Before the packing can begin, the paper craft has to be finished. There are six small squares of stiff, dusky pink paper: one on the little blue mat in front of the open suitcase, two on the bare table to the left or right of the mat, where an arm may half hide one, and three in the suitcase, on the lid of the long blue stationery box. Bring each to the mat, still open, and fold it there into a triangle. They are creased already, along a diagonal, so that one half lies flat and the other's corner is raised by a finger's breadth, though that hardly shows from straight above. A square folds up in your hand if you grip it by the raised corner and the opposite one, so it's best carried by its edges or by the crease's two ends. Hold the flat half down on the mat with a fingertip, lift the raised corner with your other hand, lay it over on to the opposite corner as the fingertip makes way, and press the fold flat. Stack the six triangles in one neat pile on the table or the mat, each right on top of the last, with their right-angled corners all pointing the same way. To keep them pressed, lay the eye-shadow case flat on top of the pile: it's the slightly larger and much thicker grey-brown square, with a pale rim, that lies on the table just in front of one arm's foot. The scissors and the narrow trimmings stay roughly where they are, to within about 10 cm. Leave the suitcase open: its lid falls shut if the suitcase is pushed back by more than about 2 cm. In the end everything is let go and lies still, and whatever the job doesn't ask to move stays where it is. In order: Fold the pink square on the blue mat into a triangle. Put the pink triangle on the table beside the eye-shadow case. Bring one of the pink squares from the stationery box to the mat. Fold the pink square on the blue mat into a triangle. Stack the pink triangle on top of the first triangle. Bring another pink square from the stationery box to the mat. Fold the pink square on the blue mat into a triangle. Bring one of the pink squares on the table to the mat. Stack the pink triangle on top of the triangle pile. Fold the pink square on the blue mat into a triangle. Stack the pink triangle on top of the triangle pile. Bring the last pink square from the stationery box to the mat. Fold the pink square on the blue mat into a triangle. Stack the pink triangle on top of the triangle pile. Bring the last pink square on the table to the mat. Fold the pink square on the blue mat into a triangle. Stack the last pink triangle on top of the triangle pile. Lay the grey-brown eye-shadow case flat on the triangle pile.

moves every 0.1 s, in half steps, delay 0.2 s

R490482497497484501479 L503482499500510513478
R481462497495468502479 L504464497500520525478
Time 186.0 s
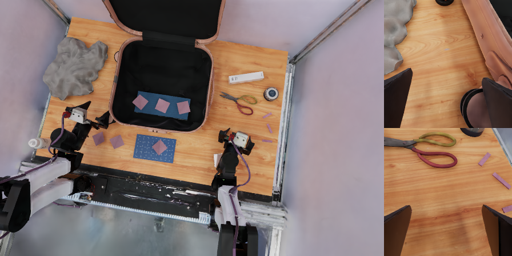C583 R557706275544528586590478461087 L403704304532520593594506466088

R455444492495452502464 L511448492500528538462
R435434491495444502479 L520438488502534544477
R410450491487440502465 L529450479496536546462
R402464489483440502479 L535468469492538545477
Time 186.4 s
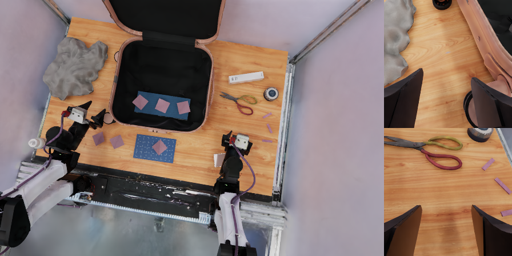C583 R553699273530528592595480476047 L404696304537522590589519459045

R422484489484454501485 L532488469490532536484
R417488486484454501481 L538492466493532535477
R411482485487452500482 L541486465497532537478
R424472489493458501487 L537478472500528530487
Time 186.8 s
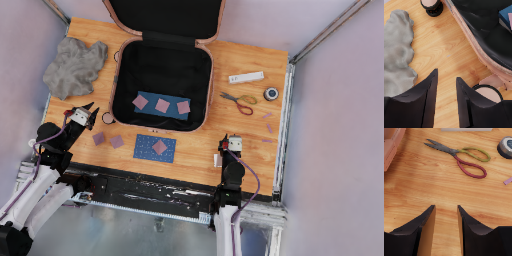C583 R543696271507534594598480499021 L406692300543533584578533447014

R420460489497456501500 L535464476507528531500
R416464487496454503500 L531464476507526533500
R426468490497460501500 L529470479505522530500
R420464489499458502500 L532468478507524531500
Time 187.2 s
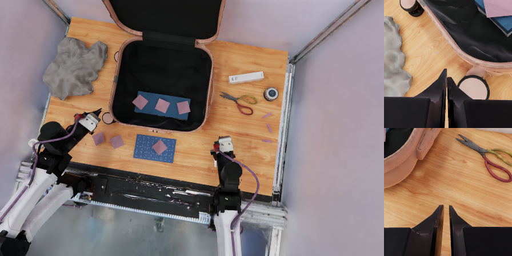C583 R531694269488539591596482520006 L412691295549543576563542435000

R416464487499456502500 L530472477506524532500
R427464489501462503500 L525474479506520528500
R420462489501458503500 L527472478507522529500
R416466487499456502500 L528476476507524533500
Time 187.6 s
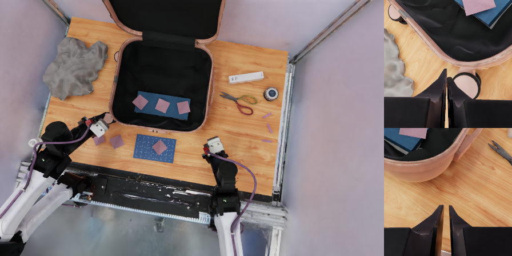C583 R520693267470542585590485540006 L418689291552551569547550427000

R426468490501460503500 L525476482508520527500
R419470487501458503500 L531476480507522529500
R417476486499456502500 L529484479506522532500
R425476488499460502500 L527484483506520528500
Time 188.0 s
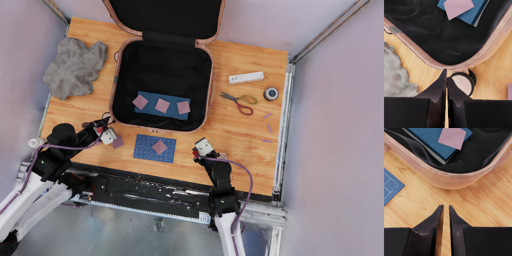C583 R510691264455543578582487555006 L422688286552557563531557424000

R420474489501458503500 L528484481508524524500
R416476487502456505500 L527486478510526523500
R425474488504460505500 L527486483509524518500
R418478488503456506500 L534486479510532515500
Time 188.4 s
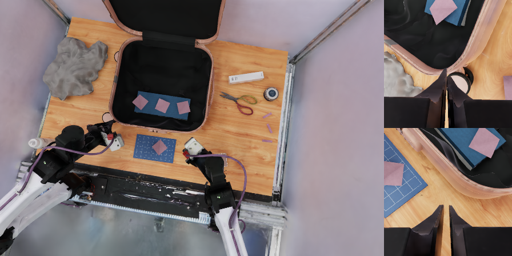C583 R499692262441547565570490571006 L426688282550565557513560421000

R415480489503454506500 L536488478512536511500
R428476496505462507500 L532486483512530507500
R428480496507456508500 L542488477512538507500
R431484498508452511500 L547494471512544507500
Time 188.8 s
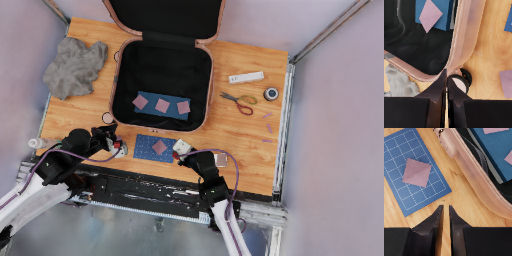C583 R488696258429551549555496584006 L429689279552568552496562422000

R436494502507444513500 L555500461511554508500
R444504500507438513500 L557506456511558508500
R461490502510452512500 L556514453511560510500
R473472504514468512500 L555520452510560512500
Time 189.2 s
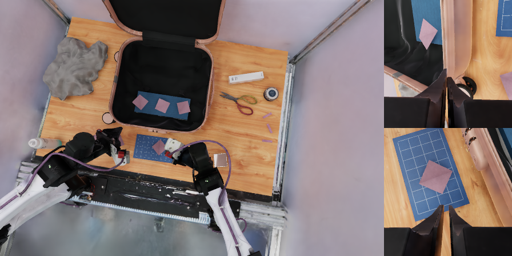C583 R481701256420551530536502593006 L435689275558568544477566428000

R483462507514482512500 L552526453510560512500
R487464507511488510500 L549528454508560511500
R491468509509492509500 L546526456508560511500
R493468510510494507500 L542524459508558511500
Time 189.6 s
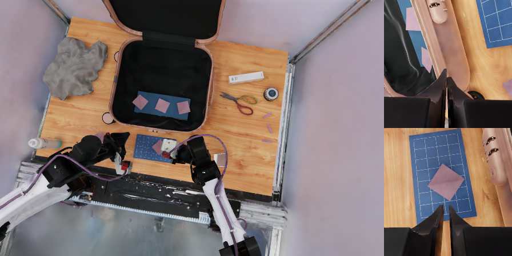C583 R479701256415549522525501597006 L441692269562571532455566440000

R494474508508496506500 L532516465505548507500
R495484504504496505500 L530512468504544505500
R498490504 L526508473505542503500
R499494502 L527508474504540502500
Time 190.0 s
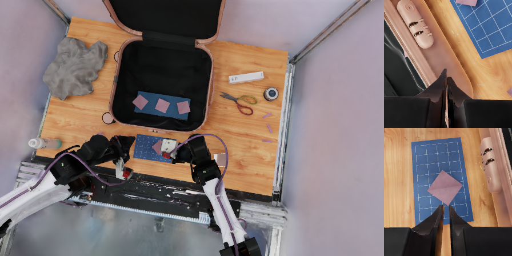C583 R478698257413546521523499597006 L445696266563575520439564454000

R499498502 L523504478504534502500
L521504482504536502500
L520502483504538502500
L521502486504540502500
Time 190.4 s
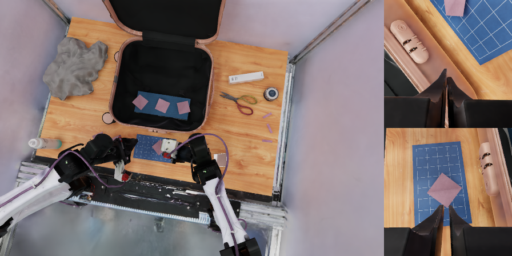C583 R478697257413544521522498598006 L446699264562578513429562465000

L519494490504532497500
L517488493501520494500
L514484494499512493500
L514482494499508493500
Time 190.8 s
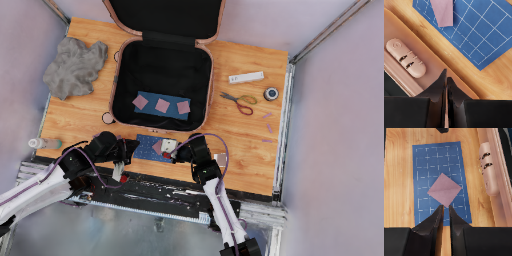C583 R478697257413544521522498598006 L447701262560580505423559477000

L514484496497506492500
L514484496497506492500
L513484498497504492500
L507488499
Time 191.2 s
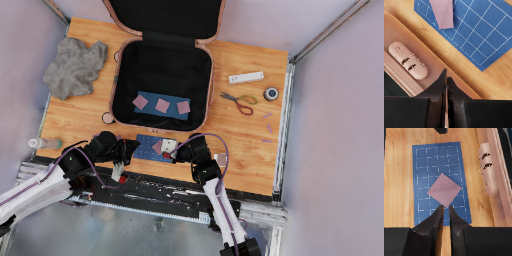C583 R478697257413544521522498598006 L448700262561579504423560479000

L503494499
hold
hold
hold
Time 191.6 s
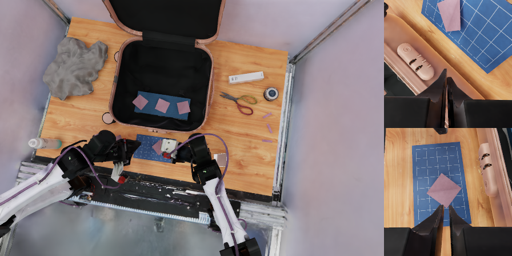C583 R478697257413544521522498598006 L449699261563578502424562479000

hold
R495524502504502500500 L512526499504500497500
R489544503508504502500 L522548496505500494500
R489546503506504501500 L522550496505500494500
R486554501506504501500 L522562493505498494500
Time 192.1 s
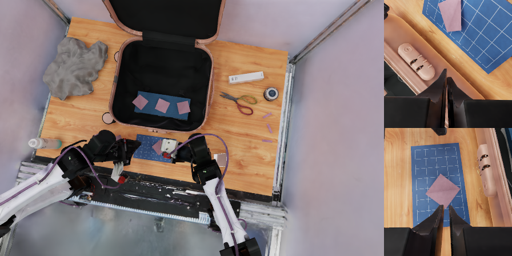C583 R478698258413543523523495597006 L450700262564577503425564480000

R485542508510504503500 L525550500509496491500
R486542506512504504500 L524548501510496489500
R491532504505502503500 L516536504508494493500
R491526504502502501500 L511526508506494497500
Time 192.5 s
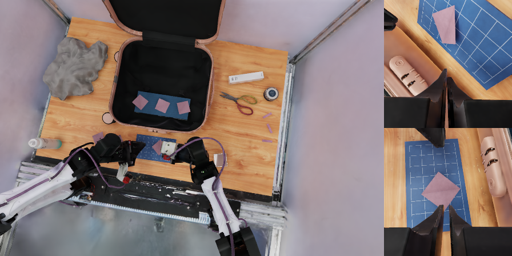C583 R476706258413542525524492597006 L453709260566575502426565482000

R491522504496500500500 L507522508504494502500
R491530500492500498500 L503530504499494506500
R493534496488500496500 L497534501498494508500
R493526496490498497500 L498526499499496506500
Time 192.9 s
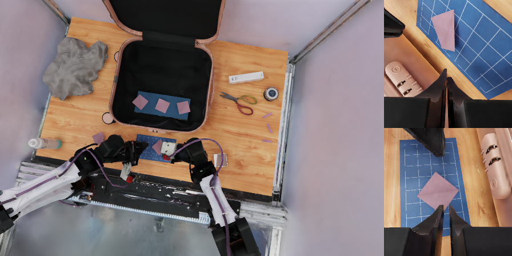C583 R475708259412541525524492597006 L454711261567574503427566482000

R492522498493498496500 L499522502499496506500
R491520500493498496500 L499524502499496506500
R490520502493498496500 L500526500498496508500
R492514503 L501518503500496504500
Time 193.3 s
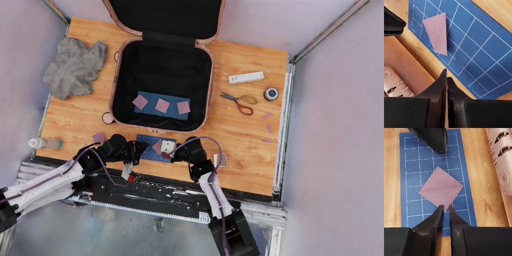C583 R475712258413544523524495597006 L454714261565576502426564480000

R493506505 L503510504
R494502503 L503504504
R494500503 L503504504
R494502503 L503504504
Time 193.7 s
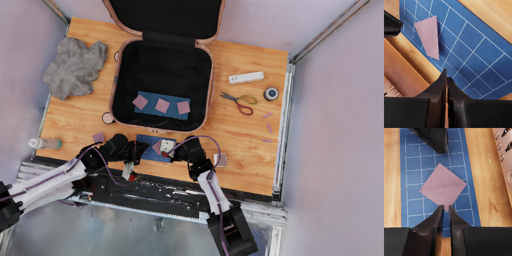C583 R474714258413545522523497597006 L454716260564577501425562480000

R494500503 L503504504
R494502503 L501504503
R496502503 L500506500
L498504499
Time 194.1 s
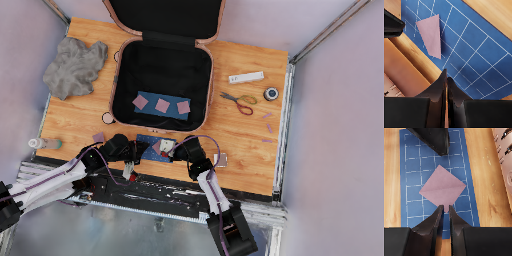C583 R474713258413545522523497597006 L454716261564577502425563480000

L496504498
L496506498
L495506497
L496504495
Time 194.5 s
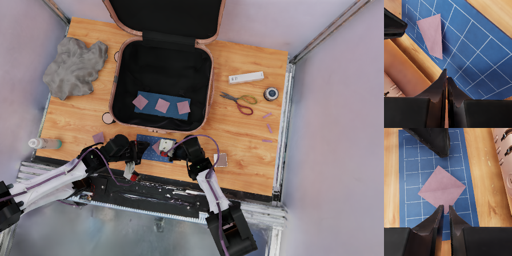C583 R474714258413545522523497597006 L455716261564577504425563479000

L496504495
R496512498496498500500 L506508492498504504500
R492520498492496498500 L516512491497506505500
R490520497492496498500 L518510491497506505500
R493516496494498499500 L519502499
R496512495496498500500 L522490509501502498500
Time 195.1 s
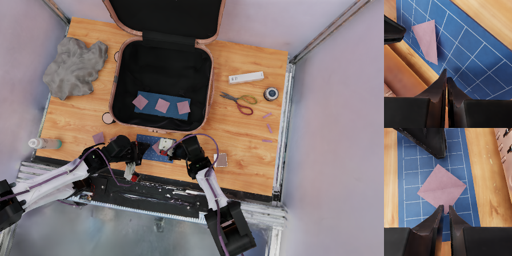C583 R473716259414547520522500597006 L455720259561580500422559479000

R500514496495500497500 L519488510
R502518496495500497500 L518490509501502498500
R501512498 L514490507
R503514495495500497500 L514488507
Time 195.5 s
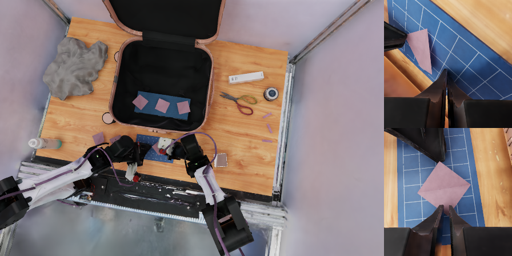C583 R473719258414548518522502598006 L455721259560580499421558479000

R506516492493500496500 L514488507
R507516490493500496500 L514488507
R507516490493500496500 L514488507
R507516488493500496500 L512486507
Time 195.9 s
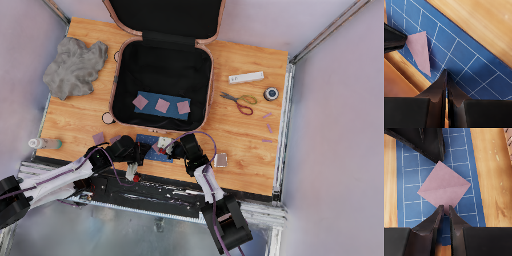C583 R472719259414548518522502598006 L455721259559580499421558479000

R507516488493500496500 L512488507
R508516489493500496500 L512488507
R508516489493500496500 L509490505
R507516488493500496500 L504494500
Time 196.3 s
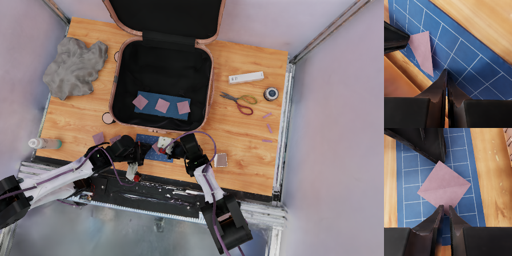C583 R472719259414548518522502598006 L456720259560580500422559480000

R508516489493500496500
R507516488493500496500
R506516489493500496500
R507516488493500496500
R508514489493500496500
R508514489494502495500
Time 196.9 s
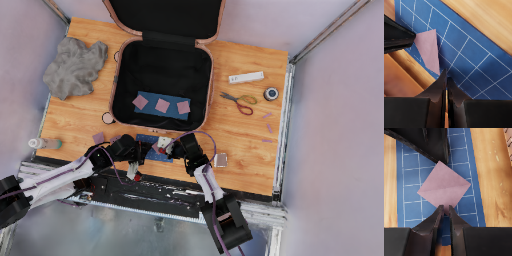C583 R472719259414548518522503598006 L457720260561579500422559480000

R508514489494502495500
R507514490496502495500
R507514490496502495500
R507514490496502495500
R507512490
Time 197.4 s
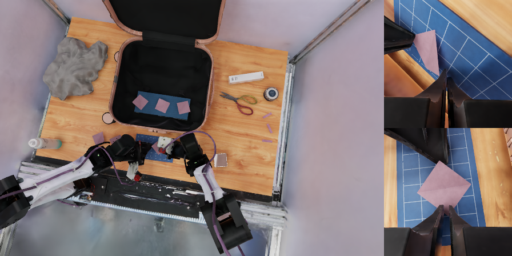C583 R472719259414548518522502598006 L457720259560580499422559480000

R506512489
R506512489
R506512489
R506512489
R506512489
R506512489
R506512489
R509518487493502496500 L504498493499502502500
R511524483490502493500 L509498487499506502500
R514526482489502492500 L514494487500506500500
R515530481487502491500 L517490493502504496500
R516530479487504491500 L520486497503504495500
R516530479487504491500 L522480500503504495500
R516530479487504491500 L531480505503504495500
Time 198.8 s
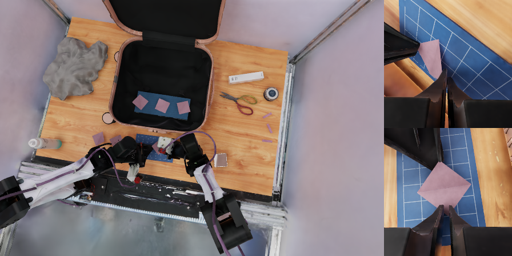C583 R472719259414548518522502598006 L459719257560580497421559483000

R516530479487504491500 L535482511503502495500
R516530479487504491500 L535492507501504498500
R516530479487504491500 L530506502
R516530479487504491500 L530514498498506504500
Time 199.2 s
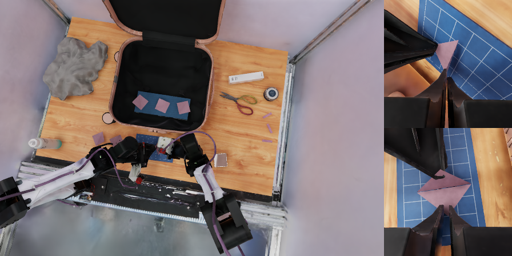C583 R472719259414548518522502598006 L464715258564577498423563486000

R516530479487504491500 L531514496498506504500
R516530479487504491500 L523514499
R516530479487504491500 L515512501
R508514489493502496500 L506512501
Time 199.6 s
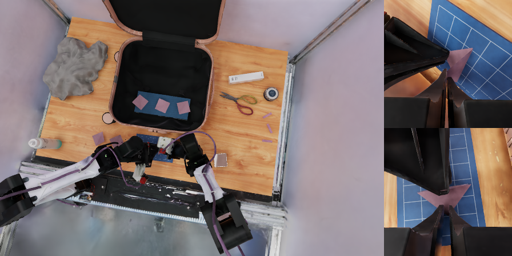C583 R472719259414548518522502598006 L469715258563577495423562488000

R500496496500498500500 L504512502
R493480505506496505500 L503510504
R486466513512494511500 L503510504
R487462511515496510500 L503508504
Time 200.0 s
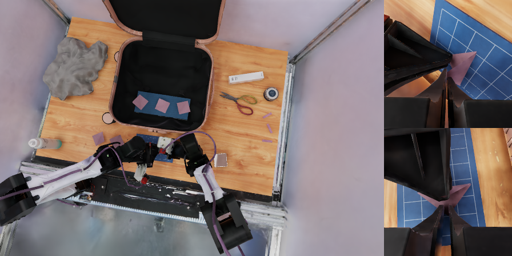C583 R472719259414548518521502598006 L469715257563578495422562489000

R491458509515498510500 L501504503
R503450504518500509500 L491496504501496498500
R513442500519504510500 L479490505502494496500
R512424504526504511500 L455480508505490494500
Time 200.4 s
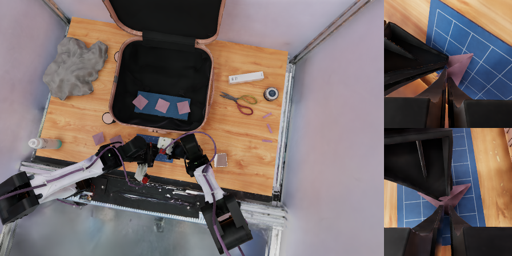C583 R473719257414548518522502598005 L469717257562578494422561488000

R503412515531502514500 L437470508507488490500
R494410529535502516500 L437474508506488492500
R477408540535496519500 L443480510506486492500
R465414540534494518500 L446496508505488496500
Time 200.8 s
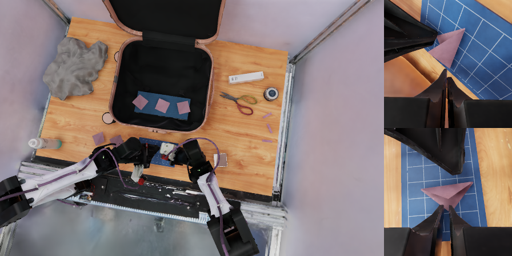C583 R476716253415549520523501597005 L464712257566575498425565488000

R458416541533490519500 L442506503503488499500
R453410546534490520500 L449502507504488497500
R450412548534488520500 L465500506503490499500
R446416551533488519500 L473506504500494500500
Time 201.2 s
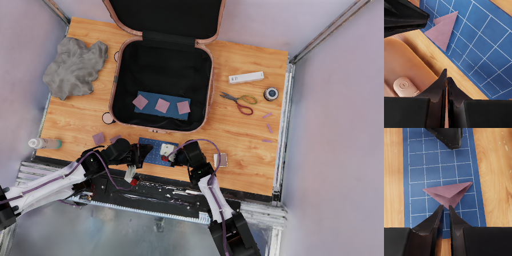C583 R476716252415550519523501597005 L458710258568573503428568486000

R449424550531488519500 L480510503
R448428547528488519500 L480512503498494504500
R450428548528490519500 L481512501
R450424548530490520500 L482512500
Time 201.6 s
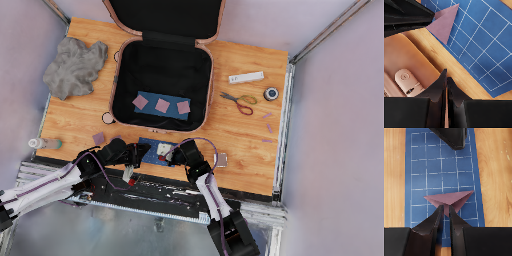C583 R473716252415550517520501598005 L457709259569572504429569486000

R454420548530492520500 L482512500
R459418548532492521500 L487508500
R463418548532494521500 L492502503
R464420547532494521500 L496500503
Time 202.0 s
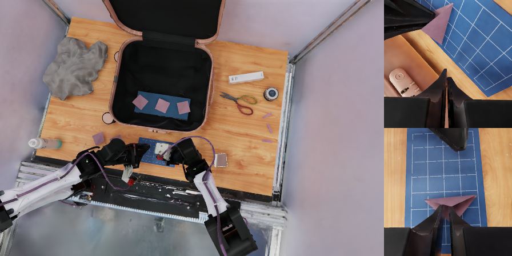C583 R471716253415550515518502598005 L456711258568573504428568485000

R464420547532494521500
R466424543530494520500
R472436532526494518500
R478452520519494515500
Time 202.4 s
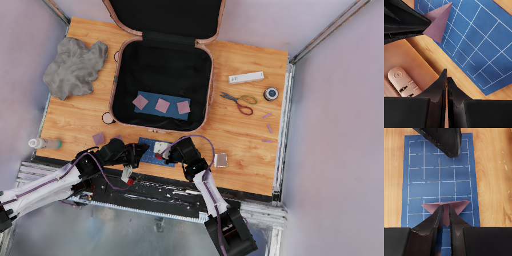C583 R469712256414547517518498598005 L455711259568573504428568484000

R487466511515496510500
R491474509511498508500
R496484507507500504500
R498494504
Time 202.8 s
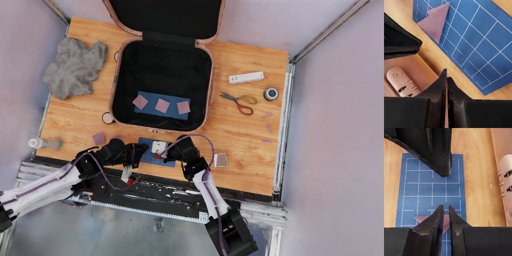C583 R467707258411541518516491598005 L455711259568573504428568484000

hold
R503506499
R502506501
R502506501
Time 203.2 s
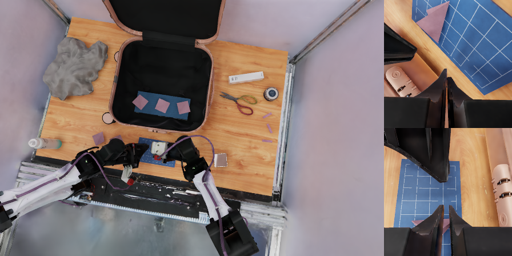C583 R466706259410539519516490598005 L455711259568573505428567484000

R502506501
R502506501
R502504501
R502504501
R502504501
R515498492501500498500
R524492485503498499500
R531488480504496500500
R530490477
R534508475501496498500
R532526469496496498500
R531532467495496497500
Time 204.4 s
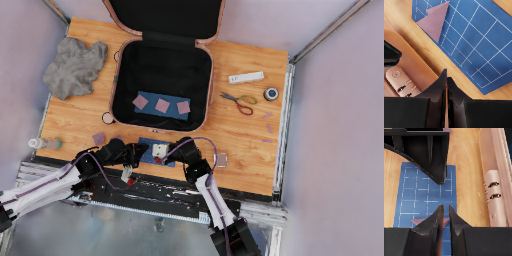C583 R468700259409537520515484597005 L455711259568573505428567484000

R529528470496496498500
R528522472
R526520473500494500500
R523522474498494499500
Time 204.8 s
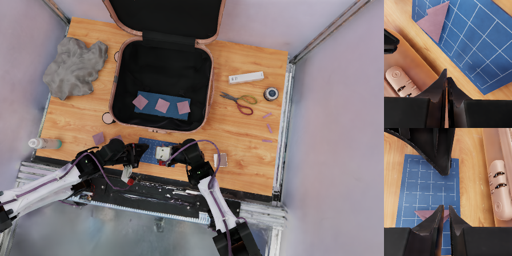C583 R471702256410538520514483597005 L455711259568573505428567484000

R517520477496494500500
R514520478494496499500
R513518480494498499500
R513518480494498499500
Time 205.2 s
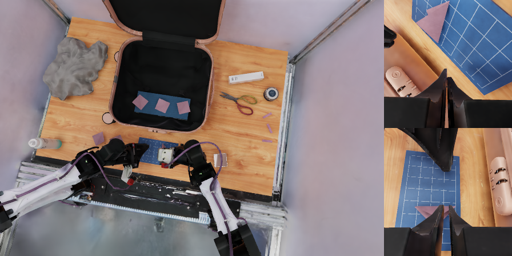C583 R472703256409537519513481597005 L455711259568573505428567484000

R513518480494498499500
R511516483494498499500
R507510490
R503504495
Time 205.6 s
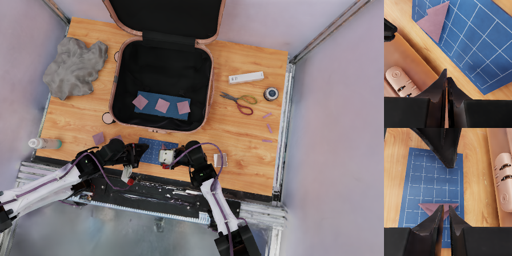C583 R474705254409538518513483598005 L455711259568573505428567484000

hold
hold
hold
hold
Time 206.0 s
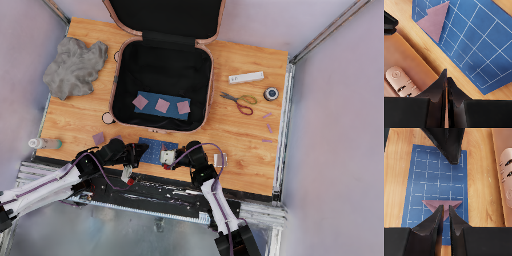C583 R474705253409538517512484598005 L455711259568573505428567484000

hold
R478504507498494499500
R455508512494488499500
R457520513490488497500
R465522515490490497500
R483524511490496497500
R491526509491498495500
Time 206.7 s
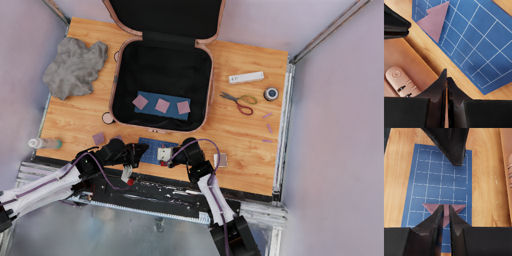C583 R471709254410541512508489599005 L455711259568573505428567484000

R497522510493500496500 L502470501493494501518
R502520510493502496500 L503440504483486502518
R503512511 L503428504480484503517
R506514510495504497500 L500422504475480505520
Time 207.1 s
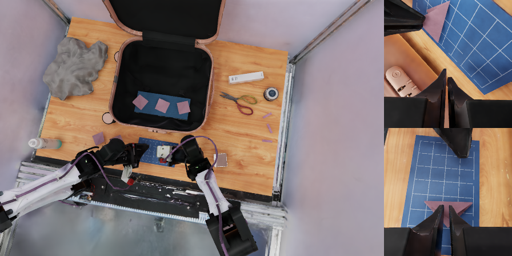C583 R471713253411544510508494600005 L456708259567574505428567481017

R511518508493506496500 L489436499469480511519
R515524506493506496500 L485440499465480515513
R512524502493506496500 L483460498468484513500
R513528498489506494500 L486468504467484515519
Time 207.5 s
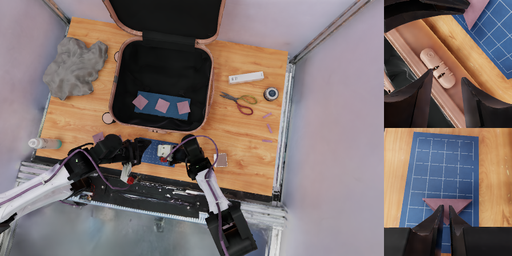C583 R472714254411544511510495599005 L459691262569572506432567471036

R511528497489504494500 L489476508465484515519
R512530499489506494500 L499460520463482514514
R510528498489506494500 L499466515468486510500
R510532494488506493500 L503478524468486510519
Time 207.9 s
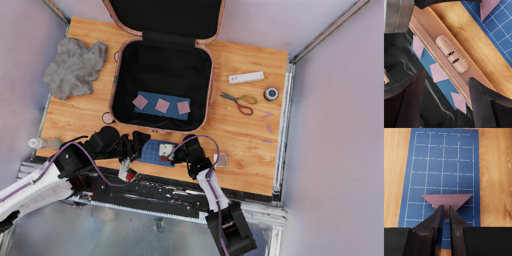C583 R474716253412546511511498599005 L460681267566575505433562459055

R511534492487506491500 L506492532464486513519
R515540490484506487500 L517490550462484512513
R514536491486506488500 L512496538469488508500
R514536491486506488500 L513512536467488507500
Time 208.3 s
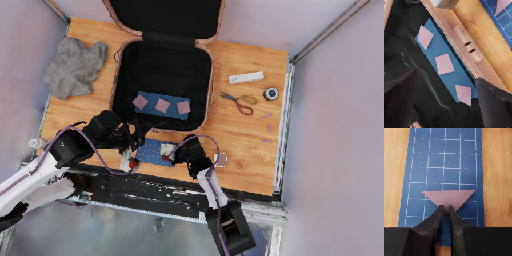C583 R474718253412547510511500599005 L463674275564577502436555447073

R515538490484506487500 L513528539467488507500
R515540490484506487500 L524532558465484506500
R515540490484506487500 L519532546469486507500
R515540490484506487500 L515542540468486506500
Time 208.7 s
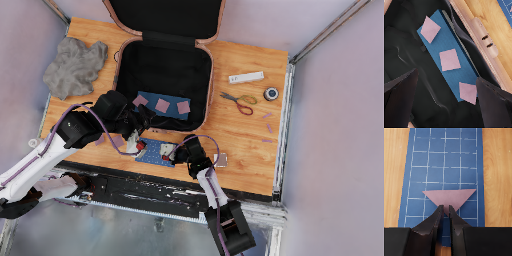C583 R474718252412547510511500599005 L466674285562578499439548437073

R515538490484506487500 L516548538469486504500
R515538490484506487500 L522554548467484503500
R515538490484506487500 L516552538471486503500
R505518498492504494500 L513554527471488503500
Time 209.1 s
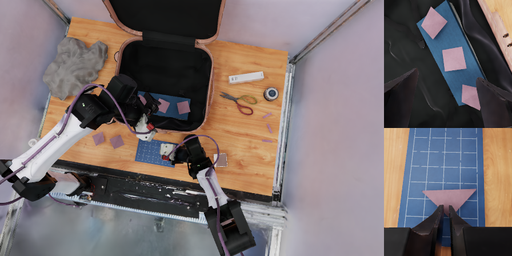C583 R474718252412547510511500599005 L470679294561579496443540428073

R495496509502500501500 L509552516471488503500
R484476517510498507500 L514550521470488500500
R477458526518494514500 L514560525470486502500
R486448522521498511500 L508574520461480505500
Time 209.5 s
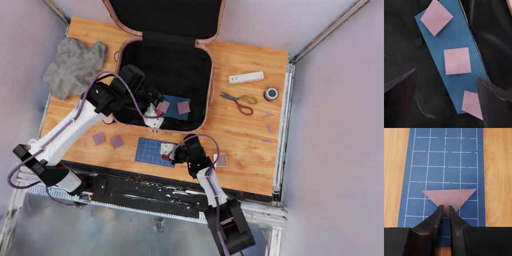C583 R474718252412546509511501599005 L472686301560580493448533421073

R495440518524502510500 L507582513457474504500
R494440511519516508513 L502576501461480505500
R494446503511530506513 L501564494469486504500
R490458497500544504522 L504544493478494502500
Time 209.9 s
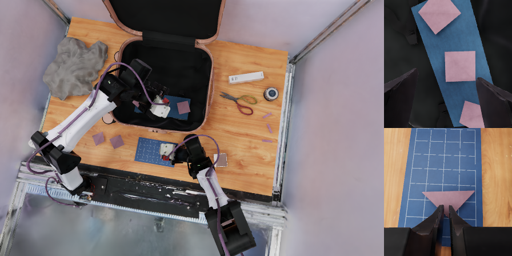C583 R474715253411544512512497599008 L473697305558581488456519412073

R485460499495550504513 L505532491484498501500
R483456502495554504523 L504522493488500498500
R486450506497558505514 L503518490488500498500
R486450504497562505523 L501514489489500499500
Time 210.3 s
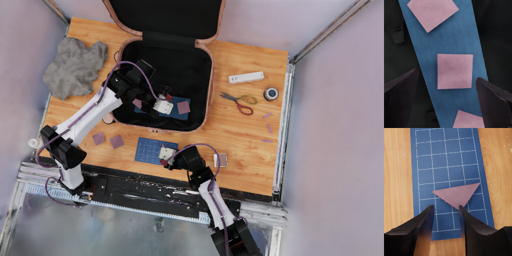C583 R475714248417549525530502595034 L473702305556581485458513410073

R492456498493564505514 L500514491489500499500
R497460494489564503510 L500514491489500499500
R502462492486566504500 L500514491489500499500
R507470513486568504500 L500514491489500499500
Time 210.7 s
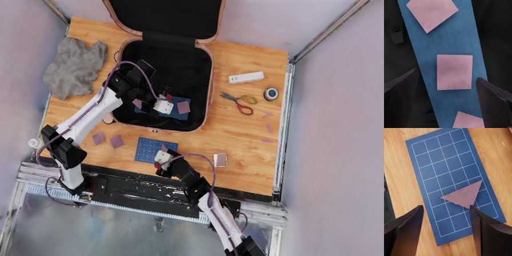C583 R472710245426552542551504586057 L474702305557581485458513410073

R507470538488568505500 L497508492493500501500
R506466562492568507500 L498502495
R498466569494566508500 L499496497
R492468562495562509500
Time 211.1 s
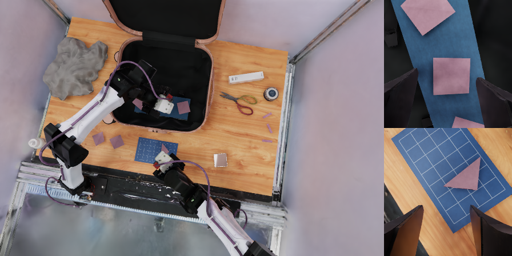C583 R475711244443562554573508567057 L474704304557580482458509410073

R491468556494562511500
R490468553496560512500
R490466553496562512500
R489468551497560510500
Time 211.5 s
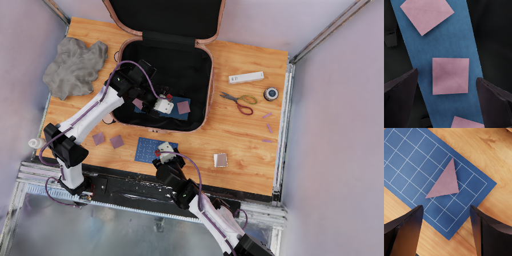C583 R477713250462568562589509544057 L474703304557580481458509410073

R489472546498560508500
R491472543496560507500
R493474539496560507500
R494474537496562507500
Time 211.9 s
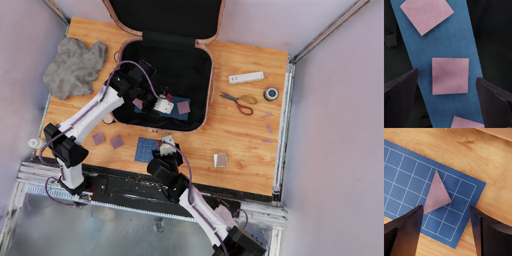C583 R477713255480574565598509519057 L474703304557580481458509410073

R496476534497562505500
R493486526499544502500
R492492516503528499500
R489496508504514500500
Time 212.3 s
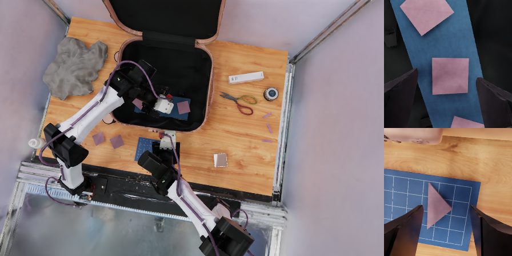C583 R477714258498579562599508493057 L474703304557580481458509410073

R484492509509508500500
R478484516512506504500
R475482518513504505500
R473482517513502505500
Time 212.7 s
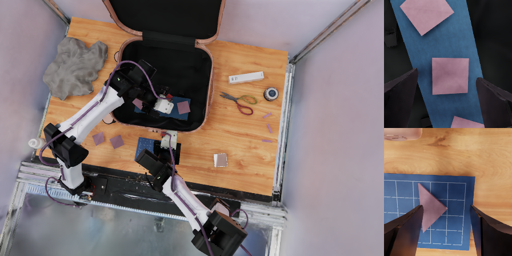C583 R479718256504581558599503489057 L474703304557580481458509410073

R473484517512500504500
R472482519513502505500
R473476522515502506500
R473474522515502506500
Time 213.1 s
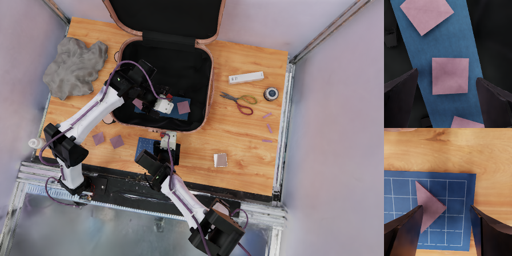C583 R478719256505582557599501489057 L474703304557580481458509410073

R475474521514502507500
R475474521514502507500
R475474521514502507500
R476476519512502507500
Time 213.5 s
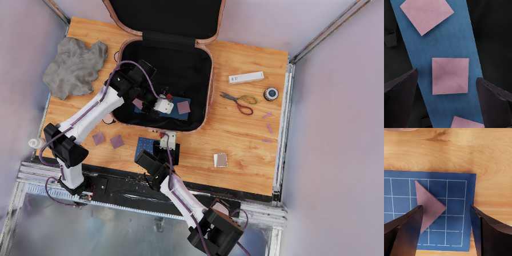C583 R478719256505582558599501489057 L474703304557580481458509410073

R482480518511502506500
R488486514509502505500
R496494507
hold
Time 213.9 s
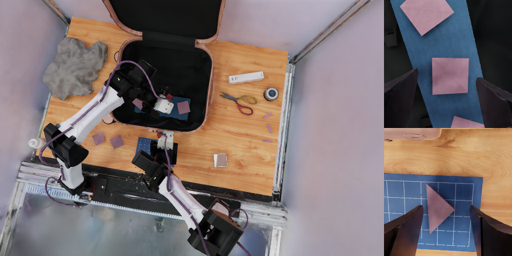C583 R475717258504579561599504489057 L474703304557580481458509410073

hold
hold
hold
R502502496
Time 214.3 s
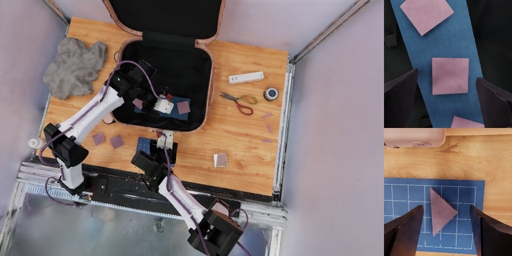C583 R475716259504578563599505488057 L474703304557580481458509410073

hold
R502502496
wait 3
R497510492496498498500 L499512502497500501500
R494520486496496495500 L496524503495498502500
R497524485494496495500 L499532502494498503500
R500530487493496492500 L499538502493498505500
R506530492493500492500 L499542502493498505500
R508528493493500492500 L498538504494500503500
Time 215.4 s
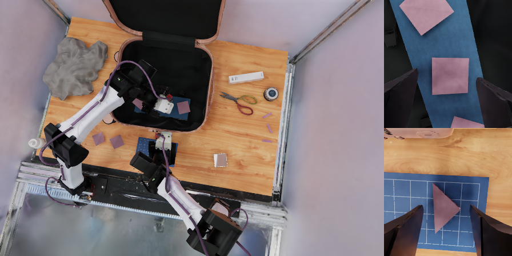C583 R474717257503578562599503490057 L473705304556581481458508410073

R507520495494500495472 L498530504
R505514496496500495472 L500526504496500503500
R505512496496500498480 L500524504496500503470
R504510497 L500522504496498503470
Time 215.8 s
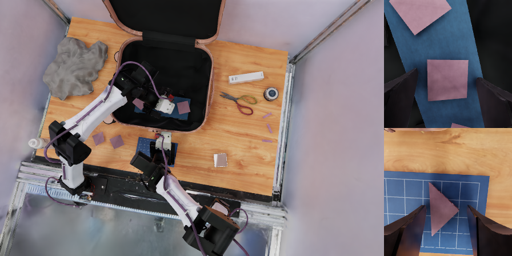C583 R474719257505579561600501490033 L473708303555581479458505410073

R505510496 L498518504497500501479
R505510496 L500514504497500501495
R501500498499500502507 L498514504497500501495
R498488499501500503500 L498514504497500501495
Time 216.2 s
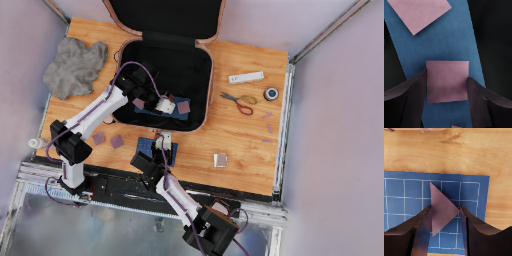C583 R474720257505579561600501490033 L473709303554581478458504410049

R495470502504500509500 L496500503501500498505
R493454505509500514500 L497486501502500496500
R499444502510484512500 L497468501505500494500
R506440497511470508500 L497452501509500491500
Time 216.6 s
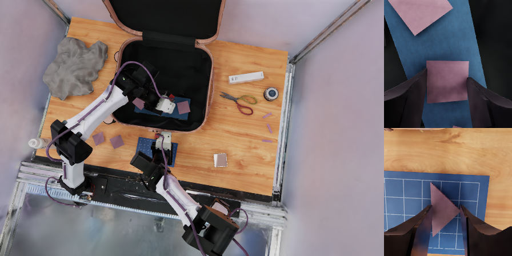C583 R474719257505579561600501490033 L474709304554581479458504410049

R523448490511458501500 L497424494509488491500
R530458486508450497500 L494396486507478490500
R524470492506460497500 L494396486507478490500
R525474495507462499500 L495388475507476490500
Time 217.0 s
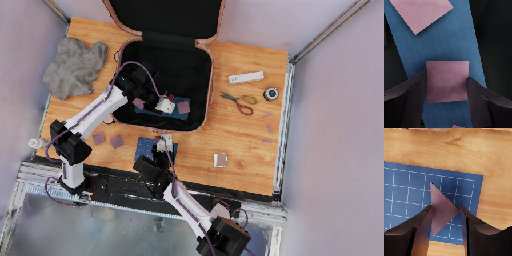C583 R477713254494576564600503505033 L473707303555581480460505408049

R524478492507462499500 L492398464504476493500
R532480487507460499500 L486406450500474496500
R533476488509458500500 L487402439500474496500
R531476489509458500500 L490400429501474494500
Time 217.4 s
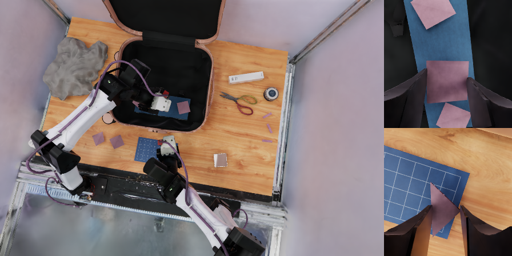C583 R483711252487576564598500520033 L471693301560580489472508404049

R531480489509456500500 L489400426501472494500
R532484487508456497500 L486410423501472494500
R531486485508456497500 L483420421501470494500
R530486482508454497500 L479428419501470494500
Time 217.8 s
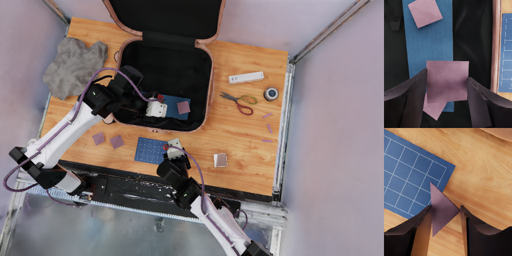C583 R490710250478575563593498536033 L469681291561579496483508402049

R531490480508454497500 L479442415503470495500
R534496477506454497500 L479450415504468493500
R535500473505452496500 L479462412504468493500
R531504471505452496500 L479488419502468492500
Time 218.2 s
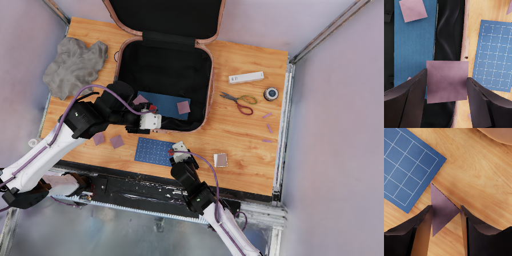C583 R497708249468572562587496550033 L465673278562579502495507400049

R528504472505450496500 L482510427503466490500
R524504472505450496500 L484528435503466490500
R519506472505448496500 L490544450506466489500
R516508470505448496500 L498550465507466488500
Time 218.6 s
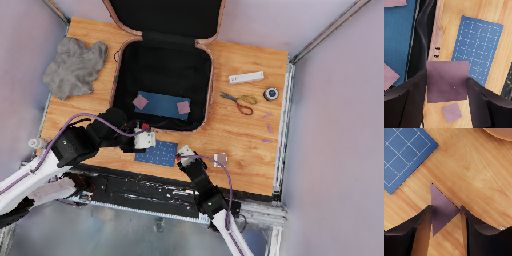C583 R504708247461572558578492562033 L461676263560579509507505400049

R511508470505448496500 L503556477507464486500
R506510471504448497500 L507560488508464484500
R502510474505446498500 L512562495509466482500
R500512475507448499500 L513560500510466481500
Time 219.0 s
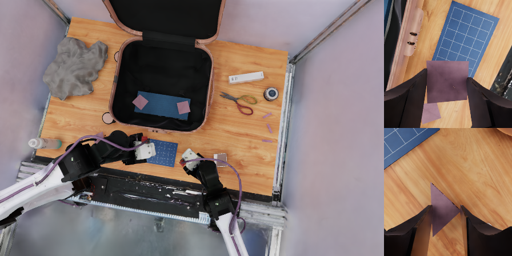C583 R509709245455573552566488574033 L458688256557580516520505402049

R493522478497458501500 L518560505510464481500
R486530479487468502500 L520556508509464478500
R482532482482478504500 L521540511509468478500
R485526485484484505500 L522536514508466480500
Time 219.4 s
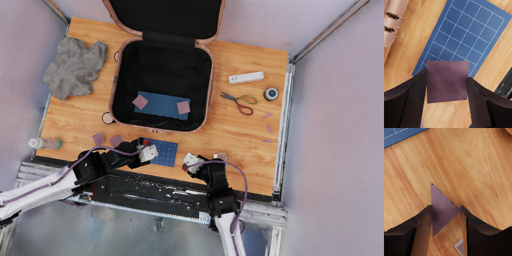C583 R511712243449574544553486584033 L456702253555580524533505406049

R485512490491488509500 L522530514508466481500
R485502494495490509500 L519530510508470484500
R486496497497492510500 L515526510506478489500
R488494498500494509500 L513518509505484494500
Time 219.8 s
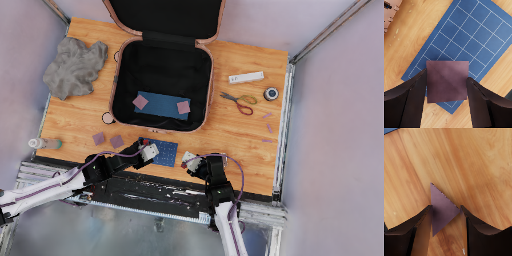C583 R510718240449579533549495587033 L457710254554578532546505411049

R487490500503494511500 L513514509504490497500
R487488502503494511500 L509514505503494499500
R486488501503494511500 L509508505504496497500
R487488502503494511500 L509504505505496496500
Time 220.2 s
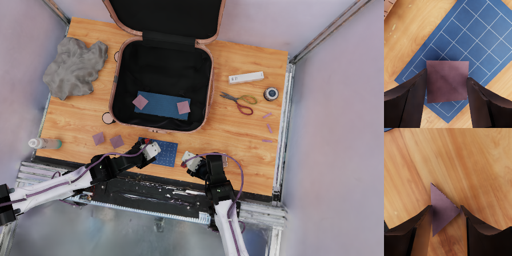C583 R511719240449580532549496587033 L458714255551579534550505414049

R488488501504494509500 L509504505505496496500
R490490502503496506500 L507506504504496497500
R494492503 L505504503
R496496503 L505500503505496498500
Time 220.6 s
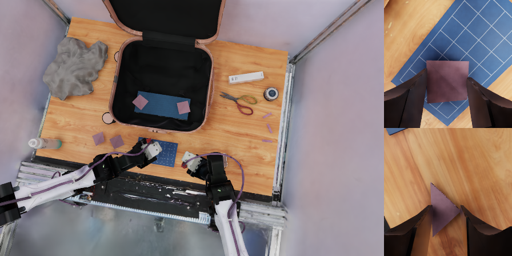C583 R509718240446578532548497588033 L458716255550580534550505414049

L507494504505498496500
L507494504505498496500
L508492502505498494500
L508492502505498494500
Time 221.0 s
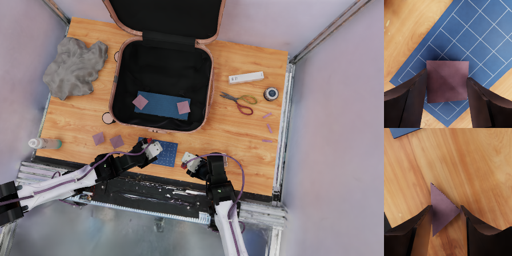C583 R509717240445577532547498588033 L457717255549580534551505414049

L508494502505498496500
L505494503
hold
hold
hold
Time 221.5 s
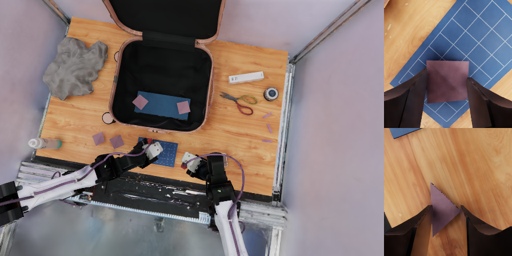C583 R509717240445577532547497588033 L459716255550579536551506414049

hold
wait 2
R502508496494500499500 L495512497498500504500
R502518492488500498500 L493522496498500508500
R503522490486500497500 L491528495497500510500
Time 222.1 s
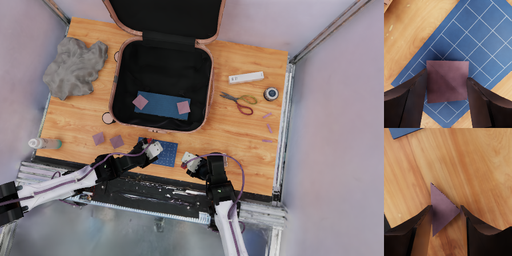C583 R509717240445577532547497588033 L459716255550579536552506415049

R503518490488500498500 L491530495497500510500
R502508496494500499519 L493526496496500507519
R501502498498500499519 L495518497497500505519
R501500498500500500515 L496512498498500504516
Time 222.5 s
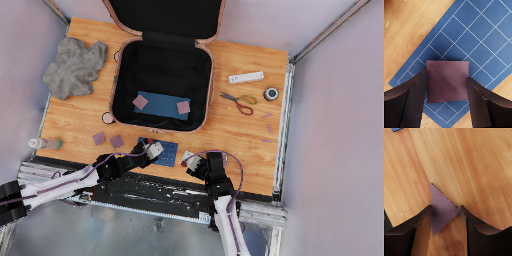C583 R509721238446580526547503588037 L458719255548580535551507415052

L498512499
L498512499
L496512498
L496510498
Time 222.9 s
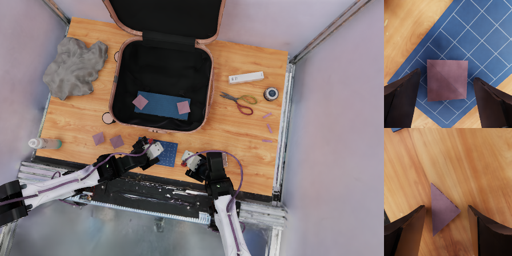C583 R509721239445580526547504588052 L458719255548581535551507415067

L498506499
L496504498
R500490504507500499500 L496504498
R500480509513500500500 L496504498
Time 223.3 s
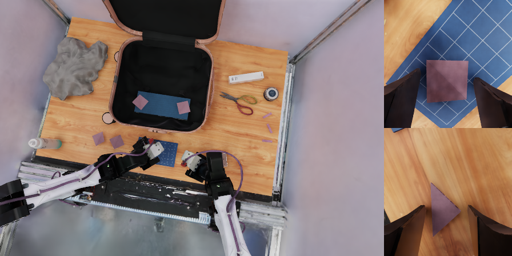C583 R509721239445580526547503588052 L458720255547581535552507415067

R500478509513500500500 L496504498
R500480504513500500500 L496504498
R500486500509500500500 L496504498
R501486498509500500500 L496504498
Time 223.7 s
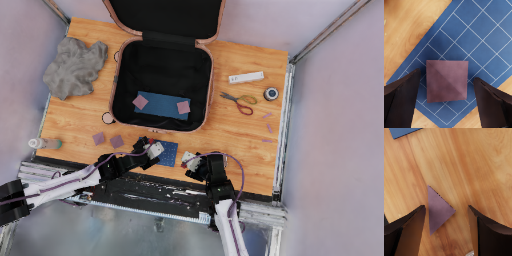C583 R509717241445577532547497588052 L458720255547581535552507415067

R503488495507500499500 L496504498
R502490492506500501500 L496504498
R501492489504500500500 L496504498
R502500488 L496504498
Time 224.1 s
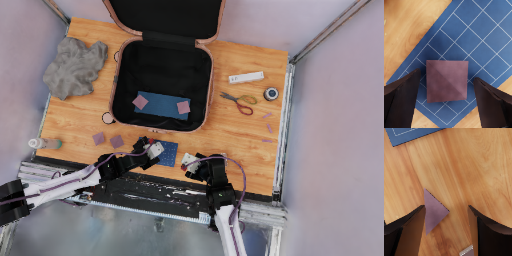C583 R508713242444573539547490588052 L458720255547581535552507415067

R503508486 L496504498
R503514486492500498500 L496504498
R503516486492500498500 L496504498
R503516486492500498500 L496504498
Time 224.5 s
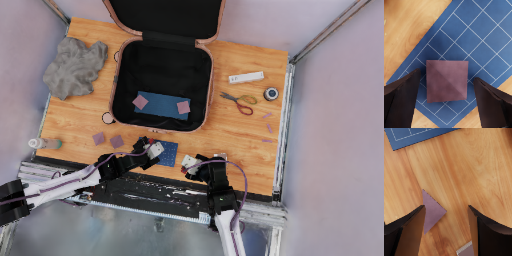C583 R508711242443571541547487587052 L458720255547581535552507415067

R502514488492500498500 L496504498
R502514488494500499500 L496504498
R503512490 L496504498
R502510492 L496504498
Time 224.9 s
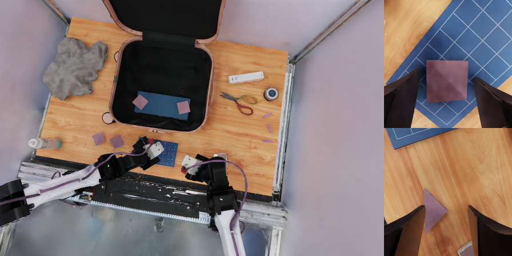C583 R509711242443572540547488587052 L458720255547581535552507415067

R501508494 L496504498
R501504498 L496504498
L496504498
L496504498
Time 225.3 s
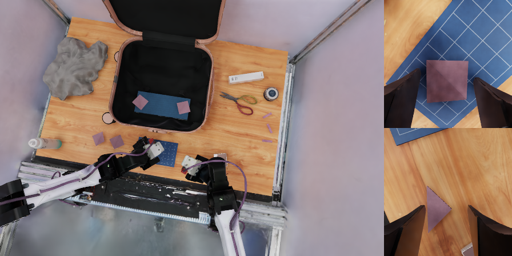C583 R509713241444573539547490588052 L458720255547581535552507415067

L496504498
L500492500501500498500
L504478502503500495500
L504460502505500487500
L505442503508500481500
L504436502516516483484
L512434504522530484484
L509442505527544492471
L505450507530552495482
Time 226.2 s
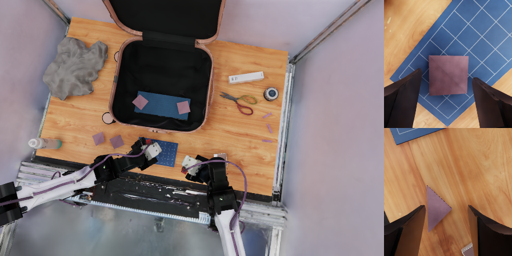C583 R509713241444573539547490588052 L457715255551578537549509413052

L502450510531556496470
L498450512533558497482
L492450519534558495470
L490454519533558497482
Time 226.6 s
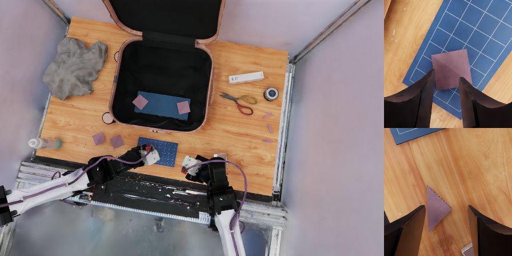C583 R509713241444573539547490588052 L455713254556576532527519406018

R478480507503496508488 L485460519533560497490
R459462510506490514488 L484464517535562498500
R432452518508488520480 L486468513533560497500
R407442526509486525488 L490470511529556497500
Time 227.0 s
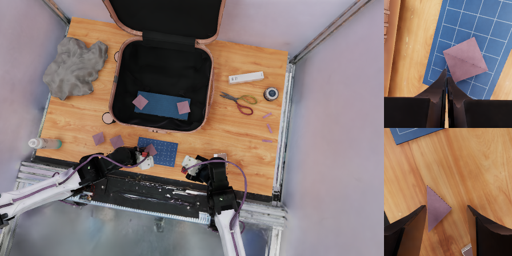C583 R509713241443573539547490588040 L451711257561575527504531405000

R401438534511488526491 L497470510525550495500
R399440542510492528487 L497474510525548495500
R399442546513494527488 L496476507526548493500
R399444546515496528491 L495478506524546492500
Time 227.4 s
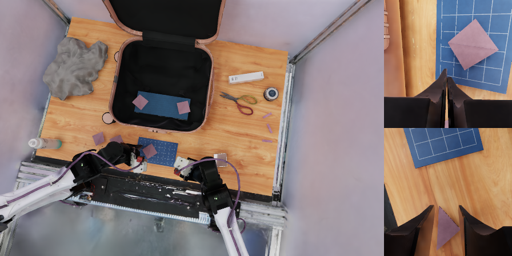C583 R497710241435568533540493592026 L448711259563575521483540410000

R395446549516496529490 L497476505524546492500
R393446552518496530491 L500476504526546493500
R395448553517496527494 L503478504524546492500
R391454556518496530500 L501482503526548493500
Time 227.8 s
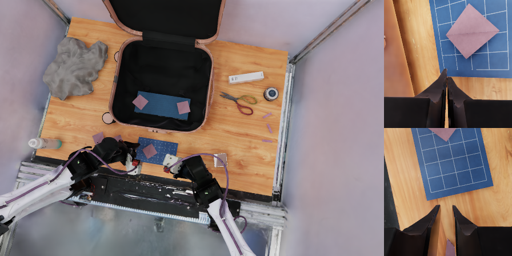C583 R484709243427562529535497594006 L445712261565575516466546418000

R389458557521496534500 L500484504526550493500
R403460551520496531500 L504484502524544492500
R418474545521494534500 L504488500525548495500
R429484540522492536500 L504492497527554496500
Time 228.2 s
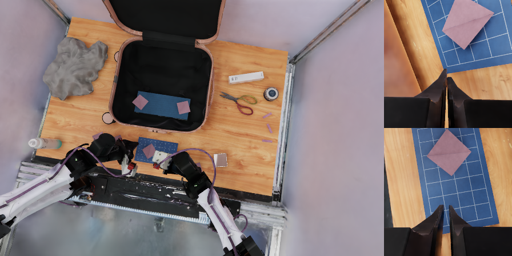C583 R471712247422556527531498595005 L443712262565575511451552430000

R440498532514492530500 L504498497529558497500
R451512515504492518500 L505500496529560497500
R460500511502492513500 L510508494516548499500
R463496510502494510500 L511516492504534500500
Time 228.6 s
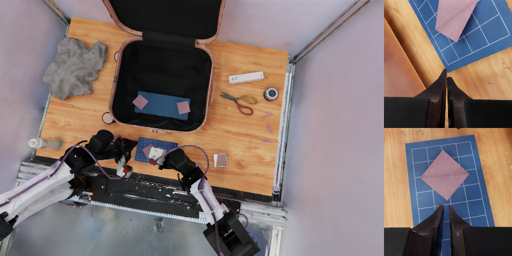C583 R466717251417549527530498595005 L441714263565576505436557448000

R467494507500494509500 L512516495497522501500
R469494508499494506500 L515504501496514495500
R476500503496496503500 L519484508500508491500
R483508498492498498500 L520478508501506489500
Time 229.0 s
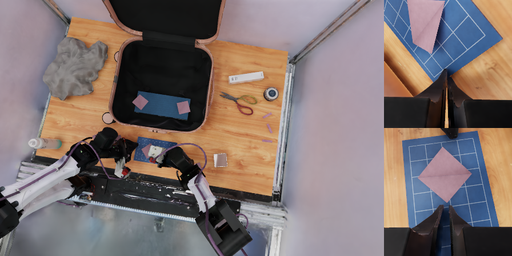C583 R464719252416548526529498596005 L440721261559581496427551456000

R491516491489498494500 L517478507501506489500
R497524485486500493500 L517478507501504489500
R497526489486500493500 L517476507501504489500
R496528495487502491500 L518476505501504489500
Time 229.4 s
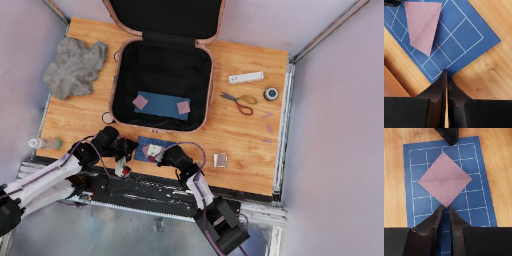C583 R463719253416547525528499596005 L441721261559580495426551456000

R494528503487502491500 L516478504503504490500
R494528508487504491500 L515480506502504492500
R498528504487504491500 L512484504502504492500
R501528503487504491500 L506488505
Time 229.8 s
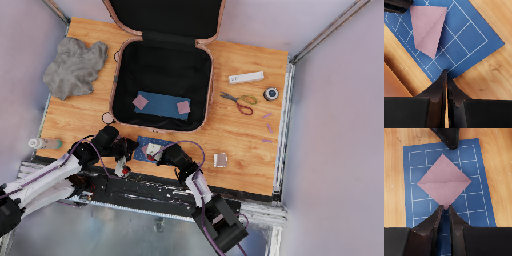C583 R461719255415547524527499596005 L442720261561579494427553457000

R503528504487506491500 L501494503
R500528504487506491500
R502528501487506491500
R505528498488506489500
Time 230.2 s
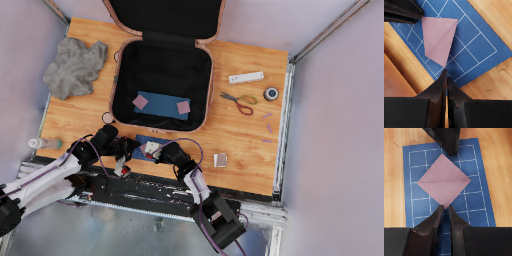C583 R460719256415546524527499596005 L443719262563577493428555458000

R505522496489504492500
R504516497492504494500
R501514498492504494500
R501514498492504494500
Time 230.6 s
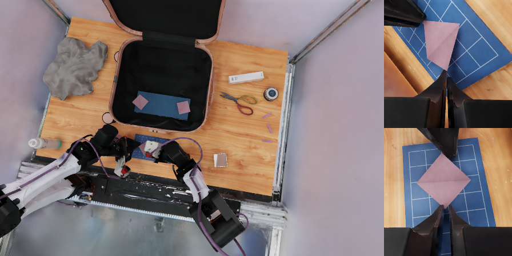C583 R459719256415546524527499596005 L443718262563577494428555458000

R501514498492504494500
R501514498492504494500
R501514498492504494500
R503514499492504494500
R504514500494504495500
R505514498494504495500
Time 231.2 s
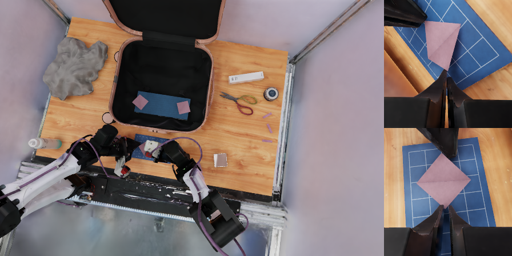C583 R459719257415547524527500596005 L443718262563577494428556458000

R506514497496502495500
R506514497496502495500
R507514495
R507514495
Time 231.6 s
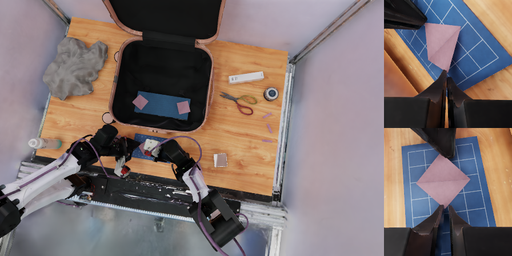C583 R459719257415547524528501596005 L443718262563577494428556458000

R507514495
R507512495
R498494504504500502500 L494502499
R490478511510500507500 L492502498501498503500
R485466515513498509500 L490502497
R485466515513498509500 L490502497
R485470512511498508500 L491506495
R482474509511496506500 L491510495
R482482504507496504500 L493510496
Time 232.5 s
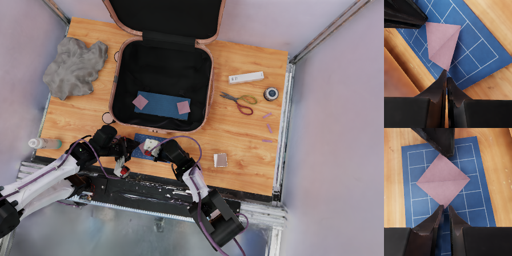C583 R459719257415547524528501596005 L443718262564577495429556459000

R481490501505496503500 L495508497
R483494498503494504500 L496506498
R485500494501494503500 L496506500
R490506493499494502500 L496504500
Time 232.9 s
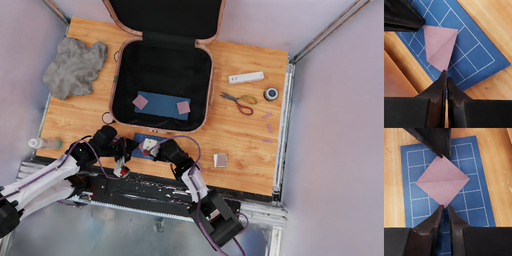C583 R458719258416548525529500596005 L442718262563577494428556458000

R492506489497494501500 L496504498
R496512486496494498500 L496504498
R500516482493494496500 L498504499
R501516480493494496500
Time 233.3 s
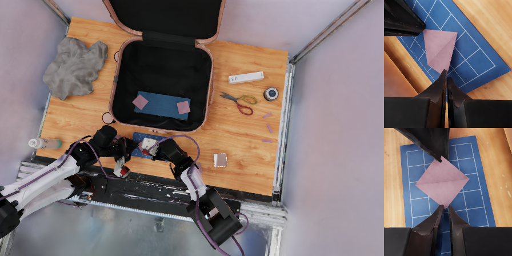C583 R457719259416547526529500596005 L442719261563578495428555458000

R501516480495494497500
R500514482495494497500
R500514482495494497500
R501514480495494497500
R500514482495494497500
R501514480495494497500
R500514482495494497500
R500514482495494497500
R500514482495494497500
R500514482495494497500
R500514482495494497500
R501514480495494497500
R501498485497496501500
R502482488503496504500
R501470489506496505500
R498458490507496508500
R493466487507492508500
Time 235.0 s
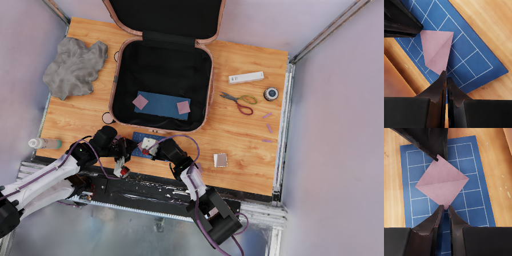C583 R457719259416548526529500596005 L442719261562578494428555458000

R487470486506490510500
R481476485506486510500
R481482485506486510500
R478486486504486509500
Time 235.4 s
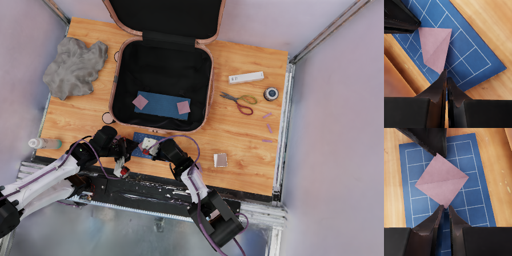C583 R458719259417549526530500595005 L442719261562578494428555458000

R478492486503486508500
R478492486503486508500
R481492485503488508500
R483492484501488507500
R484492483502488505500
R486492484502488505500
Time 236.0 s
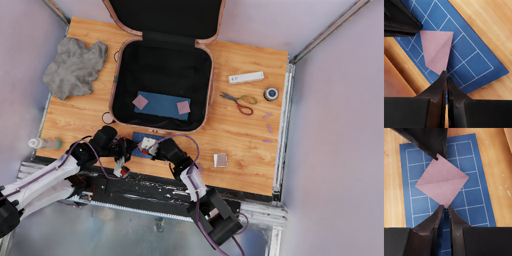C583 R457719259416548526529500596005 L442719261562578494428555458000

R486492484502488505500
R486492484500488504500
R488492485500490504500
R492492489500492504500
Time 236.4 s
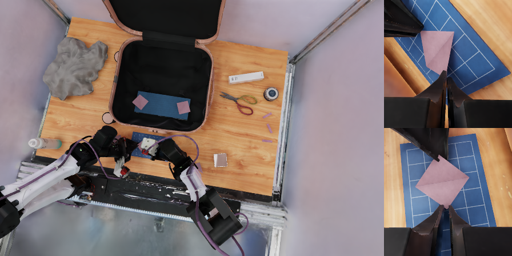C583 R457719258416548525528500596005 L442719261562578494428555458000

R494494495500496504500
R496494498
R497494501
R499494502
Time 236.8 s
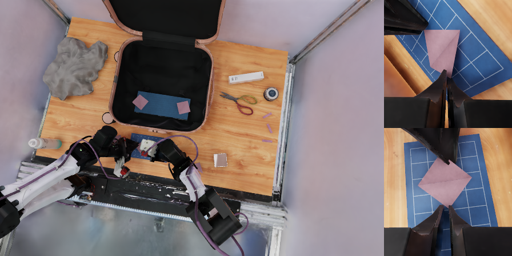C583 R456719257415547522525501597005 L442719261562578494428555458000

R498494504
R500494504
R500494504
R500494504
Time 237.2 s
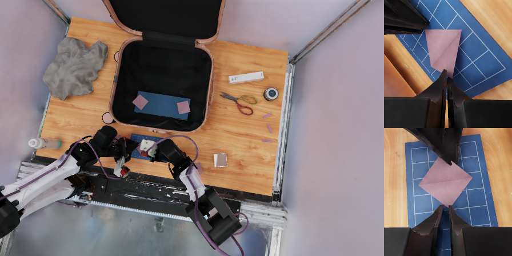C583 R456719256414547521524501597005 L442719261562578494428555458000

R500494504
R500494504
R500494504
R503506499499500497500
R508518493496502495500
R515518492494502495500
R522520493494504495500
R531520493494506495500
R538520493493508492500
R545520492491510491500
R551520493491512491500
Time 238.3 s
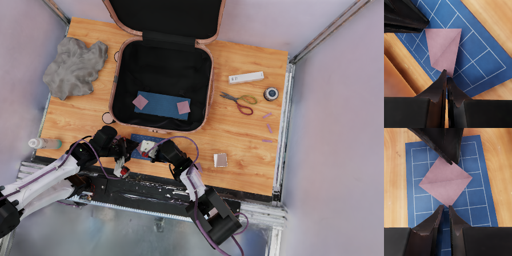C583 R456719256414546521524500597005 L442719261562578494428555458000

R547520497491512491500
R538520497491512491500
R523498508498510495500
R515474515504508500500
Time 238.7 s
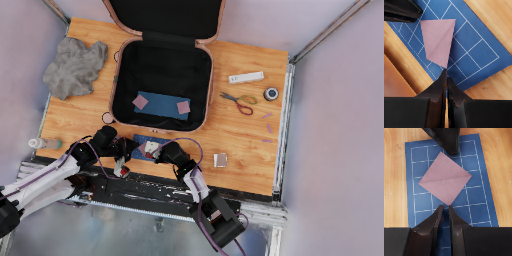C583 R460719255414545523526501597005 L442719261562578495428555458000

R511456517512508504500
R508436523517508507500
R505432521518508509500
R507440517516508508500
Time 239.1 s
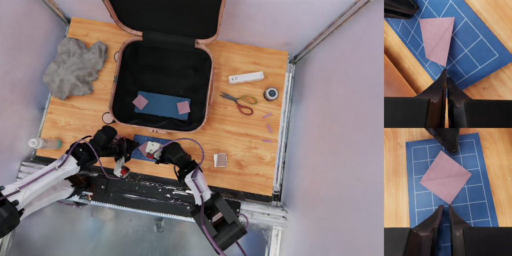C583 R460716255414544523526500596005 L442719261562578495428555458000

R508468515510506503500
R506490514505506498500
R505502516502506496500
R502506517500506496500
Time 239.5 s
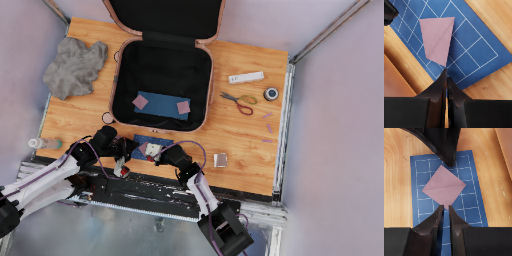C583 R460711255412540525526497596005 L442719261562578495428555458000

R500512518500506496500
R500510518500506496500
R499500520502506496500
R499490524504506500500
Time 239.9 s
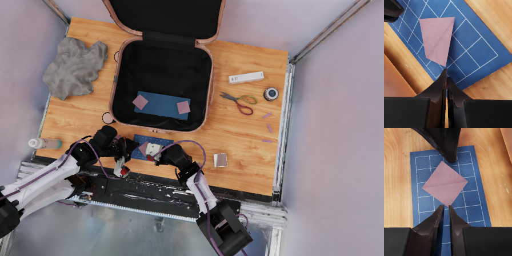C583 R461714255413543524526499596005 L442719261562578495428555458000

R499486524506506501500
R499486524506506501500
R497484523506506501500
R497484523506504501500
R496486520506504501500
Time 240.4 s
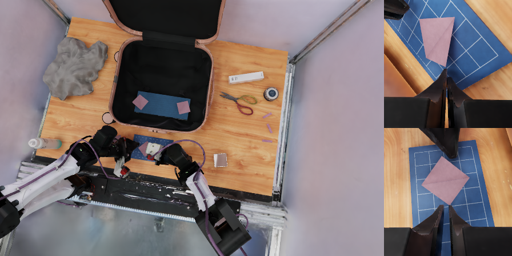C583 R461715255413544525527499596005 L442719261562578495428555458000

R498490512
R502498505
hold
hold
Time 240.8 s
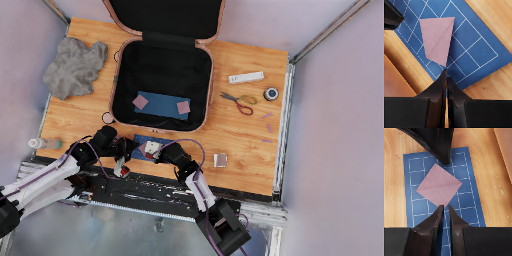C583 R460713257414543527529497596005 L442719261562578495428555458000

hold
R485506494498494499500 L501494489501502498500
R469510490498490499500 L503488481505506496500
R467510489498490499500 L503488481505506496500
R475516487496492498500 L499494481
R486516488496494498500 L494510481497502501500
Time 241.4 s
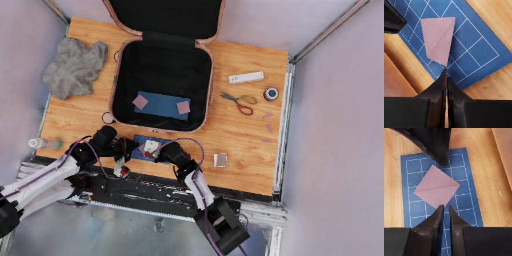C583 R458714258414543526528498596005 L442717261564577496429557459000

R492520494495496497500 L491518479495502504500
R494522495495496497500 L491518479495502504500
R494516495 L490518481495502504500
R497514494496498498500 L490518481495502504500
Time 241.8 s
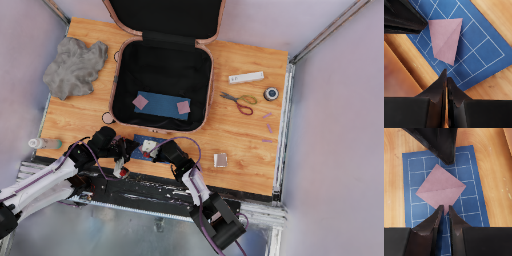C583 R457717257414546524527500596005 L443716261564576496429558460000

R498512495496498498500 L489518483495502504500
R500510496 L491516484495502504500
R502514492496498495500 L494510490
R504518488494498495500 L498504495
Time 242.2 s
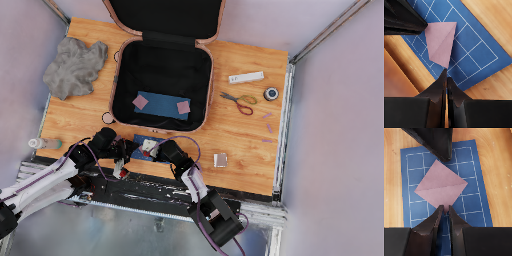C583 R457719257415547523527501596005 L442718260563577495428556460000

R502518488494498495500 L499502497
R504518488494498495500
R504518488494498495500
R504518488494498495500
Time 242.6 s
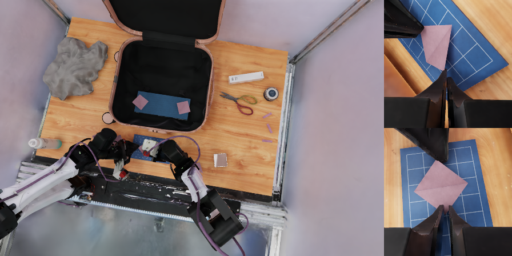C583 R457719257415547523527501596005 L442718259563577494428556460000

R504518488494498495500
R504518488494498495500
R506518489496498495500
R506518489496500495500
R506516489496500495500
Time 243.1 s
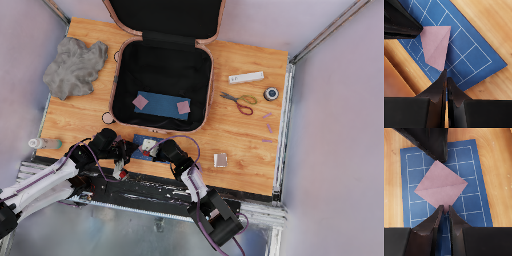C583 R457719257415547523527501596005 L442719259563578494427556459000

R506516489496500495500
R506516489496500495500
R506516489496500495500
R506516489496500495500
R506518489494498495500 L505498494501504498500
R505522487492498494500 L509500487501506498500
R506524485492498494500 L514496487501508498500
R508526484490500493500 L516492491502508496500
R511526483490500493500 L521486495505508496500
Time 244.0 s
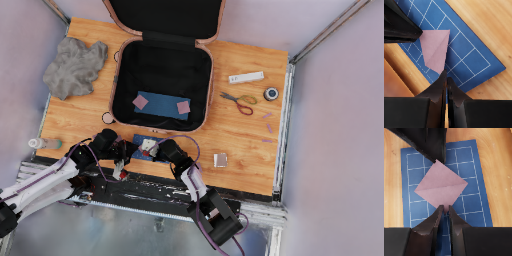C583 R457719257415547522526501597005 L443719257563578492426555461000

R515526485490502493500 L526482498505508496500
R516526486490502493500 L536480501505510496500
R517526484490502493500 L542478506505510496500
R519526485490504493500 L547480509504510497500
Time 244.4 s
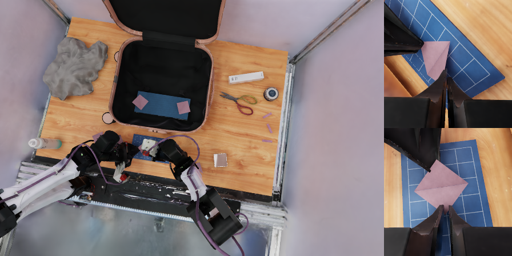C583 R457719257414547522526501597005 L445719255562578489425555464000

R521526486490504493500 L548484507502510496500
R521526486490504493500 L546486506502510496500
R521526486490504493500 L543486504502510496500
R521526486490504493500 L534486504502506496500
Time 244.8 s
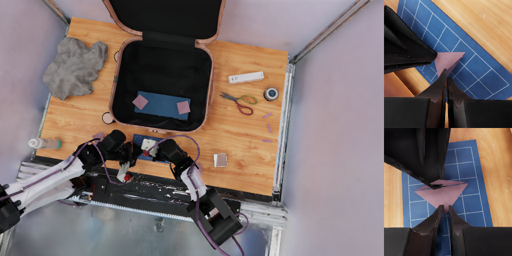C583 R457719257414547522526501597005 L451718255561578486423555468000

R519526485490504493500 L527484505503504495500
R507498495500500500500 L517486507505502496500
R495470504509498509500 L514486507
R495470506509498509500 L514486507
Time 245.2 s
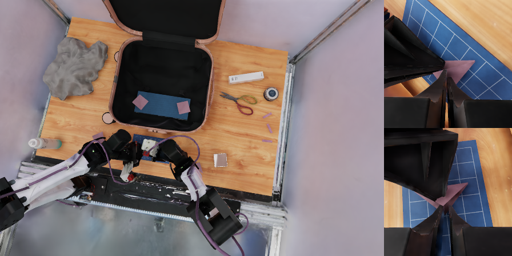C583 R457719257414546523526500597005 L453718255560578484422554470000

R498466504509500509500 L513486509
R501464503508500506500 L509488509
R512454499510502507500 L495488509503496495500
R519444499511504508500 L482488509505494496500
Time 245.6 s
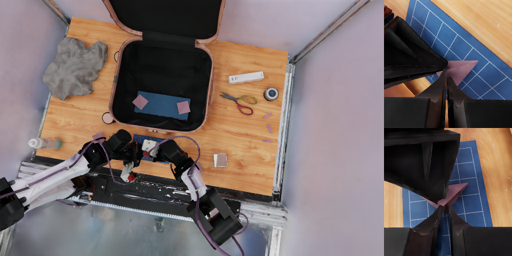C583 R457719257414546523526500597005 L454717255561578484422555471000

R518428500516504513500 L458478512510486489500
R509414509521504516500 L441470509512482486500
R495412522525502518500 L439480509511482488500
R473406531529498522500 L446486508510484489500
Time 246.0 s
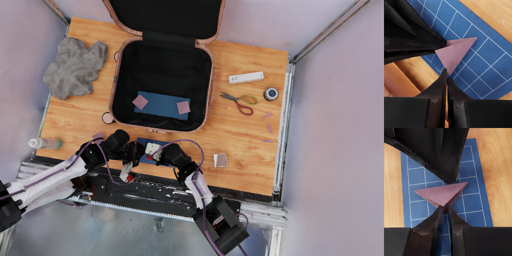C583 R463718252416549523528502596005 L451714256565575489425560470000

R458408537529496522500 L451500503505486494500
R451408537528494524500 L449508502505486496500
R447404540530494525500 L457504504505486496500
R442406542530492525500 L469506499504490497500
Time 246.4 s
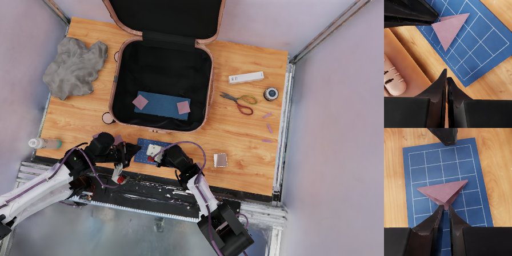C583 R463717252416549524528501596005 L445710258570571498432566469000

R440412541528492524500 L479512498
R440418541526492523500 L484516496
R441420539525492522500 L486518497496496503500
R440418541526492523500 L486516497496496503500
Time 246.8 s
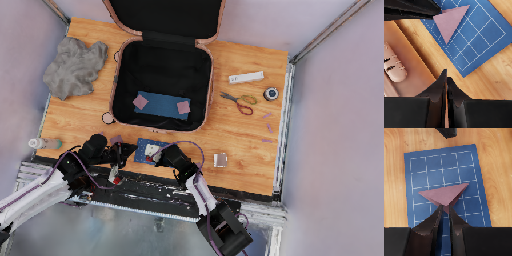C583 R461717252416549523527501596005 L443709258572570502434568469000

R443418540526492523500 L485516499
R450418539526494523500 L488514498
R453416538526494523500 L493506501
R455414538526494523500 L498500499
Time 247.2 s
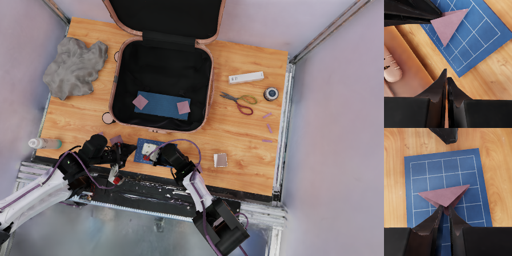C583 R459718253416549521525502597005 L441711258571571502434567467000

R455412538526494523500
R455414538526494523500
R456416536526494523500
R461420531526496523500
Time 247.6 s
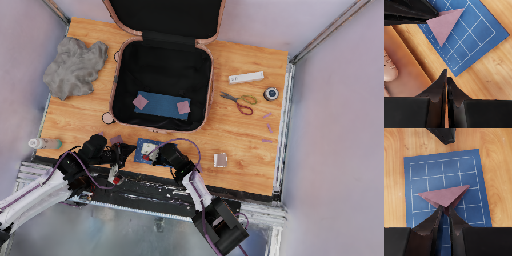C583 R458717253415549521525501597005 L441711258571571502434567467000

R471436521521496520500
R482450513517496516500
R487460511511498513500
R492472507509498509500
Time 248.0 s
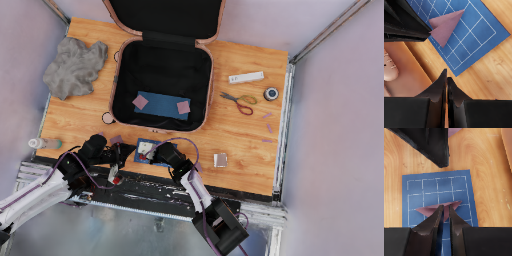C583 R454710257412542523524496597005 L441711258571571502434567467000

R495486504504500505500
hold
R502504501
R503506499
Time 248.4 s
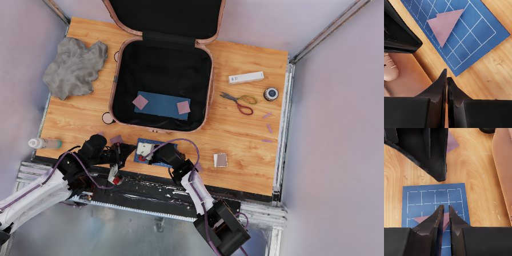C583 R453706258410537524523492597005 L441711258571571502434567467000

R503506499
R503506499
R503506499
R503506499
R503506499
R503506499
R503506499
R513504480 L484480509508486497500
R523504460498498499500 L466458521515474497500
R523514460496498495500 L444446534519464494500
R517530468492498494500 L427452540517462498500
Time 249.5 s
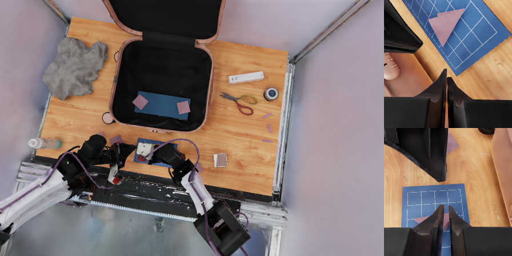C583 R453705257410536525523491597005 L440708259572569506437570467000

R508542481489498492500 L420476539510464503500
R507554486486500488500 L419486534508466506500
R507562488484500487500 L421486533508470506500
R506562489484500487500 L426480533512472504500
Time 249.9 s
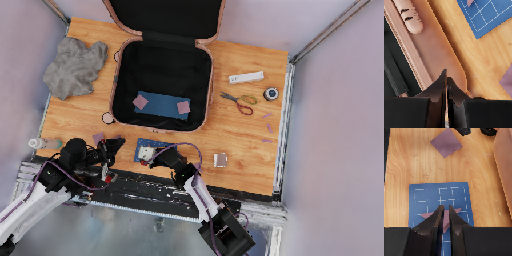C583 R454705255410536524523492597005 L430698266573562528449577463000

R509556491486500488500 L426474538514474503500
R511548492488502489500 L429466537517476502500
R513542493489502492500 L437464534516480499500
R517542493489502492500 L438456535519482499500
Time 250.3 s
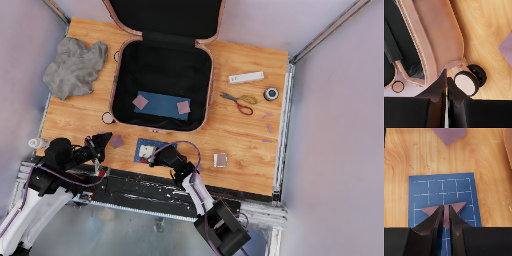C583 R455711254411541522522495597005 L417695273565560546456580458000

R520548492487504491500 L442448537520482497500
R523548492488504489500 L445444539522484496500
R524550488486504488500 L446442542524482497500
R527554487484504487500 L445440544527480496500
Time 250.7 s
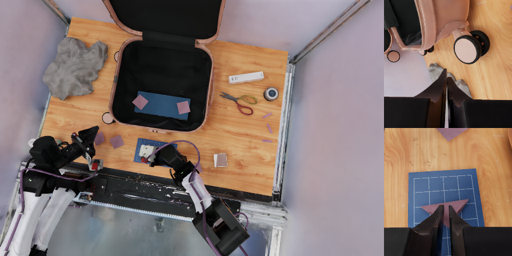C583 R455713254412542522522497597005 L405691279557556560465583456000

R527556487484504487500 L456442540527484496500
R532564483482506484500 L457440543531478496500
R534570477478506482500 L459440544533474497500
R535568476480506483500 L472450535529480497500
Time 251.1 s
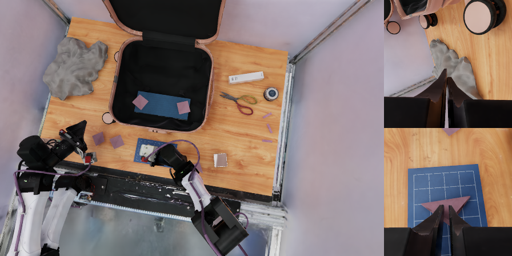C583 R456715253413545521522498597005 L396687284549551571472586458000

R533566477480504483500 L478472525517484498500
R531556489483506484500 L485488515509490500500
R530548502486508488500 L488492510506492501500
R530546511486510488500 L489496508504494502500
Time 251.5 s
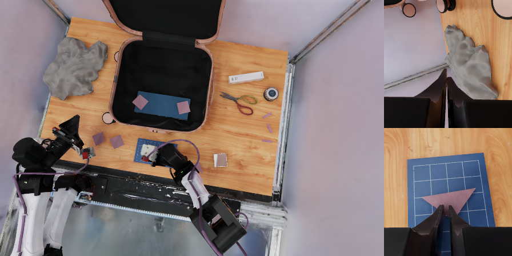C583 R457718252414548520523501597005 L393681287546542578477591465000

R533546519486512488500 L490498506504494502500
R530546525487514486500 L493498505
R530546525487514486500 L496500503
R528546515487512486500
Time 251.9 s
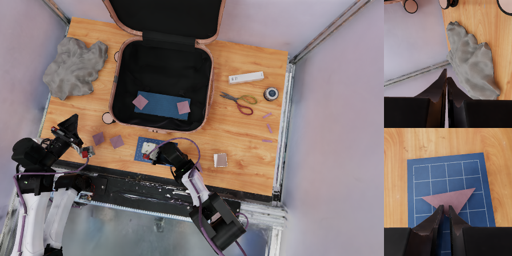C583 R458718255414547521524502597005 L392681288544541580477591466000

R529546506487510486500
R519526508494508495500
R508506515500506500500
R499488524508504506500
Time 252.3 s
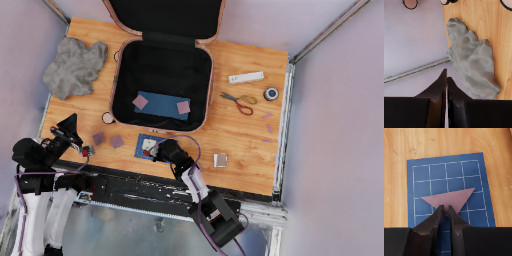C583 R458718257415547522526501597005 L392681288542541581477591466000

R489470530514502512500
R498460526515504510500
R509456518513506509500
R511462506504520505513
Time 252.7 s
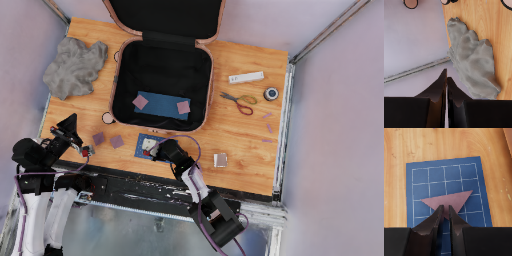C583 R457716259414544524526499596005 L392680288542540581477591466000

R509468496496536500513
R509490482484548496522
R510508469475554491514
R515518467470560489523
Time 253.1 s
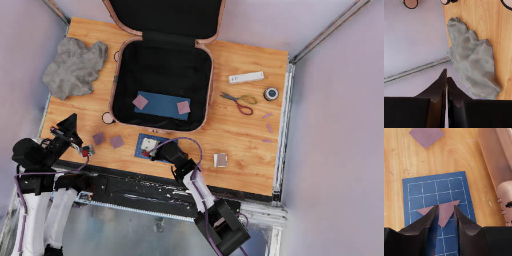C583 R456707260415539535536496593021 L392681288542541581477591466000

R522520471468566488514
R525516470468568488522
R525514470470570489514
R524510492473570488510
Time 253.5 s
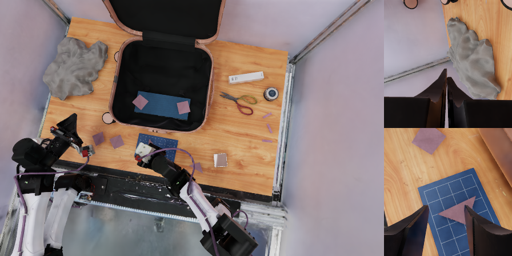C583 R454706253425546547555505583047 L392681288542541581477591466000

R522504518474572489500
R527510544476572490500
R532526551475572487500
R536546544473568483500
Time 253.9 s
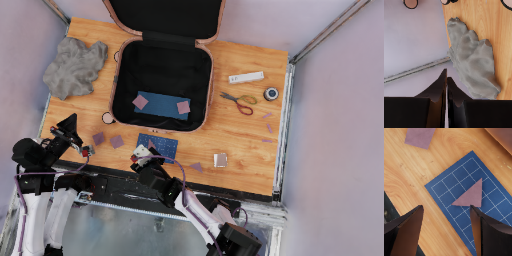C583 R453702252441553561576512564057 L392681288542541581477591466000

R536550539473566483500
R535542537474564484500
R535536537476564485500
R537536533476564485500
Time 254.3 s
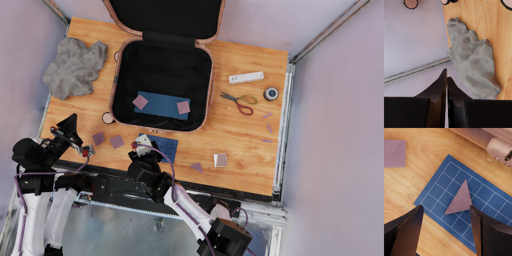C583 R454705258461563567591515538057 L392681288542541581477591466000

R541538530475564482500
R543540525475566482500
R549538523474566480500
R548546512480550478500
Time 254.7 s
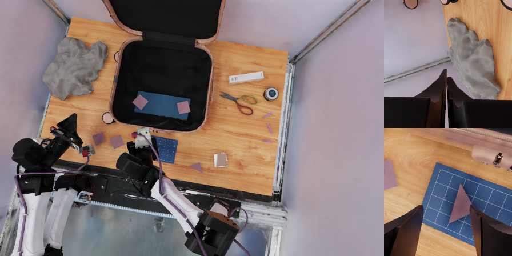C583 R452706263479571567598517513057 L392681288542541581477591466000

R548550503485534476500
R546552495490520477500
R537546495493512478500
R530534500498510483500
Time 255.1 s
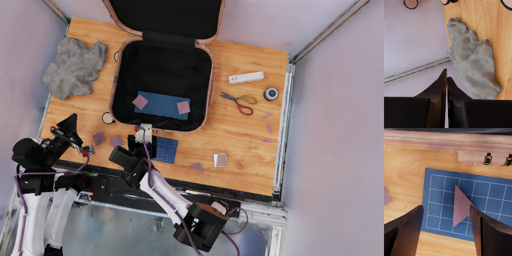C583 R454710263493578563599513495057 L392681288542541581477591466000

R524530501499508484500
R522530500500506482500
R522534498499504481500
R522532498500504482500
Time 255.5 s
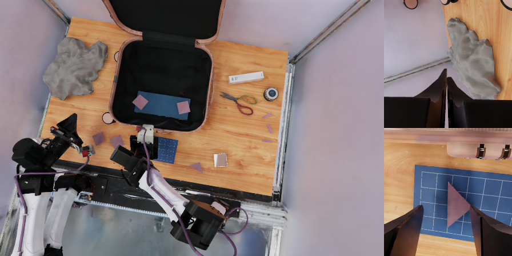C583 R455713263495579561599511493057 L392681288542541581477591466000

R521524500501504485500
R520518501501504485500
R520518501501504485500
R520518501501504485500
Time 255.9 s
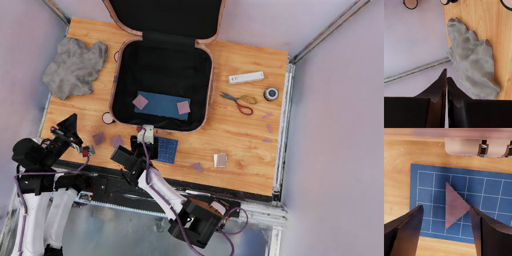C583 R455714262496579561599509494057 L392681288542541581477591466000

R521518502501504485500
R521516500502504488500
R515510501502504492500
R509502500
R504502500
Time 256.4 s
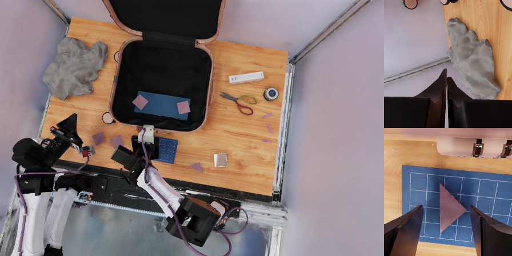C583 R457716263501579561600504492057 L392681288542541581477591466000

R503502499
R501502498
hold
hold
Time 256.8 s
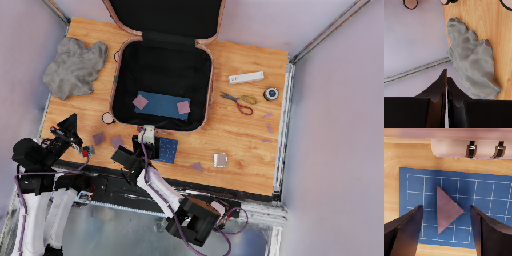C583 R458716263503579562600503491057 L392681288542541581477591466000

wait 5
R497512492496498498500
R495520488496496495500
R498524487494496495500
R500524491496498495500
R503518495496498495500
R502514496
R502512496496500498473
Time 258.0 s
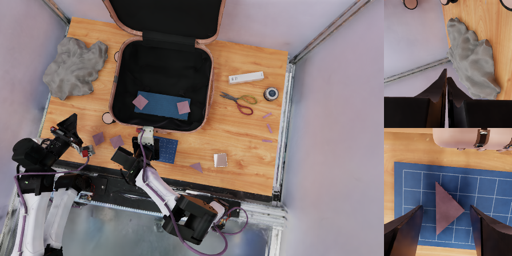C583 R457720261504580560600500492057 L392681288542541581477591466000

R501508498498500499473
R501506498498500499480
R499508497
R499506497
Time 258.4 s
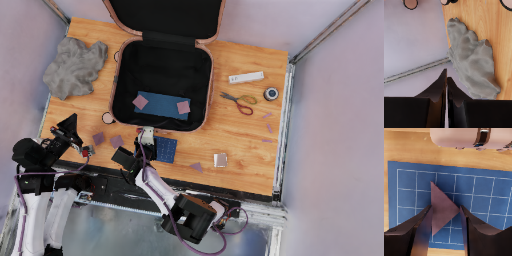C583 R458720261505580560600499492033 L392681288542541581477591466000

R499506497
R499506497497498501506
R499506497
R499506497
R499506497
R496496498499498502500
R496486500500498504500
R493470501503498508500
R489454503504498514500
R504442497508484511500 L525486504488498496518
R518430491510468507500 L553474507478496491518
R521432495512468507500 L547470509478494491517
R525434500514466507500 L541466517480484492520
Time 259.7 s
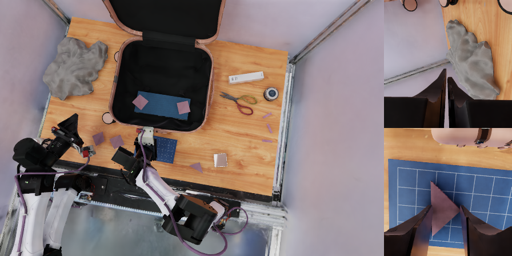C583 R459719259502580560600499497033 L397681288547543577477590463017

R530444500515466506500 L534478520479474493519
R548456494512462502500 L554480522475476491513
R535456503512472504500 L536478521483478493500
R534452504515470506500 L529476527484472492519
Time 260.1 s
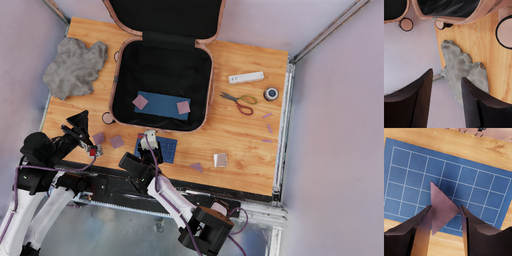C583 R466715256493579561599498514033 L410678288550551570479586453036

R535456503515468506500 L535478528484472492519
R554464492514464503500 L562470528483476489514
R536460501513472505500 L548470525489480490500
R531460501515470506500 L542478527487476491519
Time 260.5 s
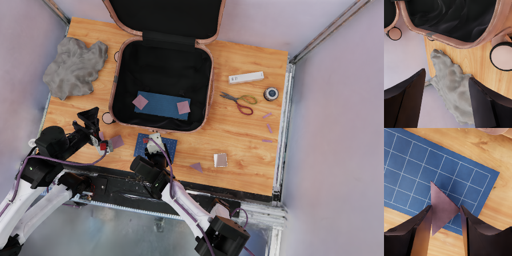C583 R474713253486579560596496528033 L419678290549557566483580442055

R532464499515466506500 L546478524488476489519
R553472490514462503500 L571468528487480486513
R538468497513470505500 L555472524490484488500
R532466499516468504500 L550478524488482489500
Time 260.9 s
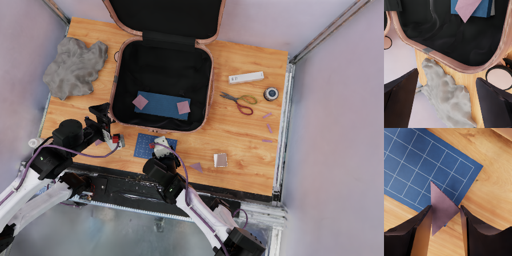C583 R482712250478578559591495540033 L430679292547563561488574433073

R532472494514464503500 L555480524486480488500
R552482487513462500500 L576480527481482488500
R538476493514470503500 L558484524487484491500
R535478489513466500500 L554486522487484491500
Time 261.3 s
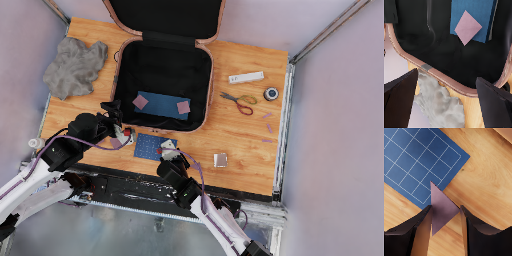C583 R489710248470576558585494552033 L440679294548567557494567426073

R539488482511462497500 L557488521485484490500
R558494476509460496500 L580486524481484488500
R544492480508466497500 L561488521488486489500
R534492479510462498500 L560494518485486490500
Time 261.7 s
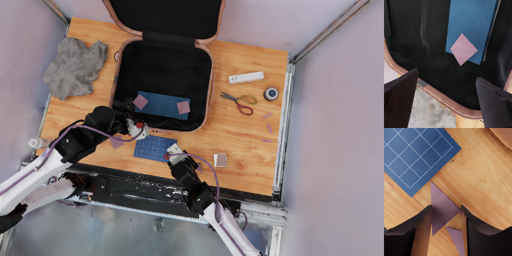C583 R497709247463573557578491562033 L451679296548570552499560420073

R528498476509458496500 L561496517483488489500
R539502473509454496500 L584492524480488487500
R529496479508464497500 L568494518486490488500
R517498480510460498500 L566500512483490489500
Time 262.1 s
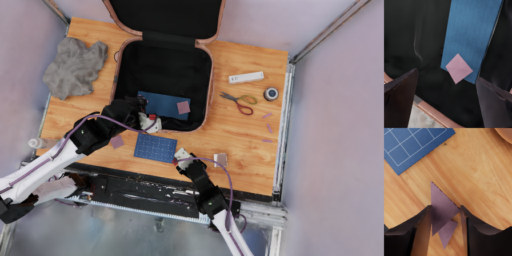C583 R504709245457573554569488571033 L461680298549573548504553415073

R510504476508456497500 L567504510481490490500
R518508475511452497500 L587500519478490486500
R513500484510462498500 L569500516483492489500
R499508486502470501500 L562512510481492490500
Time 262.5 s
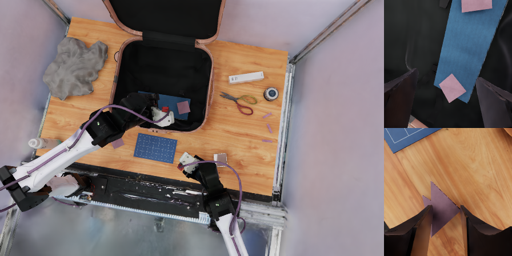C583 R509710243452573548558486580033 L472682300551575542509544411073

R487516486495478502500 L563514509481492490500
R489522492489484503500 L585514515478492486500
R489516494492490503500 L566512512483494489500
R490510497494492503500 L562524508481492490500
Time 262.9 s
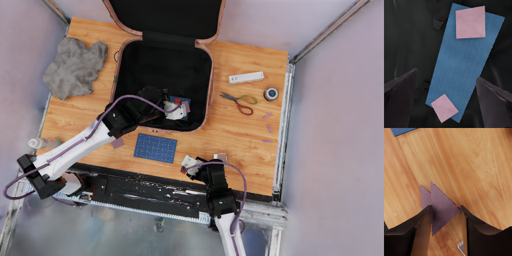C583 R510713241449575541550487586033 L483686302553577536513535407073

R491502500498494504500 L555530507479492489500
R493500501500496504500 L563526513478492486500
R492496503502496505500 L553536510476492485500
R493492505504496505500 L537538506475492487500
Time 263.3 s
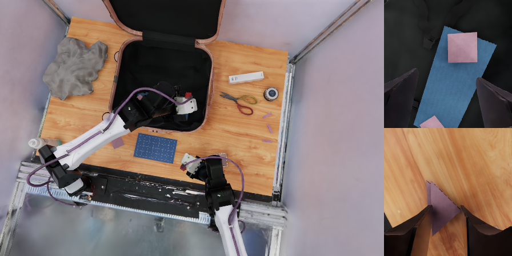C583 R510717239449579534549493587033 L492691303555578530517524405073

R492488507506496505500 L525530504475492487500
R492488507508496506500 L521514511482492486500
R492488507508496506500 L519506515490494488500
R492488507508496506500 L512504520495494493500
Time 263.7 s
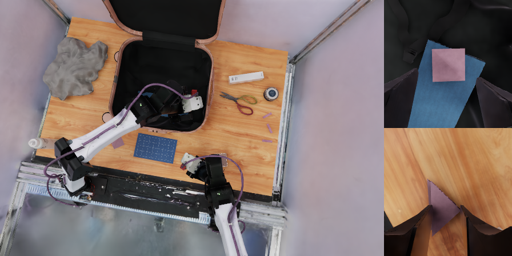C583 R510717239450580533549495587033 L496700300557580520519511402073

R492488507508496506500 L509504525498494495500
R494490508506496505500 L508506527500496496500
R496492507505498503500 L505508525
R500496504 L504506527502496496500
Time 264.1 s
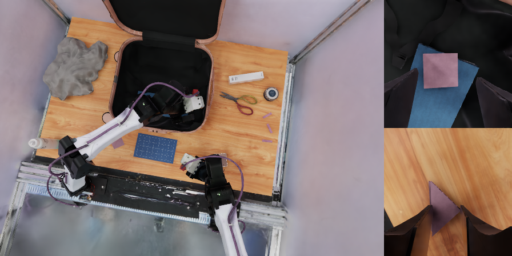C583 R509716239447578534547494588033 L497702299557580517520507402073

L504502527502496496500
L504502527504496497500
L504498527505496496500
L504492527505496496500
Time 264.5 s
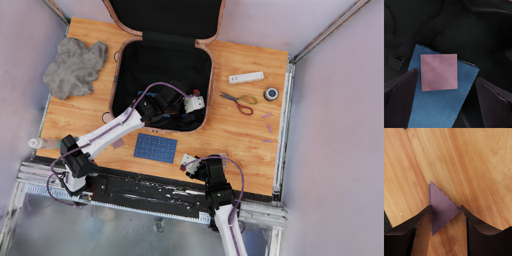C583 R509716240446577535547493588033 L497704299557581516520506402073

L504488527505496494500
L504488527505496494500
L504488527505496496500
L505490521505496496500
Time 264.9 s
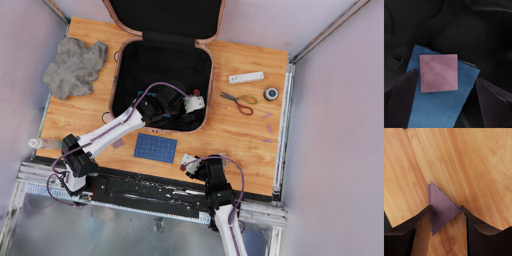C583 R509716240446577535547493588033 L497704300557581517520506402073

L503494511
hold
L499504497
L497504496
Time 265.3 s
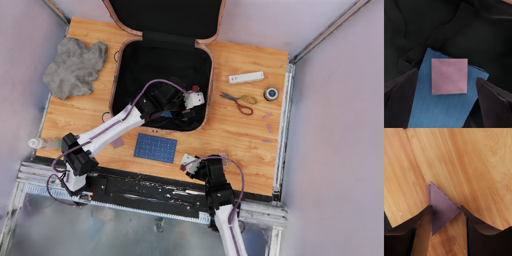C583 R509716240446577535547493588033 L498703303559579519522508403073

L496504495
L497504496
L497504496
L497504496
L495504497
L495504497
L496502498
hold
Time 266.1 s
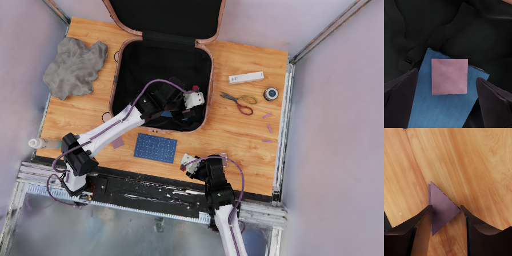C583 R509716240446577535547493588033 L497704303558579519522507403073

L500494500
L500494500
R500510496494500499500 L498508499497500501500
R502518492488500498500 L497524496495500504500
R501524489486500497500 L497530496495500506500
R501522489486500497500 L498536495495502506500
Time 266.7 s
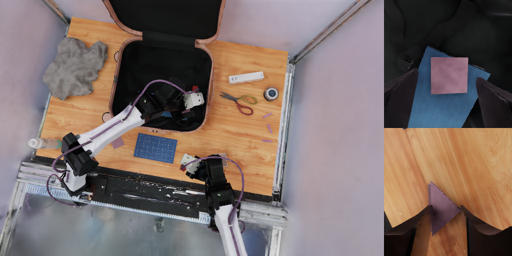C583 R509716240447577534547493588033 L497704303558579519522507403073

R502516492489500499519 L497542496494502508500
R500508496496500500519 L497542496494502508500
R500502500498500499515 L500540496495502506500
L500534496495502506500
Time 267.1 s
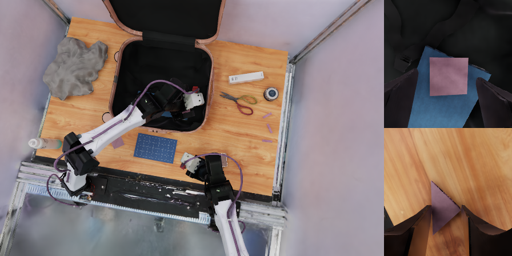C583 R509719238448580529547499588051 L497707303556581518522506403073

R497490505506500501500 L499526497495502504470
R497478510514500503500 L499522497495500504470
R496458512525500504500 L501518498496500503479
R497444510533498506500 L501518498496502503495
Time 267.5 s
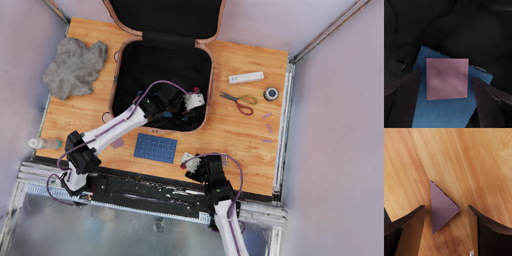C583 R509718239447579531547497588052 L497709303555581517522506403049

R498462504523498503500 L500518500496502503495
R499486493508498502500 L501518498496502503495
R500510487 L502504496499502502505
R501516485490500497500 L500488496501502498500
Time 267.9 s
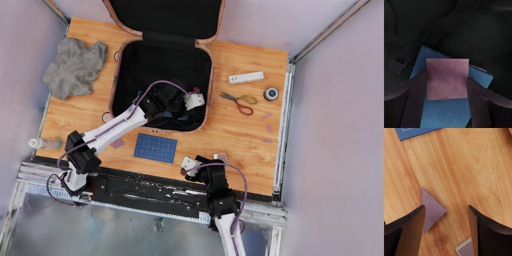C583 R509709242445570545548482586052 L497709303555581517522506403049

R500514487492500498500 L499470497502502496500
R499514488492500498500 L496454498505500494500
R501512489494500499500 L496426486504494493500
R500510491 L492400476504488493500
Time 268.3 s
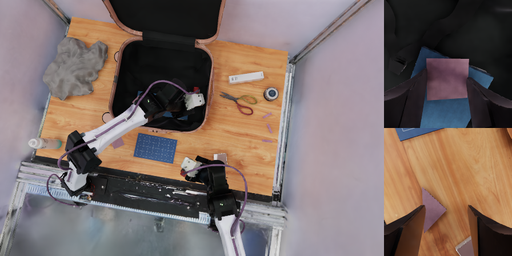C583 R509709242445571544548483586052 L497709303555581517522506403049

R501508494 L490388472505484491500
R499504497 L487368461506484489500
L485360451507482488500
L478366443505482491500
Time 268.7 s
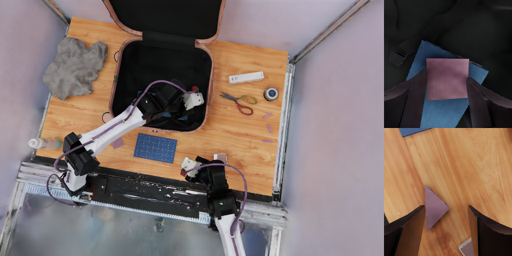C583 R509711241446572543548485587052 L496702301555581520528505404049

L476396451503484495500
L466414444502484496500
L457426436501482498500
L448424427501480498500
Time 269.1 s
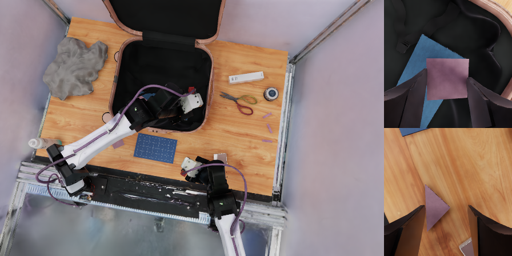C583 R509711241446572543548485587052 L495688295557578525534505406049

L459422440503484495500
R495490504500492504489 L456426438505484491500
R490482506499486511489 L449444434504482493500
R485472508499480515491 L438458424503480495500
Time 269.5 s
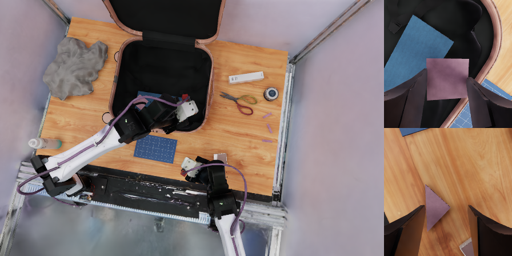C583 R509711240446573542548485587049 L490681285555579528540504409049

R484464509502480517500 L457454439505482491500
R469452520508476520488 L457462444507482488500
R461452522507472522488 L454474446507480488500
R452452527506470523491 L442490438506478489500
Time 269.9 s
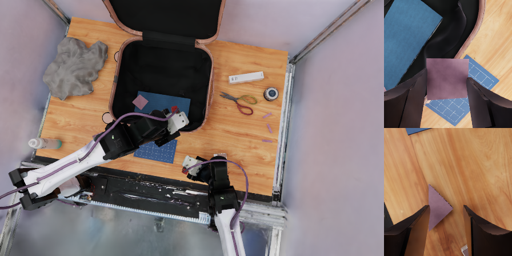C583 R508712240440572535544492590037 L482679274552580530546503411049

R459454526509476521500 L458482451507482488500
R456460527509476521488 L464488456507482486500
R453460529511474522488 L461500462508480484500
R447454540514472525491 L452518454507478488500
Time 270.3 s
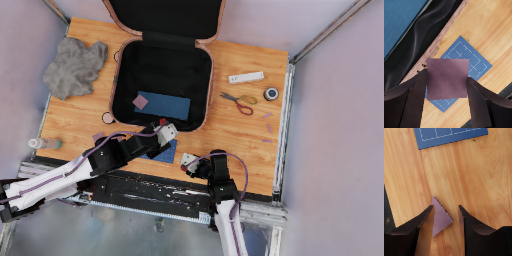C583 R504710242433569527536499593026 L474682264550580533552503415049

R451456537515474524500 L461510463507480488500
R453458534515474524491 L469510473508480484500
R453456534516474526491 L472522481508478484500
R449458536515470528494 L462542478507478486500
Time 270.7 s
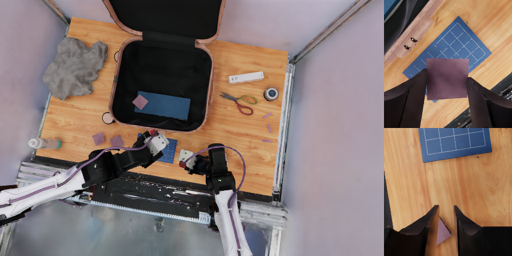C583 R500709244426564520528503596014 L467688257547580537558503419049

R456462531514474525500 L473530483507482486500
R456462527514472525500 L481532497508480484500
R457462525515472528500 L490536511509478482500
R456462527512470529500 L488548514508476484500
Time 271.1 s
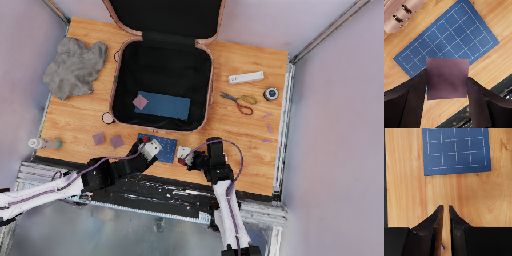C583 R495709247420558513520505598006 L460698252545580540564503423049

R464466522512476524500 L493548521508476484500
R474464516512482520500 L503534529508476484500
R479464509512486515500 L512526533508478484500
R482466509511490513500 L511516531507482486500
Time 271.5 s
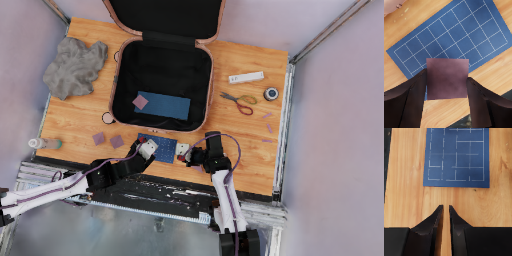C583 R492708250415552506511506599006 L457708253543579545571501430049

R485468508510492512500 L506516523505486494500
R486470506508492511500 L503514520505490498500
R488474505506494510500 L501514516504492502500
R492480503503494506500 L499514515504492502500
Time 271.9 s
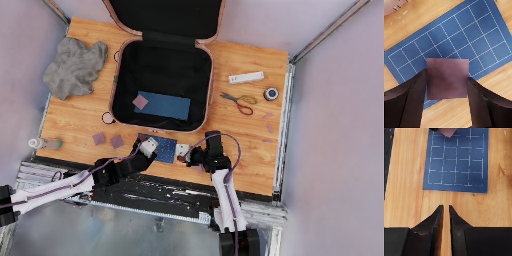C583 R491706250413550506509503600006 L459712254542578547574500433049

R495492497 L499504515504494500500
R498498495 L499502515504494500500
R500504496 L497504514506494501500
R502504496 L497506514505494503500
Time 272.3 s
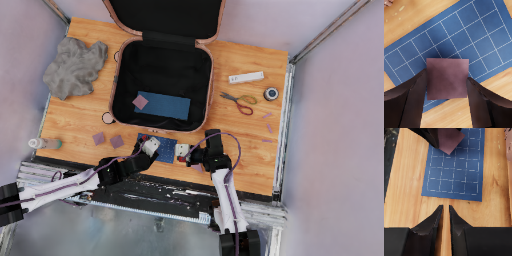C583 R490703251412546505506501600006 L458715254540580546575501433049

R503504499 L497502514506494501500
R502504501 L500496513505494498500
R502504501 L501490514506494497500
R502504501 L501490514506496497500
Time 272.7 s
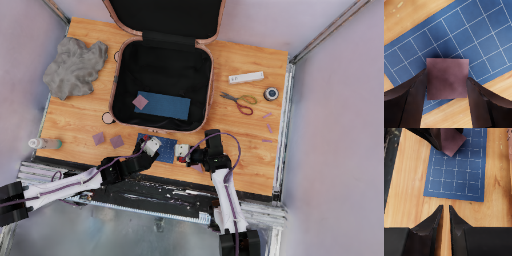C583 R490704251412547504505502600006 L458718254538581545575503434049

R502504501 L501490514506496497500
R502504501 L501490514506496497500
L500490513506496497500
L499492511505496498500
L499494506
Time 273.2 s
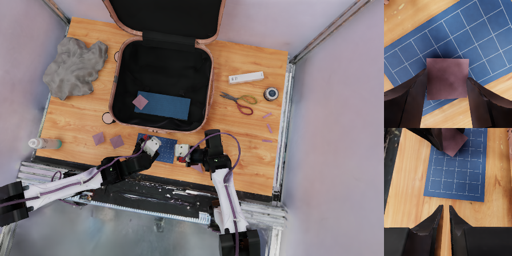C583 R490704251412547504505502600006 L458717255538580547575503434049

L499496502
L500496500
hold
hold
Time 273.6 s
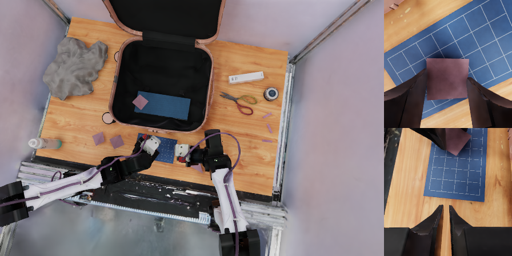C583 R490704251412547504505502600006 L458717256537579549576504435049

hold
hold
hold
hold
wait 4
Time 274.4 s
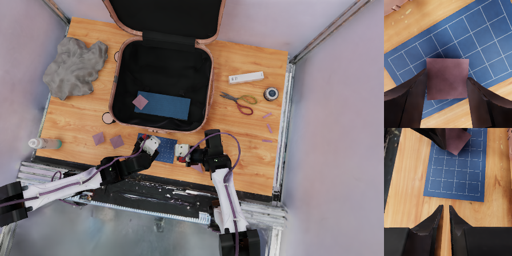C583 R490704251412547504506501600006 L458716256538579549576504436049

L496512498498500504500
L493522496496500507500
L491526495495500509500
L491530495494502511500
L491530495494502511519
L491528495495502509519
L493522496496502507516
L493520496496502507500
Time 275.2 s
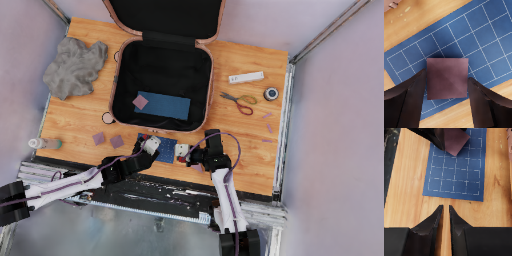C583 R490704251412547504506501600006 L458718256536579549576505436066

L493520496496502507500
L493520496496502507500
L493518496496502507500
L495512497
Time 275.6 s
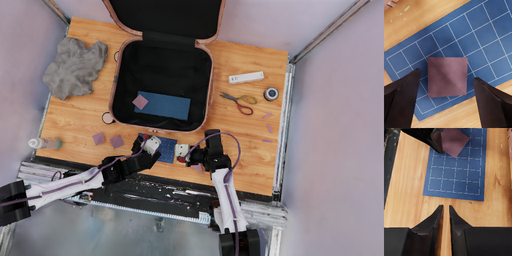C583 R490704251412547504506502600006 L457719256535580548576505436067

L496506498
L503490499501500498500
L504478500502500492500
L506458501505500487500
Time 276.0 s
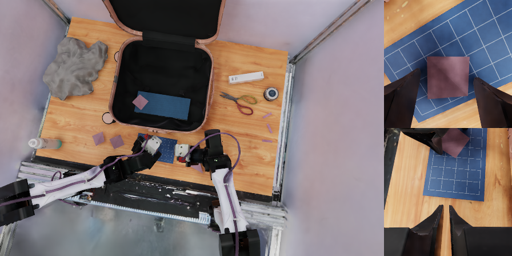C583 R490704251412547504506502600006 L457720256534581547576505436067

L506440501507500479500
L504440500515514485484
L501454498521528495484
L499470497526540507471
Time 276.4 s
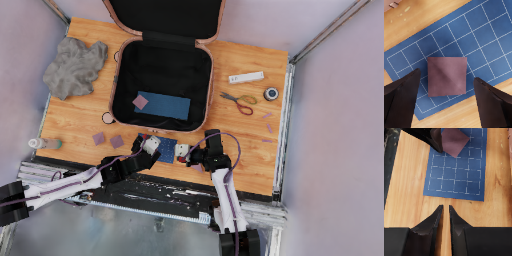C583 R490704251412547504506502600006 L458714256540577549576502435063

L501478498530546511482
L502472496531550510470
L505464496532552508482
L505462494533554506470
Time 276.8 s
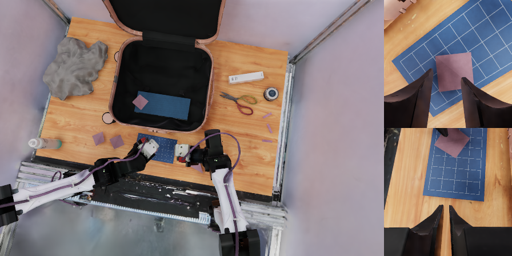C583 R490704251412547504506502600006 L455713257543575550564514424030

L504464493535554507482
L499470493534554509490
L497472492534556509500
L497474494534556509500
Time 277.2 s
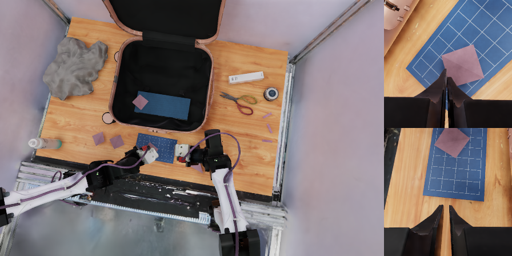C583 R490704251412547504506502600006 L453710257550572549543528414000

L497476494534556509500
L494478495534554509500
L493480496532554508500
R475494505504502502500 L493482496532554508500
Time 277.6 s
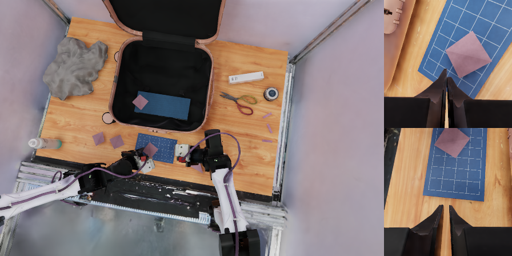C583 R490704251412547504506502600006 L450709256556570545519542411000

R450490510505502503500 L494484499533554506500
R422492515509502505500 L496488498531550505500
R409486527512504507500 L500490496529548506500
R416486535512508507500 L505488496525542504500
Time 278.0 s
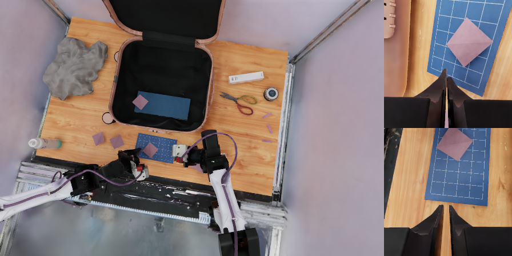C583 R484705249412547502504503600006 L446709255561568540495554416000

R415492541512512507500 L505488496525542504500
R414504543512512507500 L502492496526544502500
R431508536511512506500 L504492497522538500500
R443514535512512507500 L505494496523542503500
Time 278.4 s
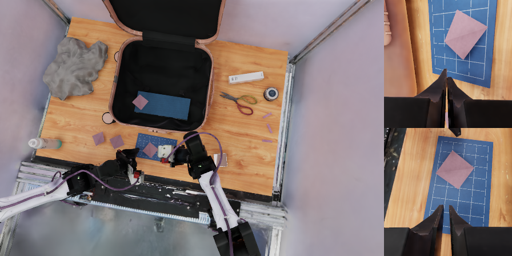C583 R471706251411545503503499600006 L444710255564568536477561424000

R452518536516512508500 L507492495525546504500
R460528529509508505500 L505496494529550506500
R467534523502504501500 L504500493530554507500
R476522524500504500500 L507502490532556508500
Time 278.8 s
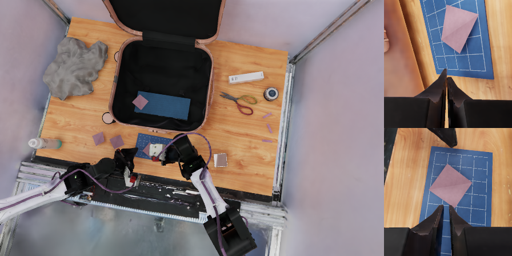C583 R464712253411545506506498600006 L443711256566568531462566436000

R479514523502502501500 L510502489532558508500
R479496523505502503500 L513500489533558506500
R481484524509502505500 L515498490531558505500
R482478525509502505500 L515504490520544506500
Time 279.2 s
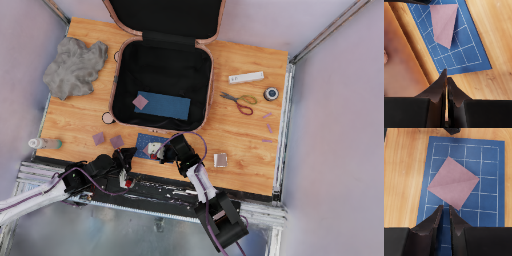C583 R463719253412547504506502600006 L441714256567570524444570455000

R483478523509502505500 L516508491511532506500
R483478523509502505500 L515514488502520505500
R483478523509502505500 L514512491497514505500
R485480519509500505500 L516500495498510499500
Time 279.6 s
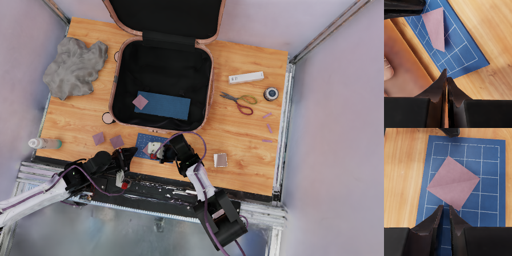C583 R463719253412547505507502600006 L441716255566572519434569470000

R488486514507500504500 L519494499499508497500
R495496506 L521494500497506496500
L520494501496506498500
L523486503498504495500
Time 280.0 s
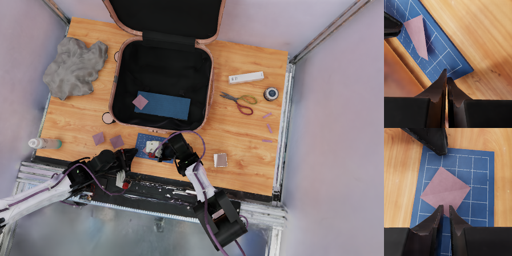C583 R461716256411545507507498600006 L440721254563576515429564469000

L523480503499504493500
L521480502502504492500
L520480501502504492500
L520480501502504492500
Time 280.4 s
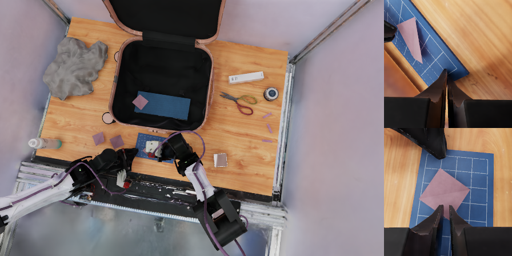C583 R461716256411545507507498600006 L440721254562577514428563469000

L520480501502504492500
L520480501502504492500
L518482500501504494500
L512490499
L505496498
hold
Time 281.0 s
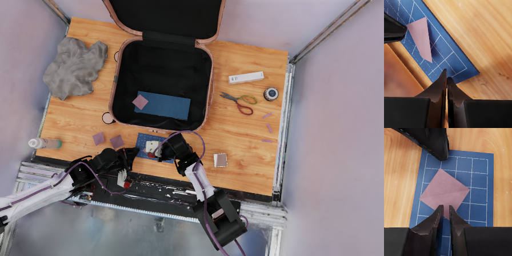C583 R461716256411545507507498600006 L443719255564575515430565470000

hold
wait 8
R504508500496502498500 L509500500499502502500
R509514500496502495500 L517500502498504504500
R511516501494504495500 L525496504
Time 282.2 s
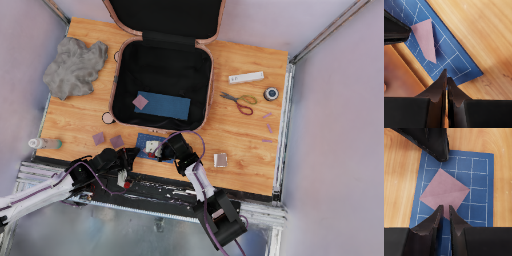C583 R461716256411545507507498600006 L443719255564575514430565470000

R512516502496504495500 L527492505
R512518502494504495500 L517494502500502500500
R512522502492504494500 L507500504499500502500
R512520499494502495500 L502500505
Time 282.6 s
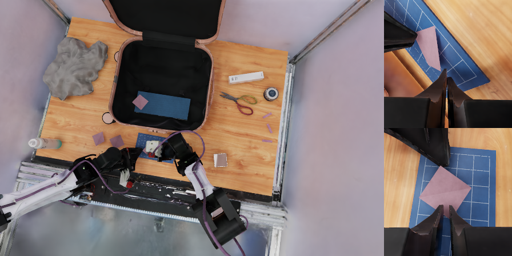C583 R461718255411546507507499600006 L446719255563577511428563471000

R513518498492504494500 L500500504
R514524496490504493500 L500500504
R514524496490504493500
R514522496490504493500
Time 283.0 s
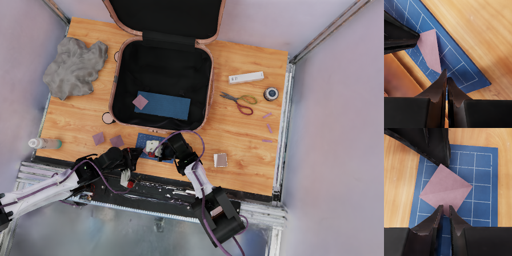C583 R461719255412546506507500600006 L447719255563577511428563471000

R516522495490504493500
R516522495490504493500 L500500504
R516522495491504491500 L500500504
R516522495491504491500
R516522495490504493500
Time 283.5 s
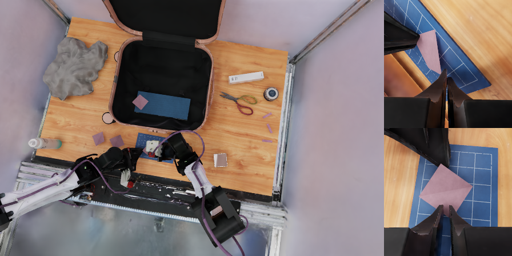C583 R461719255412546506507500600006 L447720255562577511428563471000

R514522494490504493500
R514520494490504493500
R512520495493504492500
R512520495493504492500
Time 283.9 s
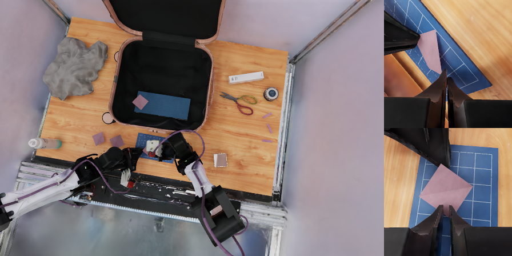C583 R461719255411546505506501600006 L447720255563577511428563471000

R512520495495504493500
R512520495495504493500
R512518495495504493500
R512518495495504493500
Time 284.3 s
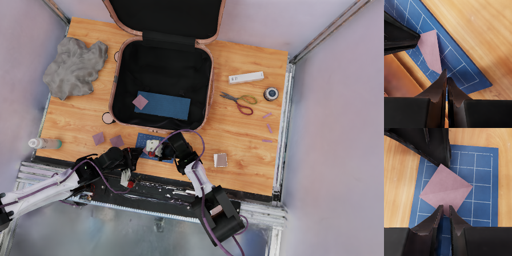C583 R461719255411546505506501600006 L447720255563577511428563471000

R512518495495504493500
R512520495495504493500
R512518495495504493500
R512518495495504493500
R514522494493504492500 L503500495499502502500
R515524492491506491500 L507500488499506502500
R516526491492506489500 L510494489
R518528491490506488500 L512492490501506498500
R516528491492506489500 L513488493
R517528489492506489500 L513488493501506498500
R515528488492504489500 L522486496501506498500
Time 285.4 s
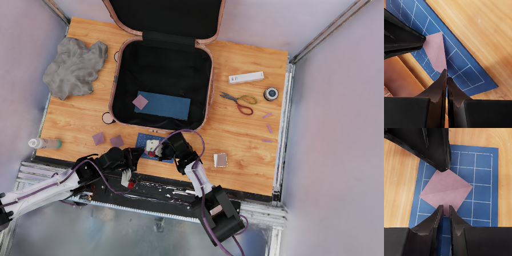C583 R461719255411546505506501600006 L448718255564576510428564473000

R515528488492504489500 L529486497500506500500
R515528488492504489500 L537492495499508502500
R514528487492504489500 L539498491496510503500
R514528487492504489500 L539504487495510504500
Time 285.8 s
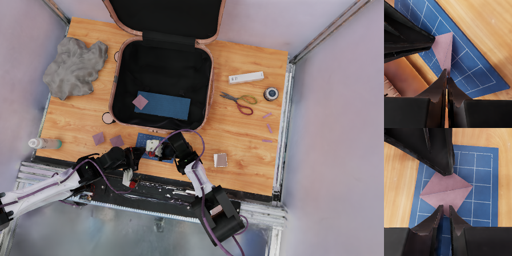C583 R461719255411546505506501600006 L452716256564576511428565474000

R514528487492504489500 L533512484495512506500
R514528487492504489500 L521514482494510508500
R514528487492504489500 L510512485495506506500
R505502496500502496500 L505504487496506503500
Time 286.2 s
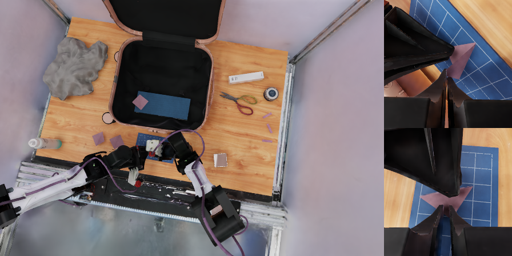C583 R461719255411546505506501600006 L458716256564577509427564476000

R495476504507500504500 L500504487496504503500
R500462513512502507500 L498504487496504503500
R506450523516506508500 L498504487496504503500
R511432531521508511500 L487500486497502501500
R513416539527510514500 L475496487499500497500
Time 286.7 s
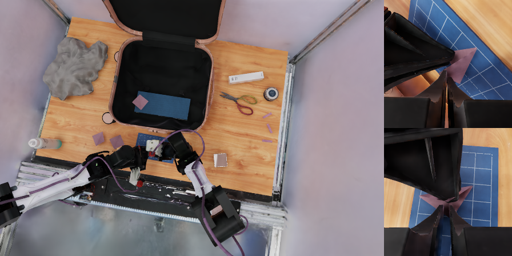C583 R462719256412547506507502600006 L459716256563577508426563477000

R500406530530504516500 L453484486504496488500
R485404519531498519500 L433478485507494483500
R479416509529494518500 L439484488506494485500
R470432493526488516500 L449488494506494485500
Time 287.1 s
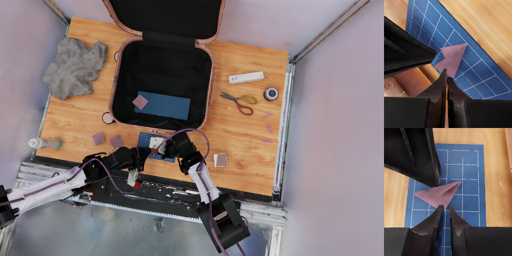C583 R465714259413547514514498599006 L455714254567574510429567478000

R463440480521484516500 L453502495504494488500
R459444474521482516500 L449512494502494492500
R457444470521482516500 L457506496505494491500
R463442480523484517500 L472504497503496495500
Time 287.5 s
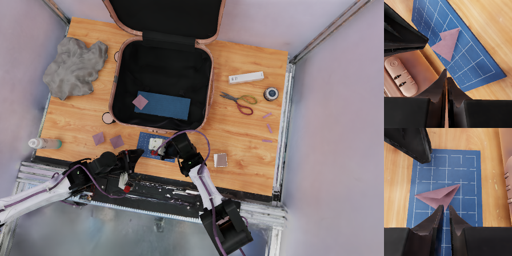C583 R464713258412547513513497599006 L448710253572567515436574478000

R463444492521486516500 L480512496
R462446500520488517500 L483520498
R458448503520486517500 L483522498
R455450504518486516500 L483522498
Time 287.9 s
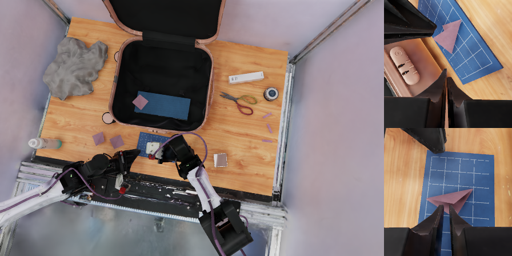C583 R463713254412547510509497600006 L446708253575564517439577480000

R452452506518486516500 L484522496
R451450511520486517500 L486518497
R454442514522488518500 L493508496
R459438517522490518500
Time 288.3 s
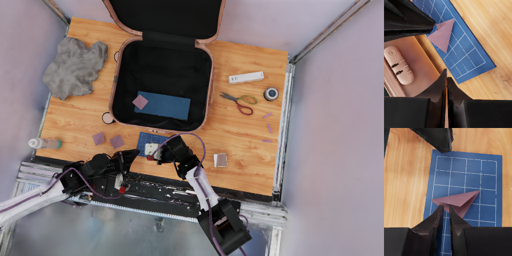C583 R461715253413548506507499600006 L445711253573566517438575478000

R461436518524490519500
R462436516524490519500
R463438514522490518500
R467442515522490518500
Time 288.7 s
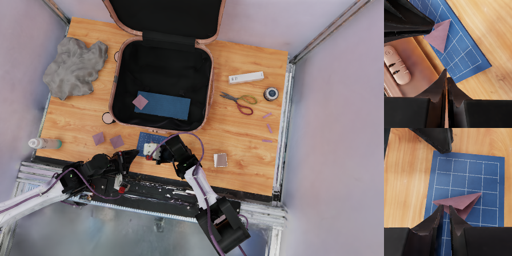C583 R460715253413548506506499600006 L444711253574565517438575478000

R474448516520492517500
R483456511517494516500
R487466507512496511500
R492478503507498508500
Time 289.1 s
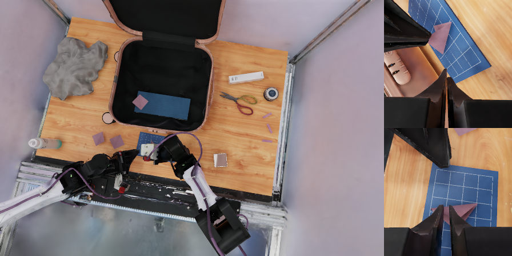C583 R457710254410543506504493600006 L444711253574565517438575478000

R497492501
hold
R504508497
R504510497
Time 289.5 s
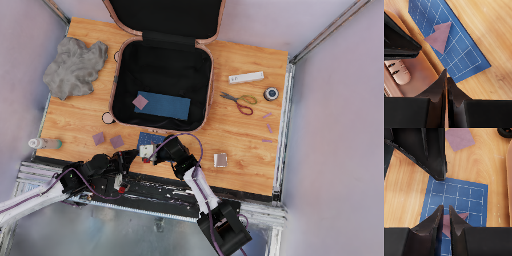C583 R456706255408539507503488599006 L444711253574565517438575478000

R504510497
R504510497
R504510497
R504510497
R504510497
R504510497
R511508508497504496500
R519508519497508496500
R518520518494508495500
R515532515490506493500
R510544507487504491500 L498492504491488495518
R507550504485502490500 L495484504481476488518
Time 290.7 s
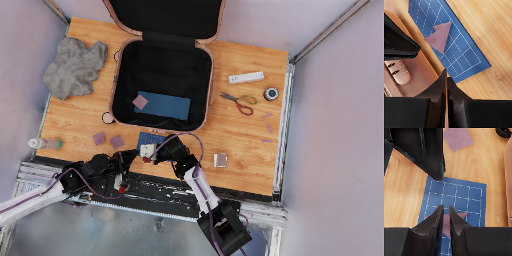C583 R456707256408539508504489599006 L444711253574565517438575478000

R512544507487504491500 L489478508474466484535
R520536508489506492500 L482474513469460481520
R527530512490510493500 L472480519465456484532
R536532512490512493500 L466484523463454485520
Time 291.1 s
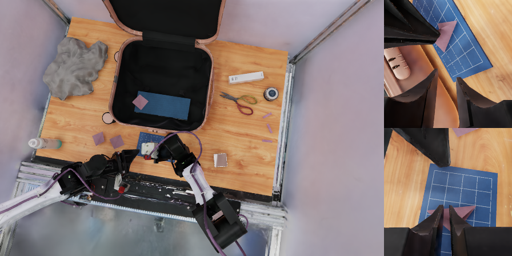C583 R457714255410544505504496600006 L444708253576562519446577466036

R536538505489512492500 L460486524461454484532
R535546498485510490500 L461484522460456481519
R533554488482508486500 L462484521461456479513
R533556485482508484500 L461486518461458479500
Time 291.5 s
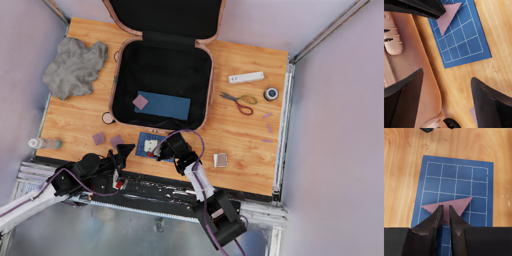C583 R461716257411545507507498600006 L437707257575560526461573444072

R529552484482508484500 L462488516461460479500
R530550482482508484500 L462490516462460478500
R522550475482504484500 L465494515462462478500
R514548469483502484500 L469492515462462478500
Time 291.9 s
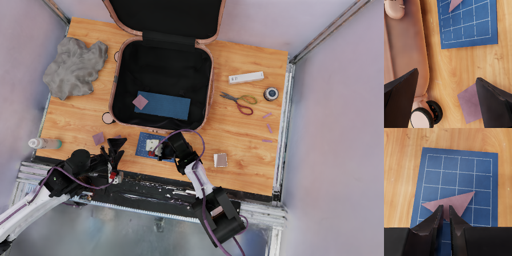C583 R461718256412547507508500600006 L430706260574558533481566427073

R516548470483502484500 L472496515462464478500
R518548474483502484500 L474496511463464476500
R509530482489500490500 L482494509468468479500
R499510493497498496500 L488494505474474482500
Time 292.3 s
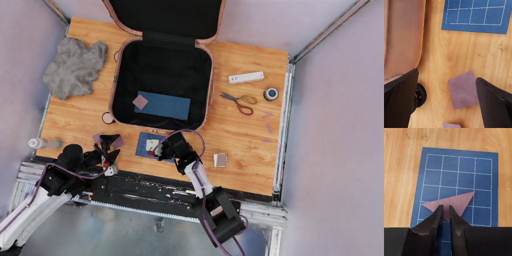C583 R461718256412547507508500600006 L424707263572557539503554416073

R488490501504496505500 L494494503477478483500
R479472509511494510500 L492496507479478484500
R488462505513496509500 L490500511475472482500
R499454502513498509500 L487504511472468481500
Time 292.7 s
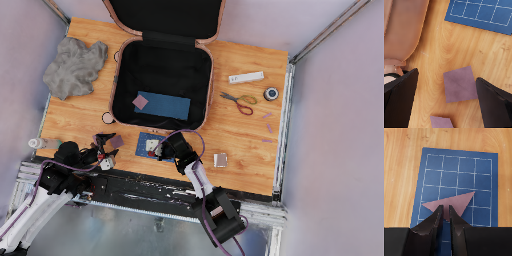C583 R461718256411546507507499600006 L422708264571557541516543411073

R502452501506514505512 L490510511467464481500
R502456501499530502512 L493514510466460478500
R502470501490544497522 L500522509469470486500
R502478505486552493514 L500530509471478494500
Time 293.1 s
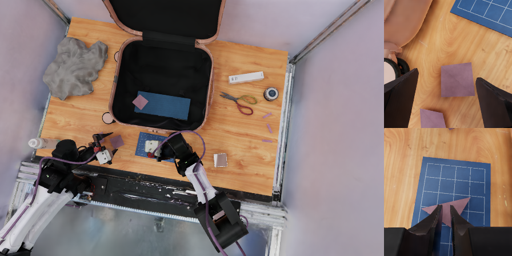C583 R460712257410543511510496599017 L420710265569558543532529410073

R507480513484558492523 L500528513478484500500
R510478519482562491514 L499520515483488502500
R516482517481564490523 L499502520496490500500
R518486516479564489514 L500490522503492499500
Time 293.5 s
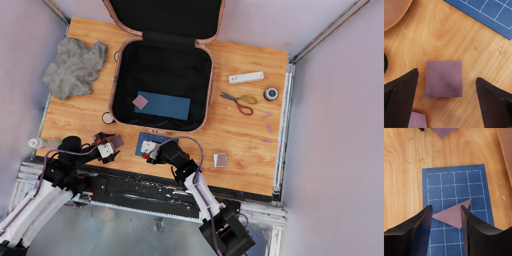C583 R458707256415546527531501595043 L420717263567564537538513409073

R518482521479566489509 L500482525508492497500
R516472529481566490500 L500482525508492497500
R513472539485566490500 L501482523507492499500
R514480541485566490500 L500484522505492498500
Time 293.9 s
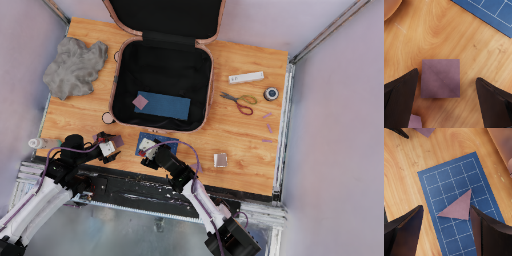C583 R459706255427554541553509584057 L420718263566565537538512408073

R517498536485566490500 L499484520505494498500
R519512533483566489500 L501484516505496498500
R522526527482566486500 L502486513
R521528525482566486500 L503490508
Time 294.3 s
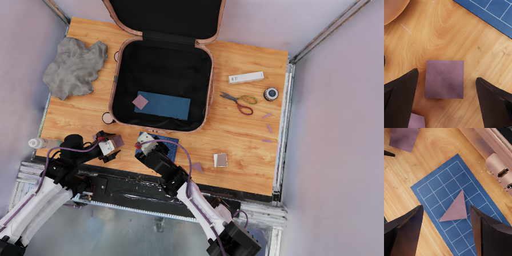C583 R458704259441559555574512567057 L420717265566564539541513410073

R521522525484566487500 L501496503
R520518522486566488500
R523518521486566488500
R525520518487566486500
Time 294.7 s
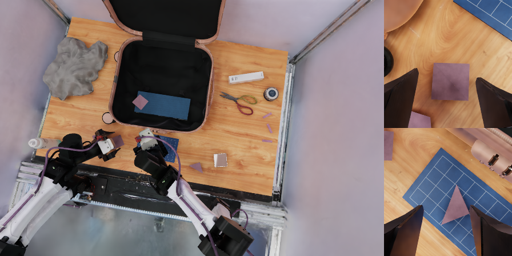C583 R458708260459568561589514544057 L420715266565563541542515411073

R527520514485566485500
R527518512486566484500
R527522505491548484500
R527526501494532481500
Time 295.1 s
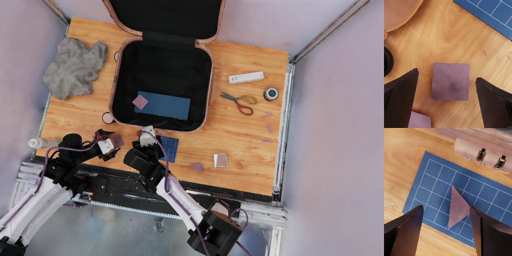C583 R458710262478575563597514517057 L420715266565563541542515411073

R529528497499518481500
R521522500500512482500
R515510506503508486500
R511506506504506488500
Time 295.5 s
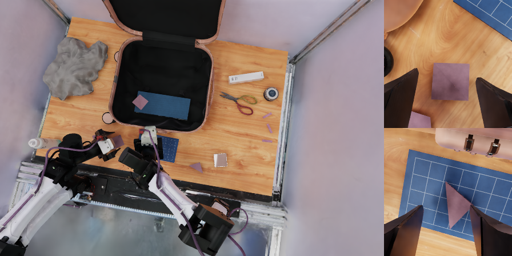C583 R459715260488579560599510507057 L420715266565563541542515411073

R511506506505504487500
R510510503505504487500
R509510505505504487500
R511504508504504488500
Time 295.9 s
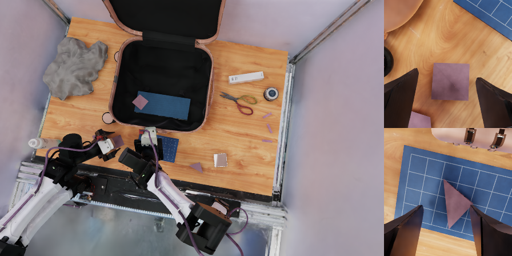C583 R459716259489580559599509507057 L420715266565563541542515411073

R512498511506504489500
R512494511507504490500
R512494511507504490500
R512494511507504490500
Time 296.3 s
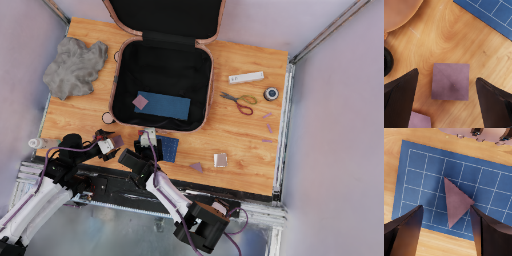C583 R459718259490580559599508507057 L420715266565563541542515411073

R512496511506504492500
R510498507504504493500
R507502504503502495500
R504502500
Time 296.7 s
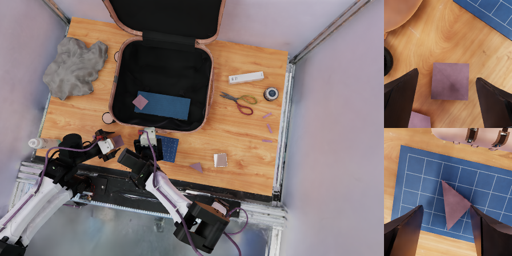C583 R460717260493579561600505505057 L420715266565564541542514410073

hold
hold
hold
hold
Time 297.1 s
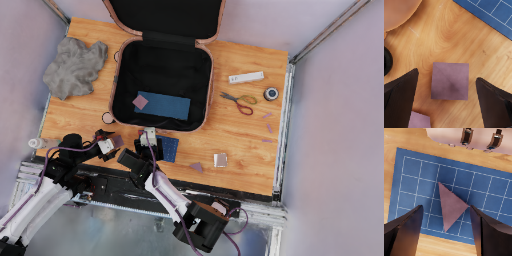C583 R460717260495579562600503505057 L420715266565564541542514410073

R512492511501492503500
R526482520503484504500
R523486517503484504500
R513490509500486504500
R495494502499490506500
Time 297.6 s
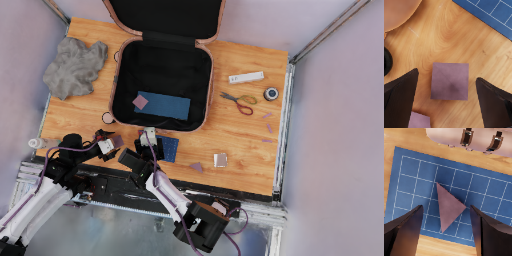C583 R463717261494579561600500509057 L420715266565564541542514410073

R488500496499490506500
R491500495499494506500
R492500498499494506500
R495502497496496507500
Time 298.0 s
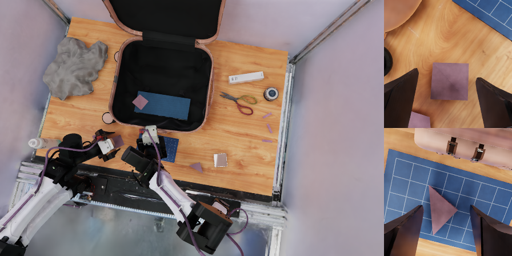C583 R463716262493578562599500511057 L420715266565564541542514410073

R495502497496496507500
R495502497496496507500
R496502498499496506500
hold
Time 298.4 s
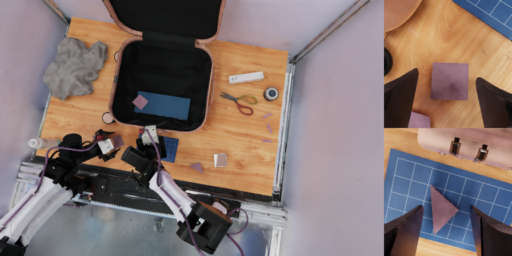C583 R463717262492579561599501512057 L420715266565564541542514410073

R497496501
R498490504
R500488504
R500490504
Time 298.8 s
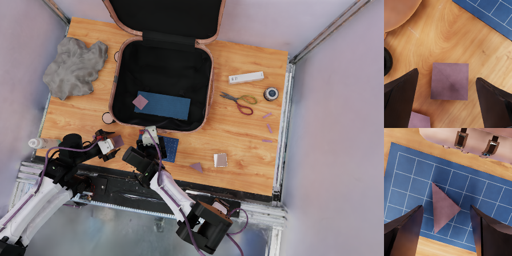C583 R462718261489579560599503514057 L420715266565564541542514410073

R503494504
R504500502
R504502502
hold
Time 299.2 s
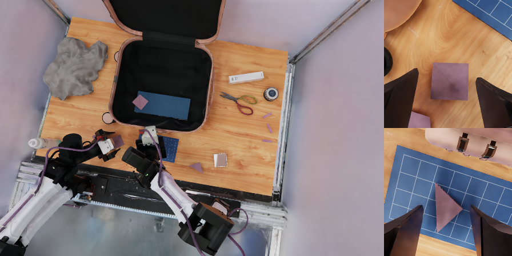C583 R462716261488578561599504514057 L420715266565564541542514410073

hold
R503510499497502496500 L498510499493502505500
R505516498497500494500 L496522498485504510500
R505522498497500494500 L496526498483504511500
R506528497495500493500 L500520504486504509500
R507532495494500490500 L502508510493502505500
R507536495494500490500 L499514506493500505500
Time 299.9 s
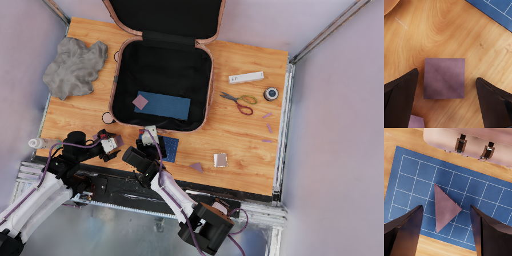C583 R462716261488578561599504514057 L419720265563570533540508408073

R507534495494500490473 L497514505493498505500
R506528497495500493473 L495518504492498507500
R505522496497500494480 L493518501492498507471
R505520496497500494500 L491518500494498508471
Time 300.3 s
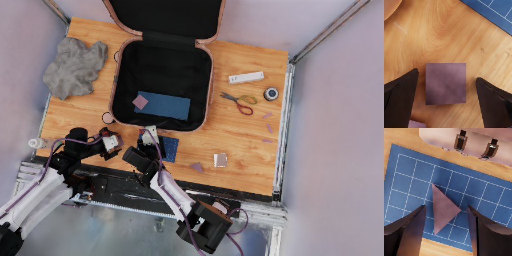C583 R463718261490579560599502514031 L421720266564571531538506408073

R505520496497500494500 L488516501496496507478
R505520496497500494500 L483512507502494510500
R503510499497500496500 L480512508501494512500
R500494500500500500500 L483512507501494512500
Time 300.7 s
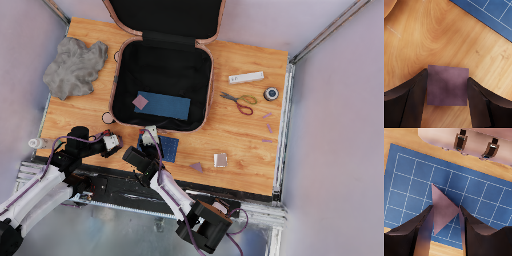C583 R463719261490580560599502514030 L422720265565570528537502407048

R496476503504500505500 L481500506509494509506
R494460503507500508500 L481486506515494506500
R510446498511486506500 L482472504524494501500
R526436489512470502500 L486458501529494497500
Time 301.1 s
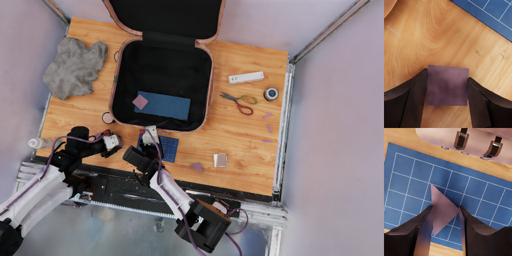C583 R463719261490580560599502514030 L421720265565570529537504407048

R552438478514458499500 L487472500521494500500
R564444473515454497500 L488492498508496502500
R551460477513460498500 L486512497497494505500
R550470474513458498500 L505506491491486504500
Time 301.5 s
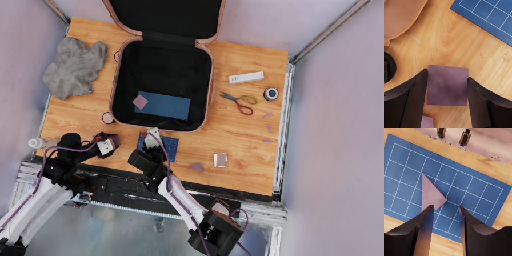C583 R471712258483577562596499527030 L421711266568561541539517409048

R551476472513456498500 L524490488492478503500
R551480472510458498500 L530482491491476500500
R550476474512458499500 L546476495493468496500
R545476474512456499500 L555470507496460495500
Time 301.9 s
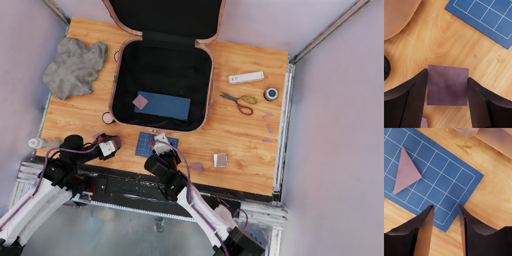C583 R482710254476576561590495543030 L425713262567565537538513408048

R551488468511456497500 L571464510497458492500
R553490464509456496500 L582464516499454488500
R555494461508454493500 L583464523502448488500
R556500457506454492500 L587462523504448484500
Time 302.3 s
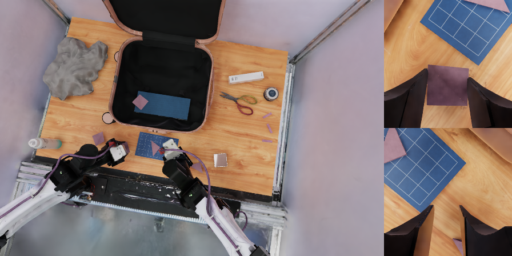C583 R491707251466572561582491556030 L434712257563568538545509411048

R556506455505450491500 L594458523506448480500
R552508453505446491500 L593458524505446478500
R539510455503448490500 L584458524506450476500
R530516452503446490500 L576466524506452476500
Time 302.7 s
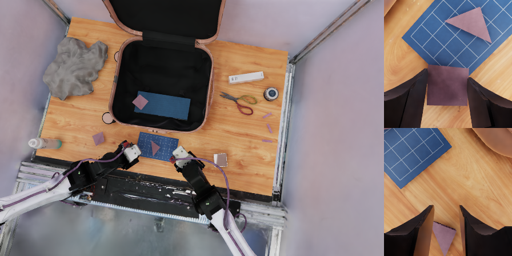C583 R503706248460570560573484567030 L446713255556570544557507418048

R520518454502444492500 L565472523505454478500
R515520458501448494500 L558476519504456480500
R501524464495458497500 L542484520505466487500
R486528470488468501500 L527490521506474489500
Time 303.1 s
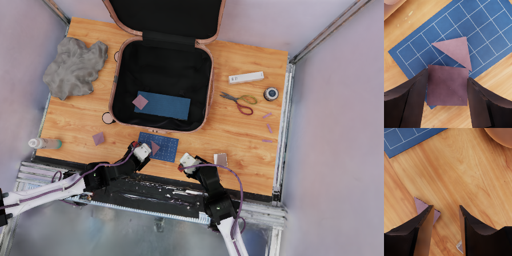C583 R511707245454571554559478578030 L456713254551569551569504427048

R479528475485476503500 L515494524507480495500
R481528481482484504500 L514496521506484497500
R484522483486488504500 L515490519507486495500
R485516485488492505500 L515488519507488495500
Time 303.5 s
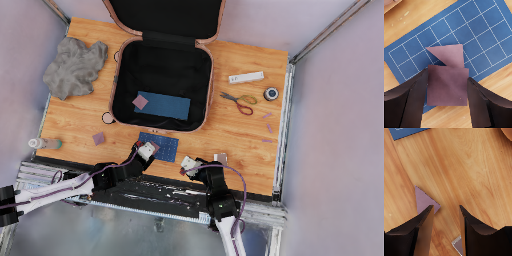C583 R511711242451574546550481584030 L457716254547570553573504432048

R487512486490492506500 L513488518507488495500
R487514486488494505500 L513490518509490496500
R487510486490494506500 L513488518509490496500
R486506488492494507500 L515482519510490494500
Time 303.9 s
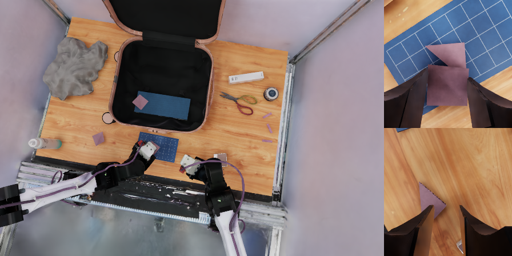C583 R511713242452577542549484586030 L457718254545572553573504432048

R485500490496494507500 L515478519509490491500
R487498491498494508500 L515478519509490491500
R486496493498494508500 L516478517509490491500
R486496493498494508500 L515478519509490491500
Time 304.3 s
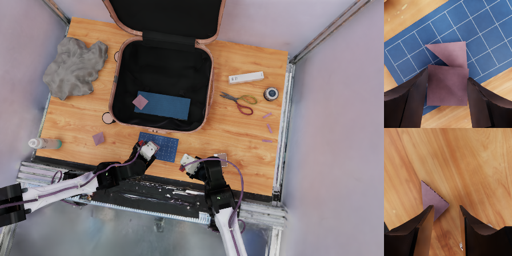C583 R511715241452579539549487586030 L457718254544572553573505432048

R488498493498496508500 L514480516508490493500
R492498494499496506500 L510486512507494495500
R496500495 L504492505
hold
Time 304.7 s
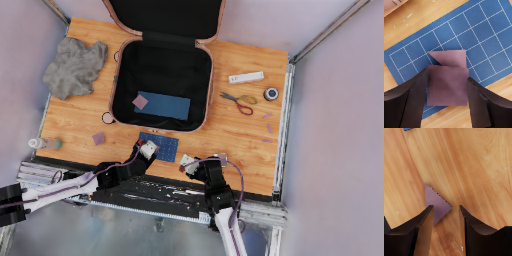C583 R509714240449577538547489587030 L459716257545569557576505435048

R500504496
R502504496 L498502499
hold
L498504499
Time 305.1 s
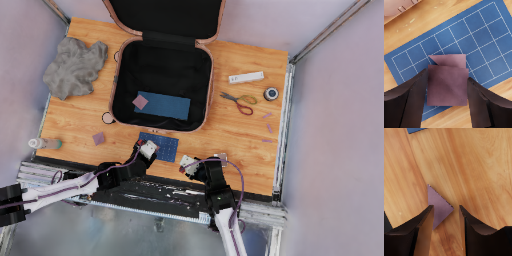C583 R509714240448577537547489588030 L459715257545568559577505436048

L498504499
L498504499
L498504499
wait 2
R502478501 L498482499
R501456503 L498460499
R484444514499516502507 L474444502497492501500
R465432531502532505507 L452428506498482499500
R467452528500532504505 L450446505498482499500
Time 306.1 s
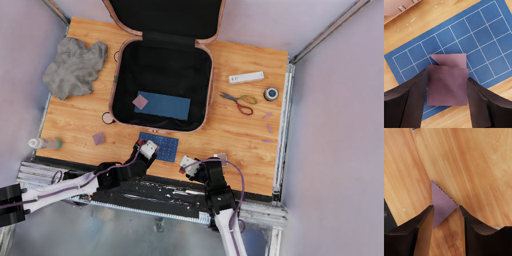C583 R509712239448577536548491587031 L459713257544568559576506436048

R460464533499538506507 L429464510498480504500
R458468550503544508507 L413482515499478506500
R442462562505546507505 L392482520499476506500
R450462560509538509500 L409490513499480506500
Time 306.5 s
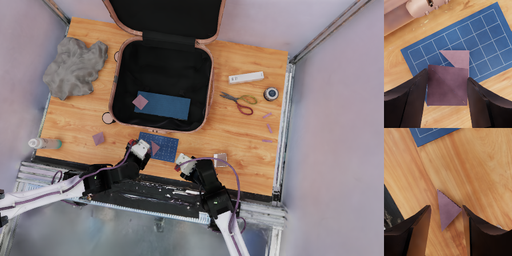C583 R504709239452578539557494582043 L453705257542567561580503441048

R448462565511542510507 L404500510498480508500
R444462568512544511507 L401510509496480512500
R427458574514546512505 L383512511495478513500
R437458564514536512500 L406508507497482510500
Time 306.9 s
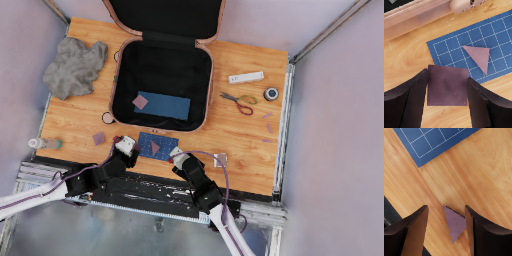C583 R497709243458580542568497573050 L442701260538566565585502448048

R437462568515542515507 L409508506497482510500
R431462570514546516507 L403516503496482512500
R420464571514546516506 L395520506495480513500
R412470573512548515500 L399516503493480512500
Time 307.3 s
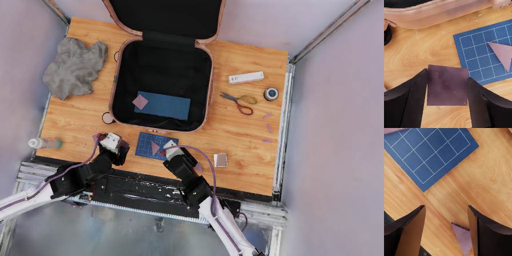C583 R489709248464581547578498563056 L431699263532565569590501457048

R410470577514554516500 L411516498493482512500
R419470573514550516500 L427522493491486513500
R417476572513554518500 L447526488491494513500
R423480565513556518500 L467526485492500511500
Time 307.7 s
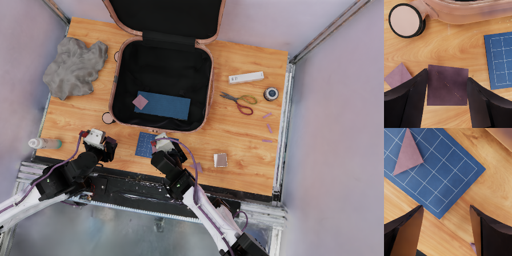C583 R478710254472581552588500548057 L418697266523564573595501470048

R433480558514548516500 L481526485493502510500
R443490549512550515500 L484524487493502510500
R454494544512552515500 L486522488494502508500
R461492540513546514500 L486520488494502508500
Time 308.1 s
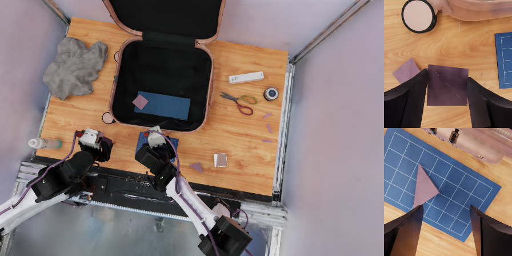C583 R470711259480580556595503530057 L416697265521565573596502471048

R467498528510532507500 L488518489495502506500
R477500517510520503500 L490512493495502504500
R478498516509512500500 L495504497
R480500512508508497500
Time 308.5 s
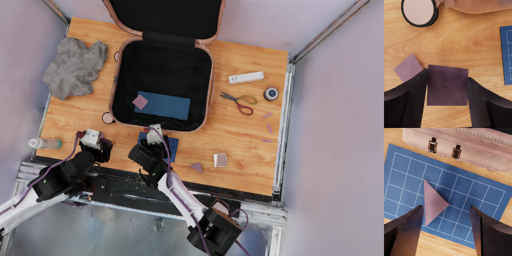C583 R466714261486580559599506515057 L414700264519568571595504470048

R481494515510506498500
R482494513510506498500
R480494512510506498500
R479498509508504497500
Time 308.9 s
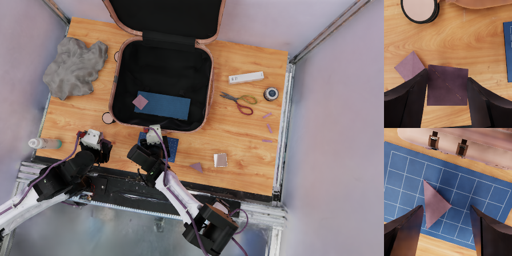C583 R466717261488581557599505514057 L414701264519569570595505469048

R481496510510504498500
R482490513510504498500
R483484516512506499500
R484482517512506499500
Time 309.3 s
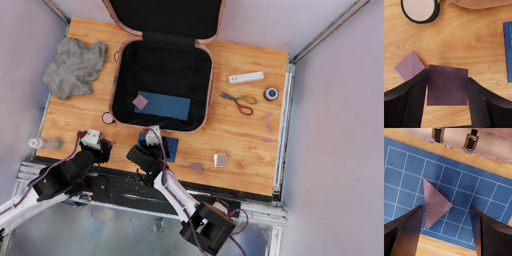C583 R465719260488582556599504515057 L414701264519569570595505469048

R484482517512506499500
R486484518512506499500
R488486514509504500500
R494492511507504499500
R499496506
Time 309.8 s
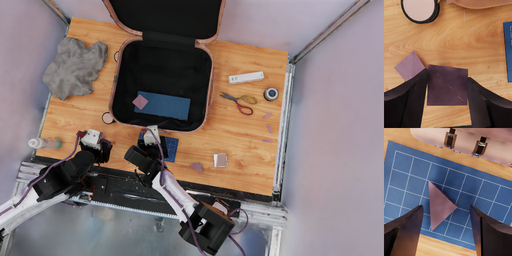C583 R463717261489580559599503514057 L414701264519569570595505469048

R500498504
hold
hold
hold
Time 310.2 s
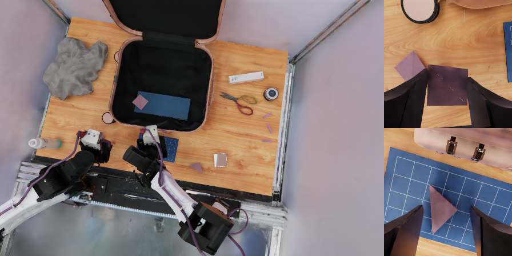C583 R464717262491579561599502512057 L414701264519569570595505469048

R497510496498498499500
R498520495495498497500
R499526493496498495500
R501526494496498495500
R498520495495498497500
R500516496
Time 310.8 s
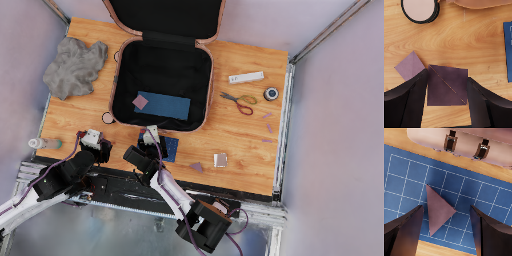C583 R464720261493580559599499513057 L414701264519569570595505469048

R499514497496498498473
R500514496496498498473
R503514495496498498480
R505514491
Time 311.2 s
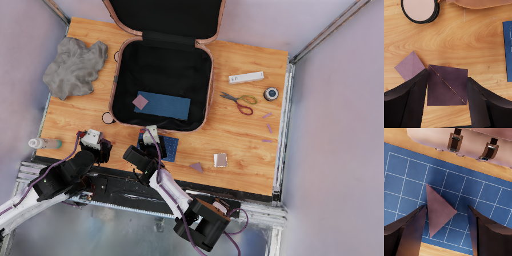C583 R463720262493580560599499513033 L414701264519569570595505469048

R505514491
R505514491
R505514491495498497506
R505512491
R505512491
R505512491
R501500494497498501500
R498488495500498504500
R496470498503498508500
R493454501507498513500
R508442493509484509500
R525428486512468507500
R548424482517458502500
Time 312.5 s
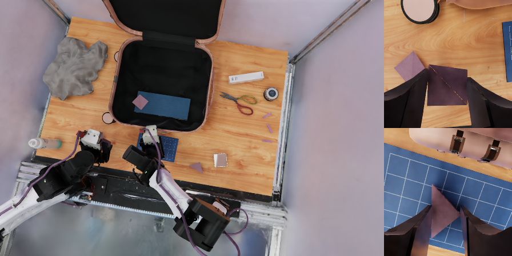C583 R464720261492580559599500514033 L414700264519568570595505469047

R559424482520452504500
R551438493519462503500
R557448491520462501500 L527500496501508498500
R556454489520460501500 L554502492502514496500
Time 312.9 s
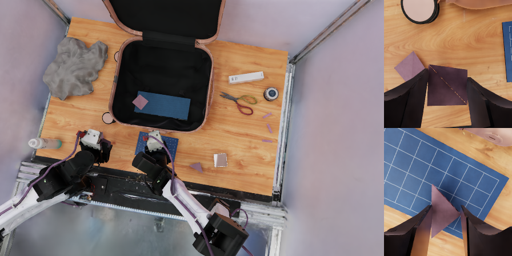C583 R474714255481579559594498533033 L414700264519568570595505469047

R555462486518462500500 L561502491502518496500
R554458488518462500500 L576506488502518496500
R546460490520462501500 L582506491502514496500
R556468484516460499500 L594504489505516494500
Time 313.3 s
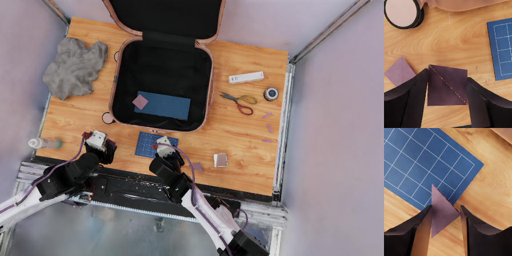C583 R483712251473577558587495548033 L421701263526568569592504462047

R540472489513470500500 L571502494505508494500
R541474487513470500500 L568502495506508492500
R544482480513466498500 L573500494505508491500
R562488472512464495500 L591502489505512491500
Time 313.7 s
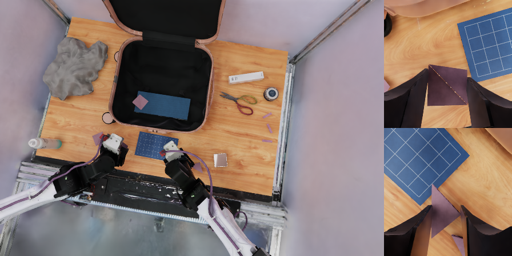C583 R490709249464573558580492560033 L433703260531568566588504453045

R547484480511470497500 L573502491504510493500
R540486476512466495500 L570508492504510493500
R540494471510460494500 L574508492505512491500
R548498469508460493500 L583512489505516491500
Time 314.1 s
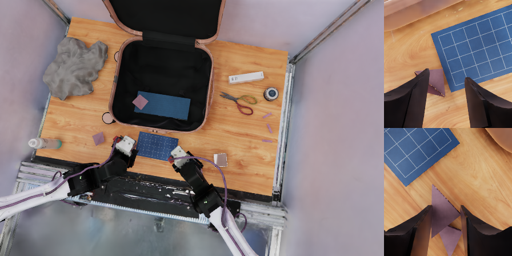C583 R499708247459572556572487568033 L444704259537567564585503448045

R544494471512456495500 L576522488504520493500
R532496469512452495500 L563524488504522493500
R524504467510452494500 L554524488504522493500
R510502473508462497500 L538520484503520495500
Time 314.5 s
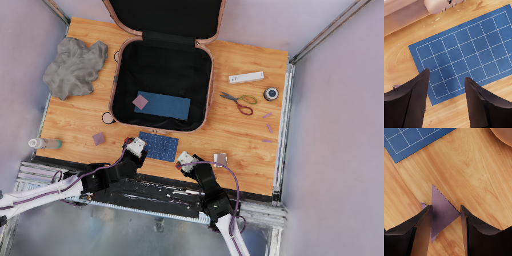C583 R508708244454571553561483577033 L454707259543565563582501443045

R497506480501470498500 L522528484501516503500
R490512485496480500500 L507534483498512508500
R491514491491488500500 L498544483497508514500
R494514495490494502500 L493546483496508516500
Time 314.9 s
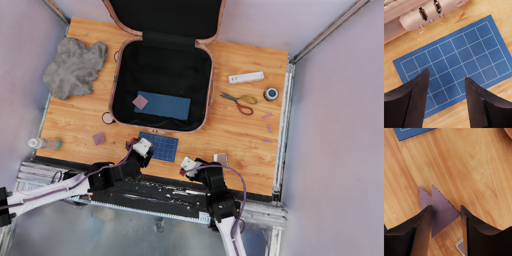C583 R509710242449572547550481585033 L460708259548562561579499439045

R495506497495494502500 L495536484496508512500
R494500499498496504500 L495530484497506510500
R494498499498496504500 L495528484497506510500
R494500499497496505500 L492532485496506512500
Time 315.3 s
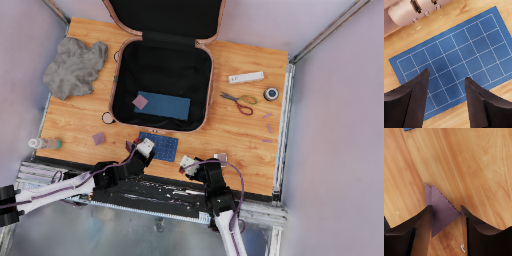C583 R510714240450577539548487587033 L459712259546565560579502438045

R495498502 L492528485497506510500
R494492503502496505500 L494522486498506508500
R495488504504498505500 L496518486499506506500
R495484506506498505500 L496518486499506506500
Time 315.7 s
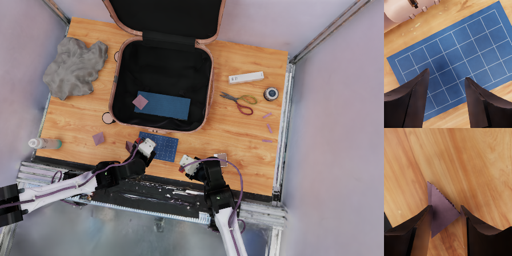C583 R510716239450579536548490587033 L459714259544567560578504438045

R495482506508498506500 L496518486499506506500
R494482508508498506500 L494518486499506506500
R495484506509498505500 L493516487499506506500
R497488505505500503500 L494514490498504504500
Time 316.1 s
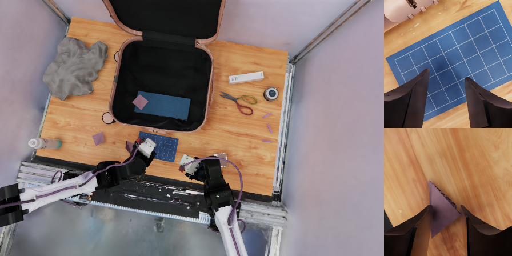C583 R509716239450579536547491588033 L459714258545567559578504437045

R498492504 L492512494
R499496502 L491510495
L495506497
hold
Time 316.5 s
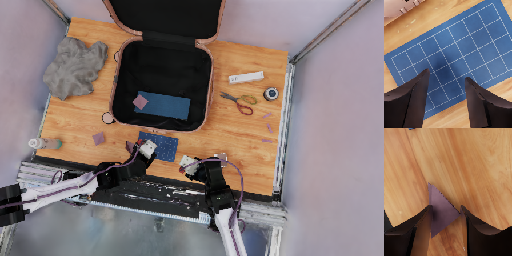C583 R509715240448577537547489588033 L458715257545568558577505436045

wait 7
R501506498496500500500 L500468500
R500516496489500499500 L500440500
R502520492488500498500 L500434500510512507490
R502520492488500498500 L506434501519524510490
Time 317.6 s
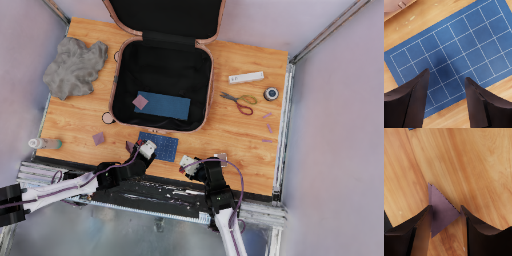C583 R509715240448577537547489588033 L457715256544569558576506436045

R501514494492500498519 L497452501526534518480
R501506498496500500519 L487468500532538526487
R500502500498500499515 L478472502536540526480
L472474501536540526488
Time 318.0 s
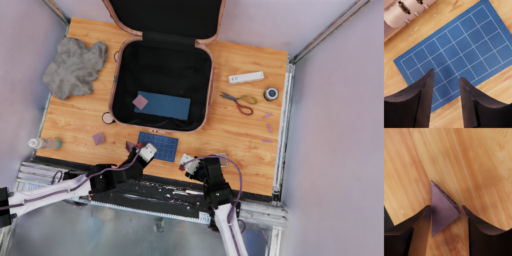C583 R509717238449580532547494588051 L458708256548566558567515427023

R500490504506500501500 L467480503539540525481
R499478511514500503500 L471476507538540522488
R499460511524500506500 L471476507538542522495
R497446510533500506500 L471476507539542521500
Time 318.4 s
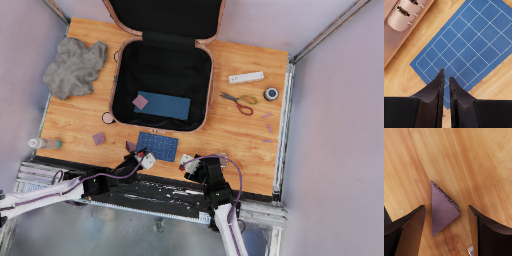C583 R509717239449579534547493588052 L454706255552563557548534419000

R498460504524500506500 L470478505539544521500
R500484496511500501500 L470482502536544521500
R480490499495494504488 L471484503536544521500
R456480502491488509488 L473484504534544520500
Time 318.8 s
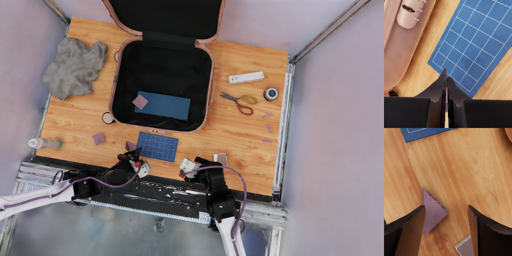C583 R509707242446569548548478585052 L448704256557559557527552419000

R456476506493490510492 L480490503526532516500
R439470513498488512488 L484490505524528515500
R429472519500490513488 L484494505521526516500
R412468526501490516491 L478500504521526516500
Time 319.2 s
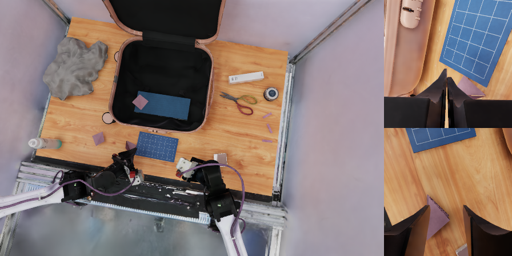C583 R504706242443571541544484588038 L444702256563556554508565424000

R432468530504496514500 L482498504516520513500
R434472535506500514488 L483500502516520513500
R433474537507500513488 L481504501517522516500
R413466540509494516491 L475508500518524518500
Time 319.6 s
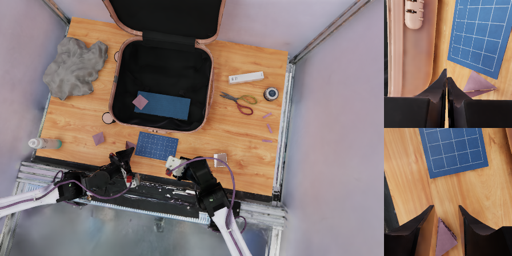C583 R493703243436569535538490592026 L442701256566554552497572430000

R430470538510498512500 L479506500515520515500
R432474539509498514491 L482506500514522516500
R427472540509498514491 L480510499516524517500
R410472543508496515494 L476512499518526518500
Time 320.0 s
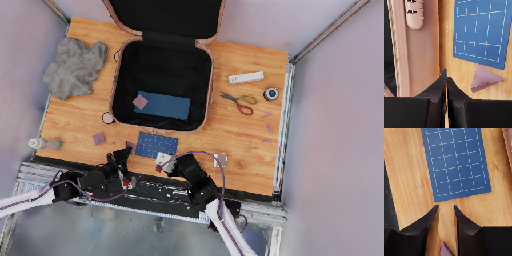C583 R482701246431565531535491593014 L440701256569552550487577438000

R428478534509496514500 L481510497512520515500
R428478534510496515500 L484510496512522515500
R424480537509496516500 L487510495514524516500
R404480540509494518500 L480514496517526520500
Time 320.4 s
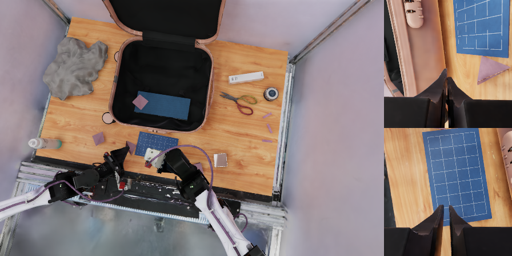C583 R472700250427562529531493595006 L437701257571552548477581447000

R424482532508496515500 L485512494512522515500
R422484531507494517500 L488510493514524516500
R420484532509494518500 L488514493513524518500
R400490535508490520500 L480518494517528520500
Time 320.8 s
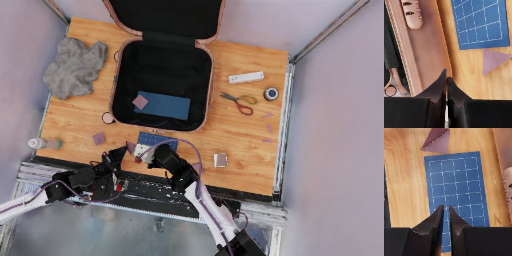C583 R461700254424559526528494596006 L435701257573551546468584456000

R420492523507492517500 L485514494512522515500
R424502521506490519500 L487516491514526516500
R424508523507490522500 L489518487515530519500
R419514525507488522500 L487518491515530519500
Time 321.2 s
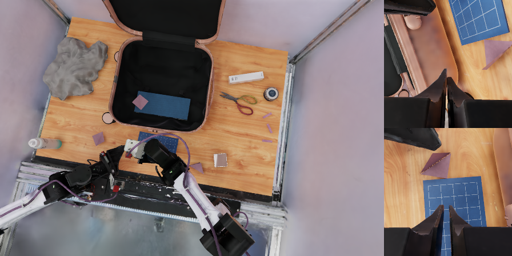C583 R450702258420555523525495597006 L433701257573552544459585467000

R431526516507486522500 L487520491517532520500
R448524509508484524500 L491522486517534520500
R460516508509486525500 L495522484517534520500
R473508504509488521500 L499518484510528515500
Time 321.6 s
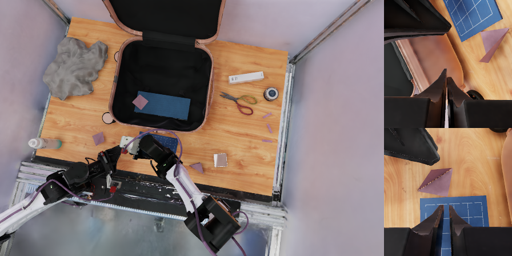C583 R442709260416551519520497598006 L430703258574554541449584481000

R483512498504492514500 L503520486501520514500
R489516494501494507500 L504524488493514512500
R493524492 L503528490489508512500
R497530492496498498500 L502524492488506510500
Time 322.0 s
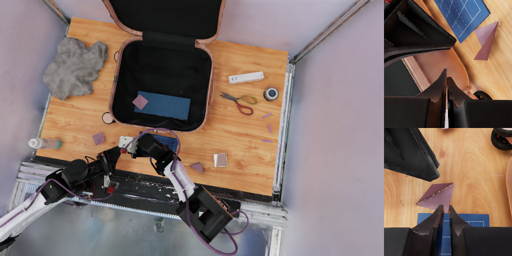C583 R438710261411543516515496599006 L430705257574557537442581491000

R497524494 L502512496491504504500
R498520495 L504500497
R497522496498500499500 L504496500
R495522497 L505494498
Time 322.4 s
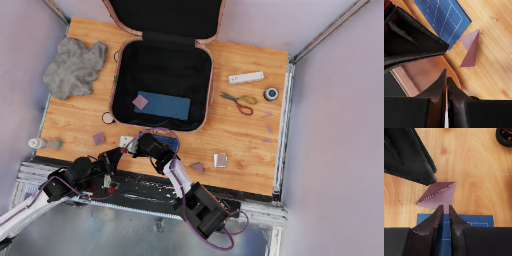C583 R438713261412545514515498599006 L430709257571562533437577489000

R495518497 L505492498
R495510497 L505492498
R494502499 L504492500
R494500499 L504492500
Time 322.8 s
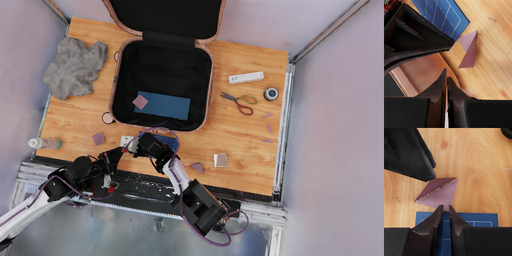C583 R438716261413547514515499599006 L430709256571563532437577488000

R495500497 L504490502
R495500497 L504488502
R496502498 L503490504
R498506495 L501494503
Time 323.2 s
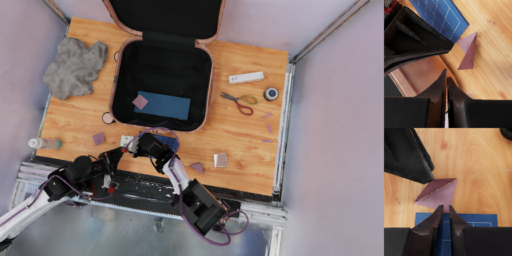C583 R437716261412545514515498599006 L430709256572563531438577488000

R500508496
R503508495
R505508496
R506508497
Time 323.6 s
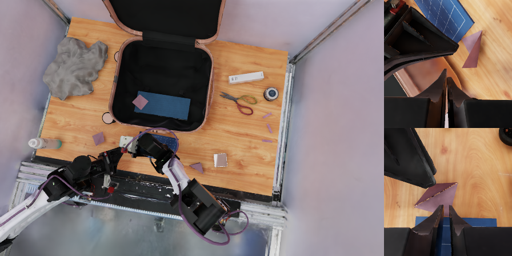C583 R436715261411544514514498599006 L431708256572562531438578488000

R505506498
R504502500
hold
hold
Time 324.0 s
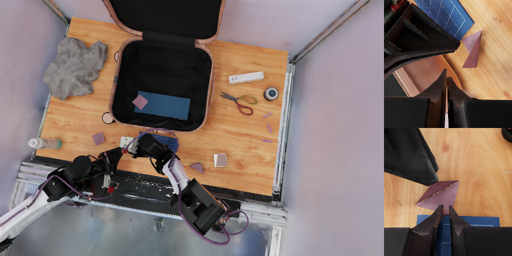C583 R437716260412545514515498599006 L431708256572562531438578488000

R501514498496500495500 L503496506493500510500
R499528497494498495500 L505492512485500519500
R500536496493498492500 L507496513483500520500
R502536496491498491500 L506506505484500517500
R503526495493500492500 L498522495490500511500
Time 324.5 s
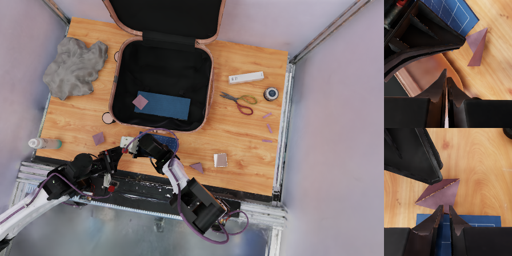C583 R437719260413547513515500599006 L432705259568567529434573484000

R508532493489500490500 L496526491494502508500
R509534491490500488500 L496526491495500504500
R510538489489500487500 L495530493
R510538489489500487500 L495536493
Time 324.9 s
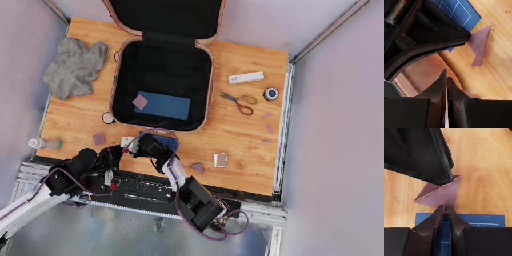C583 R437719260413547513515500599006 L433707259565571526431570482000

R510538489489500487500 L491546491
R512538490489500487500 L484554487
R512538490489500487500 L480552487
R512536490489500487500 L472544485
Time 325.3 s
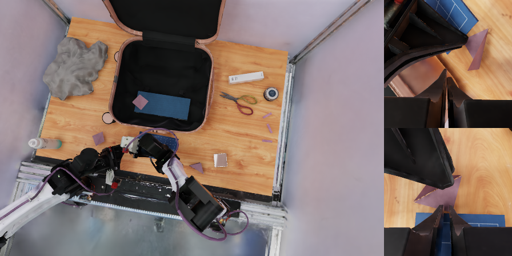C583 R437719260412547513514500599006 L433710259565571526431570482000

R514536487489500487500 L466538482
R516536486489500487500 L463534480
R516536486489502487500 L464532474
R516536486489502487500 L470540471492506507500
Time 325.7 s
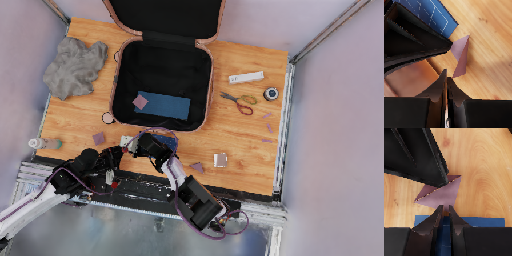C583 R436719260412546512514500599006 L429713259566569529433572482000

R516536486489502487500 L475544471490506511500
R516536486489502487500 L479542471488506510500
R516536486489502487500 L482538475491504509500
R516536486489502487500 L484534478492502507500
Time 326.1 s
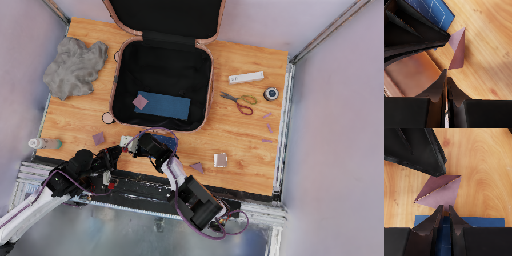C583 R436719260412546512514500599006 L427713259567569529433572483000

R515534488490500488500 L486528479492502507500
R514532487490500488500 L486522479490502506500
R513530489491500491500 L486516479492502507500
R512528490491500491500 L489508483493502505500
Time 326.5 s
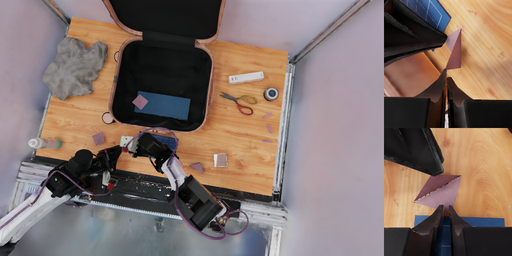C583 R436719260412546512514500599006 L427714258566569528432572483000

R510526489493500492500 L491500486493502505500
R509524491493500492500 L493496487495502504500
R511524492493500492500 L494498490
R509524491493500492500 L493506487
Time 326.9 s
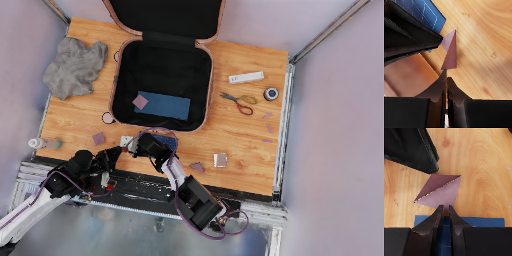C583 R436719260412546512514500599006 L426713257566570527431571483000

R510524489493500492500 L493510487494502503500
R510524489493500492500 L494508490
R510524489493500492500 L496506491
R512524490493500492500 L496506491
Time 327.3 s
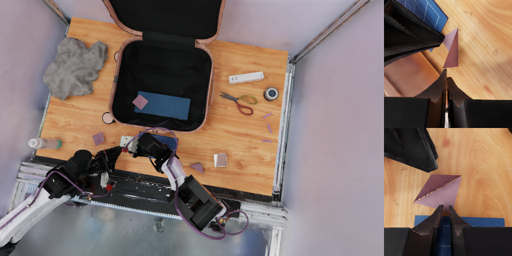C583 R436719260412546512514500599006 L426713257565571527431570482000

R510524489493500492500 L497506492
R510524489493500492500 L497504494
R509524491493500492500 L499502497
R510524489493500492500
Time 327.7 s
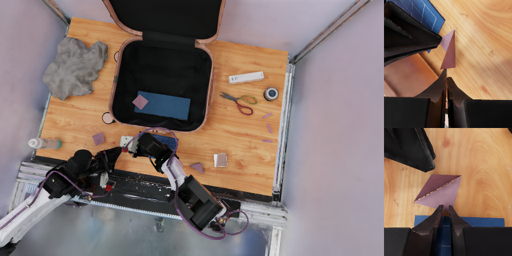C583 R436719260412546512514500599006 L425714256565572525430569481000

R510524489493500492500
R510524489493500492500
R509524491493500492500
R510524489493500492500 L504478505511500492500
R510524489493500492500 L511458510519500485500
R509524491493500492500 L520456513508502493500
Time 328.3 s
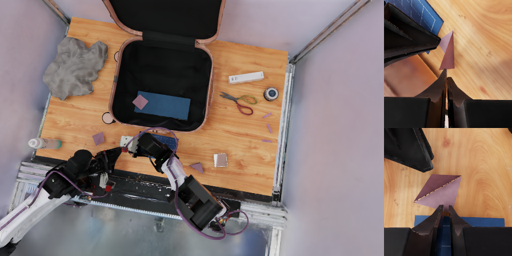C583 R436719260412546512514500599006 L425713256565572525430569482000

R510524489493500492500 L529470513491506509500
R512526490491500491500 L534496513476506524500
R513528489491500491500 L539514512473508526500
R513530489492500489500 L527526505477506522500
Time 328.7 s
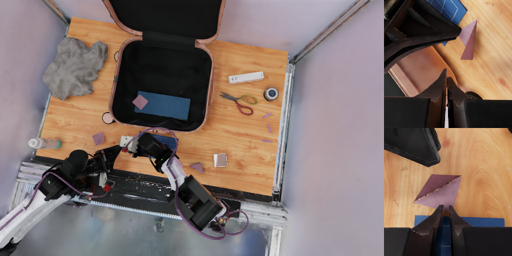C583 R436719260412546512514500599006 L429707259565572524430570483000

R515532488490500488500 L514526503484504517500
R515532488490500488500 L504526500489500512500
R514532487490502488500 L501526498490500511500
R515532488490502488500 L492528494493498510500
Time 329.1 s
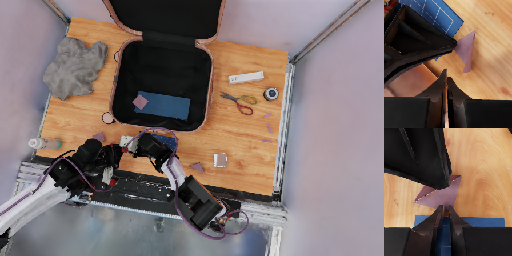C583 R436719260412546512514500599006 L431711259557581513422558476000

R515532488490502488500 L484526492495496506500
R515532488490500488500 L476524490498494504500
R515532488490500488500 L467528485499492502500
R515532488490500488500 L460534481502492501500
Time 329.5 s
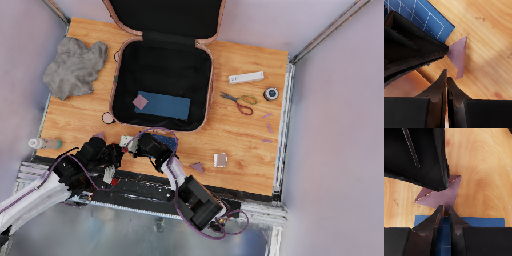C583 R436719260412546512514500599006 L431714259555583511421556475000

R515532488490502488500 L460534481503490499500
R515532488490502488500 L470528484503492499500
R515532488490502488500 L477524488
R515532488490500488500 L481522492
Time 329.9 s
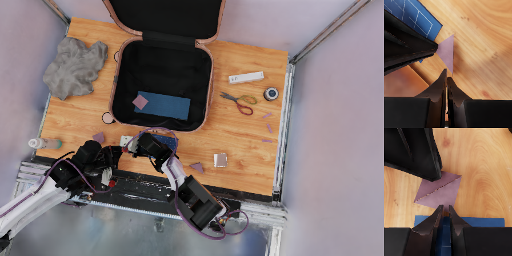C583 R436719260412547512514500599006 L427716257557581515423559474000

R515532488490500488500 L483524493498496504500
R515532488490502488500 L485524490497496505500
R514530487491502491500 L488518489500498500500
R513528489491500491500 L491510491504498497500
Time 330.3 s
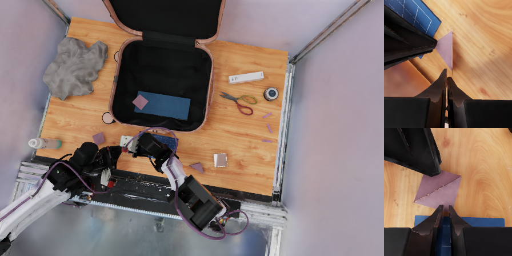C583 R436719260412547512514500599006 L426716257557580516424559474000

R512526490493500492500 L491504491507498495500
R512526490493500492500 L493504492508500493500
R510524489493500492500 L493506492507500495500
R510524489493500492500 L492514489
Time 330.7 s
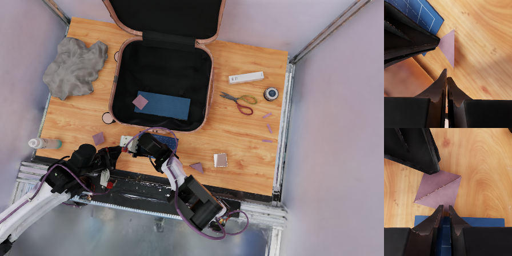C583 R436719260412547512514500599006 L426713257561576521427565477000

R512524490493500492500 L492520489
R510524489493500492500 L492524489495500504500
R512524490493500492500 L492526489495500506500
R512524490493500492500 L492526489495500504500
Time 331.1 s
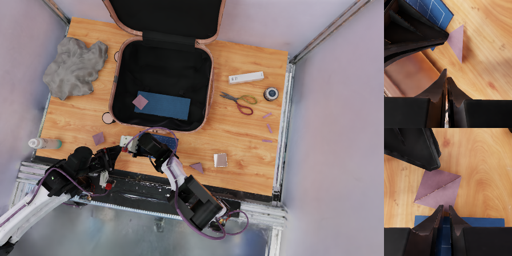C583 R436719260412547512514500599006 L426711258564573524429568480000

R512524490493500492500 L491522491495500504500
R510524489493500492500 L493514496
R510524489493500492500 L498504499
R512524490493500492500
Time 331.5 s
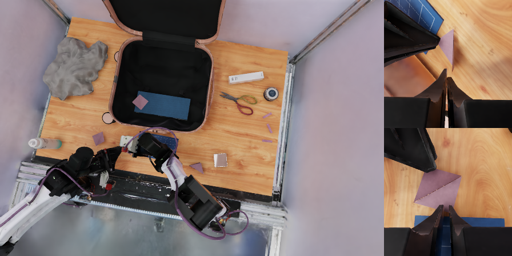C583 R436719260412547512514500599006 L425714256562575522428566478000

R512524490493500492500
R512524490493500492500
R512524490493500492500
R512524490493500492500
R512524490493500492500 L499506502495498504500
R510524489493500492500 L497512501492498507500
R510524489493500492500 L496518500490498511500
R512524490493500492500 L496512503491496509500
R512524490493500492500 L499502506495498504500
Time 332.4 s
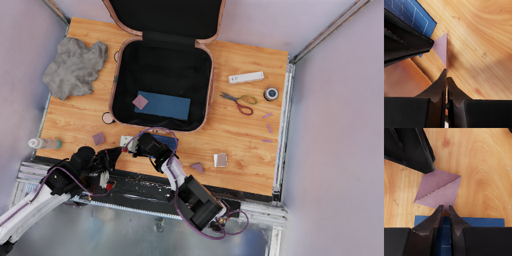C583 R436719260412547512514500599006 L424717255559579519425562475000

R512524490493500492500 L502494510499496502500
R512524490493500492500 L504488514
R512524490493500492500 L507486513
R512524490493500492500 L506484514
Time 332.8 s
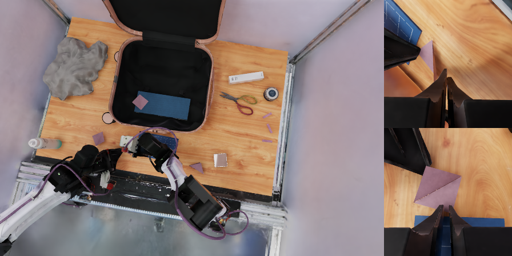C583 R436719260412547512514500599006 L423720254556581515423558473000

R512524490493500492500 L506482514
R512524490493500492500 L506482514
R512524490493500492500 L507482513
R510524489493500492500 L507482513
R512524490493500492500 L507484513
R512524490493500492500 L504488509
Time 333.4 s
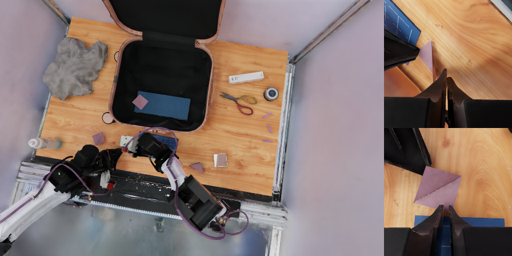C583 R436719260412547512514500599006 L424719255556581516423558473000

R512524490493500492500 L502494505
R512524490493500492500
R512524490493500492500
R512524490493500492500
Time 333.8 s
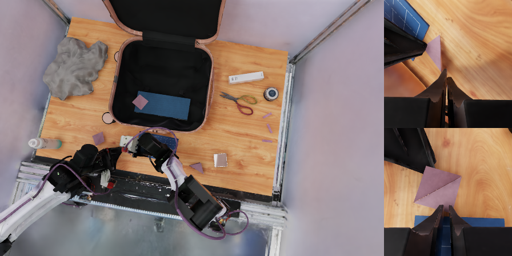C583 R436719260412547512514500599006 L424718256557580517424560473000

R512524490493500492500 L495492502512498490500
R512524490493500492500 L490480506524494481500
R512524490493500492500 L491478504528496476500
R512524490493500492500 L493484501527498478500
R512524490493500492500 L496498495519500485500
R510524489493500492500 L497508492515502488500
R512524490493500492500 L504508493504504497500
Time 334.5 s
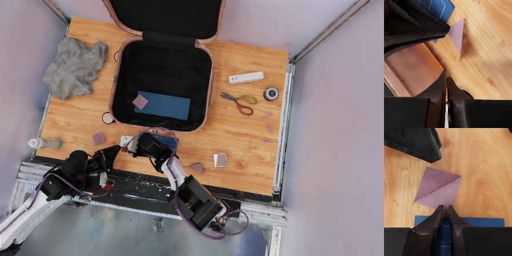C583 R436719260412547512514500599006 L424710258568566533435574484000

R512524490493500492500 L509512491490506511500
R512524490493500492500 L515518490478508520500
R512524490493500492500 L521502495478510520500
R512524490493500492500 L528500499476512519500
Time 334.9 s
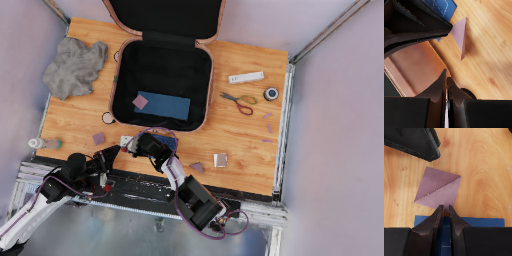C583 R436719260412547512514500599006 L425711257567568530433573483000

R512524490493500492500 L532512499474512523500
R512524490493500492500 L524530492472512524500
R512524490493500492500 L515540488475510521500
R512524490493500492500 L501536489481504515500
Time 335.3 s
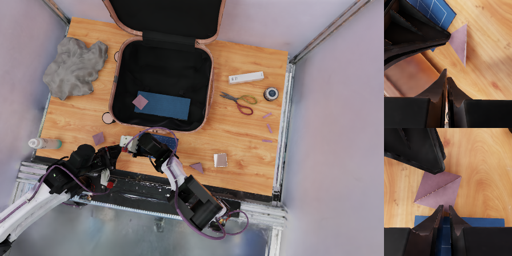C583 R436719260412547512514500599006 L429712258558580517424561477000

R512524490493500492500 L495530488485502510500
R512524490493500492500 L494522490490502506500
R512524490493500492500 L494518490493500505500
R512524490493500492500 L497512489
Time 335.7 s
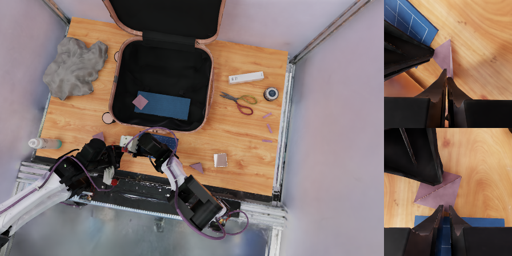C583 R436719260412547512514500599006 L428718257551586509419551471000

R512524490493500492500 L497508492
R512524490493500492500 L497508492
R512524490493500492500 L497508492
R512524490493500492500 L497496492503502495500
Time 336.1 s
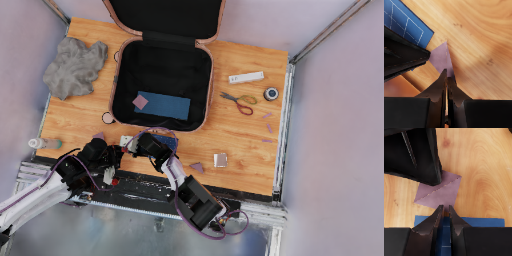C583 R436719260412547512514500599006 L428719257550586509419551471000

R512524490493500492500 L499482493511502488500
R512524490493500492500 L499472493517502484500
R512524490493500492500 L498472487518504482500
R512524490493500492500 L493492487510504489500
R512524490493500492500 L491510486
R512524490493500492500 L492520485496504503500
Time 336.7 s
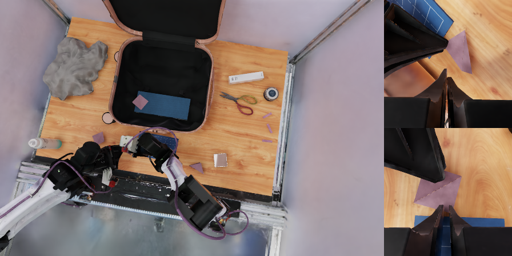C583 R436719260412547512514500599006 L429711258560578519426563478000

R512524490493500492500 L493524483495504506500
R512524490493500492500 L493524483495504506500
R512524490493500492500 L492524485495504504500
R512524490493500492500 L491522486495504504500
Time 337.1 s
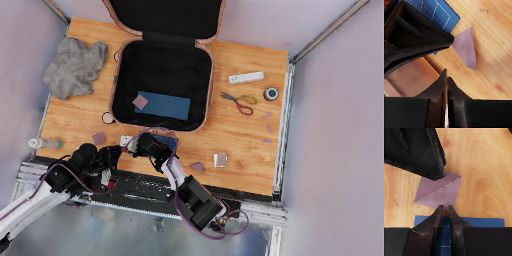C583 R436719260412547512514500599006 L429711258561577520426564478000

R512524490493500492500 L497514489
R512524490493500492500 L500504496
R512524490493500492500 L502500496
R512524490493500492500
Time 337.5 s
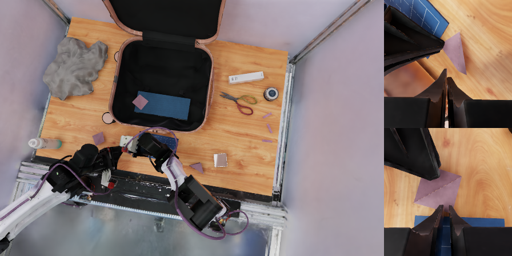C583 R436719260412547512514500599006 L428713257559578518425562477000

R512524490493500492500
R512524490493500492500
R512524490493500492500 L499514497490500506500
R512524490493500492500 L499526497484498514500
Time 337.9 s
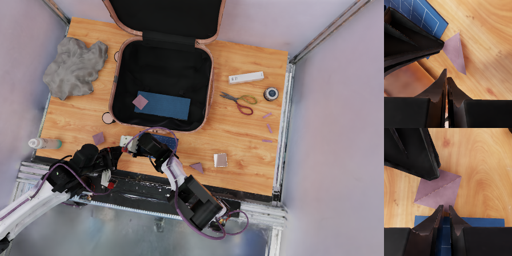C583 R436719260412547512514500599006 L428713257559579518424562478000

R512524490493500492500 L496534498479498518500
R512524490493500492500 L501526503483498516500
R512524490493500492500 L505504512492498507500
R512524490493500492500 L509494514496498503500
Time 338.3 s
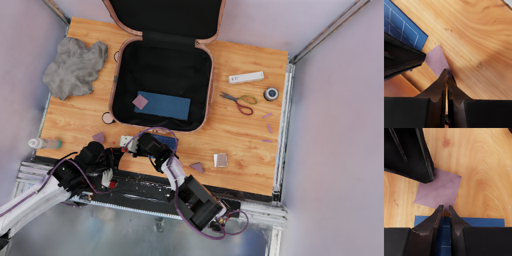C583 R436719260412547512514500599006 L426721254550586507418550471000

R512524490493500492500 L507492513
R512524490493500492500 L508490511
R512524490493500492500 L508488511
R512524490493500492500 L508488511
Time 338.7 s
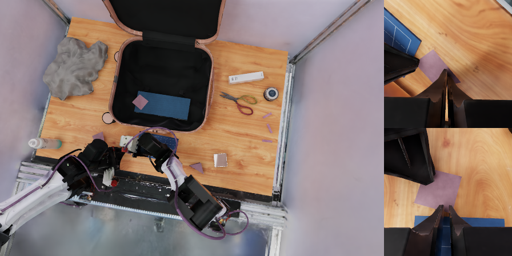C583 R436719260412547512514500599006 L426722255548587505417548470000

R505500496499500497500 L508474511510498489500
R497476501504500505500 L508460511518498482500
R495454504508500506500 L511444510526500476500
R492432507512500511500 L510440507531500471500
R492416507515500515500 L504464502519500481500
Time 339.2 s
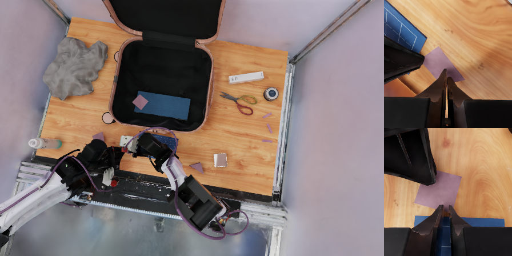C583 R436719260412547512514500599006 L428717256554583511421555474000

R491402509518500516500 L499488497508500493500
R500376509516498517500 L496504498
R510360507515498515500 L497508496
R512368507513498514500 L496508498
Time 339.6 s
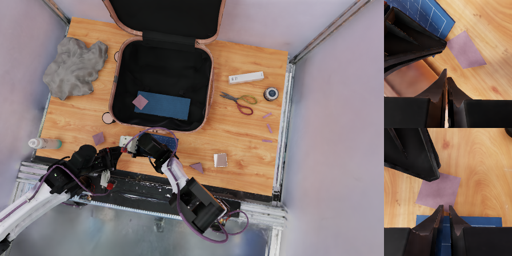C583 R437716260412546513515499599006 L428711257561577519426564480000

R529372504511496513500 L496504498495490506518
R546382504510496512500 L496500498488482510518
R565388501509496509500 L497496501486474513516
R555398499511496510500 L497488510490474511500
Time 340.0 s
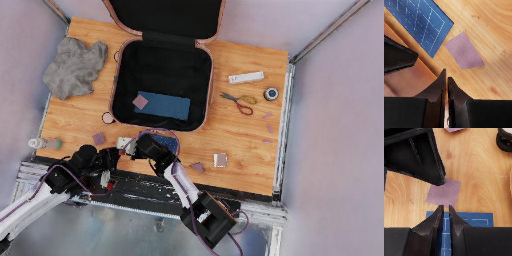C583 R440705259412547513515500599006 L428713256560578517425562478017

R562412490511492510500 L500476518493468510519
R571432481507492508500 L499474520492466511519
R588442479505492507500 L501472516489464512514
R574446480507492508500 L498476517493468510500
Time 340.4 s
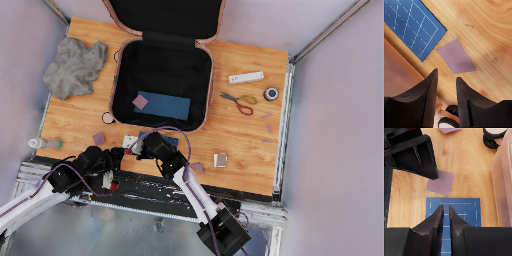C583 R450695259412546514516499599006 L428713255553583516423555466036

R571448476509490509500 L496478516493466510519
R574456471508488506500 L497478514492466511519
R587464469506490505500 L503472515489464512513
R573462473508490506500 L505472516493470510500
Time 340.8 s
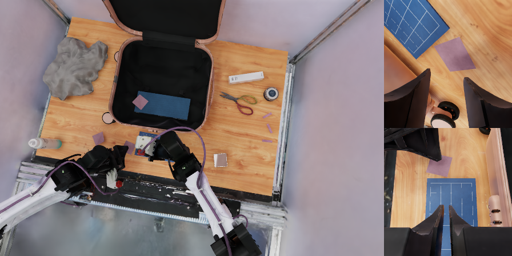C583 R462692258413547514516501599006 L428712255545588516425547454054

R570468469508488506500 L501480514492468511519
R572476466507488508500 L498488512491468513519
R587482464505488507500 L504484514491466513514
R570480467507488508500 L506482514495470509500
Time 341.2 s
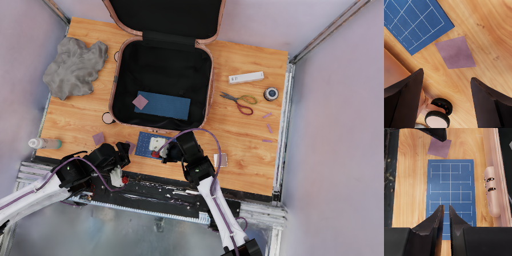C583 R474691256413548514517501599006 L429711256537592514428537442073

R564484464509486509500 L504486514494470511500
R563490461509486509500 L502488510494468511500
R576494463509488509500 L502490513491466513500
R562490467509488509500 L503490511494472511500
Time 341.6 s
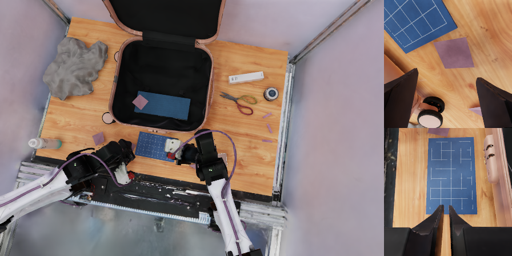C583 R486692254414549513517503599006 L430711256529595512433529432073

R554500465509486509500 L501492512492470511500
R549512467509484509500 L502492510492468511500
R555516477511488510500 L502492510491466513500
R538502484512490511500 L500490509494472511500
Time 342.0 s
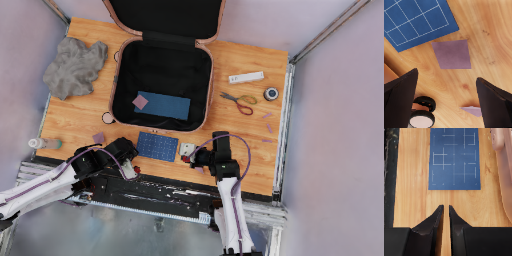C583 R498697250415551511515505599006 L431712257522597508440520422073

R518502487514490512500 L497490510493472512500
R504502493517492511500 L497490510493470512500
R504508497514494512500 L499492511493470514500
R504510497510498512500 L497492510493474512500
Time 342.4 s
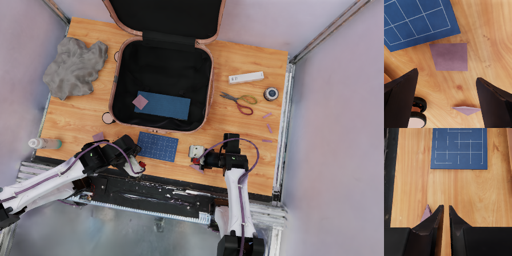C583 R504702248415552508512505599006 L432713257515599504448511415073

R499500502510500512500 L494498508496480512500
R496490503511500510500 L494502508496486512500
R495482504512502511500 L495506509499490511500
R495480506512502511500 L496506512499492511500
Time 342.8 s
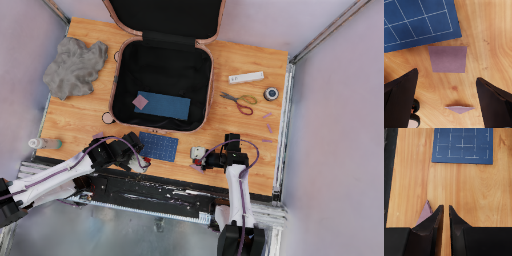C583 R505706247414551506510506599006 L432715256510600500454504411073

R495480506512502511500 L498504512500492509500
R495480506511502510500 L500502513501494507500
R495480506511502510500 L500500513501494507500
R495482506510502507500 L500494513503494504500
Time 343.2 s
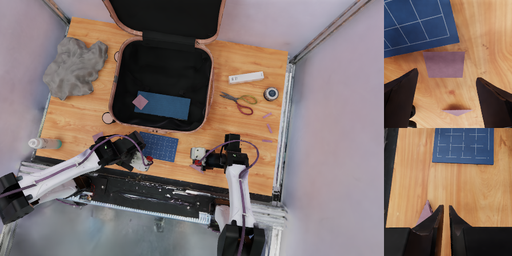C583 R505706247414550506510505599006 L432718256505600497455499411073

R497486505508500506500 L500490513505494503500
R498492504 L500488513506494501500
L500486513506494501500
L500486513506494501500
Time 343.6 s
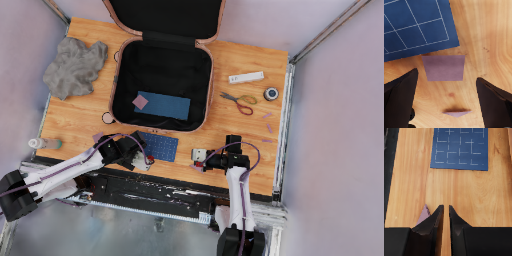C583 R505703247412547509511500599006 L432719256503600496455498411073

L500488513504494500500
L497490510
L495496504
L497496501
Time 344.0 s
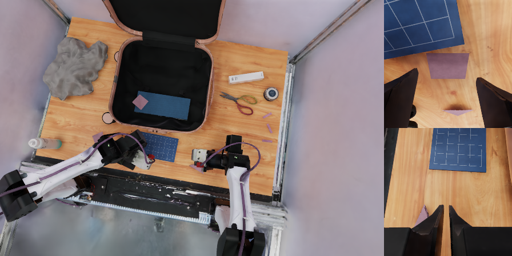C583 R505703248412546509510500599006 L432718258504600498458500409073

hold
hold
hold
hold
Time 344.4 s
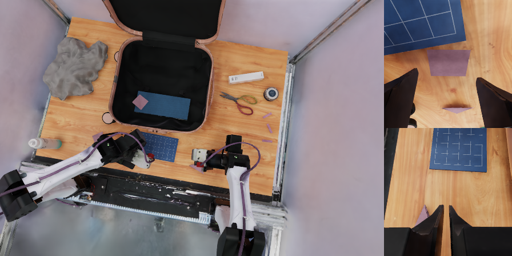C583 R505704247412546509510501599006 L431717258502600498458499409073

hold
hold
hold
L500500500509502496500
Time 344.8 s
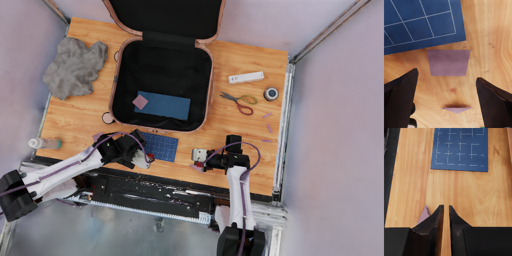C583 R504703247412546509510501599006 L431717258503600498458500409073

L499502502515500492500
L497514501513500498500
L495530497504500505500
L497540496497502510500
L497546494493502514500
L495546493493502514500
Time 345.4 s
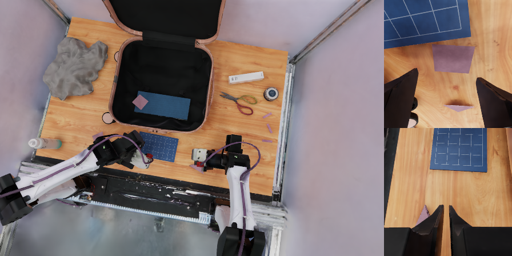C583 R505703247412546509510501599006 L431717259505600503459505409073

L498540495493502512500
L502532496497502510500
L504530497497502510500
L505524498499502506470
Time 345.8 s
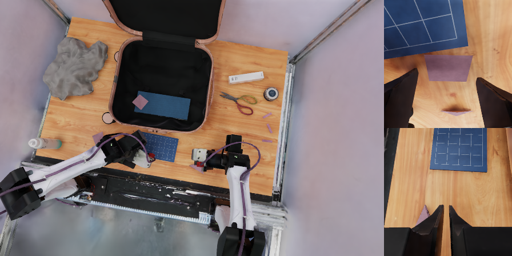C583 R505703247412546509510501599006 L430722258498600499459499409073

L504518500498502504470
L504516497498502504478
L500516496498502504495
L500516496498502504495
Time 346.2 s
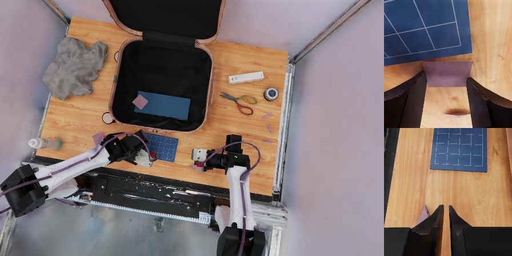C583 R505703247412546509510501599006 L431723259497600500459499409049

L501516494498502504495
L499500493501502498505
L498486495504502493500
L498468495507500483500
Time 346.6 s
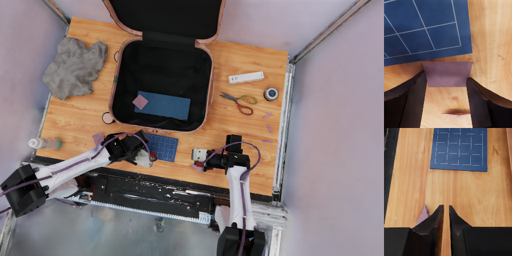C583 R505703247412546509510501599006 L431723259497600500459499409049

L498450495512500477500
L515438492511512479500
L532436490508522484500
L556456484504530493500
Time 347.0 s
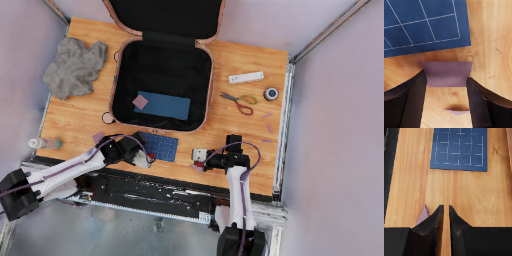C583 R505703247412546509510501599006 L431717259505600506459507409049

L570466487502534496500
L559480491501526498500
L548496491499526502500
L537502490499526502500
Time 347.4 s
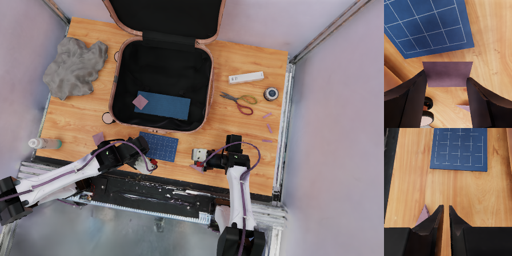C583 R505703247412546509510501599006 L442712258510599507447511416049

L536500492500526500500
L525508495499520502500
L514512499496512503500
L509518500495508504500
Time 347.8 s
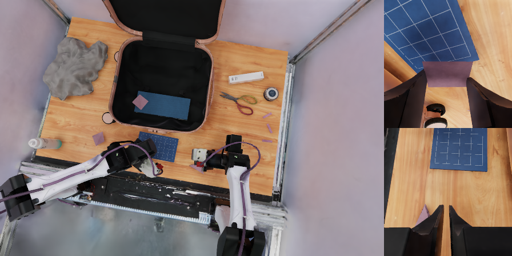C583 R505703247412546509510501599006 L446713256508599506439510421049

L507516499495506504500
L509510500496506503500
L507508499
L505508498497504501500
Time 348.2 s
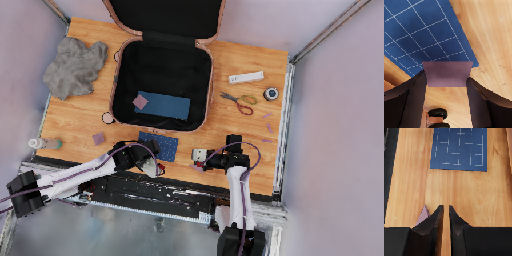C583 R505703247412546509510501599006 L446717256503600504438505422049

L504510497496504503500
L504508497
L505502498
L507496499
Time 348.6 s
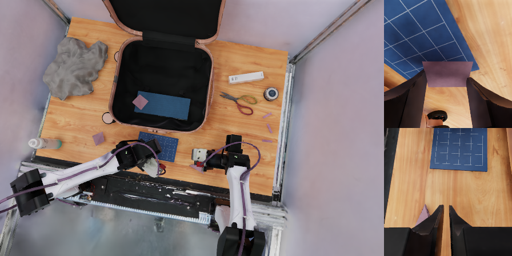C583 R505703247412546509510501599006 L446719256501600503437503422049

L507494499
L507494499
L507494499
L505494498
L504496497
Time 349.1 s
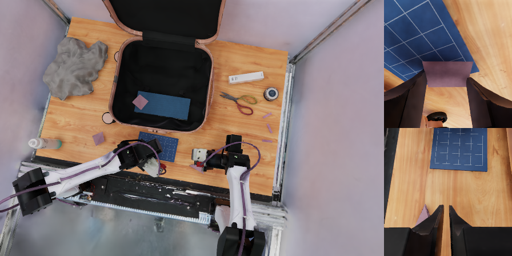C583 R505703247412546509510501599006 L446719256501600503437503422049

L501496498
hold
hold
hold
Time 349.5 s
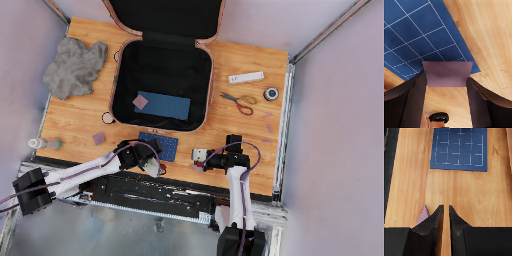C583 R505703247412546509510501599006 L446719256501600502436502423049

hold
hold
hold
hold
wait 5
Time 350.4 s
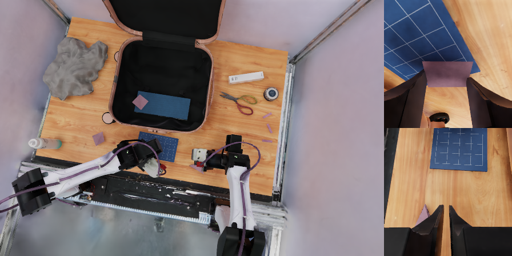C583 R505703247412546509510501599006 L447718256502600502436503423049

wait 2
L496510498498500504500
L495520497496500507500
L493524496495500509500
L491528495494500511500
L491528495495500509519
L493524496495500509519
L495520497496500507516
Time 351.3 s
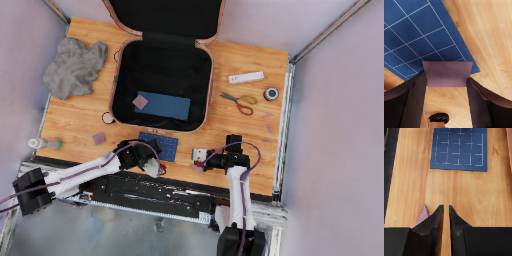C583 R505703247412546509510501599006 L446719256501600502436502423052

L493518496496500507500
L495518497496500507500
L495518497496500507500
L495516497497500505500
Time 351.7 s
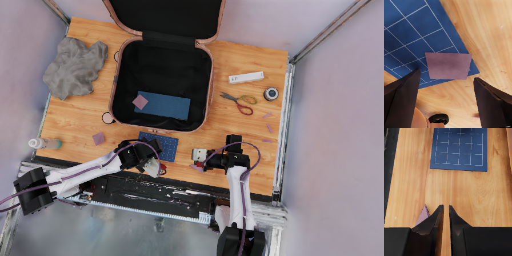C583 R505703247412546509510501599006 L446719256500600501436501423067

L498510499
hold
L504488502503500495500
L507476504505500491500
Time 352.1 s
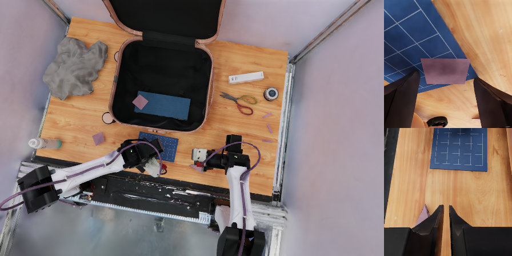C583 R505703247412546509510501599006 L446721256498600500436499423067

L509456505508500484500
L509438505509500478500
R470496505 L505434503516512470487
R443492510502502501500 L497442501519524467487
R417492515 L484462496518532474477
R407496517504506502500 L481474497519534476486
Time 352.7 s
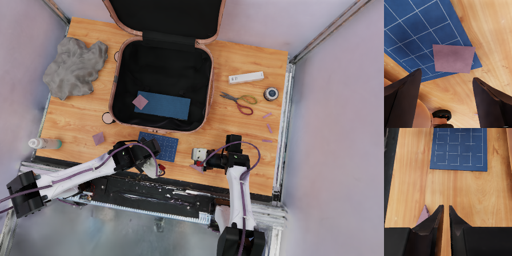C583 R502703248412547508510501600006 L447713256510599506434511426055

R413500524503510504500 L487478500520534479490
R413506531501512503500 L484484501521534477485
R413504536503514504500 L481484501519532476486
R412502537505514503500 L479488500519532476490
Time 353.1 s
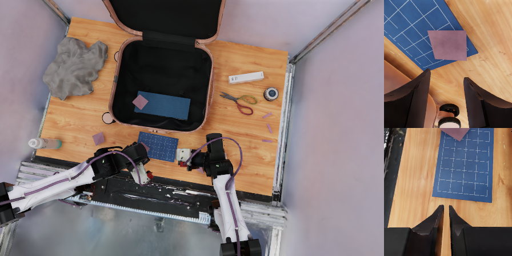C583 R487703248411546505506501600006 L443710255521597510425523438038

R412508537505514503500 L481492501519532476486
R413512536505514503500 L482498504519532476486
R413512536507514504500 L482504504519532476490
R412510537509514505500 L486508504520534474500
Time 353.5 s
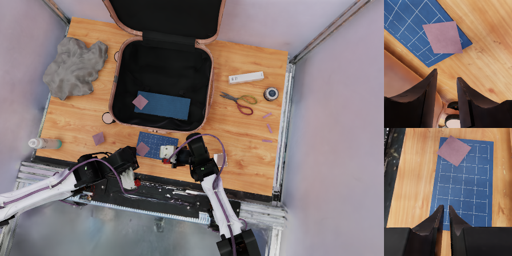C583 R473704251411546506507500600006 L438709254532594514420535452015

R411508539511514506500 L492510503521536473500
R421500542512514507500 L498510504518534474500
R428496546515512510500 L505512503518536474500
R440494545517512511500 L510512503518536474500
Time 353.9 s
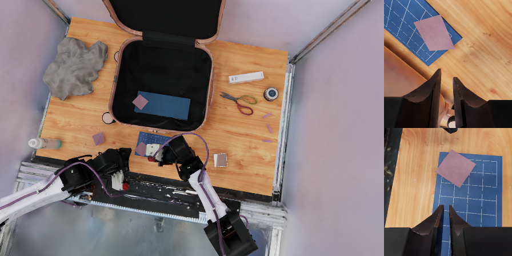C583 R461710252412548506508502600006 L434711254543589515418546466015

R450496539517510511500 L511512501520534474500
R462500530512508507500 L513514500511526483500
R470498527511506506500 L517512502504518493500
R478496525509506505500 L517514502498510499500
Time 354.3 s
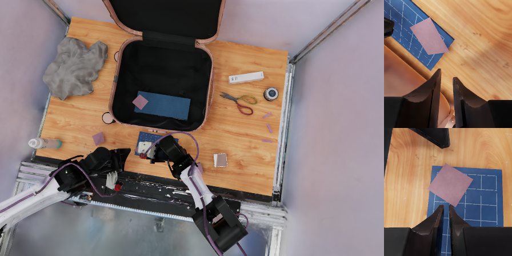C583 R454714254412547509510501599006 L433714254553584514418554481015

R482498522507504504500 L512518502496506503500
R484496517507504504500 L511508506
R483496516507502504500 L514502507501502498500
R484496514507502504500 L515500510501500498500
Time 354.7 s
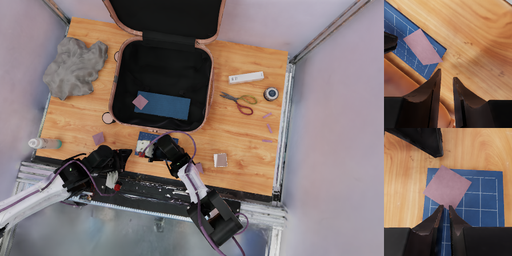C583 R453716255413548509511501599006 L433718253549587508415550482015

R484498514505502503500 L513506509497500501500
R484496514507502504500 L513498509
R484490514507502504500 L513494509
R486486513509502505500 L513486509504500493500
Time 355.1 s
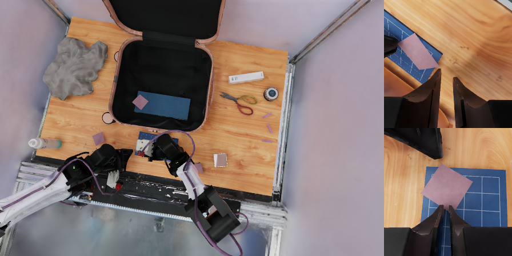C583 R453718256413549508511503599006 L433721253546589506413546481015

R486484513509502505500 L513486509505500491500
R489486512509504505500 L513486509504500493500
R489486512509502505500 L513486509504500493500
R490488511507502504500 L511488508504500493500
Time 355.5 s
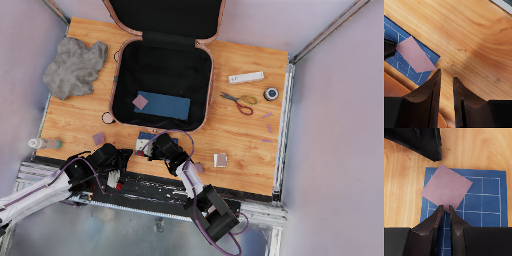C583 R452718256413548509511502599006 L433721253546589506413546481015

R494490508505502503500 L510490507503500495500
R496492507 L504494505
R498496504 L501496503
hold
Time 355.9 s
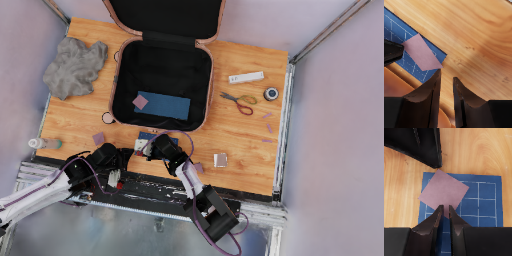C583 R451717257412547511512499599006 L435719254548587507415549482015

hold
hold
hold
hold
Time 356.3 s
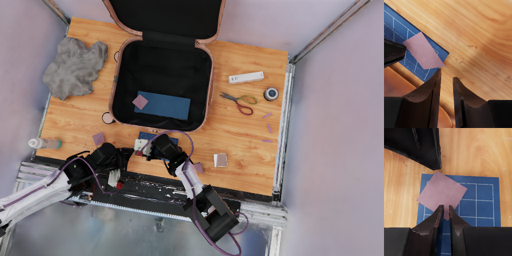C583 R451717257412547511512499599006 L435719255549587507415550482015

R503504499 L511500501
R505506498498502499500 L519500503498502504500
R508508497 L523500503497504505500
R508510497 L517504502497504505500
R509516496495502497500 L511512497496504507500
R512522495494502495500 L504518493494502508500
R512524495494502495500 L504520493494502508500
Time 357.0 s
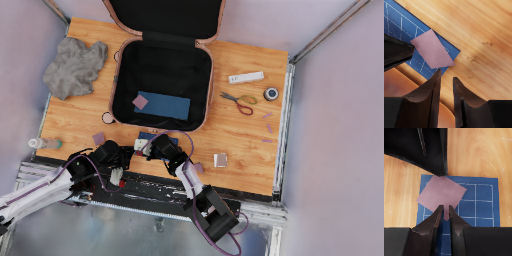C583 R451717258412546512512499599006 L438718256548587506414549482015

R514528491492502494500 L502518492494502508500
R516530491490502493500 L500516491496502507500
R516528491492502494500 L499514493497502505500
R516524491492502494500 L500512491
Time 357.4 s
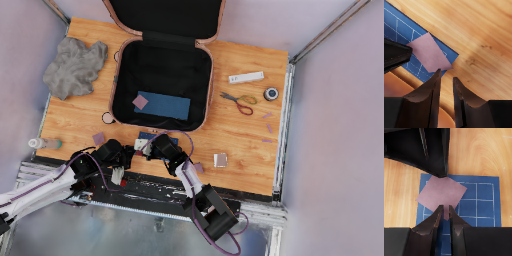C583 R451718257412547511513500599006 L438720257546589504413546481015

R514522491492502494500 L499510493
R515522492492502494500 L499510493
R515522492492502494500 L499510493
R514522491492502494500 L499510493
R514520491494500495500 L499508493
R512518490494500495500 L498506495
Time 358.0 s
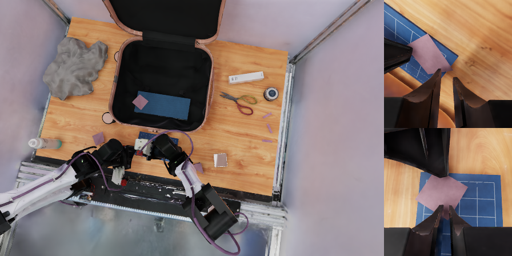C583 R451719257413548511513500599006 L438721256545589504413545481015

R510516489496500495500 L497502496
R510516489496500495500 L496502500
R510516489496500495500 L496502500
R510516489496500495500 L496502500
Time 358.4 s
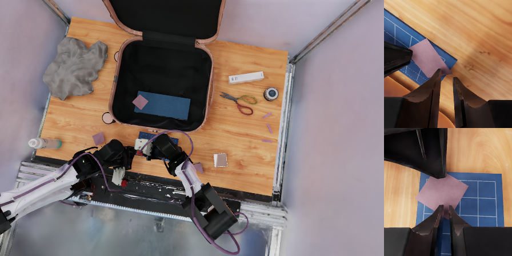C583 R451719257413548511513501599006 L438721255545589503412544482015

R509516491496500495500 L496502500
R509514491496500495500 L496502500
R509514491496500495500 L496502500
R509514491496500495500 L496502500
R509514491494500495500 L496502500
R508512493496500495500 L496502500
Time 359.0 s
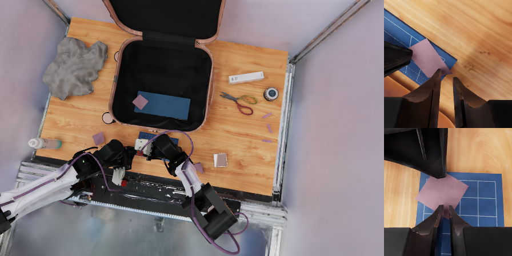C583 R451719257413547511513500599006 L438721255545589503412544482015

R506512492495500497500 L498502499
R506512492495500497500 L498502499
R506512492493500496500
R506512492496502495500
R505512494496502495500
R505512494496502495500
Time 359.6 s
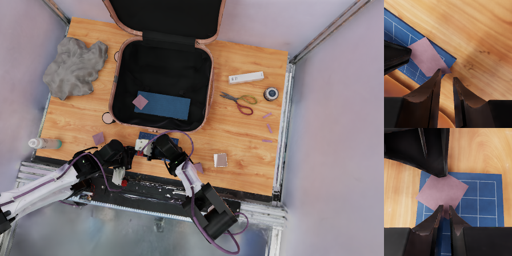C583 R451719257412547511512500599006 L438721256544590503412544481015

R505512494495500497500
R506512492495500497500
R506512492495500497500
R508516493494502495500 L500506496497502501500
R510520489492502494500 L503508495496502503500
R510522489491502491500 L505510491495504504500
R513524489491502491500 L507510490495506504500
R511524488491502491500 L510506494496504503500
R511522488490502493500 L513506493495506504500
R511522488490502493500 L514506494495504504500
R511522488490502493500 L514506496494504503500
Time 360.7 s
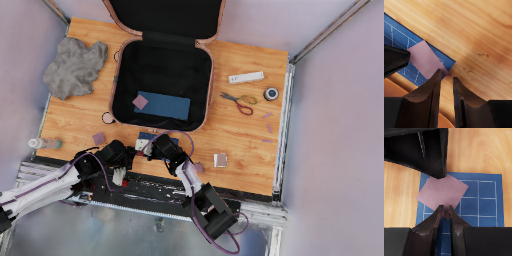C583 R451719257412547511512500599006 L439722255543590503411543483015

R511522488490502493500 L509506496
R511522488490502493500 L509504496496504500500
R511522488490502493500 L509496496499504497500
R511522488490502493500 L509488496502504492500
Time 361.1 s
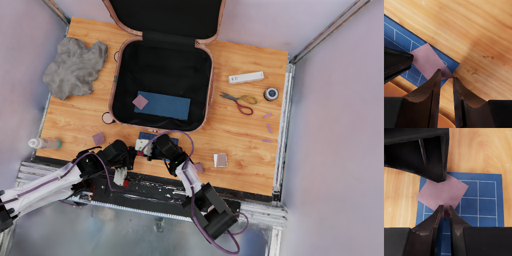C583 R451719257412547511512500599006 L440722255542591502411541483015

R511522488490502493500 L511480497503504490500
R511522488490502493500 L514472496505504487500
R511522488490502493500 L515468497506504485500
R511522488490502493500 L518470496506506485500
R511522488491502491500 L515476497505506487500
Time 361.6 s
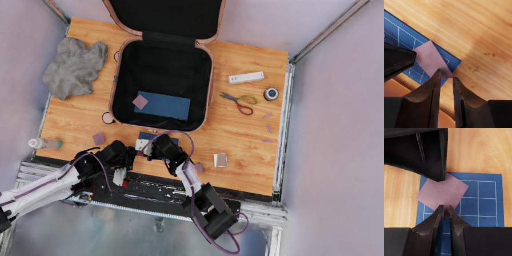C583 R451719257412547511512500599006 L440719255544590504412544484015

R511522488491502491500 L514484496503504490500
R502496496498500499500 L502482496504502488500
R493468505506498505500 L490478497508500484500
R490450506511498510500 L470474500512492477500
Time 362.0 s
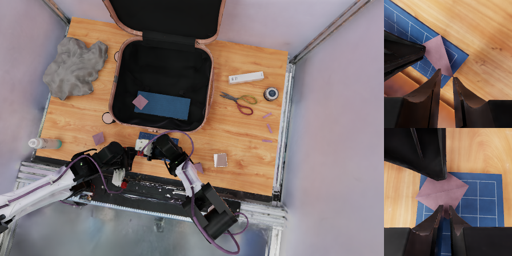C583 R451719257412547511512500599006 L441717255547588505413548486015

R490432511516500513500 L456474506516486474500
R485428515518500514500 L467480512511480465486
R482424522520500517500 L485488512506478458486
R475418530524500519500 L502494510503478452492
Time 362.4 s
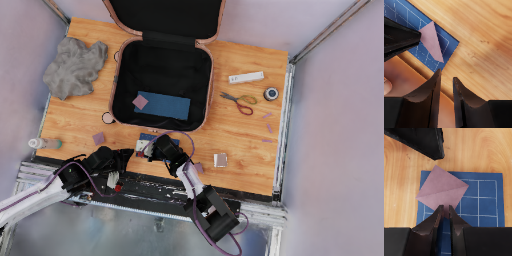C583 R453719254414549509512502599006 L434713255557581515420558486008

R472412532527500521500 L513490509501478446500
R482418529526498520500 L521492511495484463500
R491424525526494520500 L527492514491492479500
R496430525526492520500 L527496514489498494500
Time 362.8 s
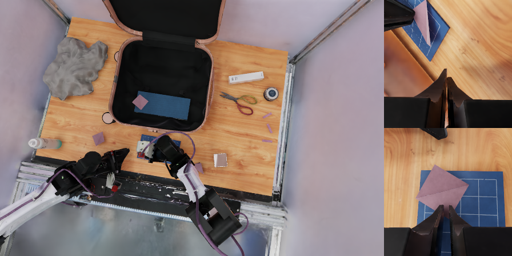C583 R454719253414551509513504599006 L432716254568569523434572478000

R493430526526492520500 L523496512489500499500
R482436526524492519500 L526482516497500494500
R473442526522492518500 L529470518500500491500
R468448526520492517500 L526474516500500491500
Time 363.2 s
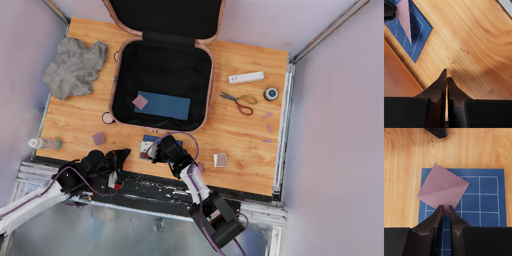C583 R458719253415551508512504599006 L432721254564574518431567471000

R467454528518492516500 L524478515499500493500
R465460527517492516500 L522480514499500493500
R465460527517494516500 L522478514500502491500
R465460527515494515500 L522474514503502490500
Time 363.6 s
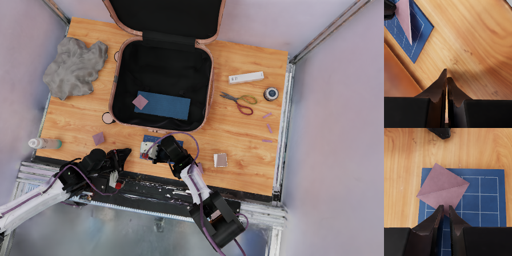C583 R458719253414551508511503599006 L432721254563576517430565469000

R469460529515496515500 L524472515504502488500
R469460529516496513500 L524470515504502488500
R470460527516496513500 L524470515504502488500
R470460527516496513500 L520474513503502490500
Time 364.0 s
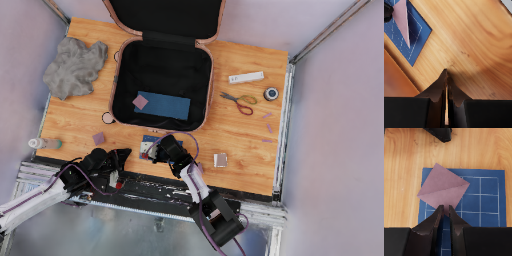C583 R457719253414550506510504599006 L433721254563576516430565469000

R472462528516498513500 L511484508503500495500
R477462526516498513500 L504496502
R481462524516498513500
R482464522514498512500
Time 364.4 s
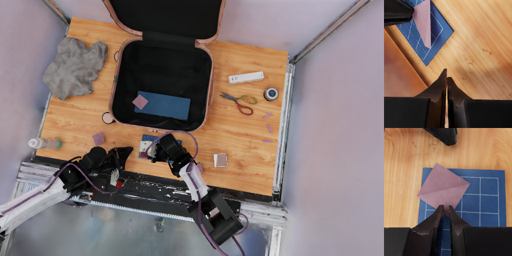C583 R456719254414550506509504600006 L435718256567573517433568470000

R484468518512498511500
R487474511510498507500
R494484503506498505500
R498492499
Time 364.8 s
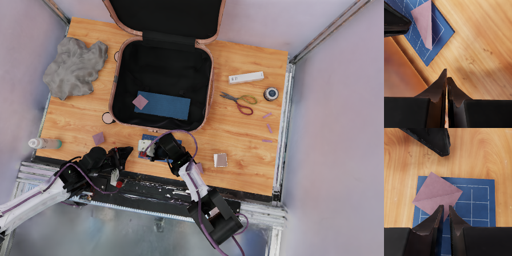C583 R454715257412546509509499600006 L435718256567573517433568470000

R499492497
R500496496
R502498496
R502498496
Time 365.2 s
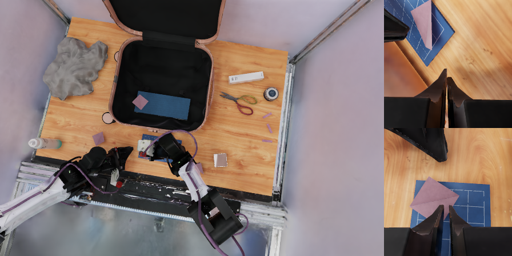C583 R454715257411545509509497600006 L435718256567573517433568470000

R502498496
hold
hold
R502504496
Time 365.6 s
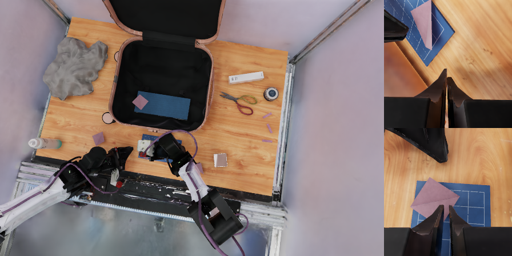C583 R453714257411544509508497600006 L435718256567573517433568470000

R504506497
R504506497
R516502486498502499500
R531496476498504499500
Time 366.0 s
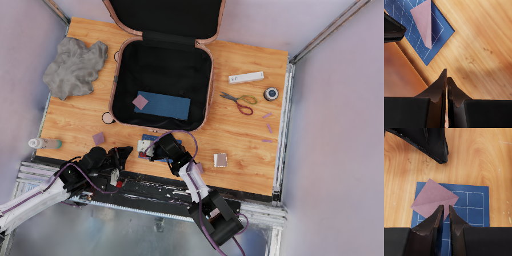C583 R453714257411544509508497600006 L435718257566573518433568470000

R530506477496504498500
R521514486496504495500
R512530499492504494500
R509544500489504492500
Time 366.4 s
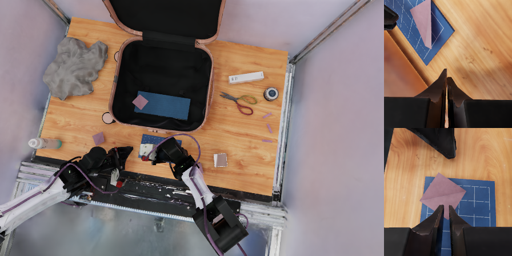C583 R456712254410543509508496600006 L435718257566573518433568470000

R510554498485504490500
R510558498484504487500
R513552498484504487500
R516546495486504488500
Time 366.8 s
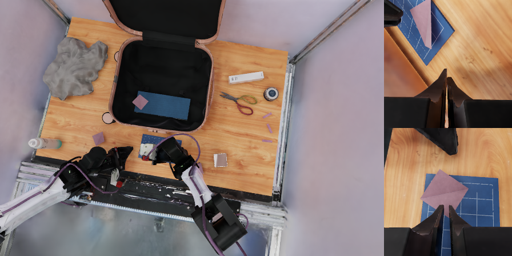C583 R456716253412546508508499600006 L435718257566573518433568470000

R505538498488504489500
R497534501489502490500
R488530505491500491500
R485526508493500492500
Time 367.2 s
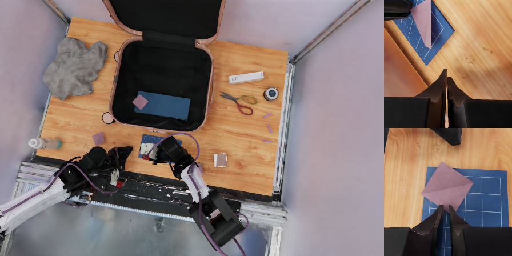C583 R457719252413548506508502600006 L435718257566573518433568470000

R486526504493500492500
R485528499493498492500
R485528499493498492500
R485528499493498492500
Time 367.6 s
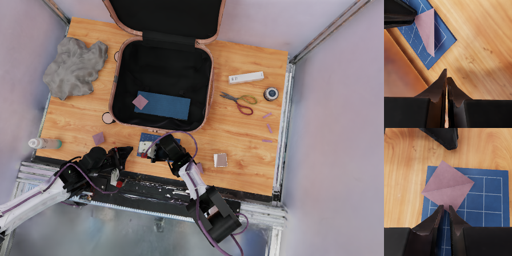C583 R455719254412548506507501600006 L435718257566573518433568470000

R491524500495500493500
R496520500494500495500
R498520499494502495500
R498520499494502495500
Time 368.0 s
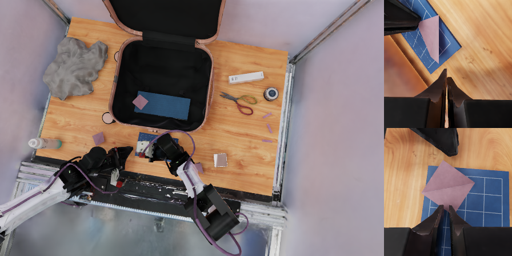C583 R453719254412548505506501600006 L435718257566573518433568470000

R498520499494502495500
R498520499494502495500
R498520499494500495500
R498520499496500495500
R502520496496502495500
R505518494495502493500
R508518493495502493500
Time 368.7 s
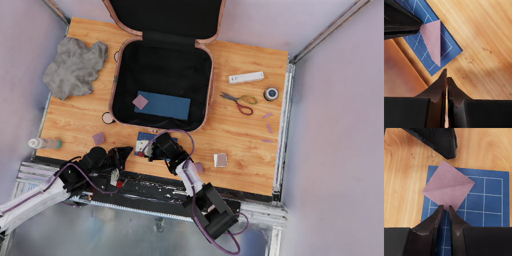C583 R451719255412547504505501600006 L435718257566573518433568470000

R508518493495502493500
R509518491495502493500
R509516491494502495500
R509516491494502495500
R509516491494502495500 L506498497500504500500
R509516491494502495500 L510498494500506500500
R509516491494502495500 L512496495500506500500
R509516491494502495500 L510498494500506500500
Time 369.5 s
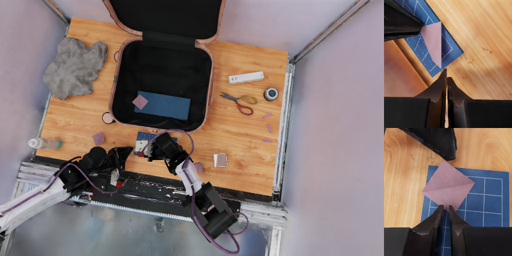C583 R451719255412547504505501600006 L435718256566573518433568470000

R509516491494502495500 L508498497500504500500
R509516491494502495500 L507498499
R508516493494502495500 L507498499500502500500
R508514493496502495500 L509494500
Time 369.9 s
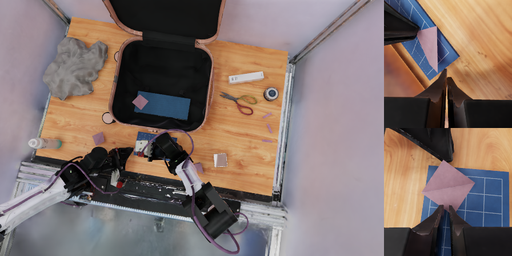C583 R451719255412547504505501600006 L435720255565574516431566470000

R508514493496502495500 L509492500
R508514493496502495500 L508490502
R508516493496502495500 L507490504
R508514493496502495500 L507492504
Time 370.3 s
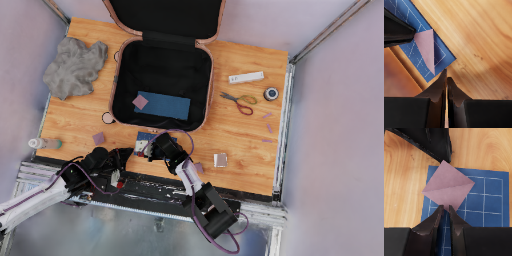C583 R451719255412547504505501600006 L435720255564575515431565470000

R508516493494502495500 L507492504
R508516493494502495500 L507492504
R508514493496502495500 L506490505
R508514493496502495500 L505490507
R508514493496502495500 L503492506
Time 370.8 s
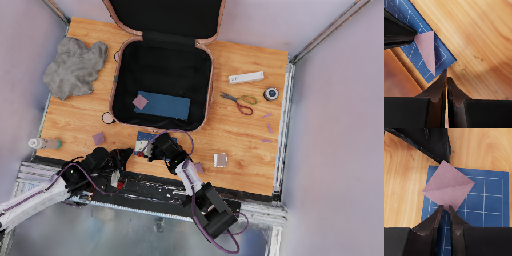C583 R451719255412547504505501600006 L436720255565575515431566470000

R508514493496502495500 L503496504
R508516493494502495500
R508516493496502495500
R508514493496502495500
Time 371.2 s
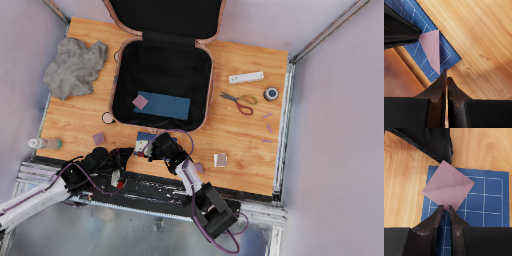C583 R451719255412547504505501600006 L436719255565574515431566471000

R508516493494502495500 L505500494500504500500
R509518491495502493500 L510500485500510500500
R512520490493502492500 L514496487501510498500
R512522490493502492500 L515492490501508498500
R511522488493502492500 L514488494502508496500
R510522485493502492500 L514484494503508495500
R510522485493500492500 L520486497502508496500
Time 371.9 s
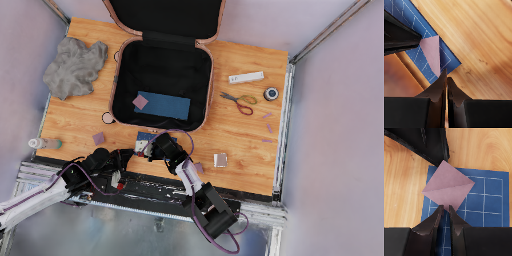C583 R451719255412547504505501600006 L438719254565575513430566473000

R509522482493500492500 L528486499500510500500
R510522481493500492500 L538488497497512501500
R509522478493500492500 L540492496495512504500
R509522478491500491500 L539500494495512506500
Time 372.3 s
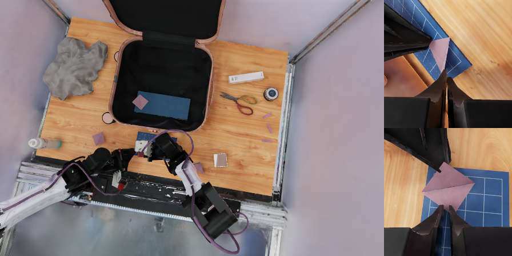C583 R451719255412547505505500600006 L441716255566574512430567474000

R511522479490500493500 L539498494495512506500
R513522480490500493500 L529496497496510503500
R513522480490500493500 L516500495497506501500
R504496488497498501500 L505504491
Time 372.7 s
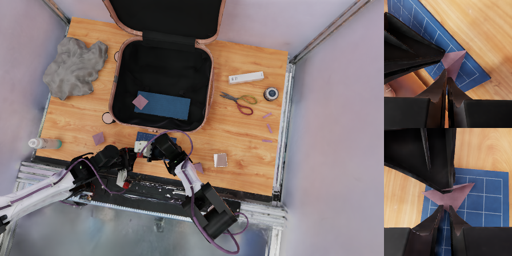C583 R451719255412547505505500600006 L447716255564577507426563476000

R493472496505496507500 L503504490
R496456503509498509500 L500504491
R498442508511500513500 L499504493
R506428519515504515500 L489500492502502496500
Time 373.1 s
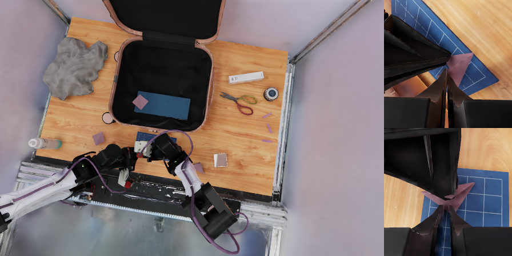C583 R451719255412547505505500600006 L447716255564577507426563476000

R510412532520506517500 L476496490504500493500
R504400531525504522500 L453484486512496481500
R496396529526502523500 L438480485518492474500
R493408526525500522500 L443488488517492477500
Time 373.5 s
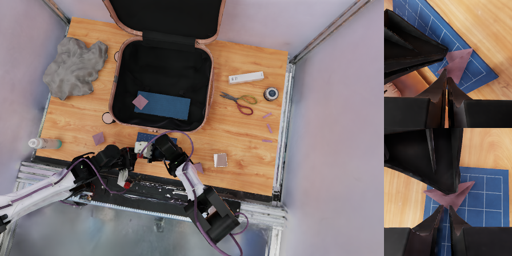C583 R452716254413548506507500600006 L446715254567574509429567477000

R486424509521496520500 L450496492515494481500
R479436498518492518500 L455508492512496486500
R476438490518490518500 L450522487509496491500
R474436489518490518500 L455520483508500493500
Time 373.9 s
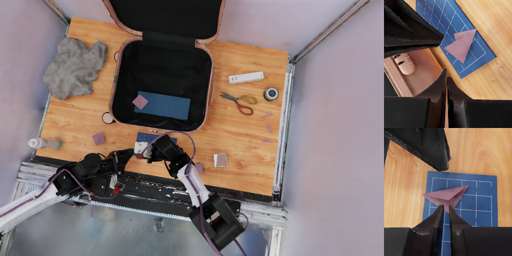C583 R452713255412547508507497600006 L439709254577561521442579482000

R476436494519492519500 L470522484
R475436505518492518500 L479534484495504506500
R474438511518494518500 L486542484493506510500
R469440515518492518500 L491538484494506508500
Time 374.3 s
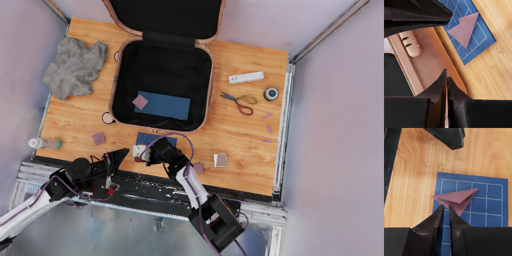C583 R451713251412547505504498600006 L435706254581553527449585487000

R464442517518492518500 L491534486494504508500
R460442520518492518500 L490530488495504506500
R461442522517492520500 L493524492495502504500
R467440523518494521500 L495516493
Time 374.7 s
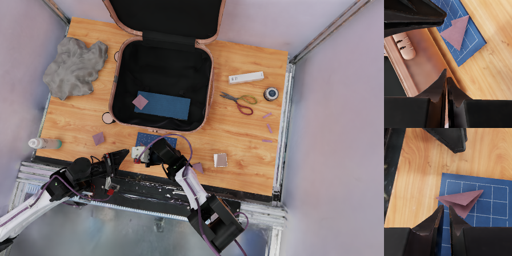C583 R449714250412548503502499600006 L434709253580555525447583486000

R471438525518496521500 L499506497
R471436525518496521500
R473434526518496521500 L503496499
R473434526518496521500
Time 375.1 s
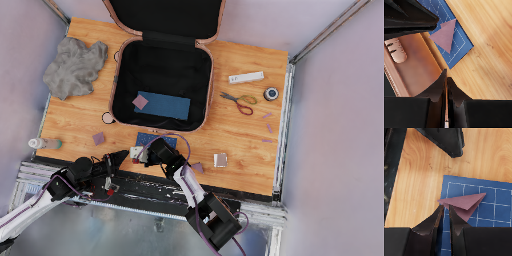C583 R449715250412548502501499600006 L433711252579557523445582485000

R474438524518496521500
R479446518516496517500
R485456512512496515500
R491466509510498512500
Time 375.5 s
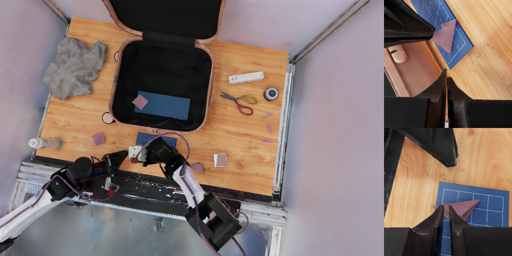C583 R446711252410544503501495600006 L433711252579557523445582485000

R495476504507498508500
R499488502
hold
R503508499
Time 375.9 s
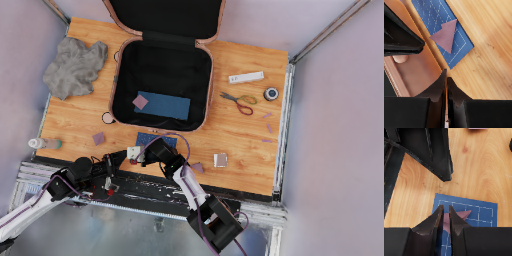C583 R444706253408539503499490600006 L433711252579556523446583485000

R503508499
R503508499
R503508499
R503508499
R503508499
R503508499
R503508499
R503508499
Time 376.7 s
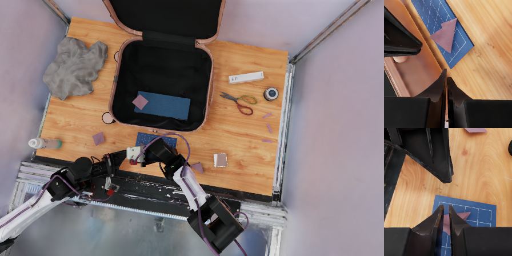C583 R444706253408539503499490600006 L433711252579556524446583485000

R510510512497504496500
R516512526497508496500
R516524526496508495500
R510534523492506494500
R503546511491502491500
R499548502489500490500
R508544502491502491500
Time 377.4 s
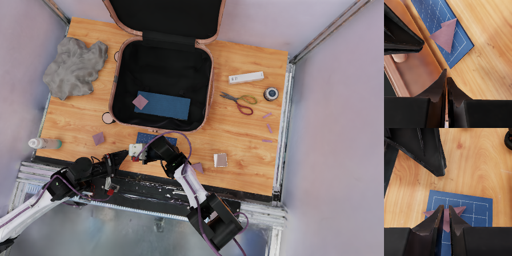C583 R446709255409541505502493600006 L433711252579556524446583485000

R516540504490504493500
R524538506491506491500
R533542506489508490500
R534546500488508489500
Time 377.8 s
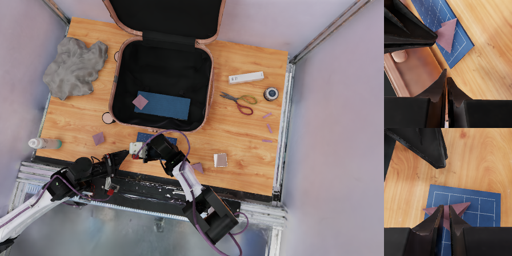C583 R447713255410544504502496600006 L433711252579556524446583485000

R533552493486508488500
R533562484483506484500 L501470503491488495518
R534570477481506481500 L503440504481476492518
R532564478482506482500 L503412506476466490535
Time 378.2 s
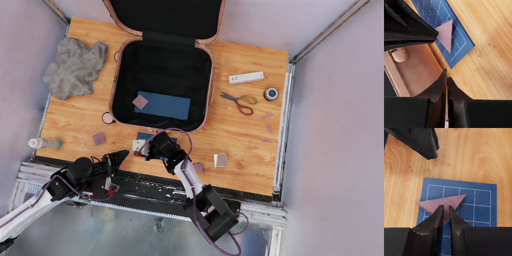C583 R449716256411545505505499600006 L433711252579556524446583484002

R528556481486506484500 L498402512474460489520
R527550483487506486500 L490428515471460494514
R527548483487506486500 L484444518469460499520
R527550483487506486500 L486446522466460500519
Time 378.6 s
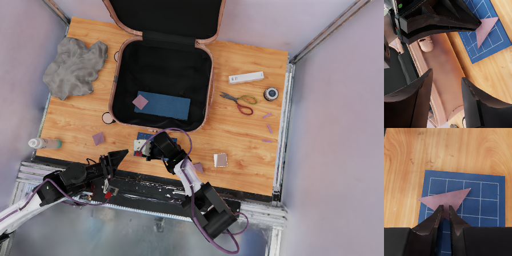C583 R450718256412548504505501600006 L436693253582549530458587472036

R527550483487506486500 L489446521470464500513
R516530491493504492500 L491446522474466498519
R507510499500502500500 L492456520476470499519
R496490507506500505500 L492460520476472499514
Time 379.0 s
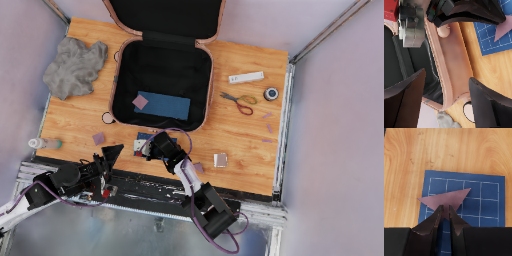C583 R450718256412547504505501600006 L436682256578551537467583455060

R486470513512498511500 L495456522478474500500
R494464511512498511500 L497446532477470497500
R501458507512500511500 L501438541475466496500
R504454505512500511500 L499442545475466496500
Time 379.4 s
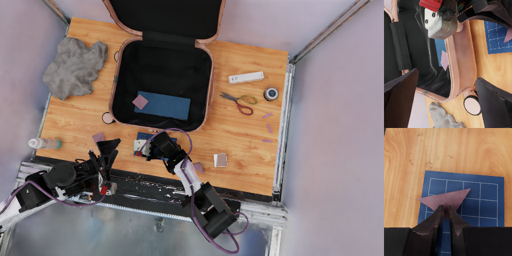C583 R450718256412546505505500600006 L437674259576552540475579444073

R504454505508512506513 L499446554473464495500
R501458507504522505513 L499450558473464495500
R499468506499528502509 L497454557473466495500
R498474508496534500513 L503460563474468493500
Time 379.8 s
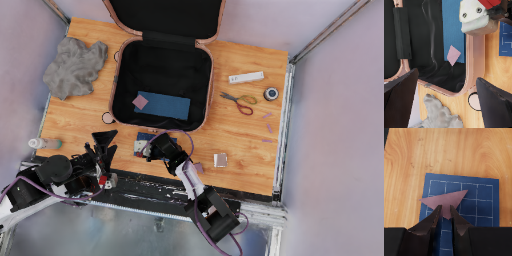C583 R451714257411545509509498600018 L439663266571553546488574433073

R495474506494536499513 L505466568472468492500
R495472509496536500510 L507474565474470493500
R497470510496538500514 L510482571473470490500
R500474509494540499513 L513494575473470488500
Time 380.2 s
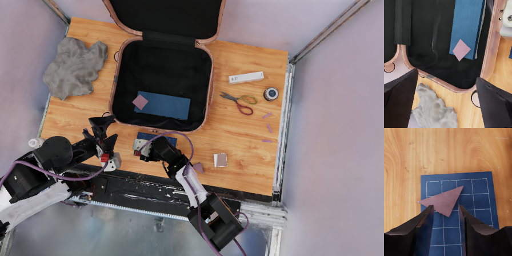C583 R451712257415548520523502597031 L441657278565556551502566425073

R501478507493538496510 L510502571474472489500
R503480506491540495514 L512518572474472489500
R504478509489542494513 L515526571475472487500
R503474511492540498509 L514526568478472486500
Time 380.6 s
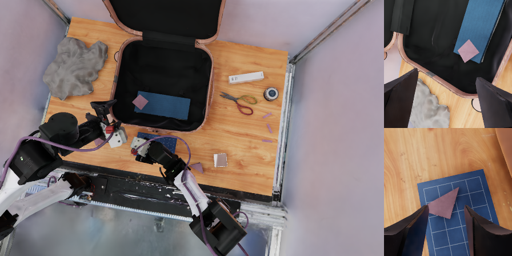C583 R450711257420551531539504592047 L444657289559560554517556419073

R501466516494540499500 L516538569479470484500
R497460523496542500500 L516544567480468483500
R493456526497538501500 L513540561482470482500
R493458526497540501500 L509550559482466482500
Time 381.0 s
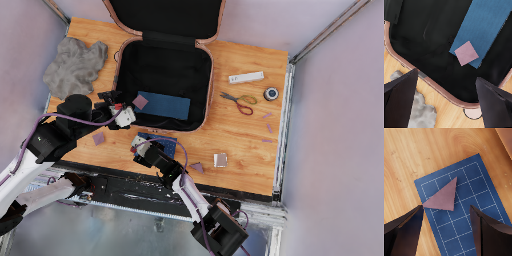C583 R452712257429558540554508584057 L446665298553565554530545416073

R498464526496542500500 L507556556484464483500
R498466521496540500500 L505556550485466485500
R498472521496540500500 L500574543482464486500
R500478521495542497500 L494590537479462489500
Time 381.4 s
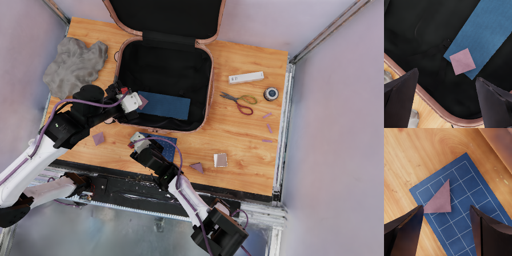C583 R452710259438562549568510573057 L449673305551566555545535418073

R499484520495540497500 L490586531481464490500
R500492518493544496500 L490588528477460488500
R502502517490548493500 L489588526475456487500
R504508514489554492500 L488584523472452485500
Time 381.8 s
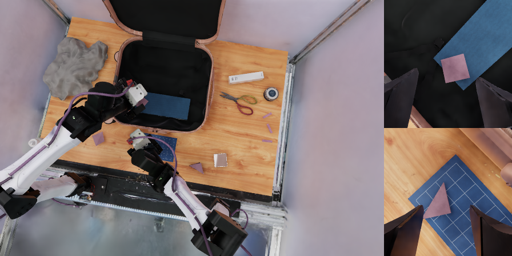C583 R452708261448564556579511560057 L450685308546570555558523422073

R504506514487558491500 L485582519470450484500
R507506513489560492500 L484570514475460491500
R510506512487560491500 L483560511481472497500
R513508509488560489500 L483550507487484502500
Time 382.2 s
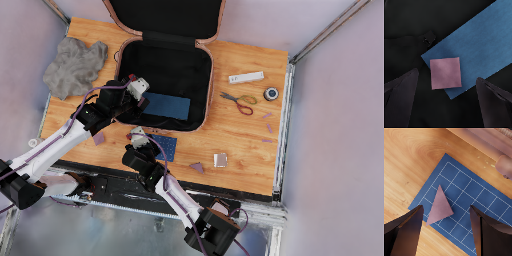C583 R451710262464571561591512540057 L450696310540575554574509433073

R517508507489560487500 L483542507491490504500
R513514500491544486500 L482530509495492506500
R514518496496528486500 L482524509497494505500
R511520492499514488500 L480520508497494505500
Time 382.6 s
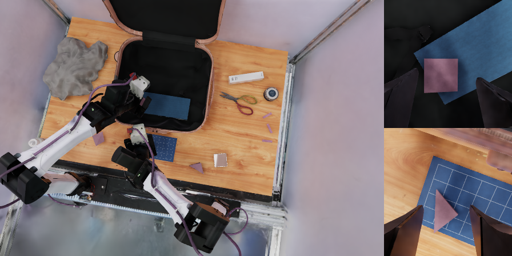C583 R450712263482577561598510516057 L451701309537577552577505436073

R507516495501508489500 L483516507498496504500
R500506500504506493500 L481516506498496504500
R498506499504504493500 L481516506498496504500
R496506500505502494500 L484516505497496505500
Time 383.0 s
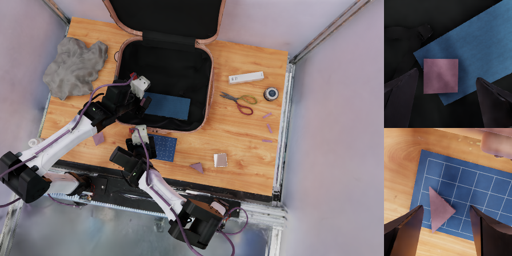C583 R452716261488580559599507511057 L450701310537577552577506437073

R494504499506500492500 L487514502
R493502501505500494500 L496508500
R495498504507502495500
R496494507507502495500
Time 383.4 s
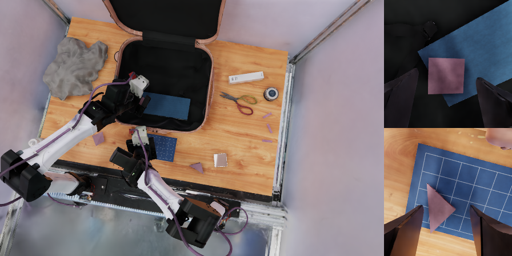C583 R452718259489581558599505512057 L448703311535578552578506438073

R496490507509502496500
R496490507509502496500
R498490508508502497500
R498492508506502497500
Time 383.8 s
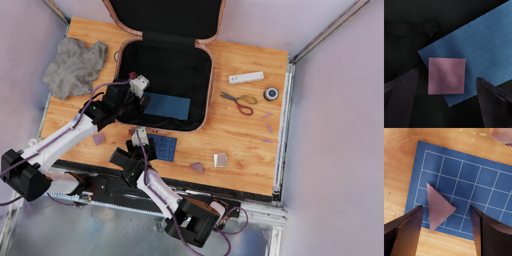C583 R452718259490581558599504512057 L448703311534578552578506438073

R501494507
R500496504
hold
L502496501
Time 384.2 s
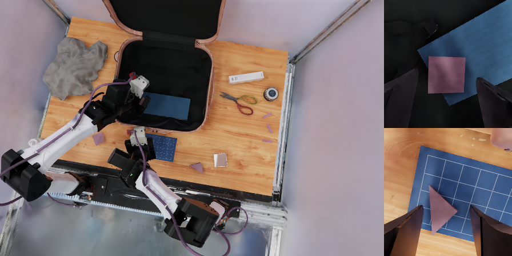C583 R451717261491579560599503511057 L448704310534579551578506438073

L501496503
L501496503
L501496503
R497512494498498499500 L502506505
R493520487497496496500 L500518509497500501500
R496526486496498495500 L501526507496500503500
R498526490496498495500 L501532507494500503500
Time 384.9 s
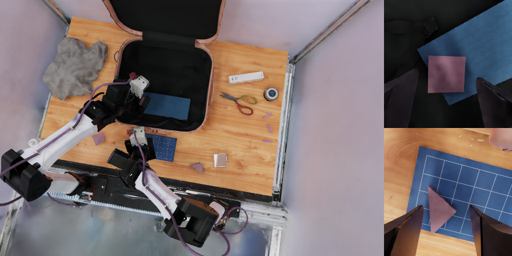C583 R451718260492580560599501512057 L448704310534579551578506438073

R502518496 L503526508
R503514499499500497500 L504518509497500501500
R504514497497500496473 L504512509
R504514497497500496473 L503514508497500501500
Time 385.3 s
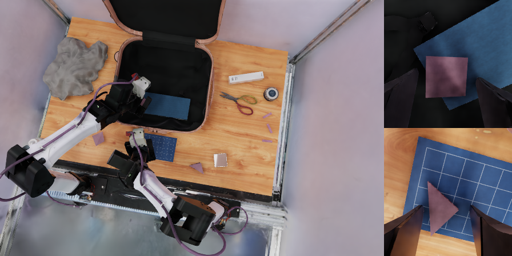C583 R451720259493580559599499513057 L447709310532582548578506438073

R505514498497500496480 L503514506497500501470
R506514497 L502516505497500501470
R507514495 L501514503499500502478
R507514495 L499514502499500502495
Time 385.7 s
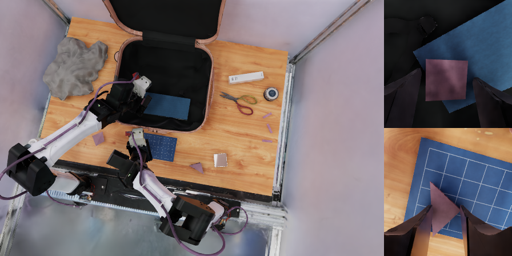C583 R450720259493580559599499512033 L448709311532582548578506438049

R504502497499500502507 L499514502499500502495
R501490498500500504500 L499514502499500502495
R499472502503500508500 L499498502503500499505
R496458503505500512500 L497484501504500497500
R518444496509484509500 L497466501507500495500
R541430487513470505500 L497450501511500492500
R564426482514460503500 L499434493511500492500
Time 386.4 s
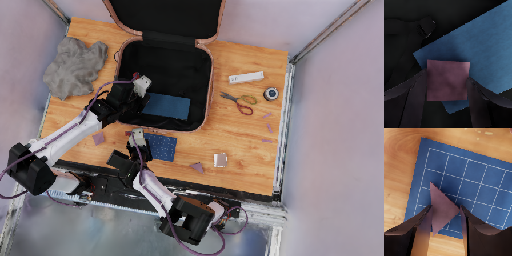C583 R451720259493580559599499513033 L448709311532581548578506438049

R563424483517456507500 L501420485511500492500
R562438490517458507500 L500414478509500491500
R565454489516458504500 L504412462506502492500
R566460487514456503500 L507410452504502493500
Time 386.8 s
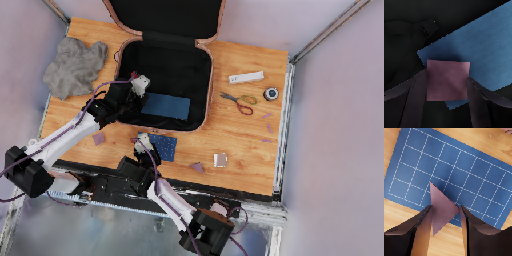C583 R464713254485578561595495529033 L448704311533580551579506439049

R564462486514456503500 L513408441504502493500
R564462486516454504500 L519406433504500493500
R563464483518454505500 L517408430504500493500
R561470483516454504500 L512414430502498492500
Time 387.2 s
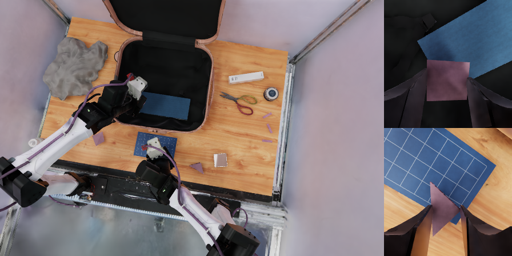C583 R477711250478577560589491545033 L449695305535579551578506437049

R564472482516454504500 L510420426502498492500
R565476480515452501500 L509424423501496494500
R566482474514452499500 L510426421501496494500
R569490468514448496500 L511430415502496492500
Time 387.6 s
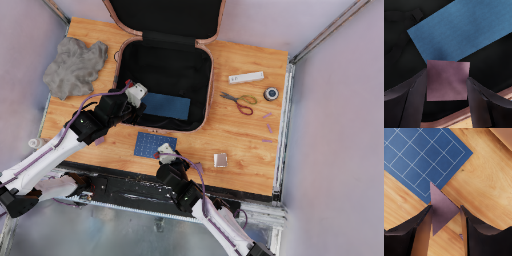C583 R490708248468573560581487558033 L451687295536578551577506436049

R569496464513444493500 L507434409500496491500
R557500465510448494500 L504442416502496492500
R545502462509444491500 L504458412499494493500
R533506463508438493500 L503474409501494494500
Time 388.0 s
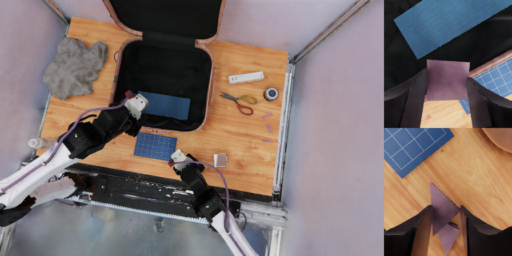C583 R504706246462571560571481568033 L454679283538577551576505435049

R525508466508442493500 L501484417500494496500
R507522470499454497500 L496510417498494495500
R484530474491462500500 L493530424497492496500
R476530481487472502500 L492538435499492497500
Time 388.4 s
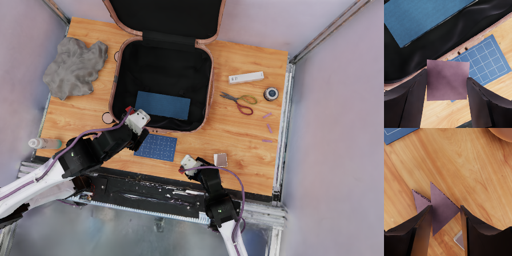C583 R512706243457572554558476578033 L457677272540576551575504434049

R481530485486482504500 L499546445501492494500
R483522489490486506500 L504550459504492488500
R484510492496488507500 L503548468505492487500
R485504494500490509500 L507552474504494484500
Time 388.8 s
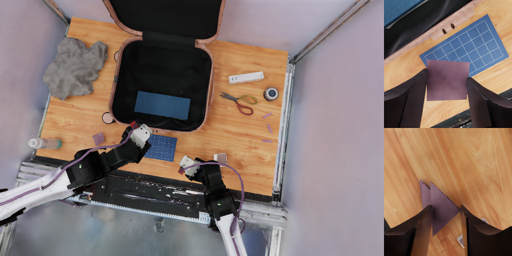C583 R511712240455579542550484585033 L456687262537579549575505434049

R484498496504490509500 L514552482505494482500
R483494498506492510500 L513544489505496482500
R485494499504492509500 L514548491505496482500
R485496499504492509500 L517546493505498482500
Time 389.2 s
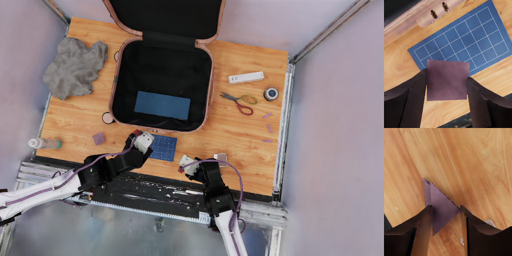C583 R511714240455580540549485586033 L455699258537579549576505435049

R485494499504492509500 L514536494506498485500
R488496498504492509500 L514534494504498488500
R490494502505494507500 L515530497504498488500
R494494503506498505500 L511528497503498490500
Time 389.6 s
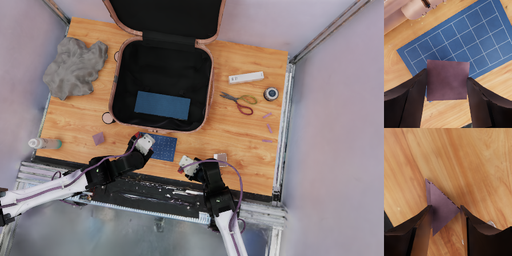C583 R510714239452579538548486587033 L456707257540577550576503435049

R497494505 L505528496500498496500
R499496506 L506522497501498498500
R500498504 L506520497500498500500
L503520495498498504500
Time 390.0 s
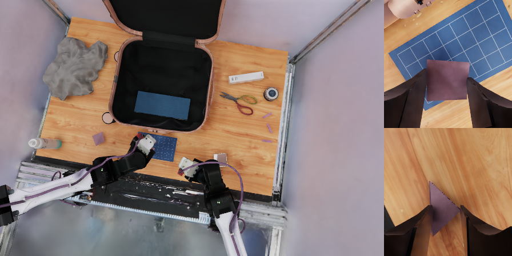C583 R509713239450577540547486587033 L457711258540577550576502435049

L500514496
L498512495499498502500
L499510493499498502500
L499512493
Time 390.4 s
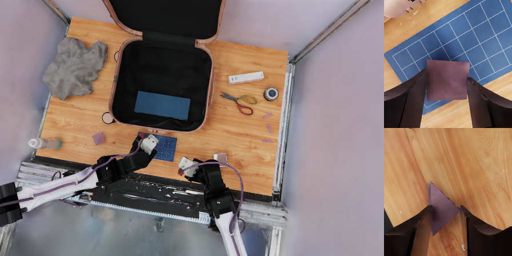C583 R509713240450576540547485587033 L456715258538579549576504435049

L500508496
L501502494
L501498494
L500498496
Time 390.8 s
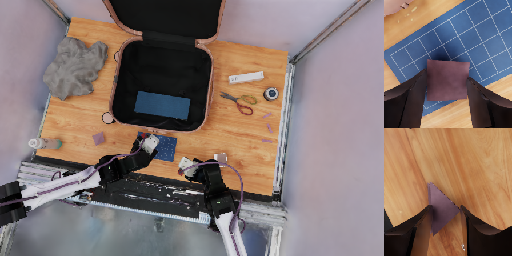C583 R509713240450576540547485587033 L456716257536579549576505435049

L500498496
L500498496
L498498495
L498498495
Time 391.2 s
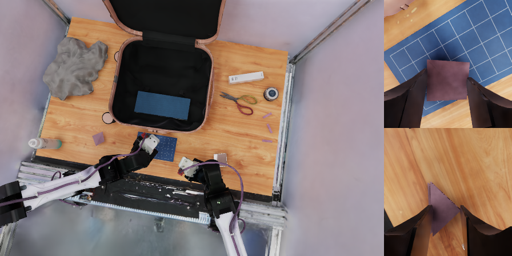C583 R509713240450577540547485587033 L457716257537579549576504436049

L497498496
L500496500
L500494500
L502494501
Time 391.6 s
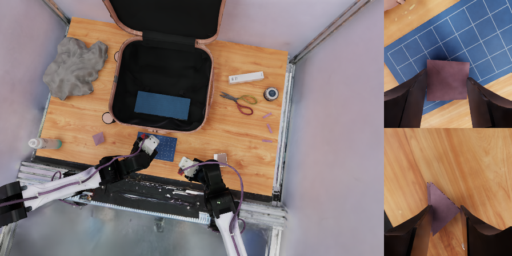C583 R509713240450577541547485587033 L456717257536579549577504436049

L500494500
hold
hold
hold
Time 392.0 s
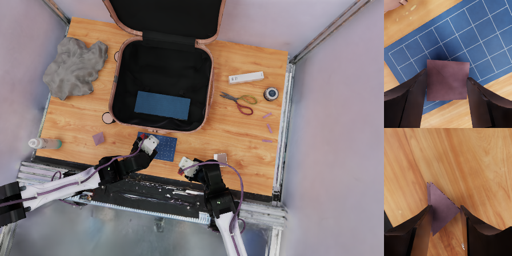C583 R509713240450577541547485587033 L456716257537579549577504436049

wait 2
R502510496494498499500 L496512498497500505500
R502520492488500498500 L494522499498500508500
R503522490486498497500 L492526498497500510500
R503520490486498497500 L492530498496500512500
R501510494494498499519 L492528498496502512519
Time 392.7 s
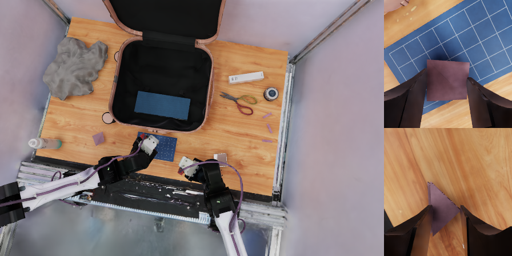C583 R509715239451579537547488587033 L456716257537579549577504436049

R499502497497498501519 L495522497496502507519
R500498500502498501515 L496516498497502505516
L496514498497500505500
L496514498497500505500
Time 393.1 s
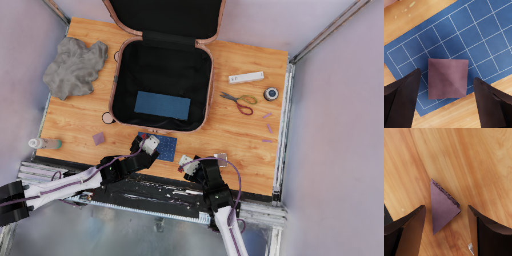C583 R510717238452581534547491588052 L456718257535580549577505436067

L496514498497502505500
L496512498
L498508499
hold
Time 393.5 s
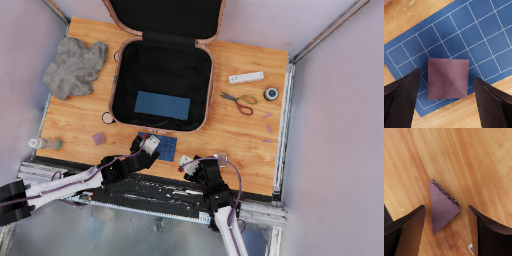C583 R510717238452581534547491588052 L455719256534581548577506436067

R496488503505498503500 L504490502500500496500
R494476508513500505500 L508476502502500492500
R495458509523500508500 L508458502505500487500
R495446506529500509500 L508440502507500479500
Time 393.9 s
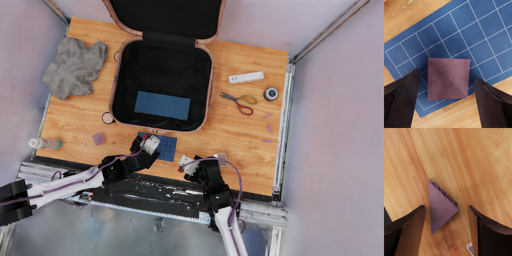C583 R510715239451580536547489588052 L455720256534581548577506436067

R497462501520500506500 L508438502513514484484
R498486495507500504500 L504450500519528494484
R498506490 L499470497524540506471
R499514488491500500500 L498480495527546512482
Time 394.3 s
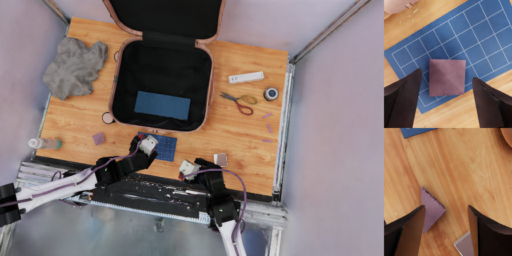C583 R509706241448569550548475584052 L456712257541576551575504434052

R501512489492500498500 L499476493530550511470
R500512491492500498500 L504468497531552510482
R500512491494500499500 L503466499532552508471
R498508495 L501468498532554508482
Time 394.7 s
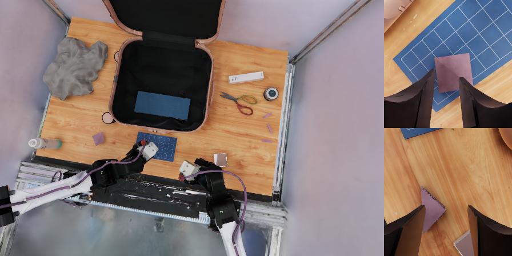C583 R509707241448570549547476585052 L454712256545574550559518421018

R499504497 L497470496532554508490
L496472495531554510500
L494474495531554510500
L493476496531554510500
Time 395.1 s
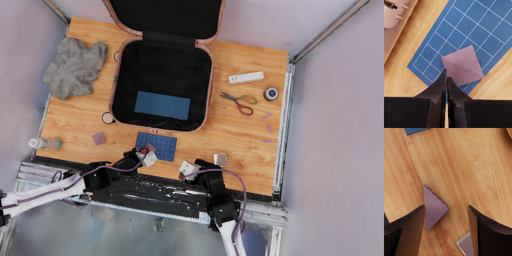C583 R509708240448571547547478585052 L452710256551571549538532413000

L491482495531554510500
L490484497532554508500
R475486509500490509488 L493486496532554508500
R448472518500480518488 L493486501530552507500
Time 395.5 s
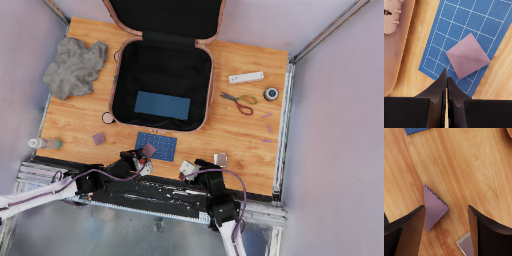C583 R509708240448571547548478585052 L449709255557569545513546412000

R441468521500478518491 L501484503523540503500
R423458534507476522488 L504486502521536502500
R411448548514478525488 L503490499519534503500
R397450554515478528491 L501492498519534503500
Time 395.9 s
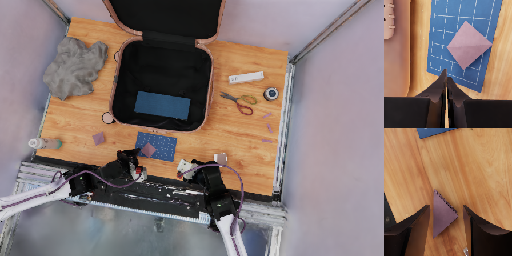C583 R504710239443573537542487590037 L446709255562567540493556417000

R413448554516482526500 L503490499516528499500
R409452556516484526488 L503490499516528499500
R406452559516484529488 L503492499516528499500
R391450560517480532492 L501494498518530500500
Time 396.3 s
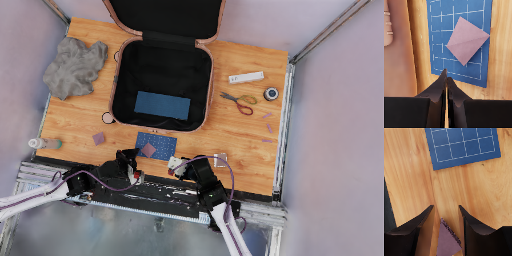C583 R493711242434569529534492594025 L445710255564567537480561423000

R407452557516482529500 L504492497514526499500
R405454556518480530491 L505492498516530499500
R400456556519478533491 L505492498516532499500
R389462557518476534493 L504496497519534503500
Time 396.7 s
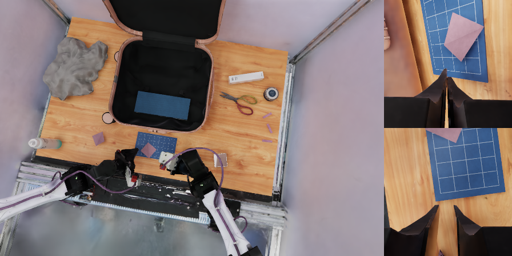C583 R482711247426563524527495596014 L444710255566567534469565430000

R391476556515470540500 L503498495522542505500
R400480553516468542500 L505500494524546506500
R424472546518474539500 L505498496519538503500
R442474537515480528500 L505498494520540504500
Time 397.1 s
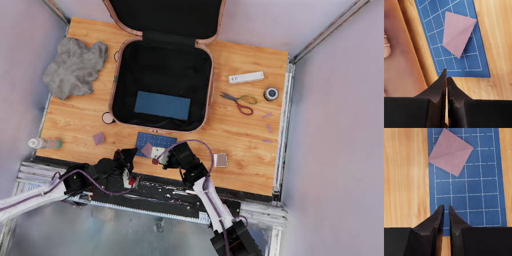C583 R469715251418555514516499599005 L443712255567568530456569442000

R455476530512486520500 L509498491523544503500
R463476528510490515500 L508498493519536503500
R472488524506492510500 L506500492520540504500
R475490518505494507500 L509500491522544505500
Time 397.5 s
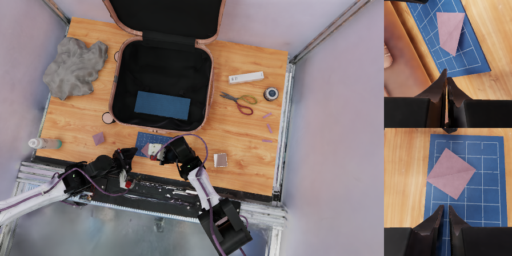C583 R464718253413549508510501600005 L442713256568569525444571456000

R475484521507494508500 L506510492514536507500
R478480520507496508500 L507518490505526507500
R481480515508496506500 L508520489496518507500
R483480516508496506500 L507518490495512506500
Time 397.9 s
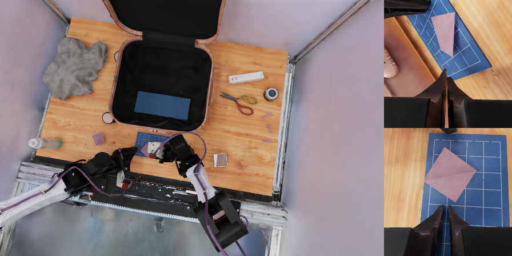C583 R463719253413549507509502600005 L442714256568570521436571471000

R483480516508496506500 L509506496495508502500
R483480516508496506500 L513498498496506498500
R484480514508496506500 L513498500494504499500
R488484510506496505500 L515498501494504499500
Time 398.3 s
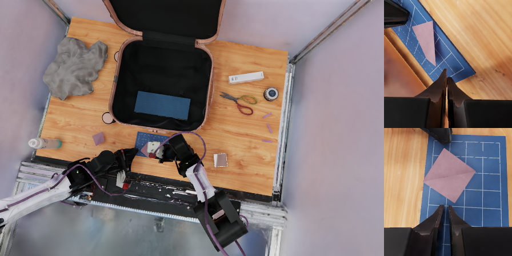C583 R463719254413548507509501600005 L441719254564575517430566471000

R494490503 L517492502497504496500
R497496501 L520482504499504493500
L519478503500504491500
L519478503500504491500
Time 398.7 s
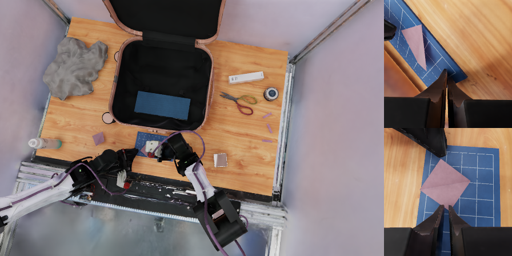C583 R461717255411546507507499600005 L440721254561578515428563470000

L519480503500504491500
L519478503500504491500
L517480502499504493500
L512484502499502493500
L506492501
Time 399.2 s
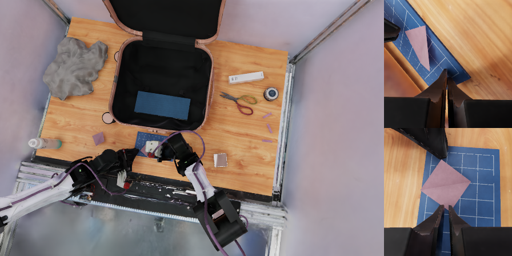C583 R461717255411546507507499600005 L442720254563576514429564470000

hold
hold
hold
R495506504 L502498505
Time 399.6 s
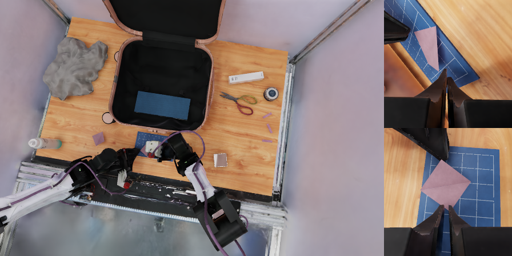C583 R461717255411546507507499600005 L443719254565575513430565470000

R492510507496500498500 L506496510
R489512508 L508496511
R493514505497500496500 L507500508498498504500
R497516501496500495500 L504506502
R502512501 L500510500
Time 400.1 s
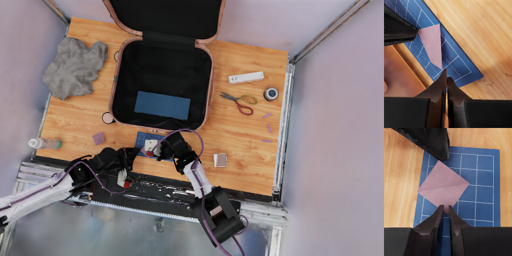C583 R460718256412547505506500600005 L444718256565575514431566470000

R505514498496502495500 L496512498
R511520492492504494500 L496512498497500505500
R512520490492504494500 L496510498
R512518490492504494500 L496512498497500505500
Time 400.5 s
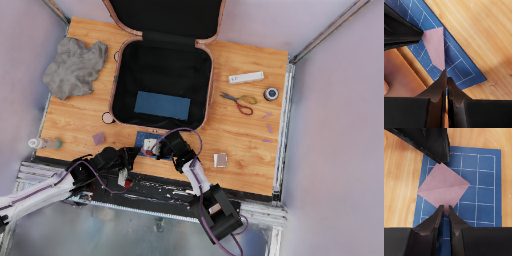C583 R459719257412547505506500600005 L444718256565575514431566470000

R512518490492504494500 L496510498
R512518490492504494500 L496508498
R511518492494504495500 L498506499
R512520490492504494500
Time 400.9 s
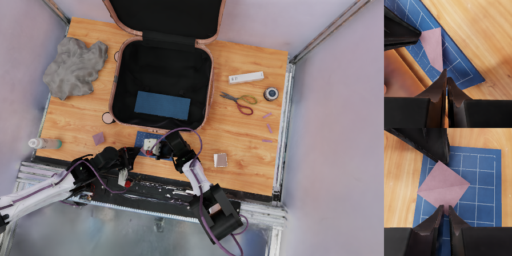C583 R459719257412547505506500600005 L444719256564576513430564470000

R512518490494502495500
R511518492494502495500
R509518491494502495500
R509518491494502495500
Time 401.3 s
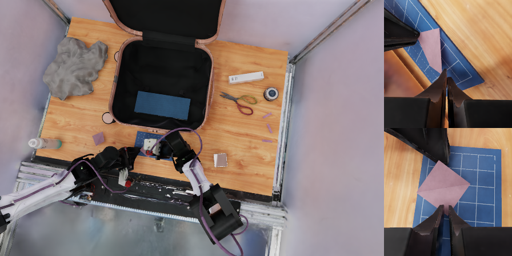C583 R459719257412547505506500600005 L444719256564576513430564469000

R509518491494502495500
R509518491494502495500
R509516491494502495500
R509516491494502495500
R509516491494502495500
R507516490494502495500
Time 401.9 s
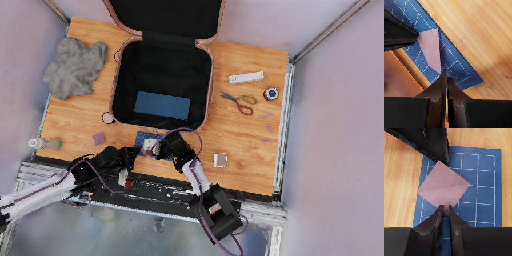C583 R459719257412547505506500600005 L444719256563576513429564469000

R507514490496502495500
R506514492496502495500
R508514493494502495500
R508514493494502495500
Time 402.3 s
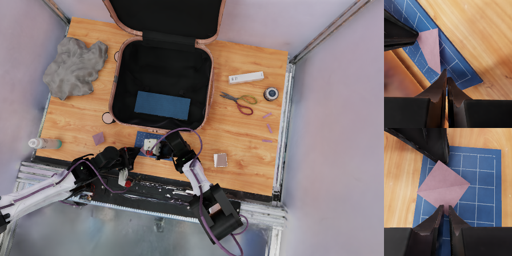C583 R459719257412546505506500600005 L444719256563576513429564469000

R509514491494502495500
R508514493494502495500
R508514493494502495500
R506514492494502495500
R508514493494502495500
R508514493494502495500
R509516491492502494500 L504500493502502501500
R510518489492502494500 L508500484502506501500
R510520489490502493500 L511496488503506499500
R513522489491502491500 L515492490501506498500
R512522486491502491500 L516486495502504496500
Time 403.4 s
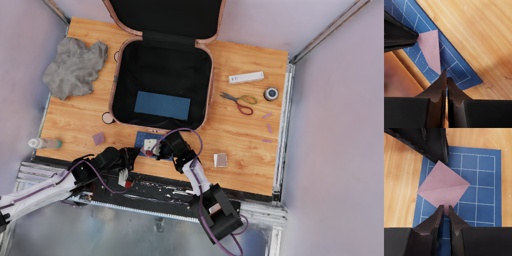C583 R459719257412546505506500600005 L444719254563577512428563471000

R513522484491502491500 L519482494503506495500
R514522482491502491500 L525486495502506496500
R513522480491502491500 L529488497500506500500
R514522478491502491500 L535492498499506502500
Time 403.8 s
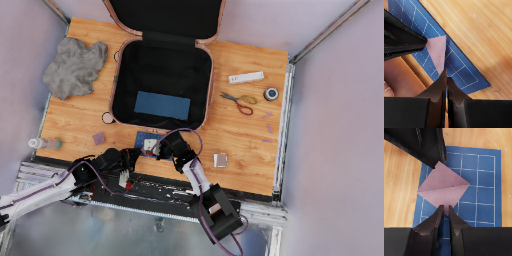C583 R459719257412546505506500600005 L447717254565575512429565473000

R514522478489502490500 L539494495499508502500
R514522478489502490500 L537500495498508504500
R512522477489502490500 L536502496498506504500
R514522478489502490500 L528500499
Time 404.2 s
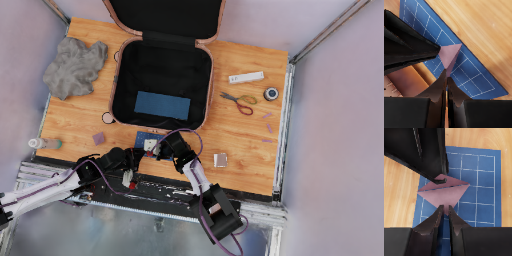C583 R459719257411546506506499600005 L452716254564576509427564475000

R514522478489502490500 L517502498
R503496486496500498500 L506500497
R494470495504498505500 L504500497
R496456500508498506500 L504498497
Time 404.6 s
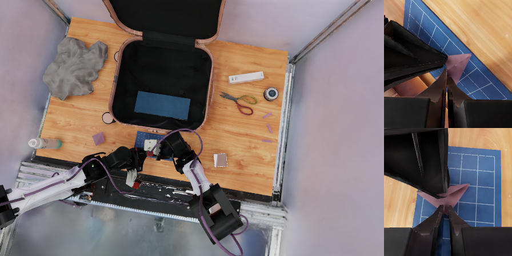C583 R459719257411546506506499600005 L455717254563577507426563476000

R498442508513500509500 L504498497
R503426520517504511500 L492494498
R506410535524506515500 L481492497501498494500
R498398538529504518500 L456480497506494485500
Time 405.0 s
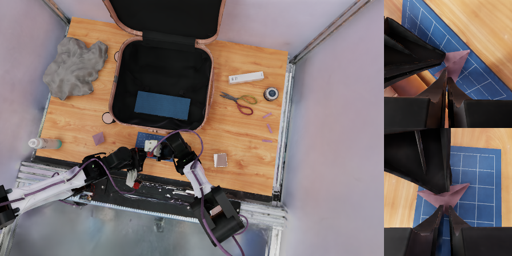C583 R461719255412548506507500600005 L455717254563577507426563477000

R490394536532502521500 L437474494510490481500
R484406530530500520500 L440482493509492482500
R476420512525494518500 L449488498508492484500
R468432501523490517500 L451504499507490488500
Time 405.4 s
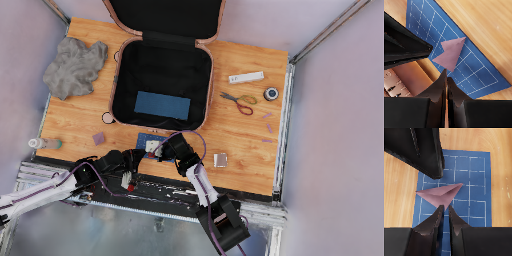C583 R462713256412546510509497600005 L450711253571570513433571479000

R465432493521488516500 L448514495506490489500
R462432491523486517500 L456508497506492489500
R466430500522490518500 L470506500504494493500
R465432511522490518500 L480512503
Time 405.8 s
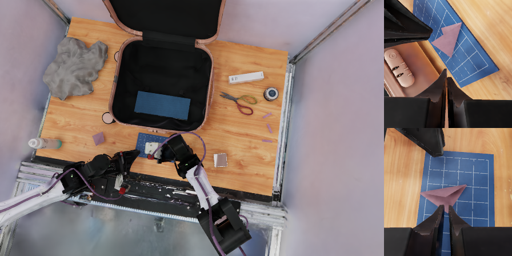C583 R461714253412547507507497600005 L444709252576563518440578481000

R464436517522492518500 L483522498
R458436519520490517500 L483526498495498504500
R456438520520490517500 L485526499495498504500
R454440523520490517500 L485524499495498504500
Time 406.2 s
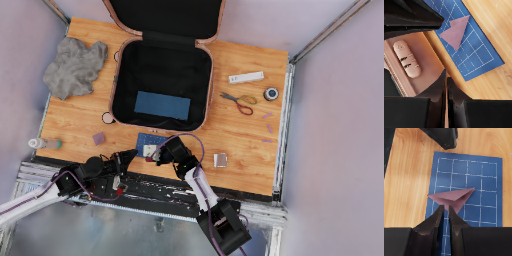C583 R460714252412547505505497600005 L444707253577560520443580481000

R454438528520490517500 L490518497
R455432533522492518500 L496508495
R460428533524494519500 L500504496
R463428532523494521500 L502502496
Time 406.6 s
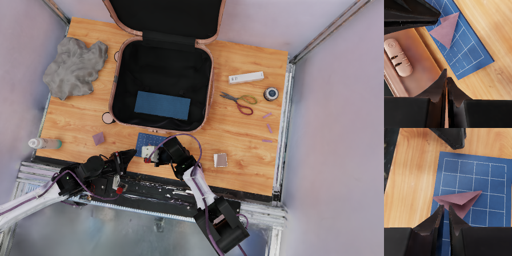C583 R458715251412548503502499600005 L442710253576562521442578479000

R464430531523494521500
R464428531523494521500
R467432528522494518500
R474444520517494516500
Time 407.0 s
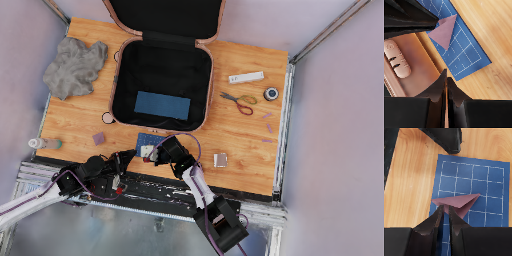C583 R457714252412547504502497600005 L442710253576562520442578479000

R484460509511496513500
R492474503507496508500
R496484498504498505500
R500494496
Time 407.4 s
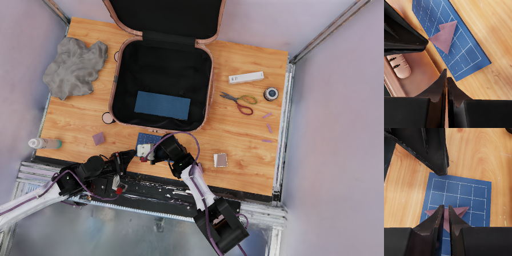C583 R454707255409541505501490599005 L442711253576562520442578479000

hold
R504506497
R504508497
R504508497
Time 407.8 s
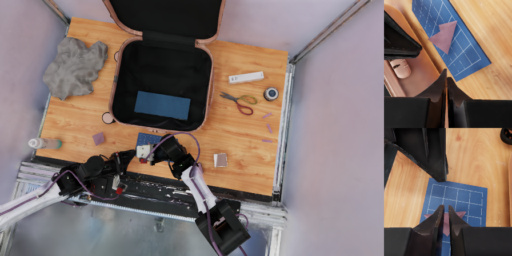C583 R453706255408539505500488599005 L442711253576562520442578479000

R504508497
R504508497
R504508497
R504508497
R504508497
R504520502496502495500
R503534508492502494500
R503546508489502492500
R503556508485502490500
R511548510489504492500 L492490503490488497518
R518536514490506493500 L486482506479476493518
R525530513492508494500 L469476511469466490535
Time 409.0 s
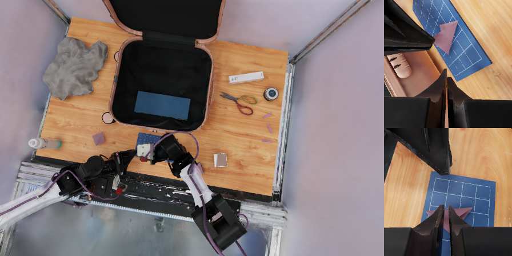C583 R454712254410543502500494600005 L442710253576562520442579479002

R533536511490510493500 L458472519465458489520
R537546508487512491500 L449470523462456487532
R538554502483510489500 L445476519459458487520
R533560493481510485500 L441482514455462487532
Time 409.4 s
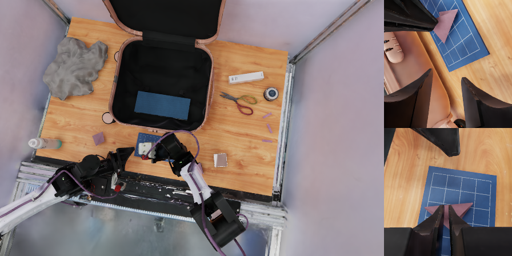C583 R456714255410544504502495600005 L437708256575560526452578460041

R532560490480508483500 L439488509455464487519
R530556486482508484500 L441488505454466485513
R527552487483508484500 L443488501457468484500
R524544492487508486500 L445488501455470483500
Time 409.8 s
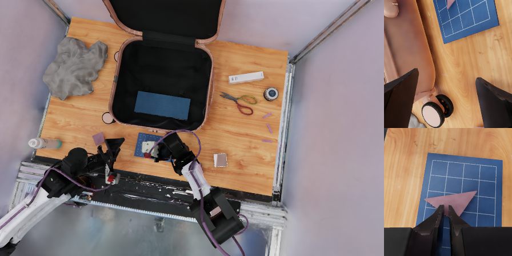C583 R458718254412548503504500600005 L426707262572561533468572438073

R524544492487508486500 L448486500457470482500
R513524500492504494500 L462488496462478482500
R504506509500502500500 L473492490467484485500
R493486517508500506500 L483494489472490485500
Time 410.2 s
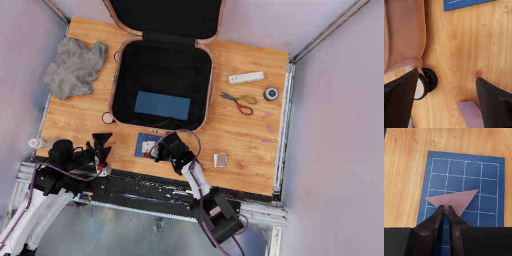C583 R458718254412548503504500600005 L415706265568562538488561422073

R485468524513498514500 L484490492475490487500
R493458521516500513500 L472488501473484486500
R501450514514502512500 L463488505470478484500
R505454512508518506513 L460492508466472482500
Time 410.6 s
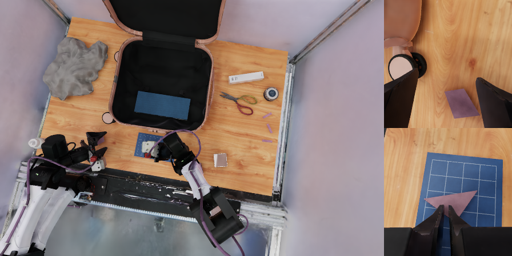C583 R457717255411546504504498600005 L410708266567564537499550414073

R506462510499532502513 L463494505465472481500
R508480511488546496523 L473496504466472480500
R506488514483554493514 L477496506466470480500
R505490516483558493523 L485502503466468480500
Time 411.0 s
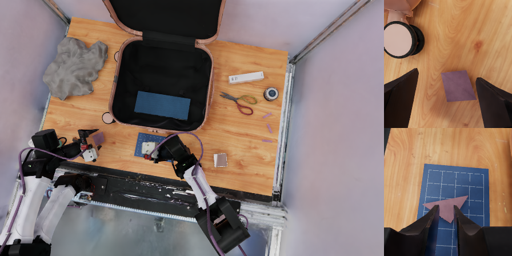C583 R458710256411543513513496599021 L401709269564567538518535408073

R508488523484562492514 L490504502464466479500
R512490524482564491523 L497510501467474481500
R516492525481564490514 L500514504470482484500
R517494527479566489510 L503512506477490488500
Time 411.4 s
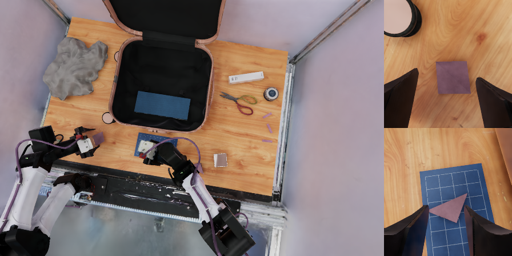C583 R457707256417548530535502594047 L398713269563569536534518408073

R517490532481566490500 L505508507482494491500
R513484539484566492500 L504496509490496493500
R514484541486566493500 L503486511498498495500
R516492538486566493500 L504482509
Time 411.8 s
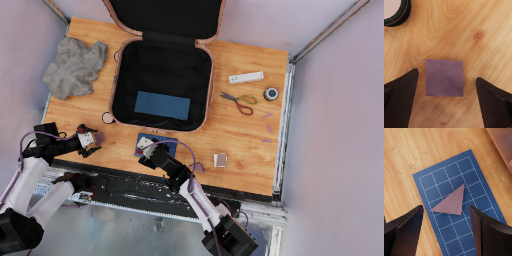C583 R457708256430556543557509582057 L398718268564571530538505408073

R517498536484566492500 L505482507
R517508532485566490500 L505482507
R519518528483566489500 L503482506
R519524524482566486500 L505484503
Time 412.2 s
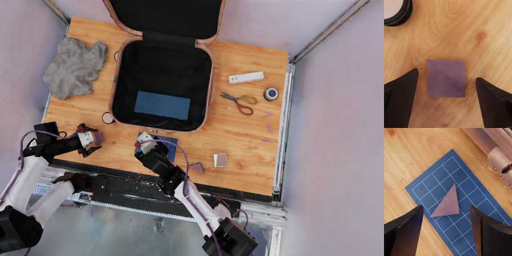C583 R458706259444561556576512563057 L398718269564571530538505408073

R522524523482568486500 L506490497497500494500
R522520523482568486500 L507496490496500495500
R523520521485568485500 L505498491
R526522516485566485500 L502498496
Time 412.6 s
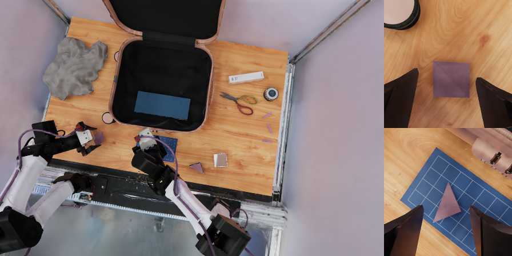C583 R457708260462569562591514540057 L398716270565570531538505408073

R527522512484566483500
R526528507489550483500
R522530505493534483500
R524534501498520483500
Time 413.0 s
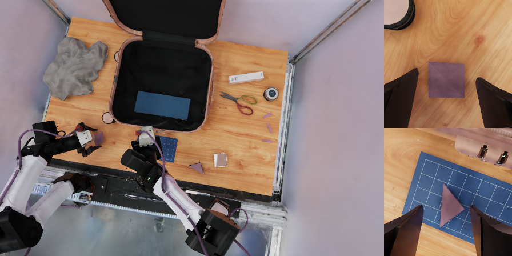C583 R457710261481576562598513514057 L399716269565570530539503408073

R519528503499512484500
R512518507503508486500
R510516507503506486500
R507516508503506486500
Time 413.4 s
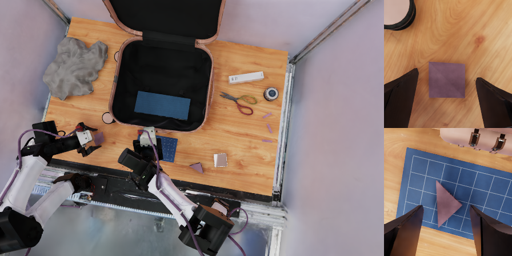C583 R459714259487579560599509509057 L399716269565570530539503408073

R507518508503506486500
R509516509504506488500
R511510510506506489500
R510504512507506490500
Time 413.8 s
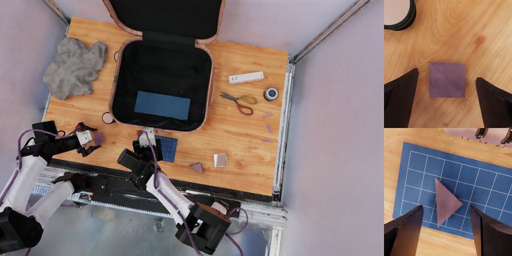C583 R458716258488580559599507510057 L399716269565570530539504408073

R511504513507506490500
R511504513507506490500
R512504515505506491500
R511504513505506491500
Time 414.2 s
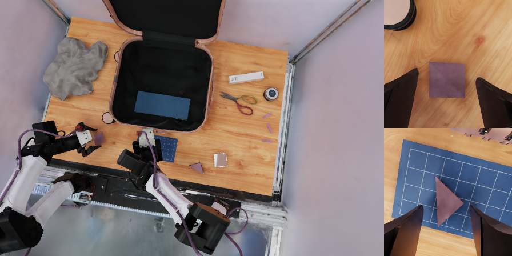C583 R458716258489580559599507510057 L399716269565570530539504408073

R506502510503504495500
R505498507
R503498504
hold
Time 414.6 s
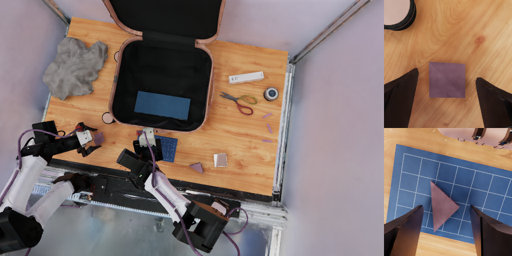C583 R459717260493579561600503508057 L399716269565570530539504408073

hold
hold
R502506501498500499505 L496508503494500499500
R503514499497500496505 L493516505488502498500
R504520497496500495500 L494524503483502498500
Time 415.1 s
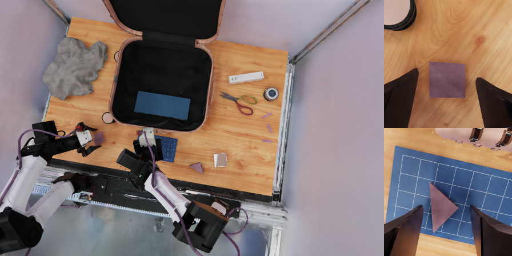C583 R459717260493579561600503508058 L399716269565570530539504408073

R505526496497500494500 L496530500481502497500
R506524497497500494500 L499530493484502496500
R505520498496500495500 L500524496488502498500
R504514500497500496468 L499522497490502497500
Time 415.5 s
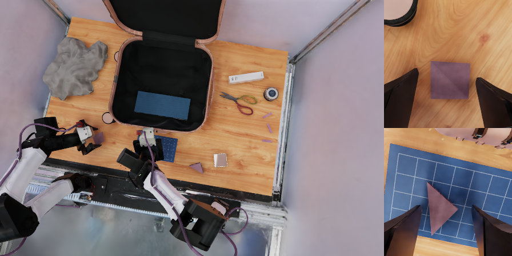C583 R460720259495580560600500508062 L398719270566571524539494408073

R504510497496500498468 L499520497490502497500
R501512494496500498476 L499520493490502497471
R504512493 L499522488491502500471
R503510495 L503520481491504500479
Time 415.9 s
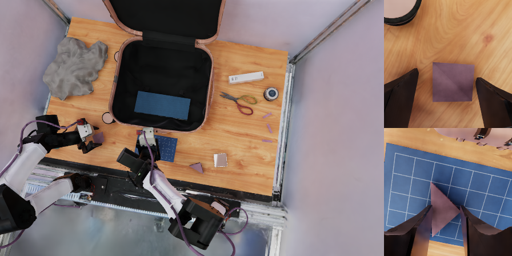C583 R460720260496580560600499507033 L397720272568570523539492408065

R505512496 L504520475488502501500
R502498496499498502507 L505520473487502500500
R496486498502498505500 L505520473487502500495
R494470499504498509500 L503504472496502503506
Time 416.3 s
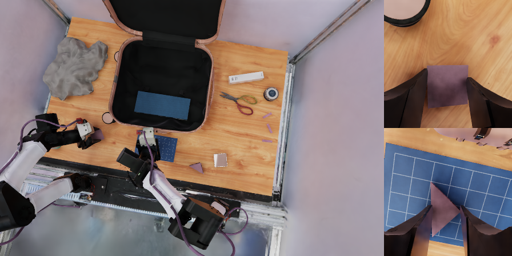C583 R460720260496580560600499507033 L397720273568570524539493408048

R493454501507498513500 L502488474506502505500
R506442497511484510500 L501470476516502508500
R521430491513470505500 L501454480526502511500
R548436478514458499500 L518454482519502508500
R562446472515450497500 L537464477506502501500
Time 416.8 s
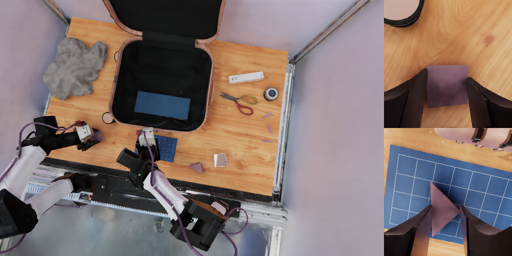C583 R461716259493578562599500510033 L397716272566569529539501408048

R549466480513460498500 L536484474494502499500
R550472483513460498500 L550494470488498498500
R545476483513458498500 L561498471488494498500
R547482480511460497500 L561498474490494497500
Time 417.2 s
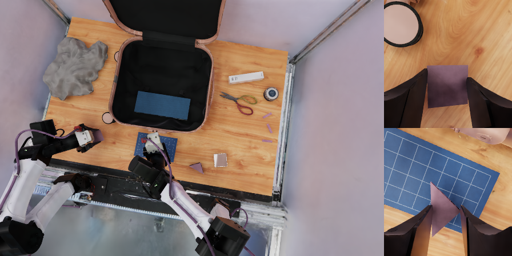C583 R471710255485576563596496527033 L403710270567567531536507407048

R551476480513460498500 L565494484495490497500
R549474480513456500500 L565496492495486497500
R548484478512458499500 L563498497496486498500
R553486476513456498500 L569496498499484497500
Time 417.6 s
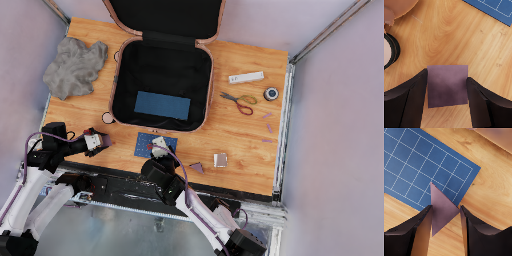C583 R481709252478575563590491542033 L415709265570567525532502405048

R551486472514454496500 L570494505500482496500
R548494473512456495500 L566494508502482496500
R553496469512454495500 L571492508503482495500
R554500465511452492500 L573494511504480493500
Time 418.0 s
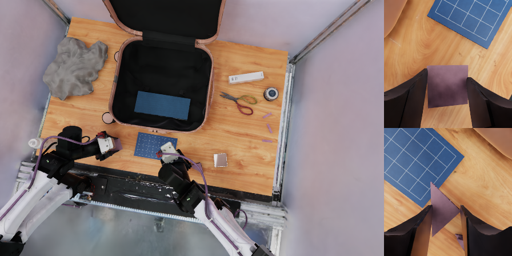C583 R491706249470571563583487554033 L427709260571567521530499405048

R551508464507454490500 L570494512505482494500
R545506462508452489500 L576494511506482492500
R540510462507448488500 L581490513507482490500
R535516464506450489500 L577484516508484489500
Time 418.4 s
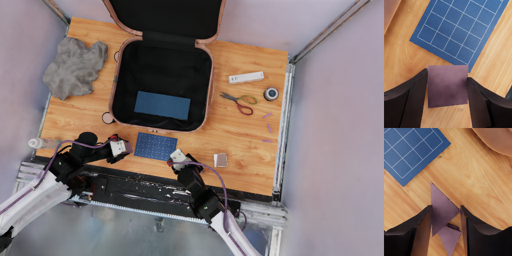C583 R500704247463568563574481564033 L437710257570569520531496405048

R533516463506446489500 L584480517510484485500
R523516460507442490500 L587470523511484483500
R511514465506448492500 L581462527512486481500
R493530469496456495500 L575462528513486480500
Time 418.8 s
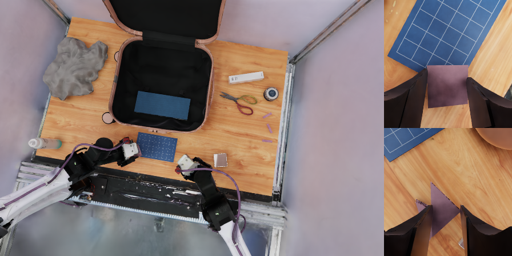C583 R509704244458569560563474574033 L446714253568570519532494405048

R482540475486466497500 L567466526511486479500
R479544480483474498500 L561470521510488481500
R482538484484482501500 L550478522510490485500
R484524487492486503500 L540480528508490489500
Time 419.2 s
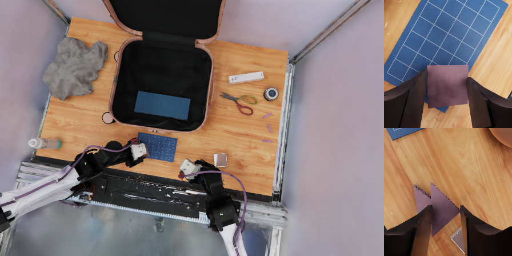C583 R511707241455573550552476582033 L453715253570569520533493406048

R485518490495488504500 L532482528507490490500
R485516490495488504500 L529484527506492492500
R485514490496490507500 L525480525509492491500
R484510492499490506500 L524482524509492491500
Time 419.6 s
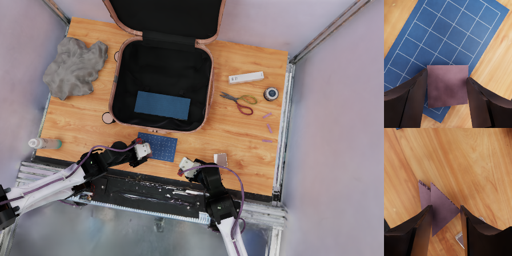C583 R511710241456577546550479584033 L455717253568570520535492407048

R484506492501490507500 L522484523509492491500
R484506492501490507500 L523486521508494493500
R486506493501490507500 L521482520508494493500
R487504495501490507500 L523478521509494491500
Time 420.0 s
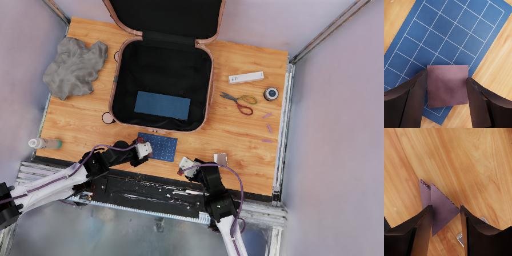C583 R511711240455577545550480584033 L455719254567572519535492407048

R489502499502492505500 L523474521510494489500
R492498503503496504500 L523474521510494489500
R497496505 L523474521510494489500
R500496504 L523474521510494489500
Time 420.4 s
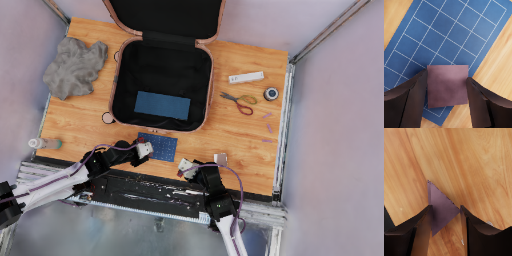C583 R509712239451577542547482587033 L455719254566572519535492407048

R500498504 L522476518509494491500
L518480514506496492500
L510490507503498495500
L503496504
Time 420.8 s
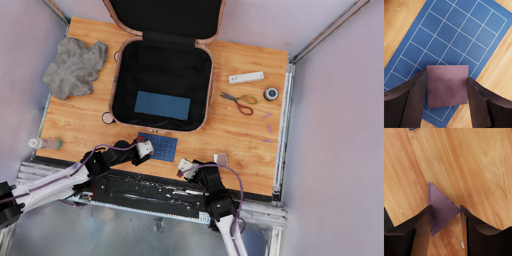C583 R509712239451576542546482587033 L457716256569569523537494407048

hold
L496502498
L496502498
L496502498
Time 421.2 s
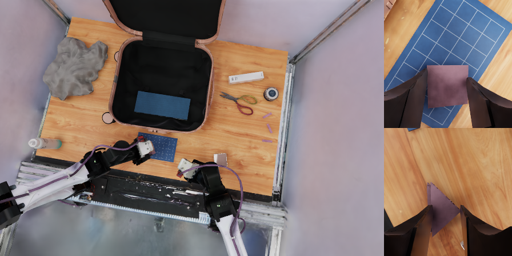C583 R509711239451576543547482587033 L458716256569568524538495407047

L496502498
L496502498
L496502498
L497502496
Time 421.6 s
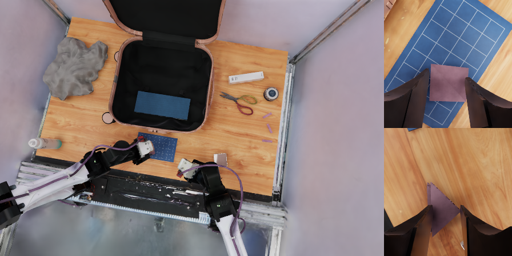C583 R509711239451576543547481587033 L458716256569568524538495407045

L497502496
R502510496495500497500 L501484498503502495500
R504520493488500496500 L504466502507500490500
R503524490486500497500 L502456501510516485490
R503524490486500497500 L496454498514530482490
R501514494492500498519 L482466495516544483482
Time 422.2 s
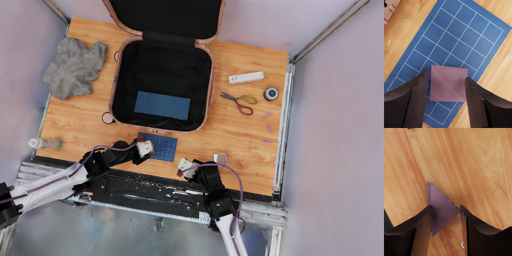C583 R509713239452578540547484587033 L459712257572564525537495407042

R500506496496500500519 L469478495517552484489
R501502498497500501515 L459494487517558484483
L456502481517562484490
R498490504505500503500 L459514474517566484485
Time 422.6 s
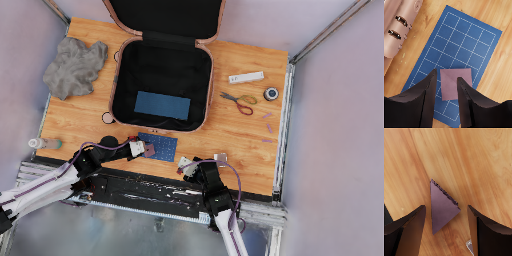C583 R509715238453580537546487588052 L456706260581555518522499402023

R498476508513500505500 L464520470518568482492
R497458510523500508500 L475526466517568480495
R498444508531500510500 L482536461515568481500
R486454506531486501487 L493548458501556489500
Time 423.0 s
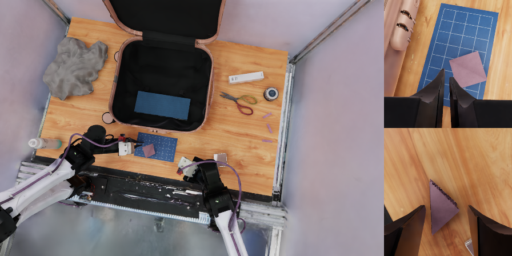C583 R509713239452578541547483587052 L450706262588548503498509400006

R475472500525472491487 L504550459491542495500
R459492501519462481478 L509538466487528500500
R446498508522456475486 L511526479488518501500
R437492521528456476477 L508510484492514498500
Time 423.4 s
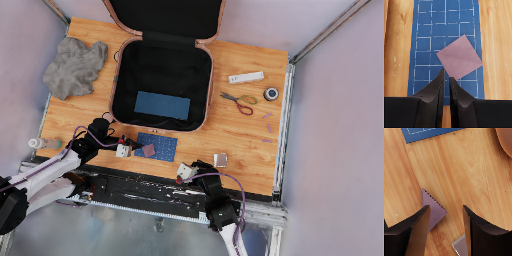C583 R506706240447570548539470587036 L449715259587547485479506402006

R430486533534456477486 L506504485495510497500
R427482540538456479478 L505500482495510497500
R422476545540456480486 L503498481495510497500
R416470548542456484493 L503498481495510497500
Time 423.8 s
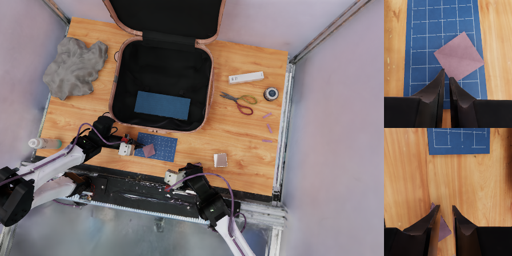C583 R496710240446574540512460591007 L449717259586548483478505403006

R412468551543456487500 L503498481495508497500
R411472548543454487500 L502500483495508497500
R410472546543454487500 L500502487494506499500
R411474544543452487500 L500502491
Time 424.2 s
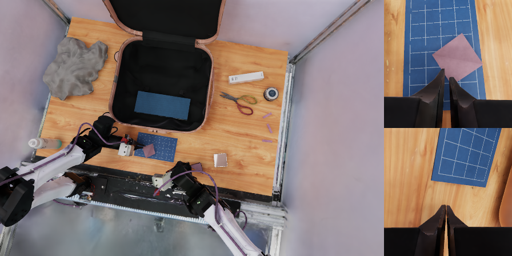C583 R486712243445576535487450586000 L450716258586546480475505403006

R415478541541450486500 L500500496
R424484537541450486500
R430488533540450485500
R441494526540448485500
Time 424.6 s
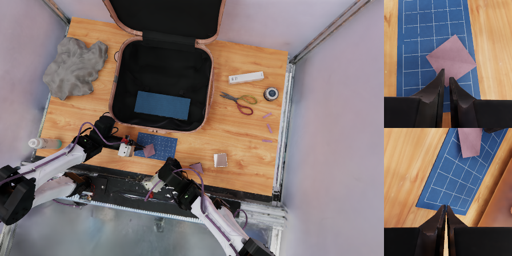C583 R475713247445576533463442572000 L450717257586546477473502404006

R449496523537448486500
R461490518530460491500
R468494513521472495500
R475496509511484497500
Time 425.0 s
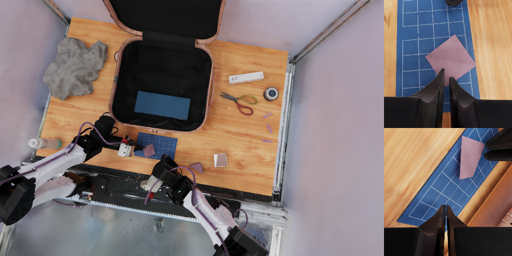C583 R470716249445578531443438554000 L450717256586546477473502404006

R477502506505488498500
R480504503501492498500
R479498505503492499500
R479496505502494501500
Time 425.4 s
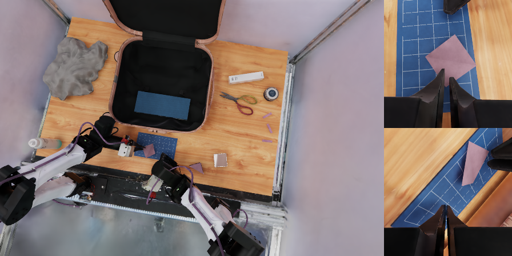C583 R470718250447579530439439551000 L450717256586546477473502404006

R479498505502494501500
R480500503500494500500
R480496503502494501500
R479490505504494502500
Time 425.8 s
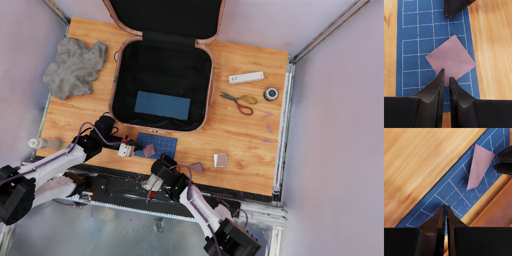C583 R470720250448580529438441551000 L450717256586546477473502404006

R480486503503494504500
R480486503503494504500
R480486503503494504500
R480486503503494504500
R484490501503494504500
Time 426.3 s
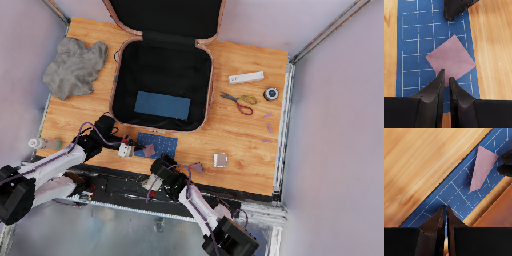C583 R469720250448580529437441551000 L450717256586546477473502404006

R490496497
R495500497
hold
hold
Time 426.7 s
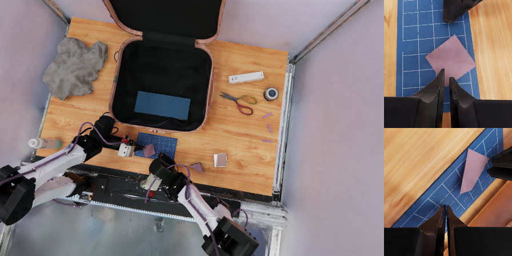C583 R467719250446579529437440549000 L450717256586546477473502404006

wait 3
R492498503 L501506503
R484496505500498500500 L502508505499498502500
R478494507 L503512506496498503500
R486494506 L502512505
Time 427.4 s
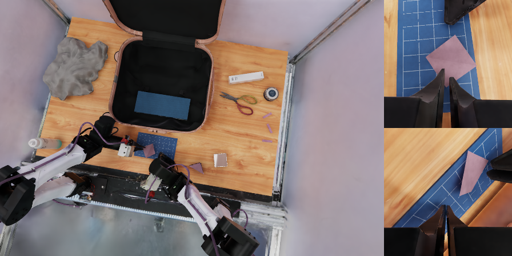C583 R466719250446579528437439548000 L450716257586546478473503404006

R495500502 L499520502495498506500
R503506499 L496528498492498507500
R504508497 L495528497491498509500
R504508497499500497500 L492530498491498509500
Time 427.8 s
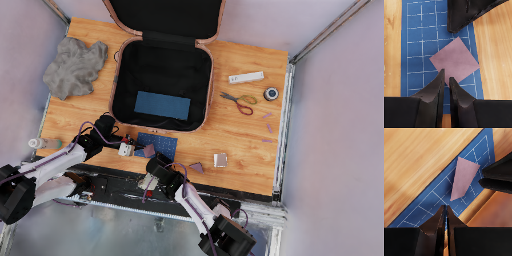C583 R464718251445579528437439548000 L450716257586546477473503404006

R504508497 L490528497492496511500
R505508498 L490524497493496510500
R505506498 L488524496493496510500
R505506498 L489522494494498508500
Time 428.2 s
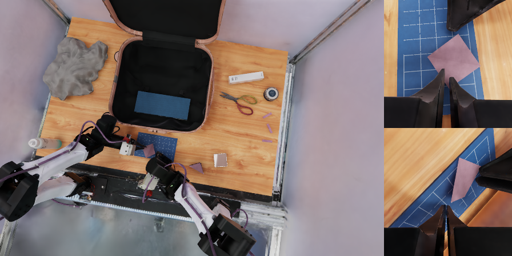C583 R464719251445579528436439548000 L450718258585547477473501404006

R505504498 L489520494494498508500
R505504498 L489520494494498508500
R505504498 L489520494494498508500
R505504498 L491520495494498508500
R505504498 L491516495495498506500
R505504498 L491516495495498506500
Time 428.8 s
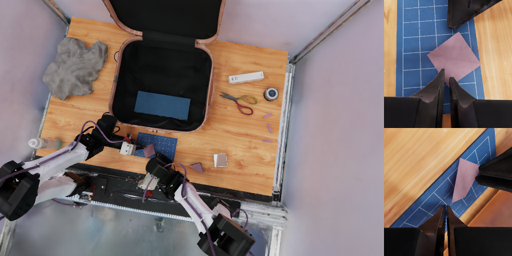C583 R464719251445579528436439547000 L450719258585547477474500404006

R504504497 L491514495496498507500
R504504497 L492514494496498507500
R504504497 L492514494496498507500
R505504498 L491514495496496507500
R504504497 L491514495496498507500
R503504499 L491514495497498505500
L492512494497498505500
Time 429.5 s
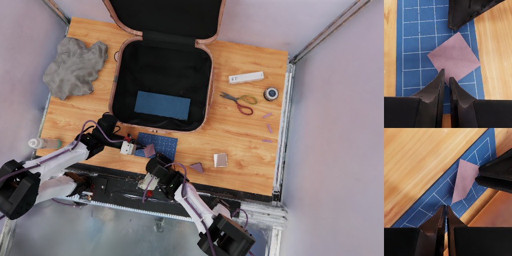C583 R464719251446579528436440548000 L450719258585547476473500404006

L491512495497498505500
L490514493497498505500
R496500495498498499500 L490514493496498507500
R490500488498496499500 L489516492496496507500
R487496491 L488518493495496509500
R486492497502496501500 L486520493495496509500
R485486503 L485520490495496509500
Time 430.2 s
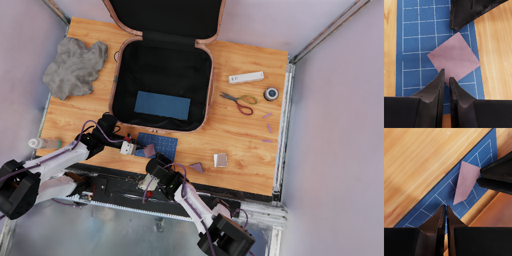C583 R463719250445579527435440546000 L450719258585547476473500404006

R478478507503498504500 L483520489495496509500
R469478511 L482520486495496509500
R462478516502498505500 L481520485495496509500
R455482521503498504500 L480520483495496509500
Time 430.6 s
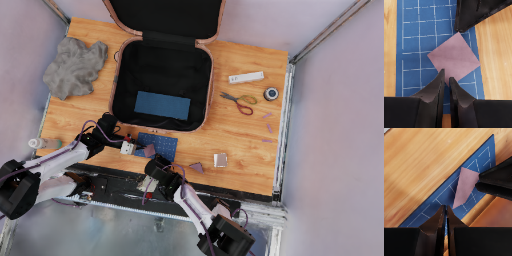C583 R462719249445579527435439545000 L450719258585547476473500404006

R453484520 L481520481495496509500
R450484521503496504500 L481520481495496509500
R448482525 L480520483494496511500
R461482522 L480520483494496511500
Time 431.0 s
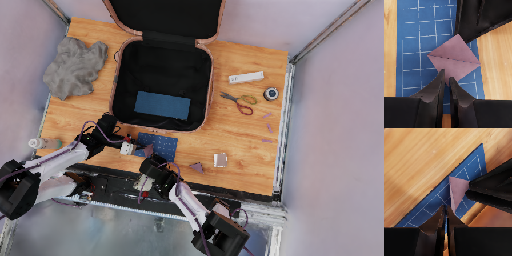C583 R457719251444579526434439544000 L450719258585547477473501404006

R468482517 L480520483494496511500
R480482512 L492494489500500500500
R483482511 L504468497507502490500
R484482509 L503454504512500486500
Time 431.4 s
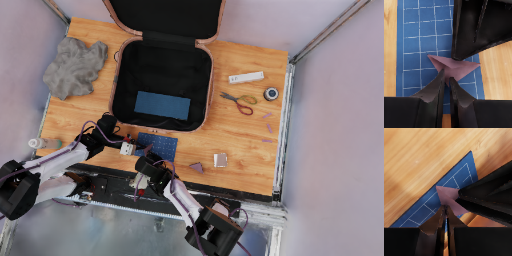C583 R454719252444579525434439544000 L450719258585547477473501404006

R486482509 L502442513517498484500
R498480504 L499426527525494479500
R513484493501500503500 L498418538528492476500
R536474483503502506500 L499420531527494478500
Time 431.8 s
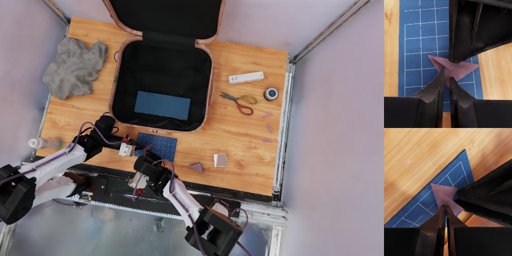C583 R453718253443578526435438543000 L450715258586546480475505403006

R555464473504504509500 L503430515524498481500
R554468474504504509500 L507446504519502485500
R546474481504504509500 L512462481514508487500
R542490484 L514474465508514489500
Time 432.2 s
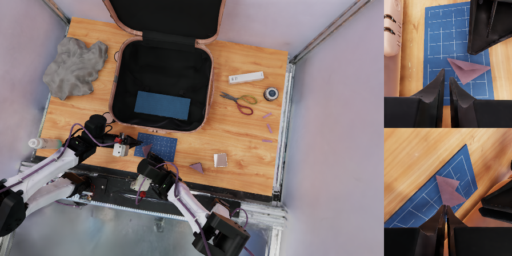C583 R457713250440575528437434541000 L449707262589543488479517404006

R546502481499504502500 L514480456507516490500
R541496486 L516476457508516489500
R534496491 L515474467508514489500
R528500494 L518476478507512488500
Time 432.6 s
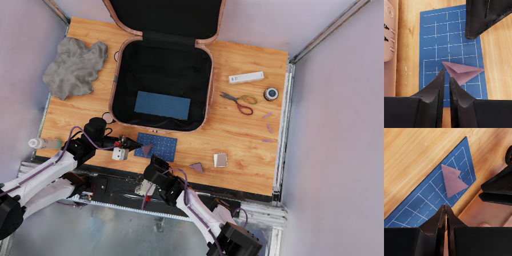C583 R461711248438573530439432540000 L450708258589544485475517405006

R524508497 L522478484506512489500
R522512496 L525482486505512491500
R522510498 L527484487502512492500
R522510498 L529482493502512492500
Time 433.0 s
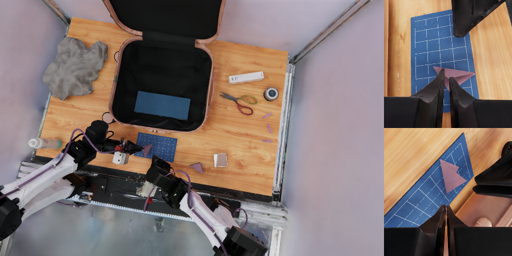C583 R462710247438572530440431540000 L451708254588544481472516406006

R517508498 L530474500504510488500
R509504496 L527466505507508486500
R502502496 L524464506508508484500
L521462507510506485500
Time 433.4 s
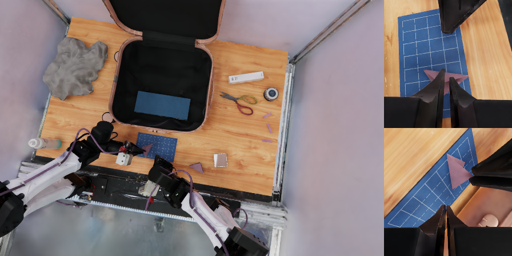C583 R465711247439573531439432542000 L452711253586546477469512406006

L521462507510506485500
L523460508510506485500
L523460508510506485500
L521462507510506485500
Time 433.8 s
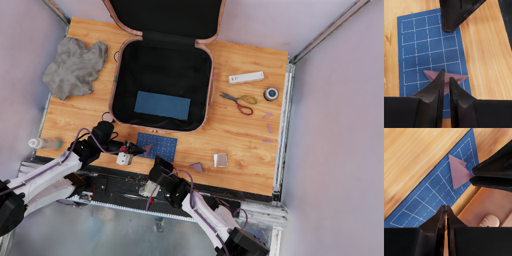C583 R464711247439573530439432542000 L452711253586546477468512406006

L516468504507506488500
L509476500503504490500
L506484497502504492500
L502492496
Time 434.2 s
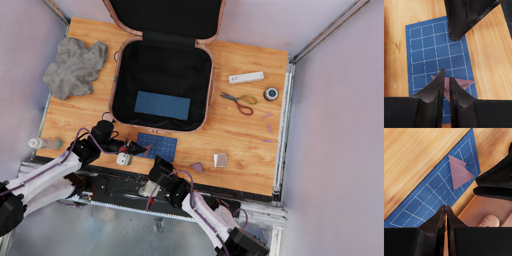C583 R464711247439573530439432542000 L454707254588543477468517407006

L500498496
L497504496
L497506496
L496506498
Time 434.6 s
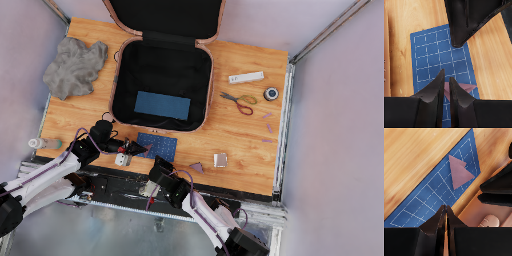C583 R464711247439573530439432542000 L455705254588540477467519408006

L496506498
L496506498
L496506498
L496506498
L496506498
L498522499492500507500
L498536499487500511500
L498548499484500514500
L499548502484500514500
L495536509487496511500
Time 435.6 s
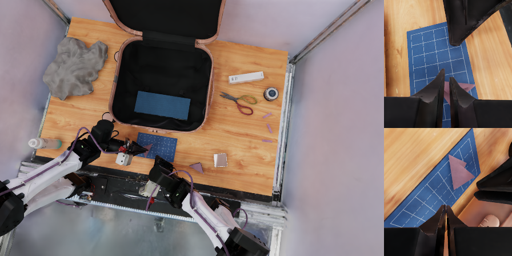C583 R464711247439573530439432542000 L455710253587542474466514407006

L489528517489492508500
L482524522492488507500
L475528525491486509500
L474532520490486511500
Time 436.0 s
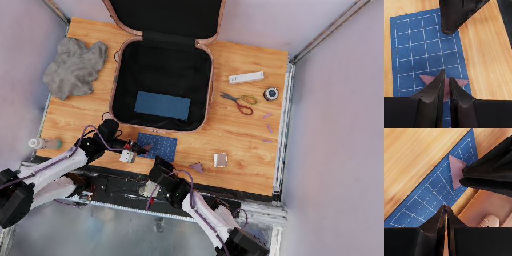C583 R464711247439573530439432542000 L453715253585545473467506406006

L473538513487488511500
L472544501486490518500
L470552493486490522500
L472548490488492523500
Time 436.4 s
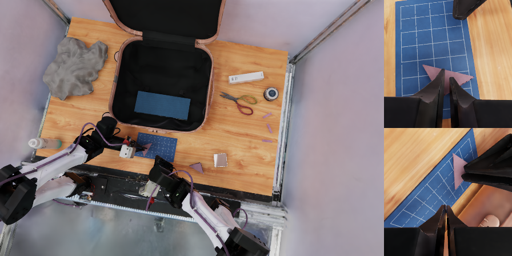C583 R464711247439573530439432542000 L451717256585546476472502404006

L472546490491492522500
L472546490491492522500
L472546490491492522500
L484526496493496512500
L496506500496500503500
L509486505502502492500
L520466508507506483500
L511458508511504483500
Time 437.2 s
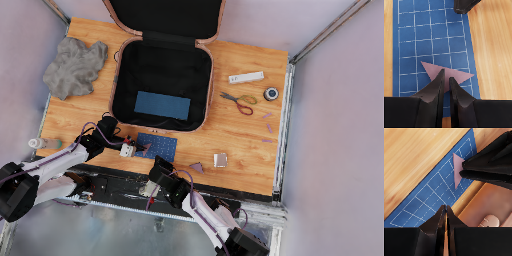C583 R464711247439573530439432542000 L451718256585546475472501404006

L502448510517500484500
R493488505496500486514 L480432512518492487500
R487476511488498471514 L459424513515484490500
R477472522484496462527 L435434516506480492500
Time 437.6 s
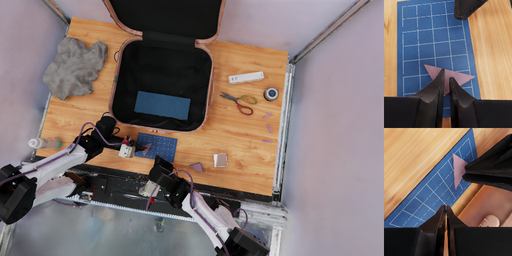C583 R465711247439574530439433542001 L451713256587544478472507404006

R474478524484496458516 L421452513499480497500
R488502514481496454511 L417470504496484500500
R496520507479496450515 L416474496493490501500
R495520509479496450514 L417470495496492498500
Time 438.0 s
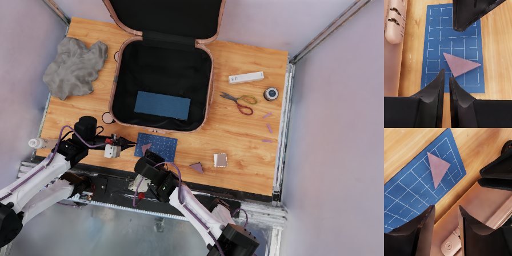C583 R457705254449582525431444545028 L440704261590542493487512402006

R491516509481494454511 L421462499500494496500
R492520507480494451515 L420456501504494493500
R496524503479494450515 L422454497504494493500
R502524496481494454510 L437460494505496491500
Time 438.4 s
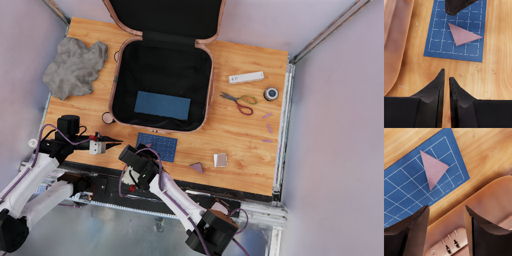C583 R453707259465592517422461549046 L426703263589545501497509400006

R508530489480492451500 L447466488502496492500
R517528480480492451500 L459468487503496490500
R516524479481492454500 L464466495505492491500
R518526474484492462500 L480468499505496491500
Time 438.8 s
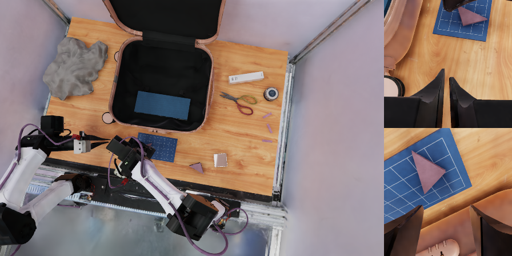C583 R449711262481598509416479550057 L414700264589545507504509400006

R521524468486492470500 L495472497506500492500
R518520466490492477500 L504476500505502491500
R511516470491492482500 L504478505504502493500
R506510476494492486500 L503478506504500493500
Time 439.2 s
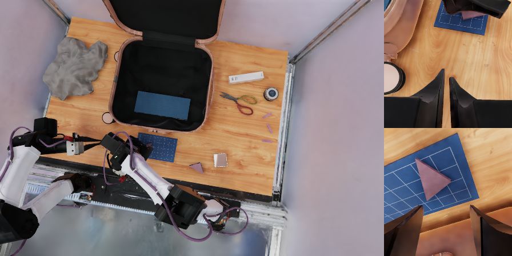C583 R450716261493600503414492550057 L412699263589545509505509401006

R503510477496492486500 L503478508504500493500
R503510477496492486500 L503480506504498493500
R502510474496492486500 L503488504503498495500
R503508477495492488500 L502494501
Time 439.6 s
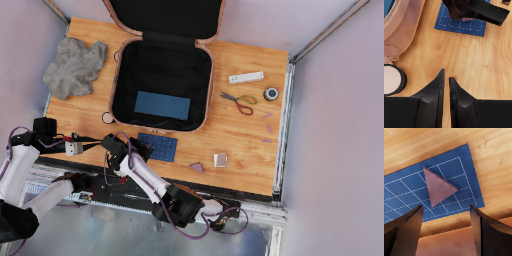C583 R450718259495600502413495549057 L412697264590543509505511401006

R506504480497494489500
R507500483497494489500
R507498483497494489500
R507500483497494489500
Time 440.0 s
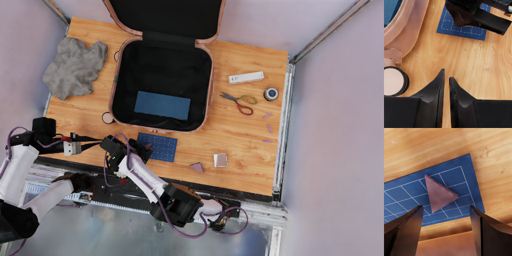C583 R449719258496600501412496548057 L412696264591541510506511401006

R507498483497494489500
R507500486497496492500
R507500490498498495500
R506500497
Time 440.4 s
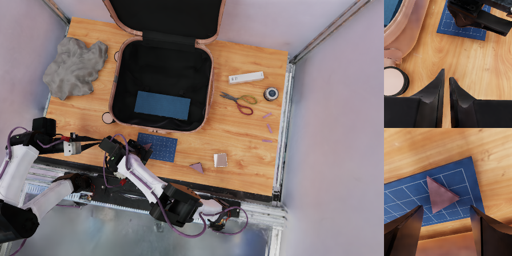C583 R449719257499600500411499546057 L412696264591541510506511401006

R504500500
hold
hold
hold
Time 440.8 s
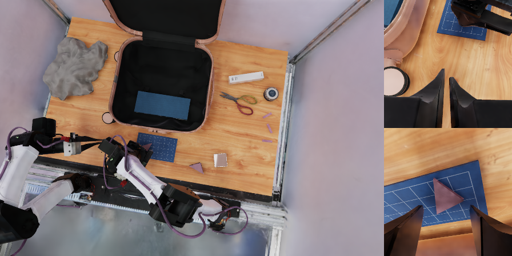C583 R450719256501600500411501546057 L412696264591541510506511401006

hold
R497508501498500499500
R493516501
R495522502497500496500
R496524500496500495500
R496518500
R498514499497500496500
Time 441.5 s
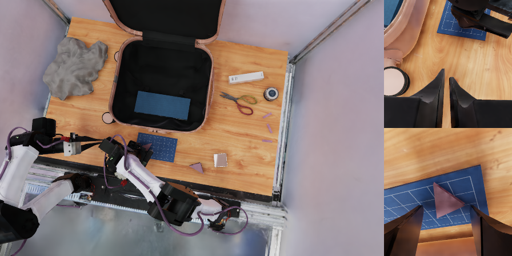C583 R450722256503600498411503546057 L412696264591541510506511401006

R502514496497500496473
R502514496497500496473
R503514495496500498480
R504512493
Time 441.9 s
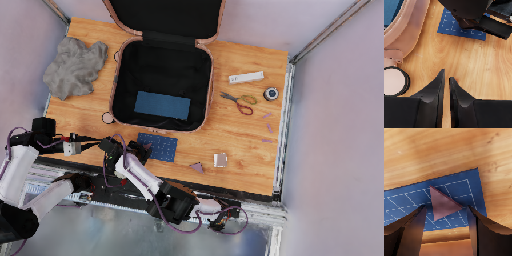C583 R450722257503600499411503546033 L412696264591541510506512401006

R504512493
R503512495
R505512496497500496506
R503512495
R503512495
R505512496
R502500496499500502500
R499488497501500503500
R496474500503500508500
R493458501505500512500
R503448499507516513500
R511440497509530516500
R530434491511544517500
R539428491514552521500
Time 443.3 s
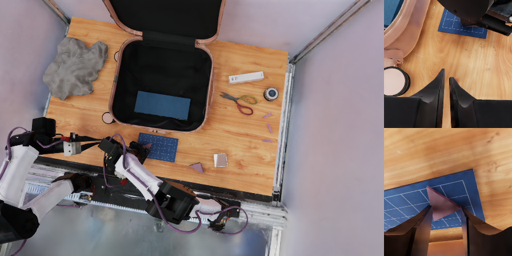C583 R451722256504600499413504548033 L412696264591541510506512401006

R547424493517558523500
R553428498519560524500
R557436499519562524500
R563444501519564524500
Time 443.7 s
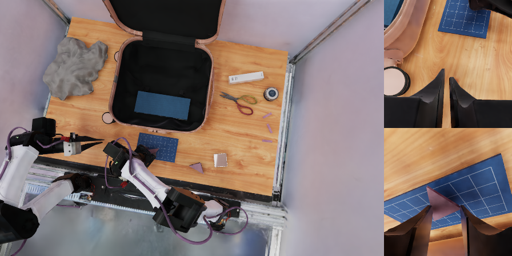C583 R460717251502600500425502566033 L412696264591541510506512401006

R563448504521564525500
R563450504522564523500
R561452505522564523500
R563454506522564523500
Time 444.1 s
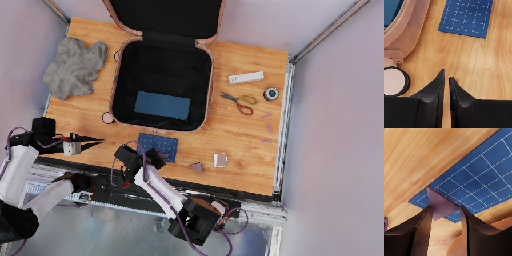C583 R471714247500600503445497583033 L412696264591541510506512401006

R565458505522564523500
R566460503523564521500
R566462503523564521500
R566464503523562521500
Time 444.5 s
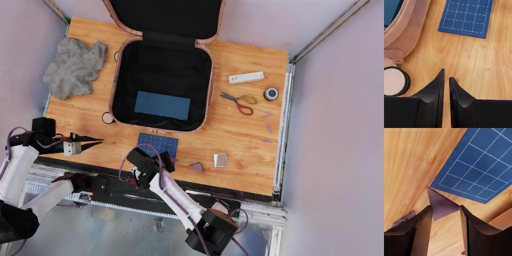C583 R483712244498600508469491595033 L412696264591541510506512401006

R569468502521564520500
R569468502522562518500
R563470504522562518500
R562474503522562518500
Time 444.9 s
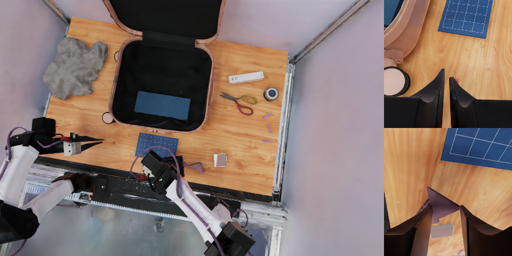C583 R495710241497599514496486599033 L412696264591541510506512401006

R557476503520562517500
R554478504521562516500
R547478505519562515500
R546482504519562515500
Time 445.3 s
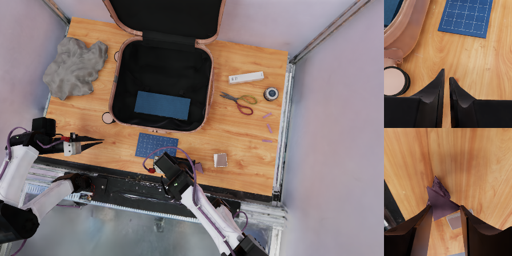C583 R504708239497598519523482596033 L412696264590541510506512401006

R533494506512548507500
R521504507506532501500
R511508510502520496500
R508512511501514494500
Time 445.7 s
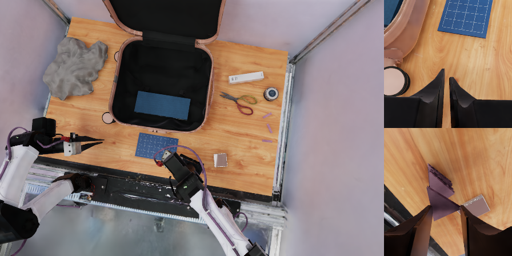C583 R509708238499598522543481588033 L412696264590541510506512401006

R507506513505510496500
R506502514505510498500
R504500514505508498500
R505504512505508498500
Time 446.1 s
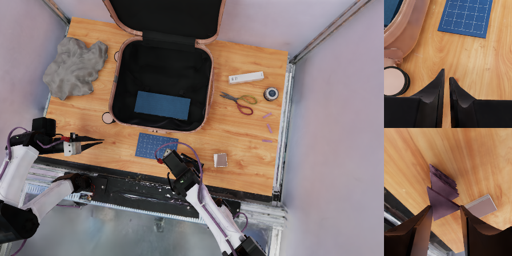C583 R509711237504599517544483588033 L412696264590541510506512401006

R504500514507508499500
R503494515511508501500
R502492517512508502500
R502490517512508502500
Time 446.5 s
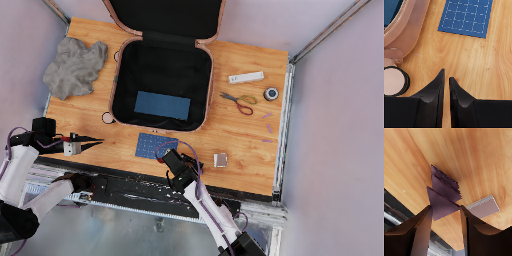C583 R510713236506599514544485589033 L412696264590541510506512401006

R502490517512508504500
R502490517512506504500
R501490516512506504500
R499492515510504503500
R499492511507502504500
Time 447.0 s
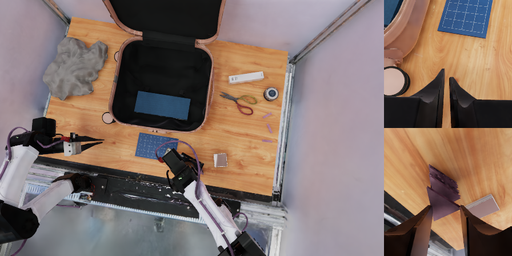C583 R510713237507599515545483588033 L412696264590541510506512401006

R499496506
hold
hold
hold
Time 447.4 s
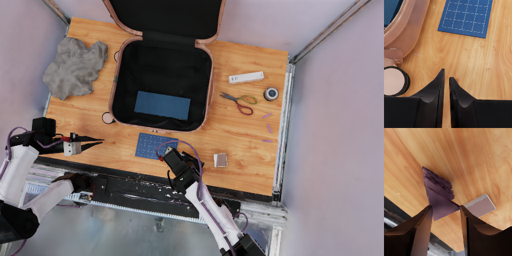C583 R510712239506598519547481586033 L412696264590541510506512401006

hold
R505512494494500495500
R510522489489500492500
R512528486488500489500
R512530486486500488500
R507522490489500492519
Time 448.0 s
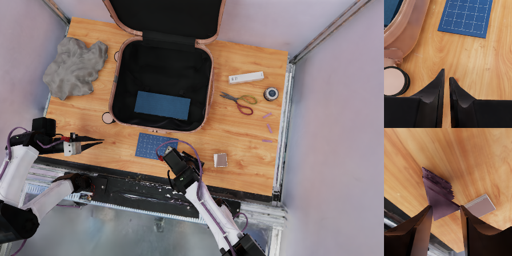C583 R511713238507598517547482586033 L412696264590541510506512401006

R505512496494500495519
R504508497496500495515
R502506496
R502506496
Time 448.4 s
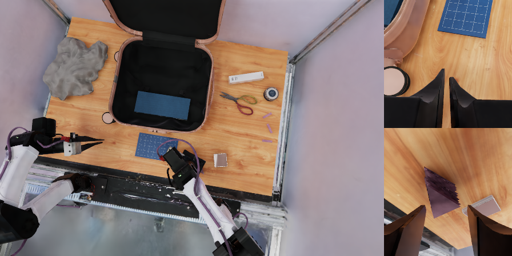C583 R511715237510599513546483587052 L412696264590541510506512401006

R502506496
R502504496
hold
hold
R496486503506500505500
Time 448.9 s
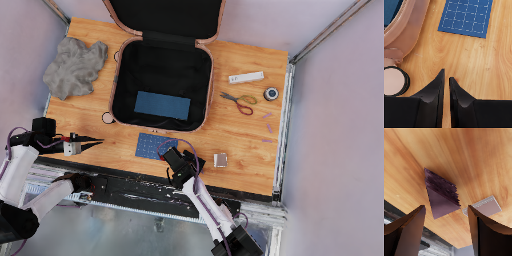C583 R512716237511599512546484587052 L412696264590541510506512401006

R494474508512500511500
R493454510520500517500
R491438509528500524500
R511446508520486517508
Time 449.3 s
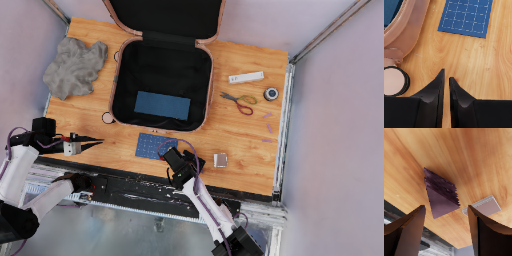C583 R511714238509598516547482587052 L412696264590541510506512401006

R534462504509472505508
R566486503497460494513
R580500502489450487508
R587506503488444489513
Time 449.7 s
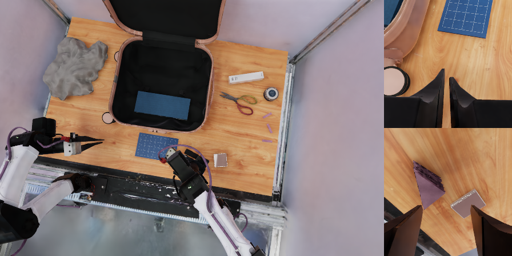C583 R514707241501596527544475587061 L412696264590541510506512401006

R582506507491438491508
R551506502493448496506
R539512503493446496508
R529516504493446496508
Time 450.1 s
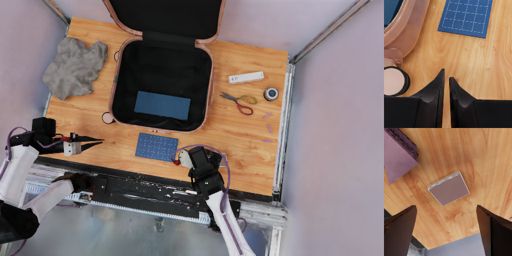C583 R530707242504597523528477593074 L412696264590541510506512401006

R524518501494454499506
R520522504496454498500
R507524508499452502500
R503524508501456503500
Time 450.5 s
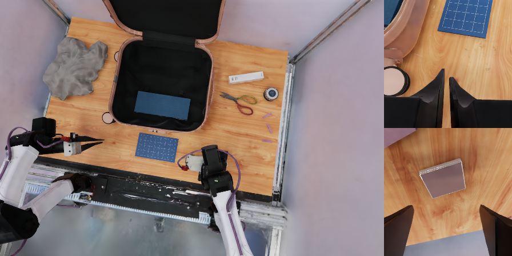C583 R536710242504598518509481598082 L412696264590541510506512401006

R497522510498468504500
R491518513495478504500
R487520511493486505500
R487522507490490506500
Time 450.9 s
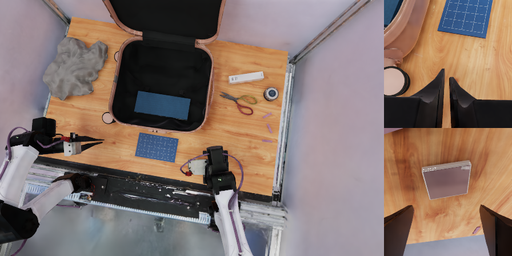C583 R538714242503599516494484599082 L412696264590541510506512401006

R486518509492492507500
R488516510494494508500
R488510510496494507500
R487504511499496506500
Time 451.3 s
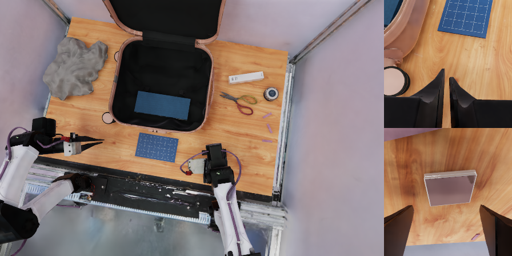C583 R538718242504600509492492599082 L412696264590541510506512401006

R487498511503496508500
R487496511503496508500
R487494511503496508500
R487494511503496508500
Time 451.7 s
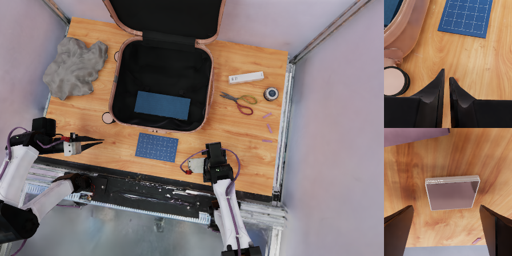C583 R538719242504600507492493599082 L412696264590541510506512401006

R490494511503496506500
R493494510504498505500
R496496507
R499496506
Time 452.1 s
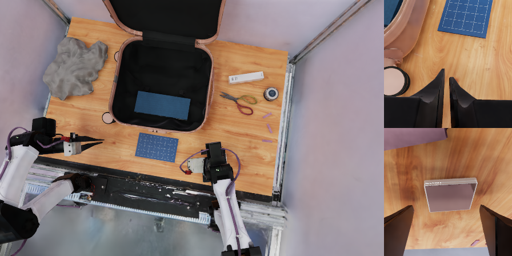C583 R536718242501600507491493599082 L412696264590541510506512401006

R500496504
R501496503
hold
hold
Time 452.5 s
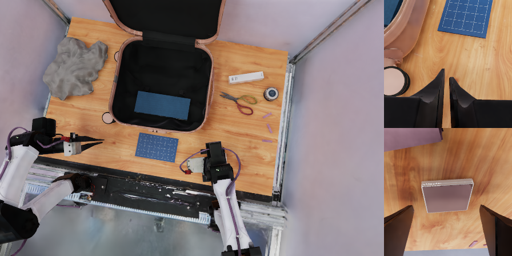C583 R536718243500600508491492599082 L412696264590541510506512401006

hold
R503506504494504499500
R503514506485510499500
R504520505481510497500
R504526497480508499500
R503524490483506498500
R503520490488504498500
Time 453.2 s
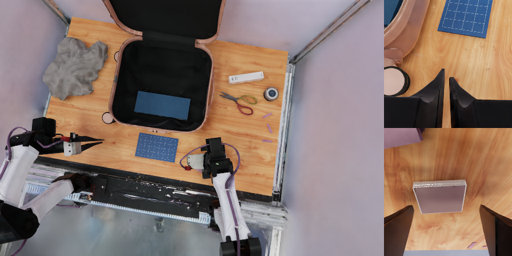C583 R536720245501600503493497600082 L412696264590541510506512401006

R501518494488504498500
R500518491488504498500
R499514493489504499469
R499510493492504498469
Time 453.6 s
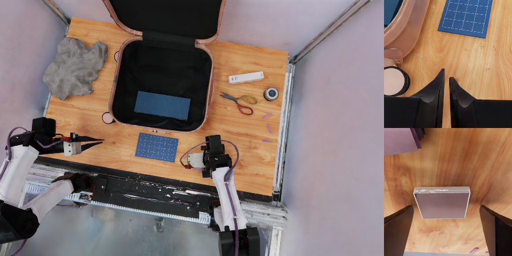C583 R536722245501600498493502600082 L412696264590541510506512401006

R500508491494504499477
R500508491494504499492
R500508491494502499492
R500508491494502499492
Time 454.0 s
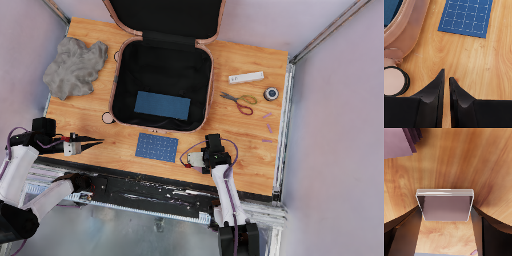C583 R536722245502600497493503600059 L412696264590541510506512401006

R500506491
R500506491
R500506491
R500506491
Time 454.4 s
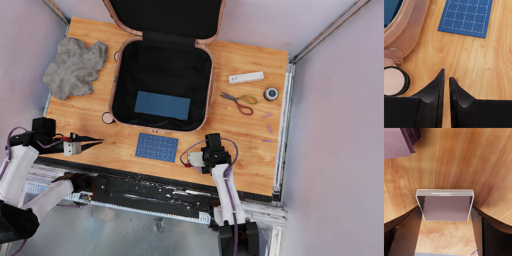C583 R536722245502600496494504600059 L412696264590541510506512401006

R500494491504500500490
R500480491512500502490
R499456493528500503490
R501432494541500504490
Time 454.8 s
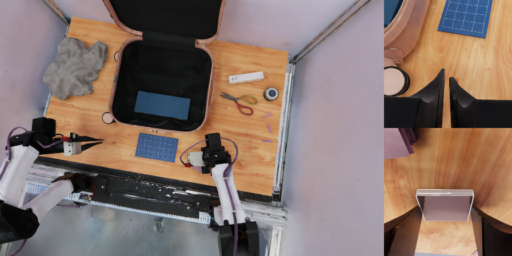C583 R536722245502600497495503600059 L412696264590541510506512401006

R482416491546498506490
R464412483542498506490
R442432469528498508490
R429454463517500507490
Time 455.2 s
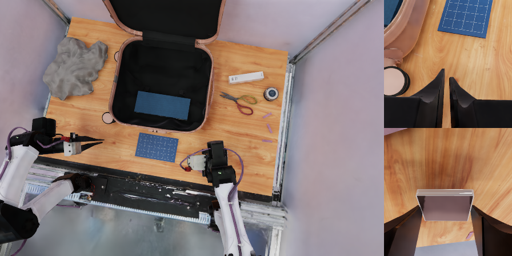C583 R534709246498597523495477597059 L412696264590541510506512401006

R432464466511504506490
R431472473512508504490
R429472481514512503490
R445474489514512503490
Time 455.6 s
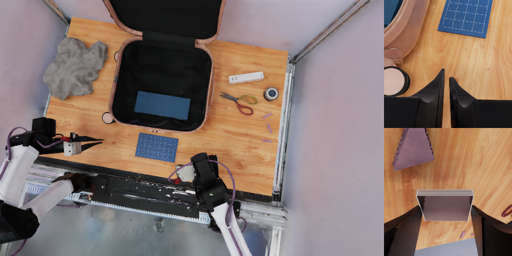C583 R521705241492596527491472596059 L412696264590541510506512401006

R449484494515514501490
R457492500515516497490
R464494504514512496490
R476504512508510493490
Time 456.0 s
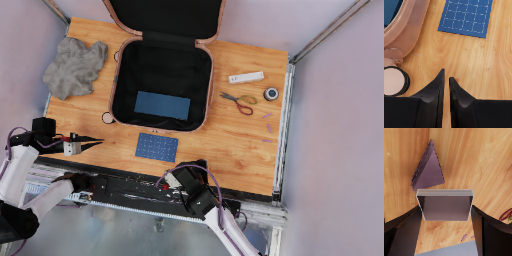C583 R512704237493595529491470595059 L412696264590541510506512401006

R490506519506510492490
R495512522503508490490
R494510520503504490490
R494502520505502494490
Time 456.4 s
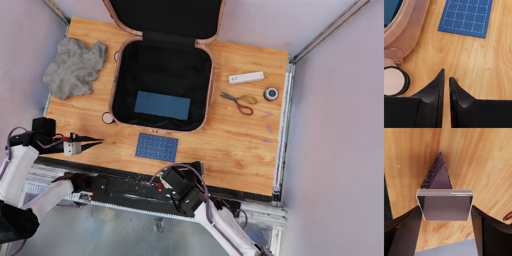C583 R510708235500597526492475596059 L412696264590541510506512401006

R494498520506500497490
R495498518506500497490
R496502516505500494490
R496504516504500493490
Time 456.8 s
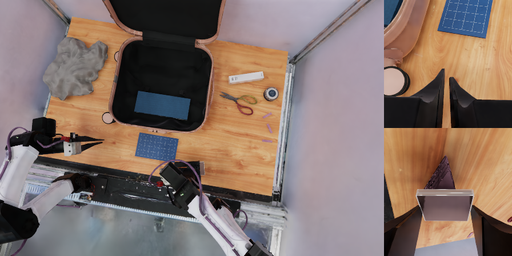C583 R510711235505597522492478597059 L412696264590541510506512401006

R496500516506500497490
R495492518510498498490
R495486518511498501490
R495486518511498501490
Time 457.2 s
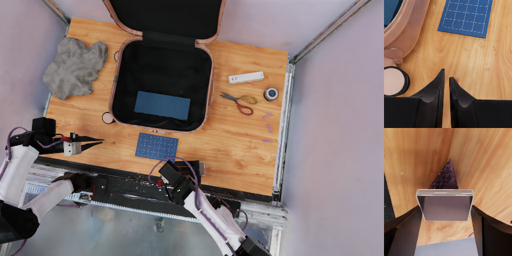C583 R510713235508598519491482598059 L412696264590541510506512401006

R496486516511498501490
R496486516511498501490
R496486516509498500490
R496488512508498502490
R496492507506498501490
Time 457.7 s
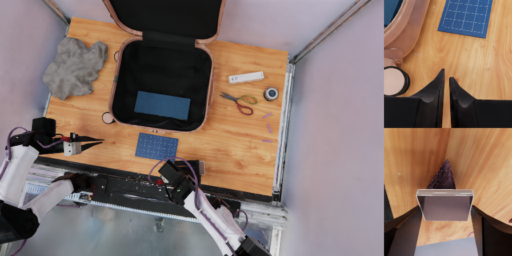C583 R510713236509597521491480598059 L412696264590541510506512401006

R498496504
hold
hold
hold
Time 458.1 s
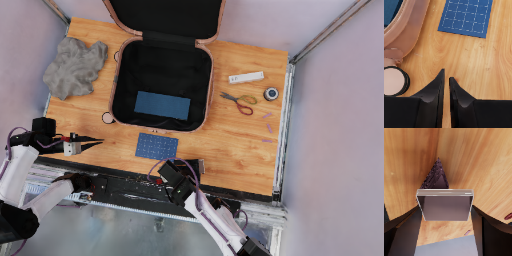C583 R510711238508597524491476597059 L412696264590541510506512401006

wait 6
R505512496494500495490
R506522492489500490490
R510528489487500486490
R510528489487500486490
R506518492491500491516
R505510494494500495517
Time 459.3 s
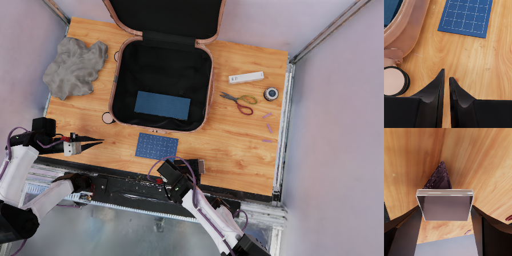C583 R511714237513597520490481598059 L412696264590541510506512401006

R503506495496500498514
R505506496
R505506496
R505506496
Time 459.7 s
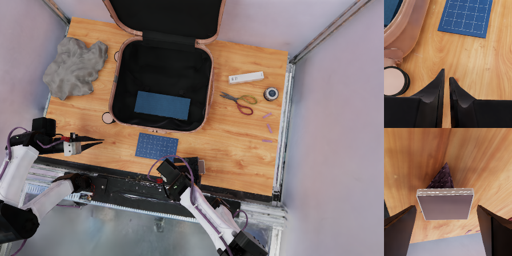C583 R511715237513597519489482598075 L412696264590541510506512401006

R505506496
R505506496
R505506496
R500492500503502504500
R495480502508502511500
R494460503517502520500
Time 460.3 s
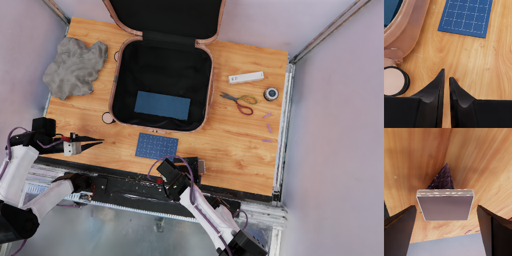C583 R511715237514597519489483598075 L412696264590541510506512401006

R493442505522502527500
R496422503518502521500
R502412496508502511500
R504406493
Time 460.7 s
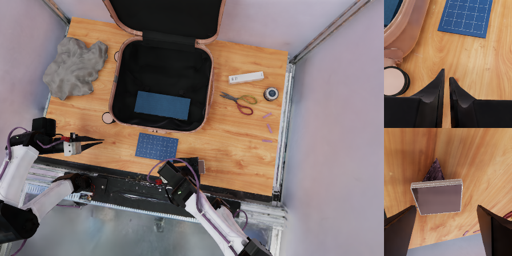C583 R509708238502596529492471595075 L412696264590541510506512401006

R503400495
R507430490
R514462487
R515486485
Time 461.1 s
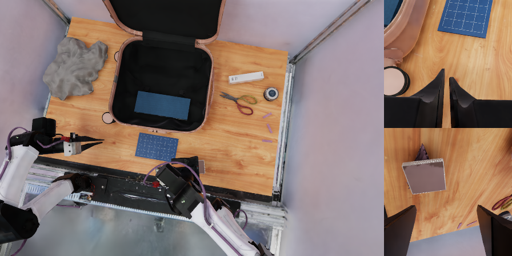C583 R508694240501595531492469595075 L412696264590541510506512401006

R510490489
R504488493
R502488496
R499488497
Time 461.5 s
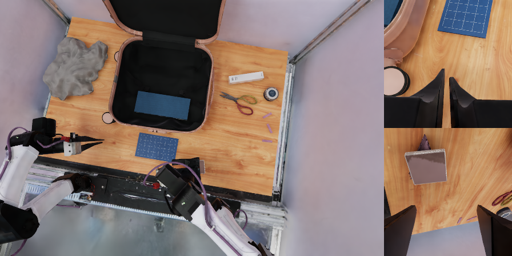C583 R509694238503596528491472596075 L412696264590541510506512401006

R497490501
R497494501
hold
hold
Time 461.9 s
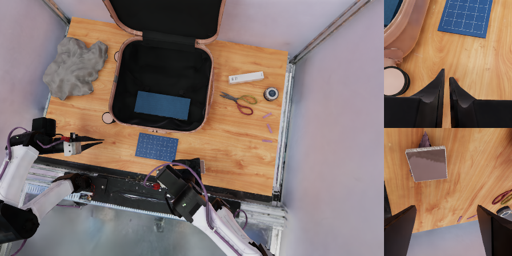C583 R510693238503596529492471595075 L412696264590541510506512401006

hold
hold
hold
hold
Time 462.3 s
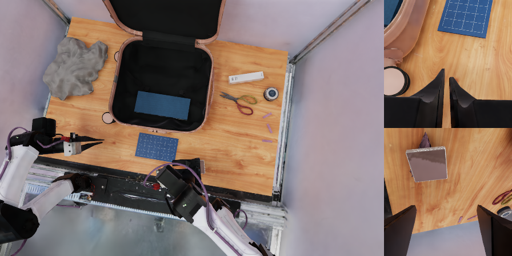C583 R509693238502596529492472596075 L412696264590541510506512401006

hold
hold
hold
hold
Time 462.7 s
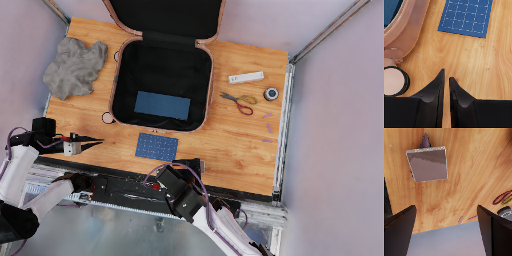C583 R509693238502596529492472596075 L412696264590541510506512401006

hold
hold
hold
hold
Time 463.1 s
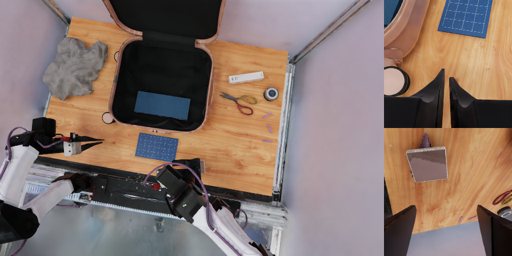C583 R509693238502596529492472596075 L412696264590541510506512401006

done
